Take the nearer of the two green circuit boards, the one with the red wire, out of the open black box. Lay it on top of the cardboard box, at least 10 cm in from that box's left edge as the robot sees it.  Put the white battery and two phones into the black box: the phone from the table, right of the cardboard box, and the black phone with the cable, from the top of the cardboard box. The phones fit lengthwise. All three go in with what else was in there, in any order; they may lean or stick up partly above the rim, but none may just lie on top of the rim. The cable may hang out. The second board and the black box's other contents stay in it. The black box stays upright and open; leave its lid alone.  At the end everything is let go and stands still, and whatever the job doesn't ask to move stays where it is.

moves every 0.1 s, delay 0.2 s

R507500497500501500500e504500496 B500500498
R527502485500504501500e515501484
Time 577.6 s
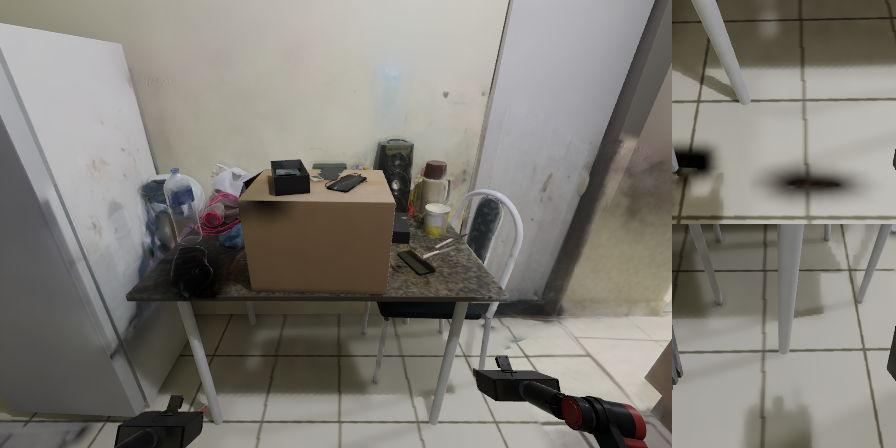C526 R605677385502566575600499499071e609640258 L407692368500567574600500500070e402643241 E500526

R550498472501508503500e529500470 L501501499
R569492460503510503500e541496457 L500501499
R576480451504509501500e551489447
R573466446504507500500e557478442
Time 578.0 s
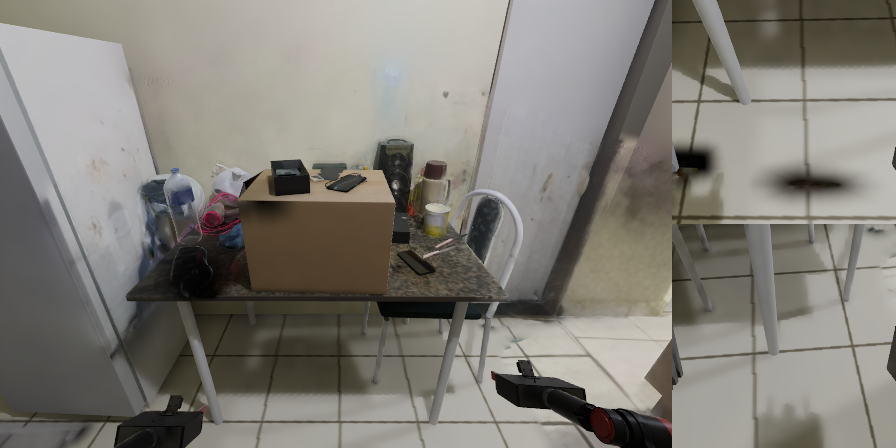C526 R627671373507563578599503488071e623637244 L407692368500567574600500500070e402643241 E500526

R560453446505504499500e561465441
R538443450504499498500e561452443
R511440455502493498500e558441452
R483444460500488498500e554432462
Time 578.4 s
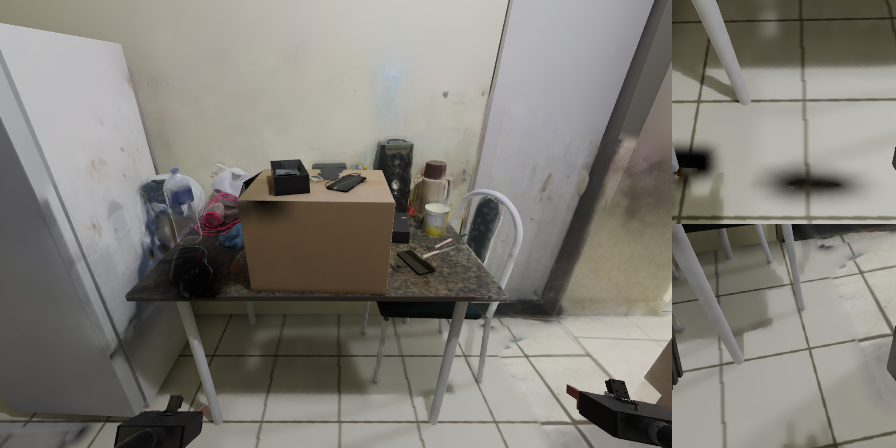C526 R648652354511557582599503485071e643624225 L407692368500567574600500500070e402643241 E500526

R459456463497484499500e547428475
R444469464494481501500e538431487
R438482463492481502500e530437498
R443492465491484502500e522448505
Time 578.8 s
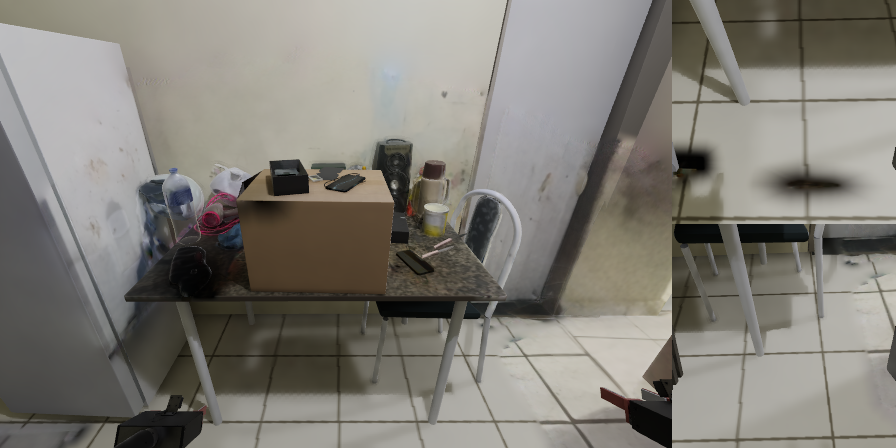C526 R632631338492558581600503508071e663598213 L407692368500567574600500500070e402643241 E500526

R456498470491488502500e515462509
R474500481494493501500e508478507
R491502492497498500500e503491503
R499502497
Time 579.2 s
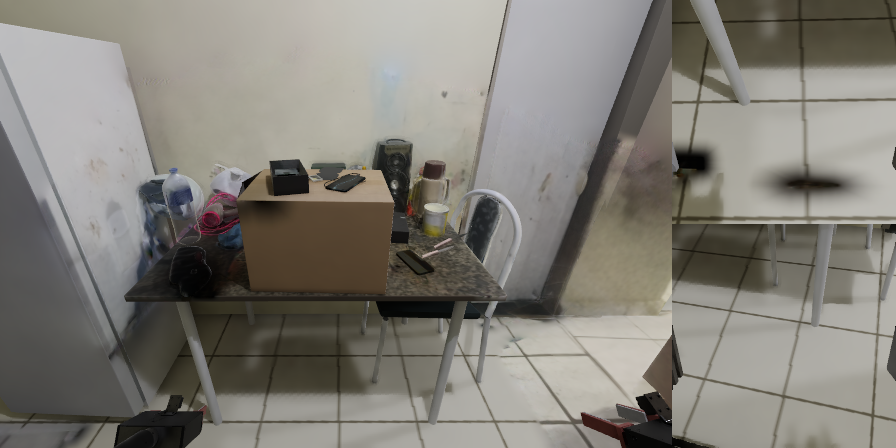C526 R613627327475565572596508526071e671581214 L407692368500567574600500500070e402643241 E500526

R500502498
R500502499
R501502499
R501502499
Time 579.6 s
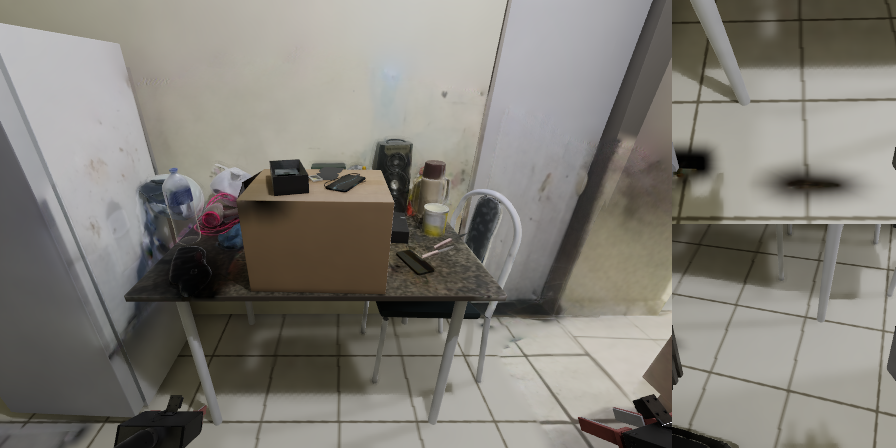C526 R612627326476566571596508526071e671580215 L407692368500567574600500500070e402643241 E500526

R500502499
hold
L499496503e499500503
L496487511501499498500e495499510
L492474522502497496500e489498519
L488459531503496494500e483495529
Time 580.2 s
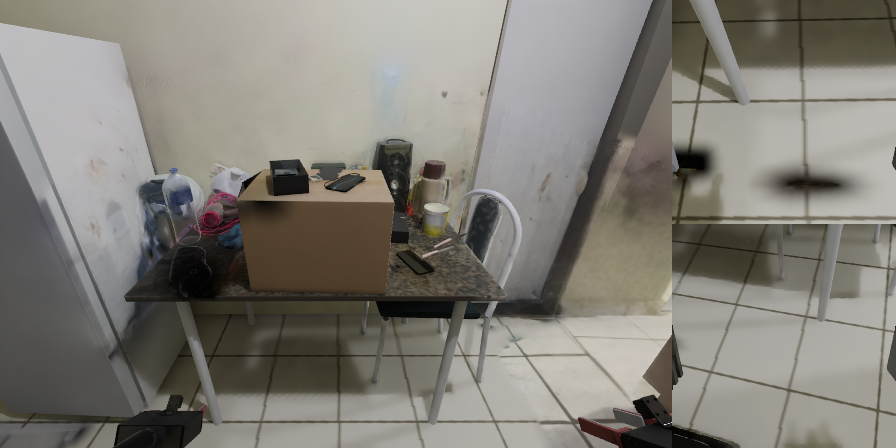C526 R612627326476566571596508525071e671580215 L407690370501566575600498500070e400642244 E500526

L486445537504496492500e478492536
L486432540504496491500e474487543
L487419540504497491500e471480549
L489409536505498490500e468473551
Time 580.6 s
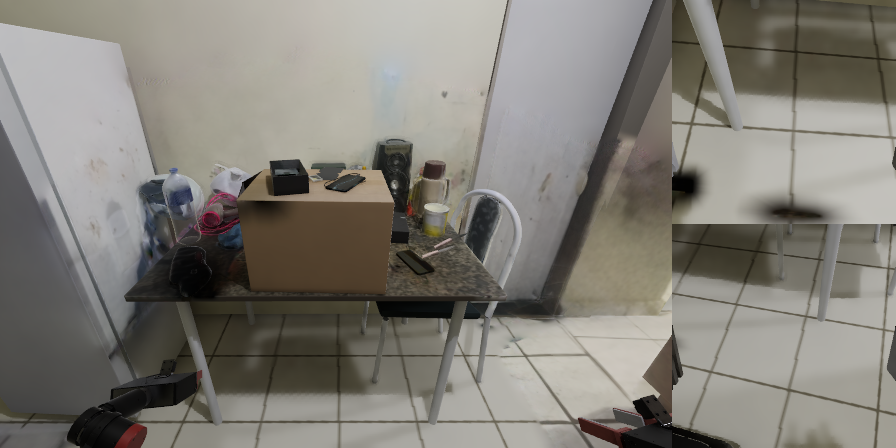C526 R612627326476566571596508525071e671580215 L401663386504562578599485507070e390636261 E500526

L491400529505499490500e465466551
L492394519504500491500e464457550
L494391507503501493500e464450546
L495391493503503495500e464444540
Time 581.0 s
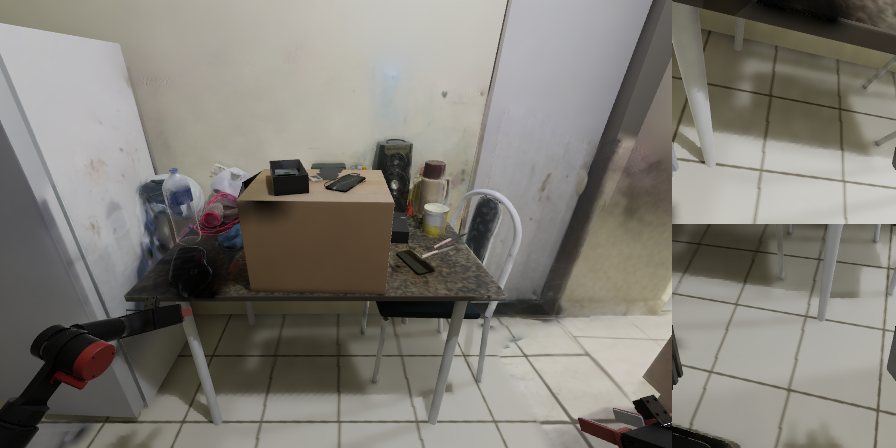C526 R612627326476566571596508525071e671580215 L398626396511557581595471507070e377624279 E500526

L494394480503503497500e464439531
L492403468501503500500e466436523
L490412458501502503500e468435515
L488424451501500504500e471438505
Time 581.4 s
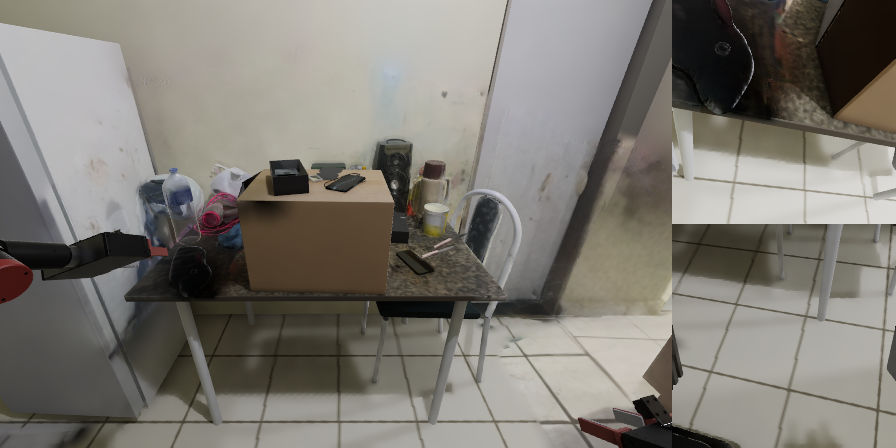C526 R612627326476566571596508525071e671580215 L395577386518554582594466502070e361596293 E500526

L484436446500499506500e473441498
L482447445500498507500e476446491
L480458447500497508500e479453486
L479468450500496508500e483461484
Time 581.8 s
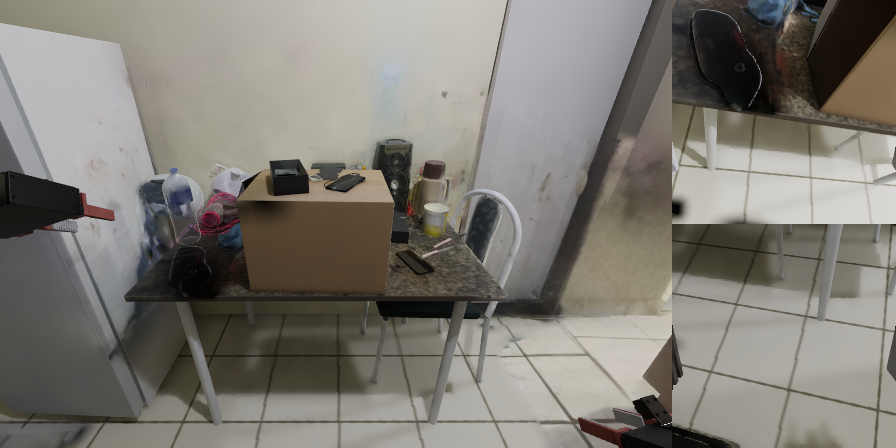C526 R612627326476566571596508525071e671580215 L389553365513556582596473503070e351575293 E500526

L481475456501496506500e486469484
L484482465501496505500e489476485
L487489474500497504500e492483488
L492494485500498503500e496490493
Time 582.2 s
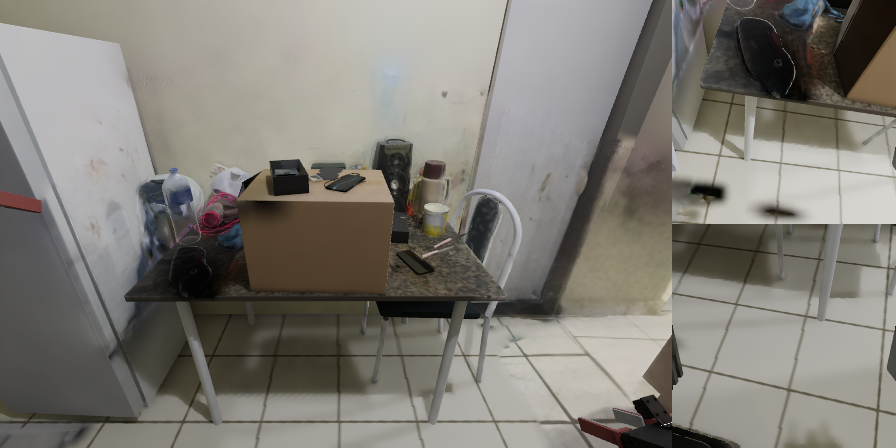C526 R612627326476566571596508525071e671580215 L381542346502556583598483509070e344561288 E500526

L497498495e499496498
hold
hold
hold
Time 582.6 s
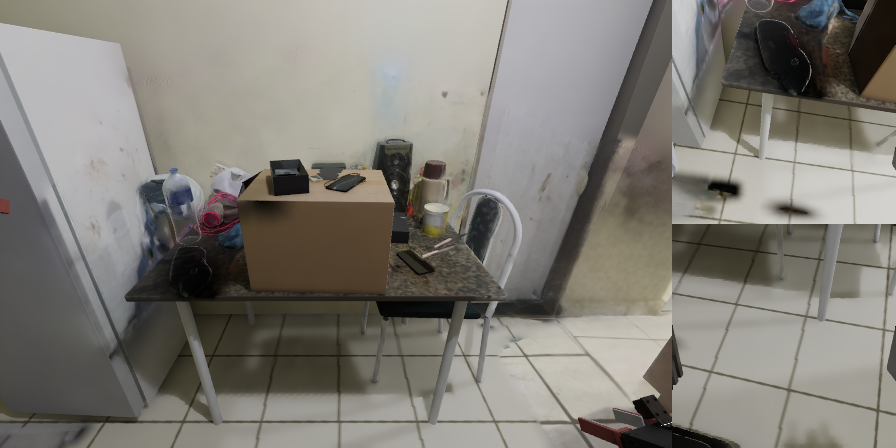C526 R612627326476566571596508525071e671579215 L379541342500556583598485511070e343556285 E500526

hold
R500494500 L500494500500500500491
R500488500 L500488500500500500491
R500485500 L500485500
R500485500 L500484500
R500485500 L500485500
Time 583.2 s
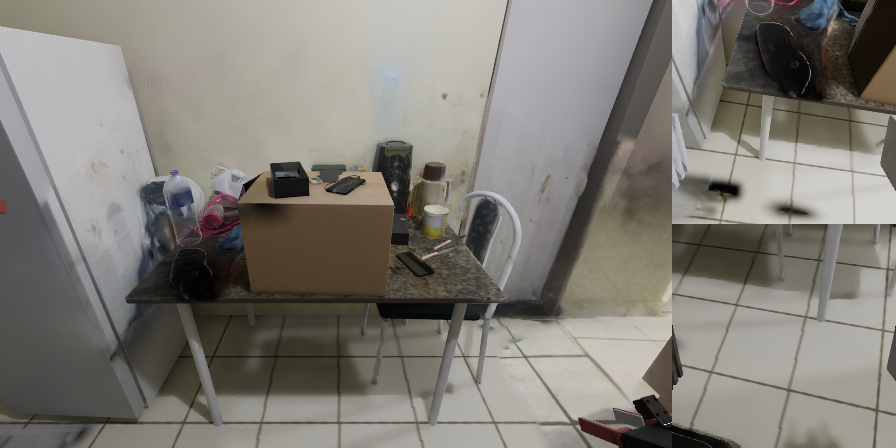C526 R610624324476566571597508525071e668577212 L377537342500556583598486510062e340554285 E500526

R500485500 L500485500
R500485500 L500485500
R500489500 L500489500
R500489500 L500489500
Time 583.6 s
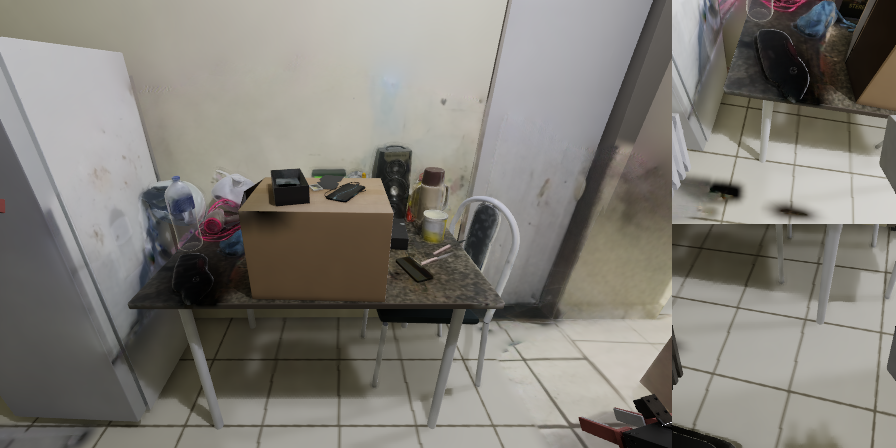C526 R607624329476566571597508525071e665576217 L374537346500556583598486510062e337553289 E500526

R500487499 L501487500
R500484500 L500484500
R499485500 L500485500
R499485500 L500485500
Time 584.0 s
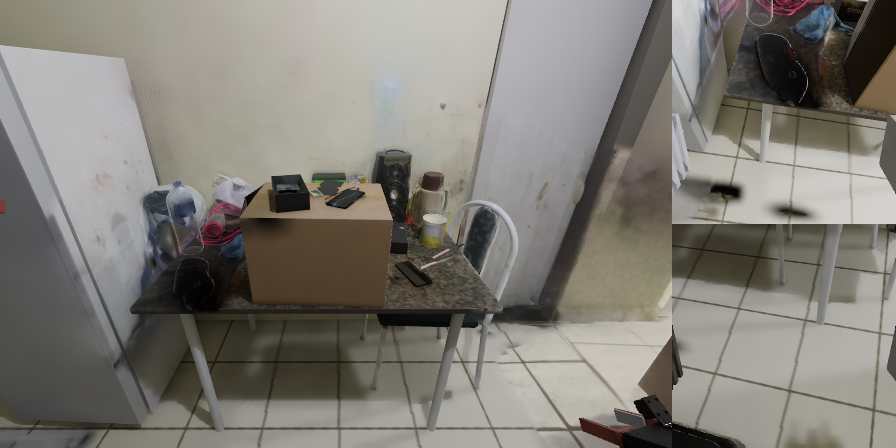C526 R612626320477566571597508524071e669578207 L379539339501556583599486509062e341555283 E500526

R500485500 L500485500
R500485500 L500485500
R500489500 L500489500
R500489500 L500489500
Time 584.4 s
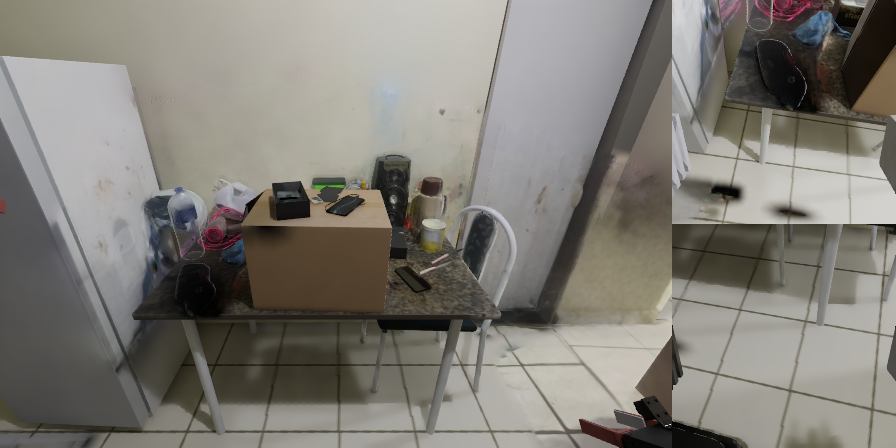C526 R610625323476566571597508524071e668577211 L377538341500556583599486510062e340554284 E500526

R500487500 L500486500
R500485500 L500485500
R500485500 L500485500
R500485500 L500485500
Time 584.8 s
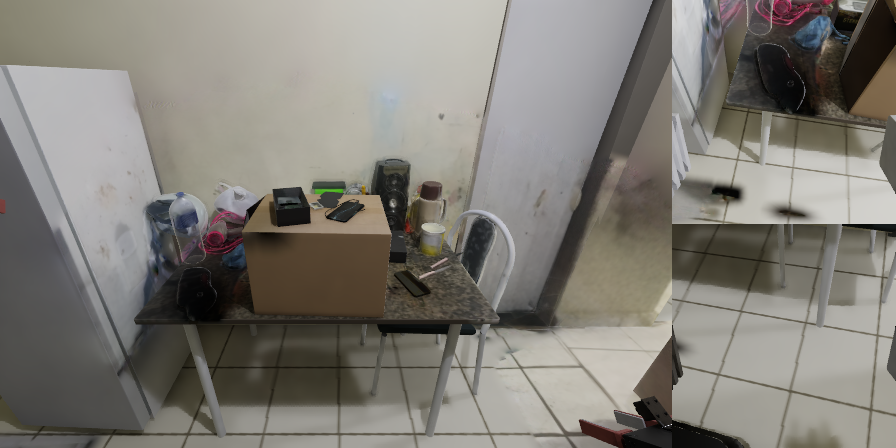C526 R609625319475567570596508526071e669577209 L375538333498556583598486512062e339554276 E500526

R500484500 L500485500
R500485499 L500485500
R500489500 L500489500
R500495500 L500495500
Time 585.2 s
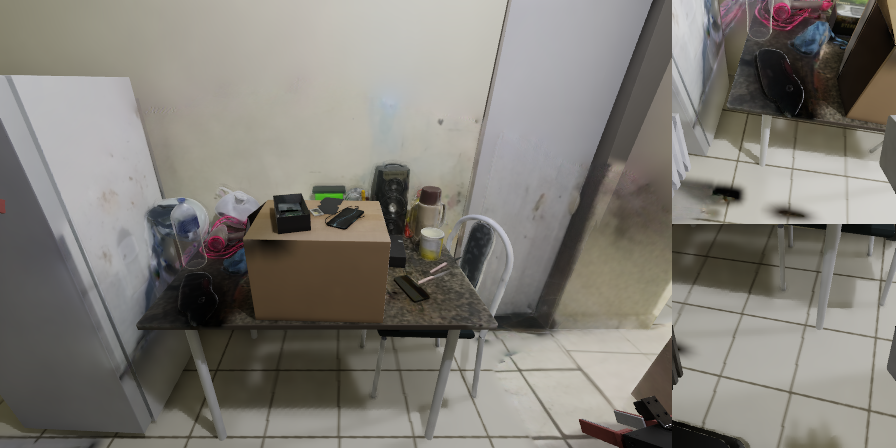C526 R611626323476566571597508525071e669579211 L378539340500556583598486510062e341556283 E500526

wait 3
B505500500
B510499500
B515499500
B518499500
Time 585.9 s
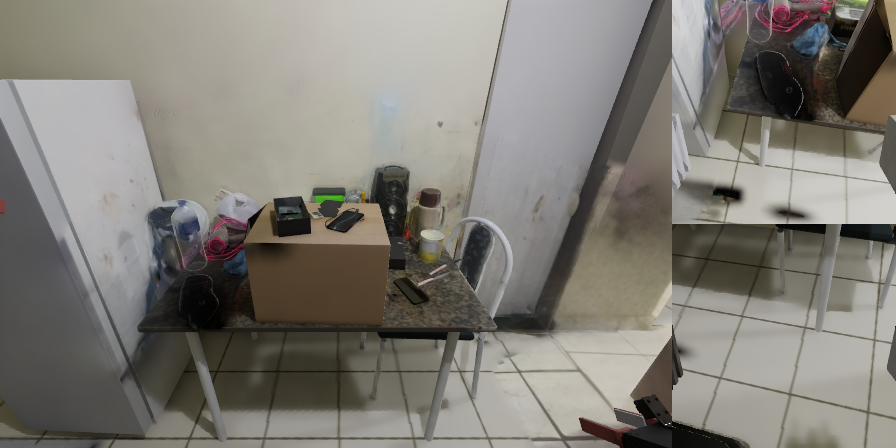C526 R613627324477566571597508524071e671579213 L380540342500556583599486510062e343557286 E500526

B518499500
B518498500
B518498500
B518498500
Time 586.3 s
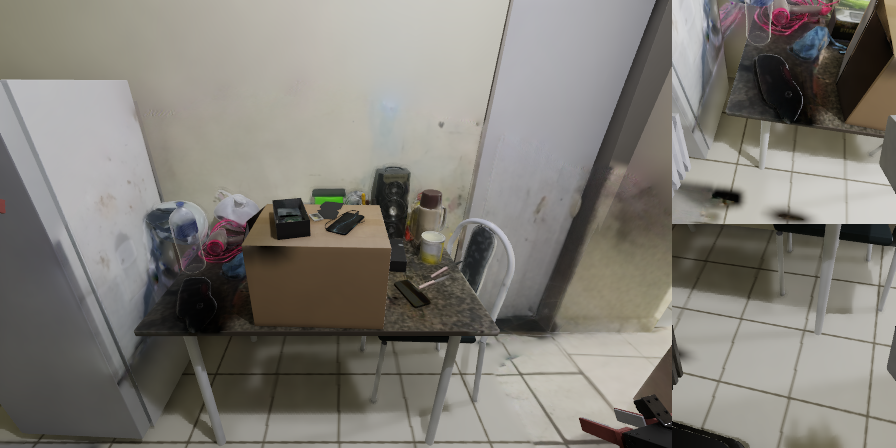C526 R610624324477566571597508524071e668576211 L377537343500556583599486509062e340553286 E500526

B518498500
B518498500
B518498500
B518498500
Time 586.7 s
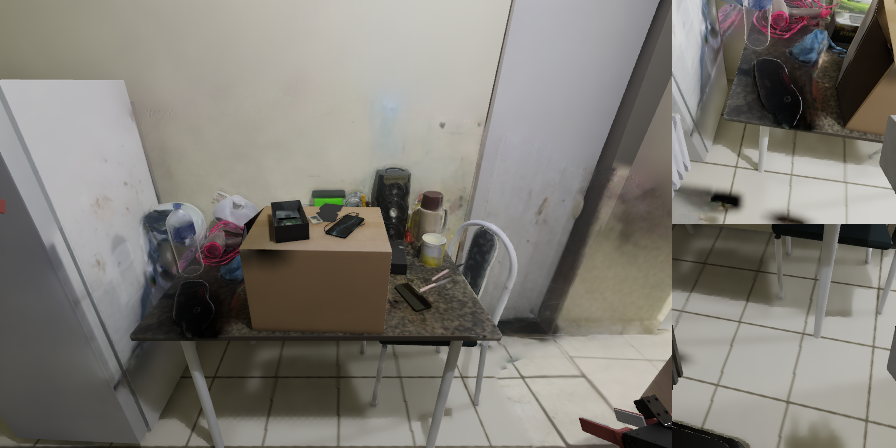C526 R610627323476566571597508524071e668579211 L377540341500556583599486510062e340556284 E500526

B519498500
B519498500
B519498500
B518498500
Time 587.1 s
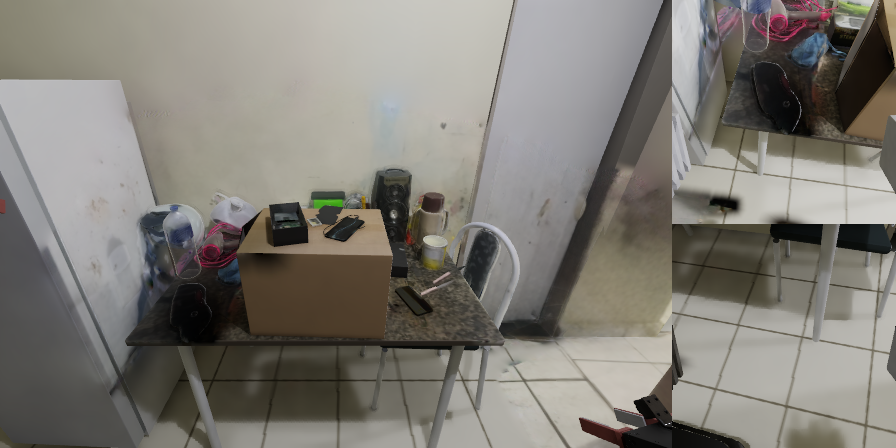C526 R611628325476566571597508525071e669580213 L378541342500556583598486510062e341557285 E500526

B518498500
B518498500
B518498500
B518498500
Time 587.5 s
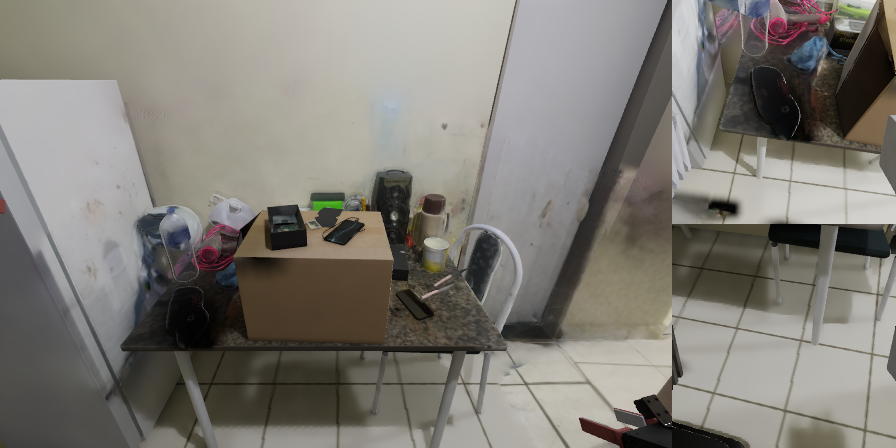C526 R610627325476566571596508525071e669579214 L377540341499556583598486511062e340557283 E500526

B518498500
B518498500
B518498500
B518498500
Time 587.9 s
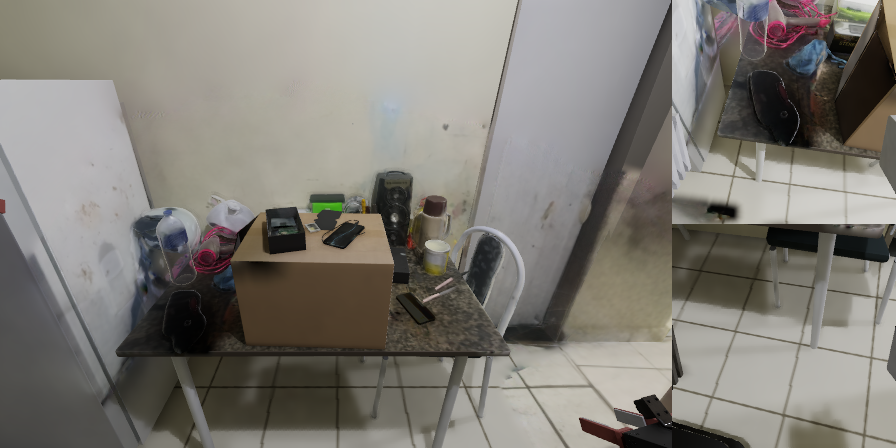C527 R608625329477566571597508524071e665577217 L375538346500556583599486510062e337555290 E500526

B518498500
B518499500
B518499500
B518498500
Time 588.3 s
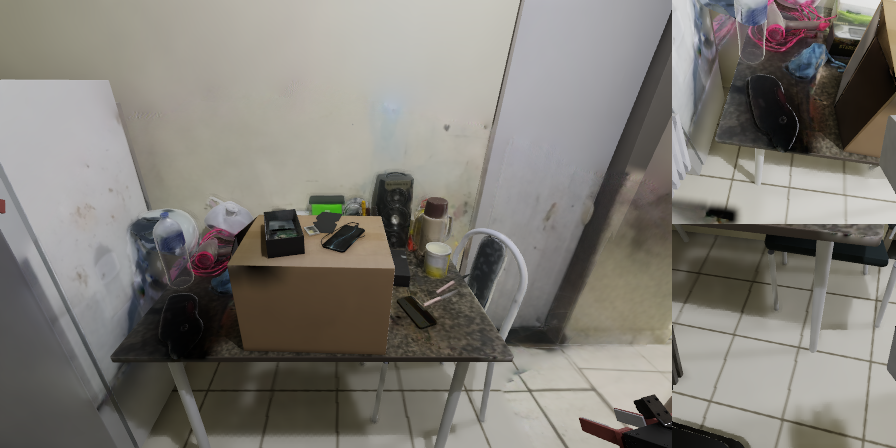C526 R606628324477566571597508524071e663580211 L373541342500556583599486509062e335557286 E500526

B518498500
B518498500
B519498500
B519498500
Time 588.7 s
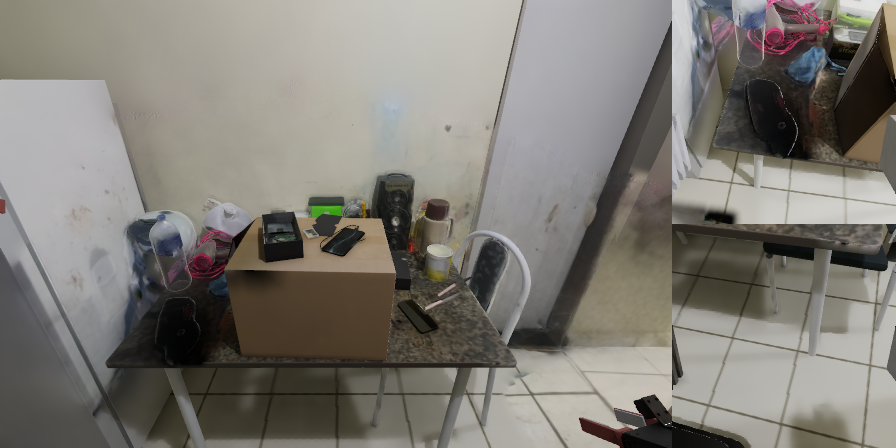C526 R608627322477566571597508524071e665579210 L375540341500556583599486509062e337556285 E500526

B519498500
B518498500
B518498500
B518498500
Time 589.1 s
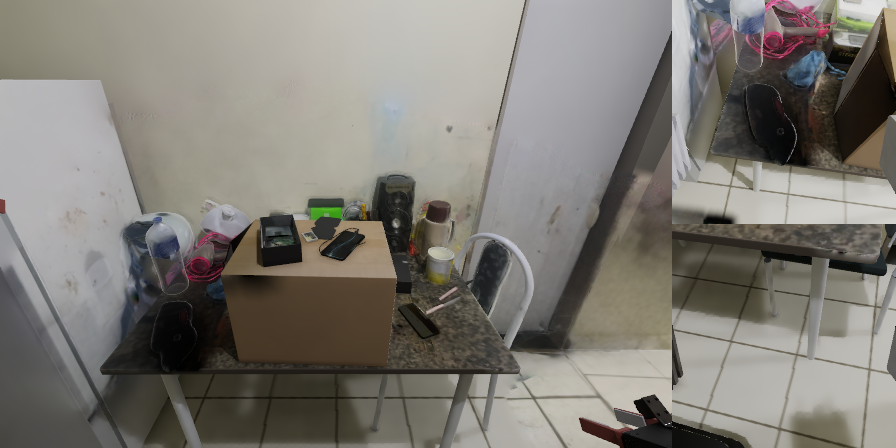C526 R612628325476566571597508524071e669580213 L379541343500556583599486510062e341557286 E500526

B518498500
B518498500
B518498500
B518498500
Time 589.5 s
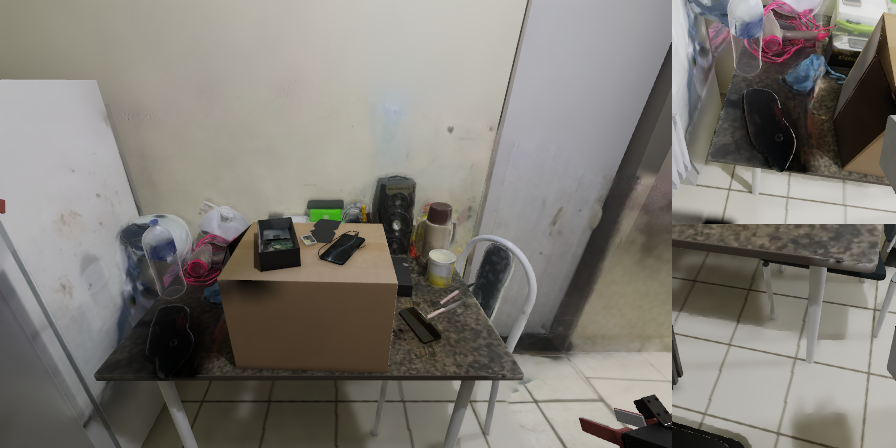C526 R610628325477566571597508524071e668580213 L377541343500556583599486510062e340557286 E500526

B518498500
B518498500
B518498500
B518499500
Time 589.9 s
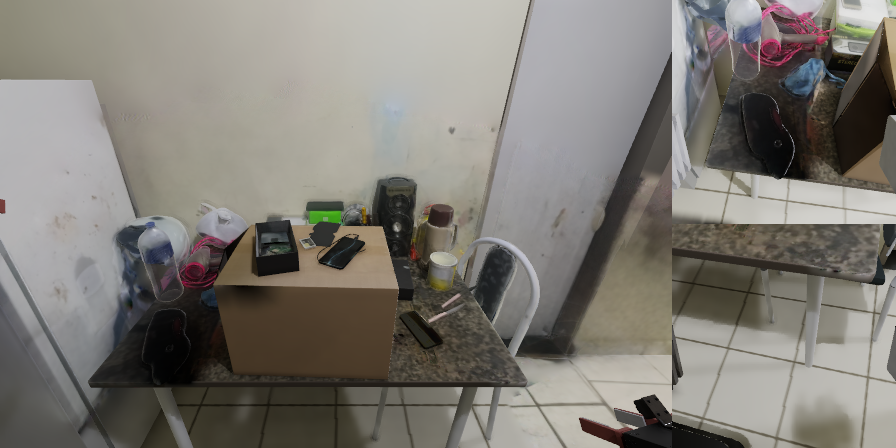C526 R611623325475566571596508526071e671576214 L378536338498556583598486511062e341553281 E500526

B518499500
B518498500
B518498500
B518498500
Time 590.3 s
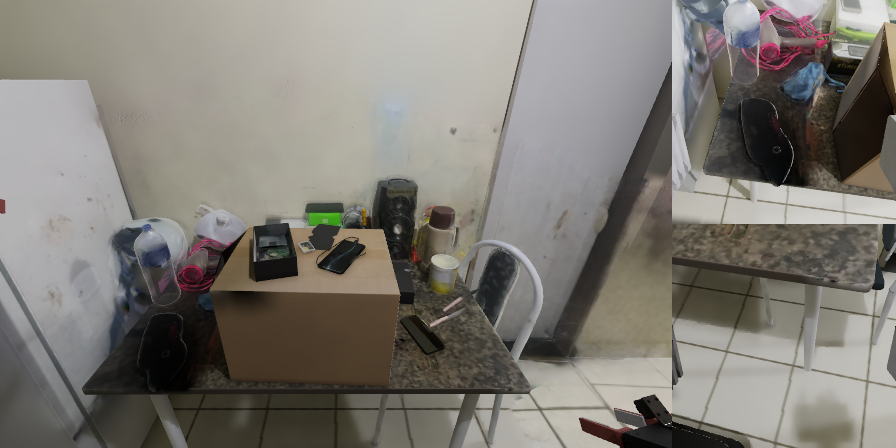C527 R611628325476566571597508525071e669581213 L378542342500556583598486510062e341558285 E500526

B519498500
B519498500
B519498500
B518498500
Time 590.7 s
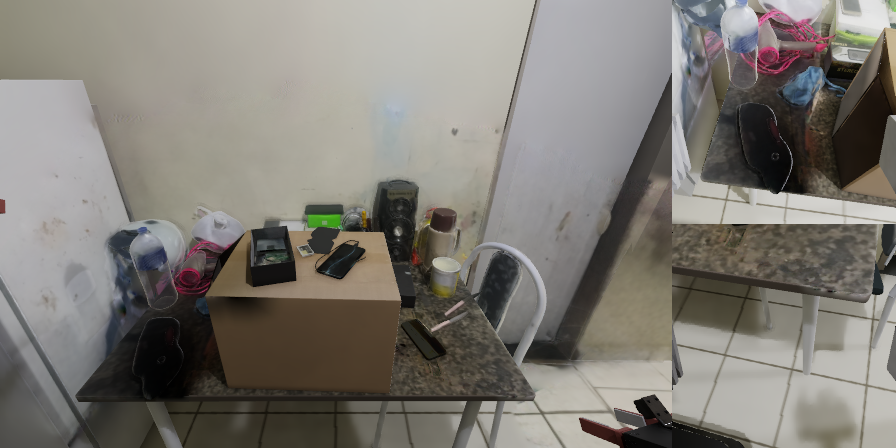C526 R612629326476566571596508525071e670581215 L378542343499556583598486510062e341558286 E500526

B518498500
B518498500
B518498500
B518498500
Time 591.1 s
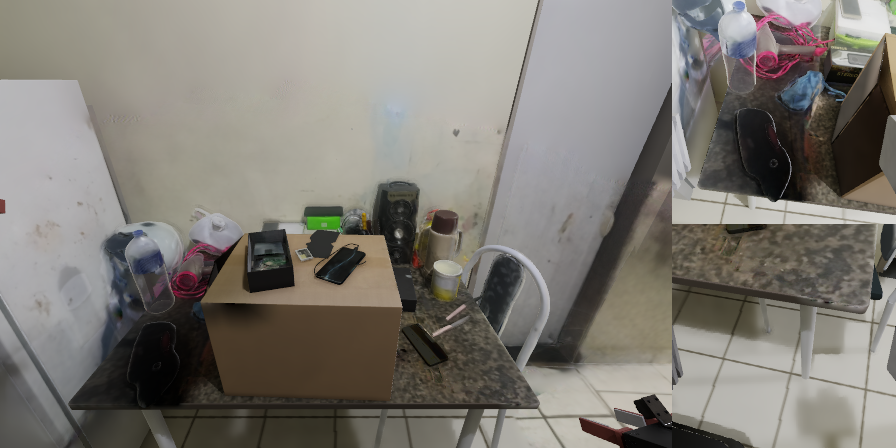C526 R606625321477566571597508523071e663577208 L373538341501556583599486509062e336554285 E500526

B518498500
B518498500
B518498500
B518498500
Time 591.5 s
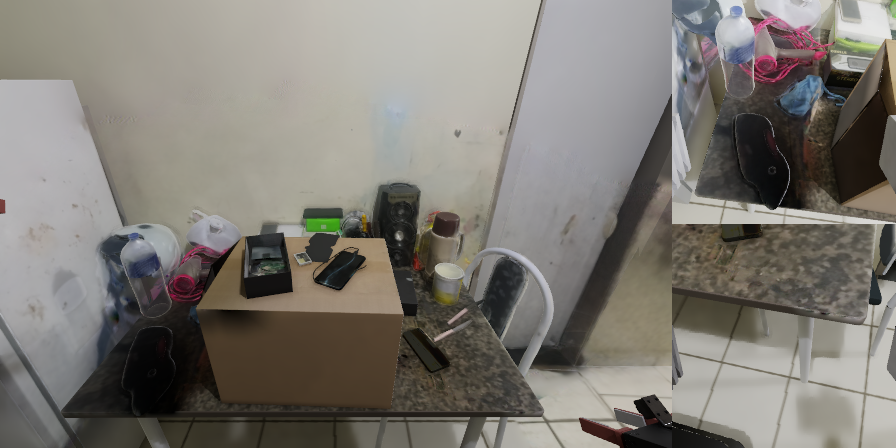C526 R613625324476566571597508525071e672577212 L380538341499556583598486510062e343554284 E500526

B518499500
B518499500
B518498500
B518498500
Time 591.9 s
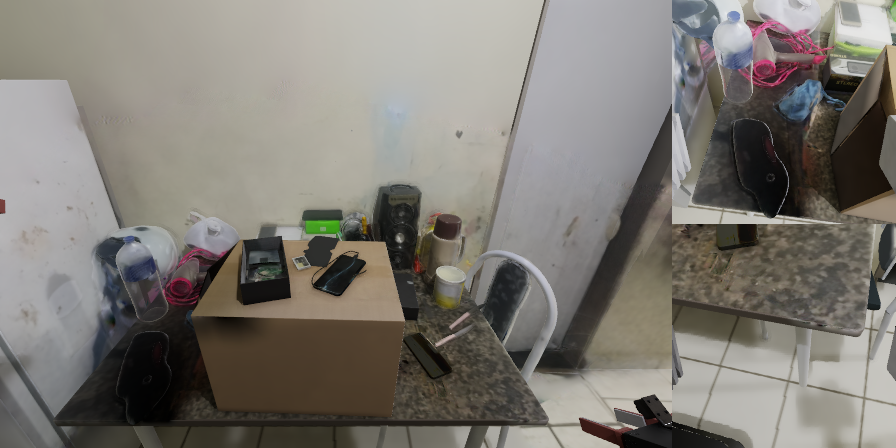C526 R611626324478566572597508523071e667579211 L378539346501556583599486508062e340556290 E500526

B518498500
B518498500
B518498500
B518498500
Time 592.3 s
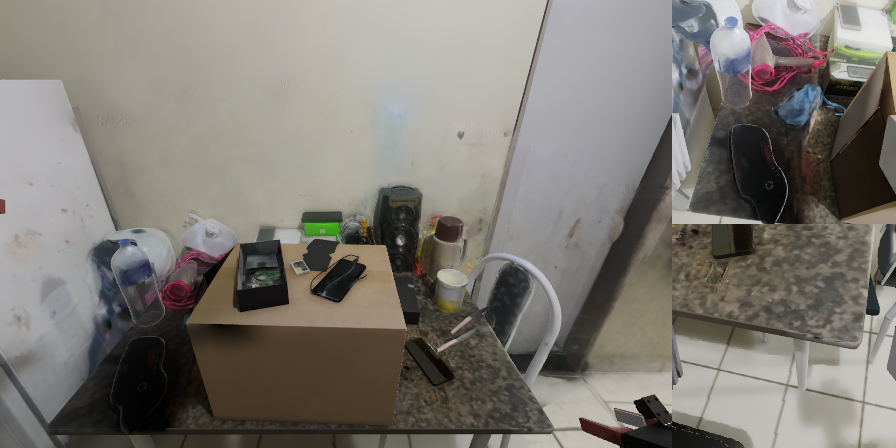C527 R610629321478566572597508522071e665581208 L377542345502556583599486507062e339558289 E500526

B519498500
B519498500
B519498500
B518498500
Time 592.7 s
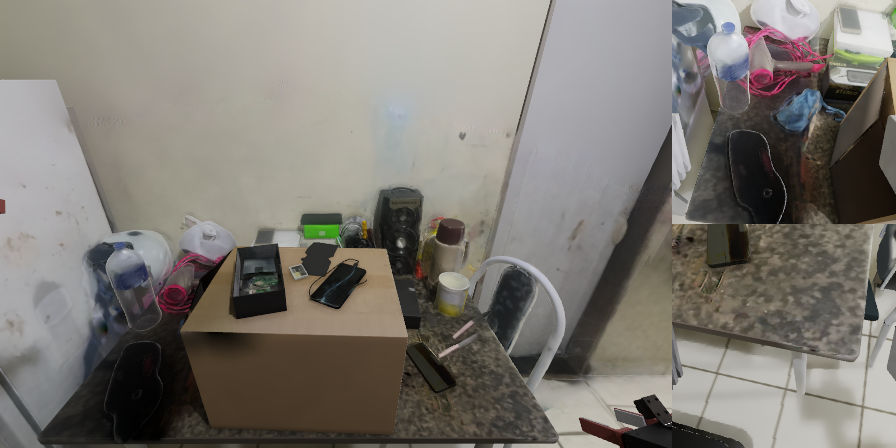C526 R608630323476566571597508525071e666583211 L374544340499556583598486510062e338560283 E500526

B518498500
B518498500
B518498500
B518498500
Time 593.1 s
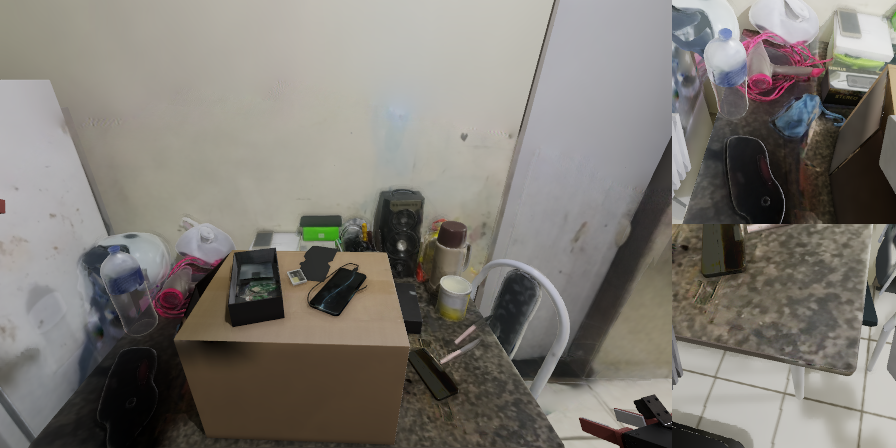C526 R611622323477566571597508524071e668574211 L378535342500556583599486509062e340552286 E500526

B518498500
B518498500
B518499500
B518499500
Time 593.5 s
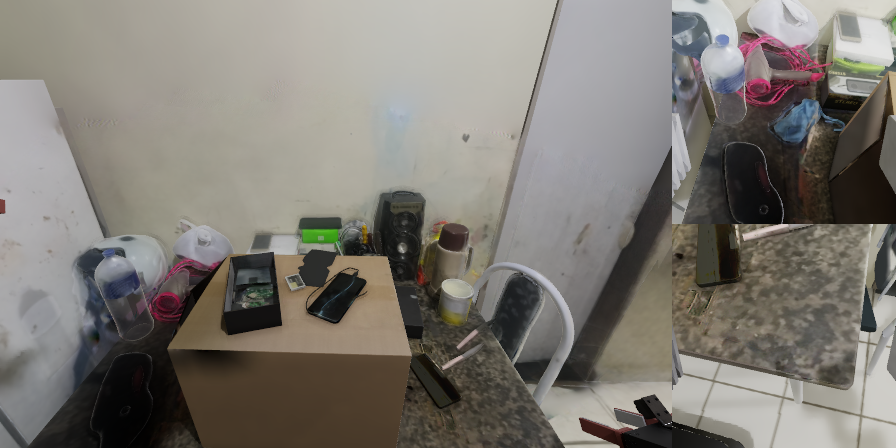C526 R612628326476566571596508525071e670580214 L379541342499556583598486510062e342557285 E500526

B518498500
B518498500
B518498500
B518498500
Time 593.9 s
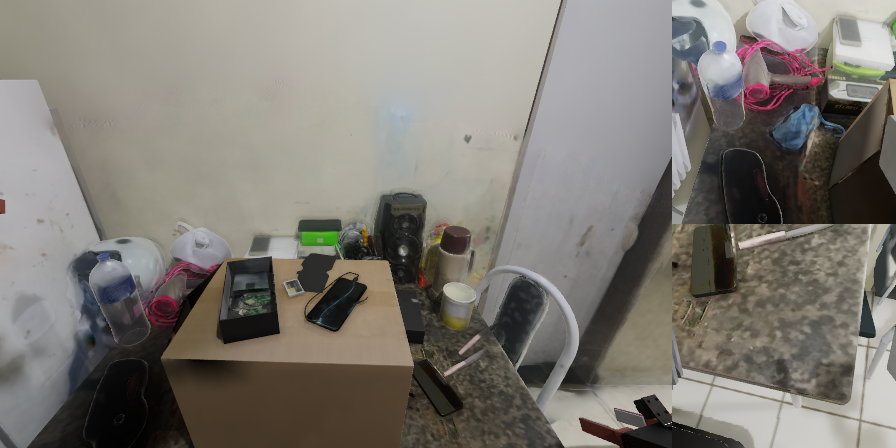C526 R610626323477566571597508524071e667579211 L377540342500556583599486509062e339556285 E500526

B518498500
B518498500
B519498500
B519498500
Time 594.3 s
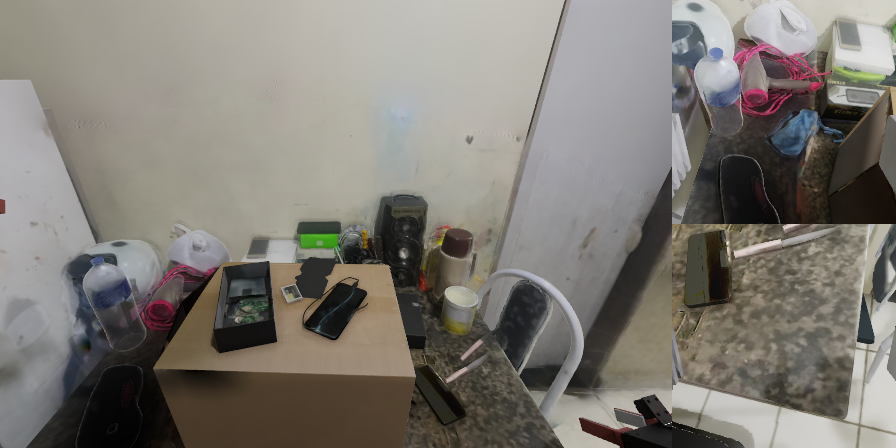C526 R614624324476566571596508525071e673576212 L381537340499556583598486511062e344554282 E500526

B519498500
B518498500
B518498500
B518498500
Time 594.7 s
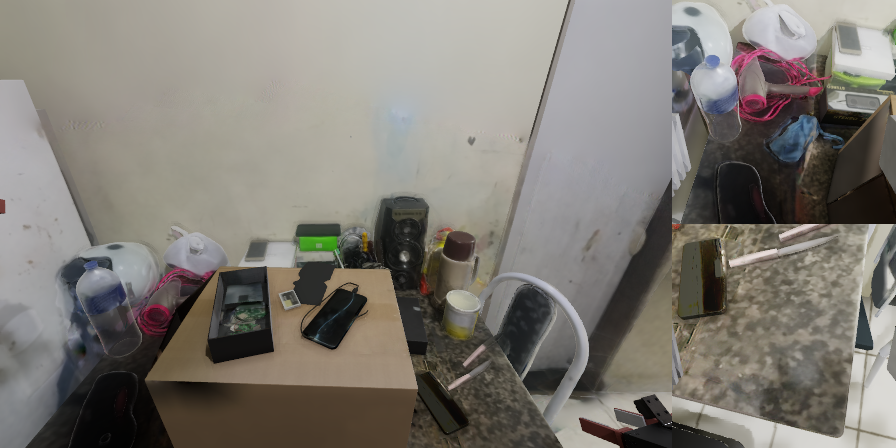C526 R614623329476566571597508525071e672576217 L381537346500556583598486510062e344553289 E500526

B518498500
B518498500
B518498500
B518498500
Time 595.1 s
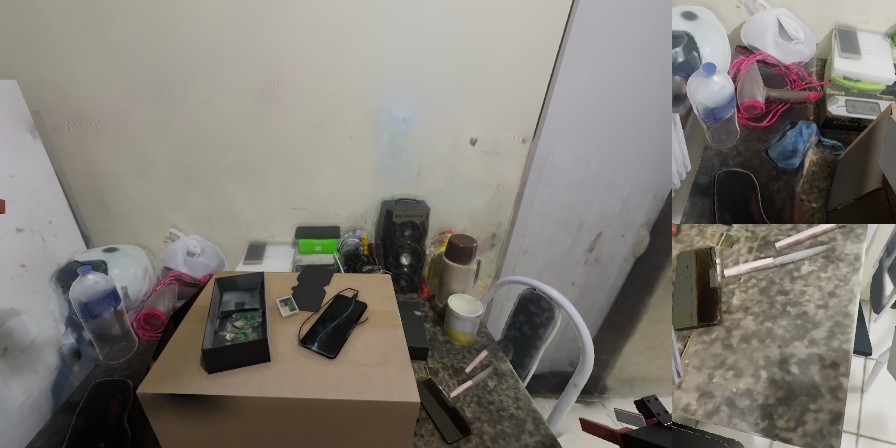C526 R610627326476566571596508525071e668580214 L377541342499556583598486510062e340557285 E500526

B513499500
B508499500
hold
hold
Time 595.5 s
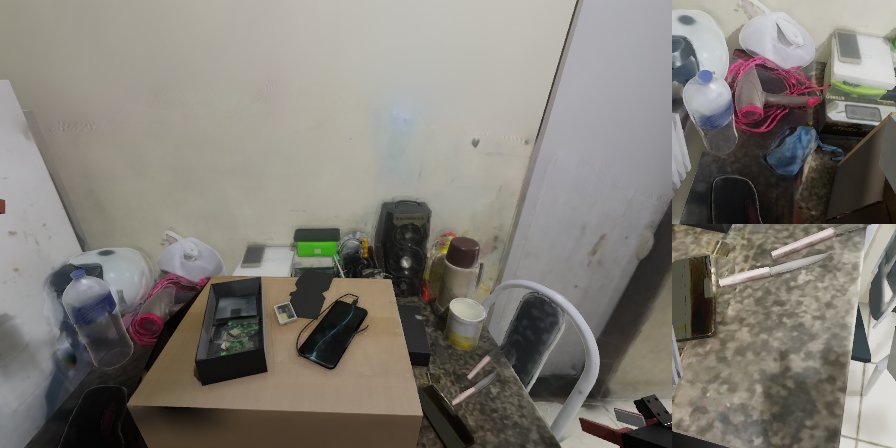C526 R610628325476566571597508524071e668580213 L377541343500556583599486510062e340557286 E500526

hold
hold
E500597
E500597
E500550
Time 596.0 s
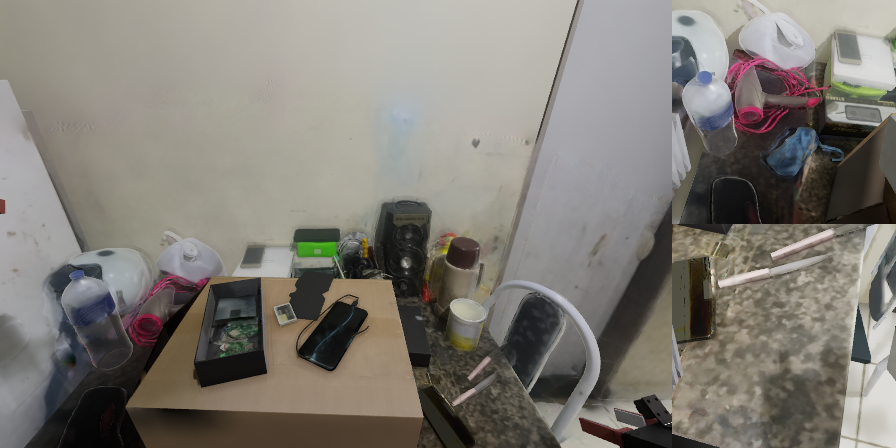C526 R610626324476566571596508525071e669578212 L377539339499556583598486511062e341555282 E500534

E500510
hold
hold
L498501500e499500499
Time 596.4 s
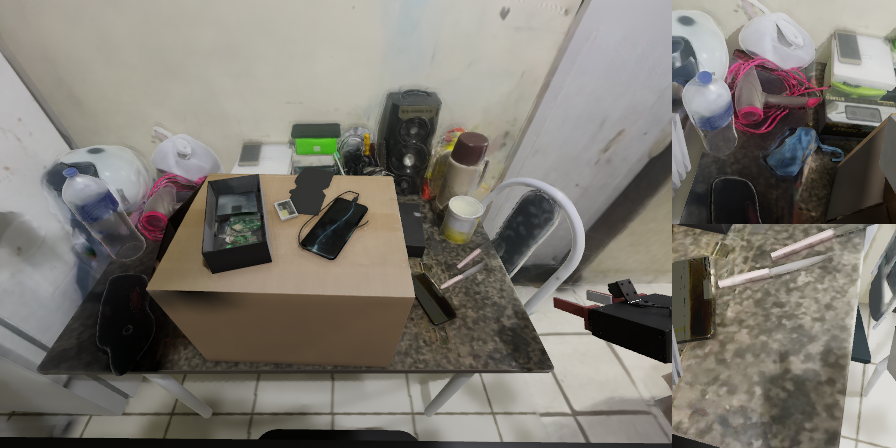C546 R607622322477566571597508524071e665574210 L374535340500556583599486510062e337552283 E500546

L493505499498498498500e496502494
L487510498496496496500e493503489
L480514496494495495500e489505483
L475519493492493494500e487505477
L470521490492491494500e485504471
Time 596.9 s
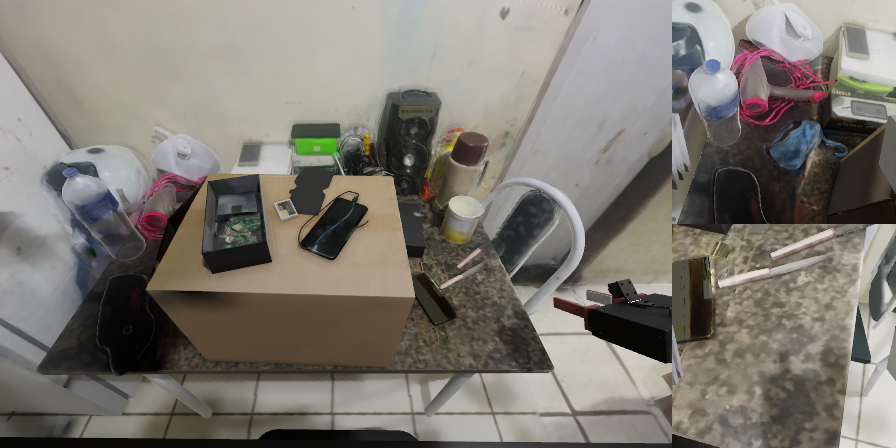C546 R607622322477566571597508524071e665574210 L367540339498562578597481517062e333553276 E500546

L467522487491489493500e485502465
L465520484491488493500e485497461
L464517481491487494500e487492458
L465512479491486494500e490485457
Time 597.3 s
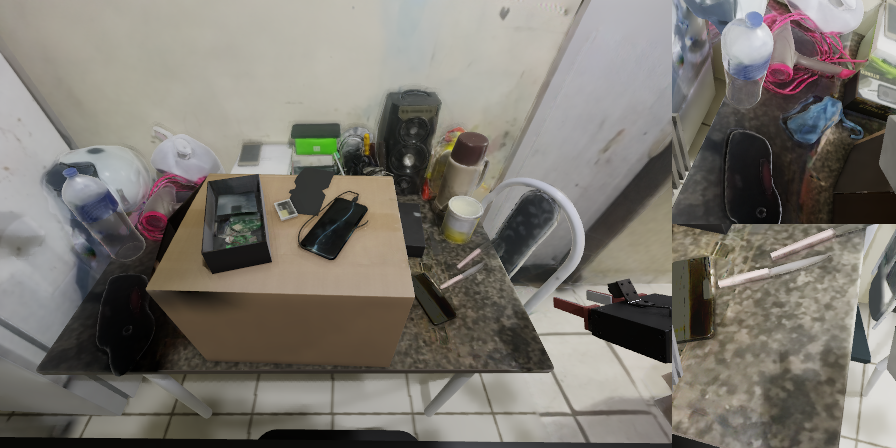C545 R606621317477566571597508524071e663574205 L353548328494571570591475533062e326553259 E500546

L468505477492486495500e494477457
L473498478493487497500e498469459
L480490481494488499500e504460463
L489485487494489501500e509453471
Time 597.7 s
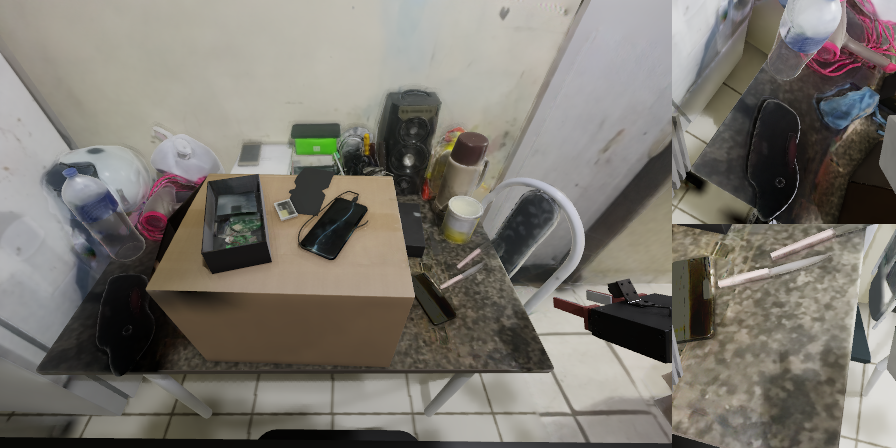C545 R606621317477566571597508524071e663574205 L339550319486579559580474554062e324543242 E500546

L499478493495491502500e516447480
L511476501496494503500e522444490
L524475510496497505500e528443500
L538478519495500505500e534443513
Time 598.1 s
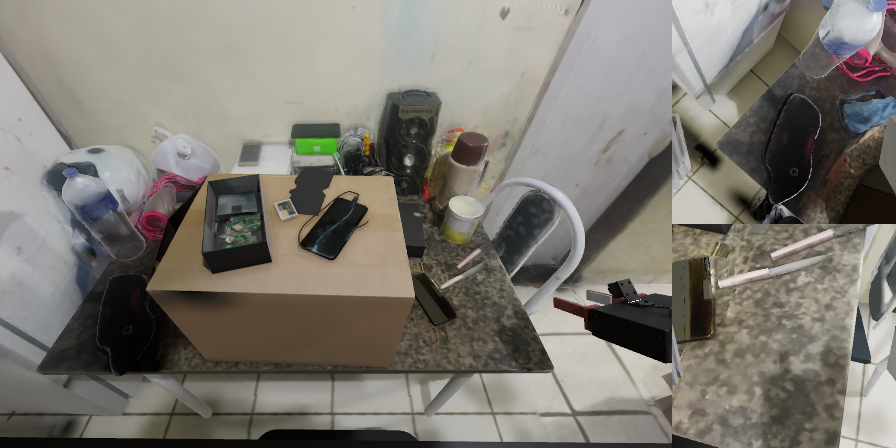C546 R607622322477566571597508524071e665574210 L341542321478583551573479566062e331523238 E500546

L551484526495503505500e539447523
L563493531494506505500e542453532
L573504533493508504500e546460540
L582516532492511503500e548469545
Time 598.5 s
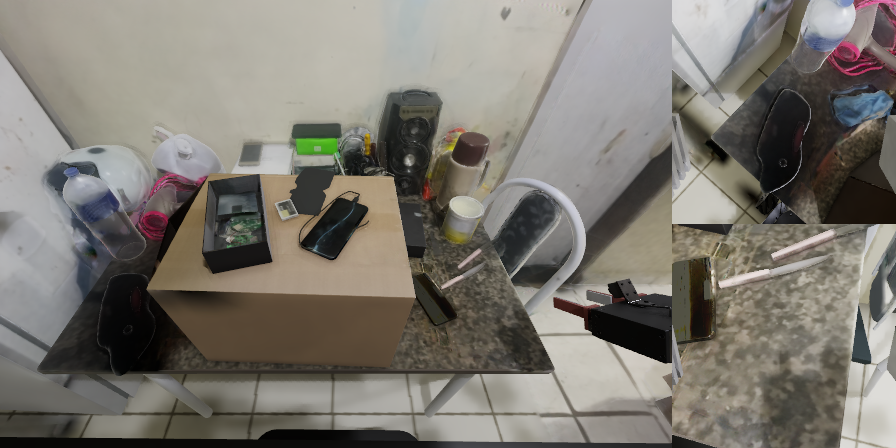C546 R607622322477566571597508524071e665574210 L366535333474585546577490563062e349500248 E500546

L589527527490513501500e549477549
L592537520489513500500e550486550
L592544511488513499500e548494549
L589548501487513497500e546501546
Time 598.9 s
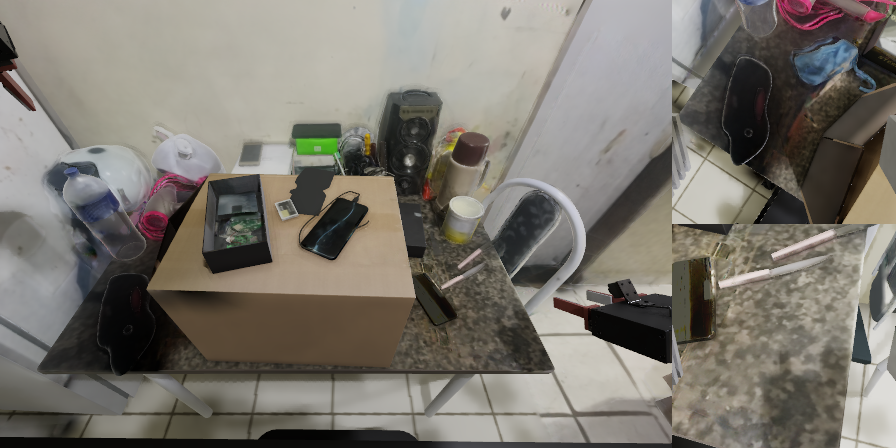C546 R607622322477566571597508524071e665574210 L400545343480590539587498550062e367492264 E500546

L583549492487512496500e542507541
L575547485487511497500e539510536
L565542480488510497500e535512531
L554536478489508496500e528512524
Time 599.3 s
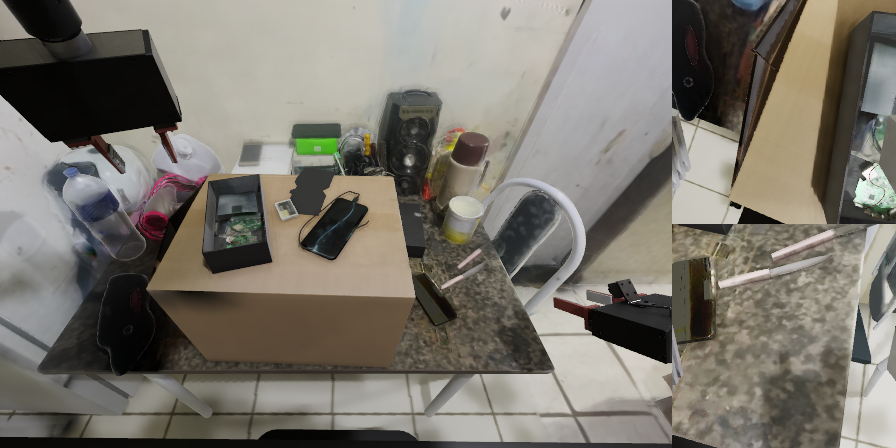C546 R608622322477566571597508524071e665574210 L440567339491597522595501532062e387493283 E500546

L543528480491506497500e522511519
L530520484494504498500e516509513
L516511491496503499500e509505507
L506503497e504501503
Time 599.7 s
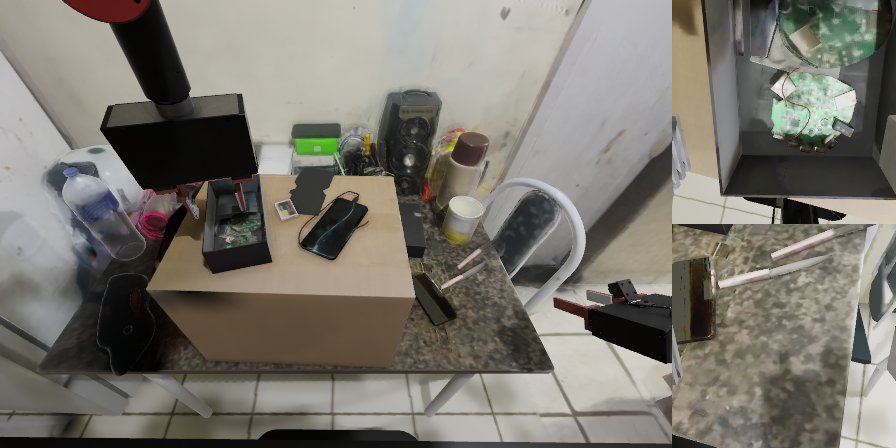C546 R608622322477566571597508524071e665574210 L455578331496599512597501524062e396497290 E500546

hold
hold
hold
hold
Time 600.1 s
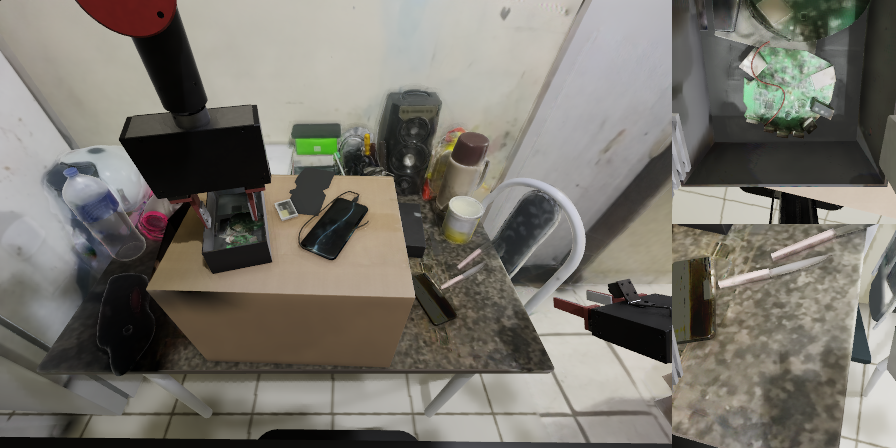C546 R607622322477566571597508524071e665574210 L457578331497599510597501523062e398498291 E500546

L500504500e498500501
L498513500500499500500e497502502
L498513500e497502502
L499506500e498501501
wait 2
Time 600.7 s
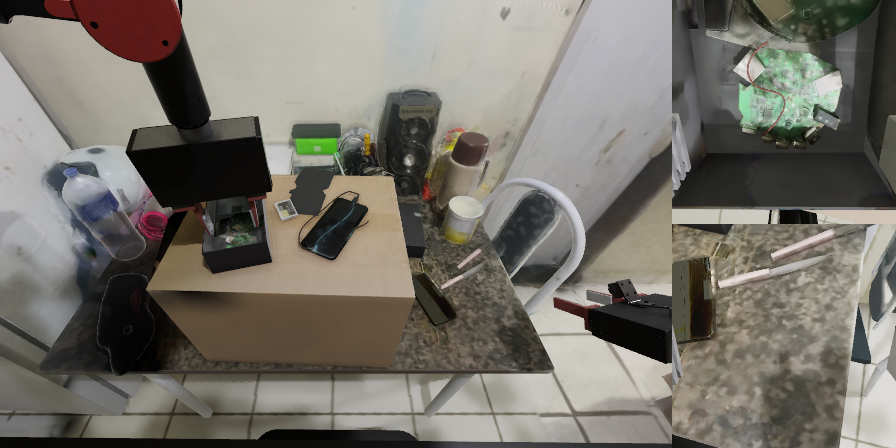C546 R607622322477566571597508524071e665574210 L457582331497599510597500524062e397499292 E500546

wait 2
L499503500
L498506500500499500500
L499508500
L500509500
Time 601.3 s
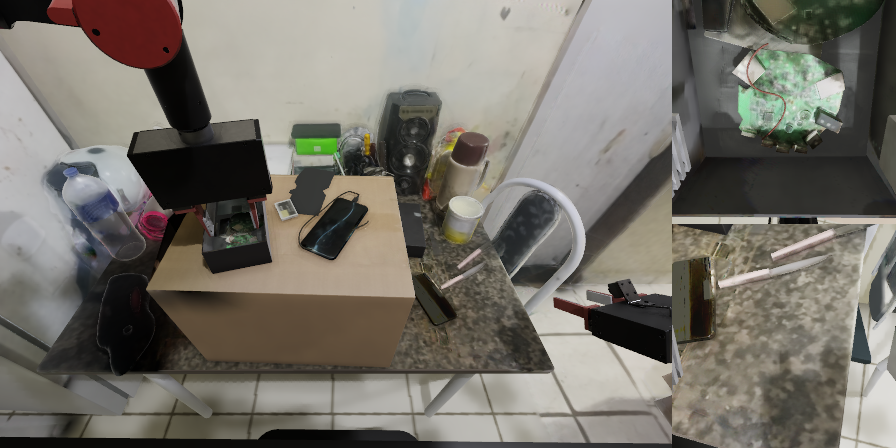C546 R607622322477566571597508524071e665574210 L456584331497599510597500524062e397499292 E500546

L500509500
L500508500
L500506500
L500506500
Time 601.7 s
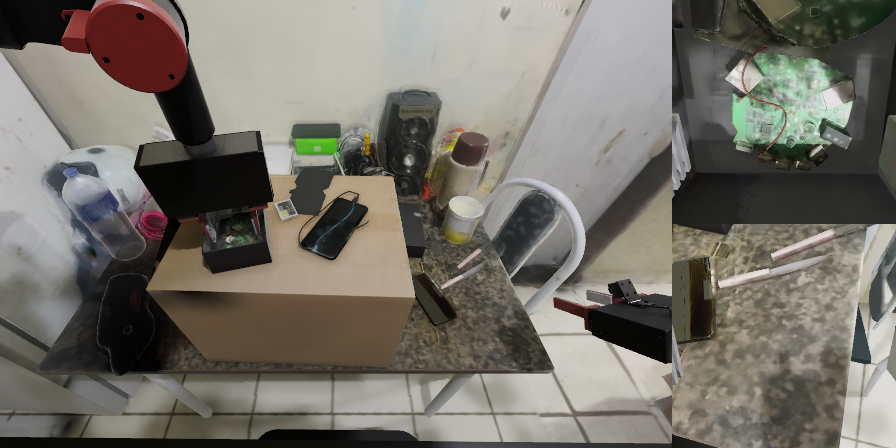C546 R607622322477566571597508524071e665574210 L456588331497599510597500525062e397500293 E500546

L500506500
L500505500
L500504500
L500504500
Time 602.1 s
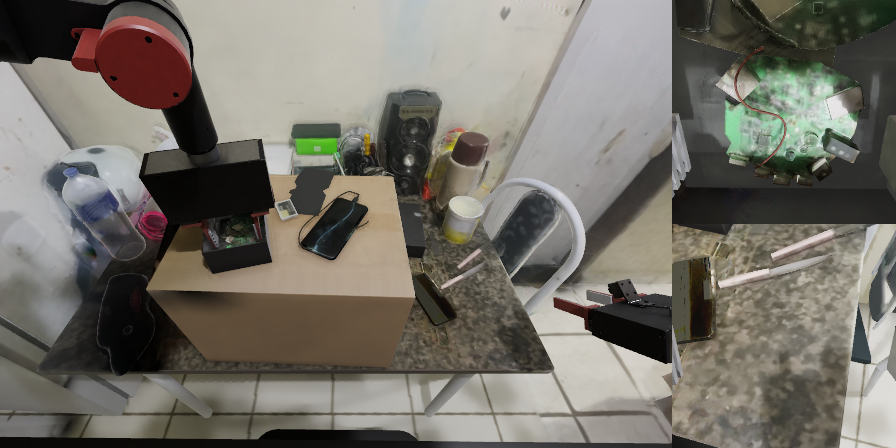C546 R607622322477566571597508524071e665574210 L456590331497599510597500525062e397501294 E500546

L500503500
L500503500
L500503500
L500503500
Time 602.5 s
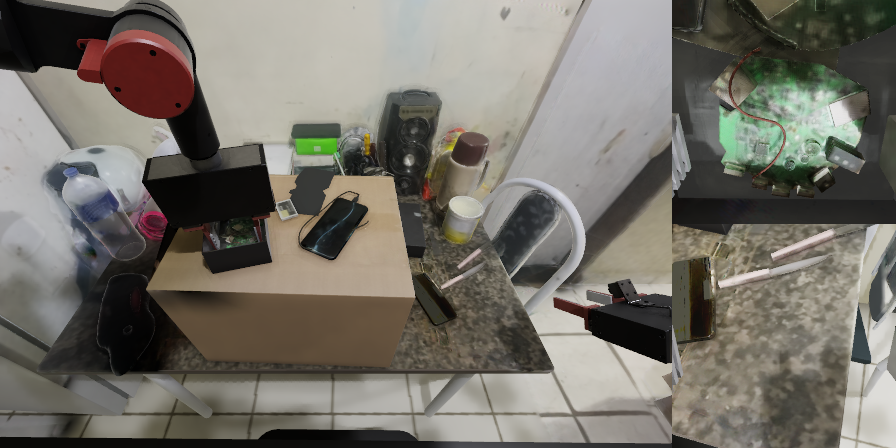C546 R607622322477566571597508524071e665574210 L456592331497599510597500525062e397501295 E500546

L500503500
L500503500
L500503500
L500503500
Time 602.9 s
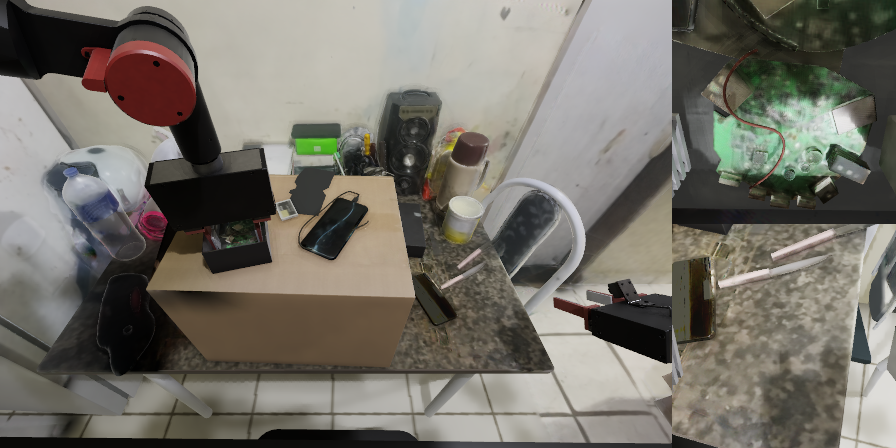C546 R607622322477566571597508524071e665574210 L456593331497599510597500525062e397501295 E500546

L500503500
L500503500
hold
hold
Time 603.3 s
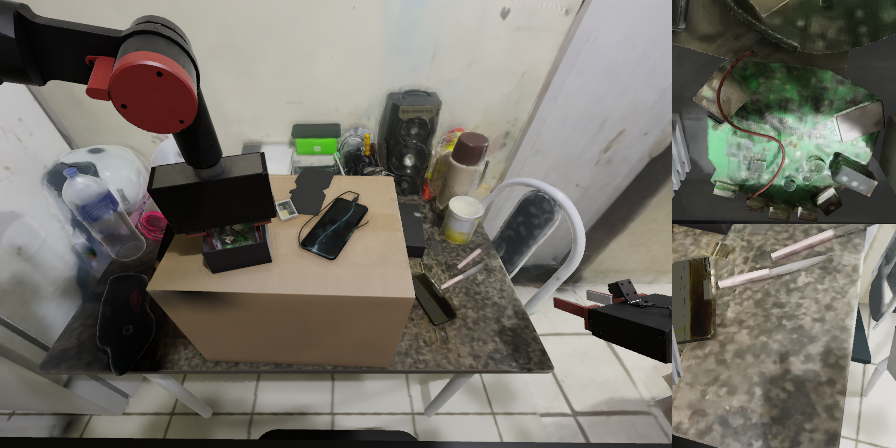C546 R607622322477566571597508524071e665574210 L456595331497599510597500525062e397502295 E500546

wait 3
L500500500500500500495
L500500500500500500495
L500500500500500500490
L500500500500500500490
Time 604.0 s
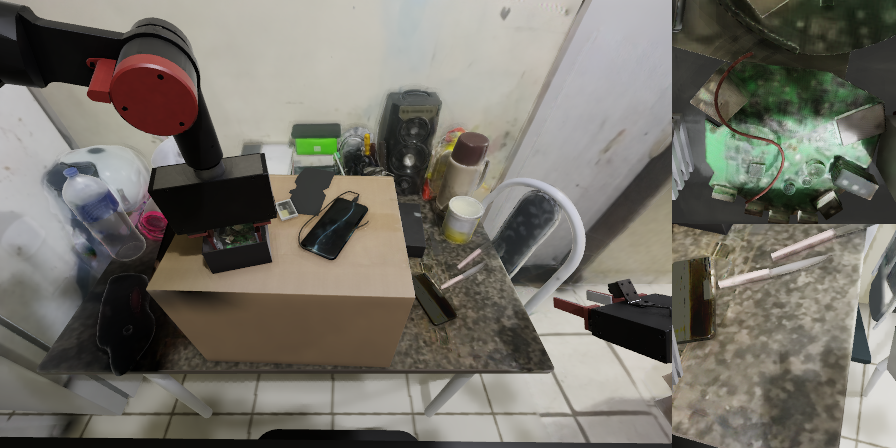C546 R607622322477566571597508524071e665574210 L456595331497599510597500525058e397502295 E500546

L500500500500500500490
L500500500500500500490
L500500500500500500495
L500499500500500500495
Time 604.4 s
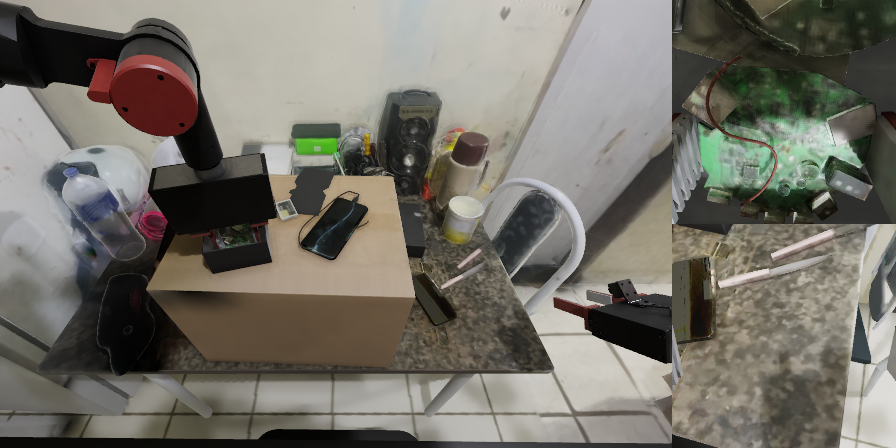C546 R607622322477566571597508524071e665574210 L456595331497599510597500525052e397502295 E500546

L500499500500500500495
L500500500500500500505
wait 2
L499483502e499495495
L500452502e499487487
L501447498e499486486
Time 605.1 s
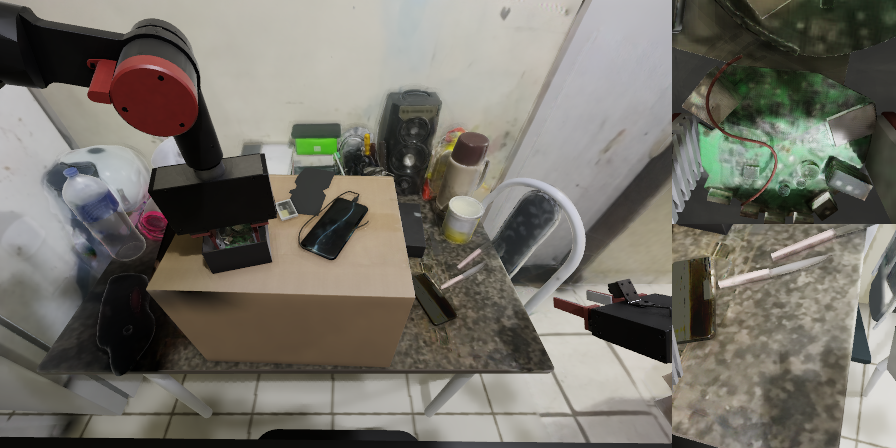C546 R607622322477566571597508524071e665574210 L456590331497600510597501525052e397500294 E500546

L500473498e499493492
L500494500
hold
hold
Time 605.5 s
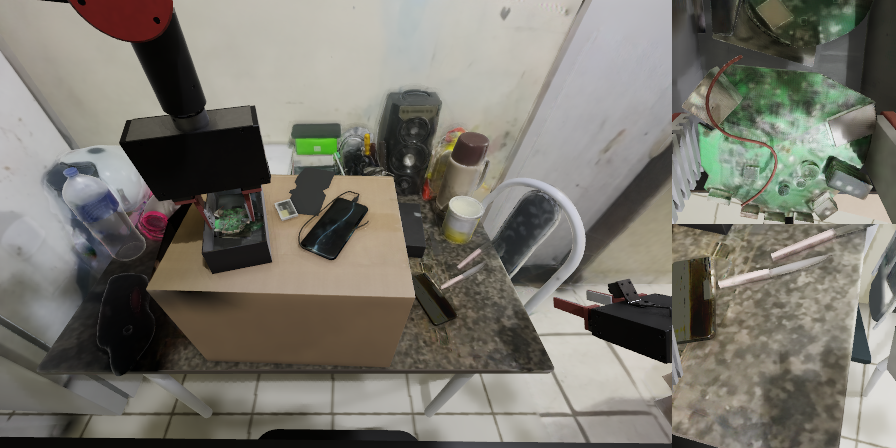C546 R607622322477566571597508524071e665574210 L457579331498599510597499525052e400498292 E500546

hold
L523502491500510500500e514500502
L565508470500530500500e540503505
L570511462500532500500e545505504
L533506480500515500500e522503502
L506501497
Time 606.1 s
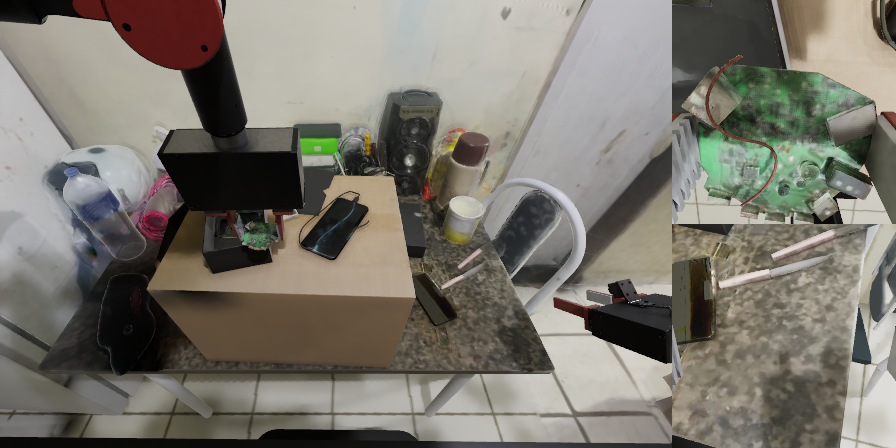C546 R608622322477566571597508524071e665574210 L477582320501599510600500492052e407499292 E500546

hold
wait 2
L500515501e501503504
L500543501e503511511
L500546499e504512512
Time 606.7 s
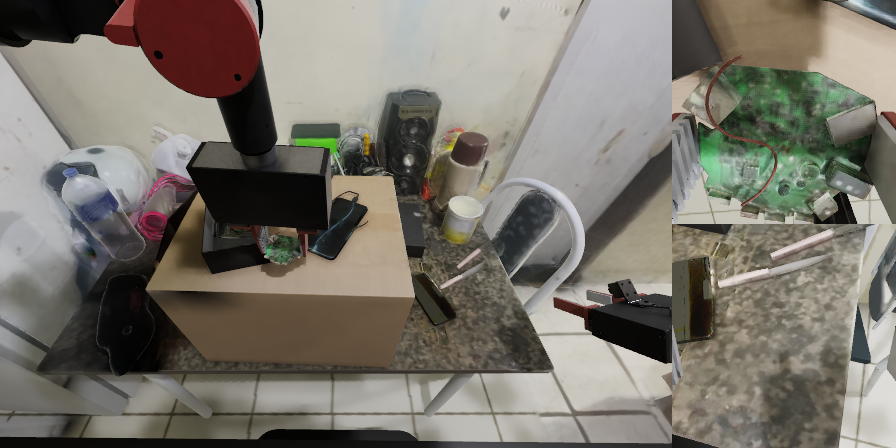C545 R606621317477566571597508524071e663574205 L476587315501599511600500490052e409500289 E500546

L500522498e502506506
L500504500
hold
hold
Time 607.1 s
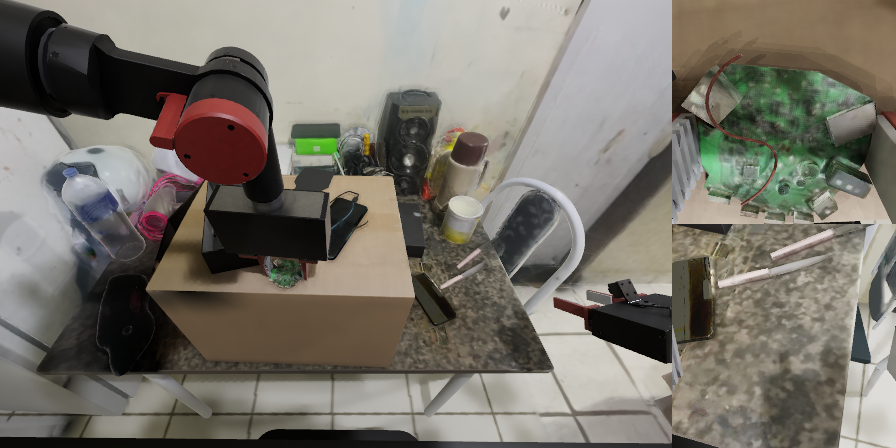C545 R606621317477566571597508524071e663574205 L476597314500599510599501489052e410503291 E500546

hold
L500499500500500500516
L500499500500500500516
L500500500500499500508
hold
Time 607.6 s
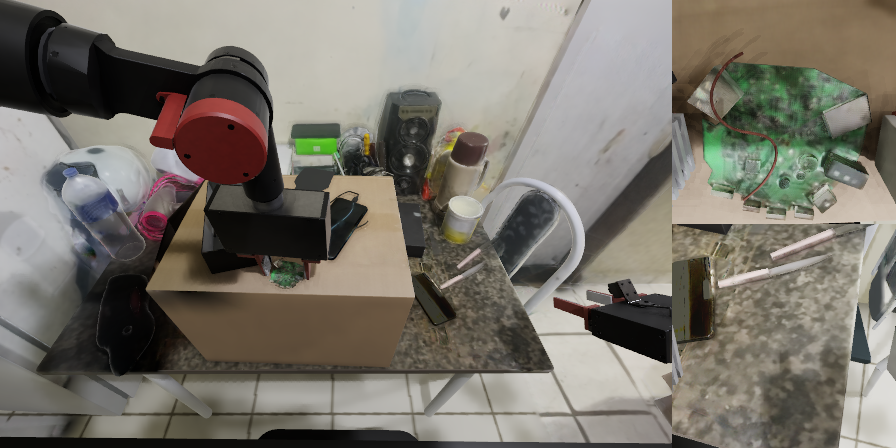C545 R606621317477566571597508524071e663574205 L476597314500599510599501490067e410503291 E500546

hold
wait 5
L501484501e499496497
L501455501e497488489
L500451499e496486488
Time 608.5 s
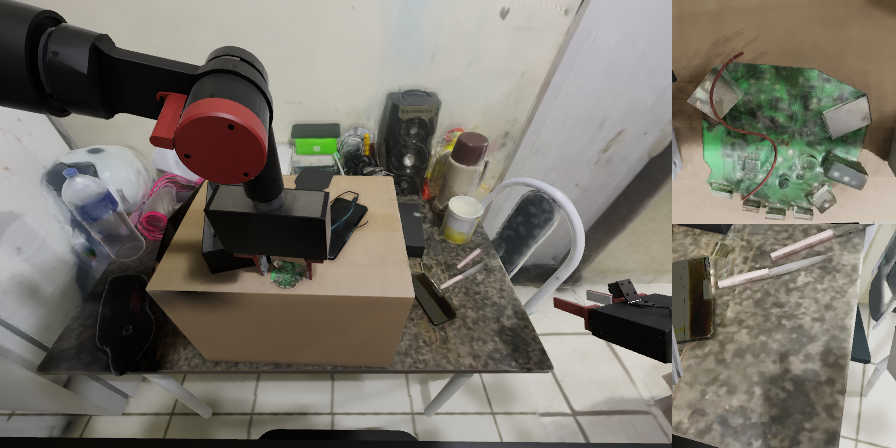C545 R606621317477566571597508524071e663574205 L476594315501599510600500491067e410502290 E500546

L499476499e498493494
L500495500
hold
hold
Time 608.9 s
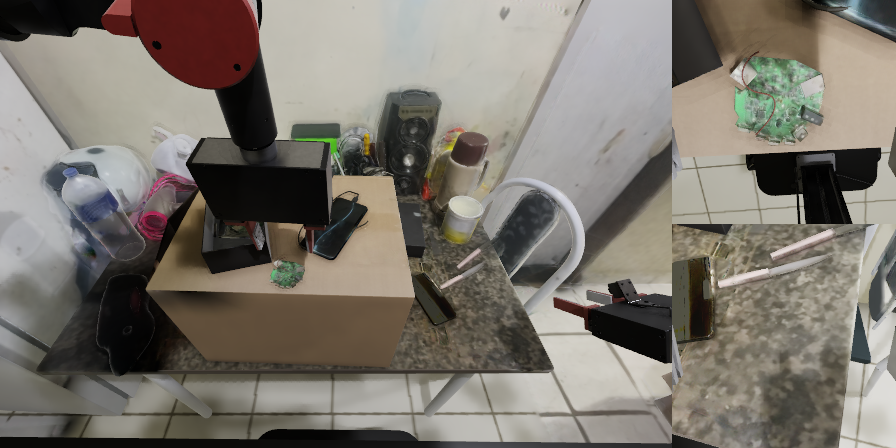C545 R606621317477566571597508524071e663574205 L477581315502599511600499491067e410499287 E500546

hold
L499501511501496501500e506501500
L497501537505486504500e521503500
L494499554509480506500e532505499
L494499542508484505500e527505499
L497500517503493503500e512503500
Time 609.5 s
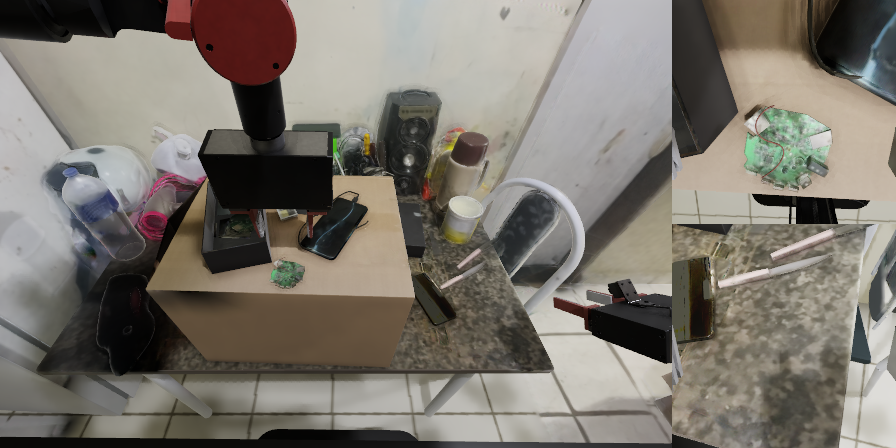C545 R606621317477566571597508524071e663574205 L475582329494598517599505509067e415500287 E500546

L500500503
hold
hold
hold
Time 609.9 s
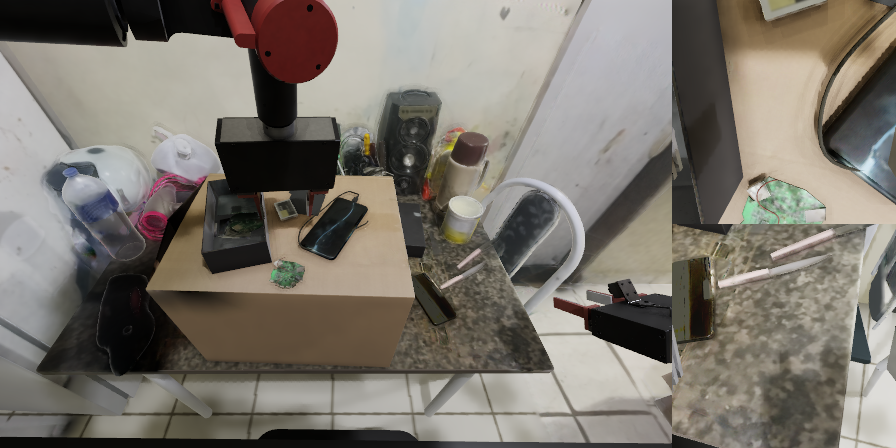C545 R606621317477566571597508524071e663574205 L475582333490598520599507516067e420501288 E500546

L498502512501496499500e501503503
L493506538503485496500e507510508
L488509556506478496500e512516511
L488507545505483497500e511514509
L495503518502493499500e504506504
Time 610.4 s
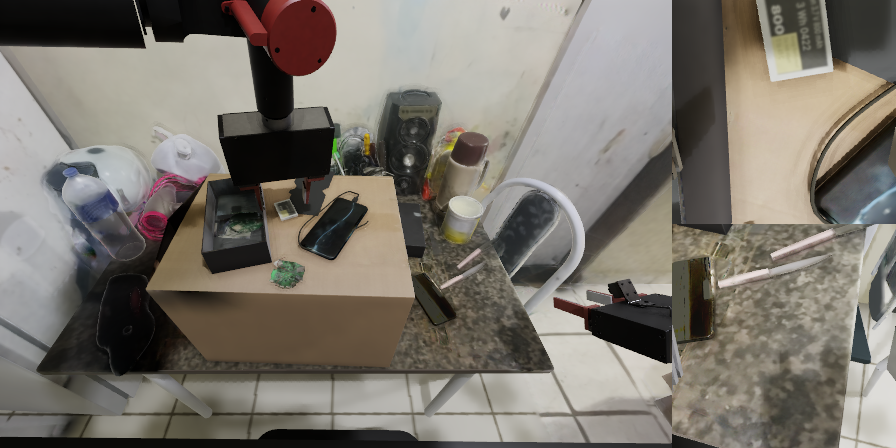C545 R606621317477566571597508524071e663574205 L471584350490597523593501538067e422504290 E500546

L499500503
hold
hold
hold
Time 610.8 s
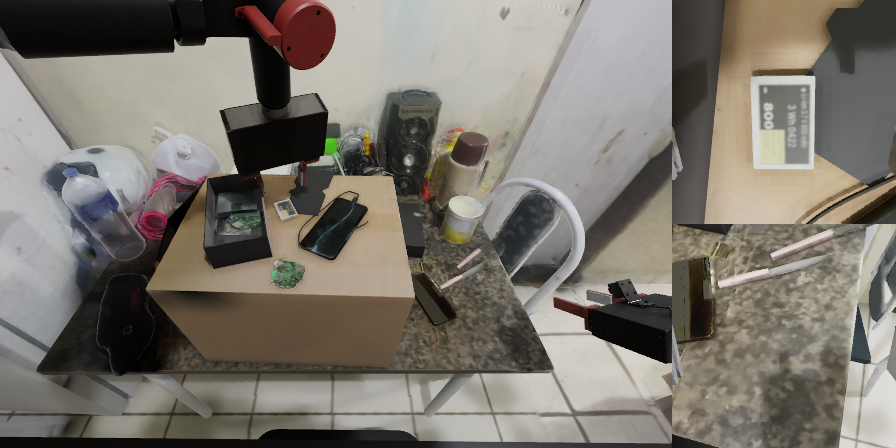C545 R606621317477566571597508524071e663574205 L470584353489597524591500541067e424506291 E500546

L500505500500500500495
L500510500500500500495
L500511500500500500490
L499512501500500500490
L500514501500500499490
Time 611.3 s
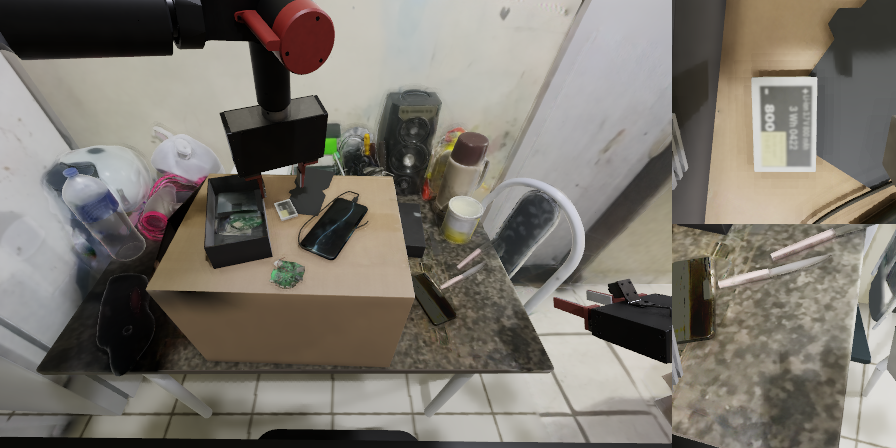C545 R606621317477566571597508524071e663574205 L470585353489596524591500541059e424506291 E500546

L500517502500500499491
L499518502499500500495
L498520502
L498522501
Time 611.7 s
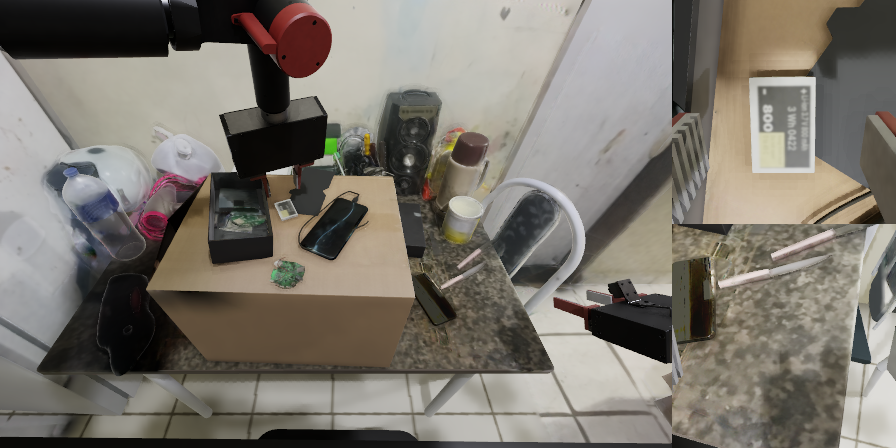C545 R606621317477566571597508524071e663574205 L470585353490596525591499541048e423506291 E500546

L497524501
L496525501
L496527501
L495528501
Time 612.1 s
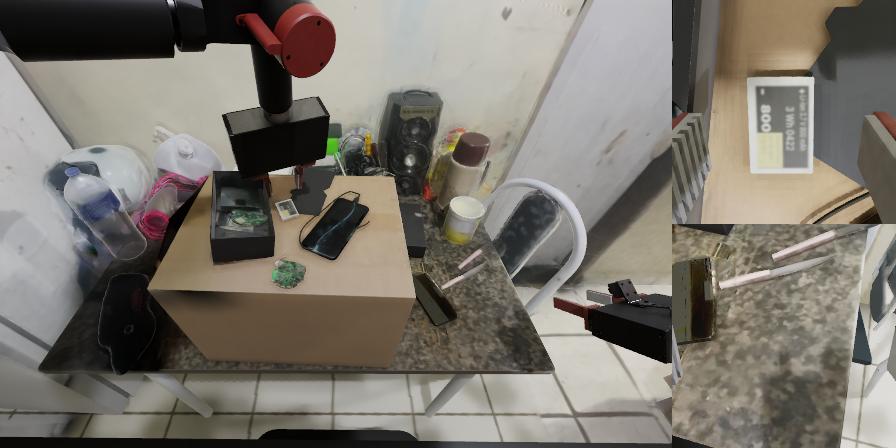C546 R607622322477566571597508524071e665574210 L473585358490596525591499540048e426507296 E500546

L495530501 B501500495
L494531501 B501500493
L493533501 B501500492
L493534501 B501500491
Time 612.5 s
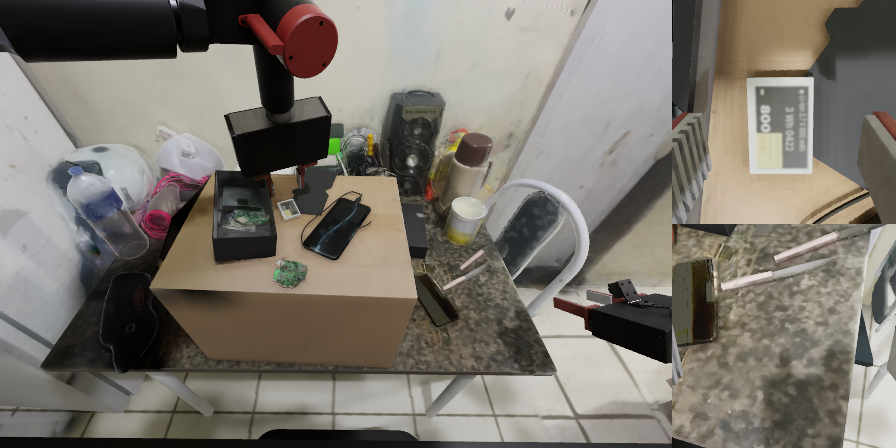C546 R607622322476566571597508524071e665574210 L474585358491596525592498540047e426507296 E500546

L495533502 B501500490
L492535501 B501500490
L492536501 B501500489
L492538501 B501500489
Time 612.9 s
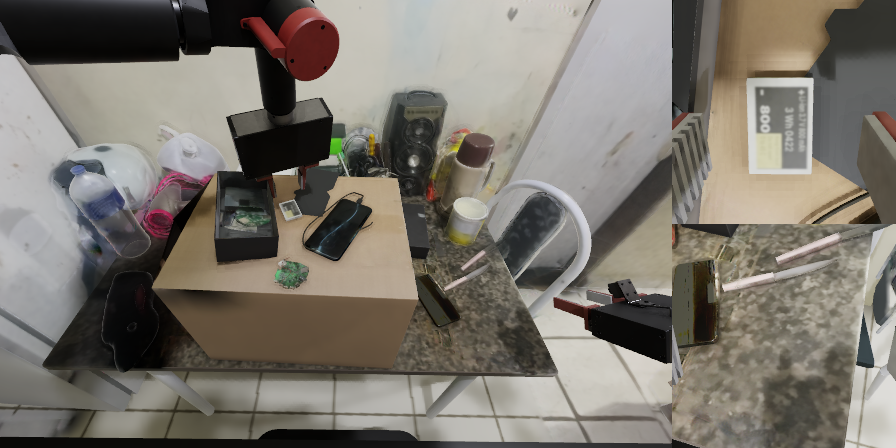C546 R607622322477566571597508524071e665574210 L474586358491596526592498540047e426507296 E500546

L492540501 B501500489
L491541500 B501500489
L491541500 B501500488
L491539501 B501500488
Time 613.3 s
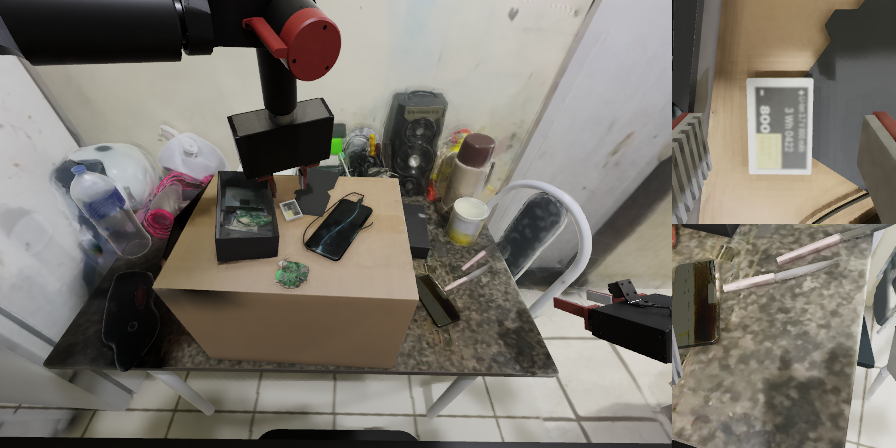C546 R607622322477566571597508524071e665574210 L475586358491596526592498540047e427507296 E500546

L490540500 B501500487
L490540500 B501500487
L490540500 B501500486
L490540500 B501500486
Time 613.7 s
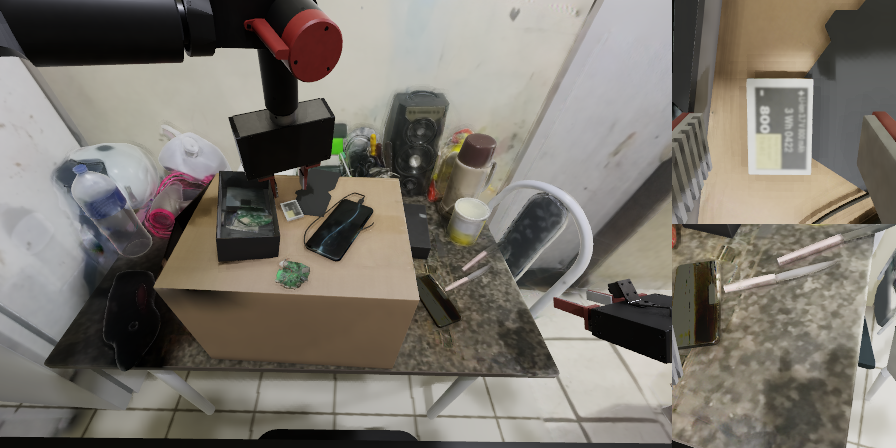C546 R608622322477566571597508524071e665574209 L475586359491596526592498540047e427507297 E500546

L490540500 B501500487
L490540501 B501500488
L491540500 B501500488
L492540501 B501500490
L492540501 B501500491
L497512499 B501500493
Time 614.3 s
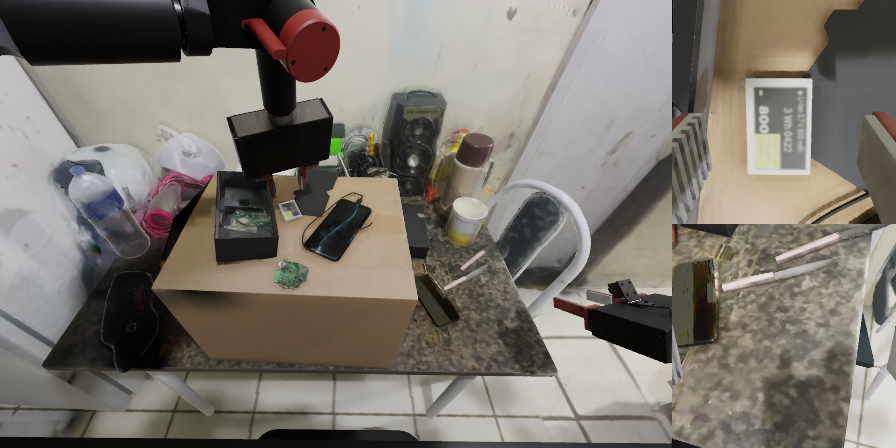C546 R608622321477566571597508524071e665574209 L473596358489597523591500540047e426508298 E500546

hold
hold
hold
hold
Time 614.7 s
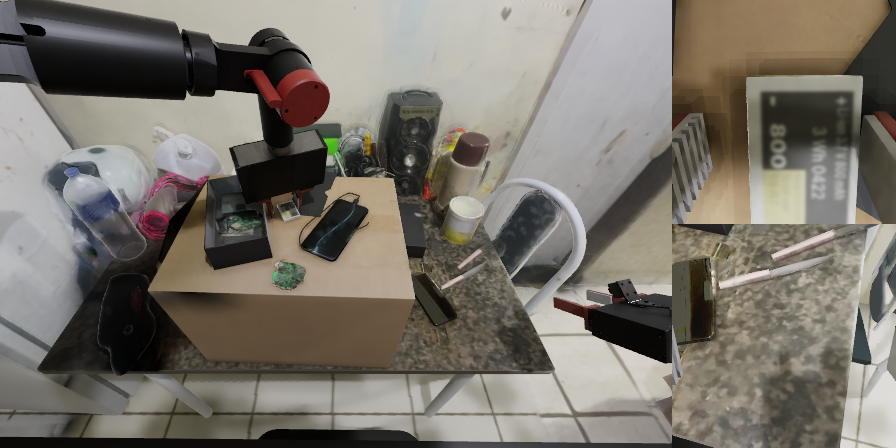C546 R608622322477566571597508524071e665574210 L472598357489597523591500541047e425510299 E500546

L500500500500500500495
L500500500500500500495
L500500500500500500490
L500500500500500500490
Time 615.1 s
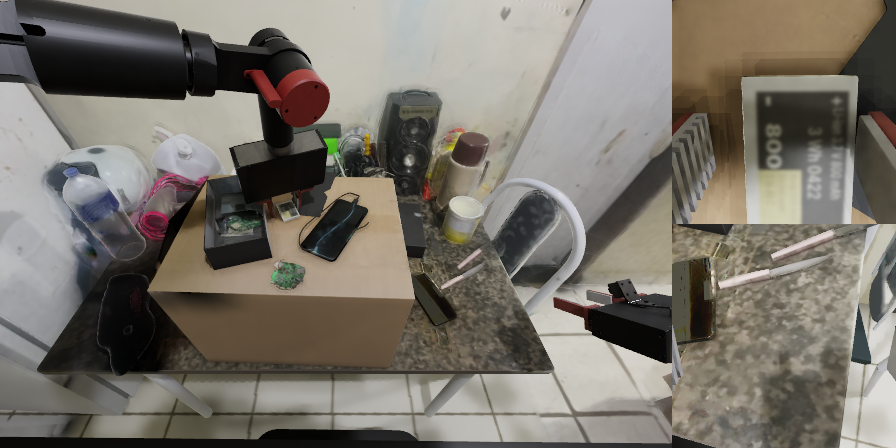C545 R606621317477566571597508524071e663574205 L470598352490597523591500541041e424509294 E500546

L500500500500500500490
L500500500500500500490
L500500501500500500490
L500500501500500500495
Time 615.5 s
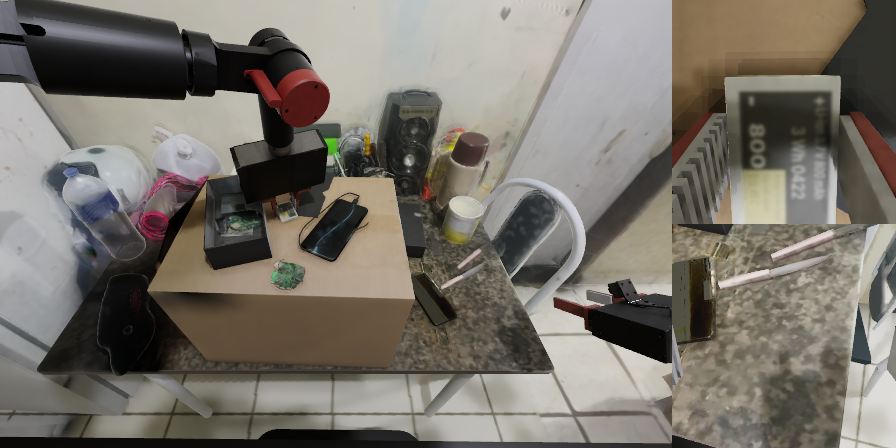C545 R606621317477566571597508524071e663574205 L470598352490597523591500541032e424509294 E500546

L500500500500500500495
L500500500500500500495
L500500500500500500505
hold
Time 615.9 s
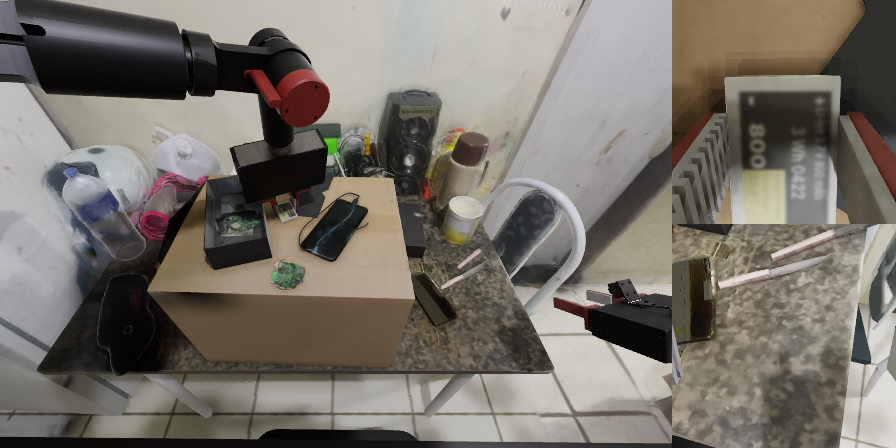C545 R606621317477566571597508524071e663574205 L470598352490597523591500541032e424509293 E500546

hold
L500481502e500495496
L500445502e502488490
L501439498e502486488
L500471498e501493494
L500496499
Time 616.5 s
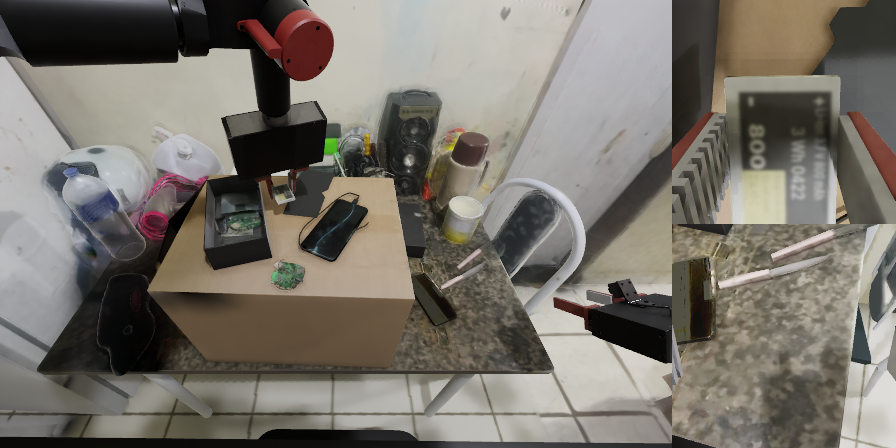C545 R606621317477566571597508524071e663574205 L470579353490597524591499541032e424507292 E500546

hold
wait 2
L499500498e497497499
L495499494e491493497
L491498489500502500500e484488495
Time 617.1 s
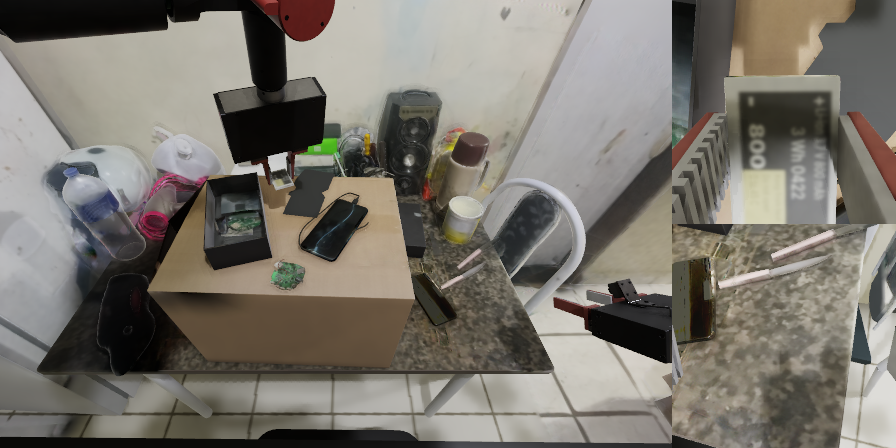C545 R606621317477566571597508524071e663574205 L469579352489597523591501541032e422504290 E500546

L488498483500504500500e478484492
L486497478500504500500e474482490
L484497475500504500500e472482488
L483498472500505499500e470482486
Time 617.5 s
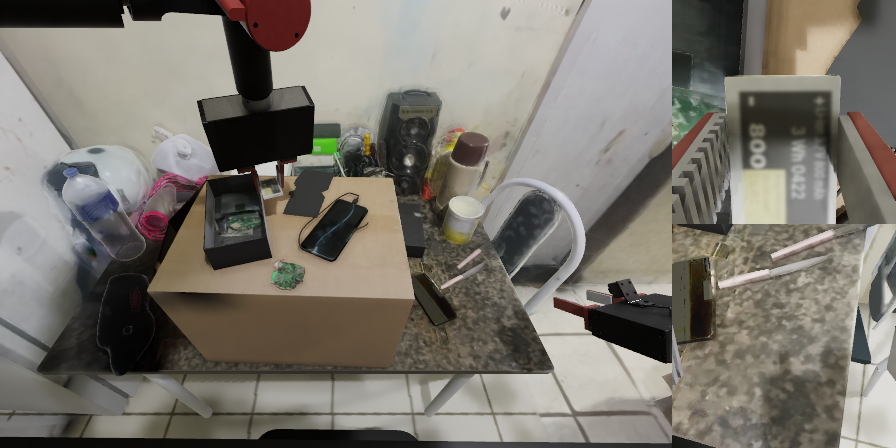C545 R606621317477566571597508524071e663574205 L464579345490597523593501536032e415499287 E500546

L484499471501506499500e470484484
L484499472501505500500e473486485
L486500474501505500500e477490487
L490500480501504500500e482493489
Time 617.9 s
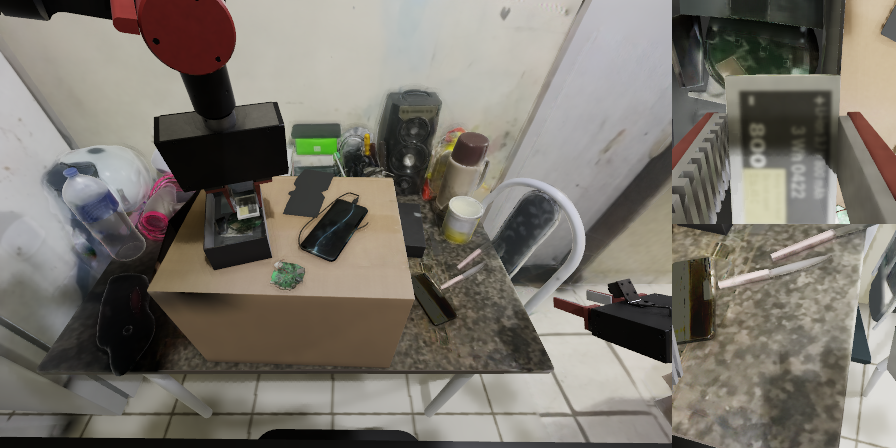C545 R606621317477566571597508524071e663574205 L457579332492597524596501529032e404493281 E500546

L494500489e490496494
L498500497e496498497
hold
hold
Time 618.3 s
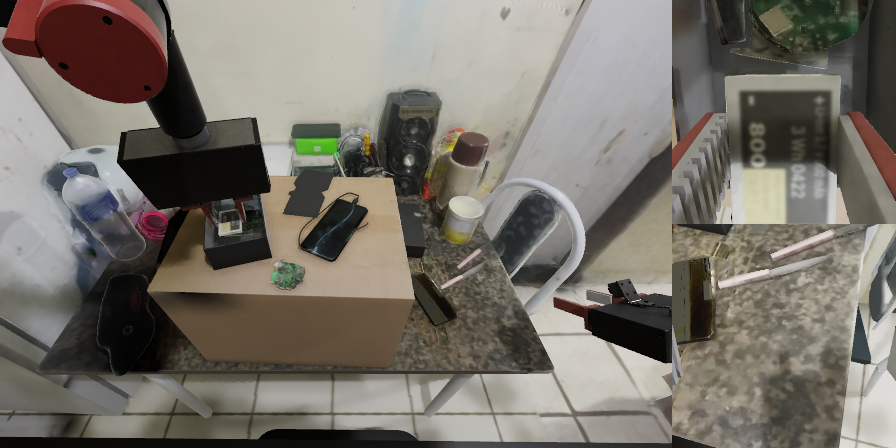C545 R606621317477566571597508524071e663574205 L454579327493597525597501525032e398491278 E500546

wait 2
L500514501e502503504
L501542501500498500500e507508511
L500547499e510509513
L500523498e504504506
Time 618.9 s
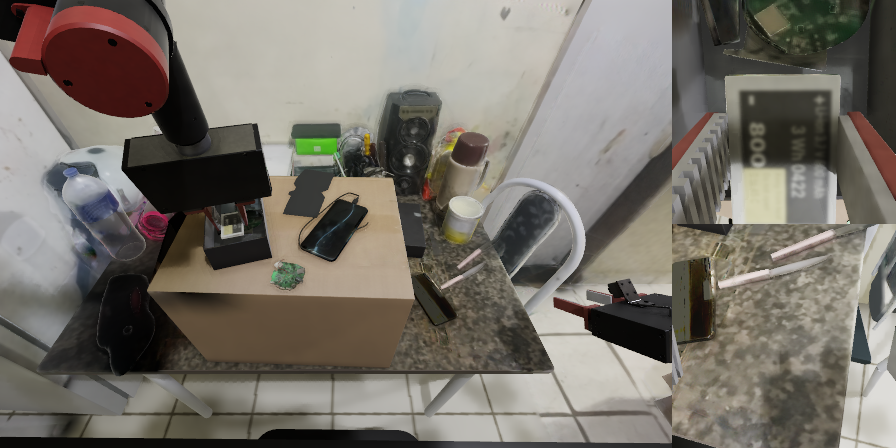C545 R606621317477566571597508524071e663574205 L454586328493596526596500527033e399492279 E500546

L500504500
hold
hold
hold
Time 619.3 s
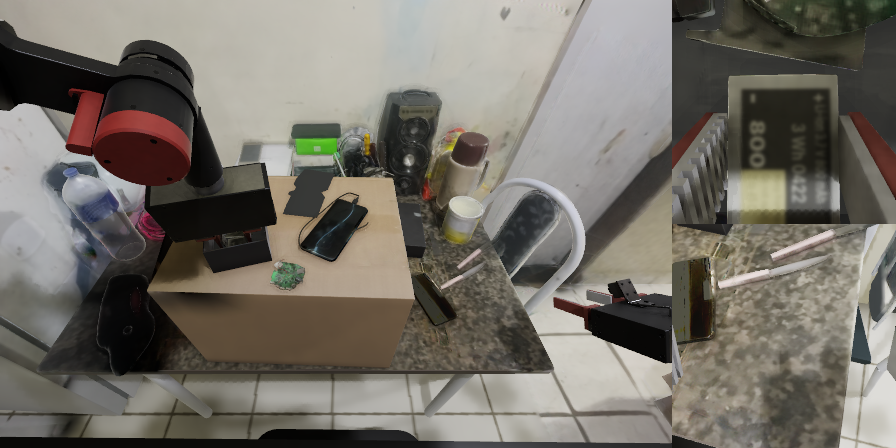C545 R606621317477566571597508524071e663574205 L454594326492597525596501527033e401493282 E500546

L500500500500500500514
L500500500500500500510
hold
hold
hold
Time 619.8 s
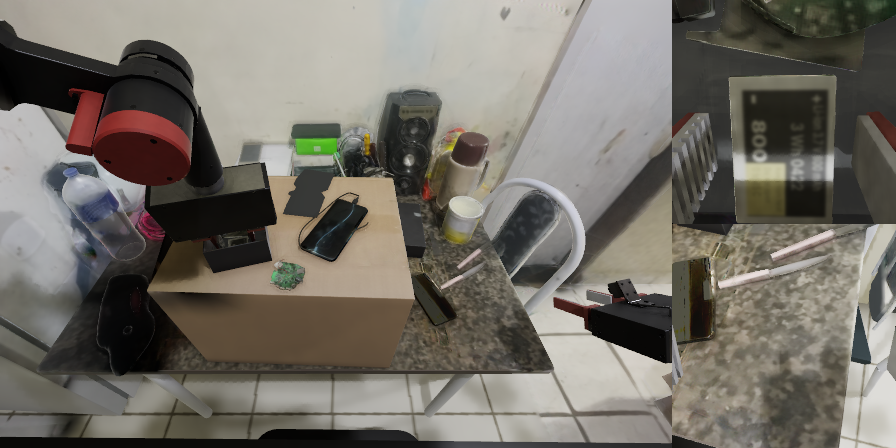C545 R606621317477566571597508524071e663574205 L454594326492597525596501527043e401493282 E500546

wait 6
L500488501e497498497
L500466501e494493491
L500463499e494492489
L500482499e497496495
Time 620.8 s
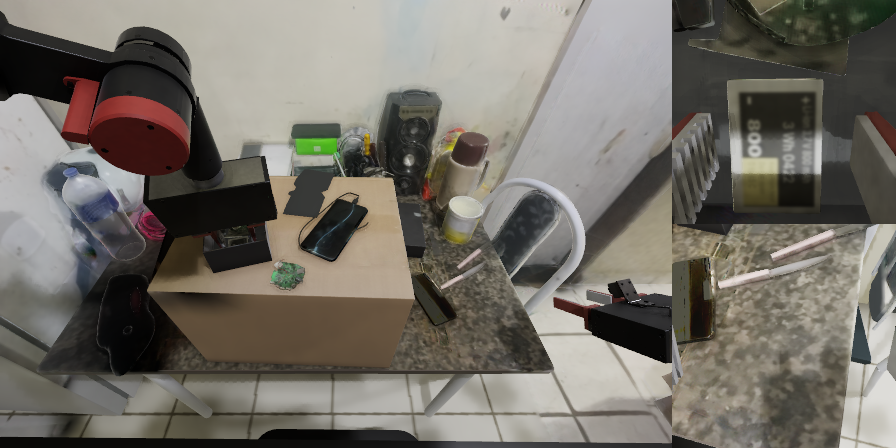C545 R606621317477566571597508524071e663574205 L454587327492597525596501527043e400493281 E500546

L500497499
hold
hold
hold
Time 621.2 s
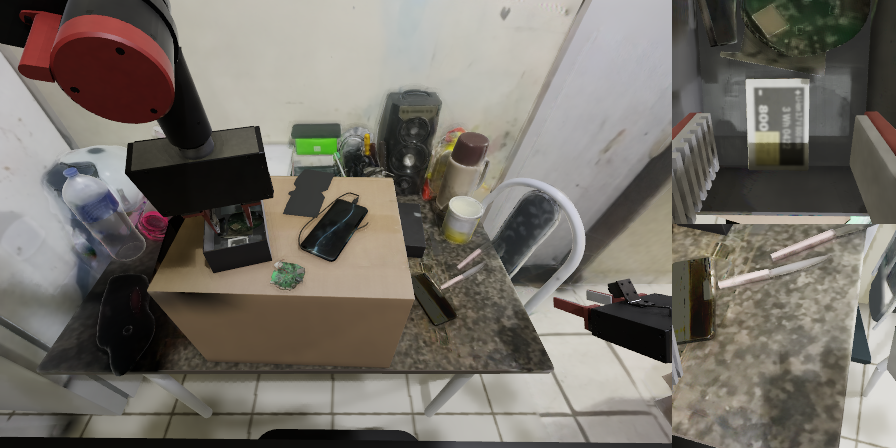C545 R606621317477566571597508524071e663574205 L455582327493596526596500527043e397491278 E500546

L499498501500500499500e495500500
L495492502501500496500e484500498
L490484503502500493500e470500495
L486478504504501491500e458502492
L482473504506502489500e448506488
L478470503507502487500e441511484
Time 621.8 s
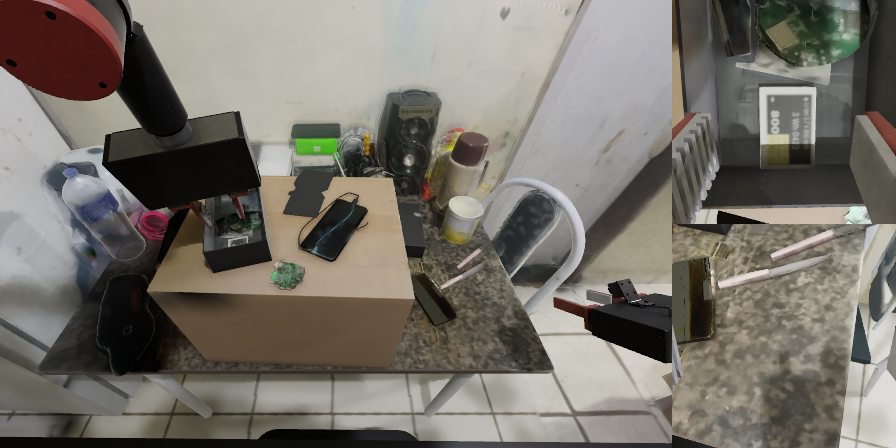C545 R606621317477566571597508524071e663574205 L449574328504596529596488526043e383493276 E500546

L476468502508501485500e437517480
L475468501510501485500e437524477
L475469500511502485500e440530476
L476472498512502486500e446535475
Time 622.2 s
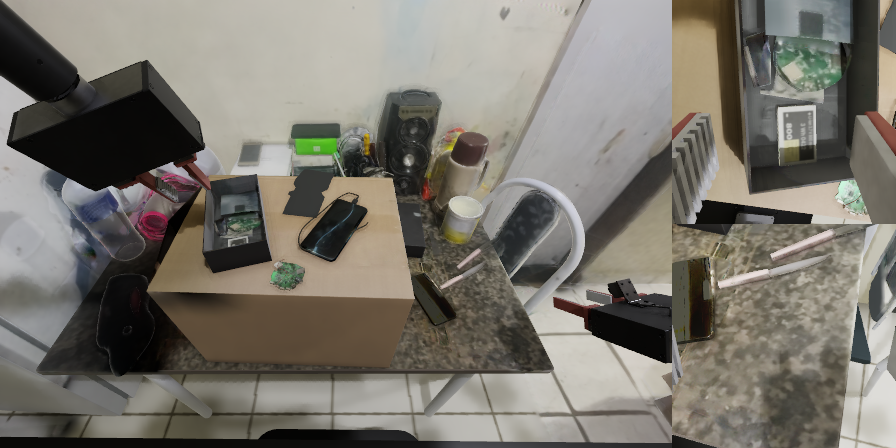C545 R606621317477566571597508524071e663574205 L440563329522589539592468521043e361499269 E500546

L477475497511501487500e453537476
L479478497510500488500e462536478
L483482497509500490500e470532481
L487487497507500493500e480525486
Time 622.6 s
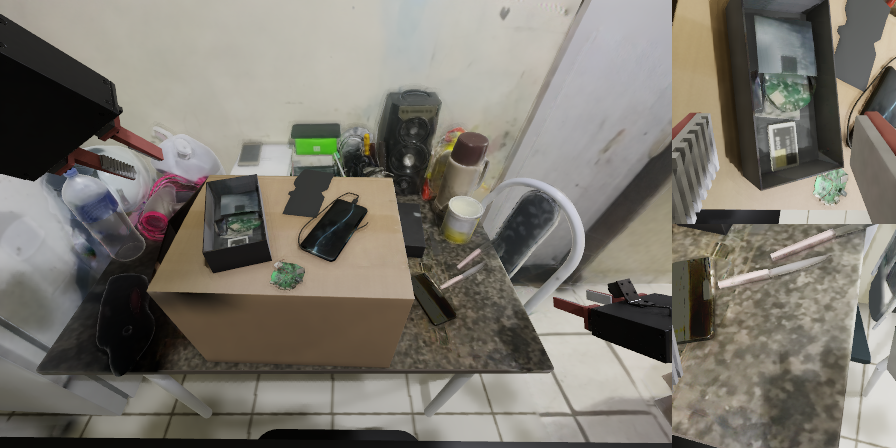C545 R606621317477566571597508524071e663574205 L430552328539576552584448513043e341513260 E500546

L492493498504500496500e489515491
L497497499e496505497
hold
hold
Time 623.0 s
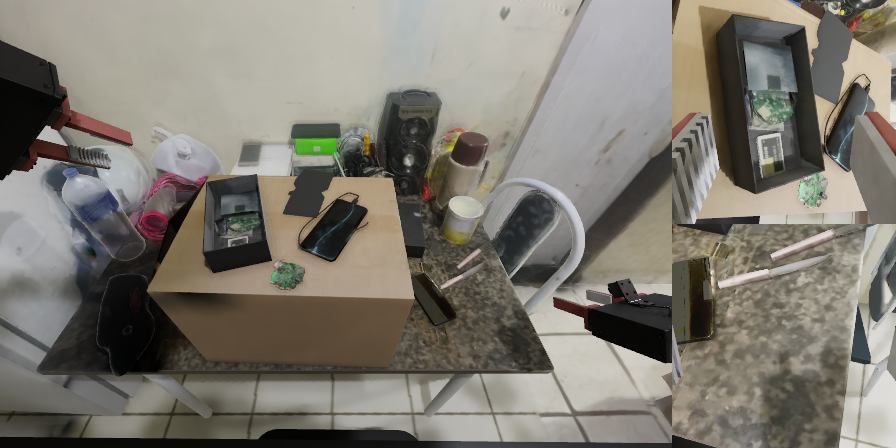C545 R606621317477566571597508524071e663573205 L427548327544569557580441509043e334521255 E500546

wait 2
R504500501e501498500
R513502503498501497500e503490504
R525505505496503493500e507479511
R535504510495503490500e509468517
R541503514494503488500e510461524
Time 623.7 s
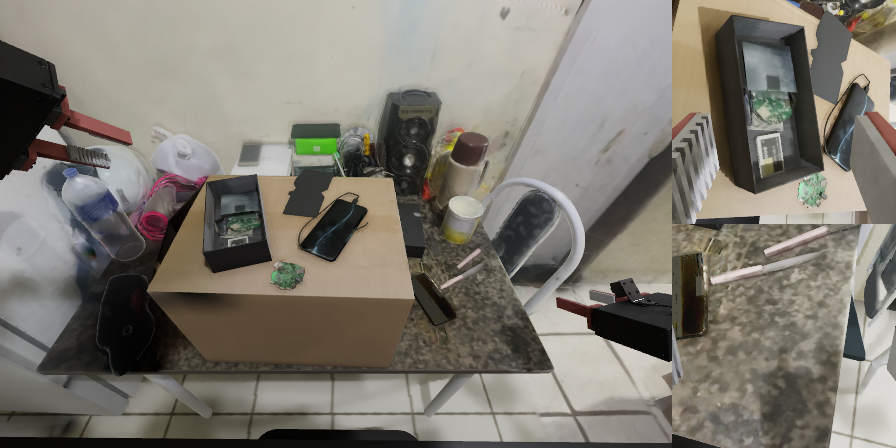C545 R611622318481569570597504523071e665568208 L427548327545569557580441509043e334521255 E500546

R542500520494503487500e509457533
R537498527494502486500e506455544
R528497534494501486500e501458554
R514497542495499488500e496463564
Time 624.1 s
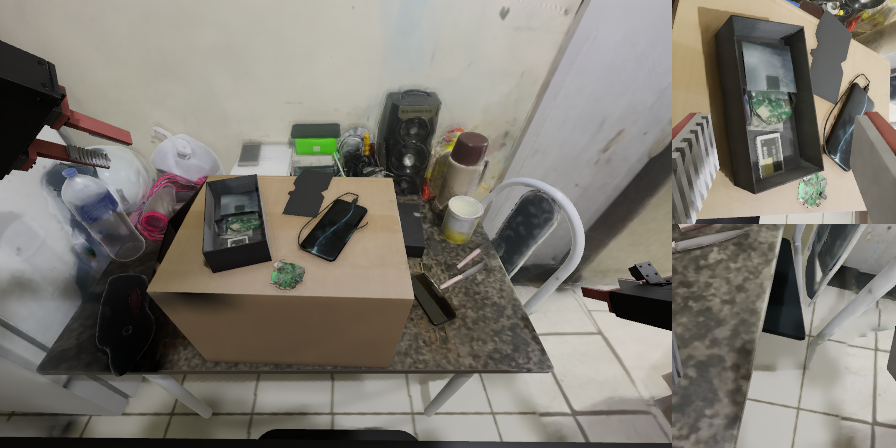C545 R629622327499577564597487518071e668552222 L427548327545569557580441509043e334521255 E500546

R497501548496497490500e489471571
R478507552496496492500e481483577
R458516550496494495500e474496580
R440524546496494499500e467508577
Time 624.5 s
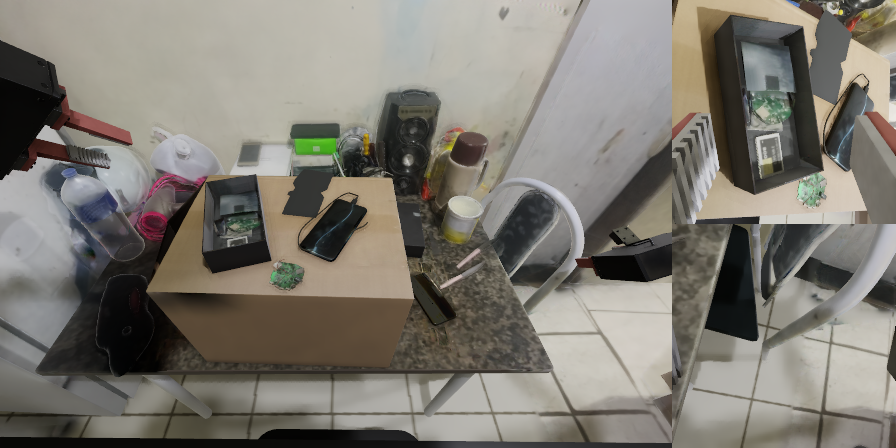C545 R630622347509580559594473521071e663540251 L427548327545569557580441509043e334521255 E500546

R427532539495494502500e461519573
R417540527494494505500e458529565
R412542515493496507500e456536554
R412542505493497508500e455540544
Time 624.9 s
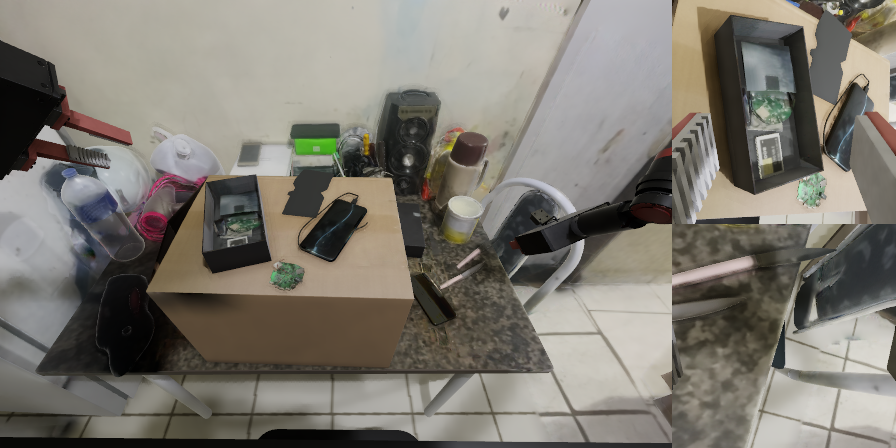C545 R601635365503584554592477531071e649546281 L427548327545569557580441509043e334521255 E500546

R417540496493497509500e458539533
R427535490493498509500e463536524
R440528487493499508500e468530516
R456520489495500505500e476522510
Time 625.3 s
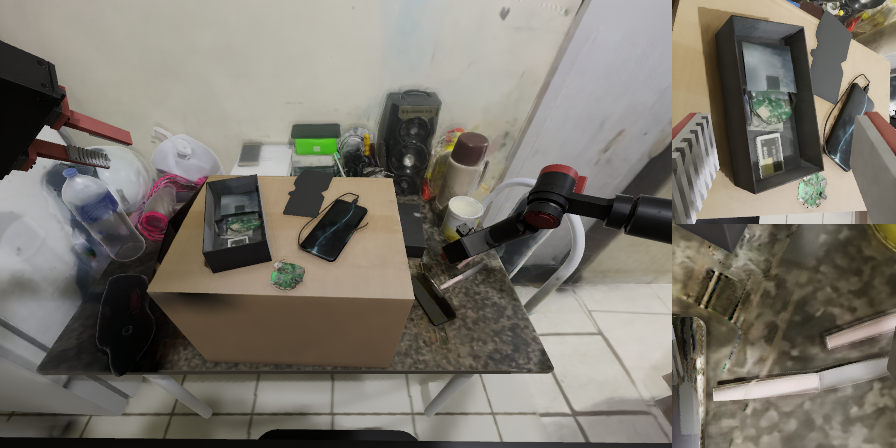C545 R563653365488589544593495536071e631562298 L427548327544569557580441509043e334521255 E500546

R475511493497500503500e486513505
R490504497e495505502
hold
hold
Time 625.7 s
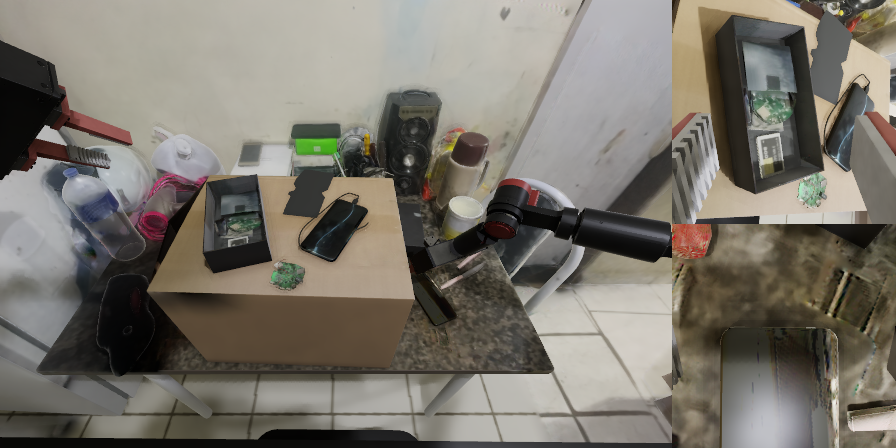C545 R553657362485590540593500536071e625568301 L427548327545569557580441509043e334521255 E500546

hold
hold
R499504503500500500468
R497509506500500500468
R496512507500500500478
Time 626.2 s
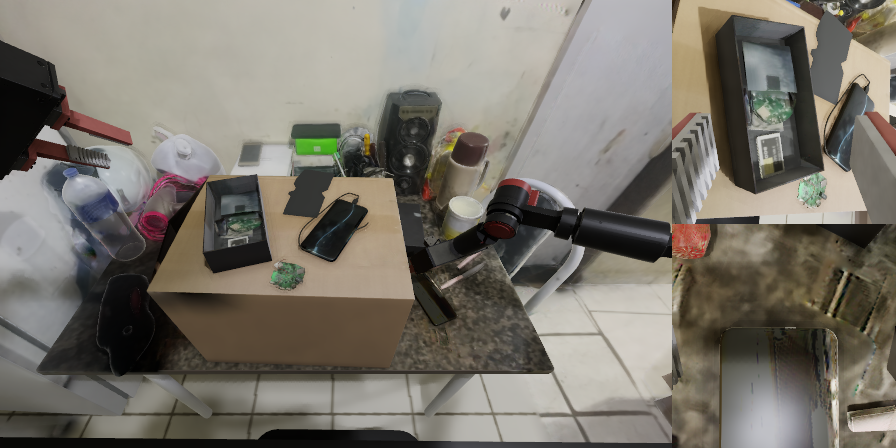C545 R554658363485591540593500536055e624569301 L427548327545569557580441509043e334521255 E500546

R496511507500500500490
R497511506500500500495
R498508504
R497508505
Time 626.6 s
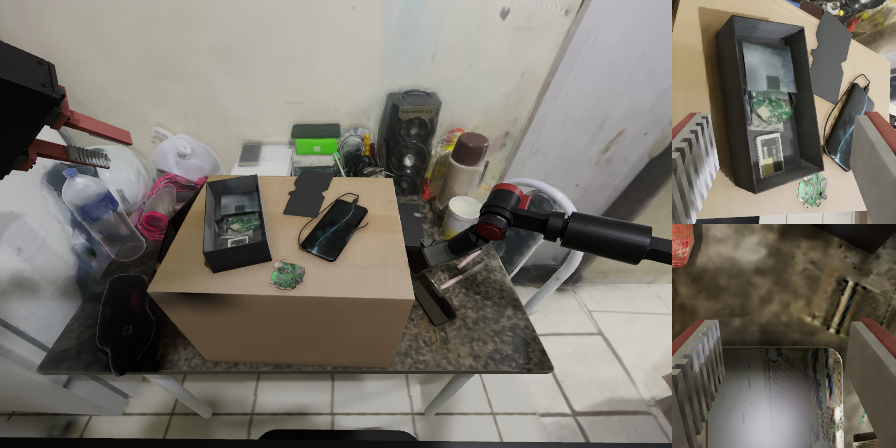C545 R552663366485591540593500536041e621572302 L427548327545569557580441509043e334521255 E500546

R496510507
R496512506
R496511507
R496511507
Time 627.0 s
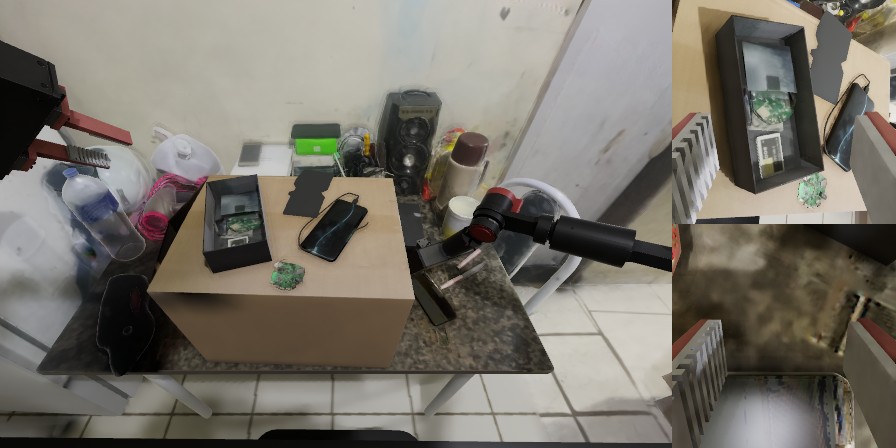C545 R551667369485590540593500536040e618574303 L427548327545569557580441509043e334521255 E500546

R497508504
R499509499
R501512497
R501508498
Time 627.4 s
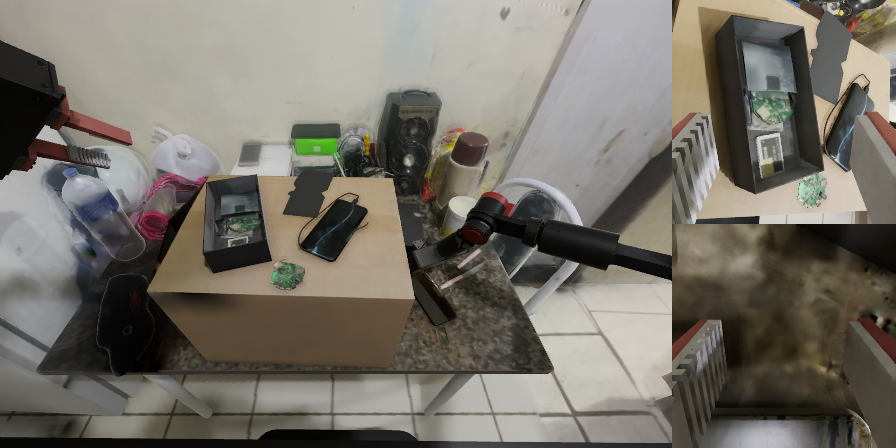C545 R550671370485590540593500536040e616577303 L427548327545569557580441509043e334521255 E500546

R503502493500501500500
R504500488
R505500488
R506500488
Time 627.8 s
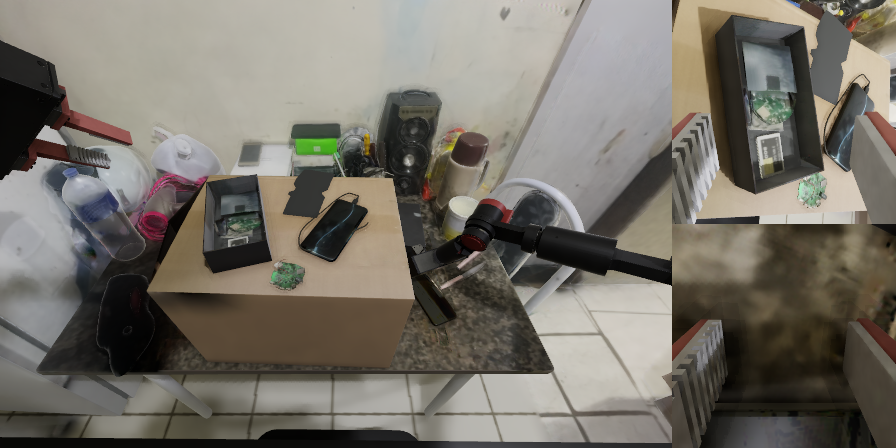C545 R550673367484590540594500535040e617578302 L427548327545569557580441509043e334521255 E500546

R506500487500501499500
R506500487
R505500488
R504500493
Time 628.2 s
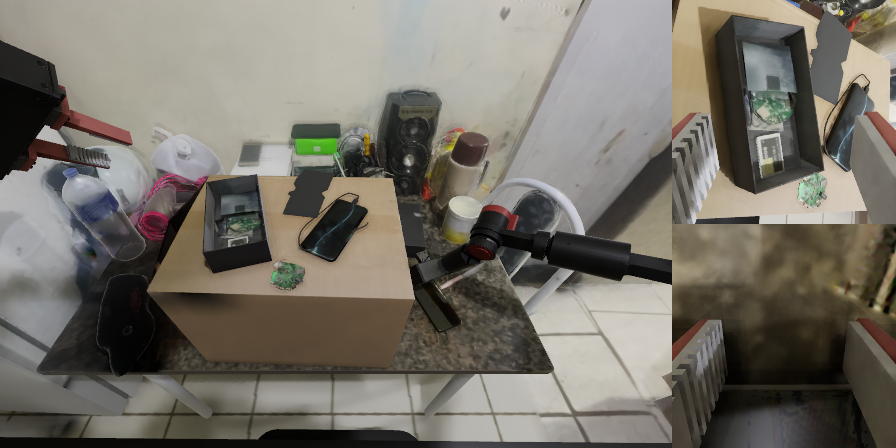C545 R552673362485590540594500535040e620577301 L427548327545569557580441509043e334521255 E500546

R504501492500501500500
R505500488
R505500487
R506500488500501500500
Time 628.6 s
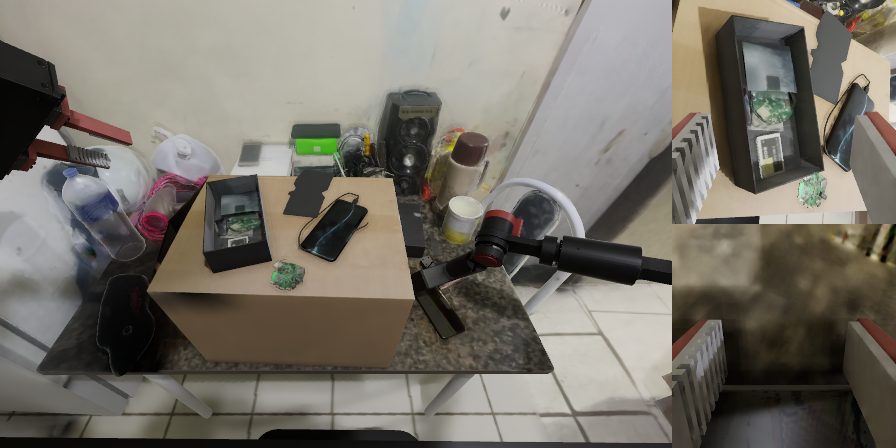C545 R554673357486590541594500534040e624576299 L427548327545569557580441509043e334521255 E500546

R506500488
R506500487
R505500487
R503500493500501500500
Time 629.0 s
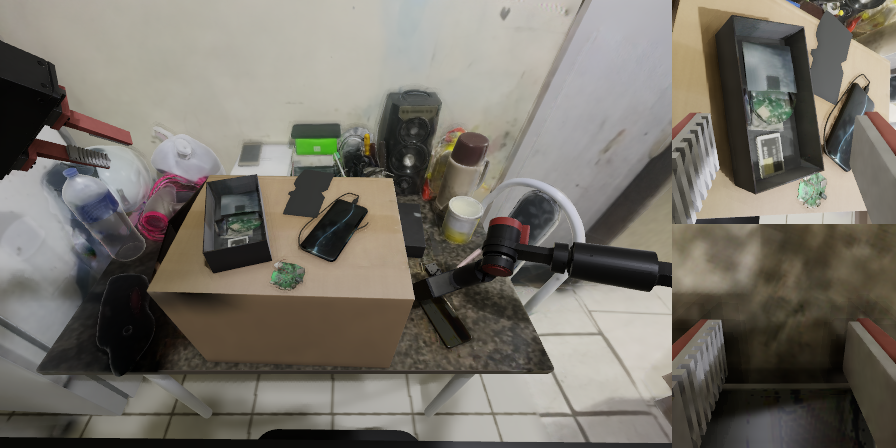C545 R556673352486590541594500533040e627576298 L427548327545569557580441509043e334521255 E500546

R504500492
R505500488
R506500487
R505500488500501500500
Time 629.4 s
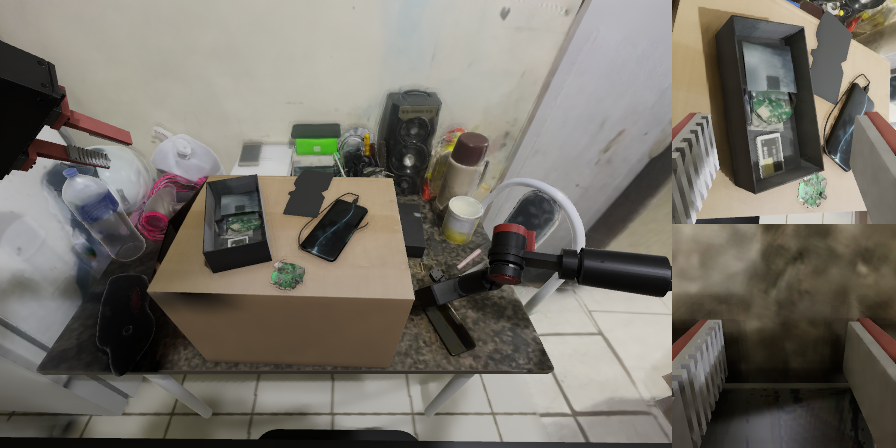C545 R558673348486590541595500532040e629576297 L427548327545569557580441509043e334521255 E500546

R505500488
R505500487
R506500487500501500500
R504500492
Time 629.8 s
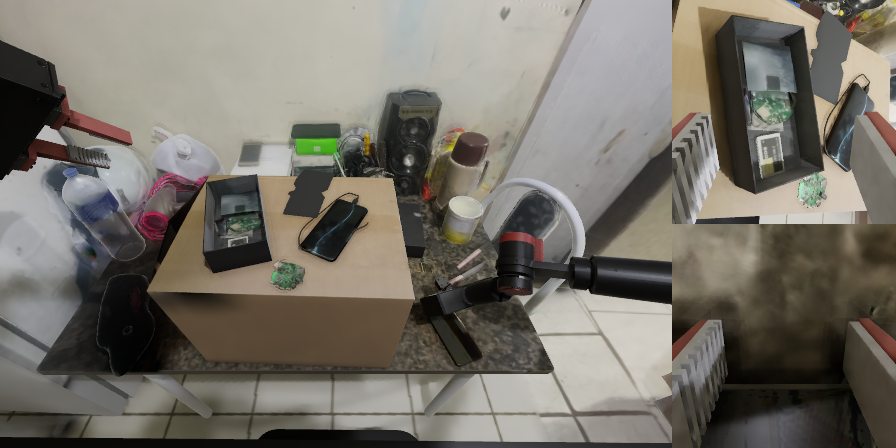C545 R560673341487590541595500531040e632575295 L427548327545569557580441509043e334521255 E500546

R504500492
R505500489
R505501487500501500500
R505500487
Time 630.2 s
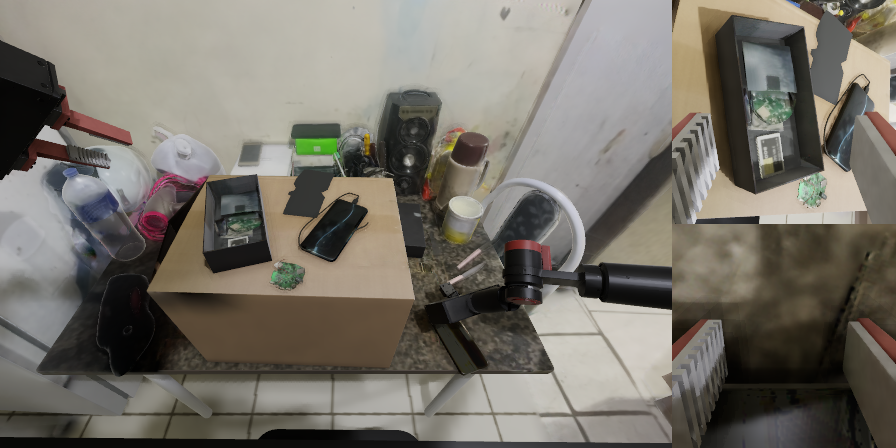C545 R562673337487590541595500530040e635575293 L427548327545569557580441509043e334521255 E500546

R505500487
R505501488500501500500
R505500489
R504500491
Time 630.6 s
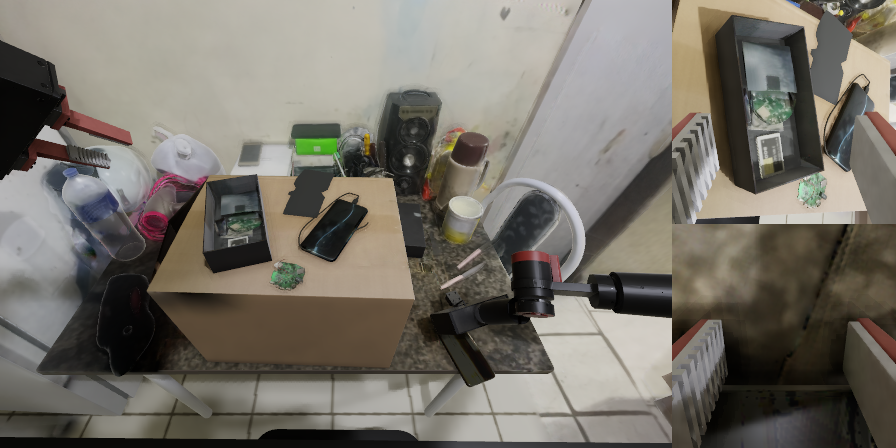C545 R563673333487590542596500530040e637576292 L427548327545569557580441509043e334521255 E500546

R502494497
R501488501
R500486501
R499486501
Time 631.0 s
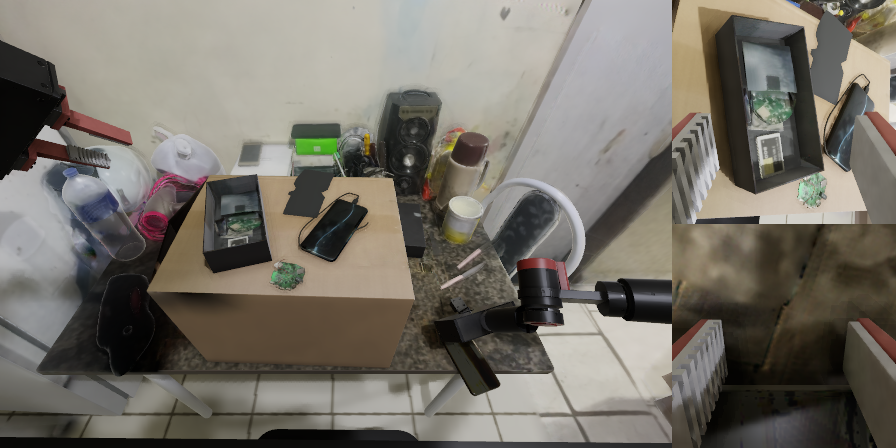C545 R565671329488591541596500529040e638574291 L427548327545569557580441509043e334521255 E500546

R500486502
R500486502
R500488502
R500494501
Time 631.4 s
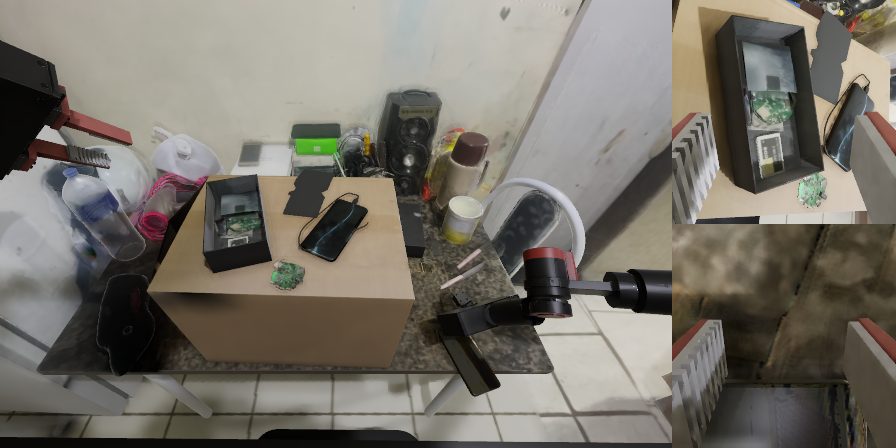C545 R565666330488591541596500529040e639572291 L427548327545569557580441509043e334521255 E500546

hold
hold
hold
R502500493e501500499
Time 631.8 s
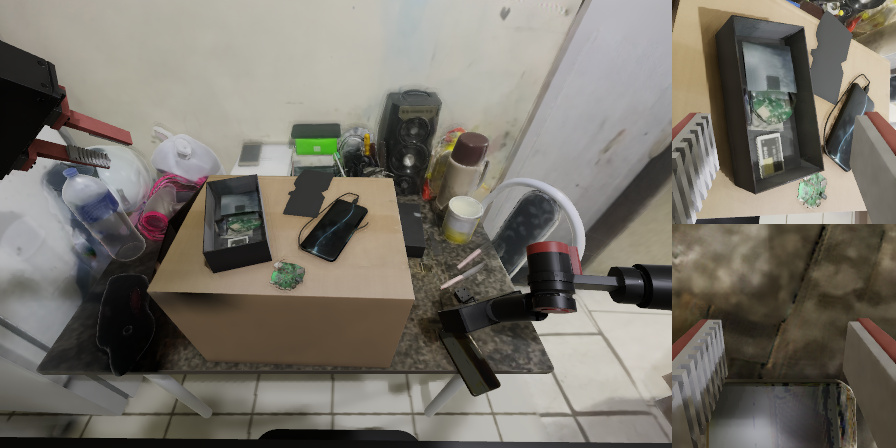C545 R565664330488591541596500529040e640570290 L427548327545569557580441509043e334521255 E500546

R508500475500500498500e507500494
R515498457e513500489
R518493447e518498484
R517489446e518498483
R513488455500500501500e515498485
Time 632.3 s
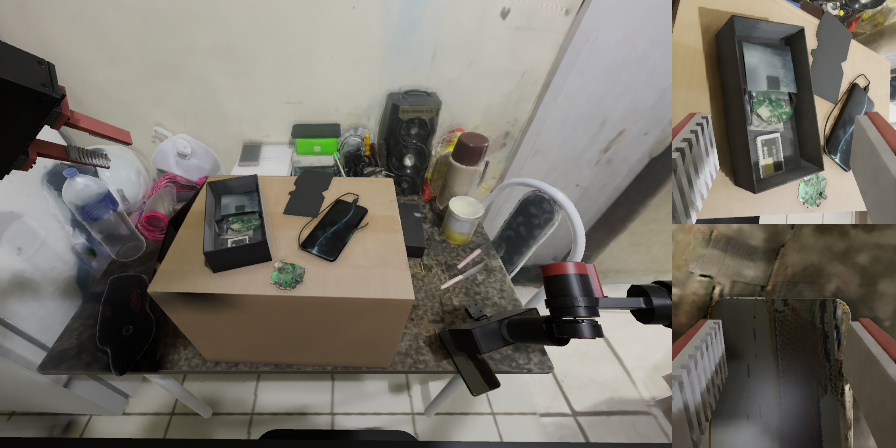C545 R569662314489590541596499529040e644570287 L427548327545569557580441509043e334521255 E500546

R508491472e510498490
R503496490e504499496
hold
hold
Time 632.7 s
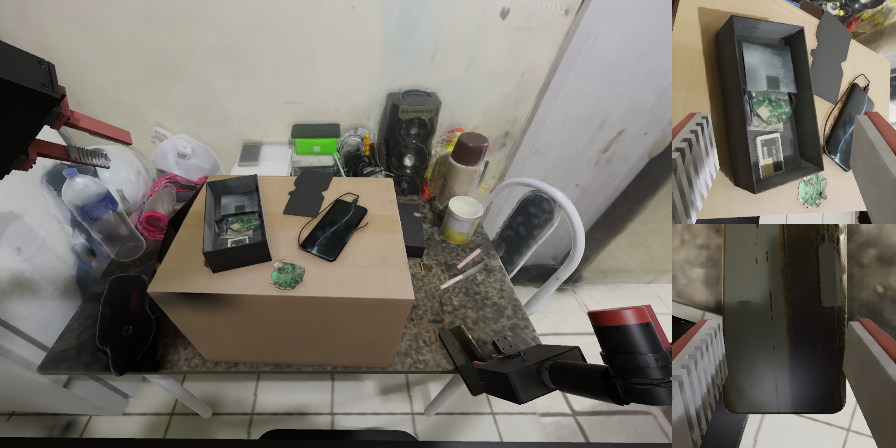C545 R573658300488591541596500530040e648570282 L427548327545569557580441509043e334521255 E500546

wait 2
R503501500506496499500
R505501499511490497500
R505501497512488496500
R505501498513489497500
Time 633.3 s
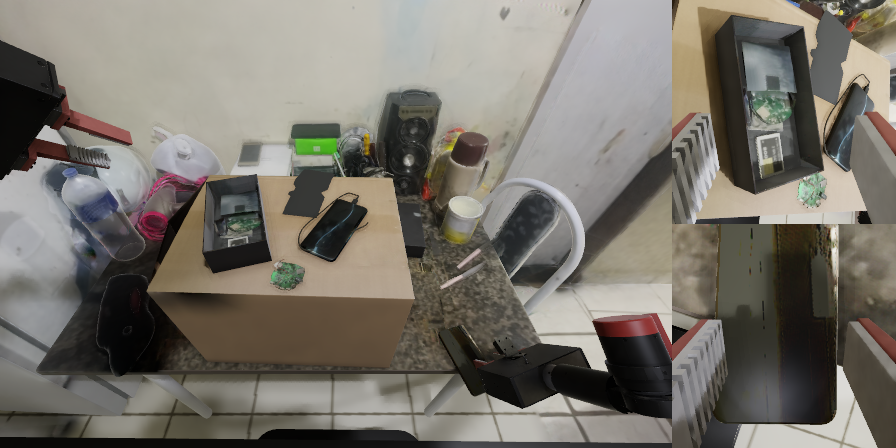C545 R574658301487587548593495535040e649571281 L427548327545569557580441509043e334521255 E500546

R505501497513489497500
R505501497513489496500
R505501497513489496500e503506495
R505501497512488496500e503504494
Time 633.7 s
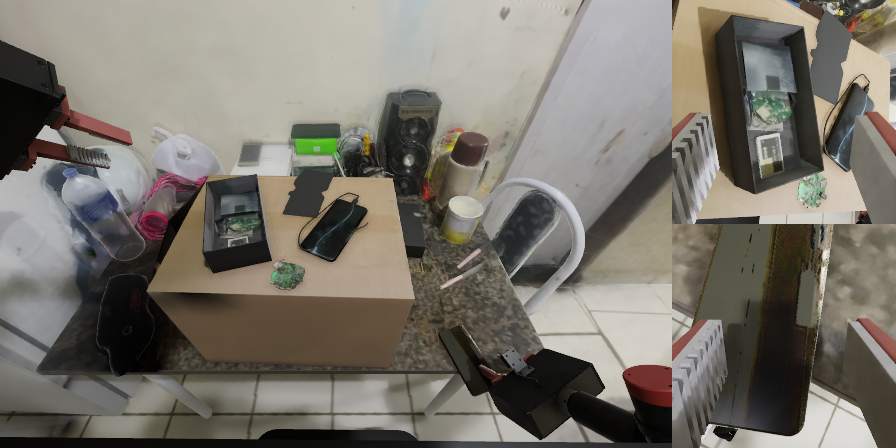C545 R577659300481575563584479550040e652575277 L427548327545569557580441509043e334521255 E500546

R505501498512488496500
R506501497513489497500
R505501496513489497500
R505501497513488496500
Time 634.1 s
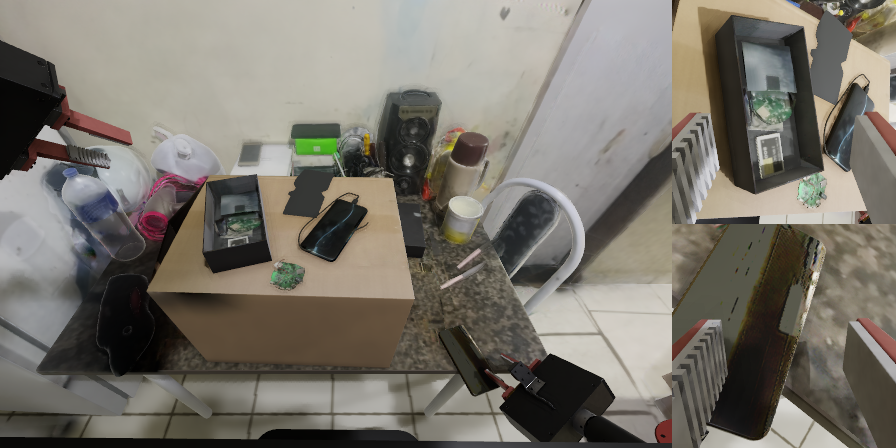C545 R578659299474564572574465557040e653577274 L427548327545569557580441509043e334521255 E500546

R505501497513488496500
R505501497512489496500
R505501497512489496500
R505500497513489497500
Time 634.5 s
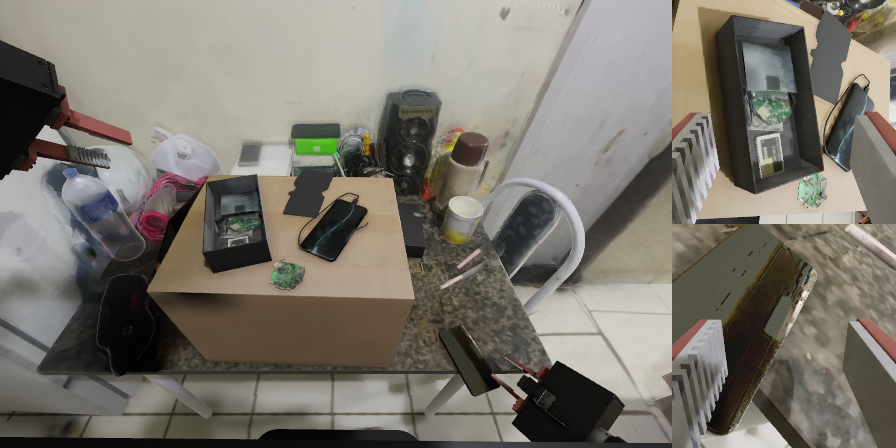C545 R580659298465551578561449561040e655579270 L427548327545569557580441509043e334521255 E500546

R505500497513489497500
R504501497513488496500
R504501497513488496500
R505501497513489496500
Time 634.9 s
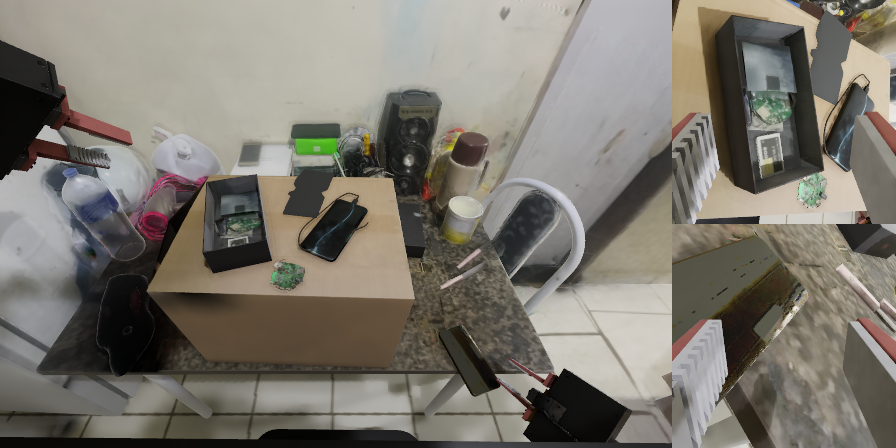C545 R583659297453538580547434559040e656581268 L427548327545569557580441509043e334521255 E500546

R505501497513489496500
R504500496512488497500
R503501497512489497500
R503502498512489496500
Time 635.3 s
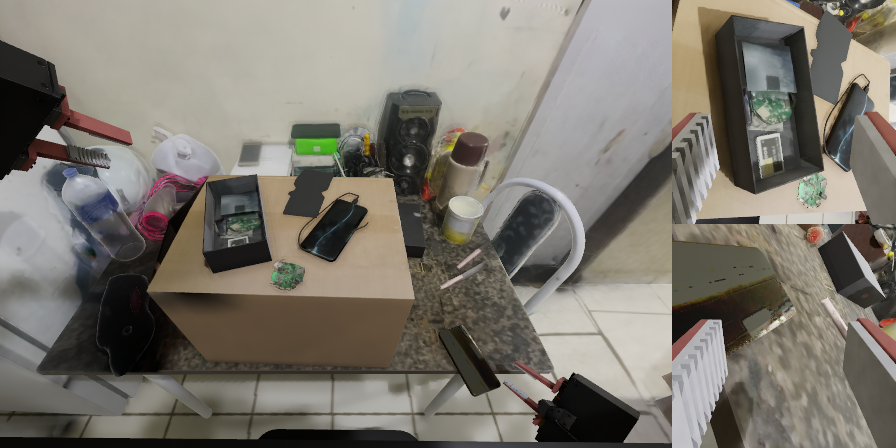C545 R586660296440524577532419550040e655583268 L427548327545569557580441509043e334521255 E500546

R502502497512489497500
R503501497512489497500
R503502497512489497500
R503502497512489497500
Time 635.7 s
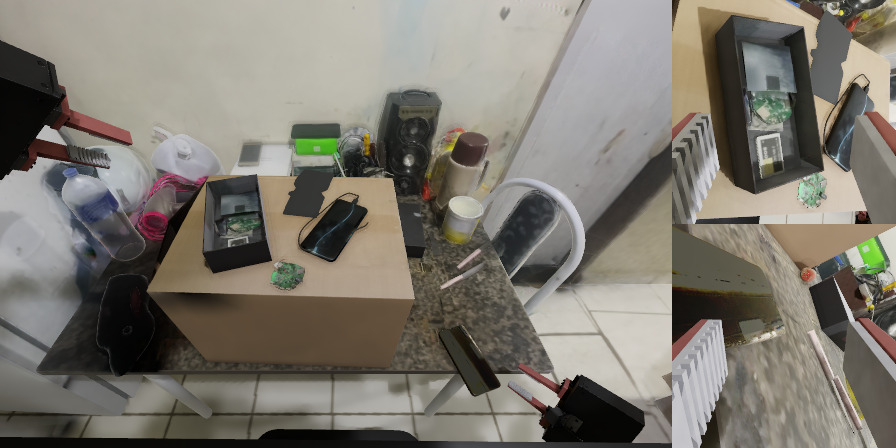C545 R587660295430515570521411540040e653586269 L427548327545569557580441509043e334521255 E500546

R502502497512489497500
R502502498512490496500
R502505498510492497500
R502508498508493498500
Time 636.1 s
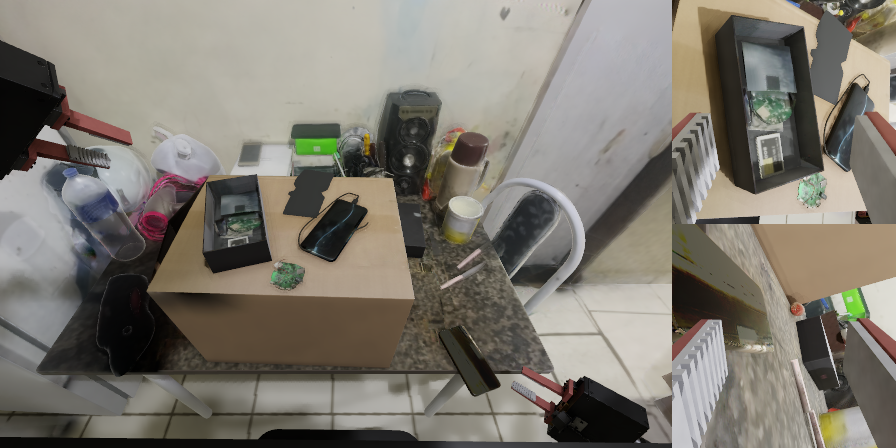C545 R589662294420507559510403524040e651590269 L427548327545569557580441509043e334521255 E500546

R501509498507493498500
R501509498507494498500
R500510498507493498500
R499513499508493498500
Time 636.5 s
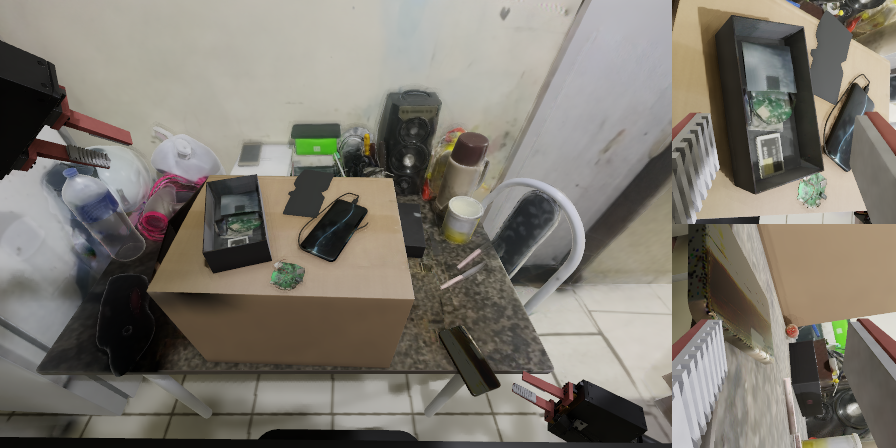C545 R590666293414504551504401513040e648595269 L427548327545569557580441509043e334521255 E500546

R499508500505496499500
R497507499505495499500
R496509501508493498500
R496508501507494498500
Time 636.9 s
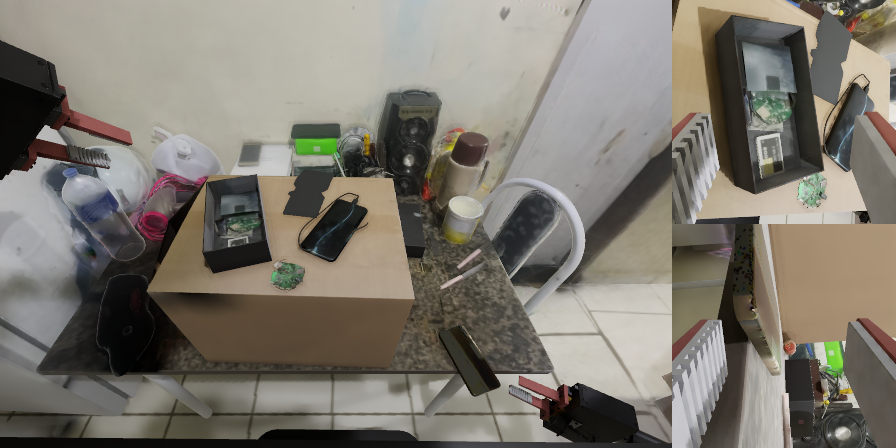C545 R589670293411501545501400505040e644600269 L427548327545569557580441509043e334521255 E500546

R494505501503497499500
R492503503
R492502503
R495501502
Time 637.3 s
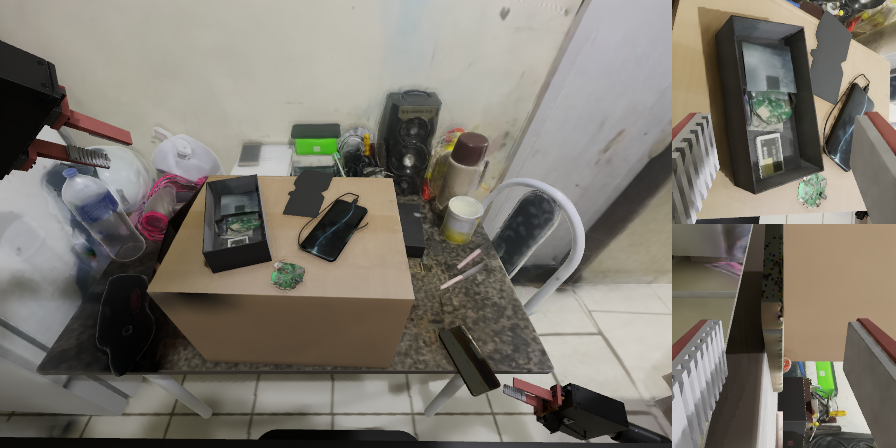C545 R587672294408500540499400499040e641604269 L427548327545569557580441509043e334521255 E500546

R495501502
R494500503
R494500503
R495500502
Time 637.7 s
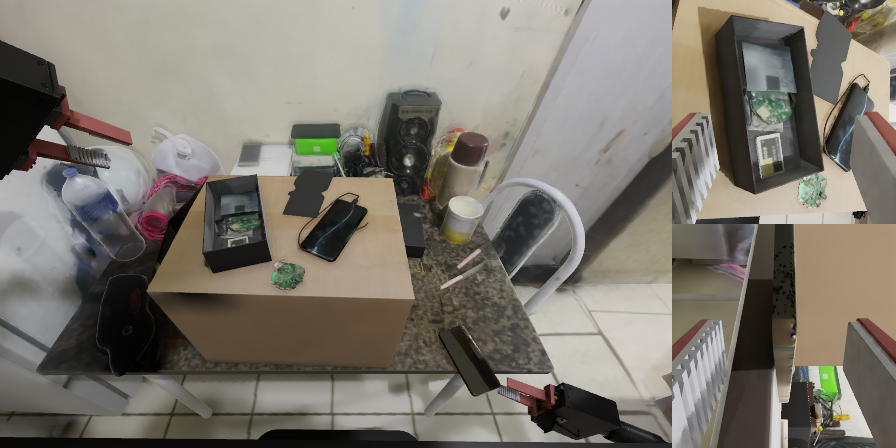C545 R584673294408501539499400500040e641604269 L427548327545569557580441509043e334521255 E500546

R495500502
R496500502
R496499502
R496500502
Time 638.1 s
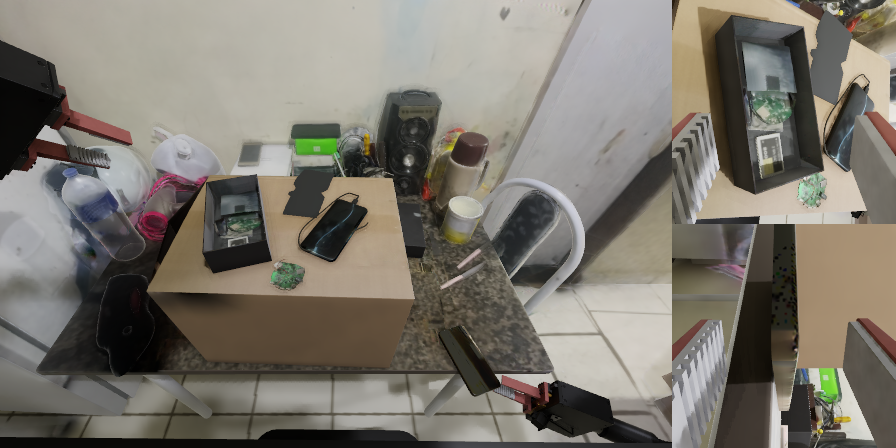C545 R582673295408500539499400500040e640604270 L427548327545569557580441509043e334521255 E500546

R497500501
R497500501
R496500502
R496500502
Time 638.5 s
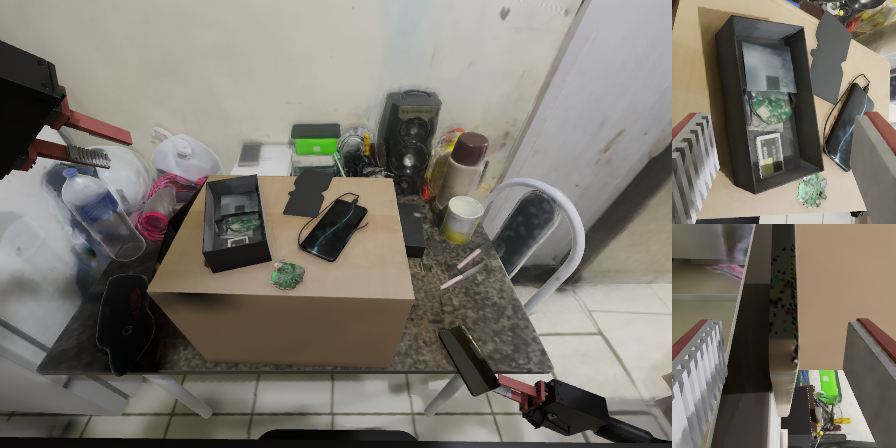C545 R581673296408501539499400500040e640604271 L427548327545569557580441509043e334521255 E500546

R497500502
R497500502
R496499501
R497499501
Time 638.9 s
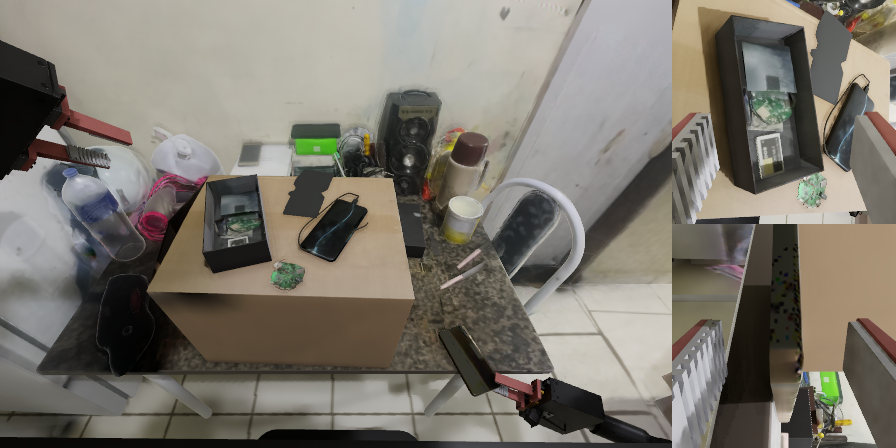C545 R579673297408501539499400500040e639604272 L427548327545569557580441509043e334521255 E500546

hold
hold
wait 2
R500500500500500500490
R500500500500500500490
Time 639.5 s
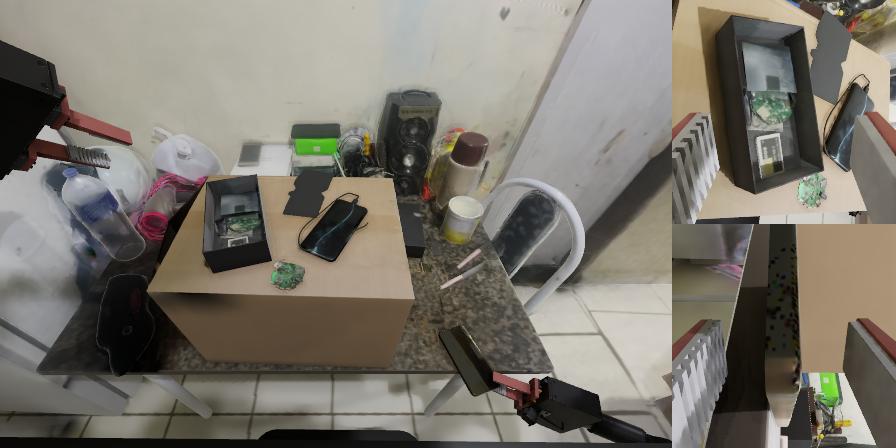C545 R579673297408500540499400500040e639603272 L427548327545569557580441509043e334521255 E500546

R499500500500500500481
R499500500500500500481
R500500500500500500484
R500500500500500500487
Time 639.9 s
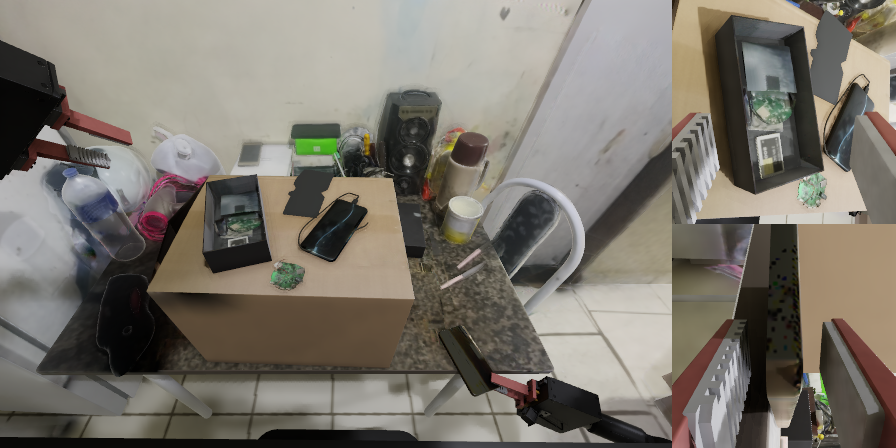C545 R579673297408500540499400500017e639603272 L427548327545569557580441509043e334521255 E500546

R500500500500500500490
R500500500500500500493
R500500500500500500495
R500500500500500500495
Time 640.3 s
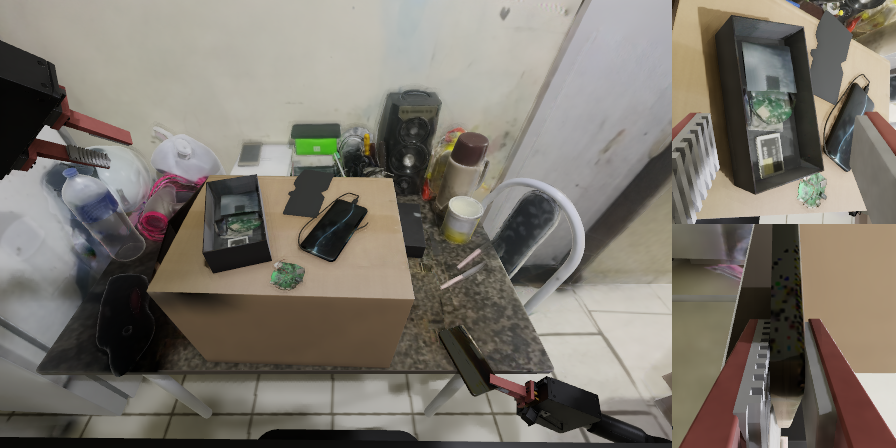C545 R578673297408501540499400500009e640602273 L427548327545569557580441509043e334521255 E500546

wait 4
R501495501e503495502
R502484502e509483508
R502471502e516469512
R502461502500500499492e521458512
R501457501e521455509
R499460499500500501493e517462504
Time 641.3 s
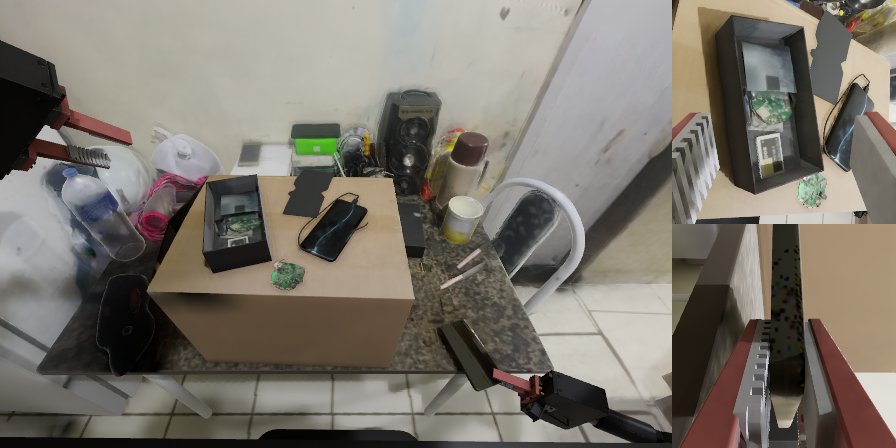C545 R578662298408501540499400500009e644593275 L427548327545569557580441509043e334521255 E500546

R499473499e510476501
R500490500e504491500
R500498500
hold
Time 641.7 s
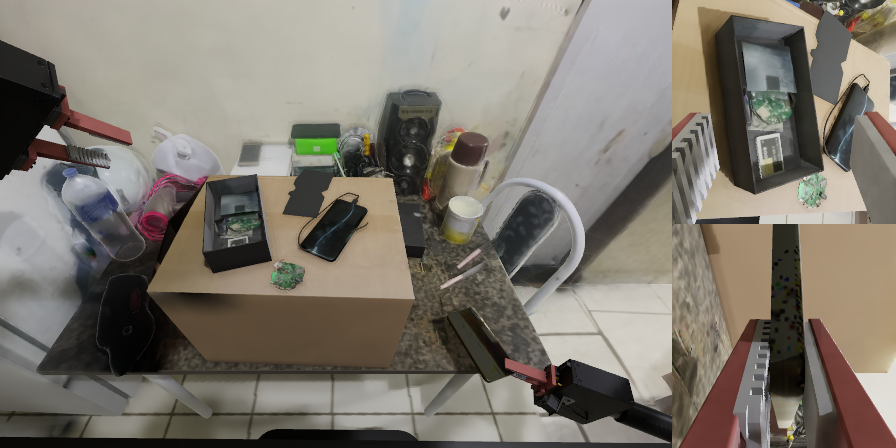C545 R578651297408501539500400501009e650582277 L427548327545569557580441509043e334521255 E500546

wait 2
R499498505502502500492e500499500
R496494520505506499492e500497502
R492488540508511498492e499493504
R489480556511515498492e499491505
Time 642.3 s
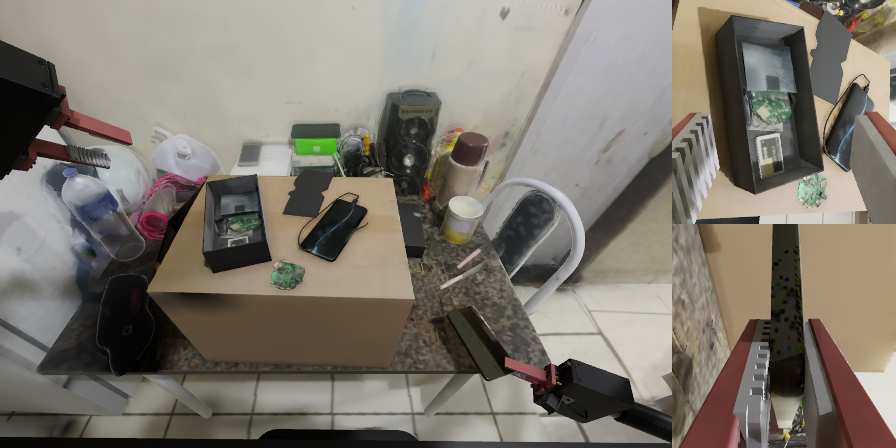C545 R577650301410500543499400497009e650580278 L427548327545569557580441509043e334521255 E500546

R487471567513518498492e498489507
R486462573513519498492e497487508
R484454573511520499492e497485509
R480446569509519500493e496483509
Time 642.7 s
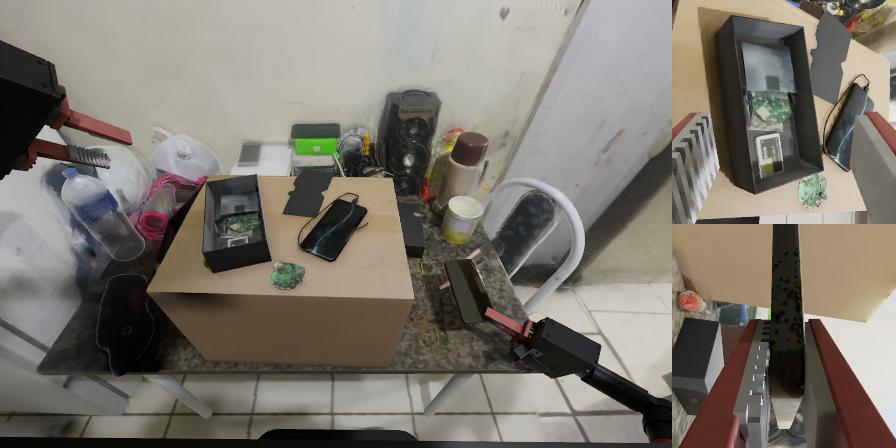C545 R573638329424493565491403479009e649576280 L427548327545569557580441509043e334521255 E500546

R475440560507515500493e496481509
R469434548505511501493e496480509
R462432534503507501493e495479509
R455429519502502501493e495479508
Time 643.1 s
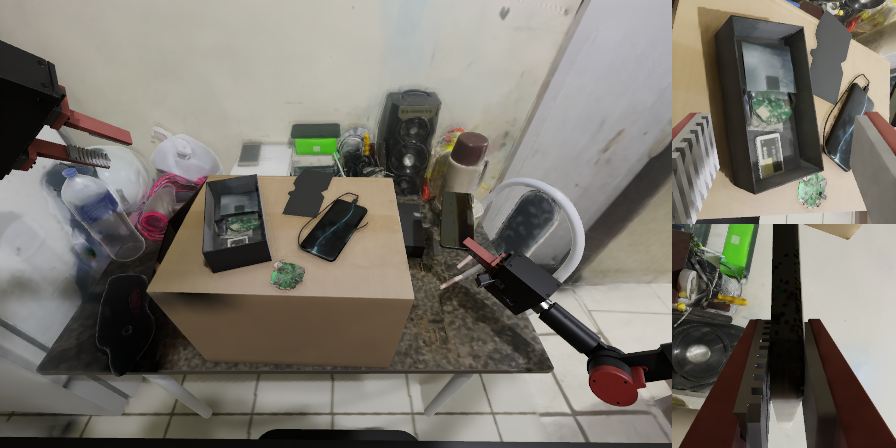C545 R560609357442485580484406471009e647567284 L427548327545569557580441509043e334521255 E500546

R451428504503497501493e496479506
R450431490503493500492e496480505
R452437480503491500493e496481504
R458444474504490499492e496483504
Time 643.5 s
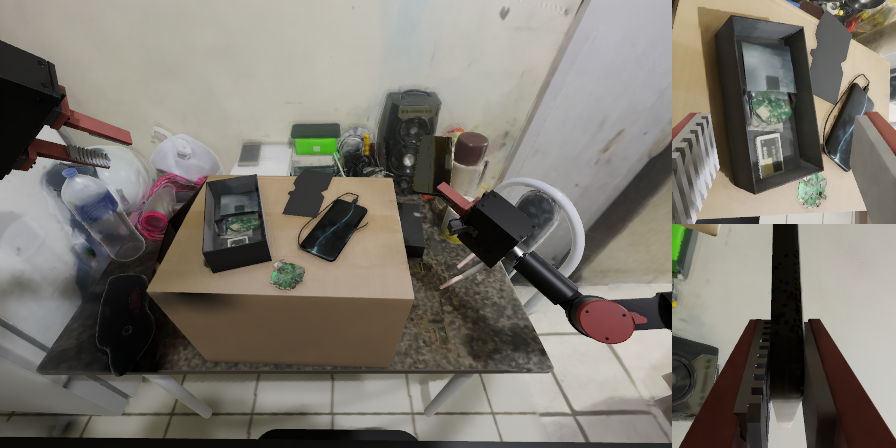C545 R541583358439483578485407467009e646560287 L427548327545569557580441509043e334521255 E500546

R466456472504491499492e497486502
R475467476504493499493e498490502
R485482485502495499492e499494501
R495493495e500498500
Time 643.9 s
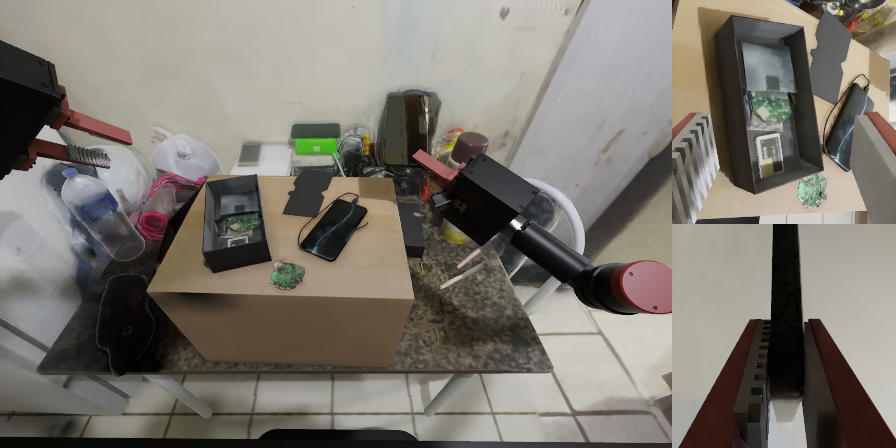C545 R525562347429479567488409459009e644554288 L427548327545569557580441509043e334521255 E500546

hold
hold
hold
hold
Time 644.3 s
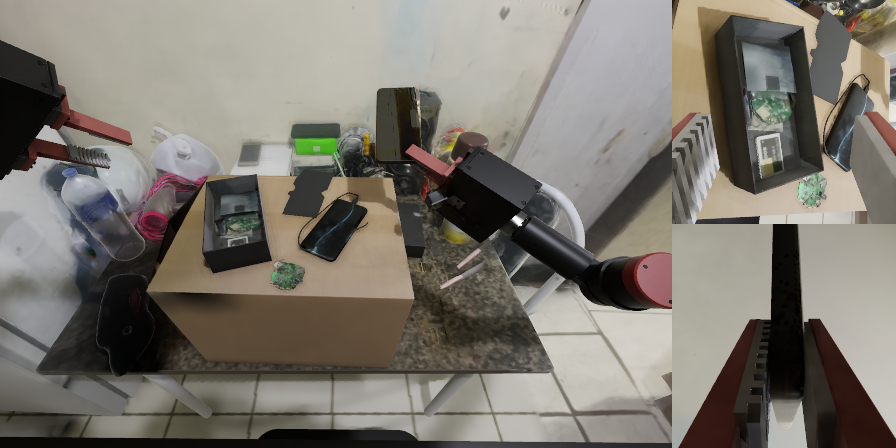C545 R524561346428479566489409459009e644553289 L427548327545569557580441509043e334521255 E500546

R499501501e499502501
R496503504499501500492e496502503
R493505507498501499492e493501506
R490507510497501498492e491501508
R486509512496501497492e487501511
R482511513494501497493e484501513
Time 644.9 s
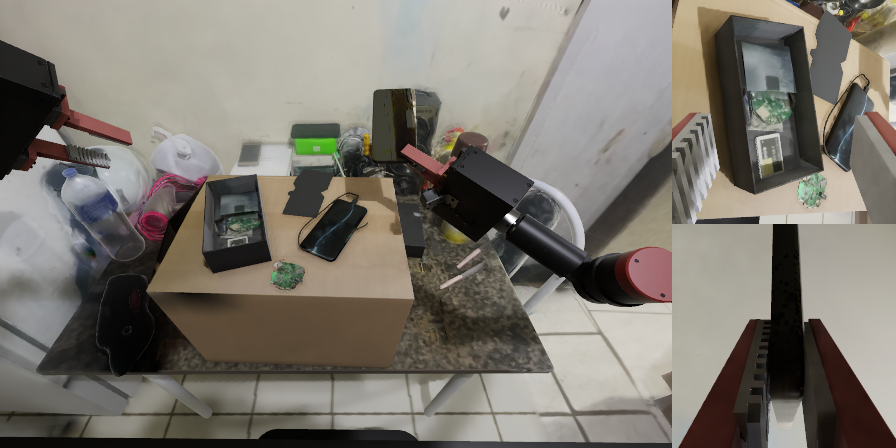C545 R521563349429482568486409462009e641553291 L427548327545569557580441509043e334521255 E500546

R478511513493501497492e481502514
R474512512492500497492e478502515
R471513509491500497493e476502515
R467512505491499497492e474502515
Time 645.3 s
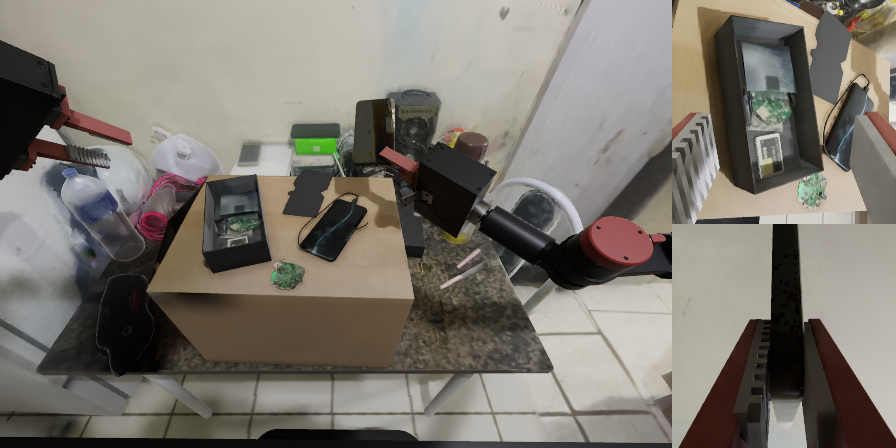C545 R513569355429493570481406472009e634554297 L427548327545569557580441509043e334521255 E500546

R463511501490497497492e473501515
R461509497489496498493e472501513
R459506491488495499492e471502512
R457505486488494499492e470502511
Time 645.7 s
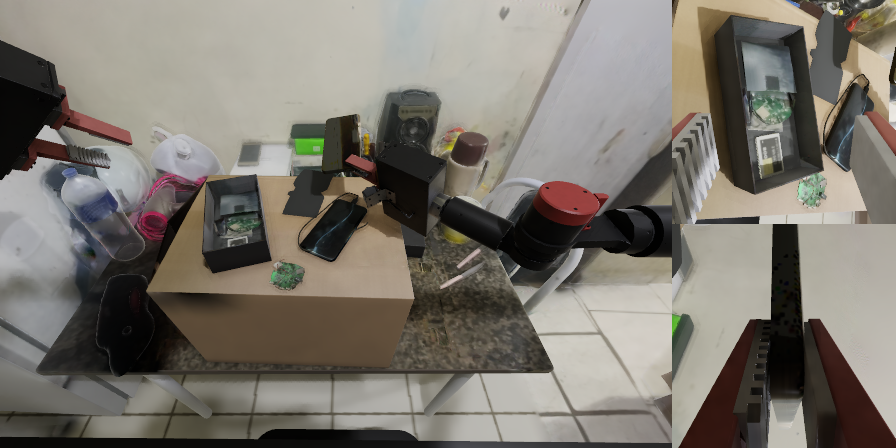C545 R495574356426508567477404487009e620555304 L427548327545569557580441509043e334521255 E500546

R456502482488493499492e470501510
R457499478489492500492e470501508
R459497475489492501492e472501507
R461494473490492501492e473500505
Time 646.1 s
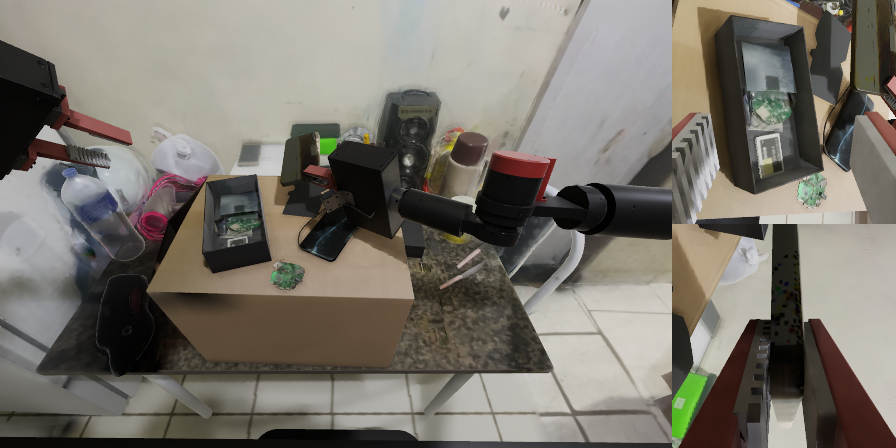C545 R477575348420520556477403501009e608556308 L427548327545569557580441509043e334521255 E500546

R464492473490492502492e475500504
R469491474491493502492e478500503
R474491476493493502492e481500502
R479491480495494502492e485501501
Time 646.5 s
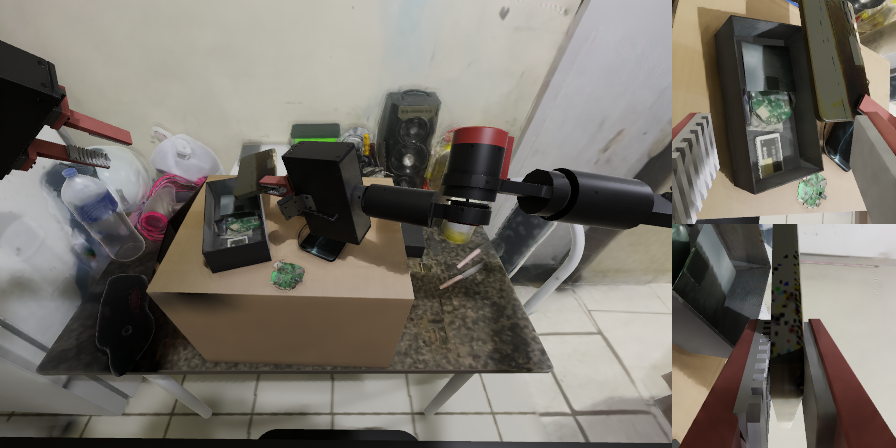C545 R462571337414525544478403512009e598556310 L427548327545569557580441509043e334521255 E500546

R485493486496496501492e489500501
R492496492497498500492e493500500
R497499497e498500500
hold
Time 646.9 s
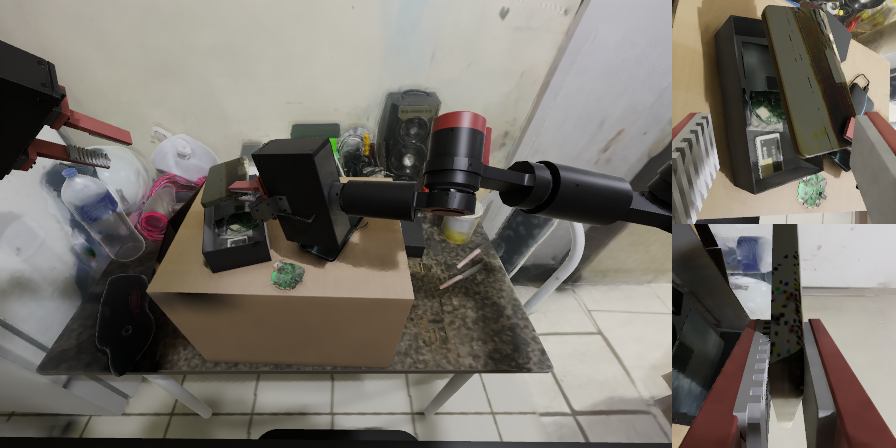C545 R457569332411526538479404516009e594556310 L427548327545569557580441509043e334521255 E500546

hold
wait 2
R501504499
R501509499
R501510499
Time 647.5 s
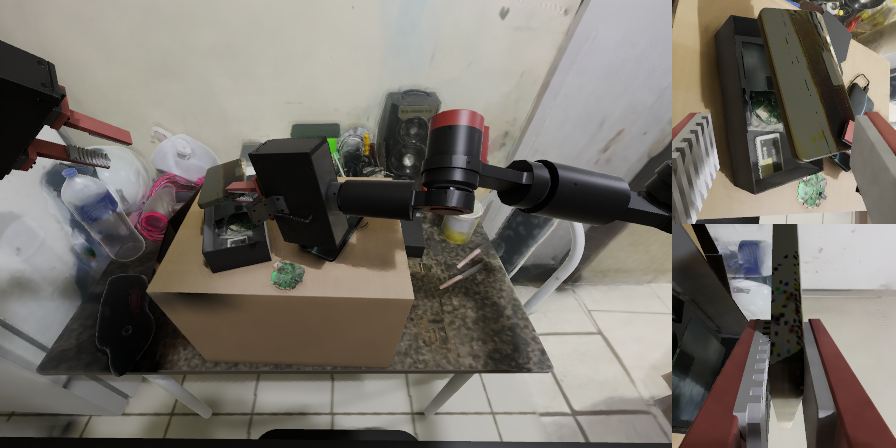C545 R457570332411526539479404515009e594557310 L427548327545569557580441509043e334521255 E500546

R501509499500499500492
R501508499
R501507499
R501504500
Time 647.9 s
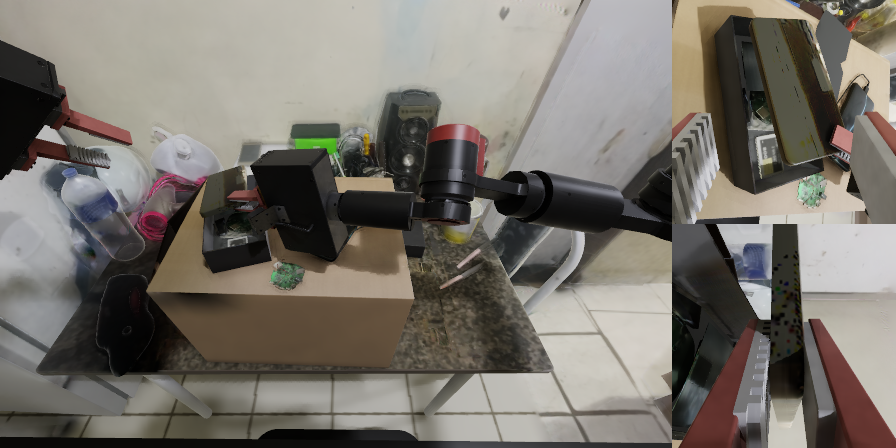C545 R457573331411526537478404516009e594559310 L427548327545569557580441509043e334521255 E500546

R500503500
R500505500
R500506500
R500505500
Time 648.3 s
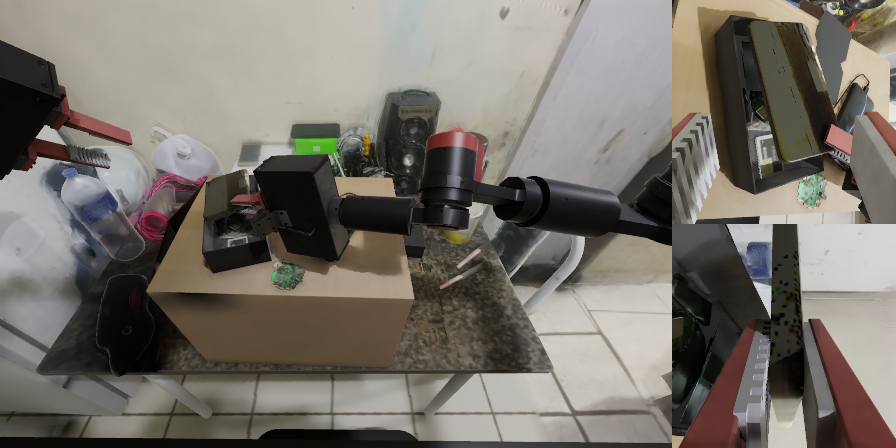C545 R457575331411526538478404515009e594561310 L427548327545569557580441509043e334521255 E500546

R500504500
R500504500
R500504499
R500504500
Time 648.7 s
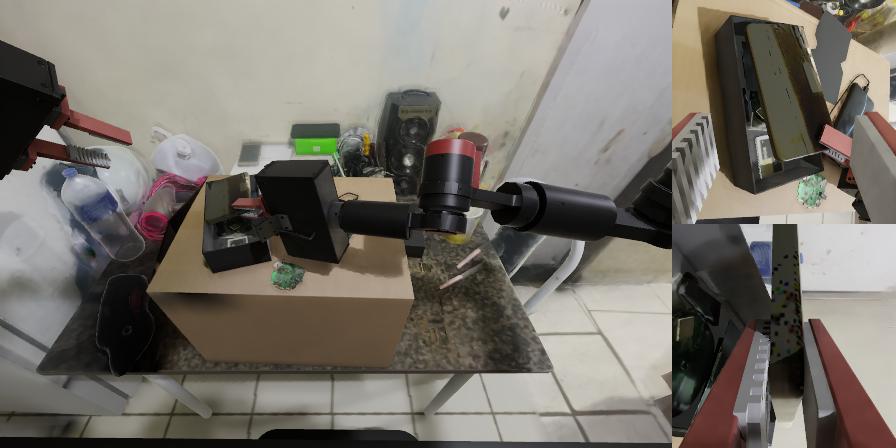C545 R457577331411526538478404515009e594562310 L427548327545569557580441509043e334521255 E500546

R500504500
R500503500
R500504500
R500504500
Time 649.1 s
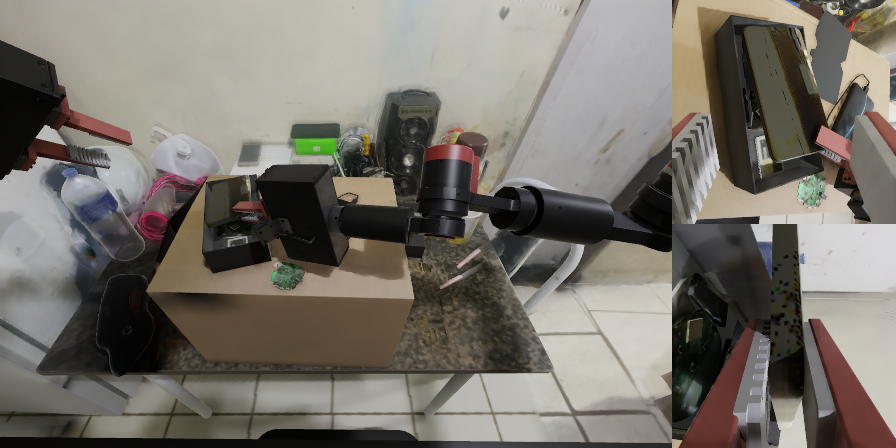C545 R457579331411526538478404515009e594564310 L427548327545569557580441509043e334521255 E500546

R500504500
R500504500
R500502500
hold
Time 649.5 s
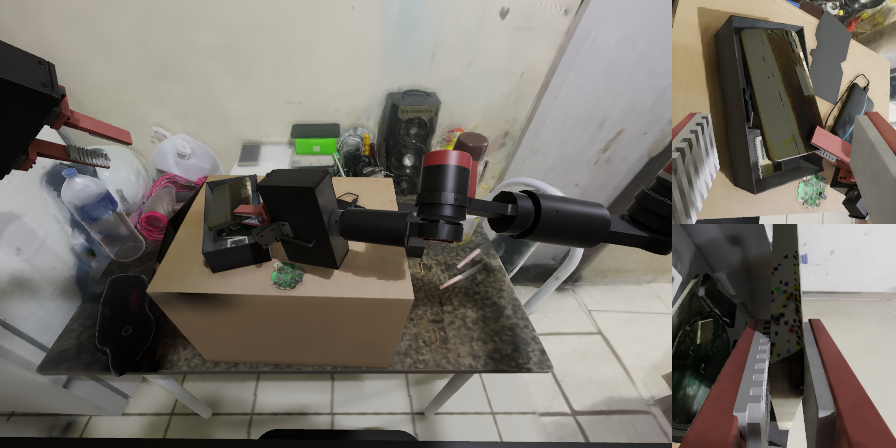C545 R457580331411526538478404515009e594565310 L427548327545569557580441509043e334521255 E500546

hold
hold
hold
hold
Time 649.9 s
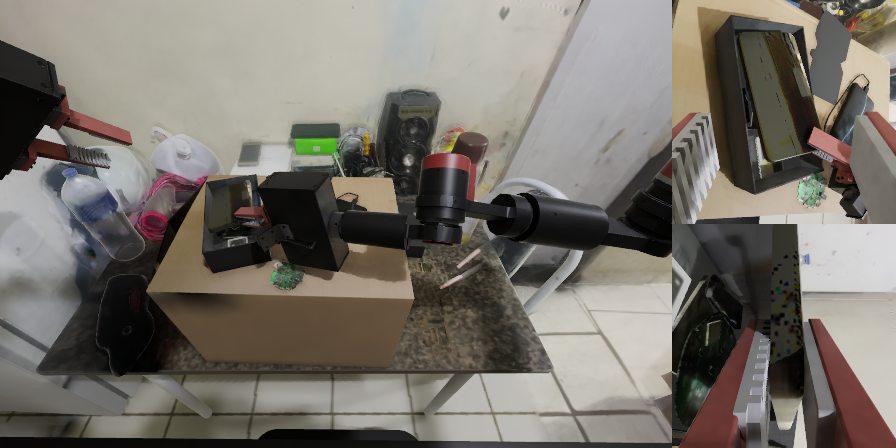C545 R457581331411526537478404516009e594563310 L427548327545569557580441509043e334521255 E500546

R500500500498499493523
R499501500496499486523
R499499500495499484515
R499499500495499483500
R498499500495499483500
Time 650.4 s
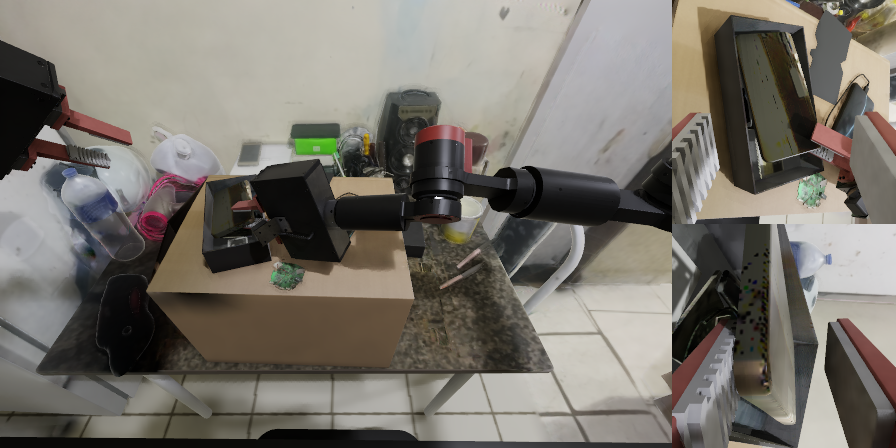C545 R457581331416542534463409520031e590551310 L427548327545569557580441509043e334521255 E500546

R498500500495499484500
R498500499495499484500
R499500498495499484500
R504499496495500487500
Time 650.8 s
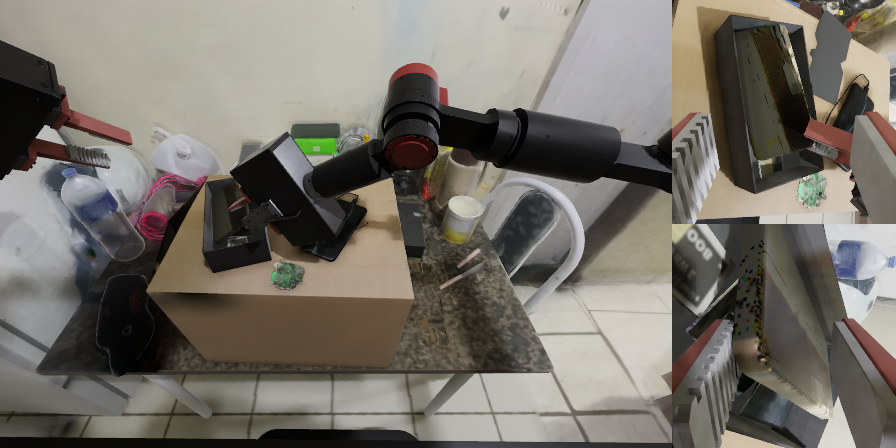C545 R457581332431567529438426525031e580537307 L427548327545569557580441509043e334521255 E500546

R511498494496500490500
R512498494496500491500
R508499496497500494500
R505494497
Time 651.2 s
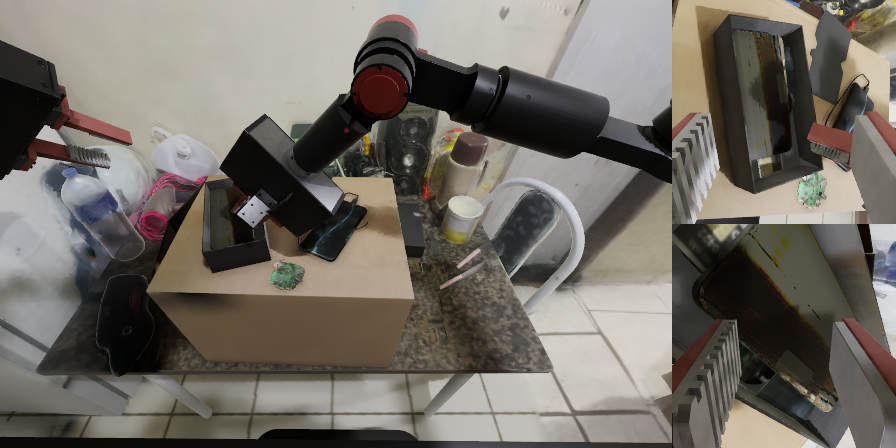C545 R460581330442577525428437530031e574533305 L427548327545569557580441509043e334521255 E500546

R505489498
R505487498
R506487498
R506488498
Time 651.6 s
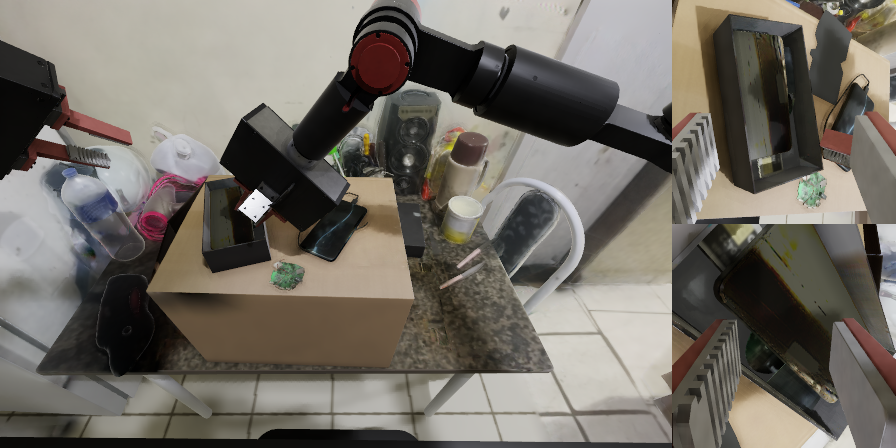C545 R462576329443579524427438530031e574530304 L427548327545569557580441509043e334521255 E500546

R505488498
R505487498
R504490498
R502496499
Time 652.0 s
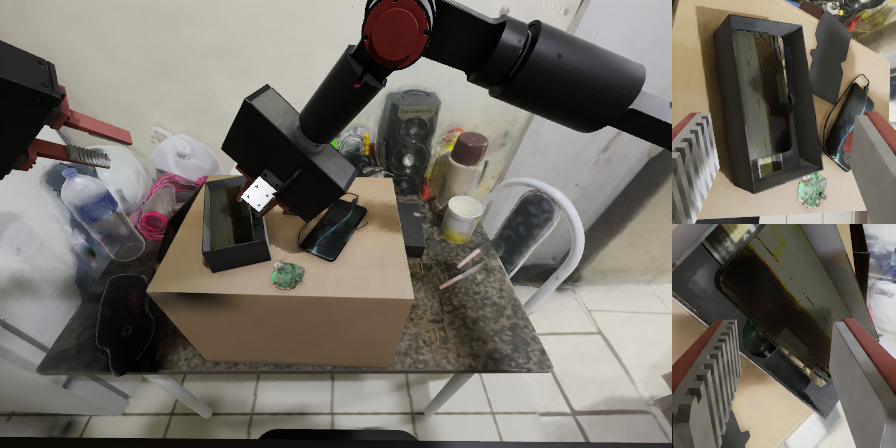C545 R464571328443579524427438530031e575528304 L427548327545569557580441509043e334521255 E500546

hold
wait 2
R501501500e500501500
R502502499498503500500e500504502
R503502498495506500500e499508503
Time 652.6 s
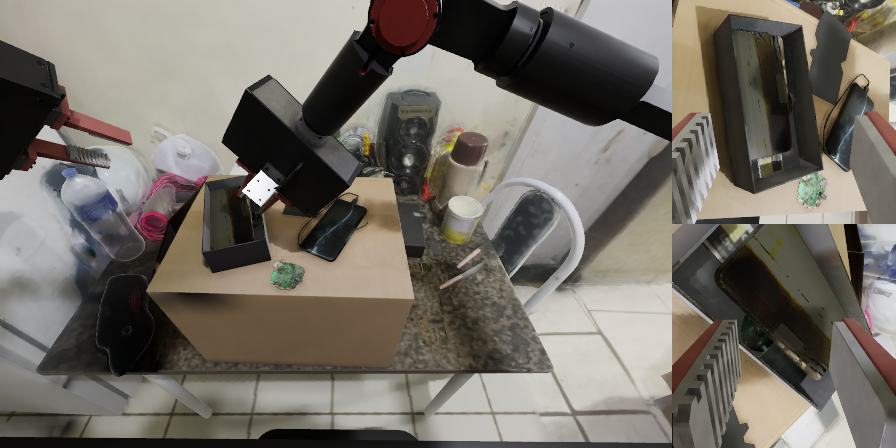C545 R465570328443579524427438530031e575527304 L427548327545569557580441509043e334521255 E500546

R505504497493508501500e499512504
R507505497491511501500e500515505
R509505498489514501500e498518505
R511505500488517502500e498520506
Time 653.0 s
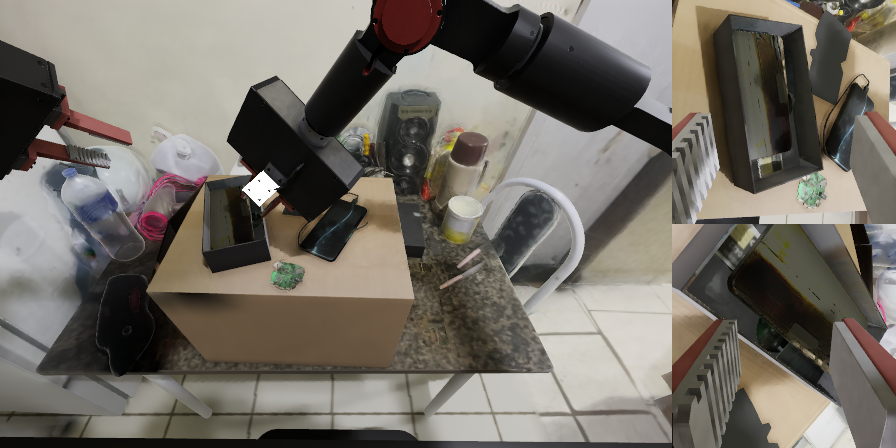C545 R467571327445581523433441545031e575531305 L427548327545569557580441509043e334521255 E500546

R513505502487519502500e498522506
R516504504487521502500e497524505
R518505506486523502500e497525504
R520505509485525502500e497525504
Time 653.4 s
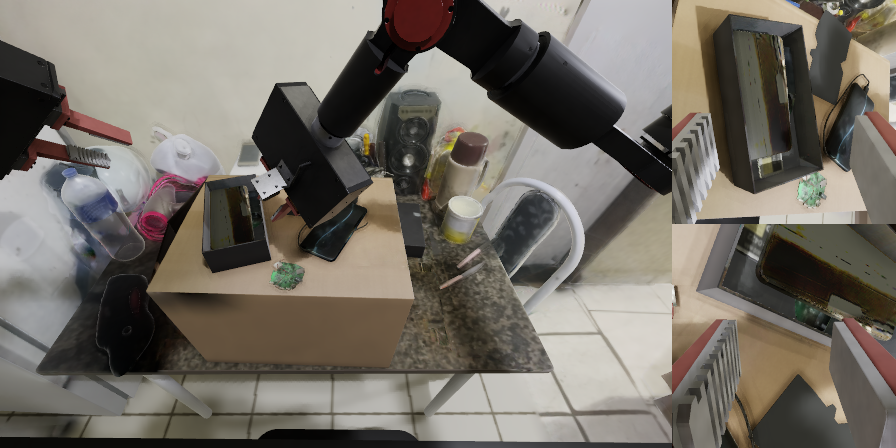C545 R474573327450584522456453577031e574542308 L427548327545569557580441509043e334521255 E500546

R522505511486526503500e497525503
R523506511486527503500e498526502
R525507511486527503500e498524501
R525508511486527503500e499523500
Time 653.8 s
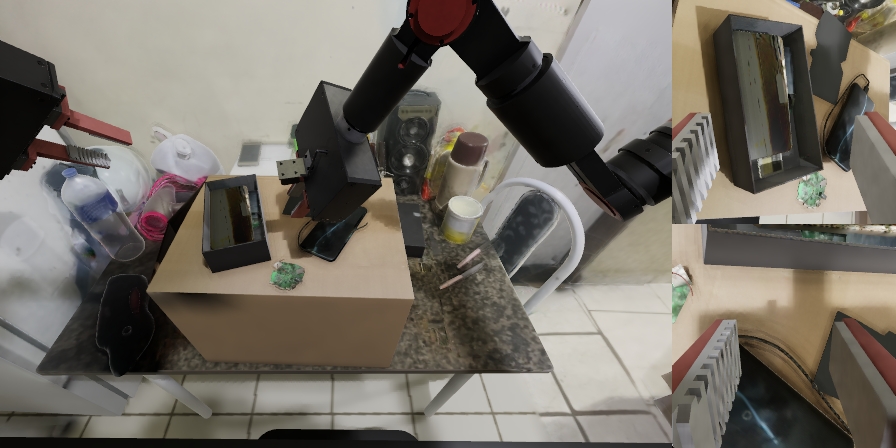C545 R482575332455586523490469595031e573551309 L427548327545569557580441509043e334521255 E500546

R525509510487526502500e498520500
R523509509488523502500e498518499
R521508507489520502500e498516499
R517507505491517501500e499512499
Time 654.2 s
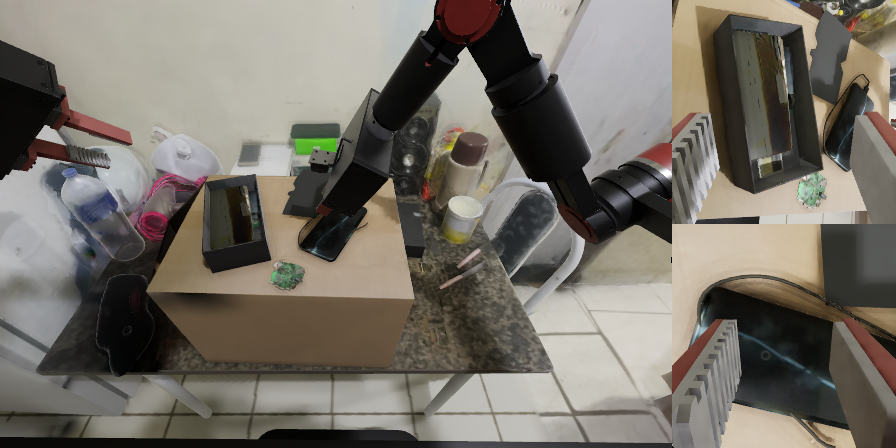C545 R493579336460589522529489595031e573560309 L427548327545569557580441509043e334521255 E500546

R513505504494512500500e499508499
R508503502497507500500e499505499
R502501501e500503500
hold
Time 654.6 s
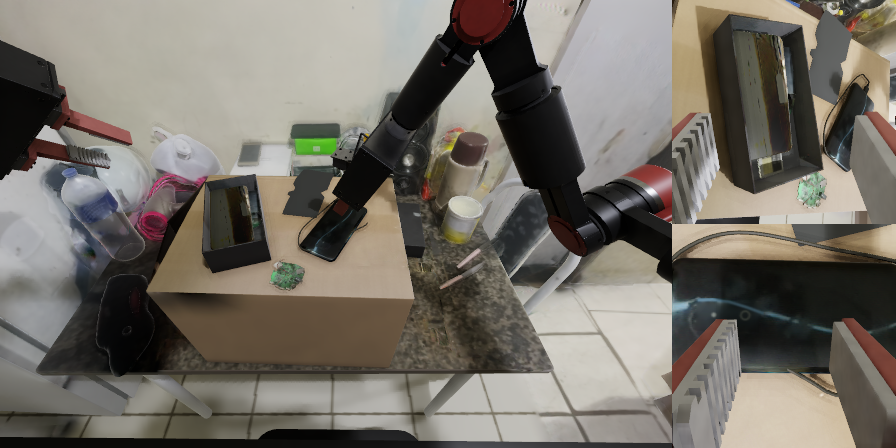C545 R499581338463591521547499588031e572564309 L427548327545569557580441509043e334521255 E500546

hold
hold
hold
R496503501500500501540
R491507503501500502540
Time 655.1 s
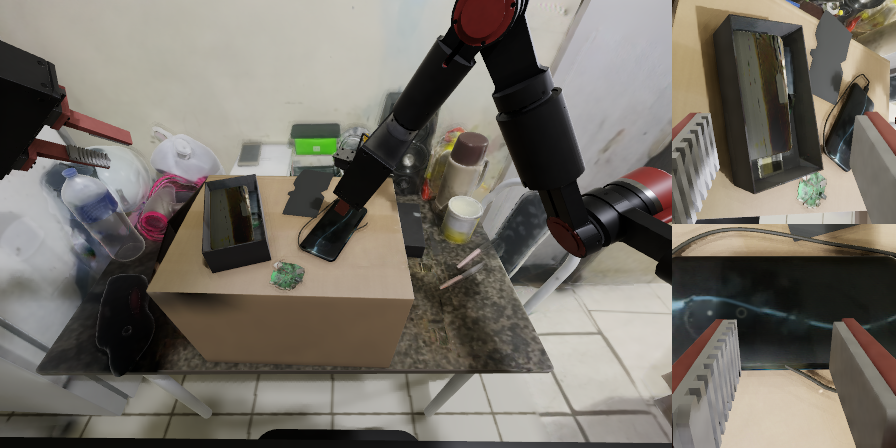C545 R499581338463591521547499588031e572565309 L427548327545569557580441509043e334521255 E500546

R489508503501500502530
R488507503501500502518
R488507503501500502505
R489508503
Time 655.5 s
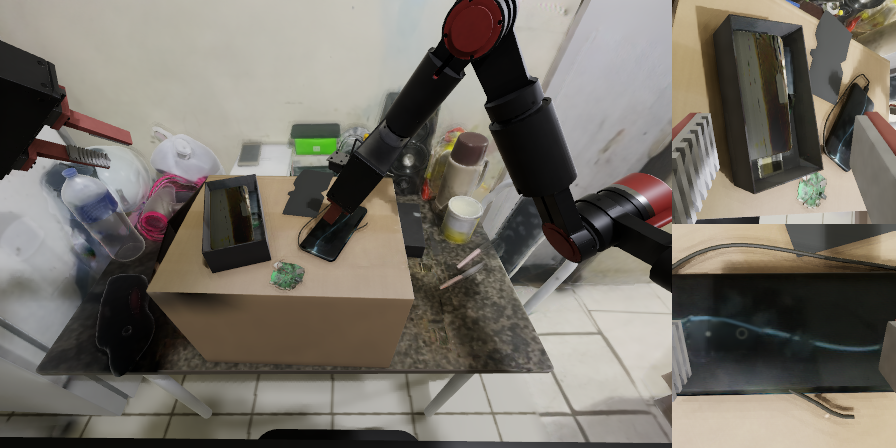C545 R495584339460589523548499588070e571567308 L427548327545569557580441509043e334521255 E500546

R489508503501500501500
R489507503501500502500
R490507503
R489507503501500502500
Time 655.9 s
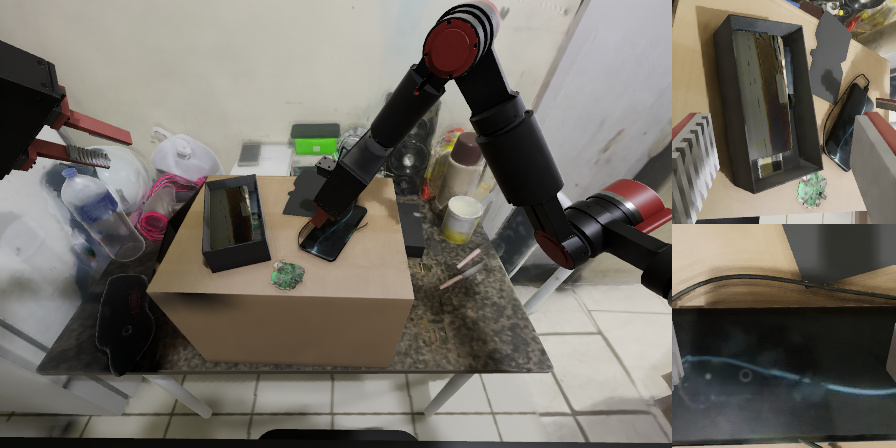C545 R490587341458588524548499588070e569569307 L427548327545569557580441509043e334521255 E500546

R489507503
R489508502501500502500
R488508503
R489507503501500502500
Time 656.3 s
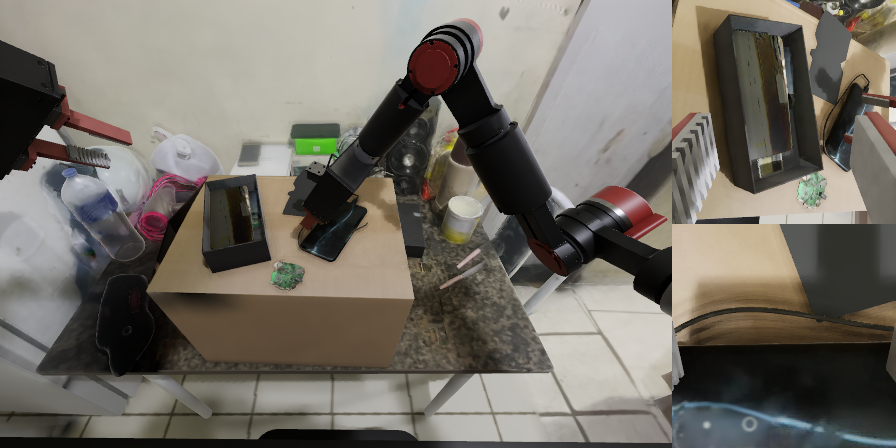C545 R485590342456586525548499588070e568572306 L427548327545569557580441509043e334521255 E500546

R489507503
R490508503501500501500
R495509500
R500513499
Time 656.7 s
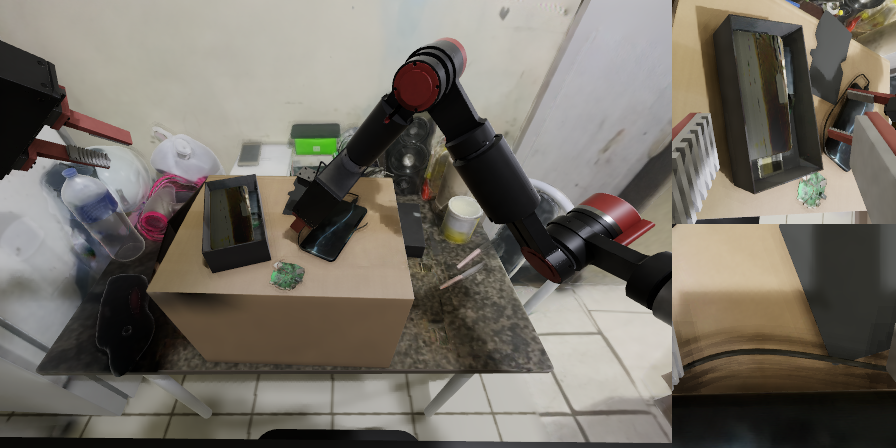C545 R481593344454585527548499588070e567574305 L427548327545569557580441509043e334521255 E500546

R501509499
R505503496499497500500
R509501493500494500500
R511501492500494500500
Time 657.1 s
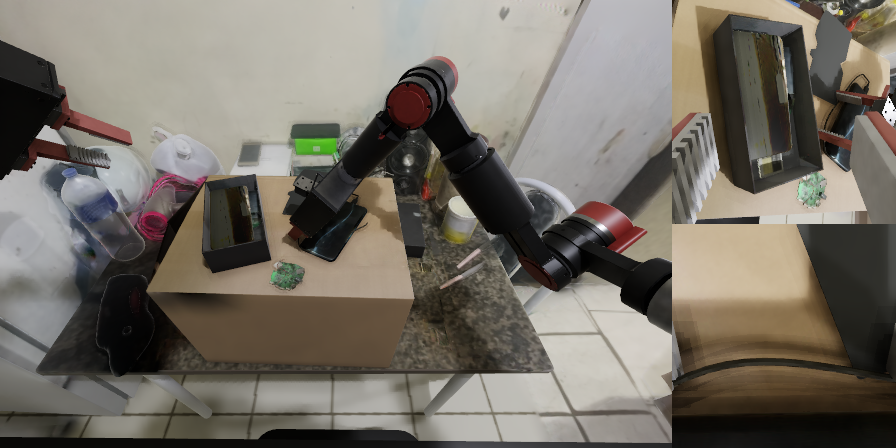C545 R481597342453585525545499589070e568577305 L427548327545569557580441509043e334521255 E500546

R511501491500494500500
R511501491500493500500
R508501495500495500500
R508501495500494500500
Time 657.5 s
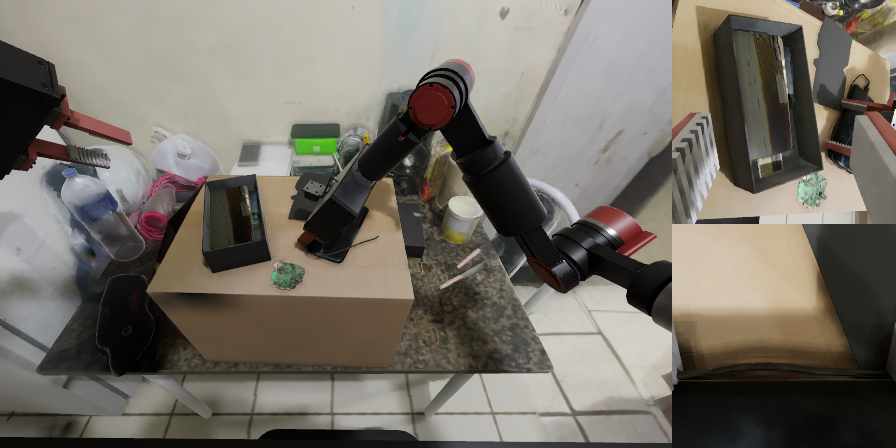C545 R485597338450584520536499593070e573579305 L427548327545569557580441509043e334521255 E500546

R510501492500490500500
R511501491499489500500
R507500495499494500500
R508500495500494500500
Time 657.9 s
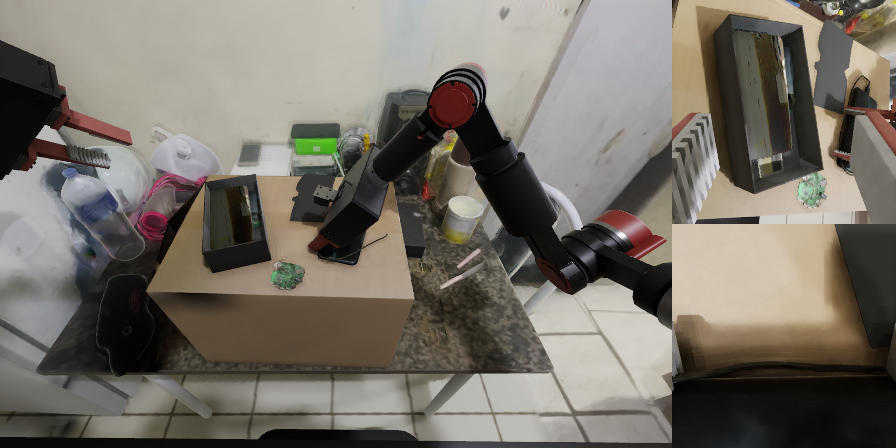C545 R489597336448584514524499597070e576581306 L427548327545569557580441509043e334521255 E500546

R511500493500490500500
R512501493500489500500
R507500496500493500500
R508500497500493500500
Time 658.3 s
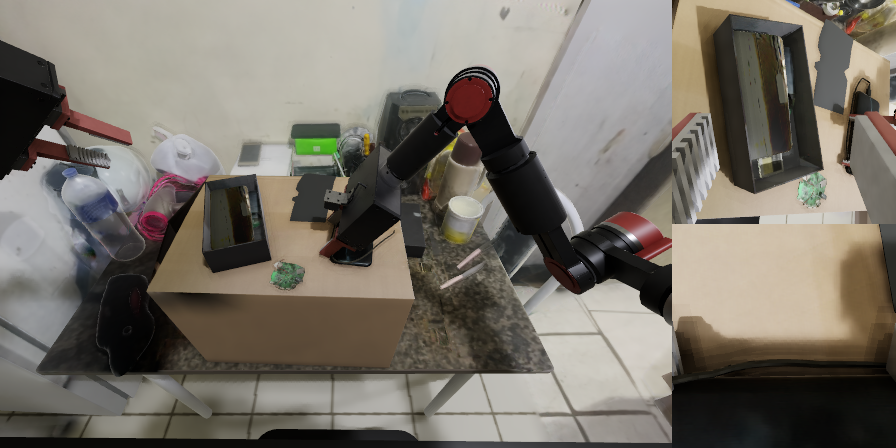C545 R493597333447584507511498599070e579581306 L427548327545569557580441509043e334521255 E500546

R512500495500490500500
R513501495499490500500
R508501496499494499500
R509500497500493499500
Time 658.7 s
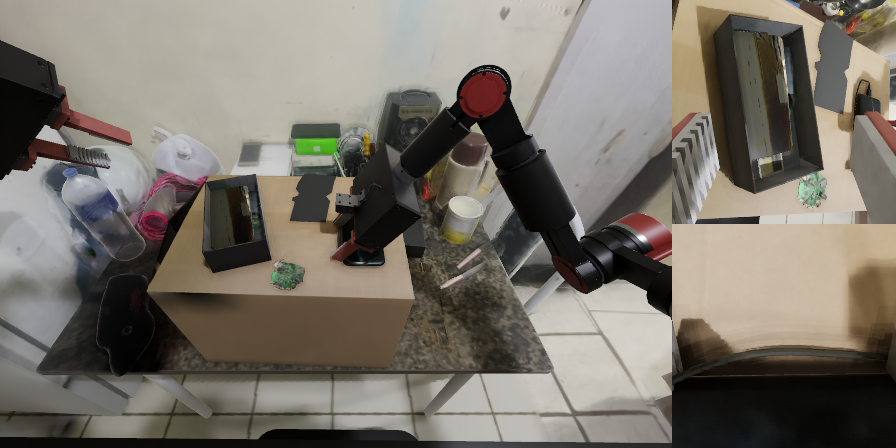C545 R497597331446584500497499600070e582581307 L427548327545569557580441509043e334521255 E500546

R512500496500490500500
R513500496500489500500
R509500498500494500500
R509500499500494500500
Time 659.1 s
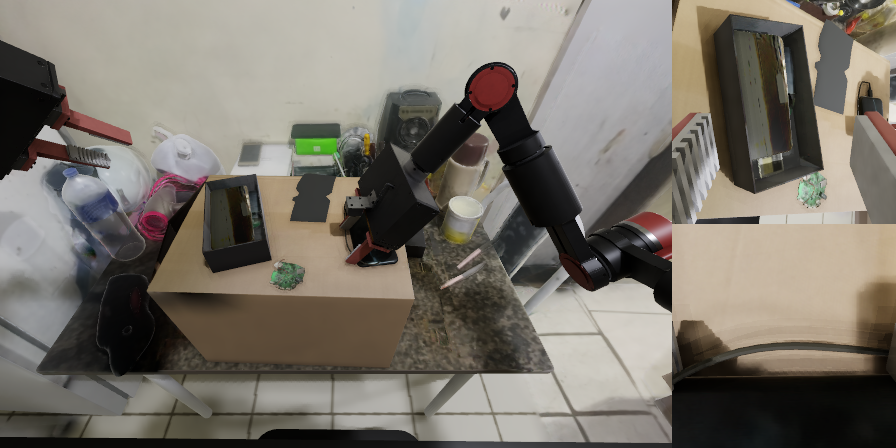C545 R501597329447585492483499599070e585580307 L427548327545569557580441509043e334521255 E500546

R513500498500490500500
R514500499500489500500
R508500499500494500500
R509500499499494500500
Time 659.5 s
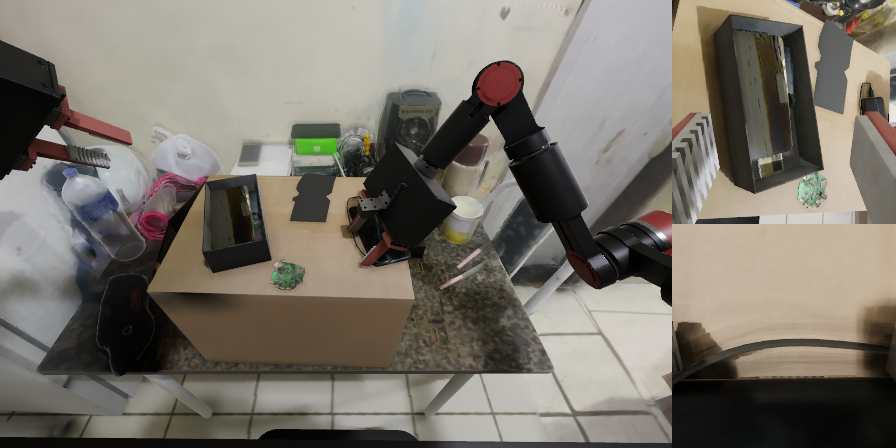C545 R506597328449585485470499596070e587580307 L427548327545569557580441509043e334521255 E500546

R512500500500490500500
R512500500500491500500
R510501500500493499500
R504495500500497499500
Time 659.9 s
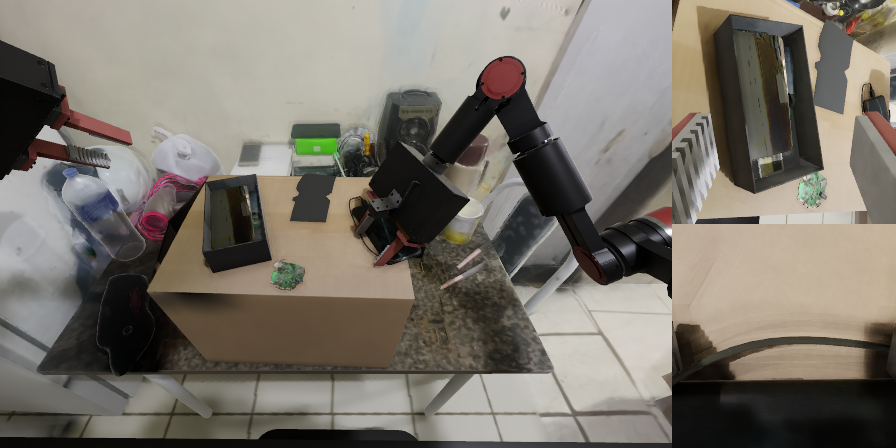C545 R511597328451584479459499591070e588578308 L427548327545569557580441509043e334521255 E500546

R500488500
R499486499
R498486499
R498486499
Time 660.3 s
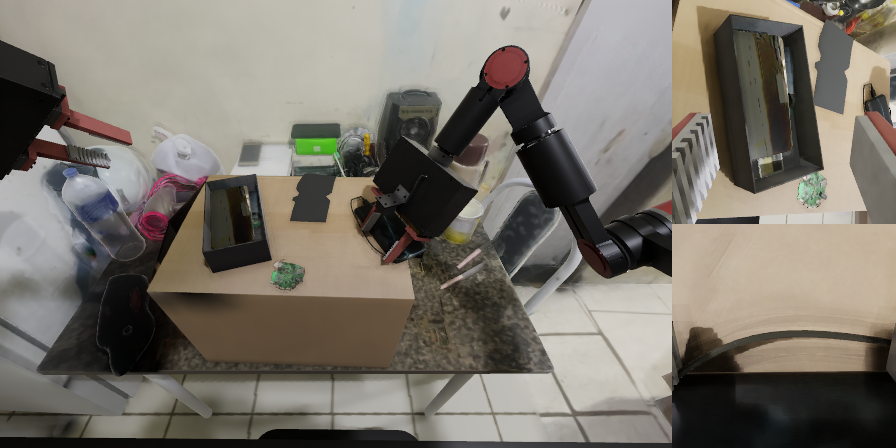C545 R512594328453585478457499590070e588574309 L427548327545569557580441509043e334521255 E500546

R499486499
R499488500
R499494500
hold
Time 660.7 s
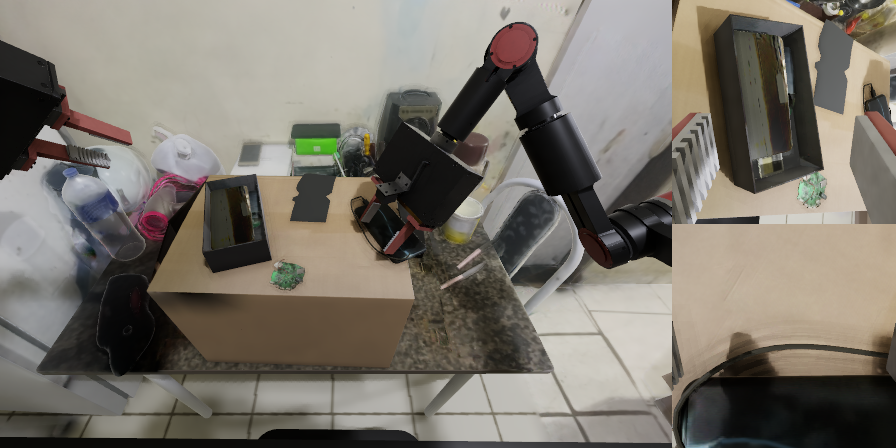C545 R512588328453585478457499590070e587571309 L427548327545569557580441509043e334521255 E500546

hold
hold
R508498507e504496501
R527495524e514487503
R541491533e521481503
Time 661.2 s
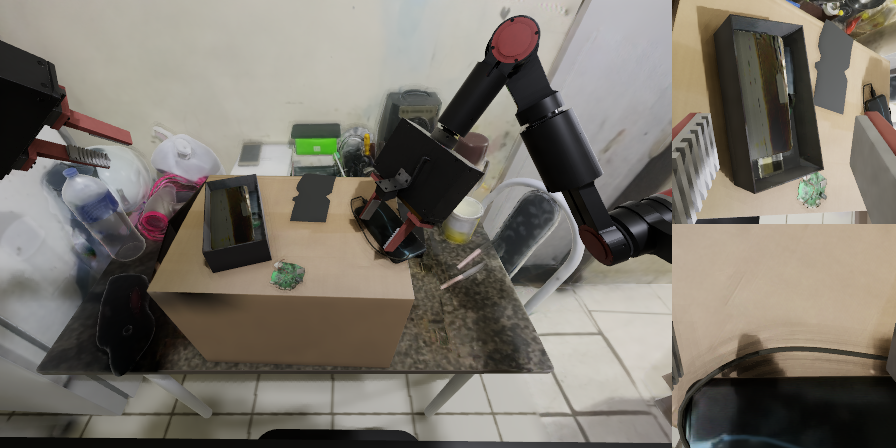C545 R514587330452585478456499590070e589568310 L427548327545569557580441509043e334521255 E500546

R535491526e517484502
R515496511e508492501
R502499502
hold
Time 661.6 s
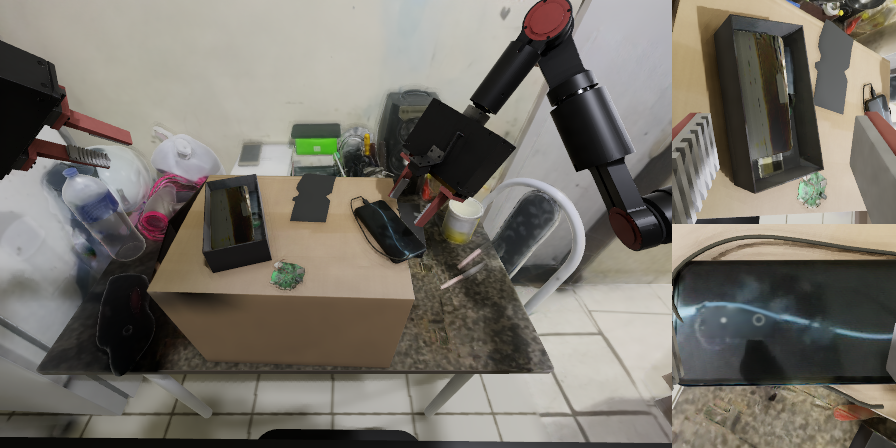C545 R526585339452585478457500590070e593564310 L427548327545569557580441509043e334521255 E500546

hold
hold
R503501497506499505490
R506501495512497509490
R508502495513497509481
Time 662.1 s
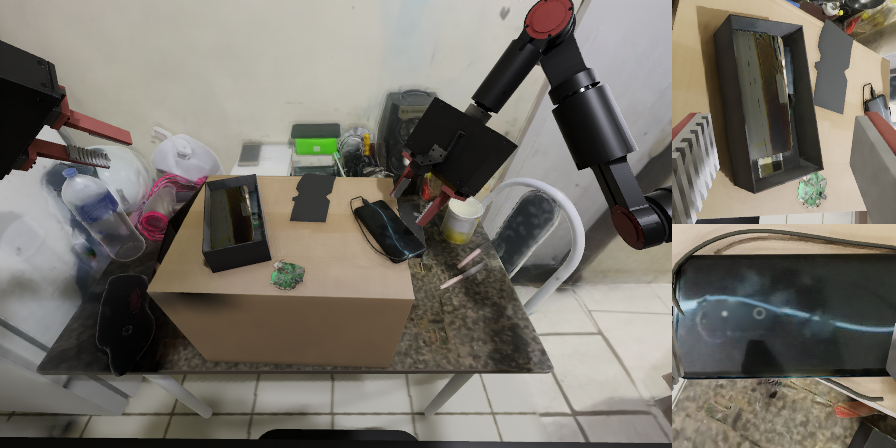C545 R526584338449584483455491589064e597568309 L427548327544569557580441509043e334521255 E500546

R507501495513498509481
R507502495513498509485
R506502495513498510491
R507502495513498510495
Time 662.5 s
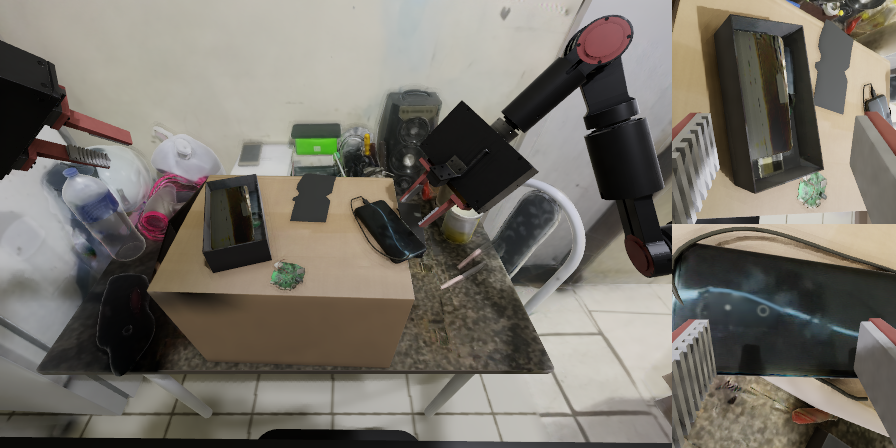C545 R528585336439579496455470584043e606578306 L427548327545569557580441509043e334521255 E500546

R507502494513497509500
R507502494513497509500
R507501495513498509500
R507501495513498509500
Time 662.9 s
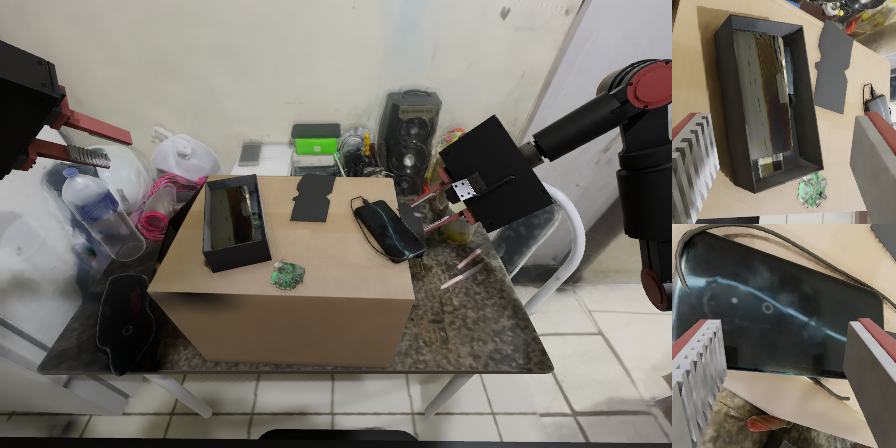C545 R531585333428569508457447573040e615590299 L427548327545569557580441509043e334521255 E500546

R507502495513498510500
R507502494513498510500
R507502494513498509500
R507502494513498509500
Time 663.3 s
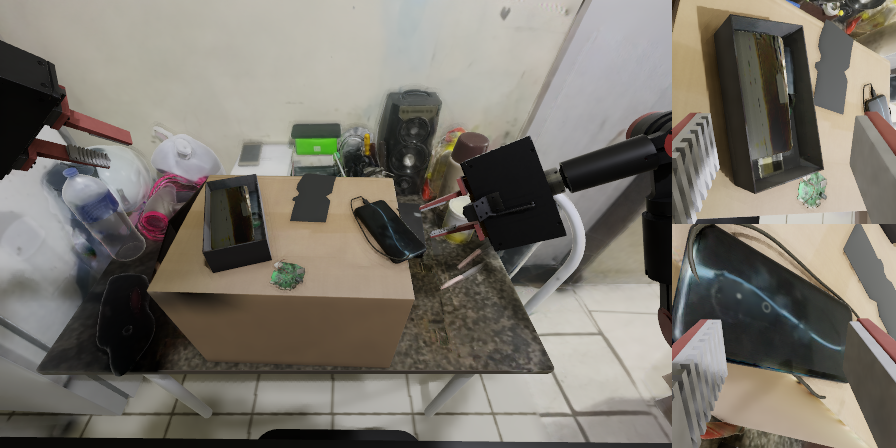C545 R534585330417553519465425556040e623603287 L427548327545569557580441509043e334521255 E500546

R507502494512497510500
R505502495511498509500
R504502496511499508500
R504503496510498508500
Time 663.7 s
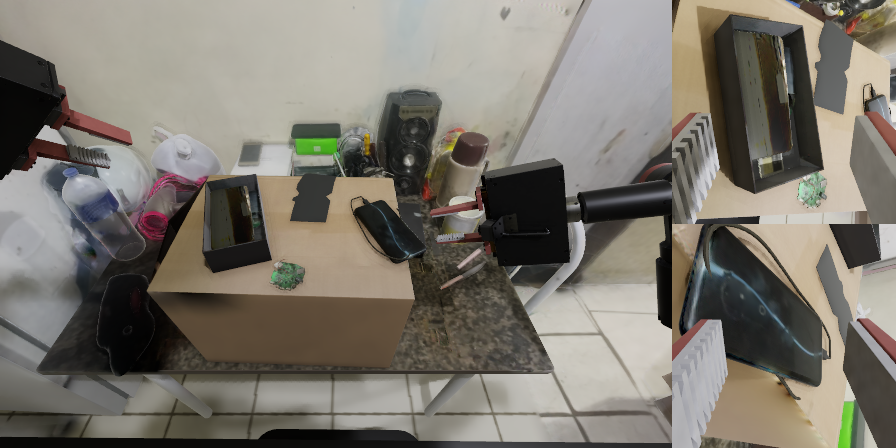C545 R536586328411538524473413541040e625613275 L427548327545569557580441509043e334521255 E500546

R504503496510498508500
R504503495510498508500
R504503495510498508500
R503507497509498507500
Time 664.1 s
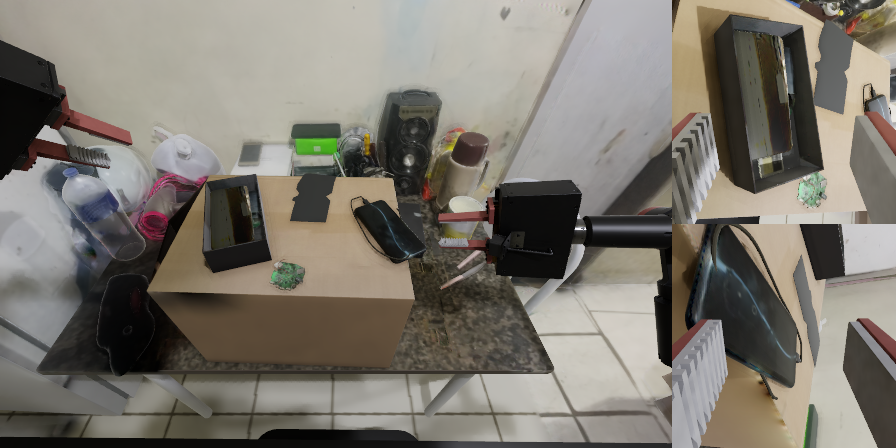C545 R538587326406523526483404523040e623622264 L427548327545569557580441509043e334521255 E500546

R502512497507498506500
R502511497505499505500
R501511499505499504500
R500513500506499504500
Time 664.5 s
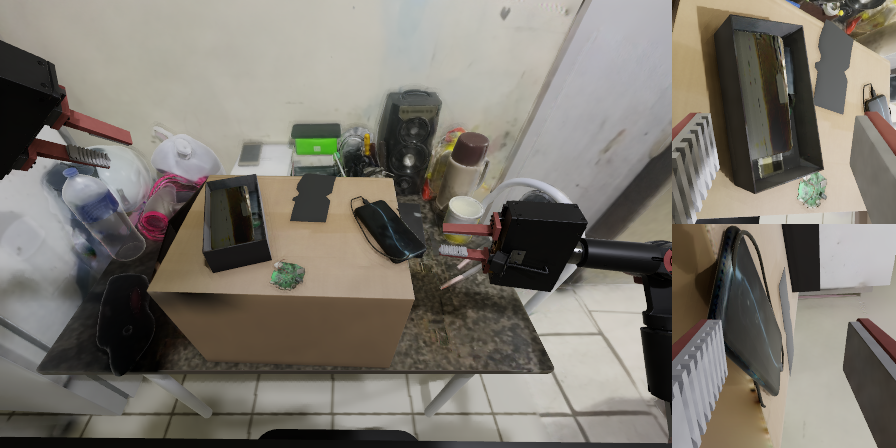C545 R539591325404511525491401509040e618628254 L427548327545569557580441509043e334521255 E500546

R499508500503500503500
R497506500503499503500
R497509501506499504500
R497508501504499504500
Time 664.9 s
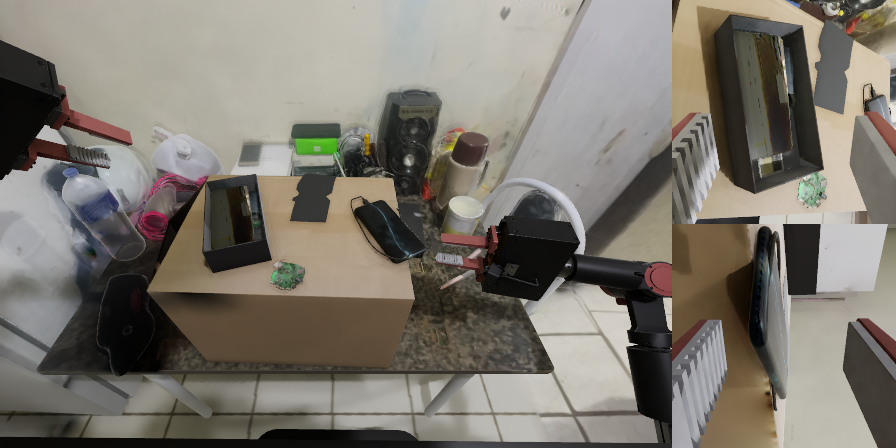C545 R539594325403505525496400503040e614631249 L427548327545569557580441509043e334521255 E500546

R494505501
R492503502
R492502502
R495501501e489502501
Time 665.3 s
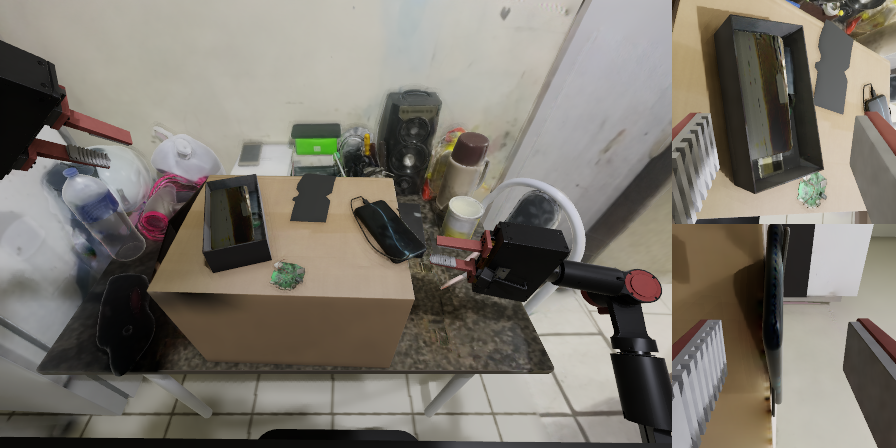C545 R536597325403501524499400500040e610633248 L427548327545569557580441509043e334521255 E500546

R495501501e488502501
R494500502
R494499502
R495499501
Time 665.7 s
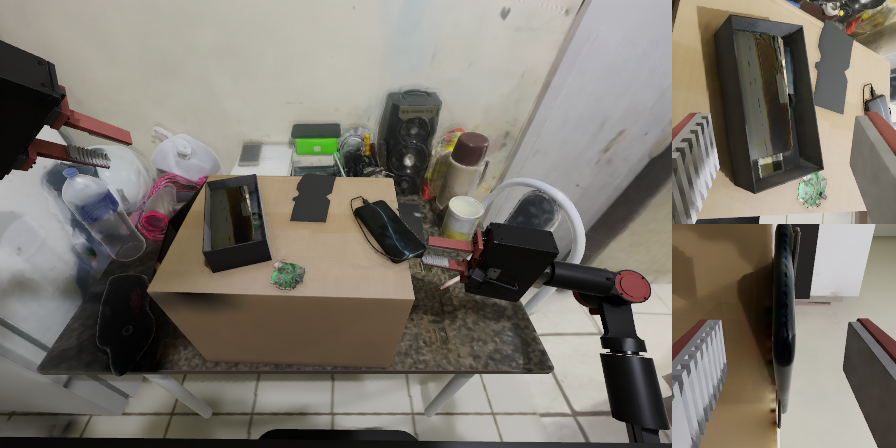C545 R534597326403500524499400500040e607633248 L427548327545569557580441509043e334521255 E500546

R496500501
R496500501
R496500501
R496500501
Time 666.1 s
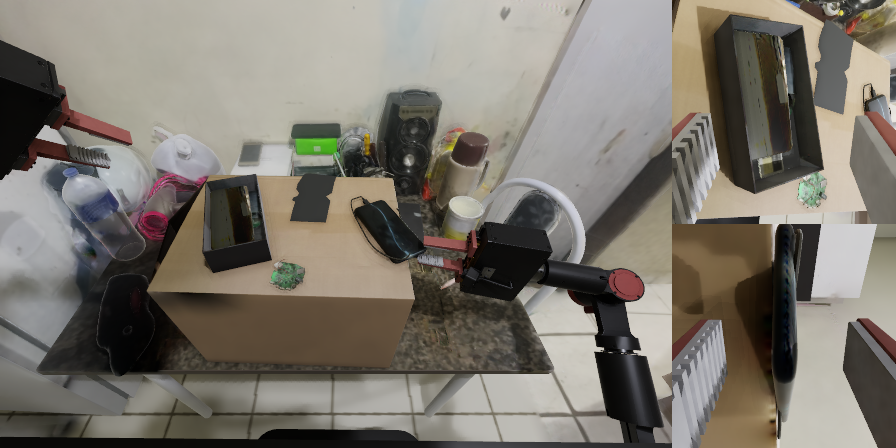C545 R532597327403501524499400499040e605633249 L427548327545569557580441509043e334521255 E500546

R496500501
R496500501e491501501
R496500501e491501501
R496499501
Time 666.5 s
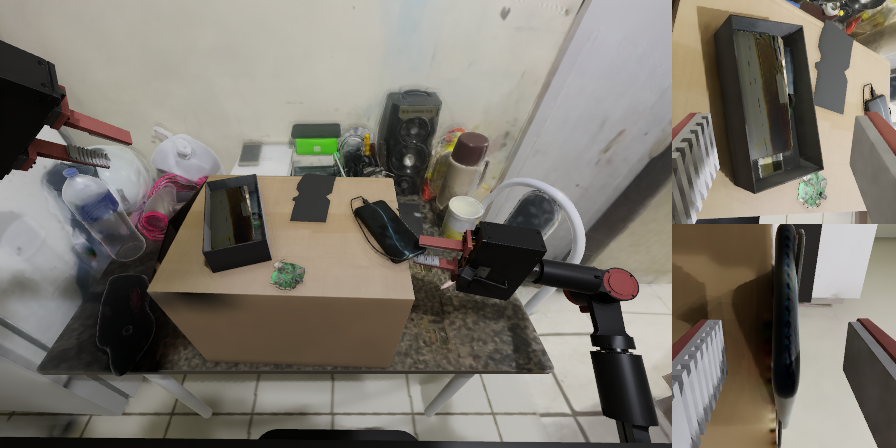C545 R530598327403500524499400499040e604634249 L427548327545569557580441509043e334521255 E500546

R497500501
R497500501
R496500501
R497500501
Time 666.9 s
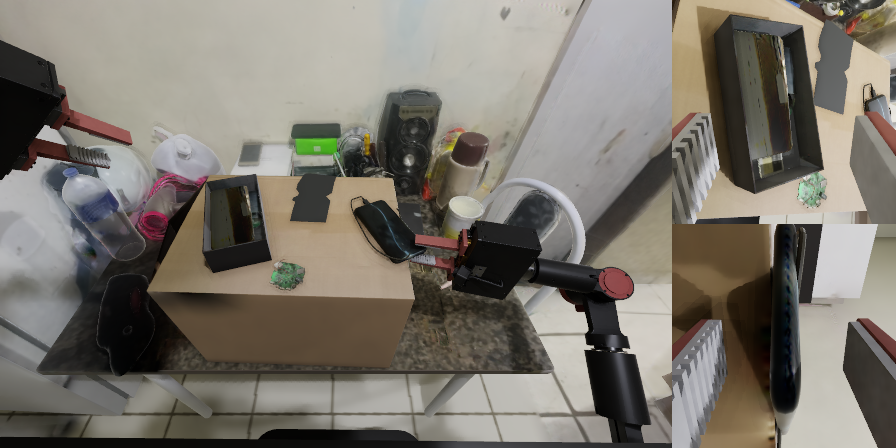C545 R529598327403501524499400499040e602634250 L427548327545569557580441509043e334521255 E500546

hold
hold
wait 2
R500499500500500500490
R500500500500500500490
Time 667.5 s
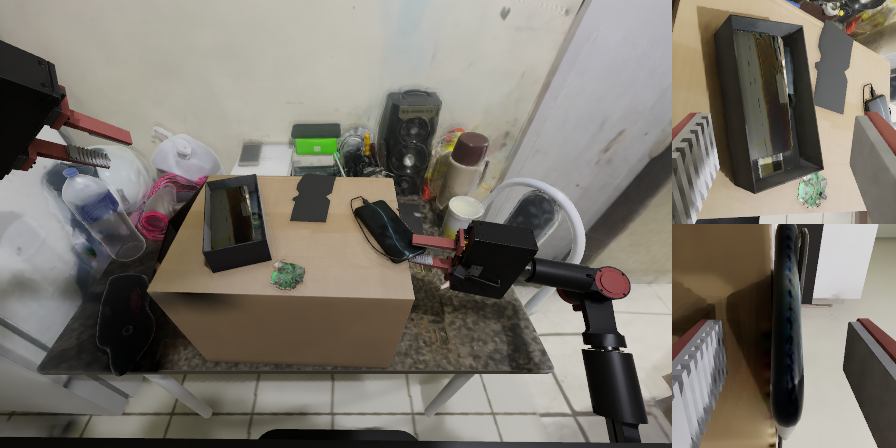C545 R528598328403501524499400499040e601634250 L427548327545569557580441509043e334521255 E500546

R500500500500500500481
R500499500500500500481
R500499500500500500484
R500500500500500500487
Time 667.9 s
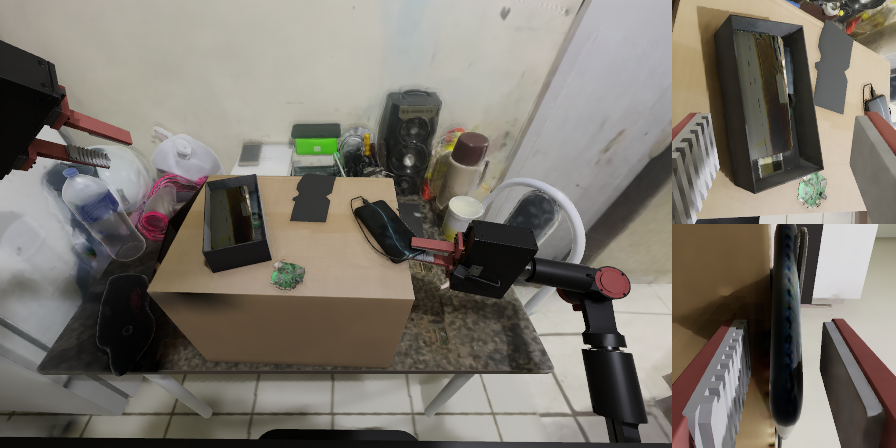C545 R528598328403501524499400499014e601634250 L427548327545569557580441509043e334521255 E500546

R500500500500500500490
R500500500500500500493
R500500500500500500495
R500500500500500500495
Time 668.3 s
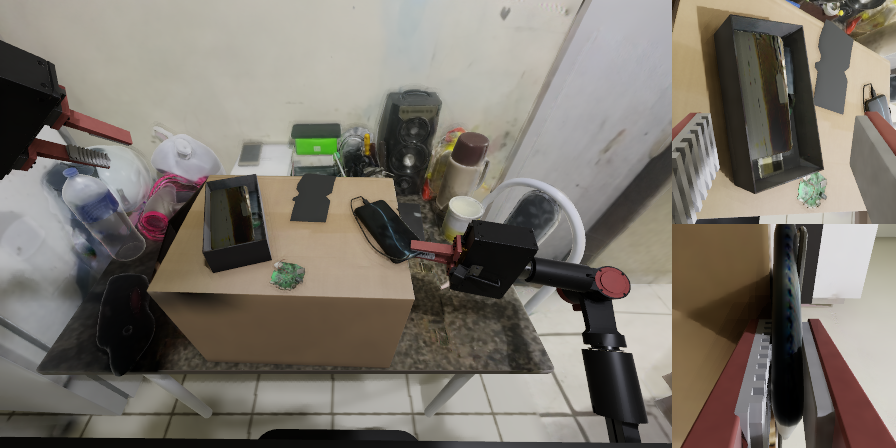C545 R528597328403501524499400500008e602633252 L427548327545569557580441509043e334521255 E500546

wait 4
R500493501e501499504
R500475502e503495515
R500458503e505491526
R500451501e507488531
R500456498e506487528
R500471497e504491518
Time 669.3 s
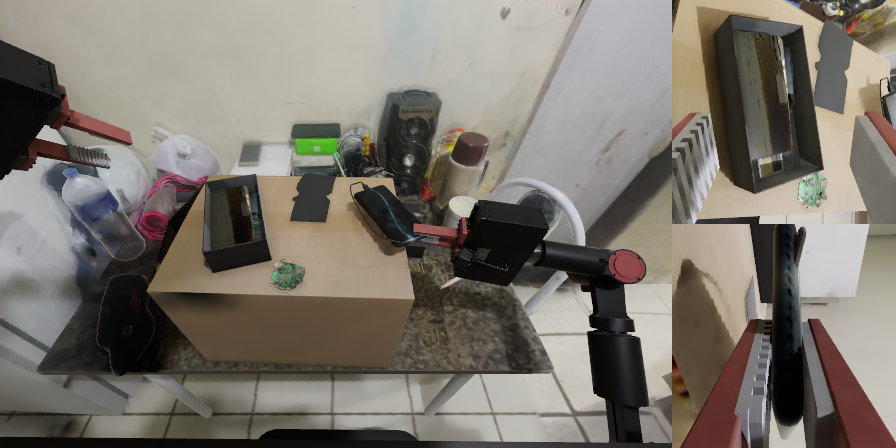C545 R527581328403501524500400501008e603631259 L427548327545569557580441509043e334521255 E500546

R500488499e502496507
hold
hold
hold
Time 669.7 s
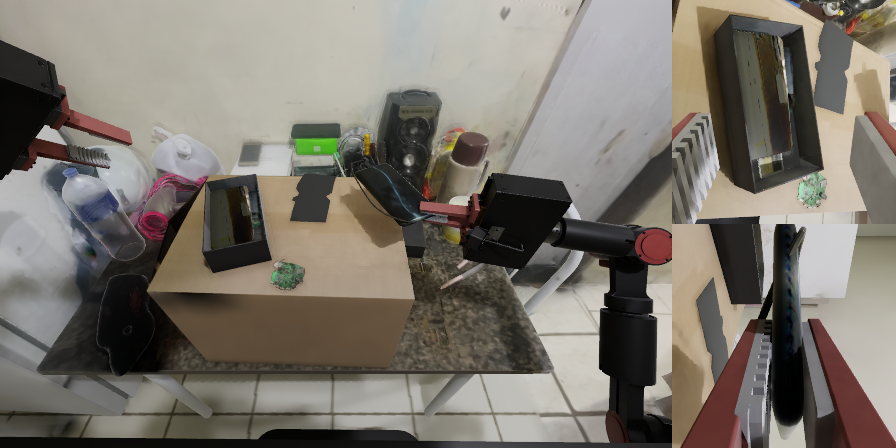C545 R527575328403501524500400501008e604628265 L427548327545569557580441509043e334521255 E500546

hold
R498500501e499499501
R492498503498500500493e498497505
R483495506495500499493e496494512
R475493508494500499493e494491518
R468492508493500499493e493489521
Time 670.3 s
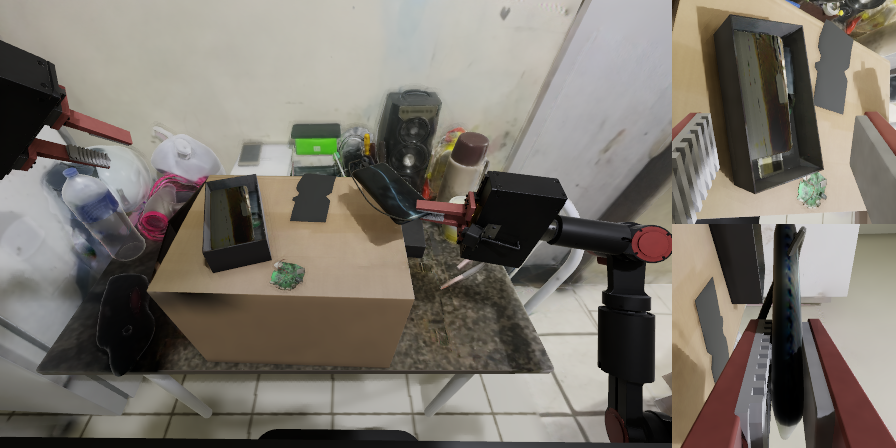C545 R522574330403503524498400506008e603626269 L427548327545569557580441509043e334521255 E500546

R461491507492500498493e491485525
R457490506492500496493e490481529
R453490504492501495493e490477531
R451489502494502495493e490475531
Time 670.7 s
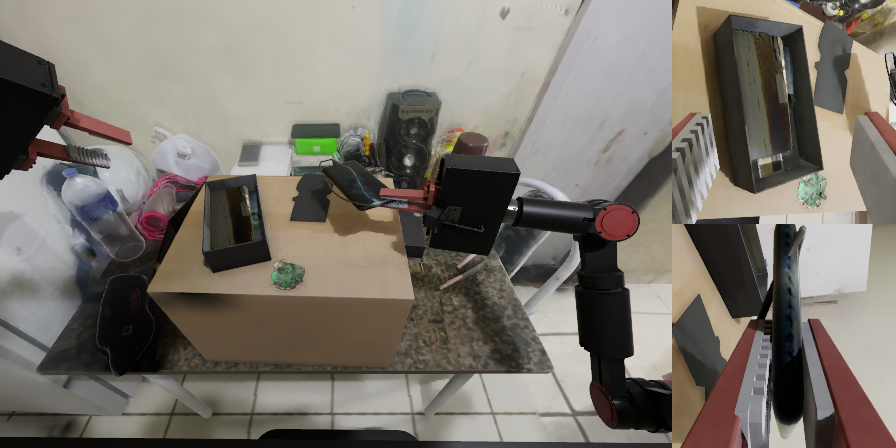C545 R508571333403509524495402518008e600621277 L427548327545569557580441509043e334521255 E500546

R451490499496502495493e489473530
R451492496498503495493e490470529
R453493494500504495493e491468527
R457495492502504495493e490467525
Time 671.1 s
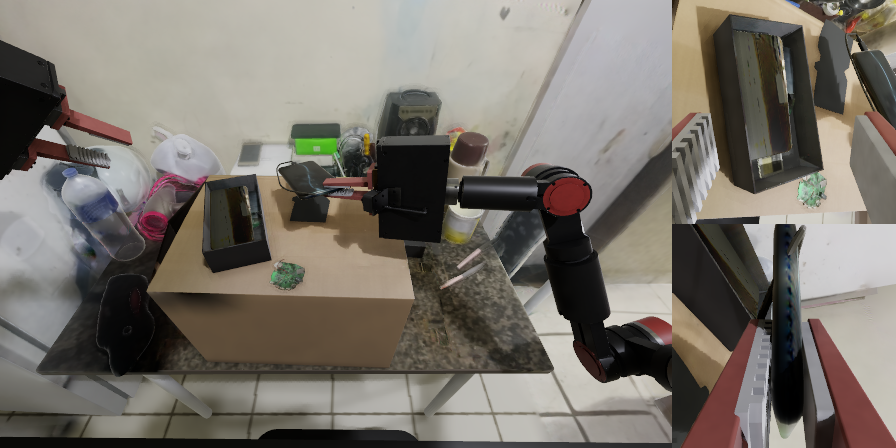C545 R486568333405518527489404527008e596609290 L427548327545569557580441509043e334521255 E500546

R462496491504504496493e491466523
R466499490504503496493e492467520
R470499491506503497493e492468517
R475499492507502498493e494470514
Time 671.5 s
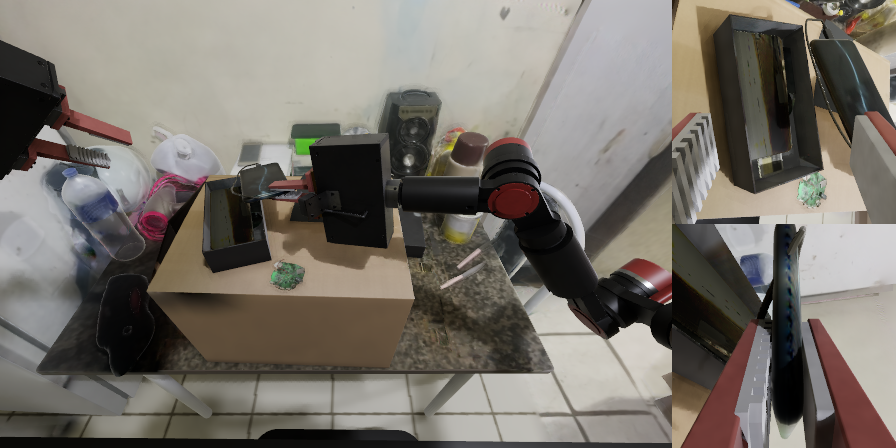C545 R467568329409524534484404524008e592594301 L427548327545569557580441509043e334521255 E500546

R481500492506501498493e495474511
R486500494505501499493e496479508
R490500496505501499493e497484506
R494500498503500499493e498491503
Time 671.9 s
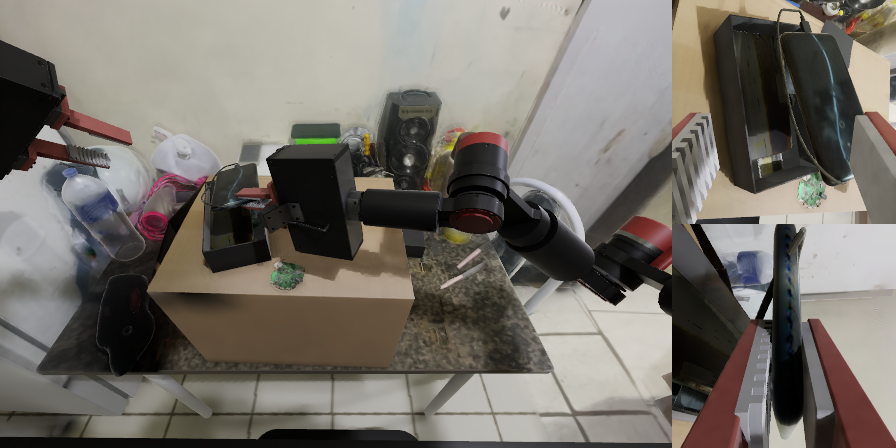C545 R460568326410523537483403518008e590585305 L427548327545569557580441509043e334521255 E500546

R498500499e499497501
hold
hold
hold
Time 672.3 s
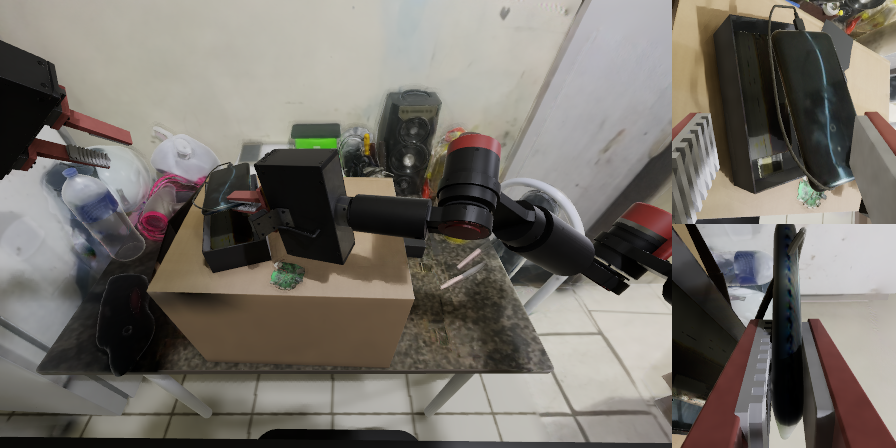C545 R459568326410523538482403516008e589582306 L427548327545569557580441509043e334521255 E500546

hold
R498504499
R496509498
R496510498500501500493
R496509497
R497508498
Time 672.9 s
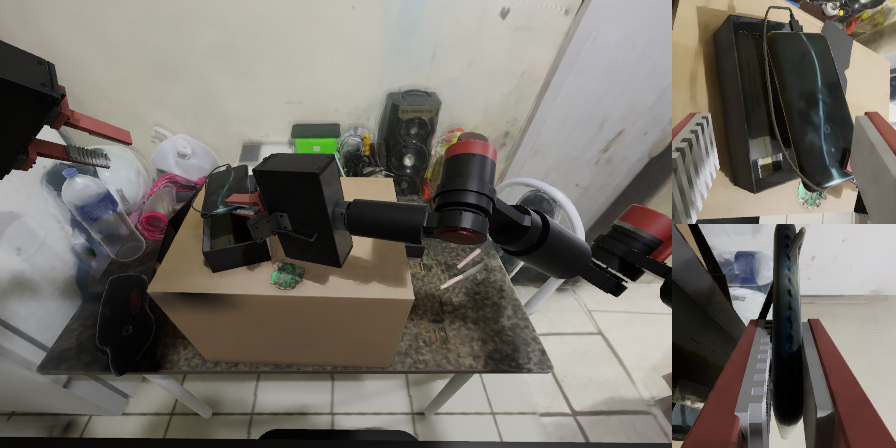C545 R457572325411523539482403516008e589584305 L427548327545569557580441509043e334521255 E500546

R498506499
R499505499
R500506500
R500506500
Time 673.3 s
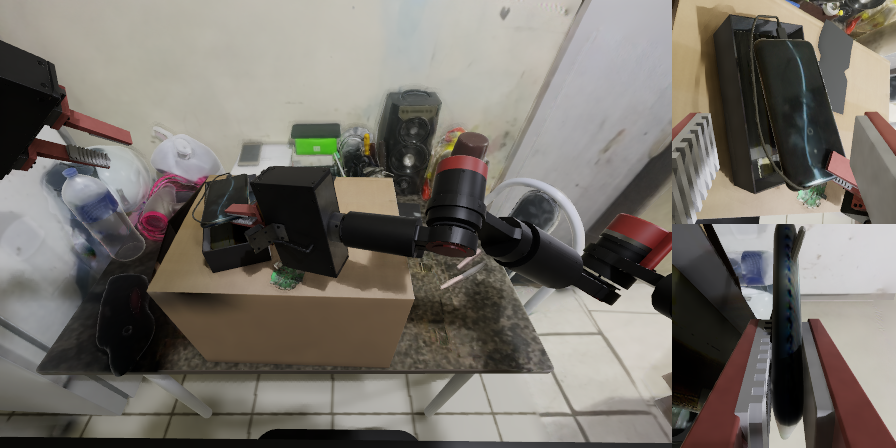C545 R457574324411523539482403515008e588586304 L427548327545569557580441509043e334521255 E500546

R500505500
R500505500
R500504500
R500504500
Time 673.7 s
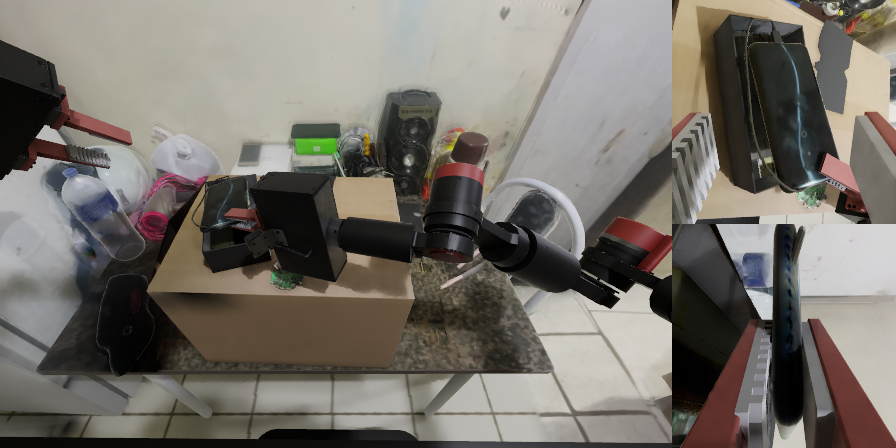C545 R456576324410522538482403516008e588588304 L427548327545569557580441509043e334521255 E500546

R500504500
R500504500
R500504501
R500503501
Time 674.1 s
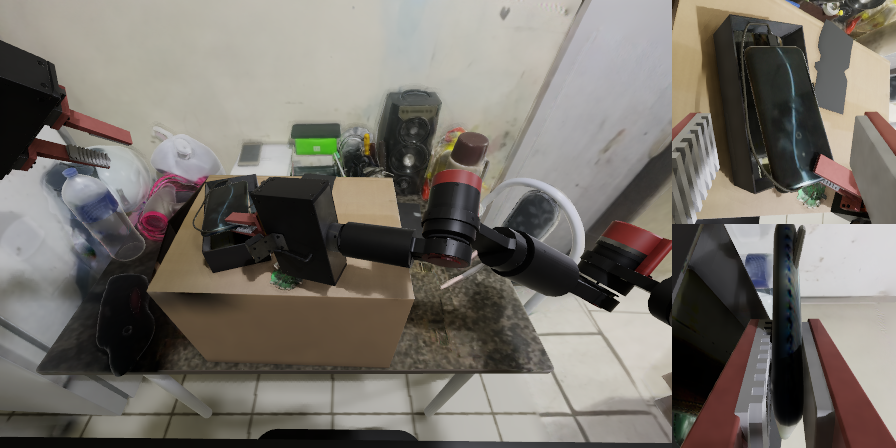C545 R456578324410522538482403515008e588589303 L427548327545569557580441509043e334521255 E500546

R500502501
R500501503
R499501504
R499502503
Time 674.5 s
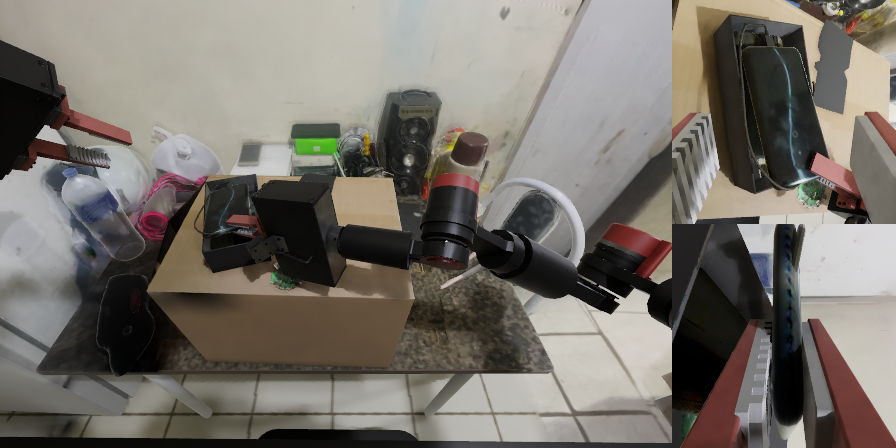C545 R456579324410522538482403516008e588589303 L427548327545569557580441509043e334521255 E500546

R499502503
R499501502
hold
hold
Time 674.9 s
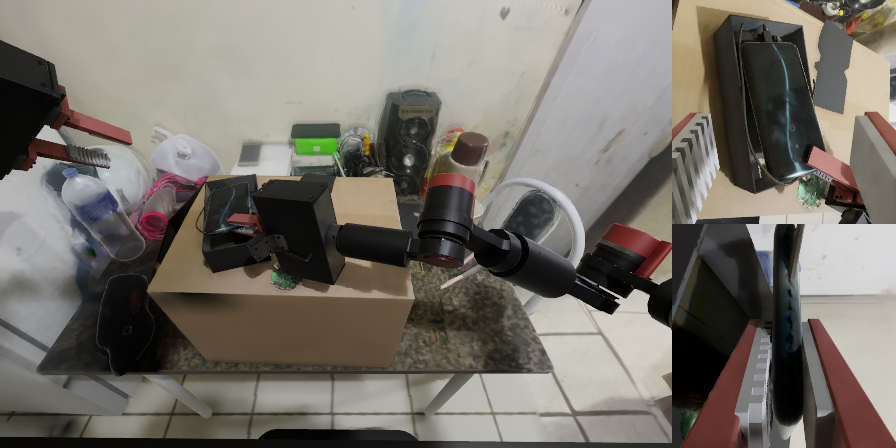C545 R456580326410523538482403516008e589589303 L427548327545569557580441509043e334521255 E500546

hold
hold
R500501500498500492523
R500501500496500484523
R499498500495499483516
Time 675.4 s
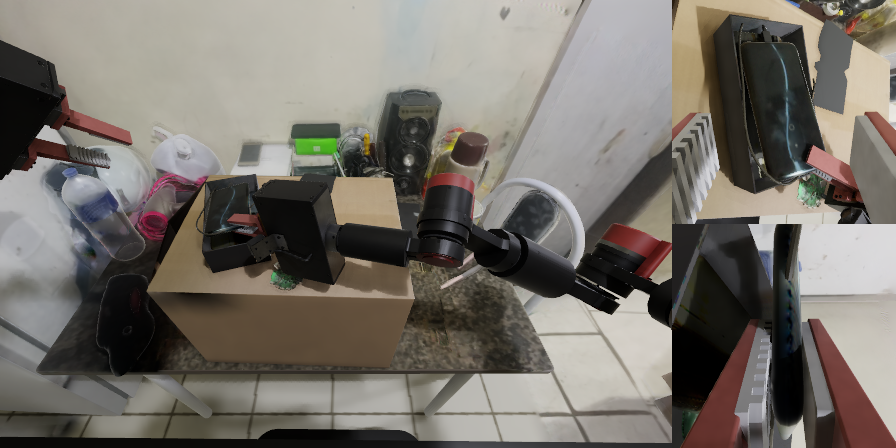C545 R456581327412528538477404517015e587585304 L427548327545569557580441509043e334521255 E500546

R499498500495498483500
R499499499495498483500
R499499499495499483500
R498499499495499483500
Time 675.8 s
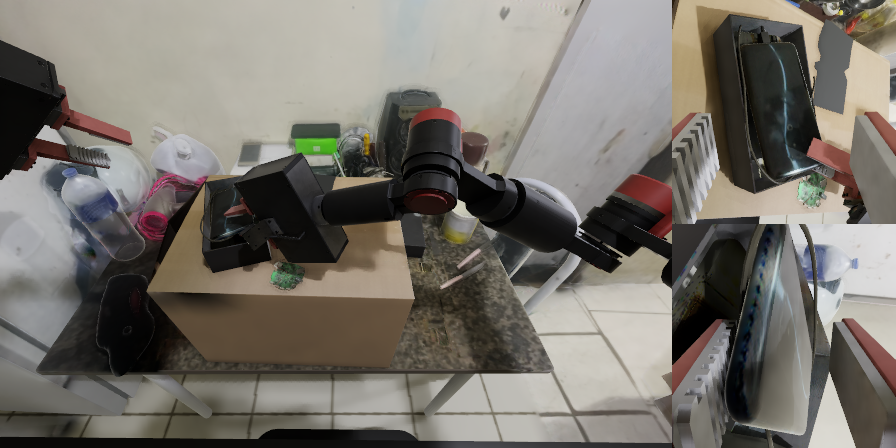C545 R456580327422553534453415523030e579568308 L427548327545569557580441509043e334521255 E500546

R499499500495499482500
R505498496495500486500
R510497493496500491500
R512498494497500493500
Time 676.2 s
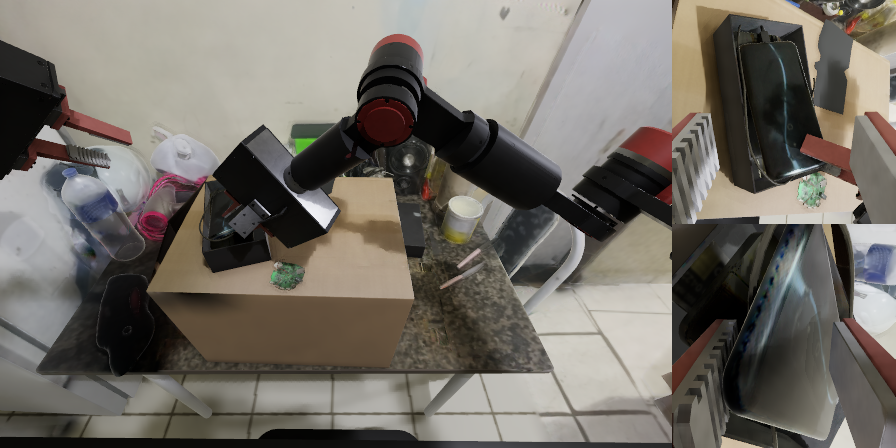C546 R457580326438574527432433529030e569554308 L427548327545569557580441509043e334521255 E500546

R510498496497500494500
R507494497498500497500
R505489497
R505488498
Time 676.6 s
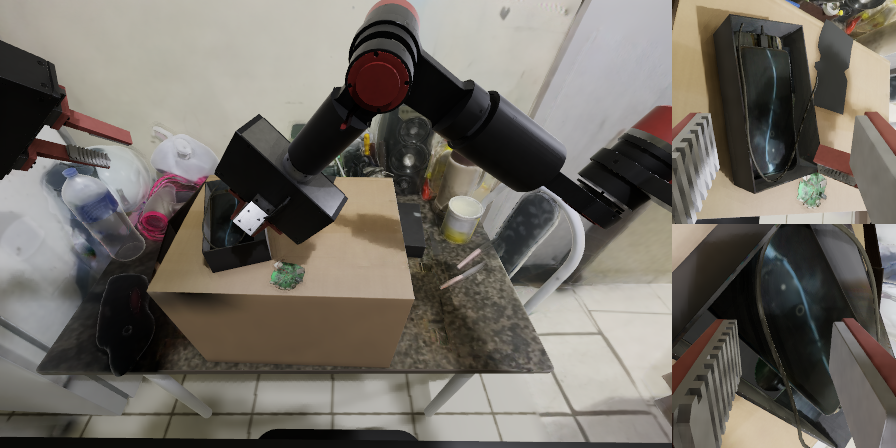C546 R461578324443579525428438531030e567549307 L427548327545569557580441509043e334521255 E500546

R505487498
R506487498
R506488498
R505488498
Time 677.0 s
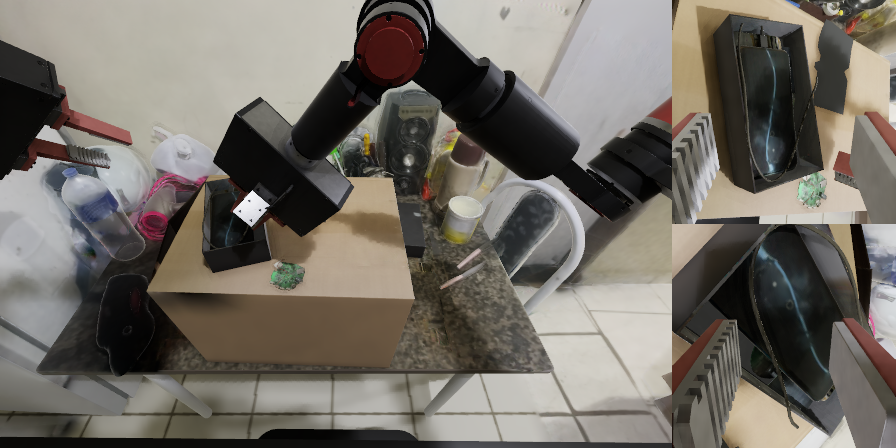C546 R463573323443579525428438531030e568546307 L427548327545569557580441509043e334521255 E500546

R504490498
R502496499
hold
hold
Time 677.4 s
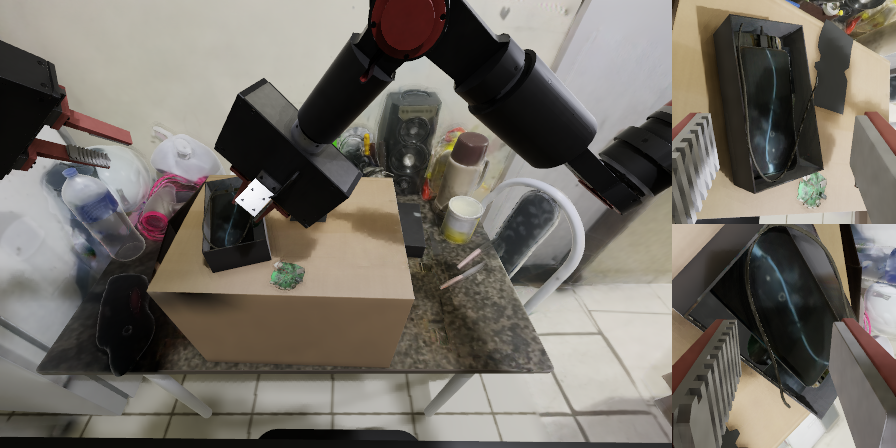C546 R464569323443579525428438531030e568544307 L427548327545569557580441509043e334521255 E500546

hold
R500502506e500500500
R501507520e503504501
R504514537499499500500e506509503
R509522551e509513504
R514528559e511515504
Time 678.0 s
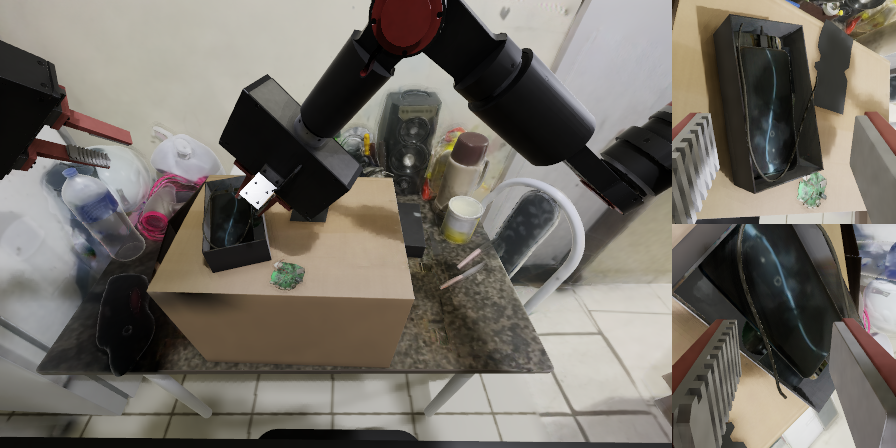C546 R465571331443579524427438530030e570546307 L427548327545569557580441509043e334521255 E500546

R519533560e511516504
R522534555e511515503
R521529543500502500500e509512502
R514518525e506507501
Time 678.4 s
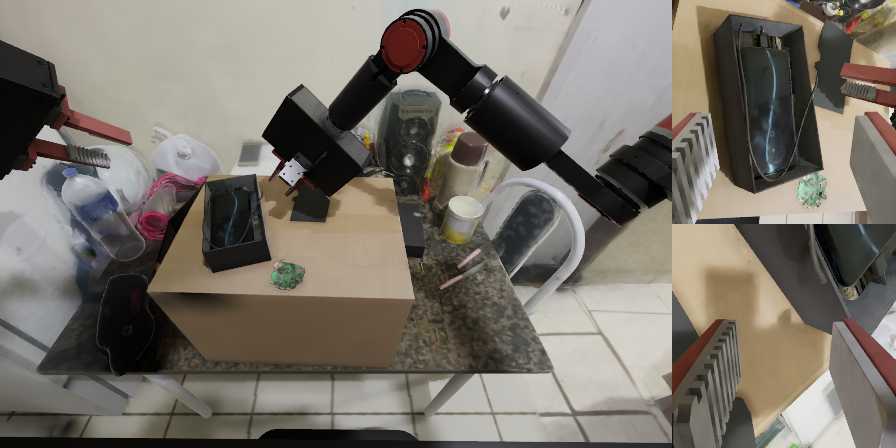C545 R474586359443579524427438530030e574552309 L427548327545569557580441509043e334521255 E500546

R506507510e503502501
R501502502
hold
hold
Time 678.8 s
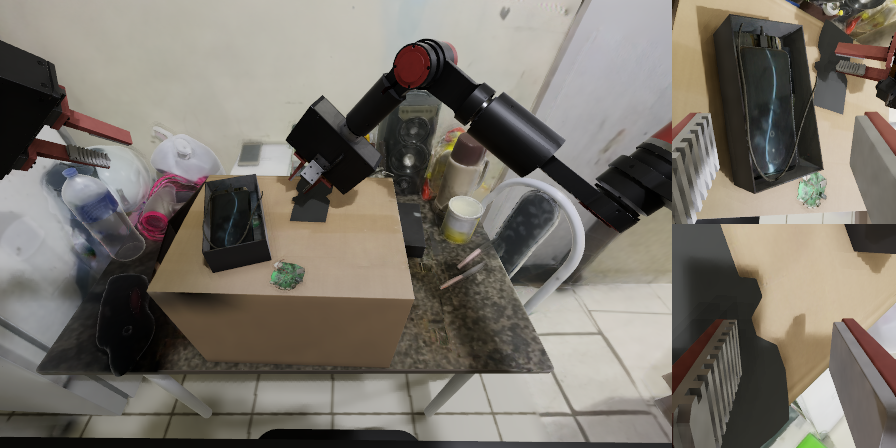C545 R477590363443579525428438531030e575554309 L427548327545569557580441509043e334521255 E500546

hold
R500501500
R500503500
R500504500
R500504500
R500504500
R500504500
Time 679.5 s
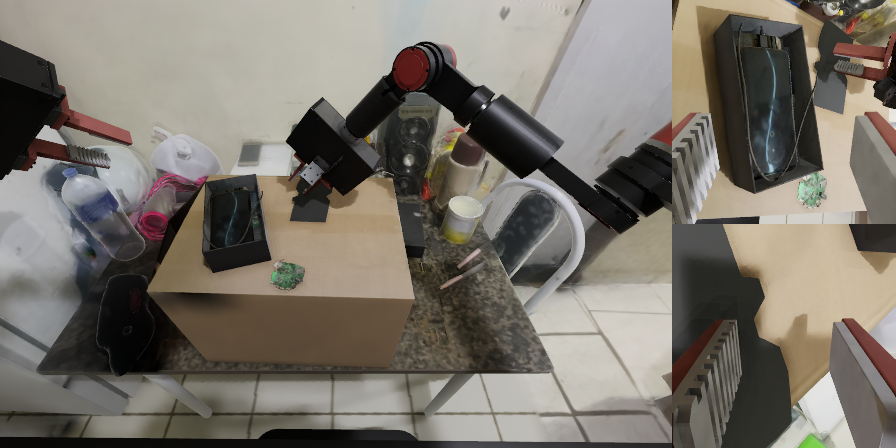C545 R476591363443579525428438531030e576554309 L427548327545569557580441509043e334521255 E500546

R500503500
R500504500
R500504500
R501503500
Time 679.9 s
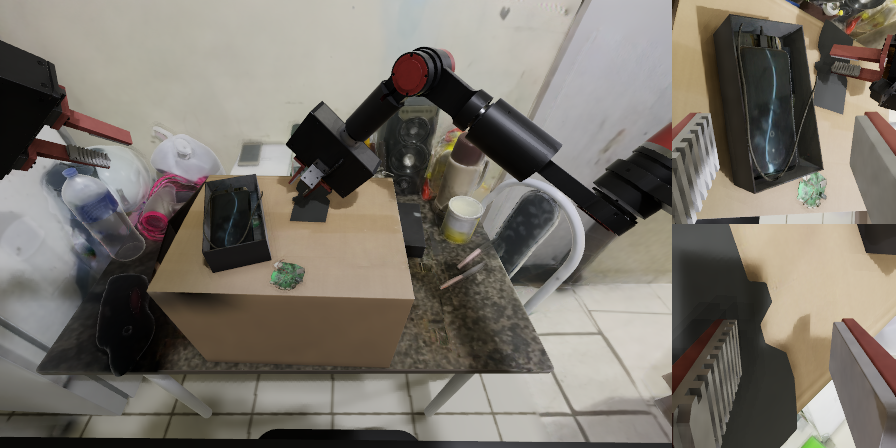C545 R476593363443579524428438531030e576555309 L427548327545569557580441509043e334521255 E500546

R500503500
R500504501
R500503500
hold
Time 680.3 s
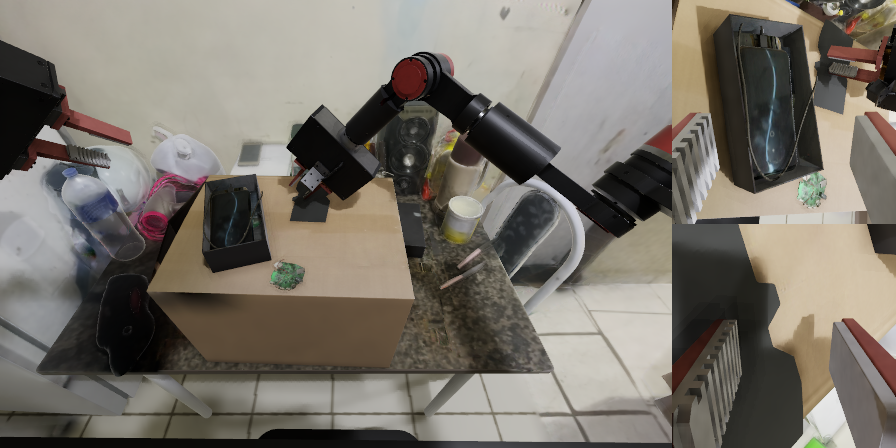C545 R476594363443579525428438531030e576556309 L427548327545569557580441509043e334521255 E500546

hold
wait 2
R501501500
R500502500
R499501502501501500500
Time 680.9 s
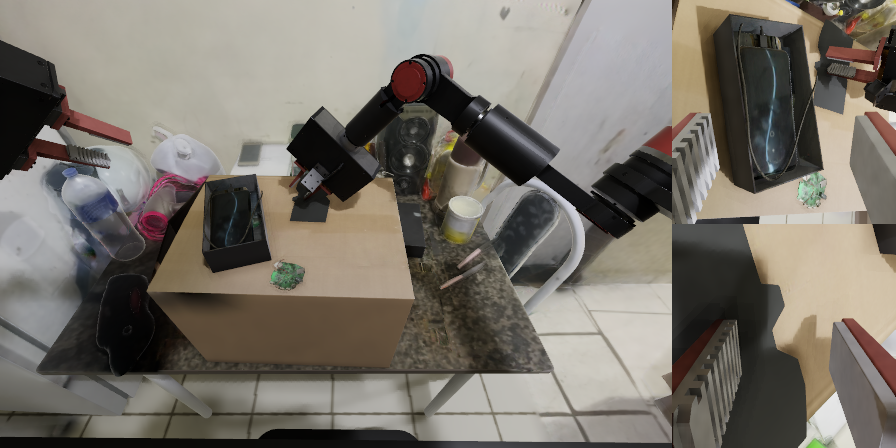C545 R477594363443579525428438531030e576556309 L427548327545569557580441509043e334521255 E500546

R498500504
R498500504500502500500
R498500503
R498500503500501500500
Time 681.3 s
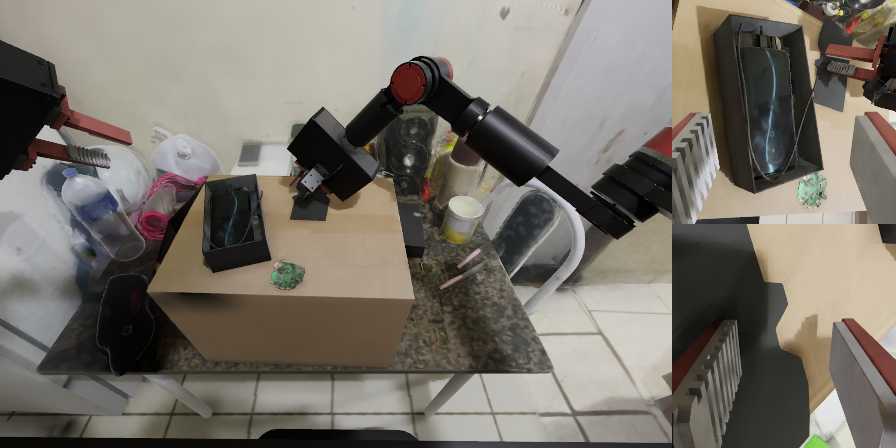C545 R476595364444578526428438532030e576557309 L427548327545569557580441509043e334521255 E500546

R498500503500502500500
R498500503
R498500503500501500500
R498500503500502500500
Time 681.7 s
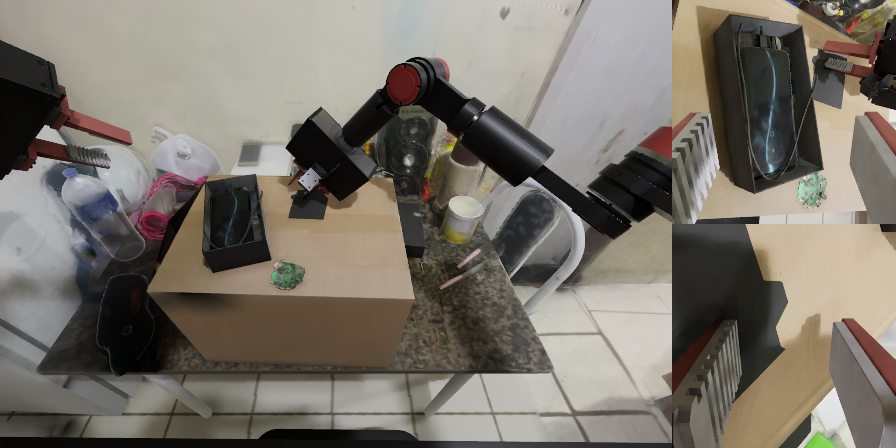C545 R475595366444579527429438534030e574556309 L427548327545569557580441509043e334521255 E500546

R499500503
R499500504500502500500
R498500504
R498500502
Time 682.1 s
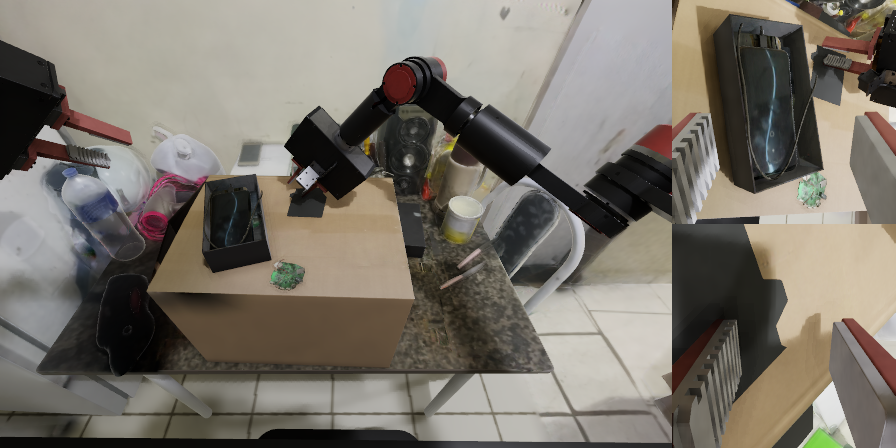C545 R475595367445578529430438536030e573556309 L427548327545569557580441509043e334521255 E500546

hold
hold
hold
hold
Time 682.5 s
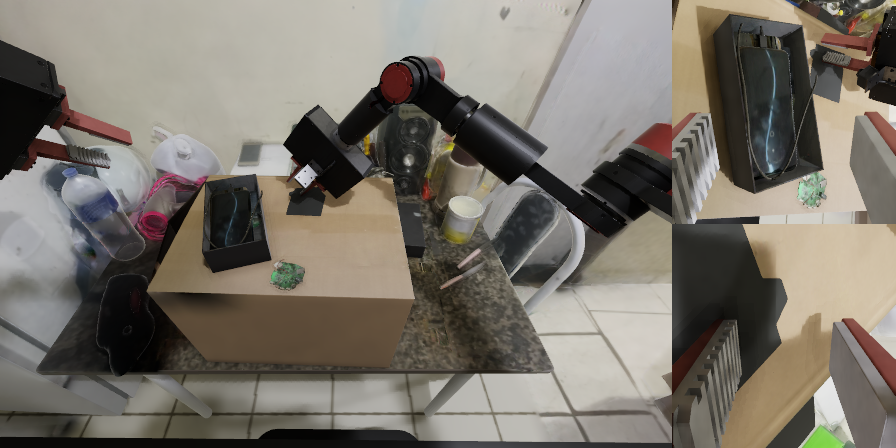C545 R474595368445578529431438537030e572552308 L427548327545569557580441509043e334521255 E500546

R503478500e498486499
R509437498e496461497
R509429495e496457495
R503465496e497478496
R500494499
hold
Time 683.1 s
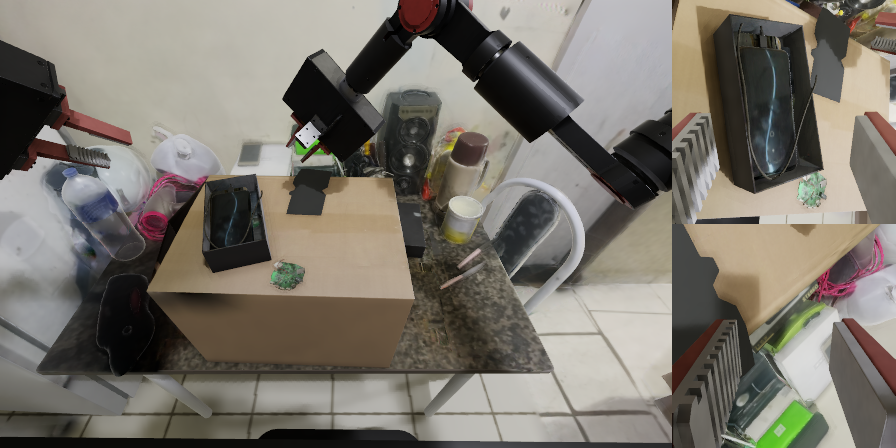C546 R477573367445578530431437536030e571543307 L427548327545569557580441509043e334521255 E500546

hold
hold
hold
hold
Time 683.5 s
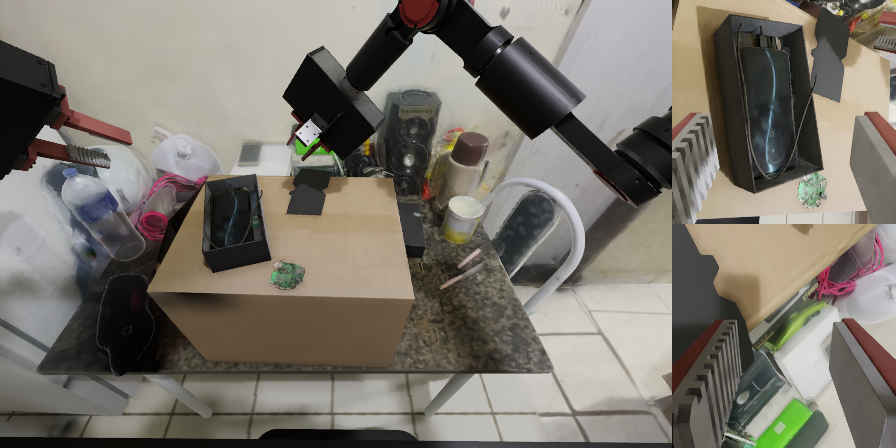C546 R477573367445578530431438536030e571542307 L427548327545569557580441509043e334521255 E500546

hold
hold
hold
hold
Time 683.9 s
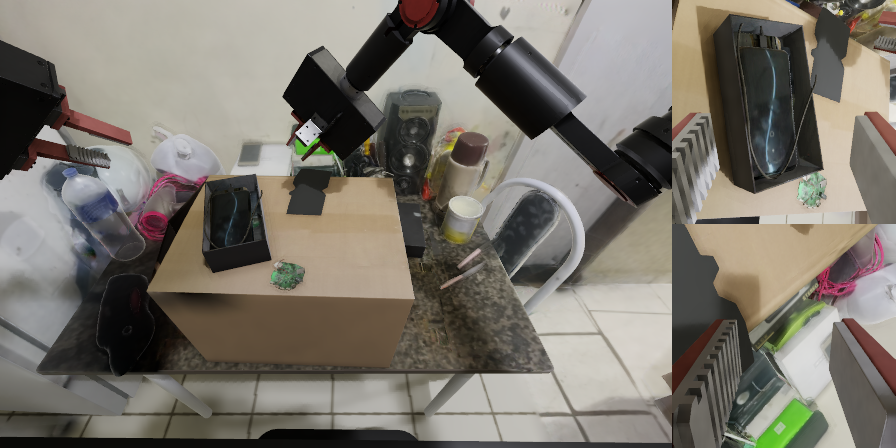C546 R477573367445578530431438536030e571542307 L427548327545569557580441509043e334521255 E500546

hold
hold
hold
hold
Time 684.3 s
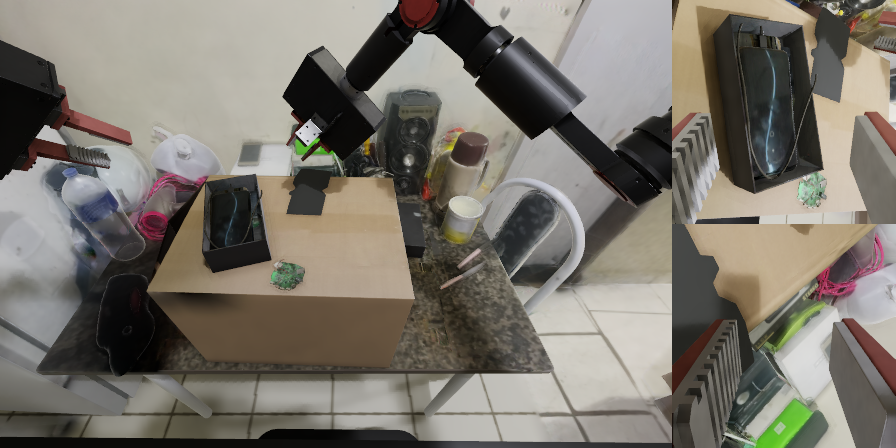C546 R477573367445578530431438536030e571542307 L427548327545569557580441509043e334521255 E500546

done
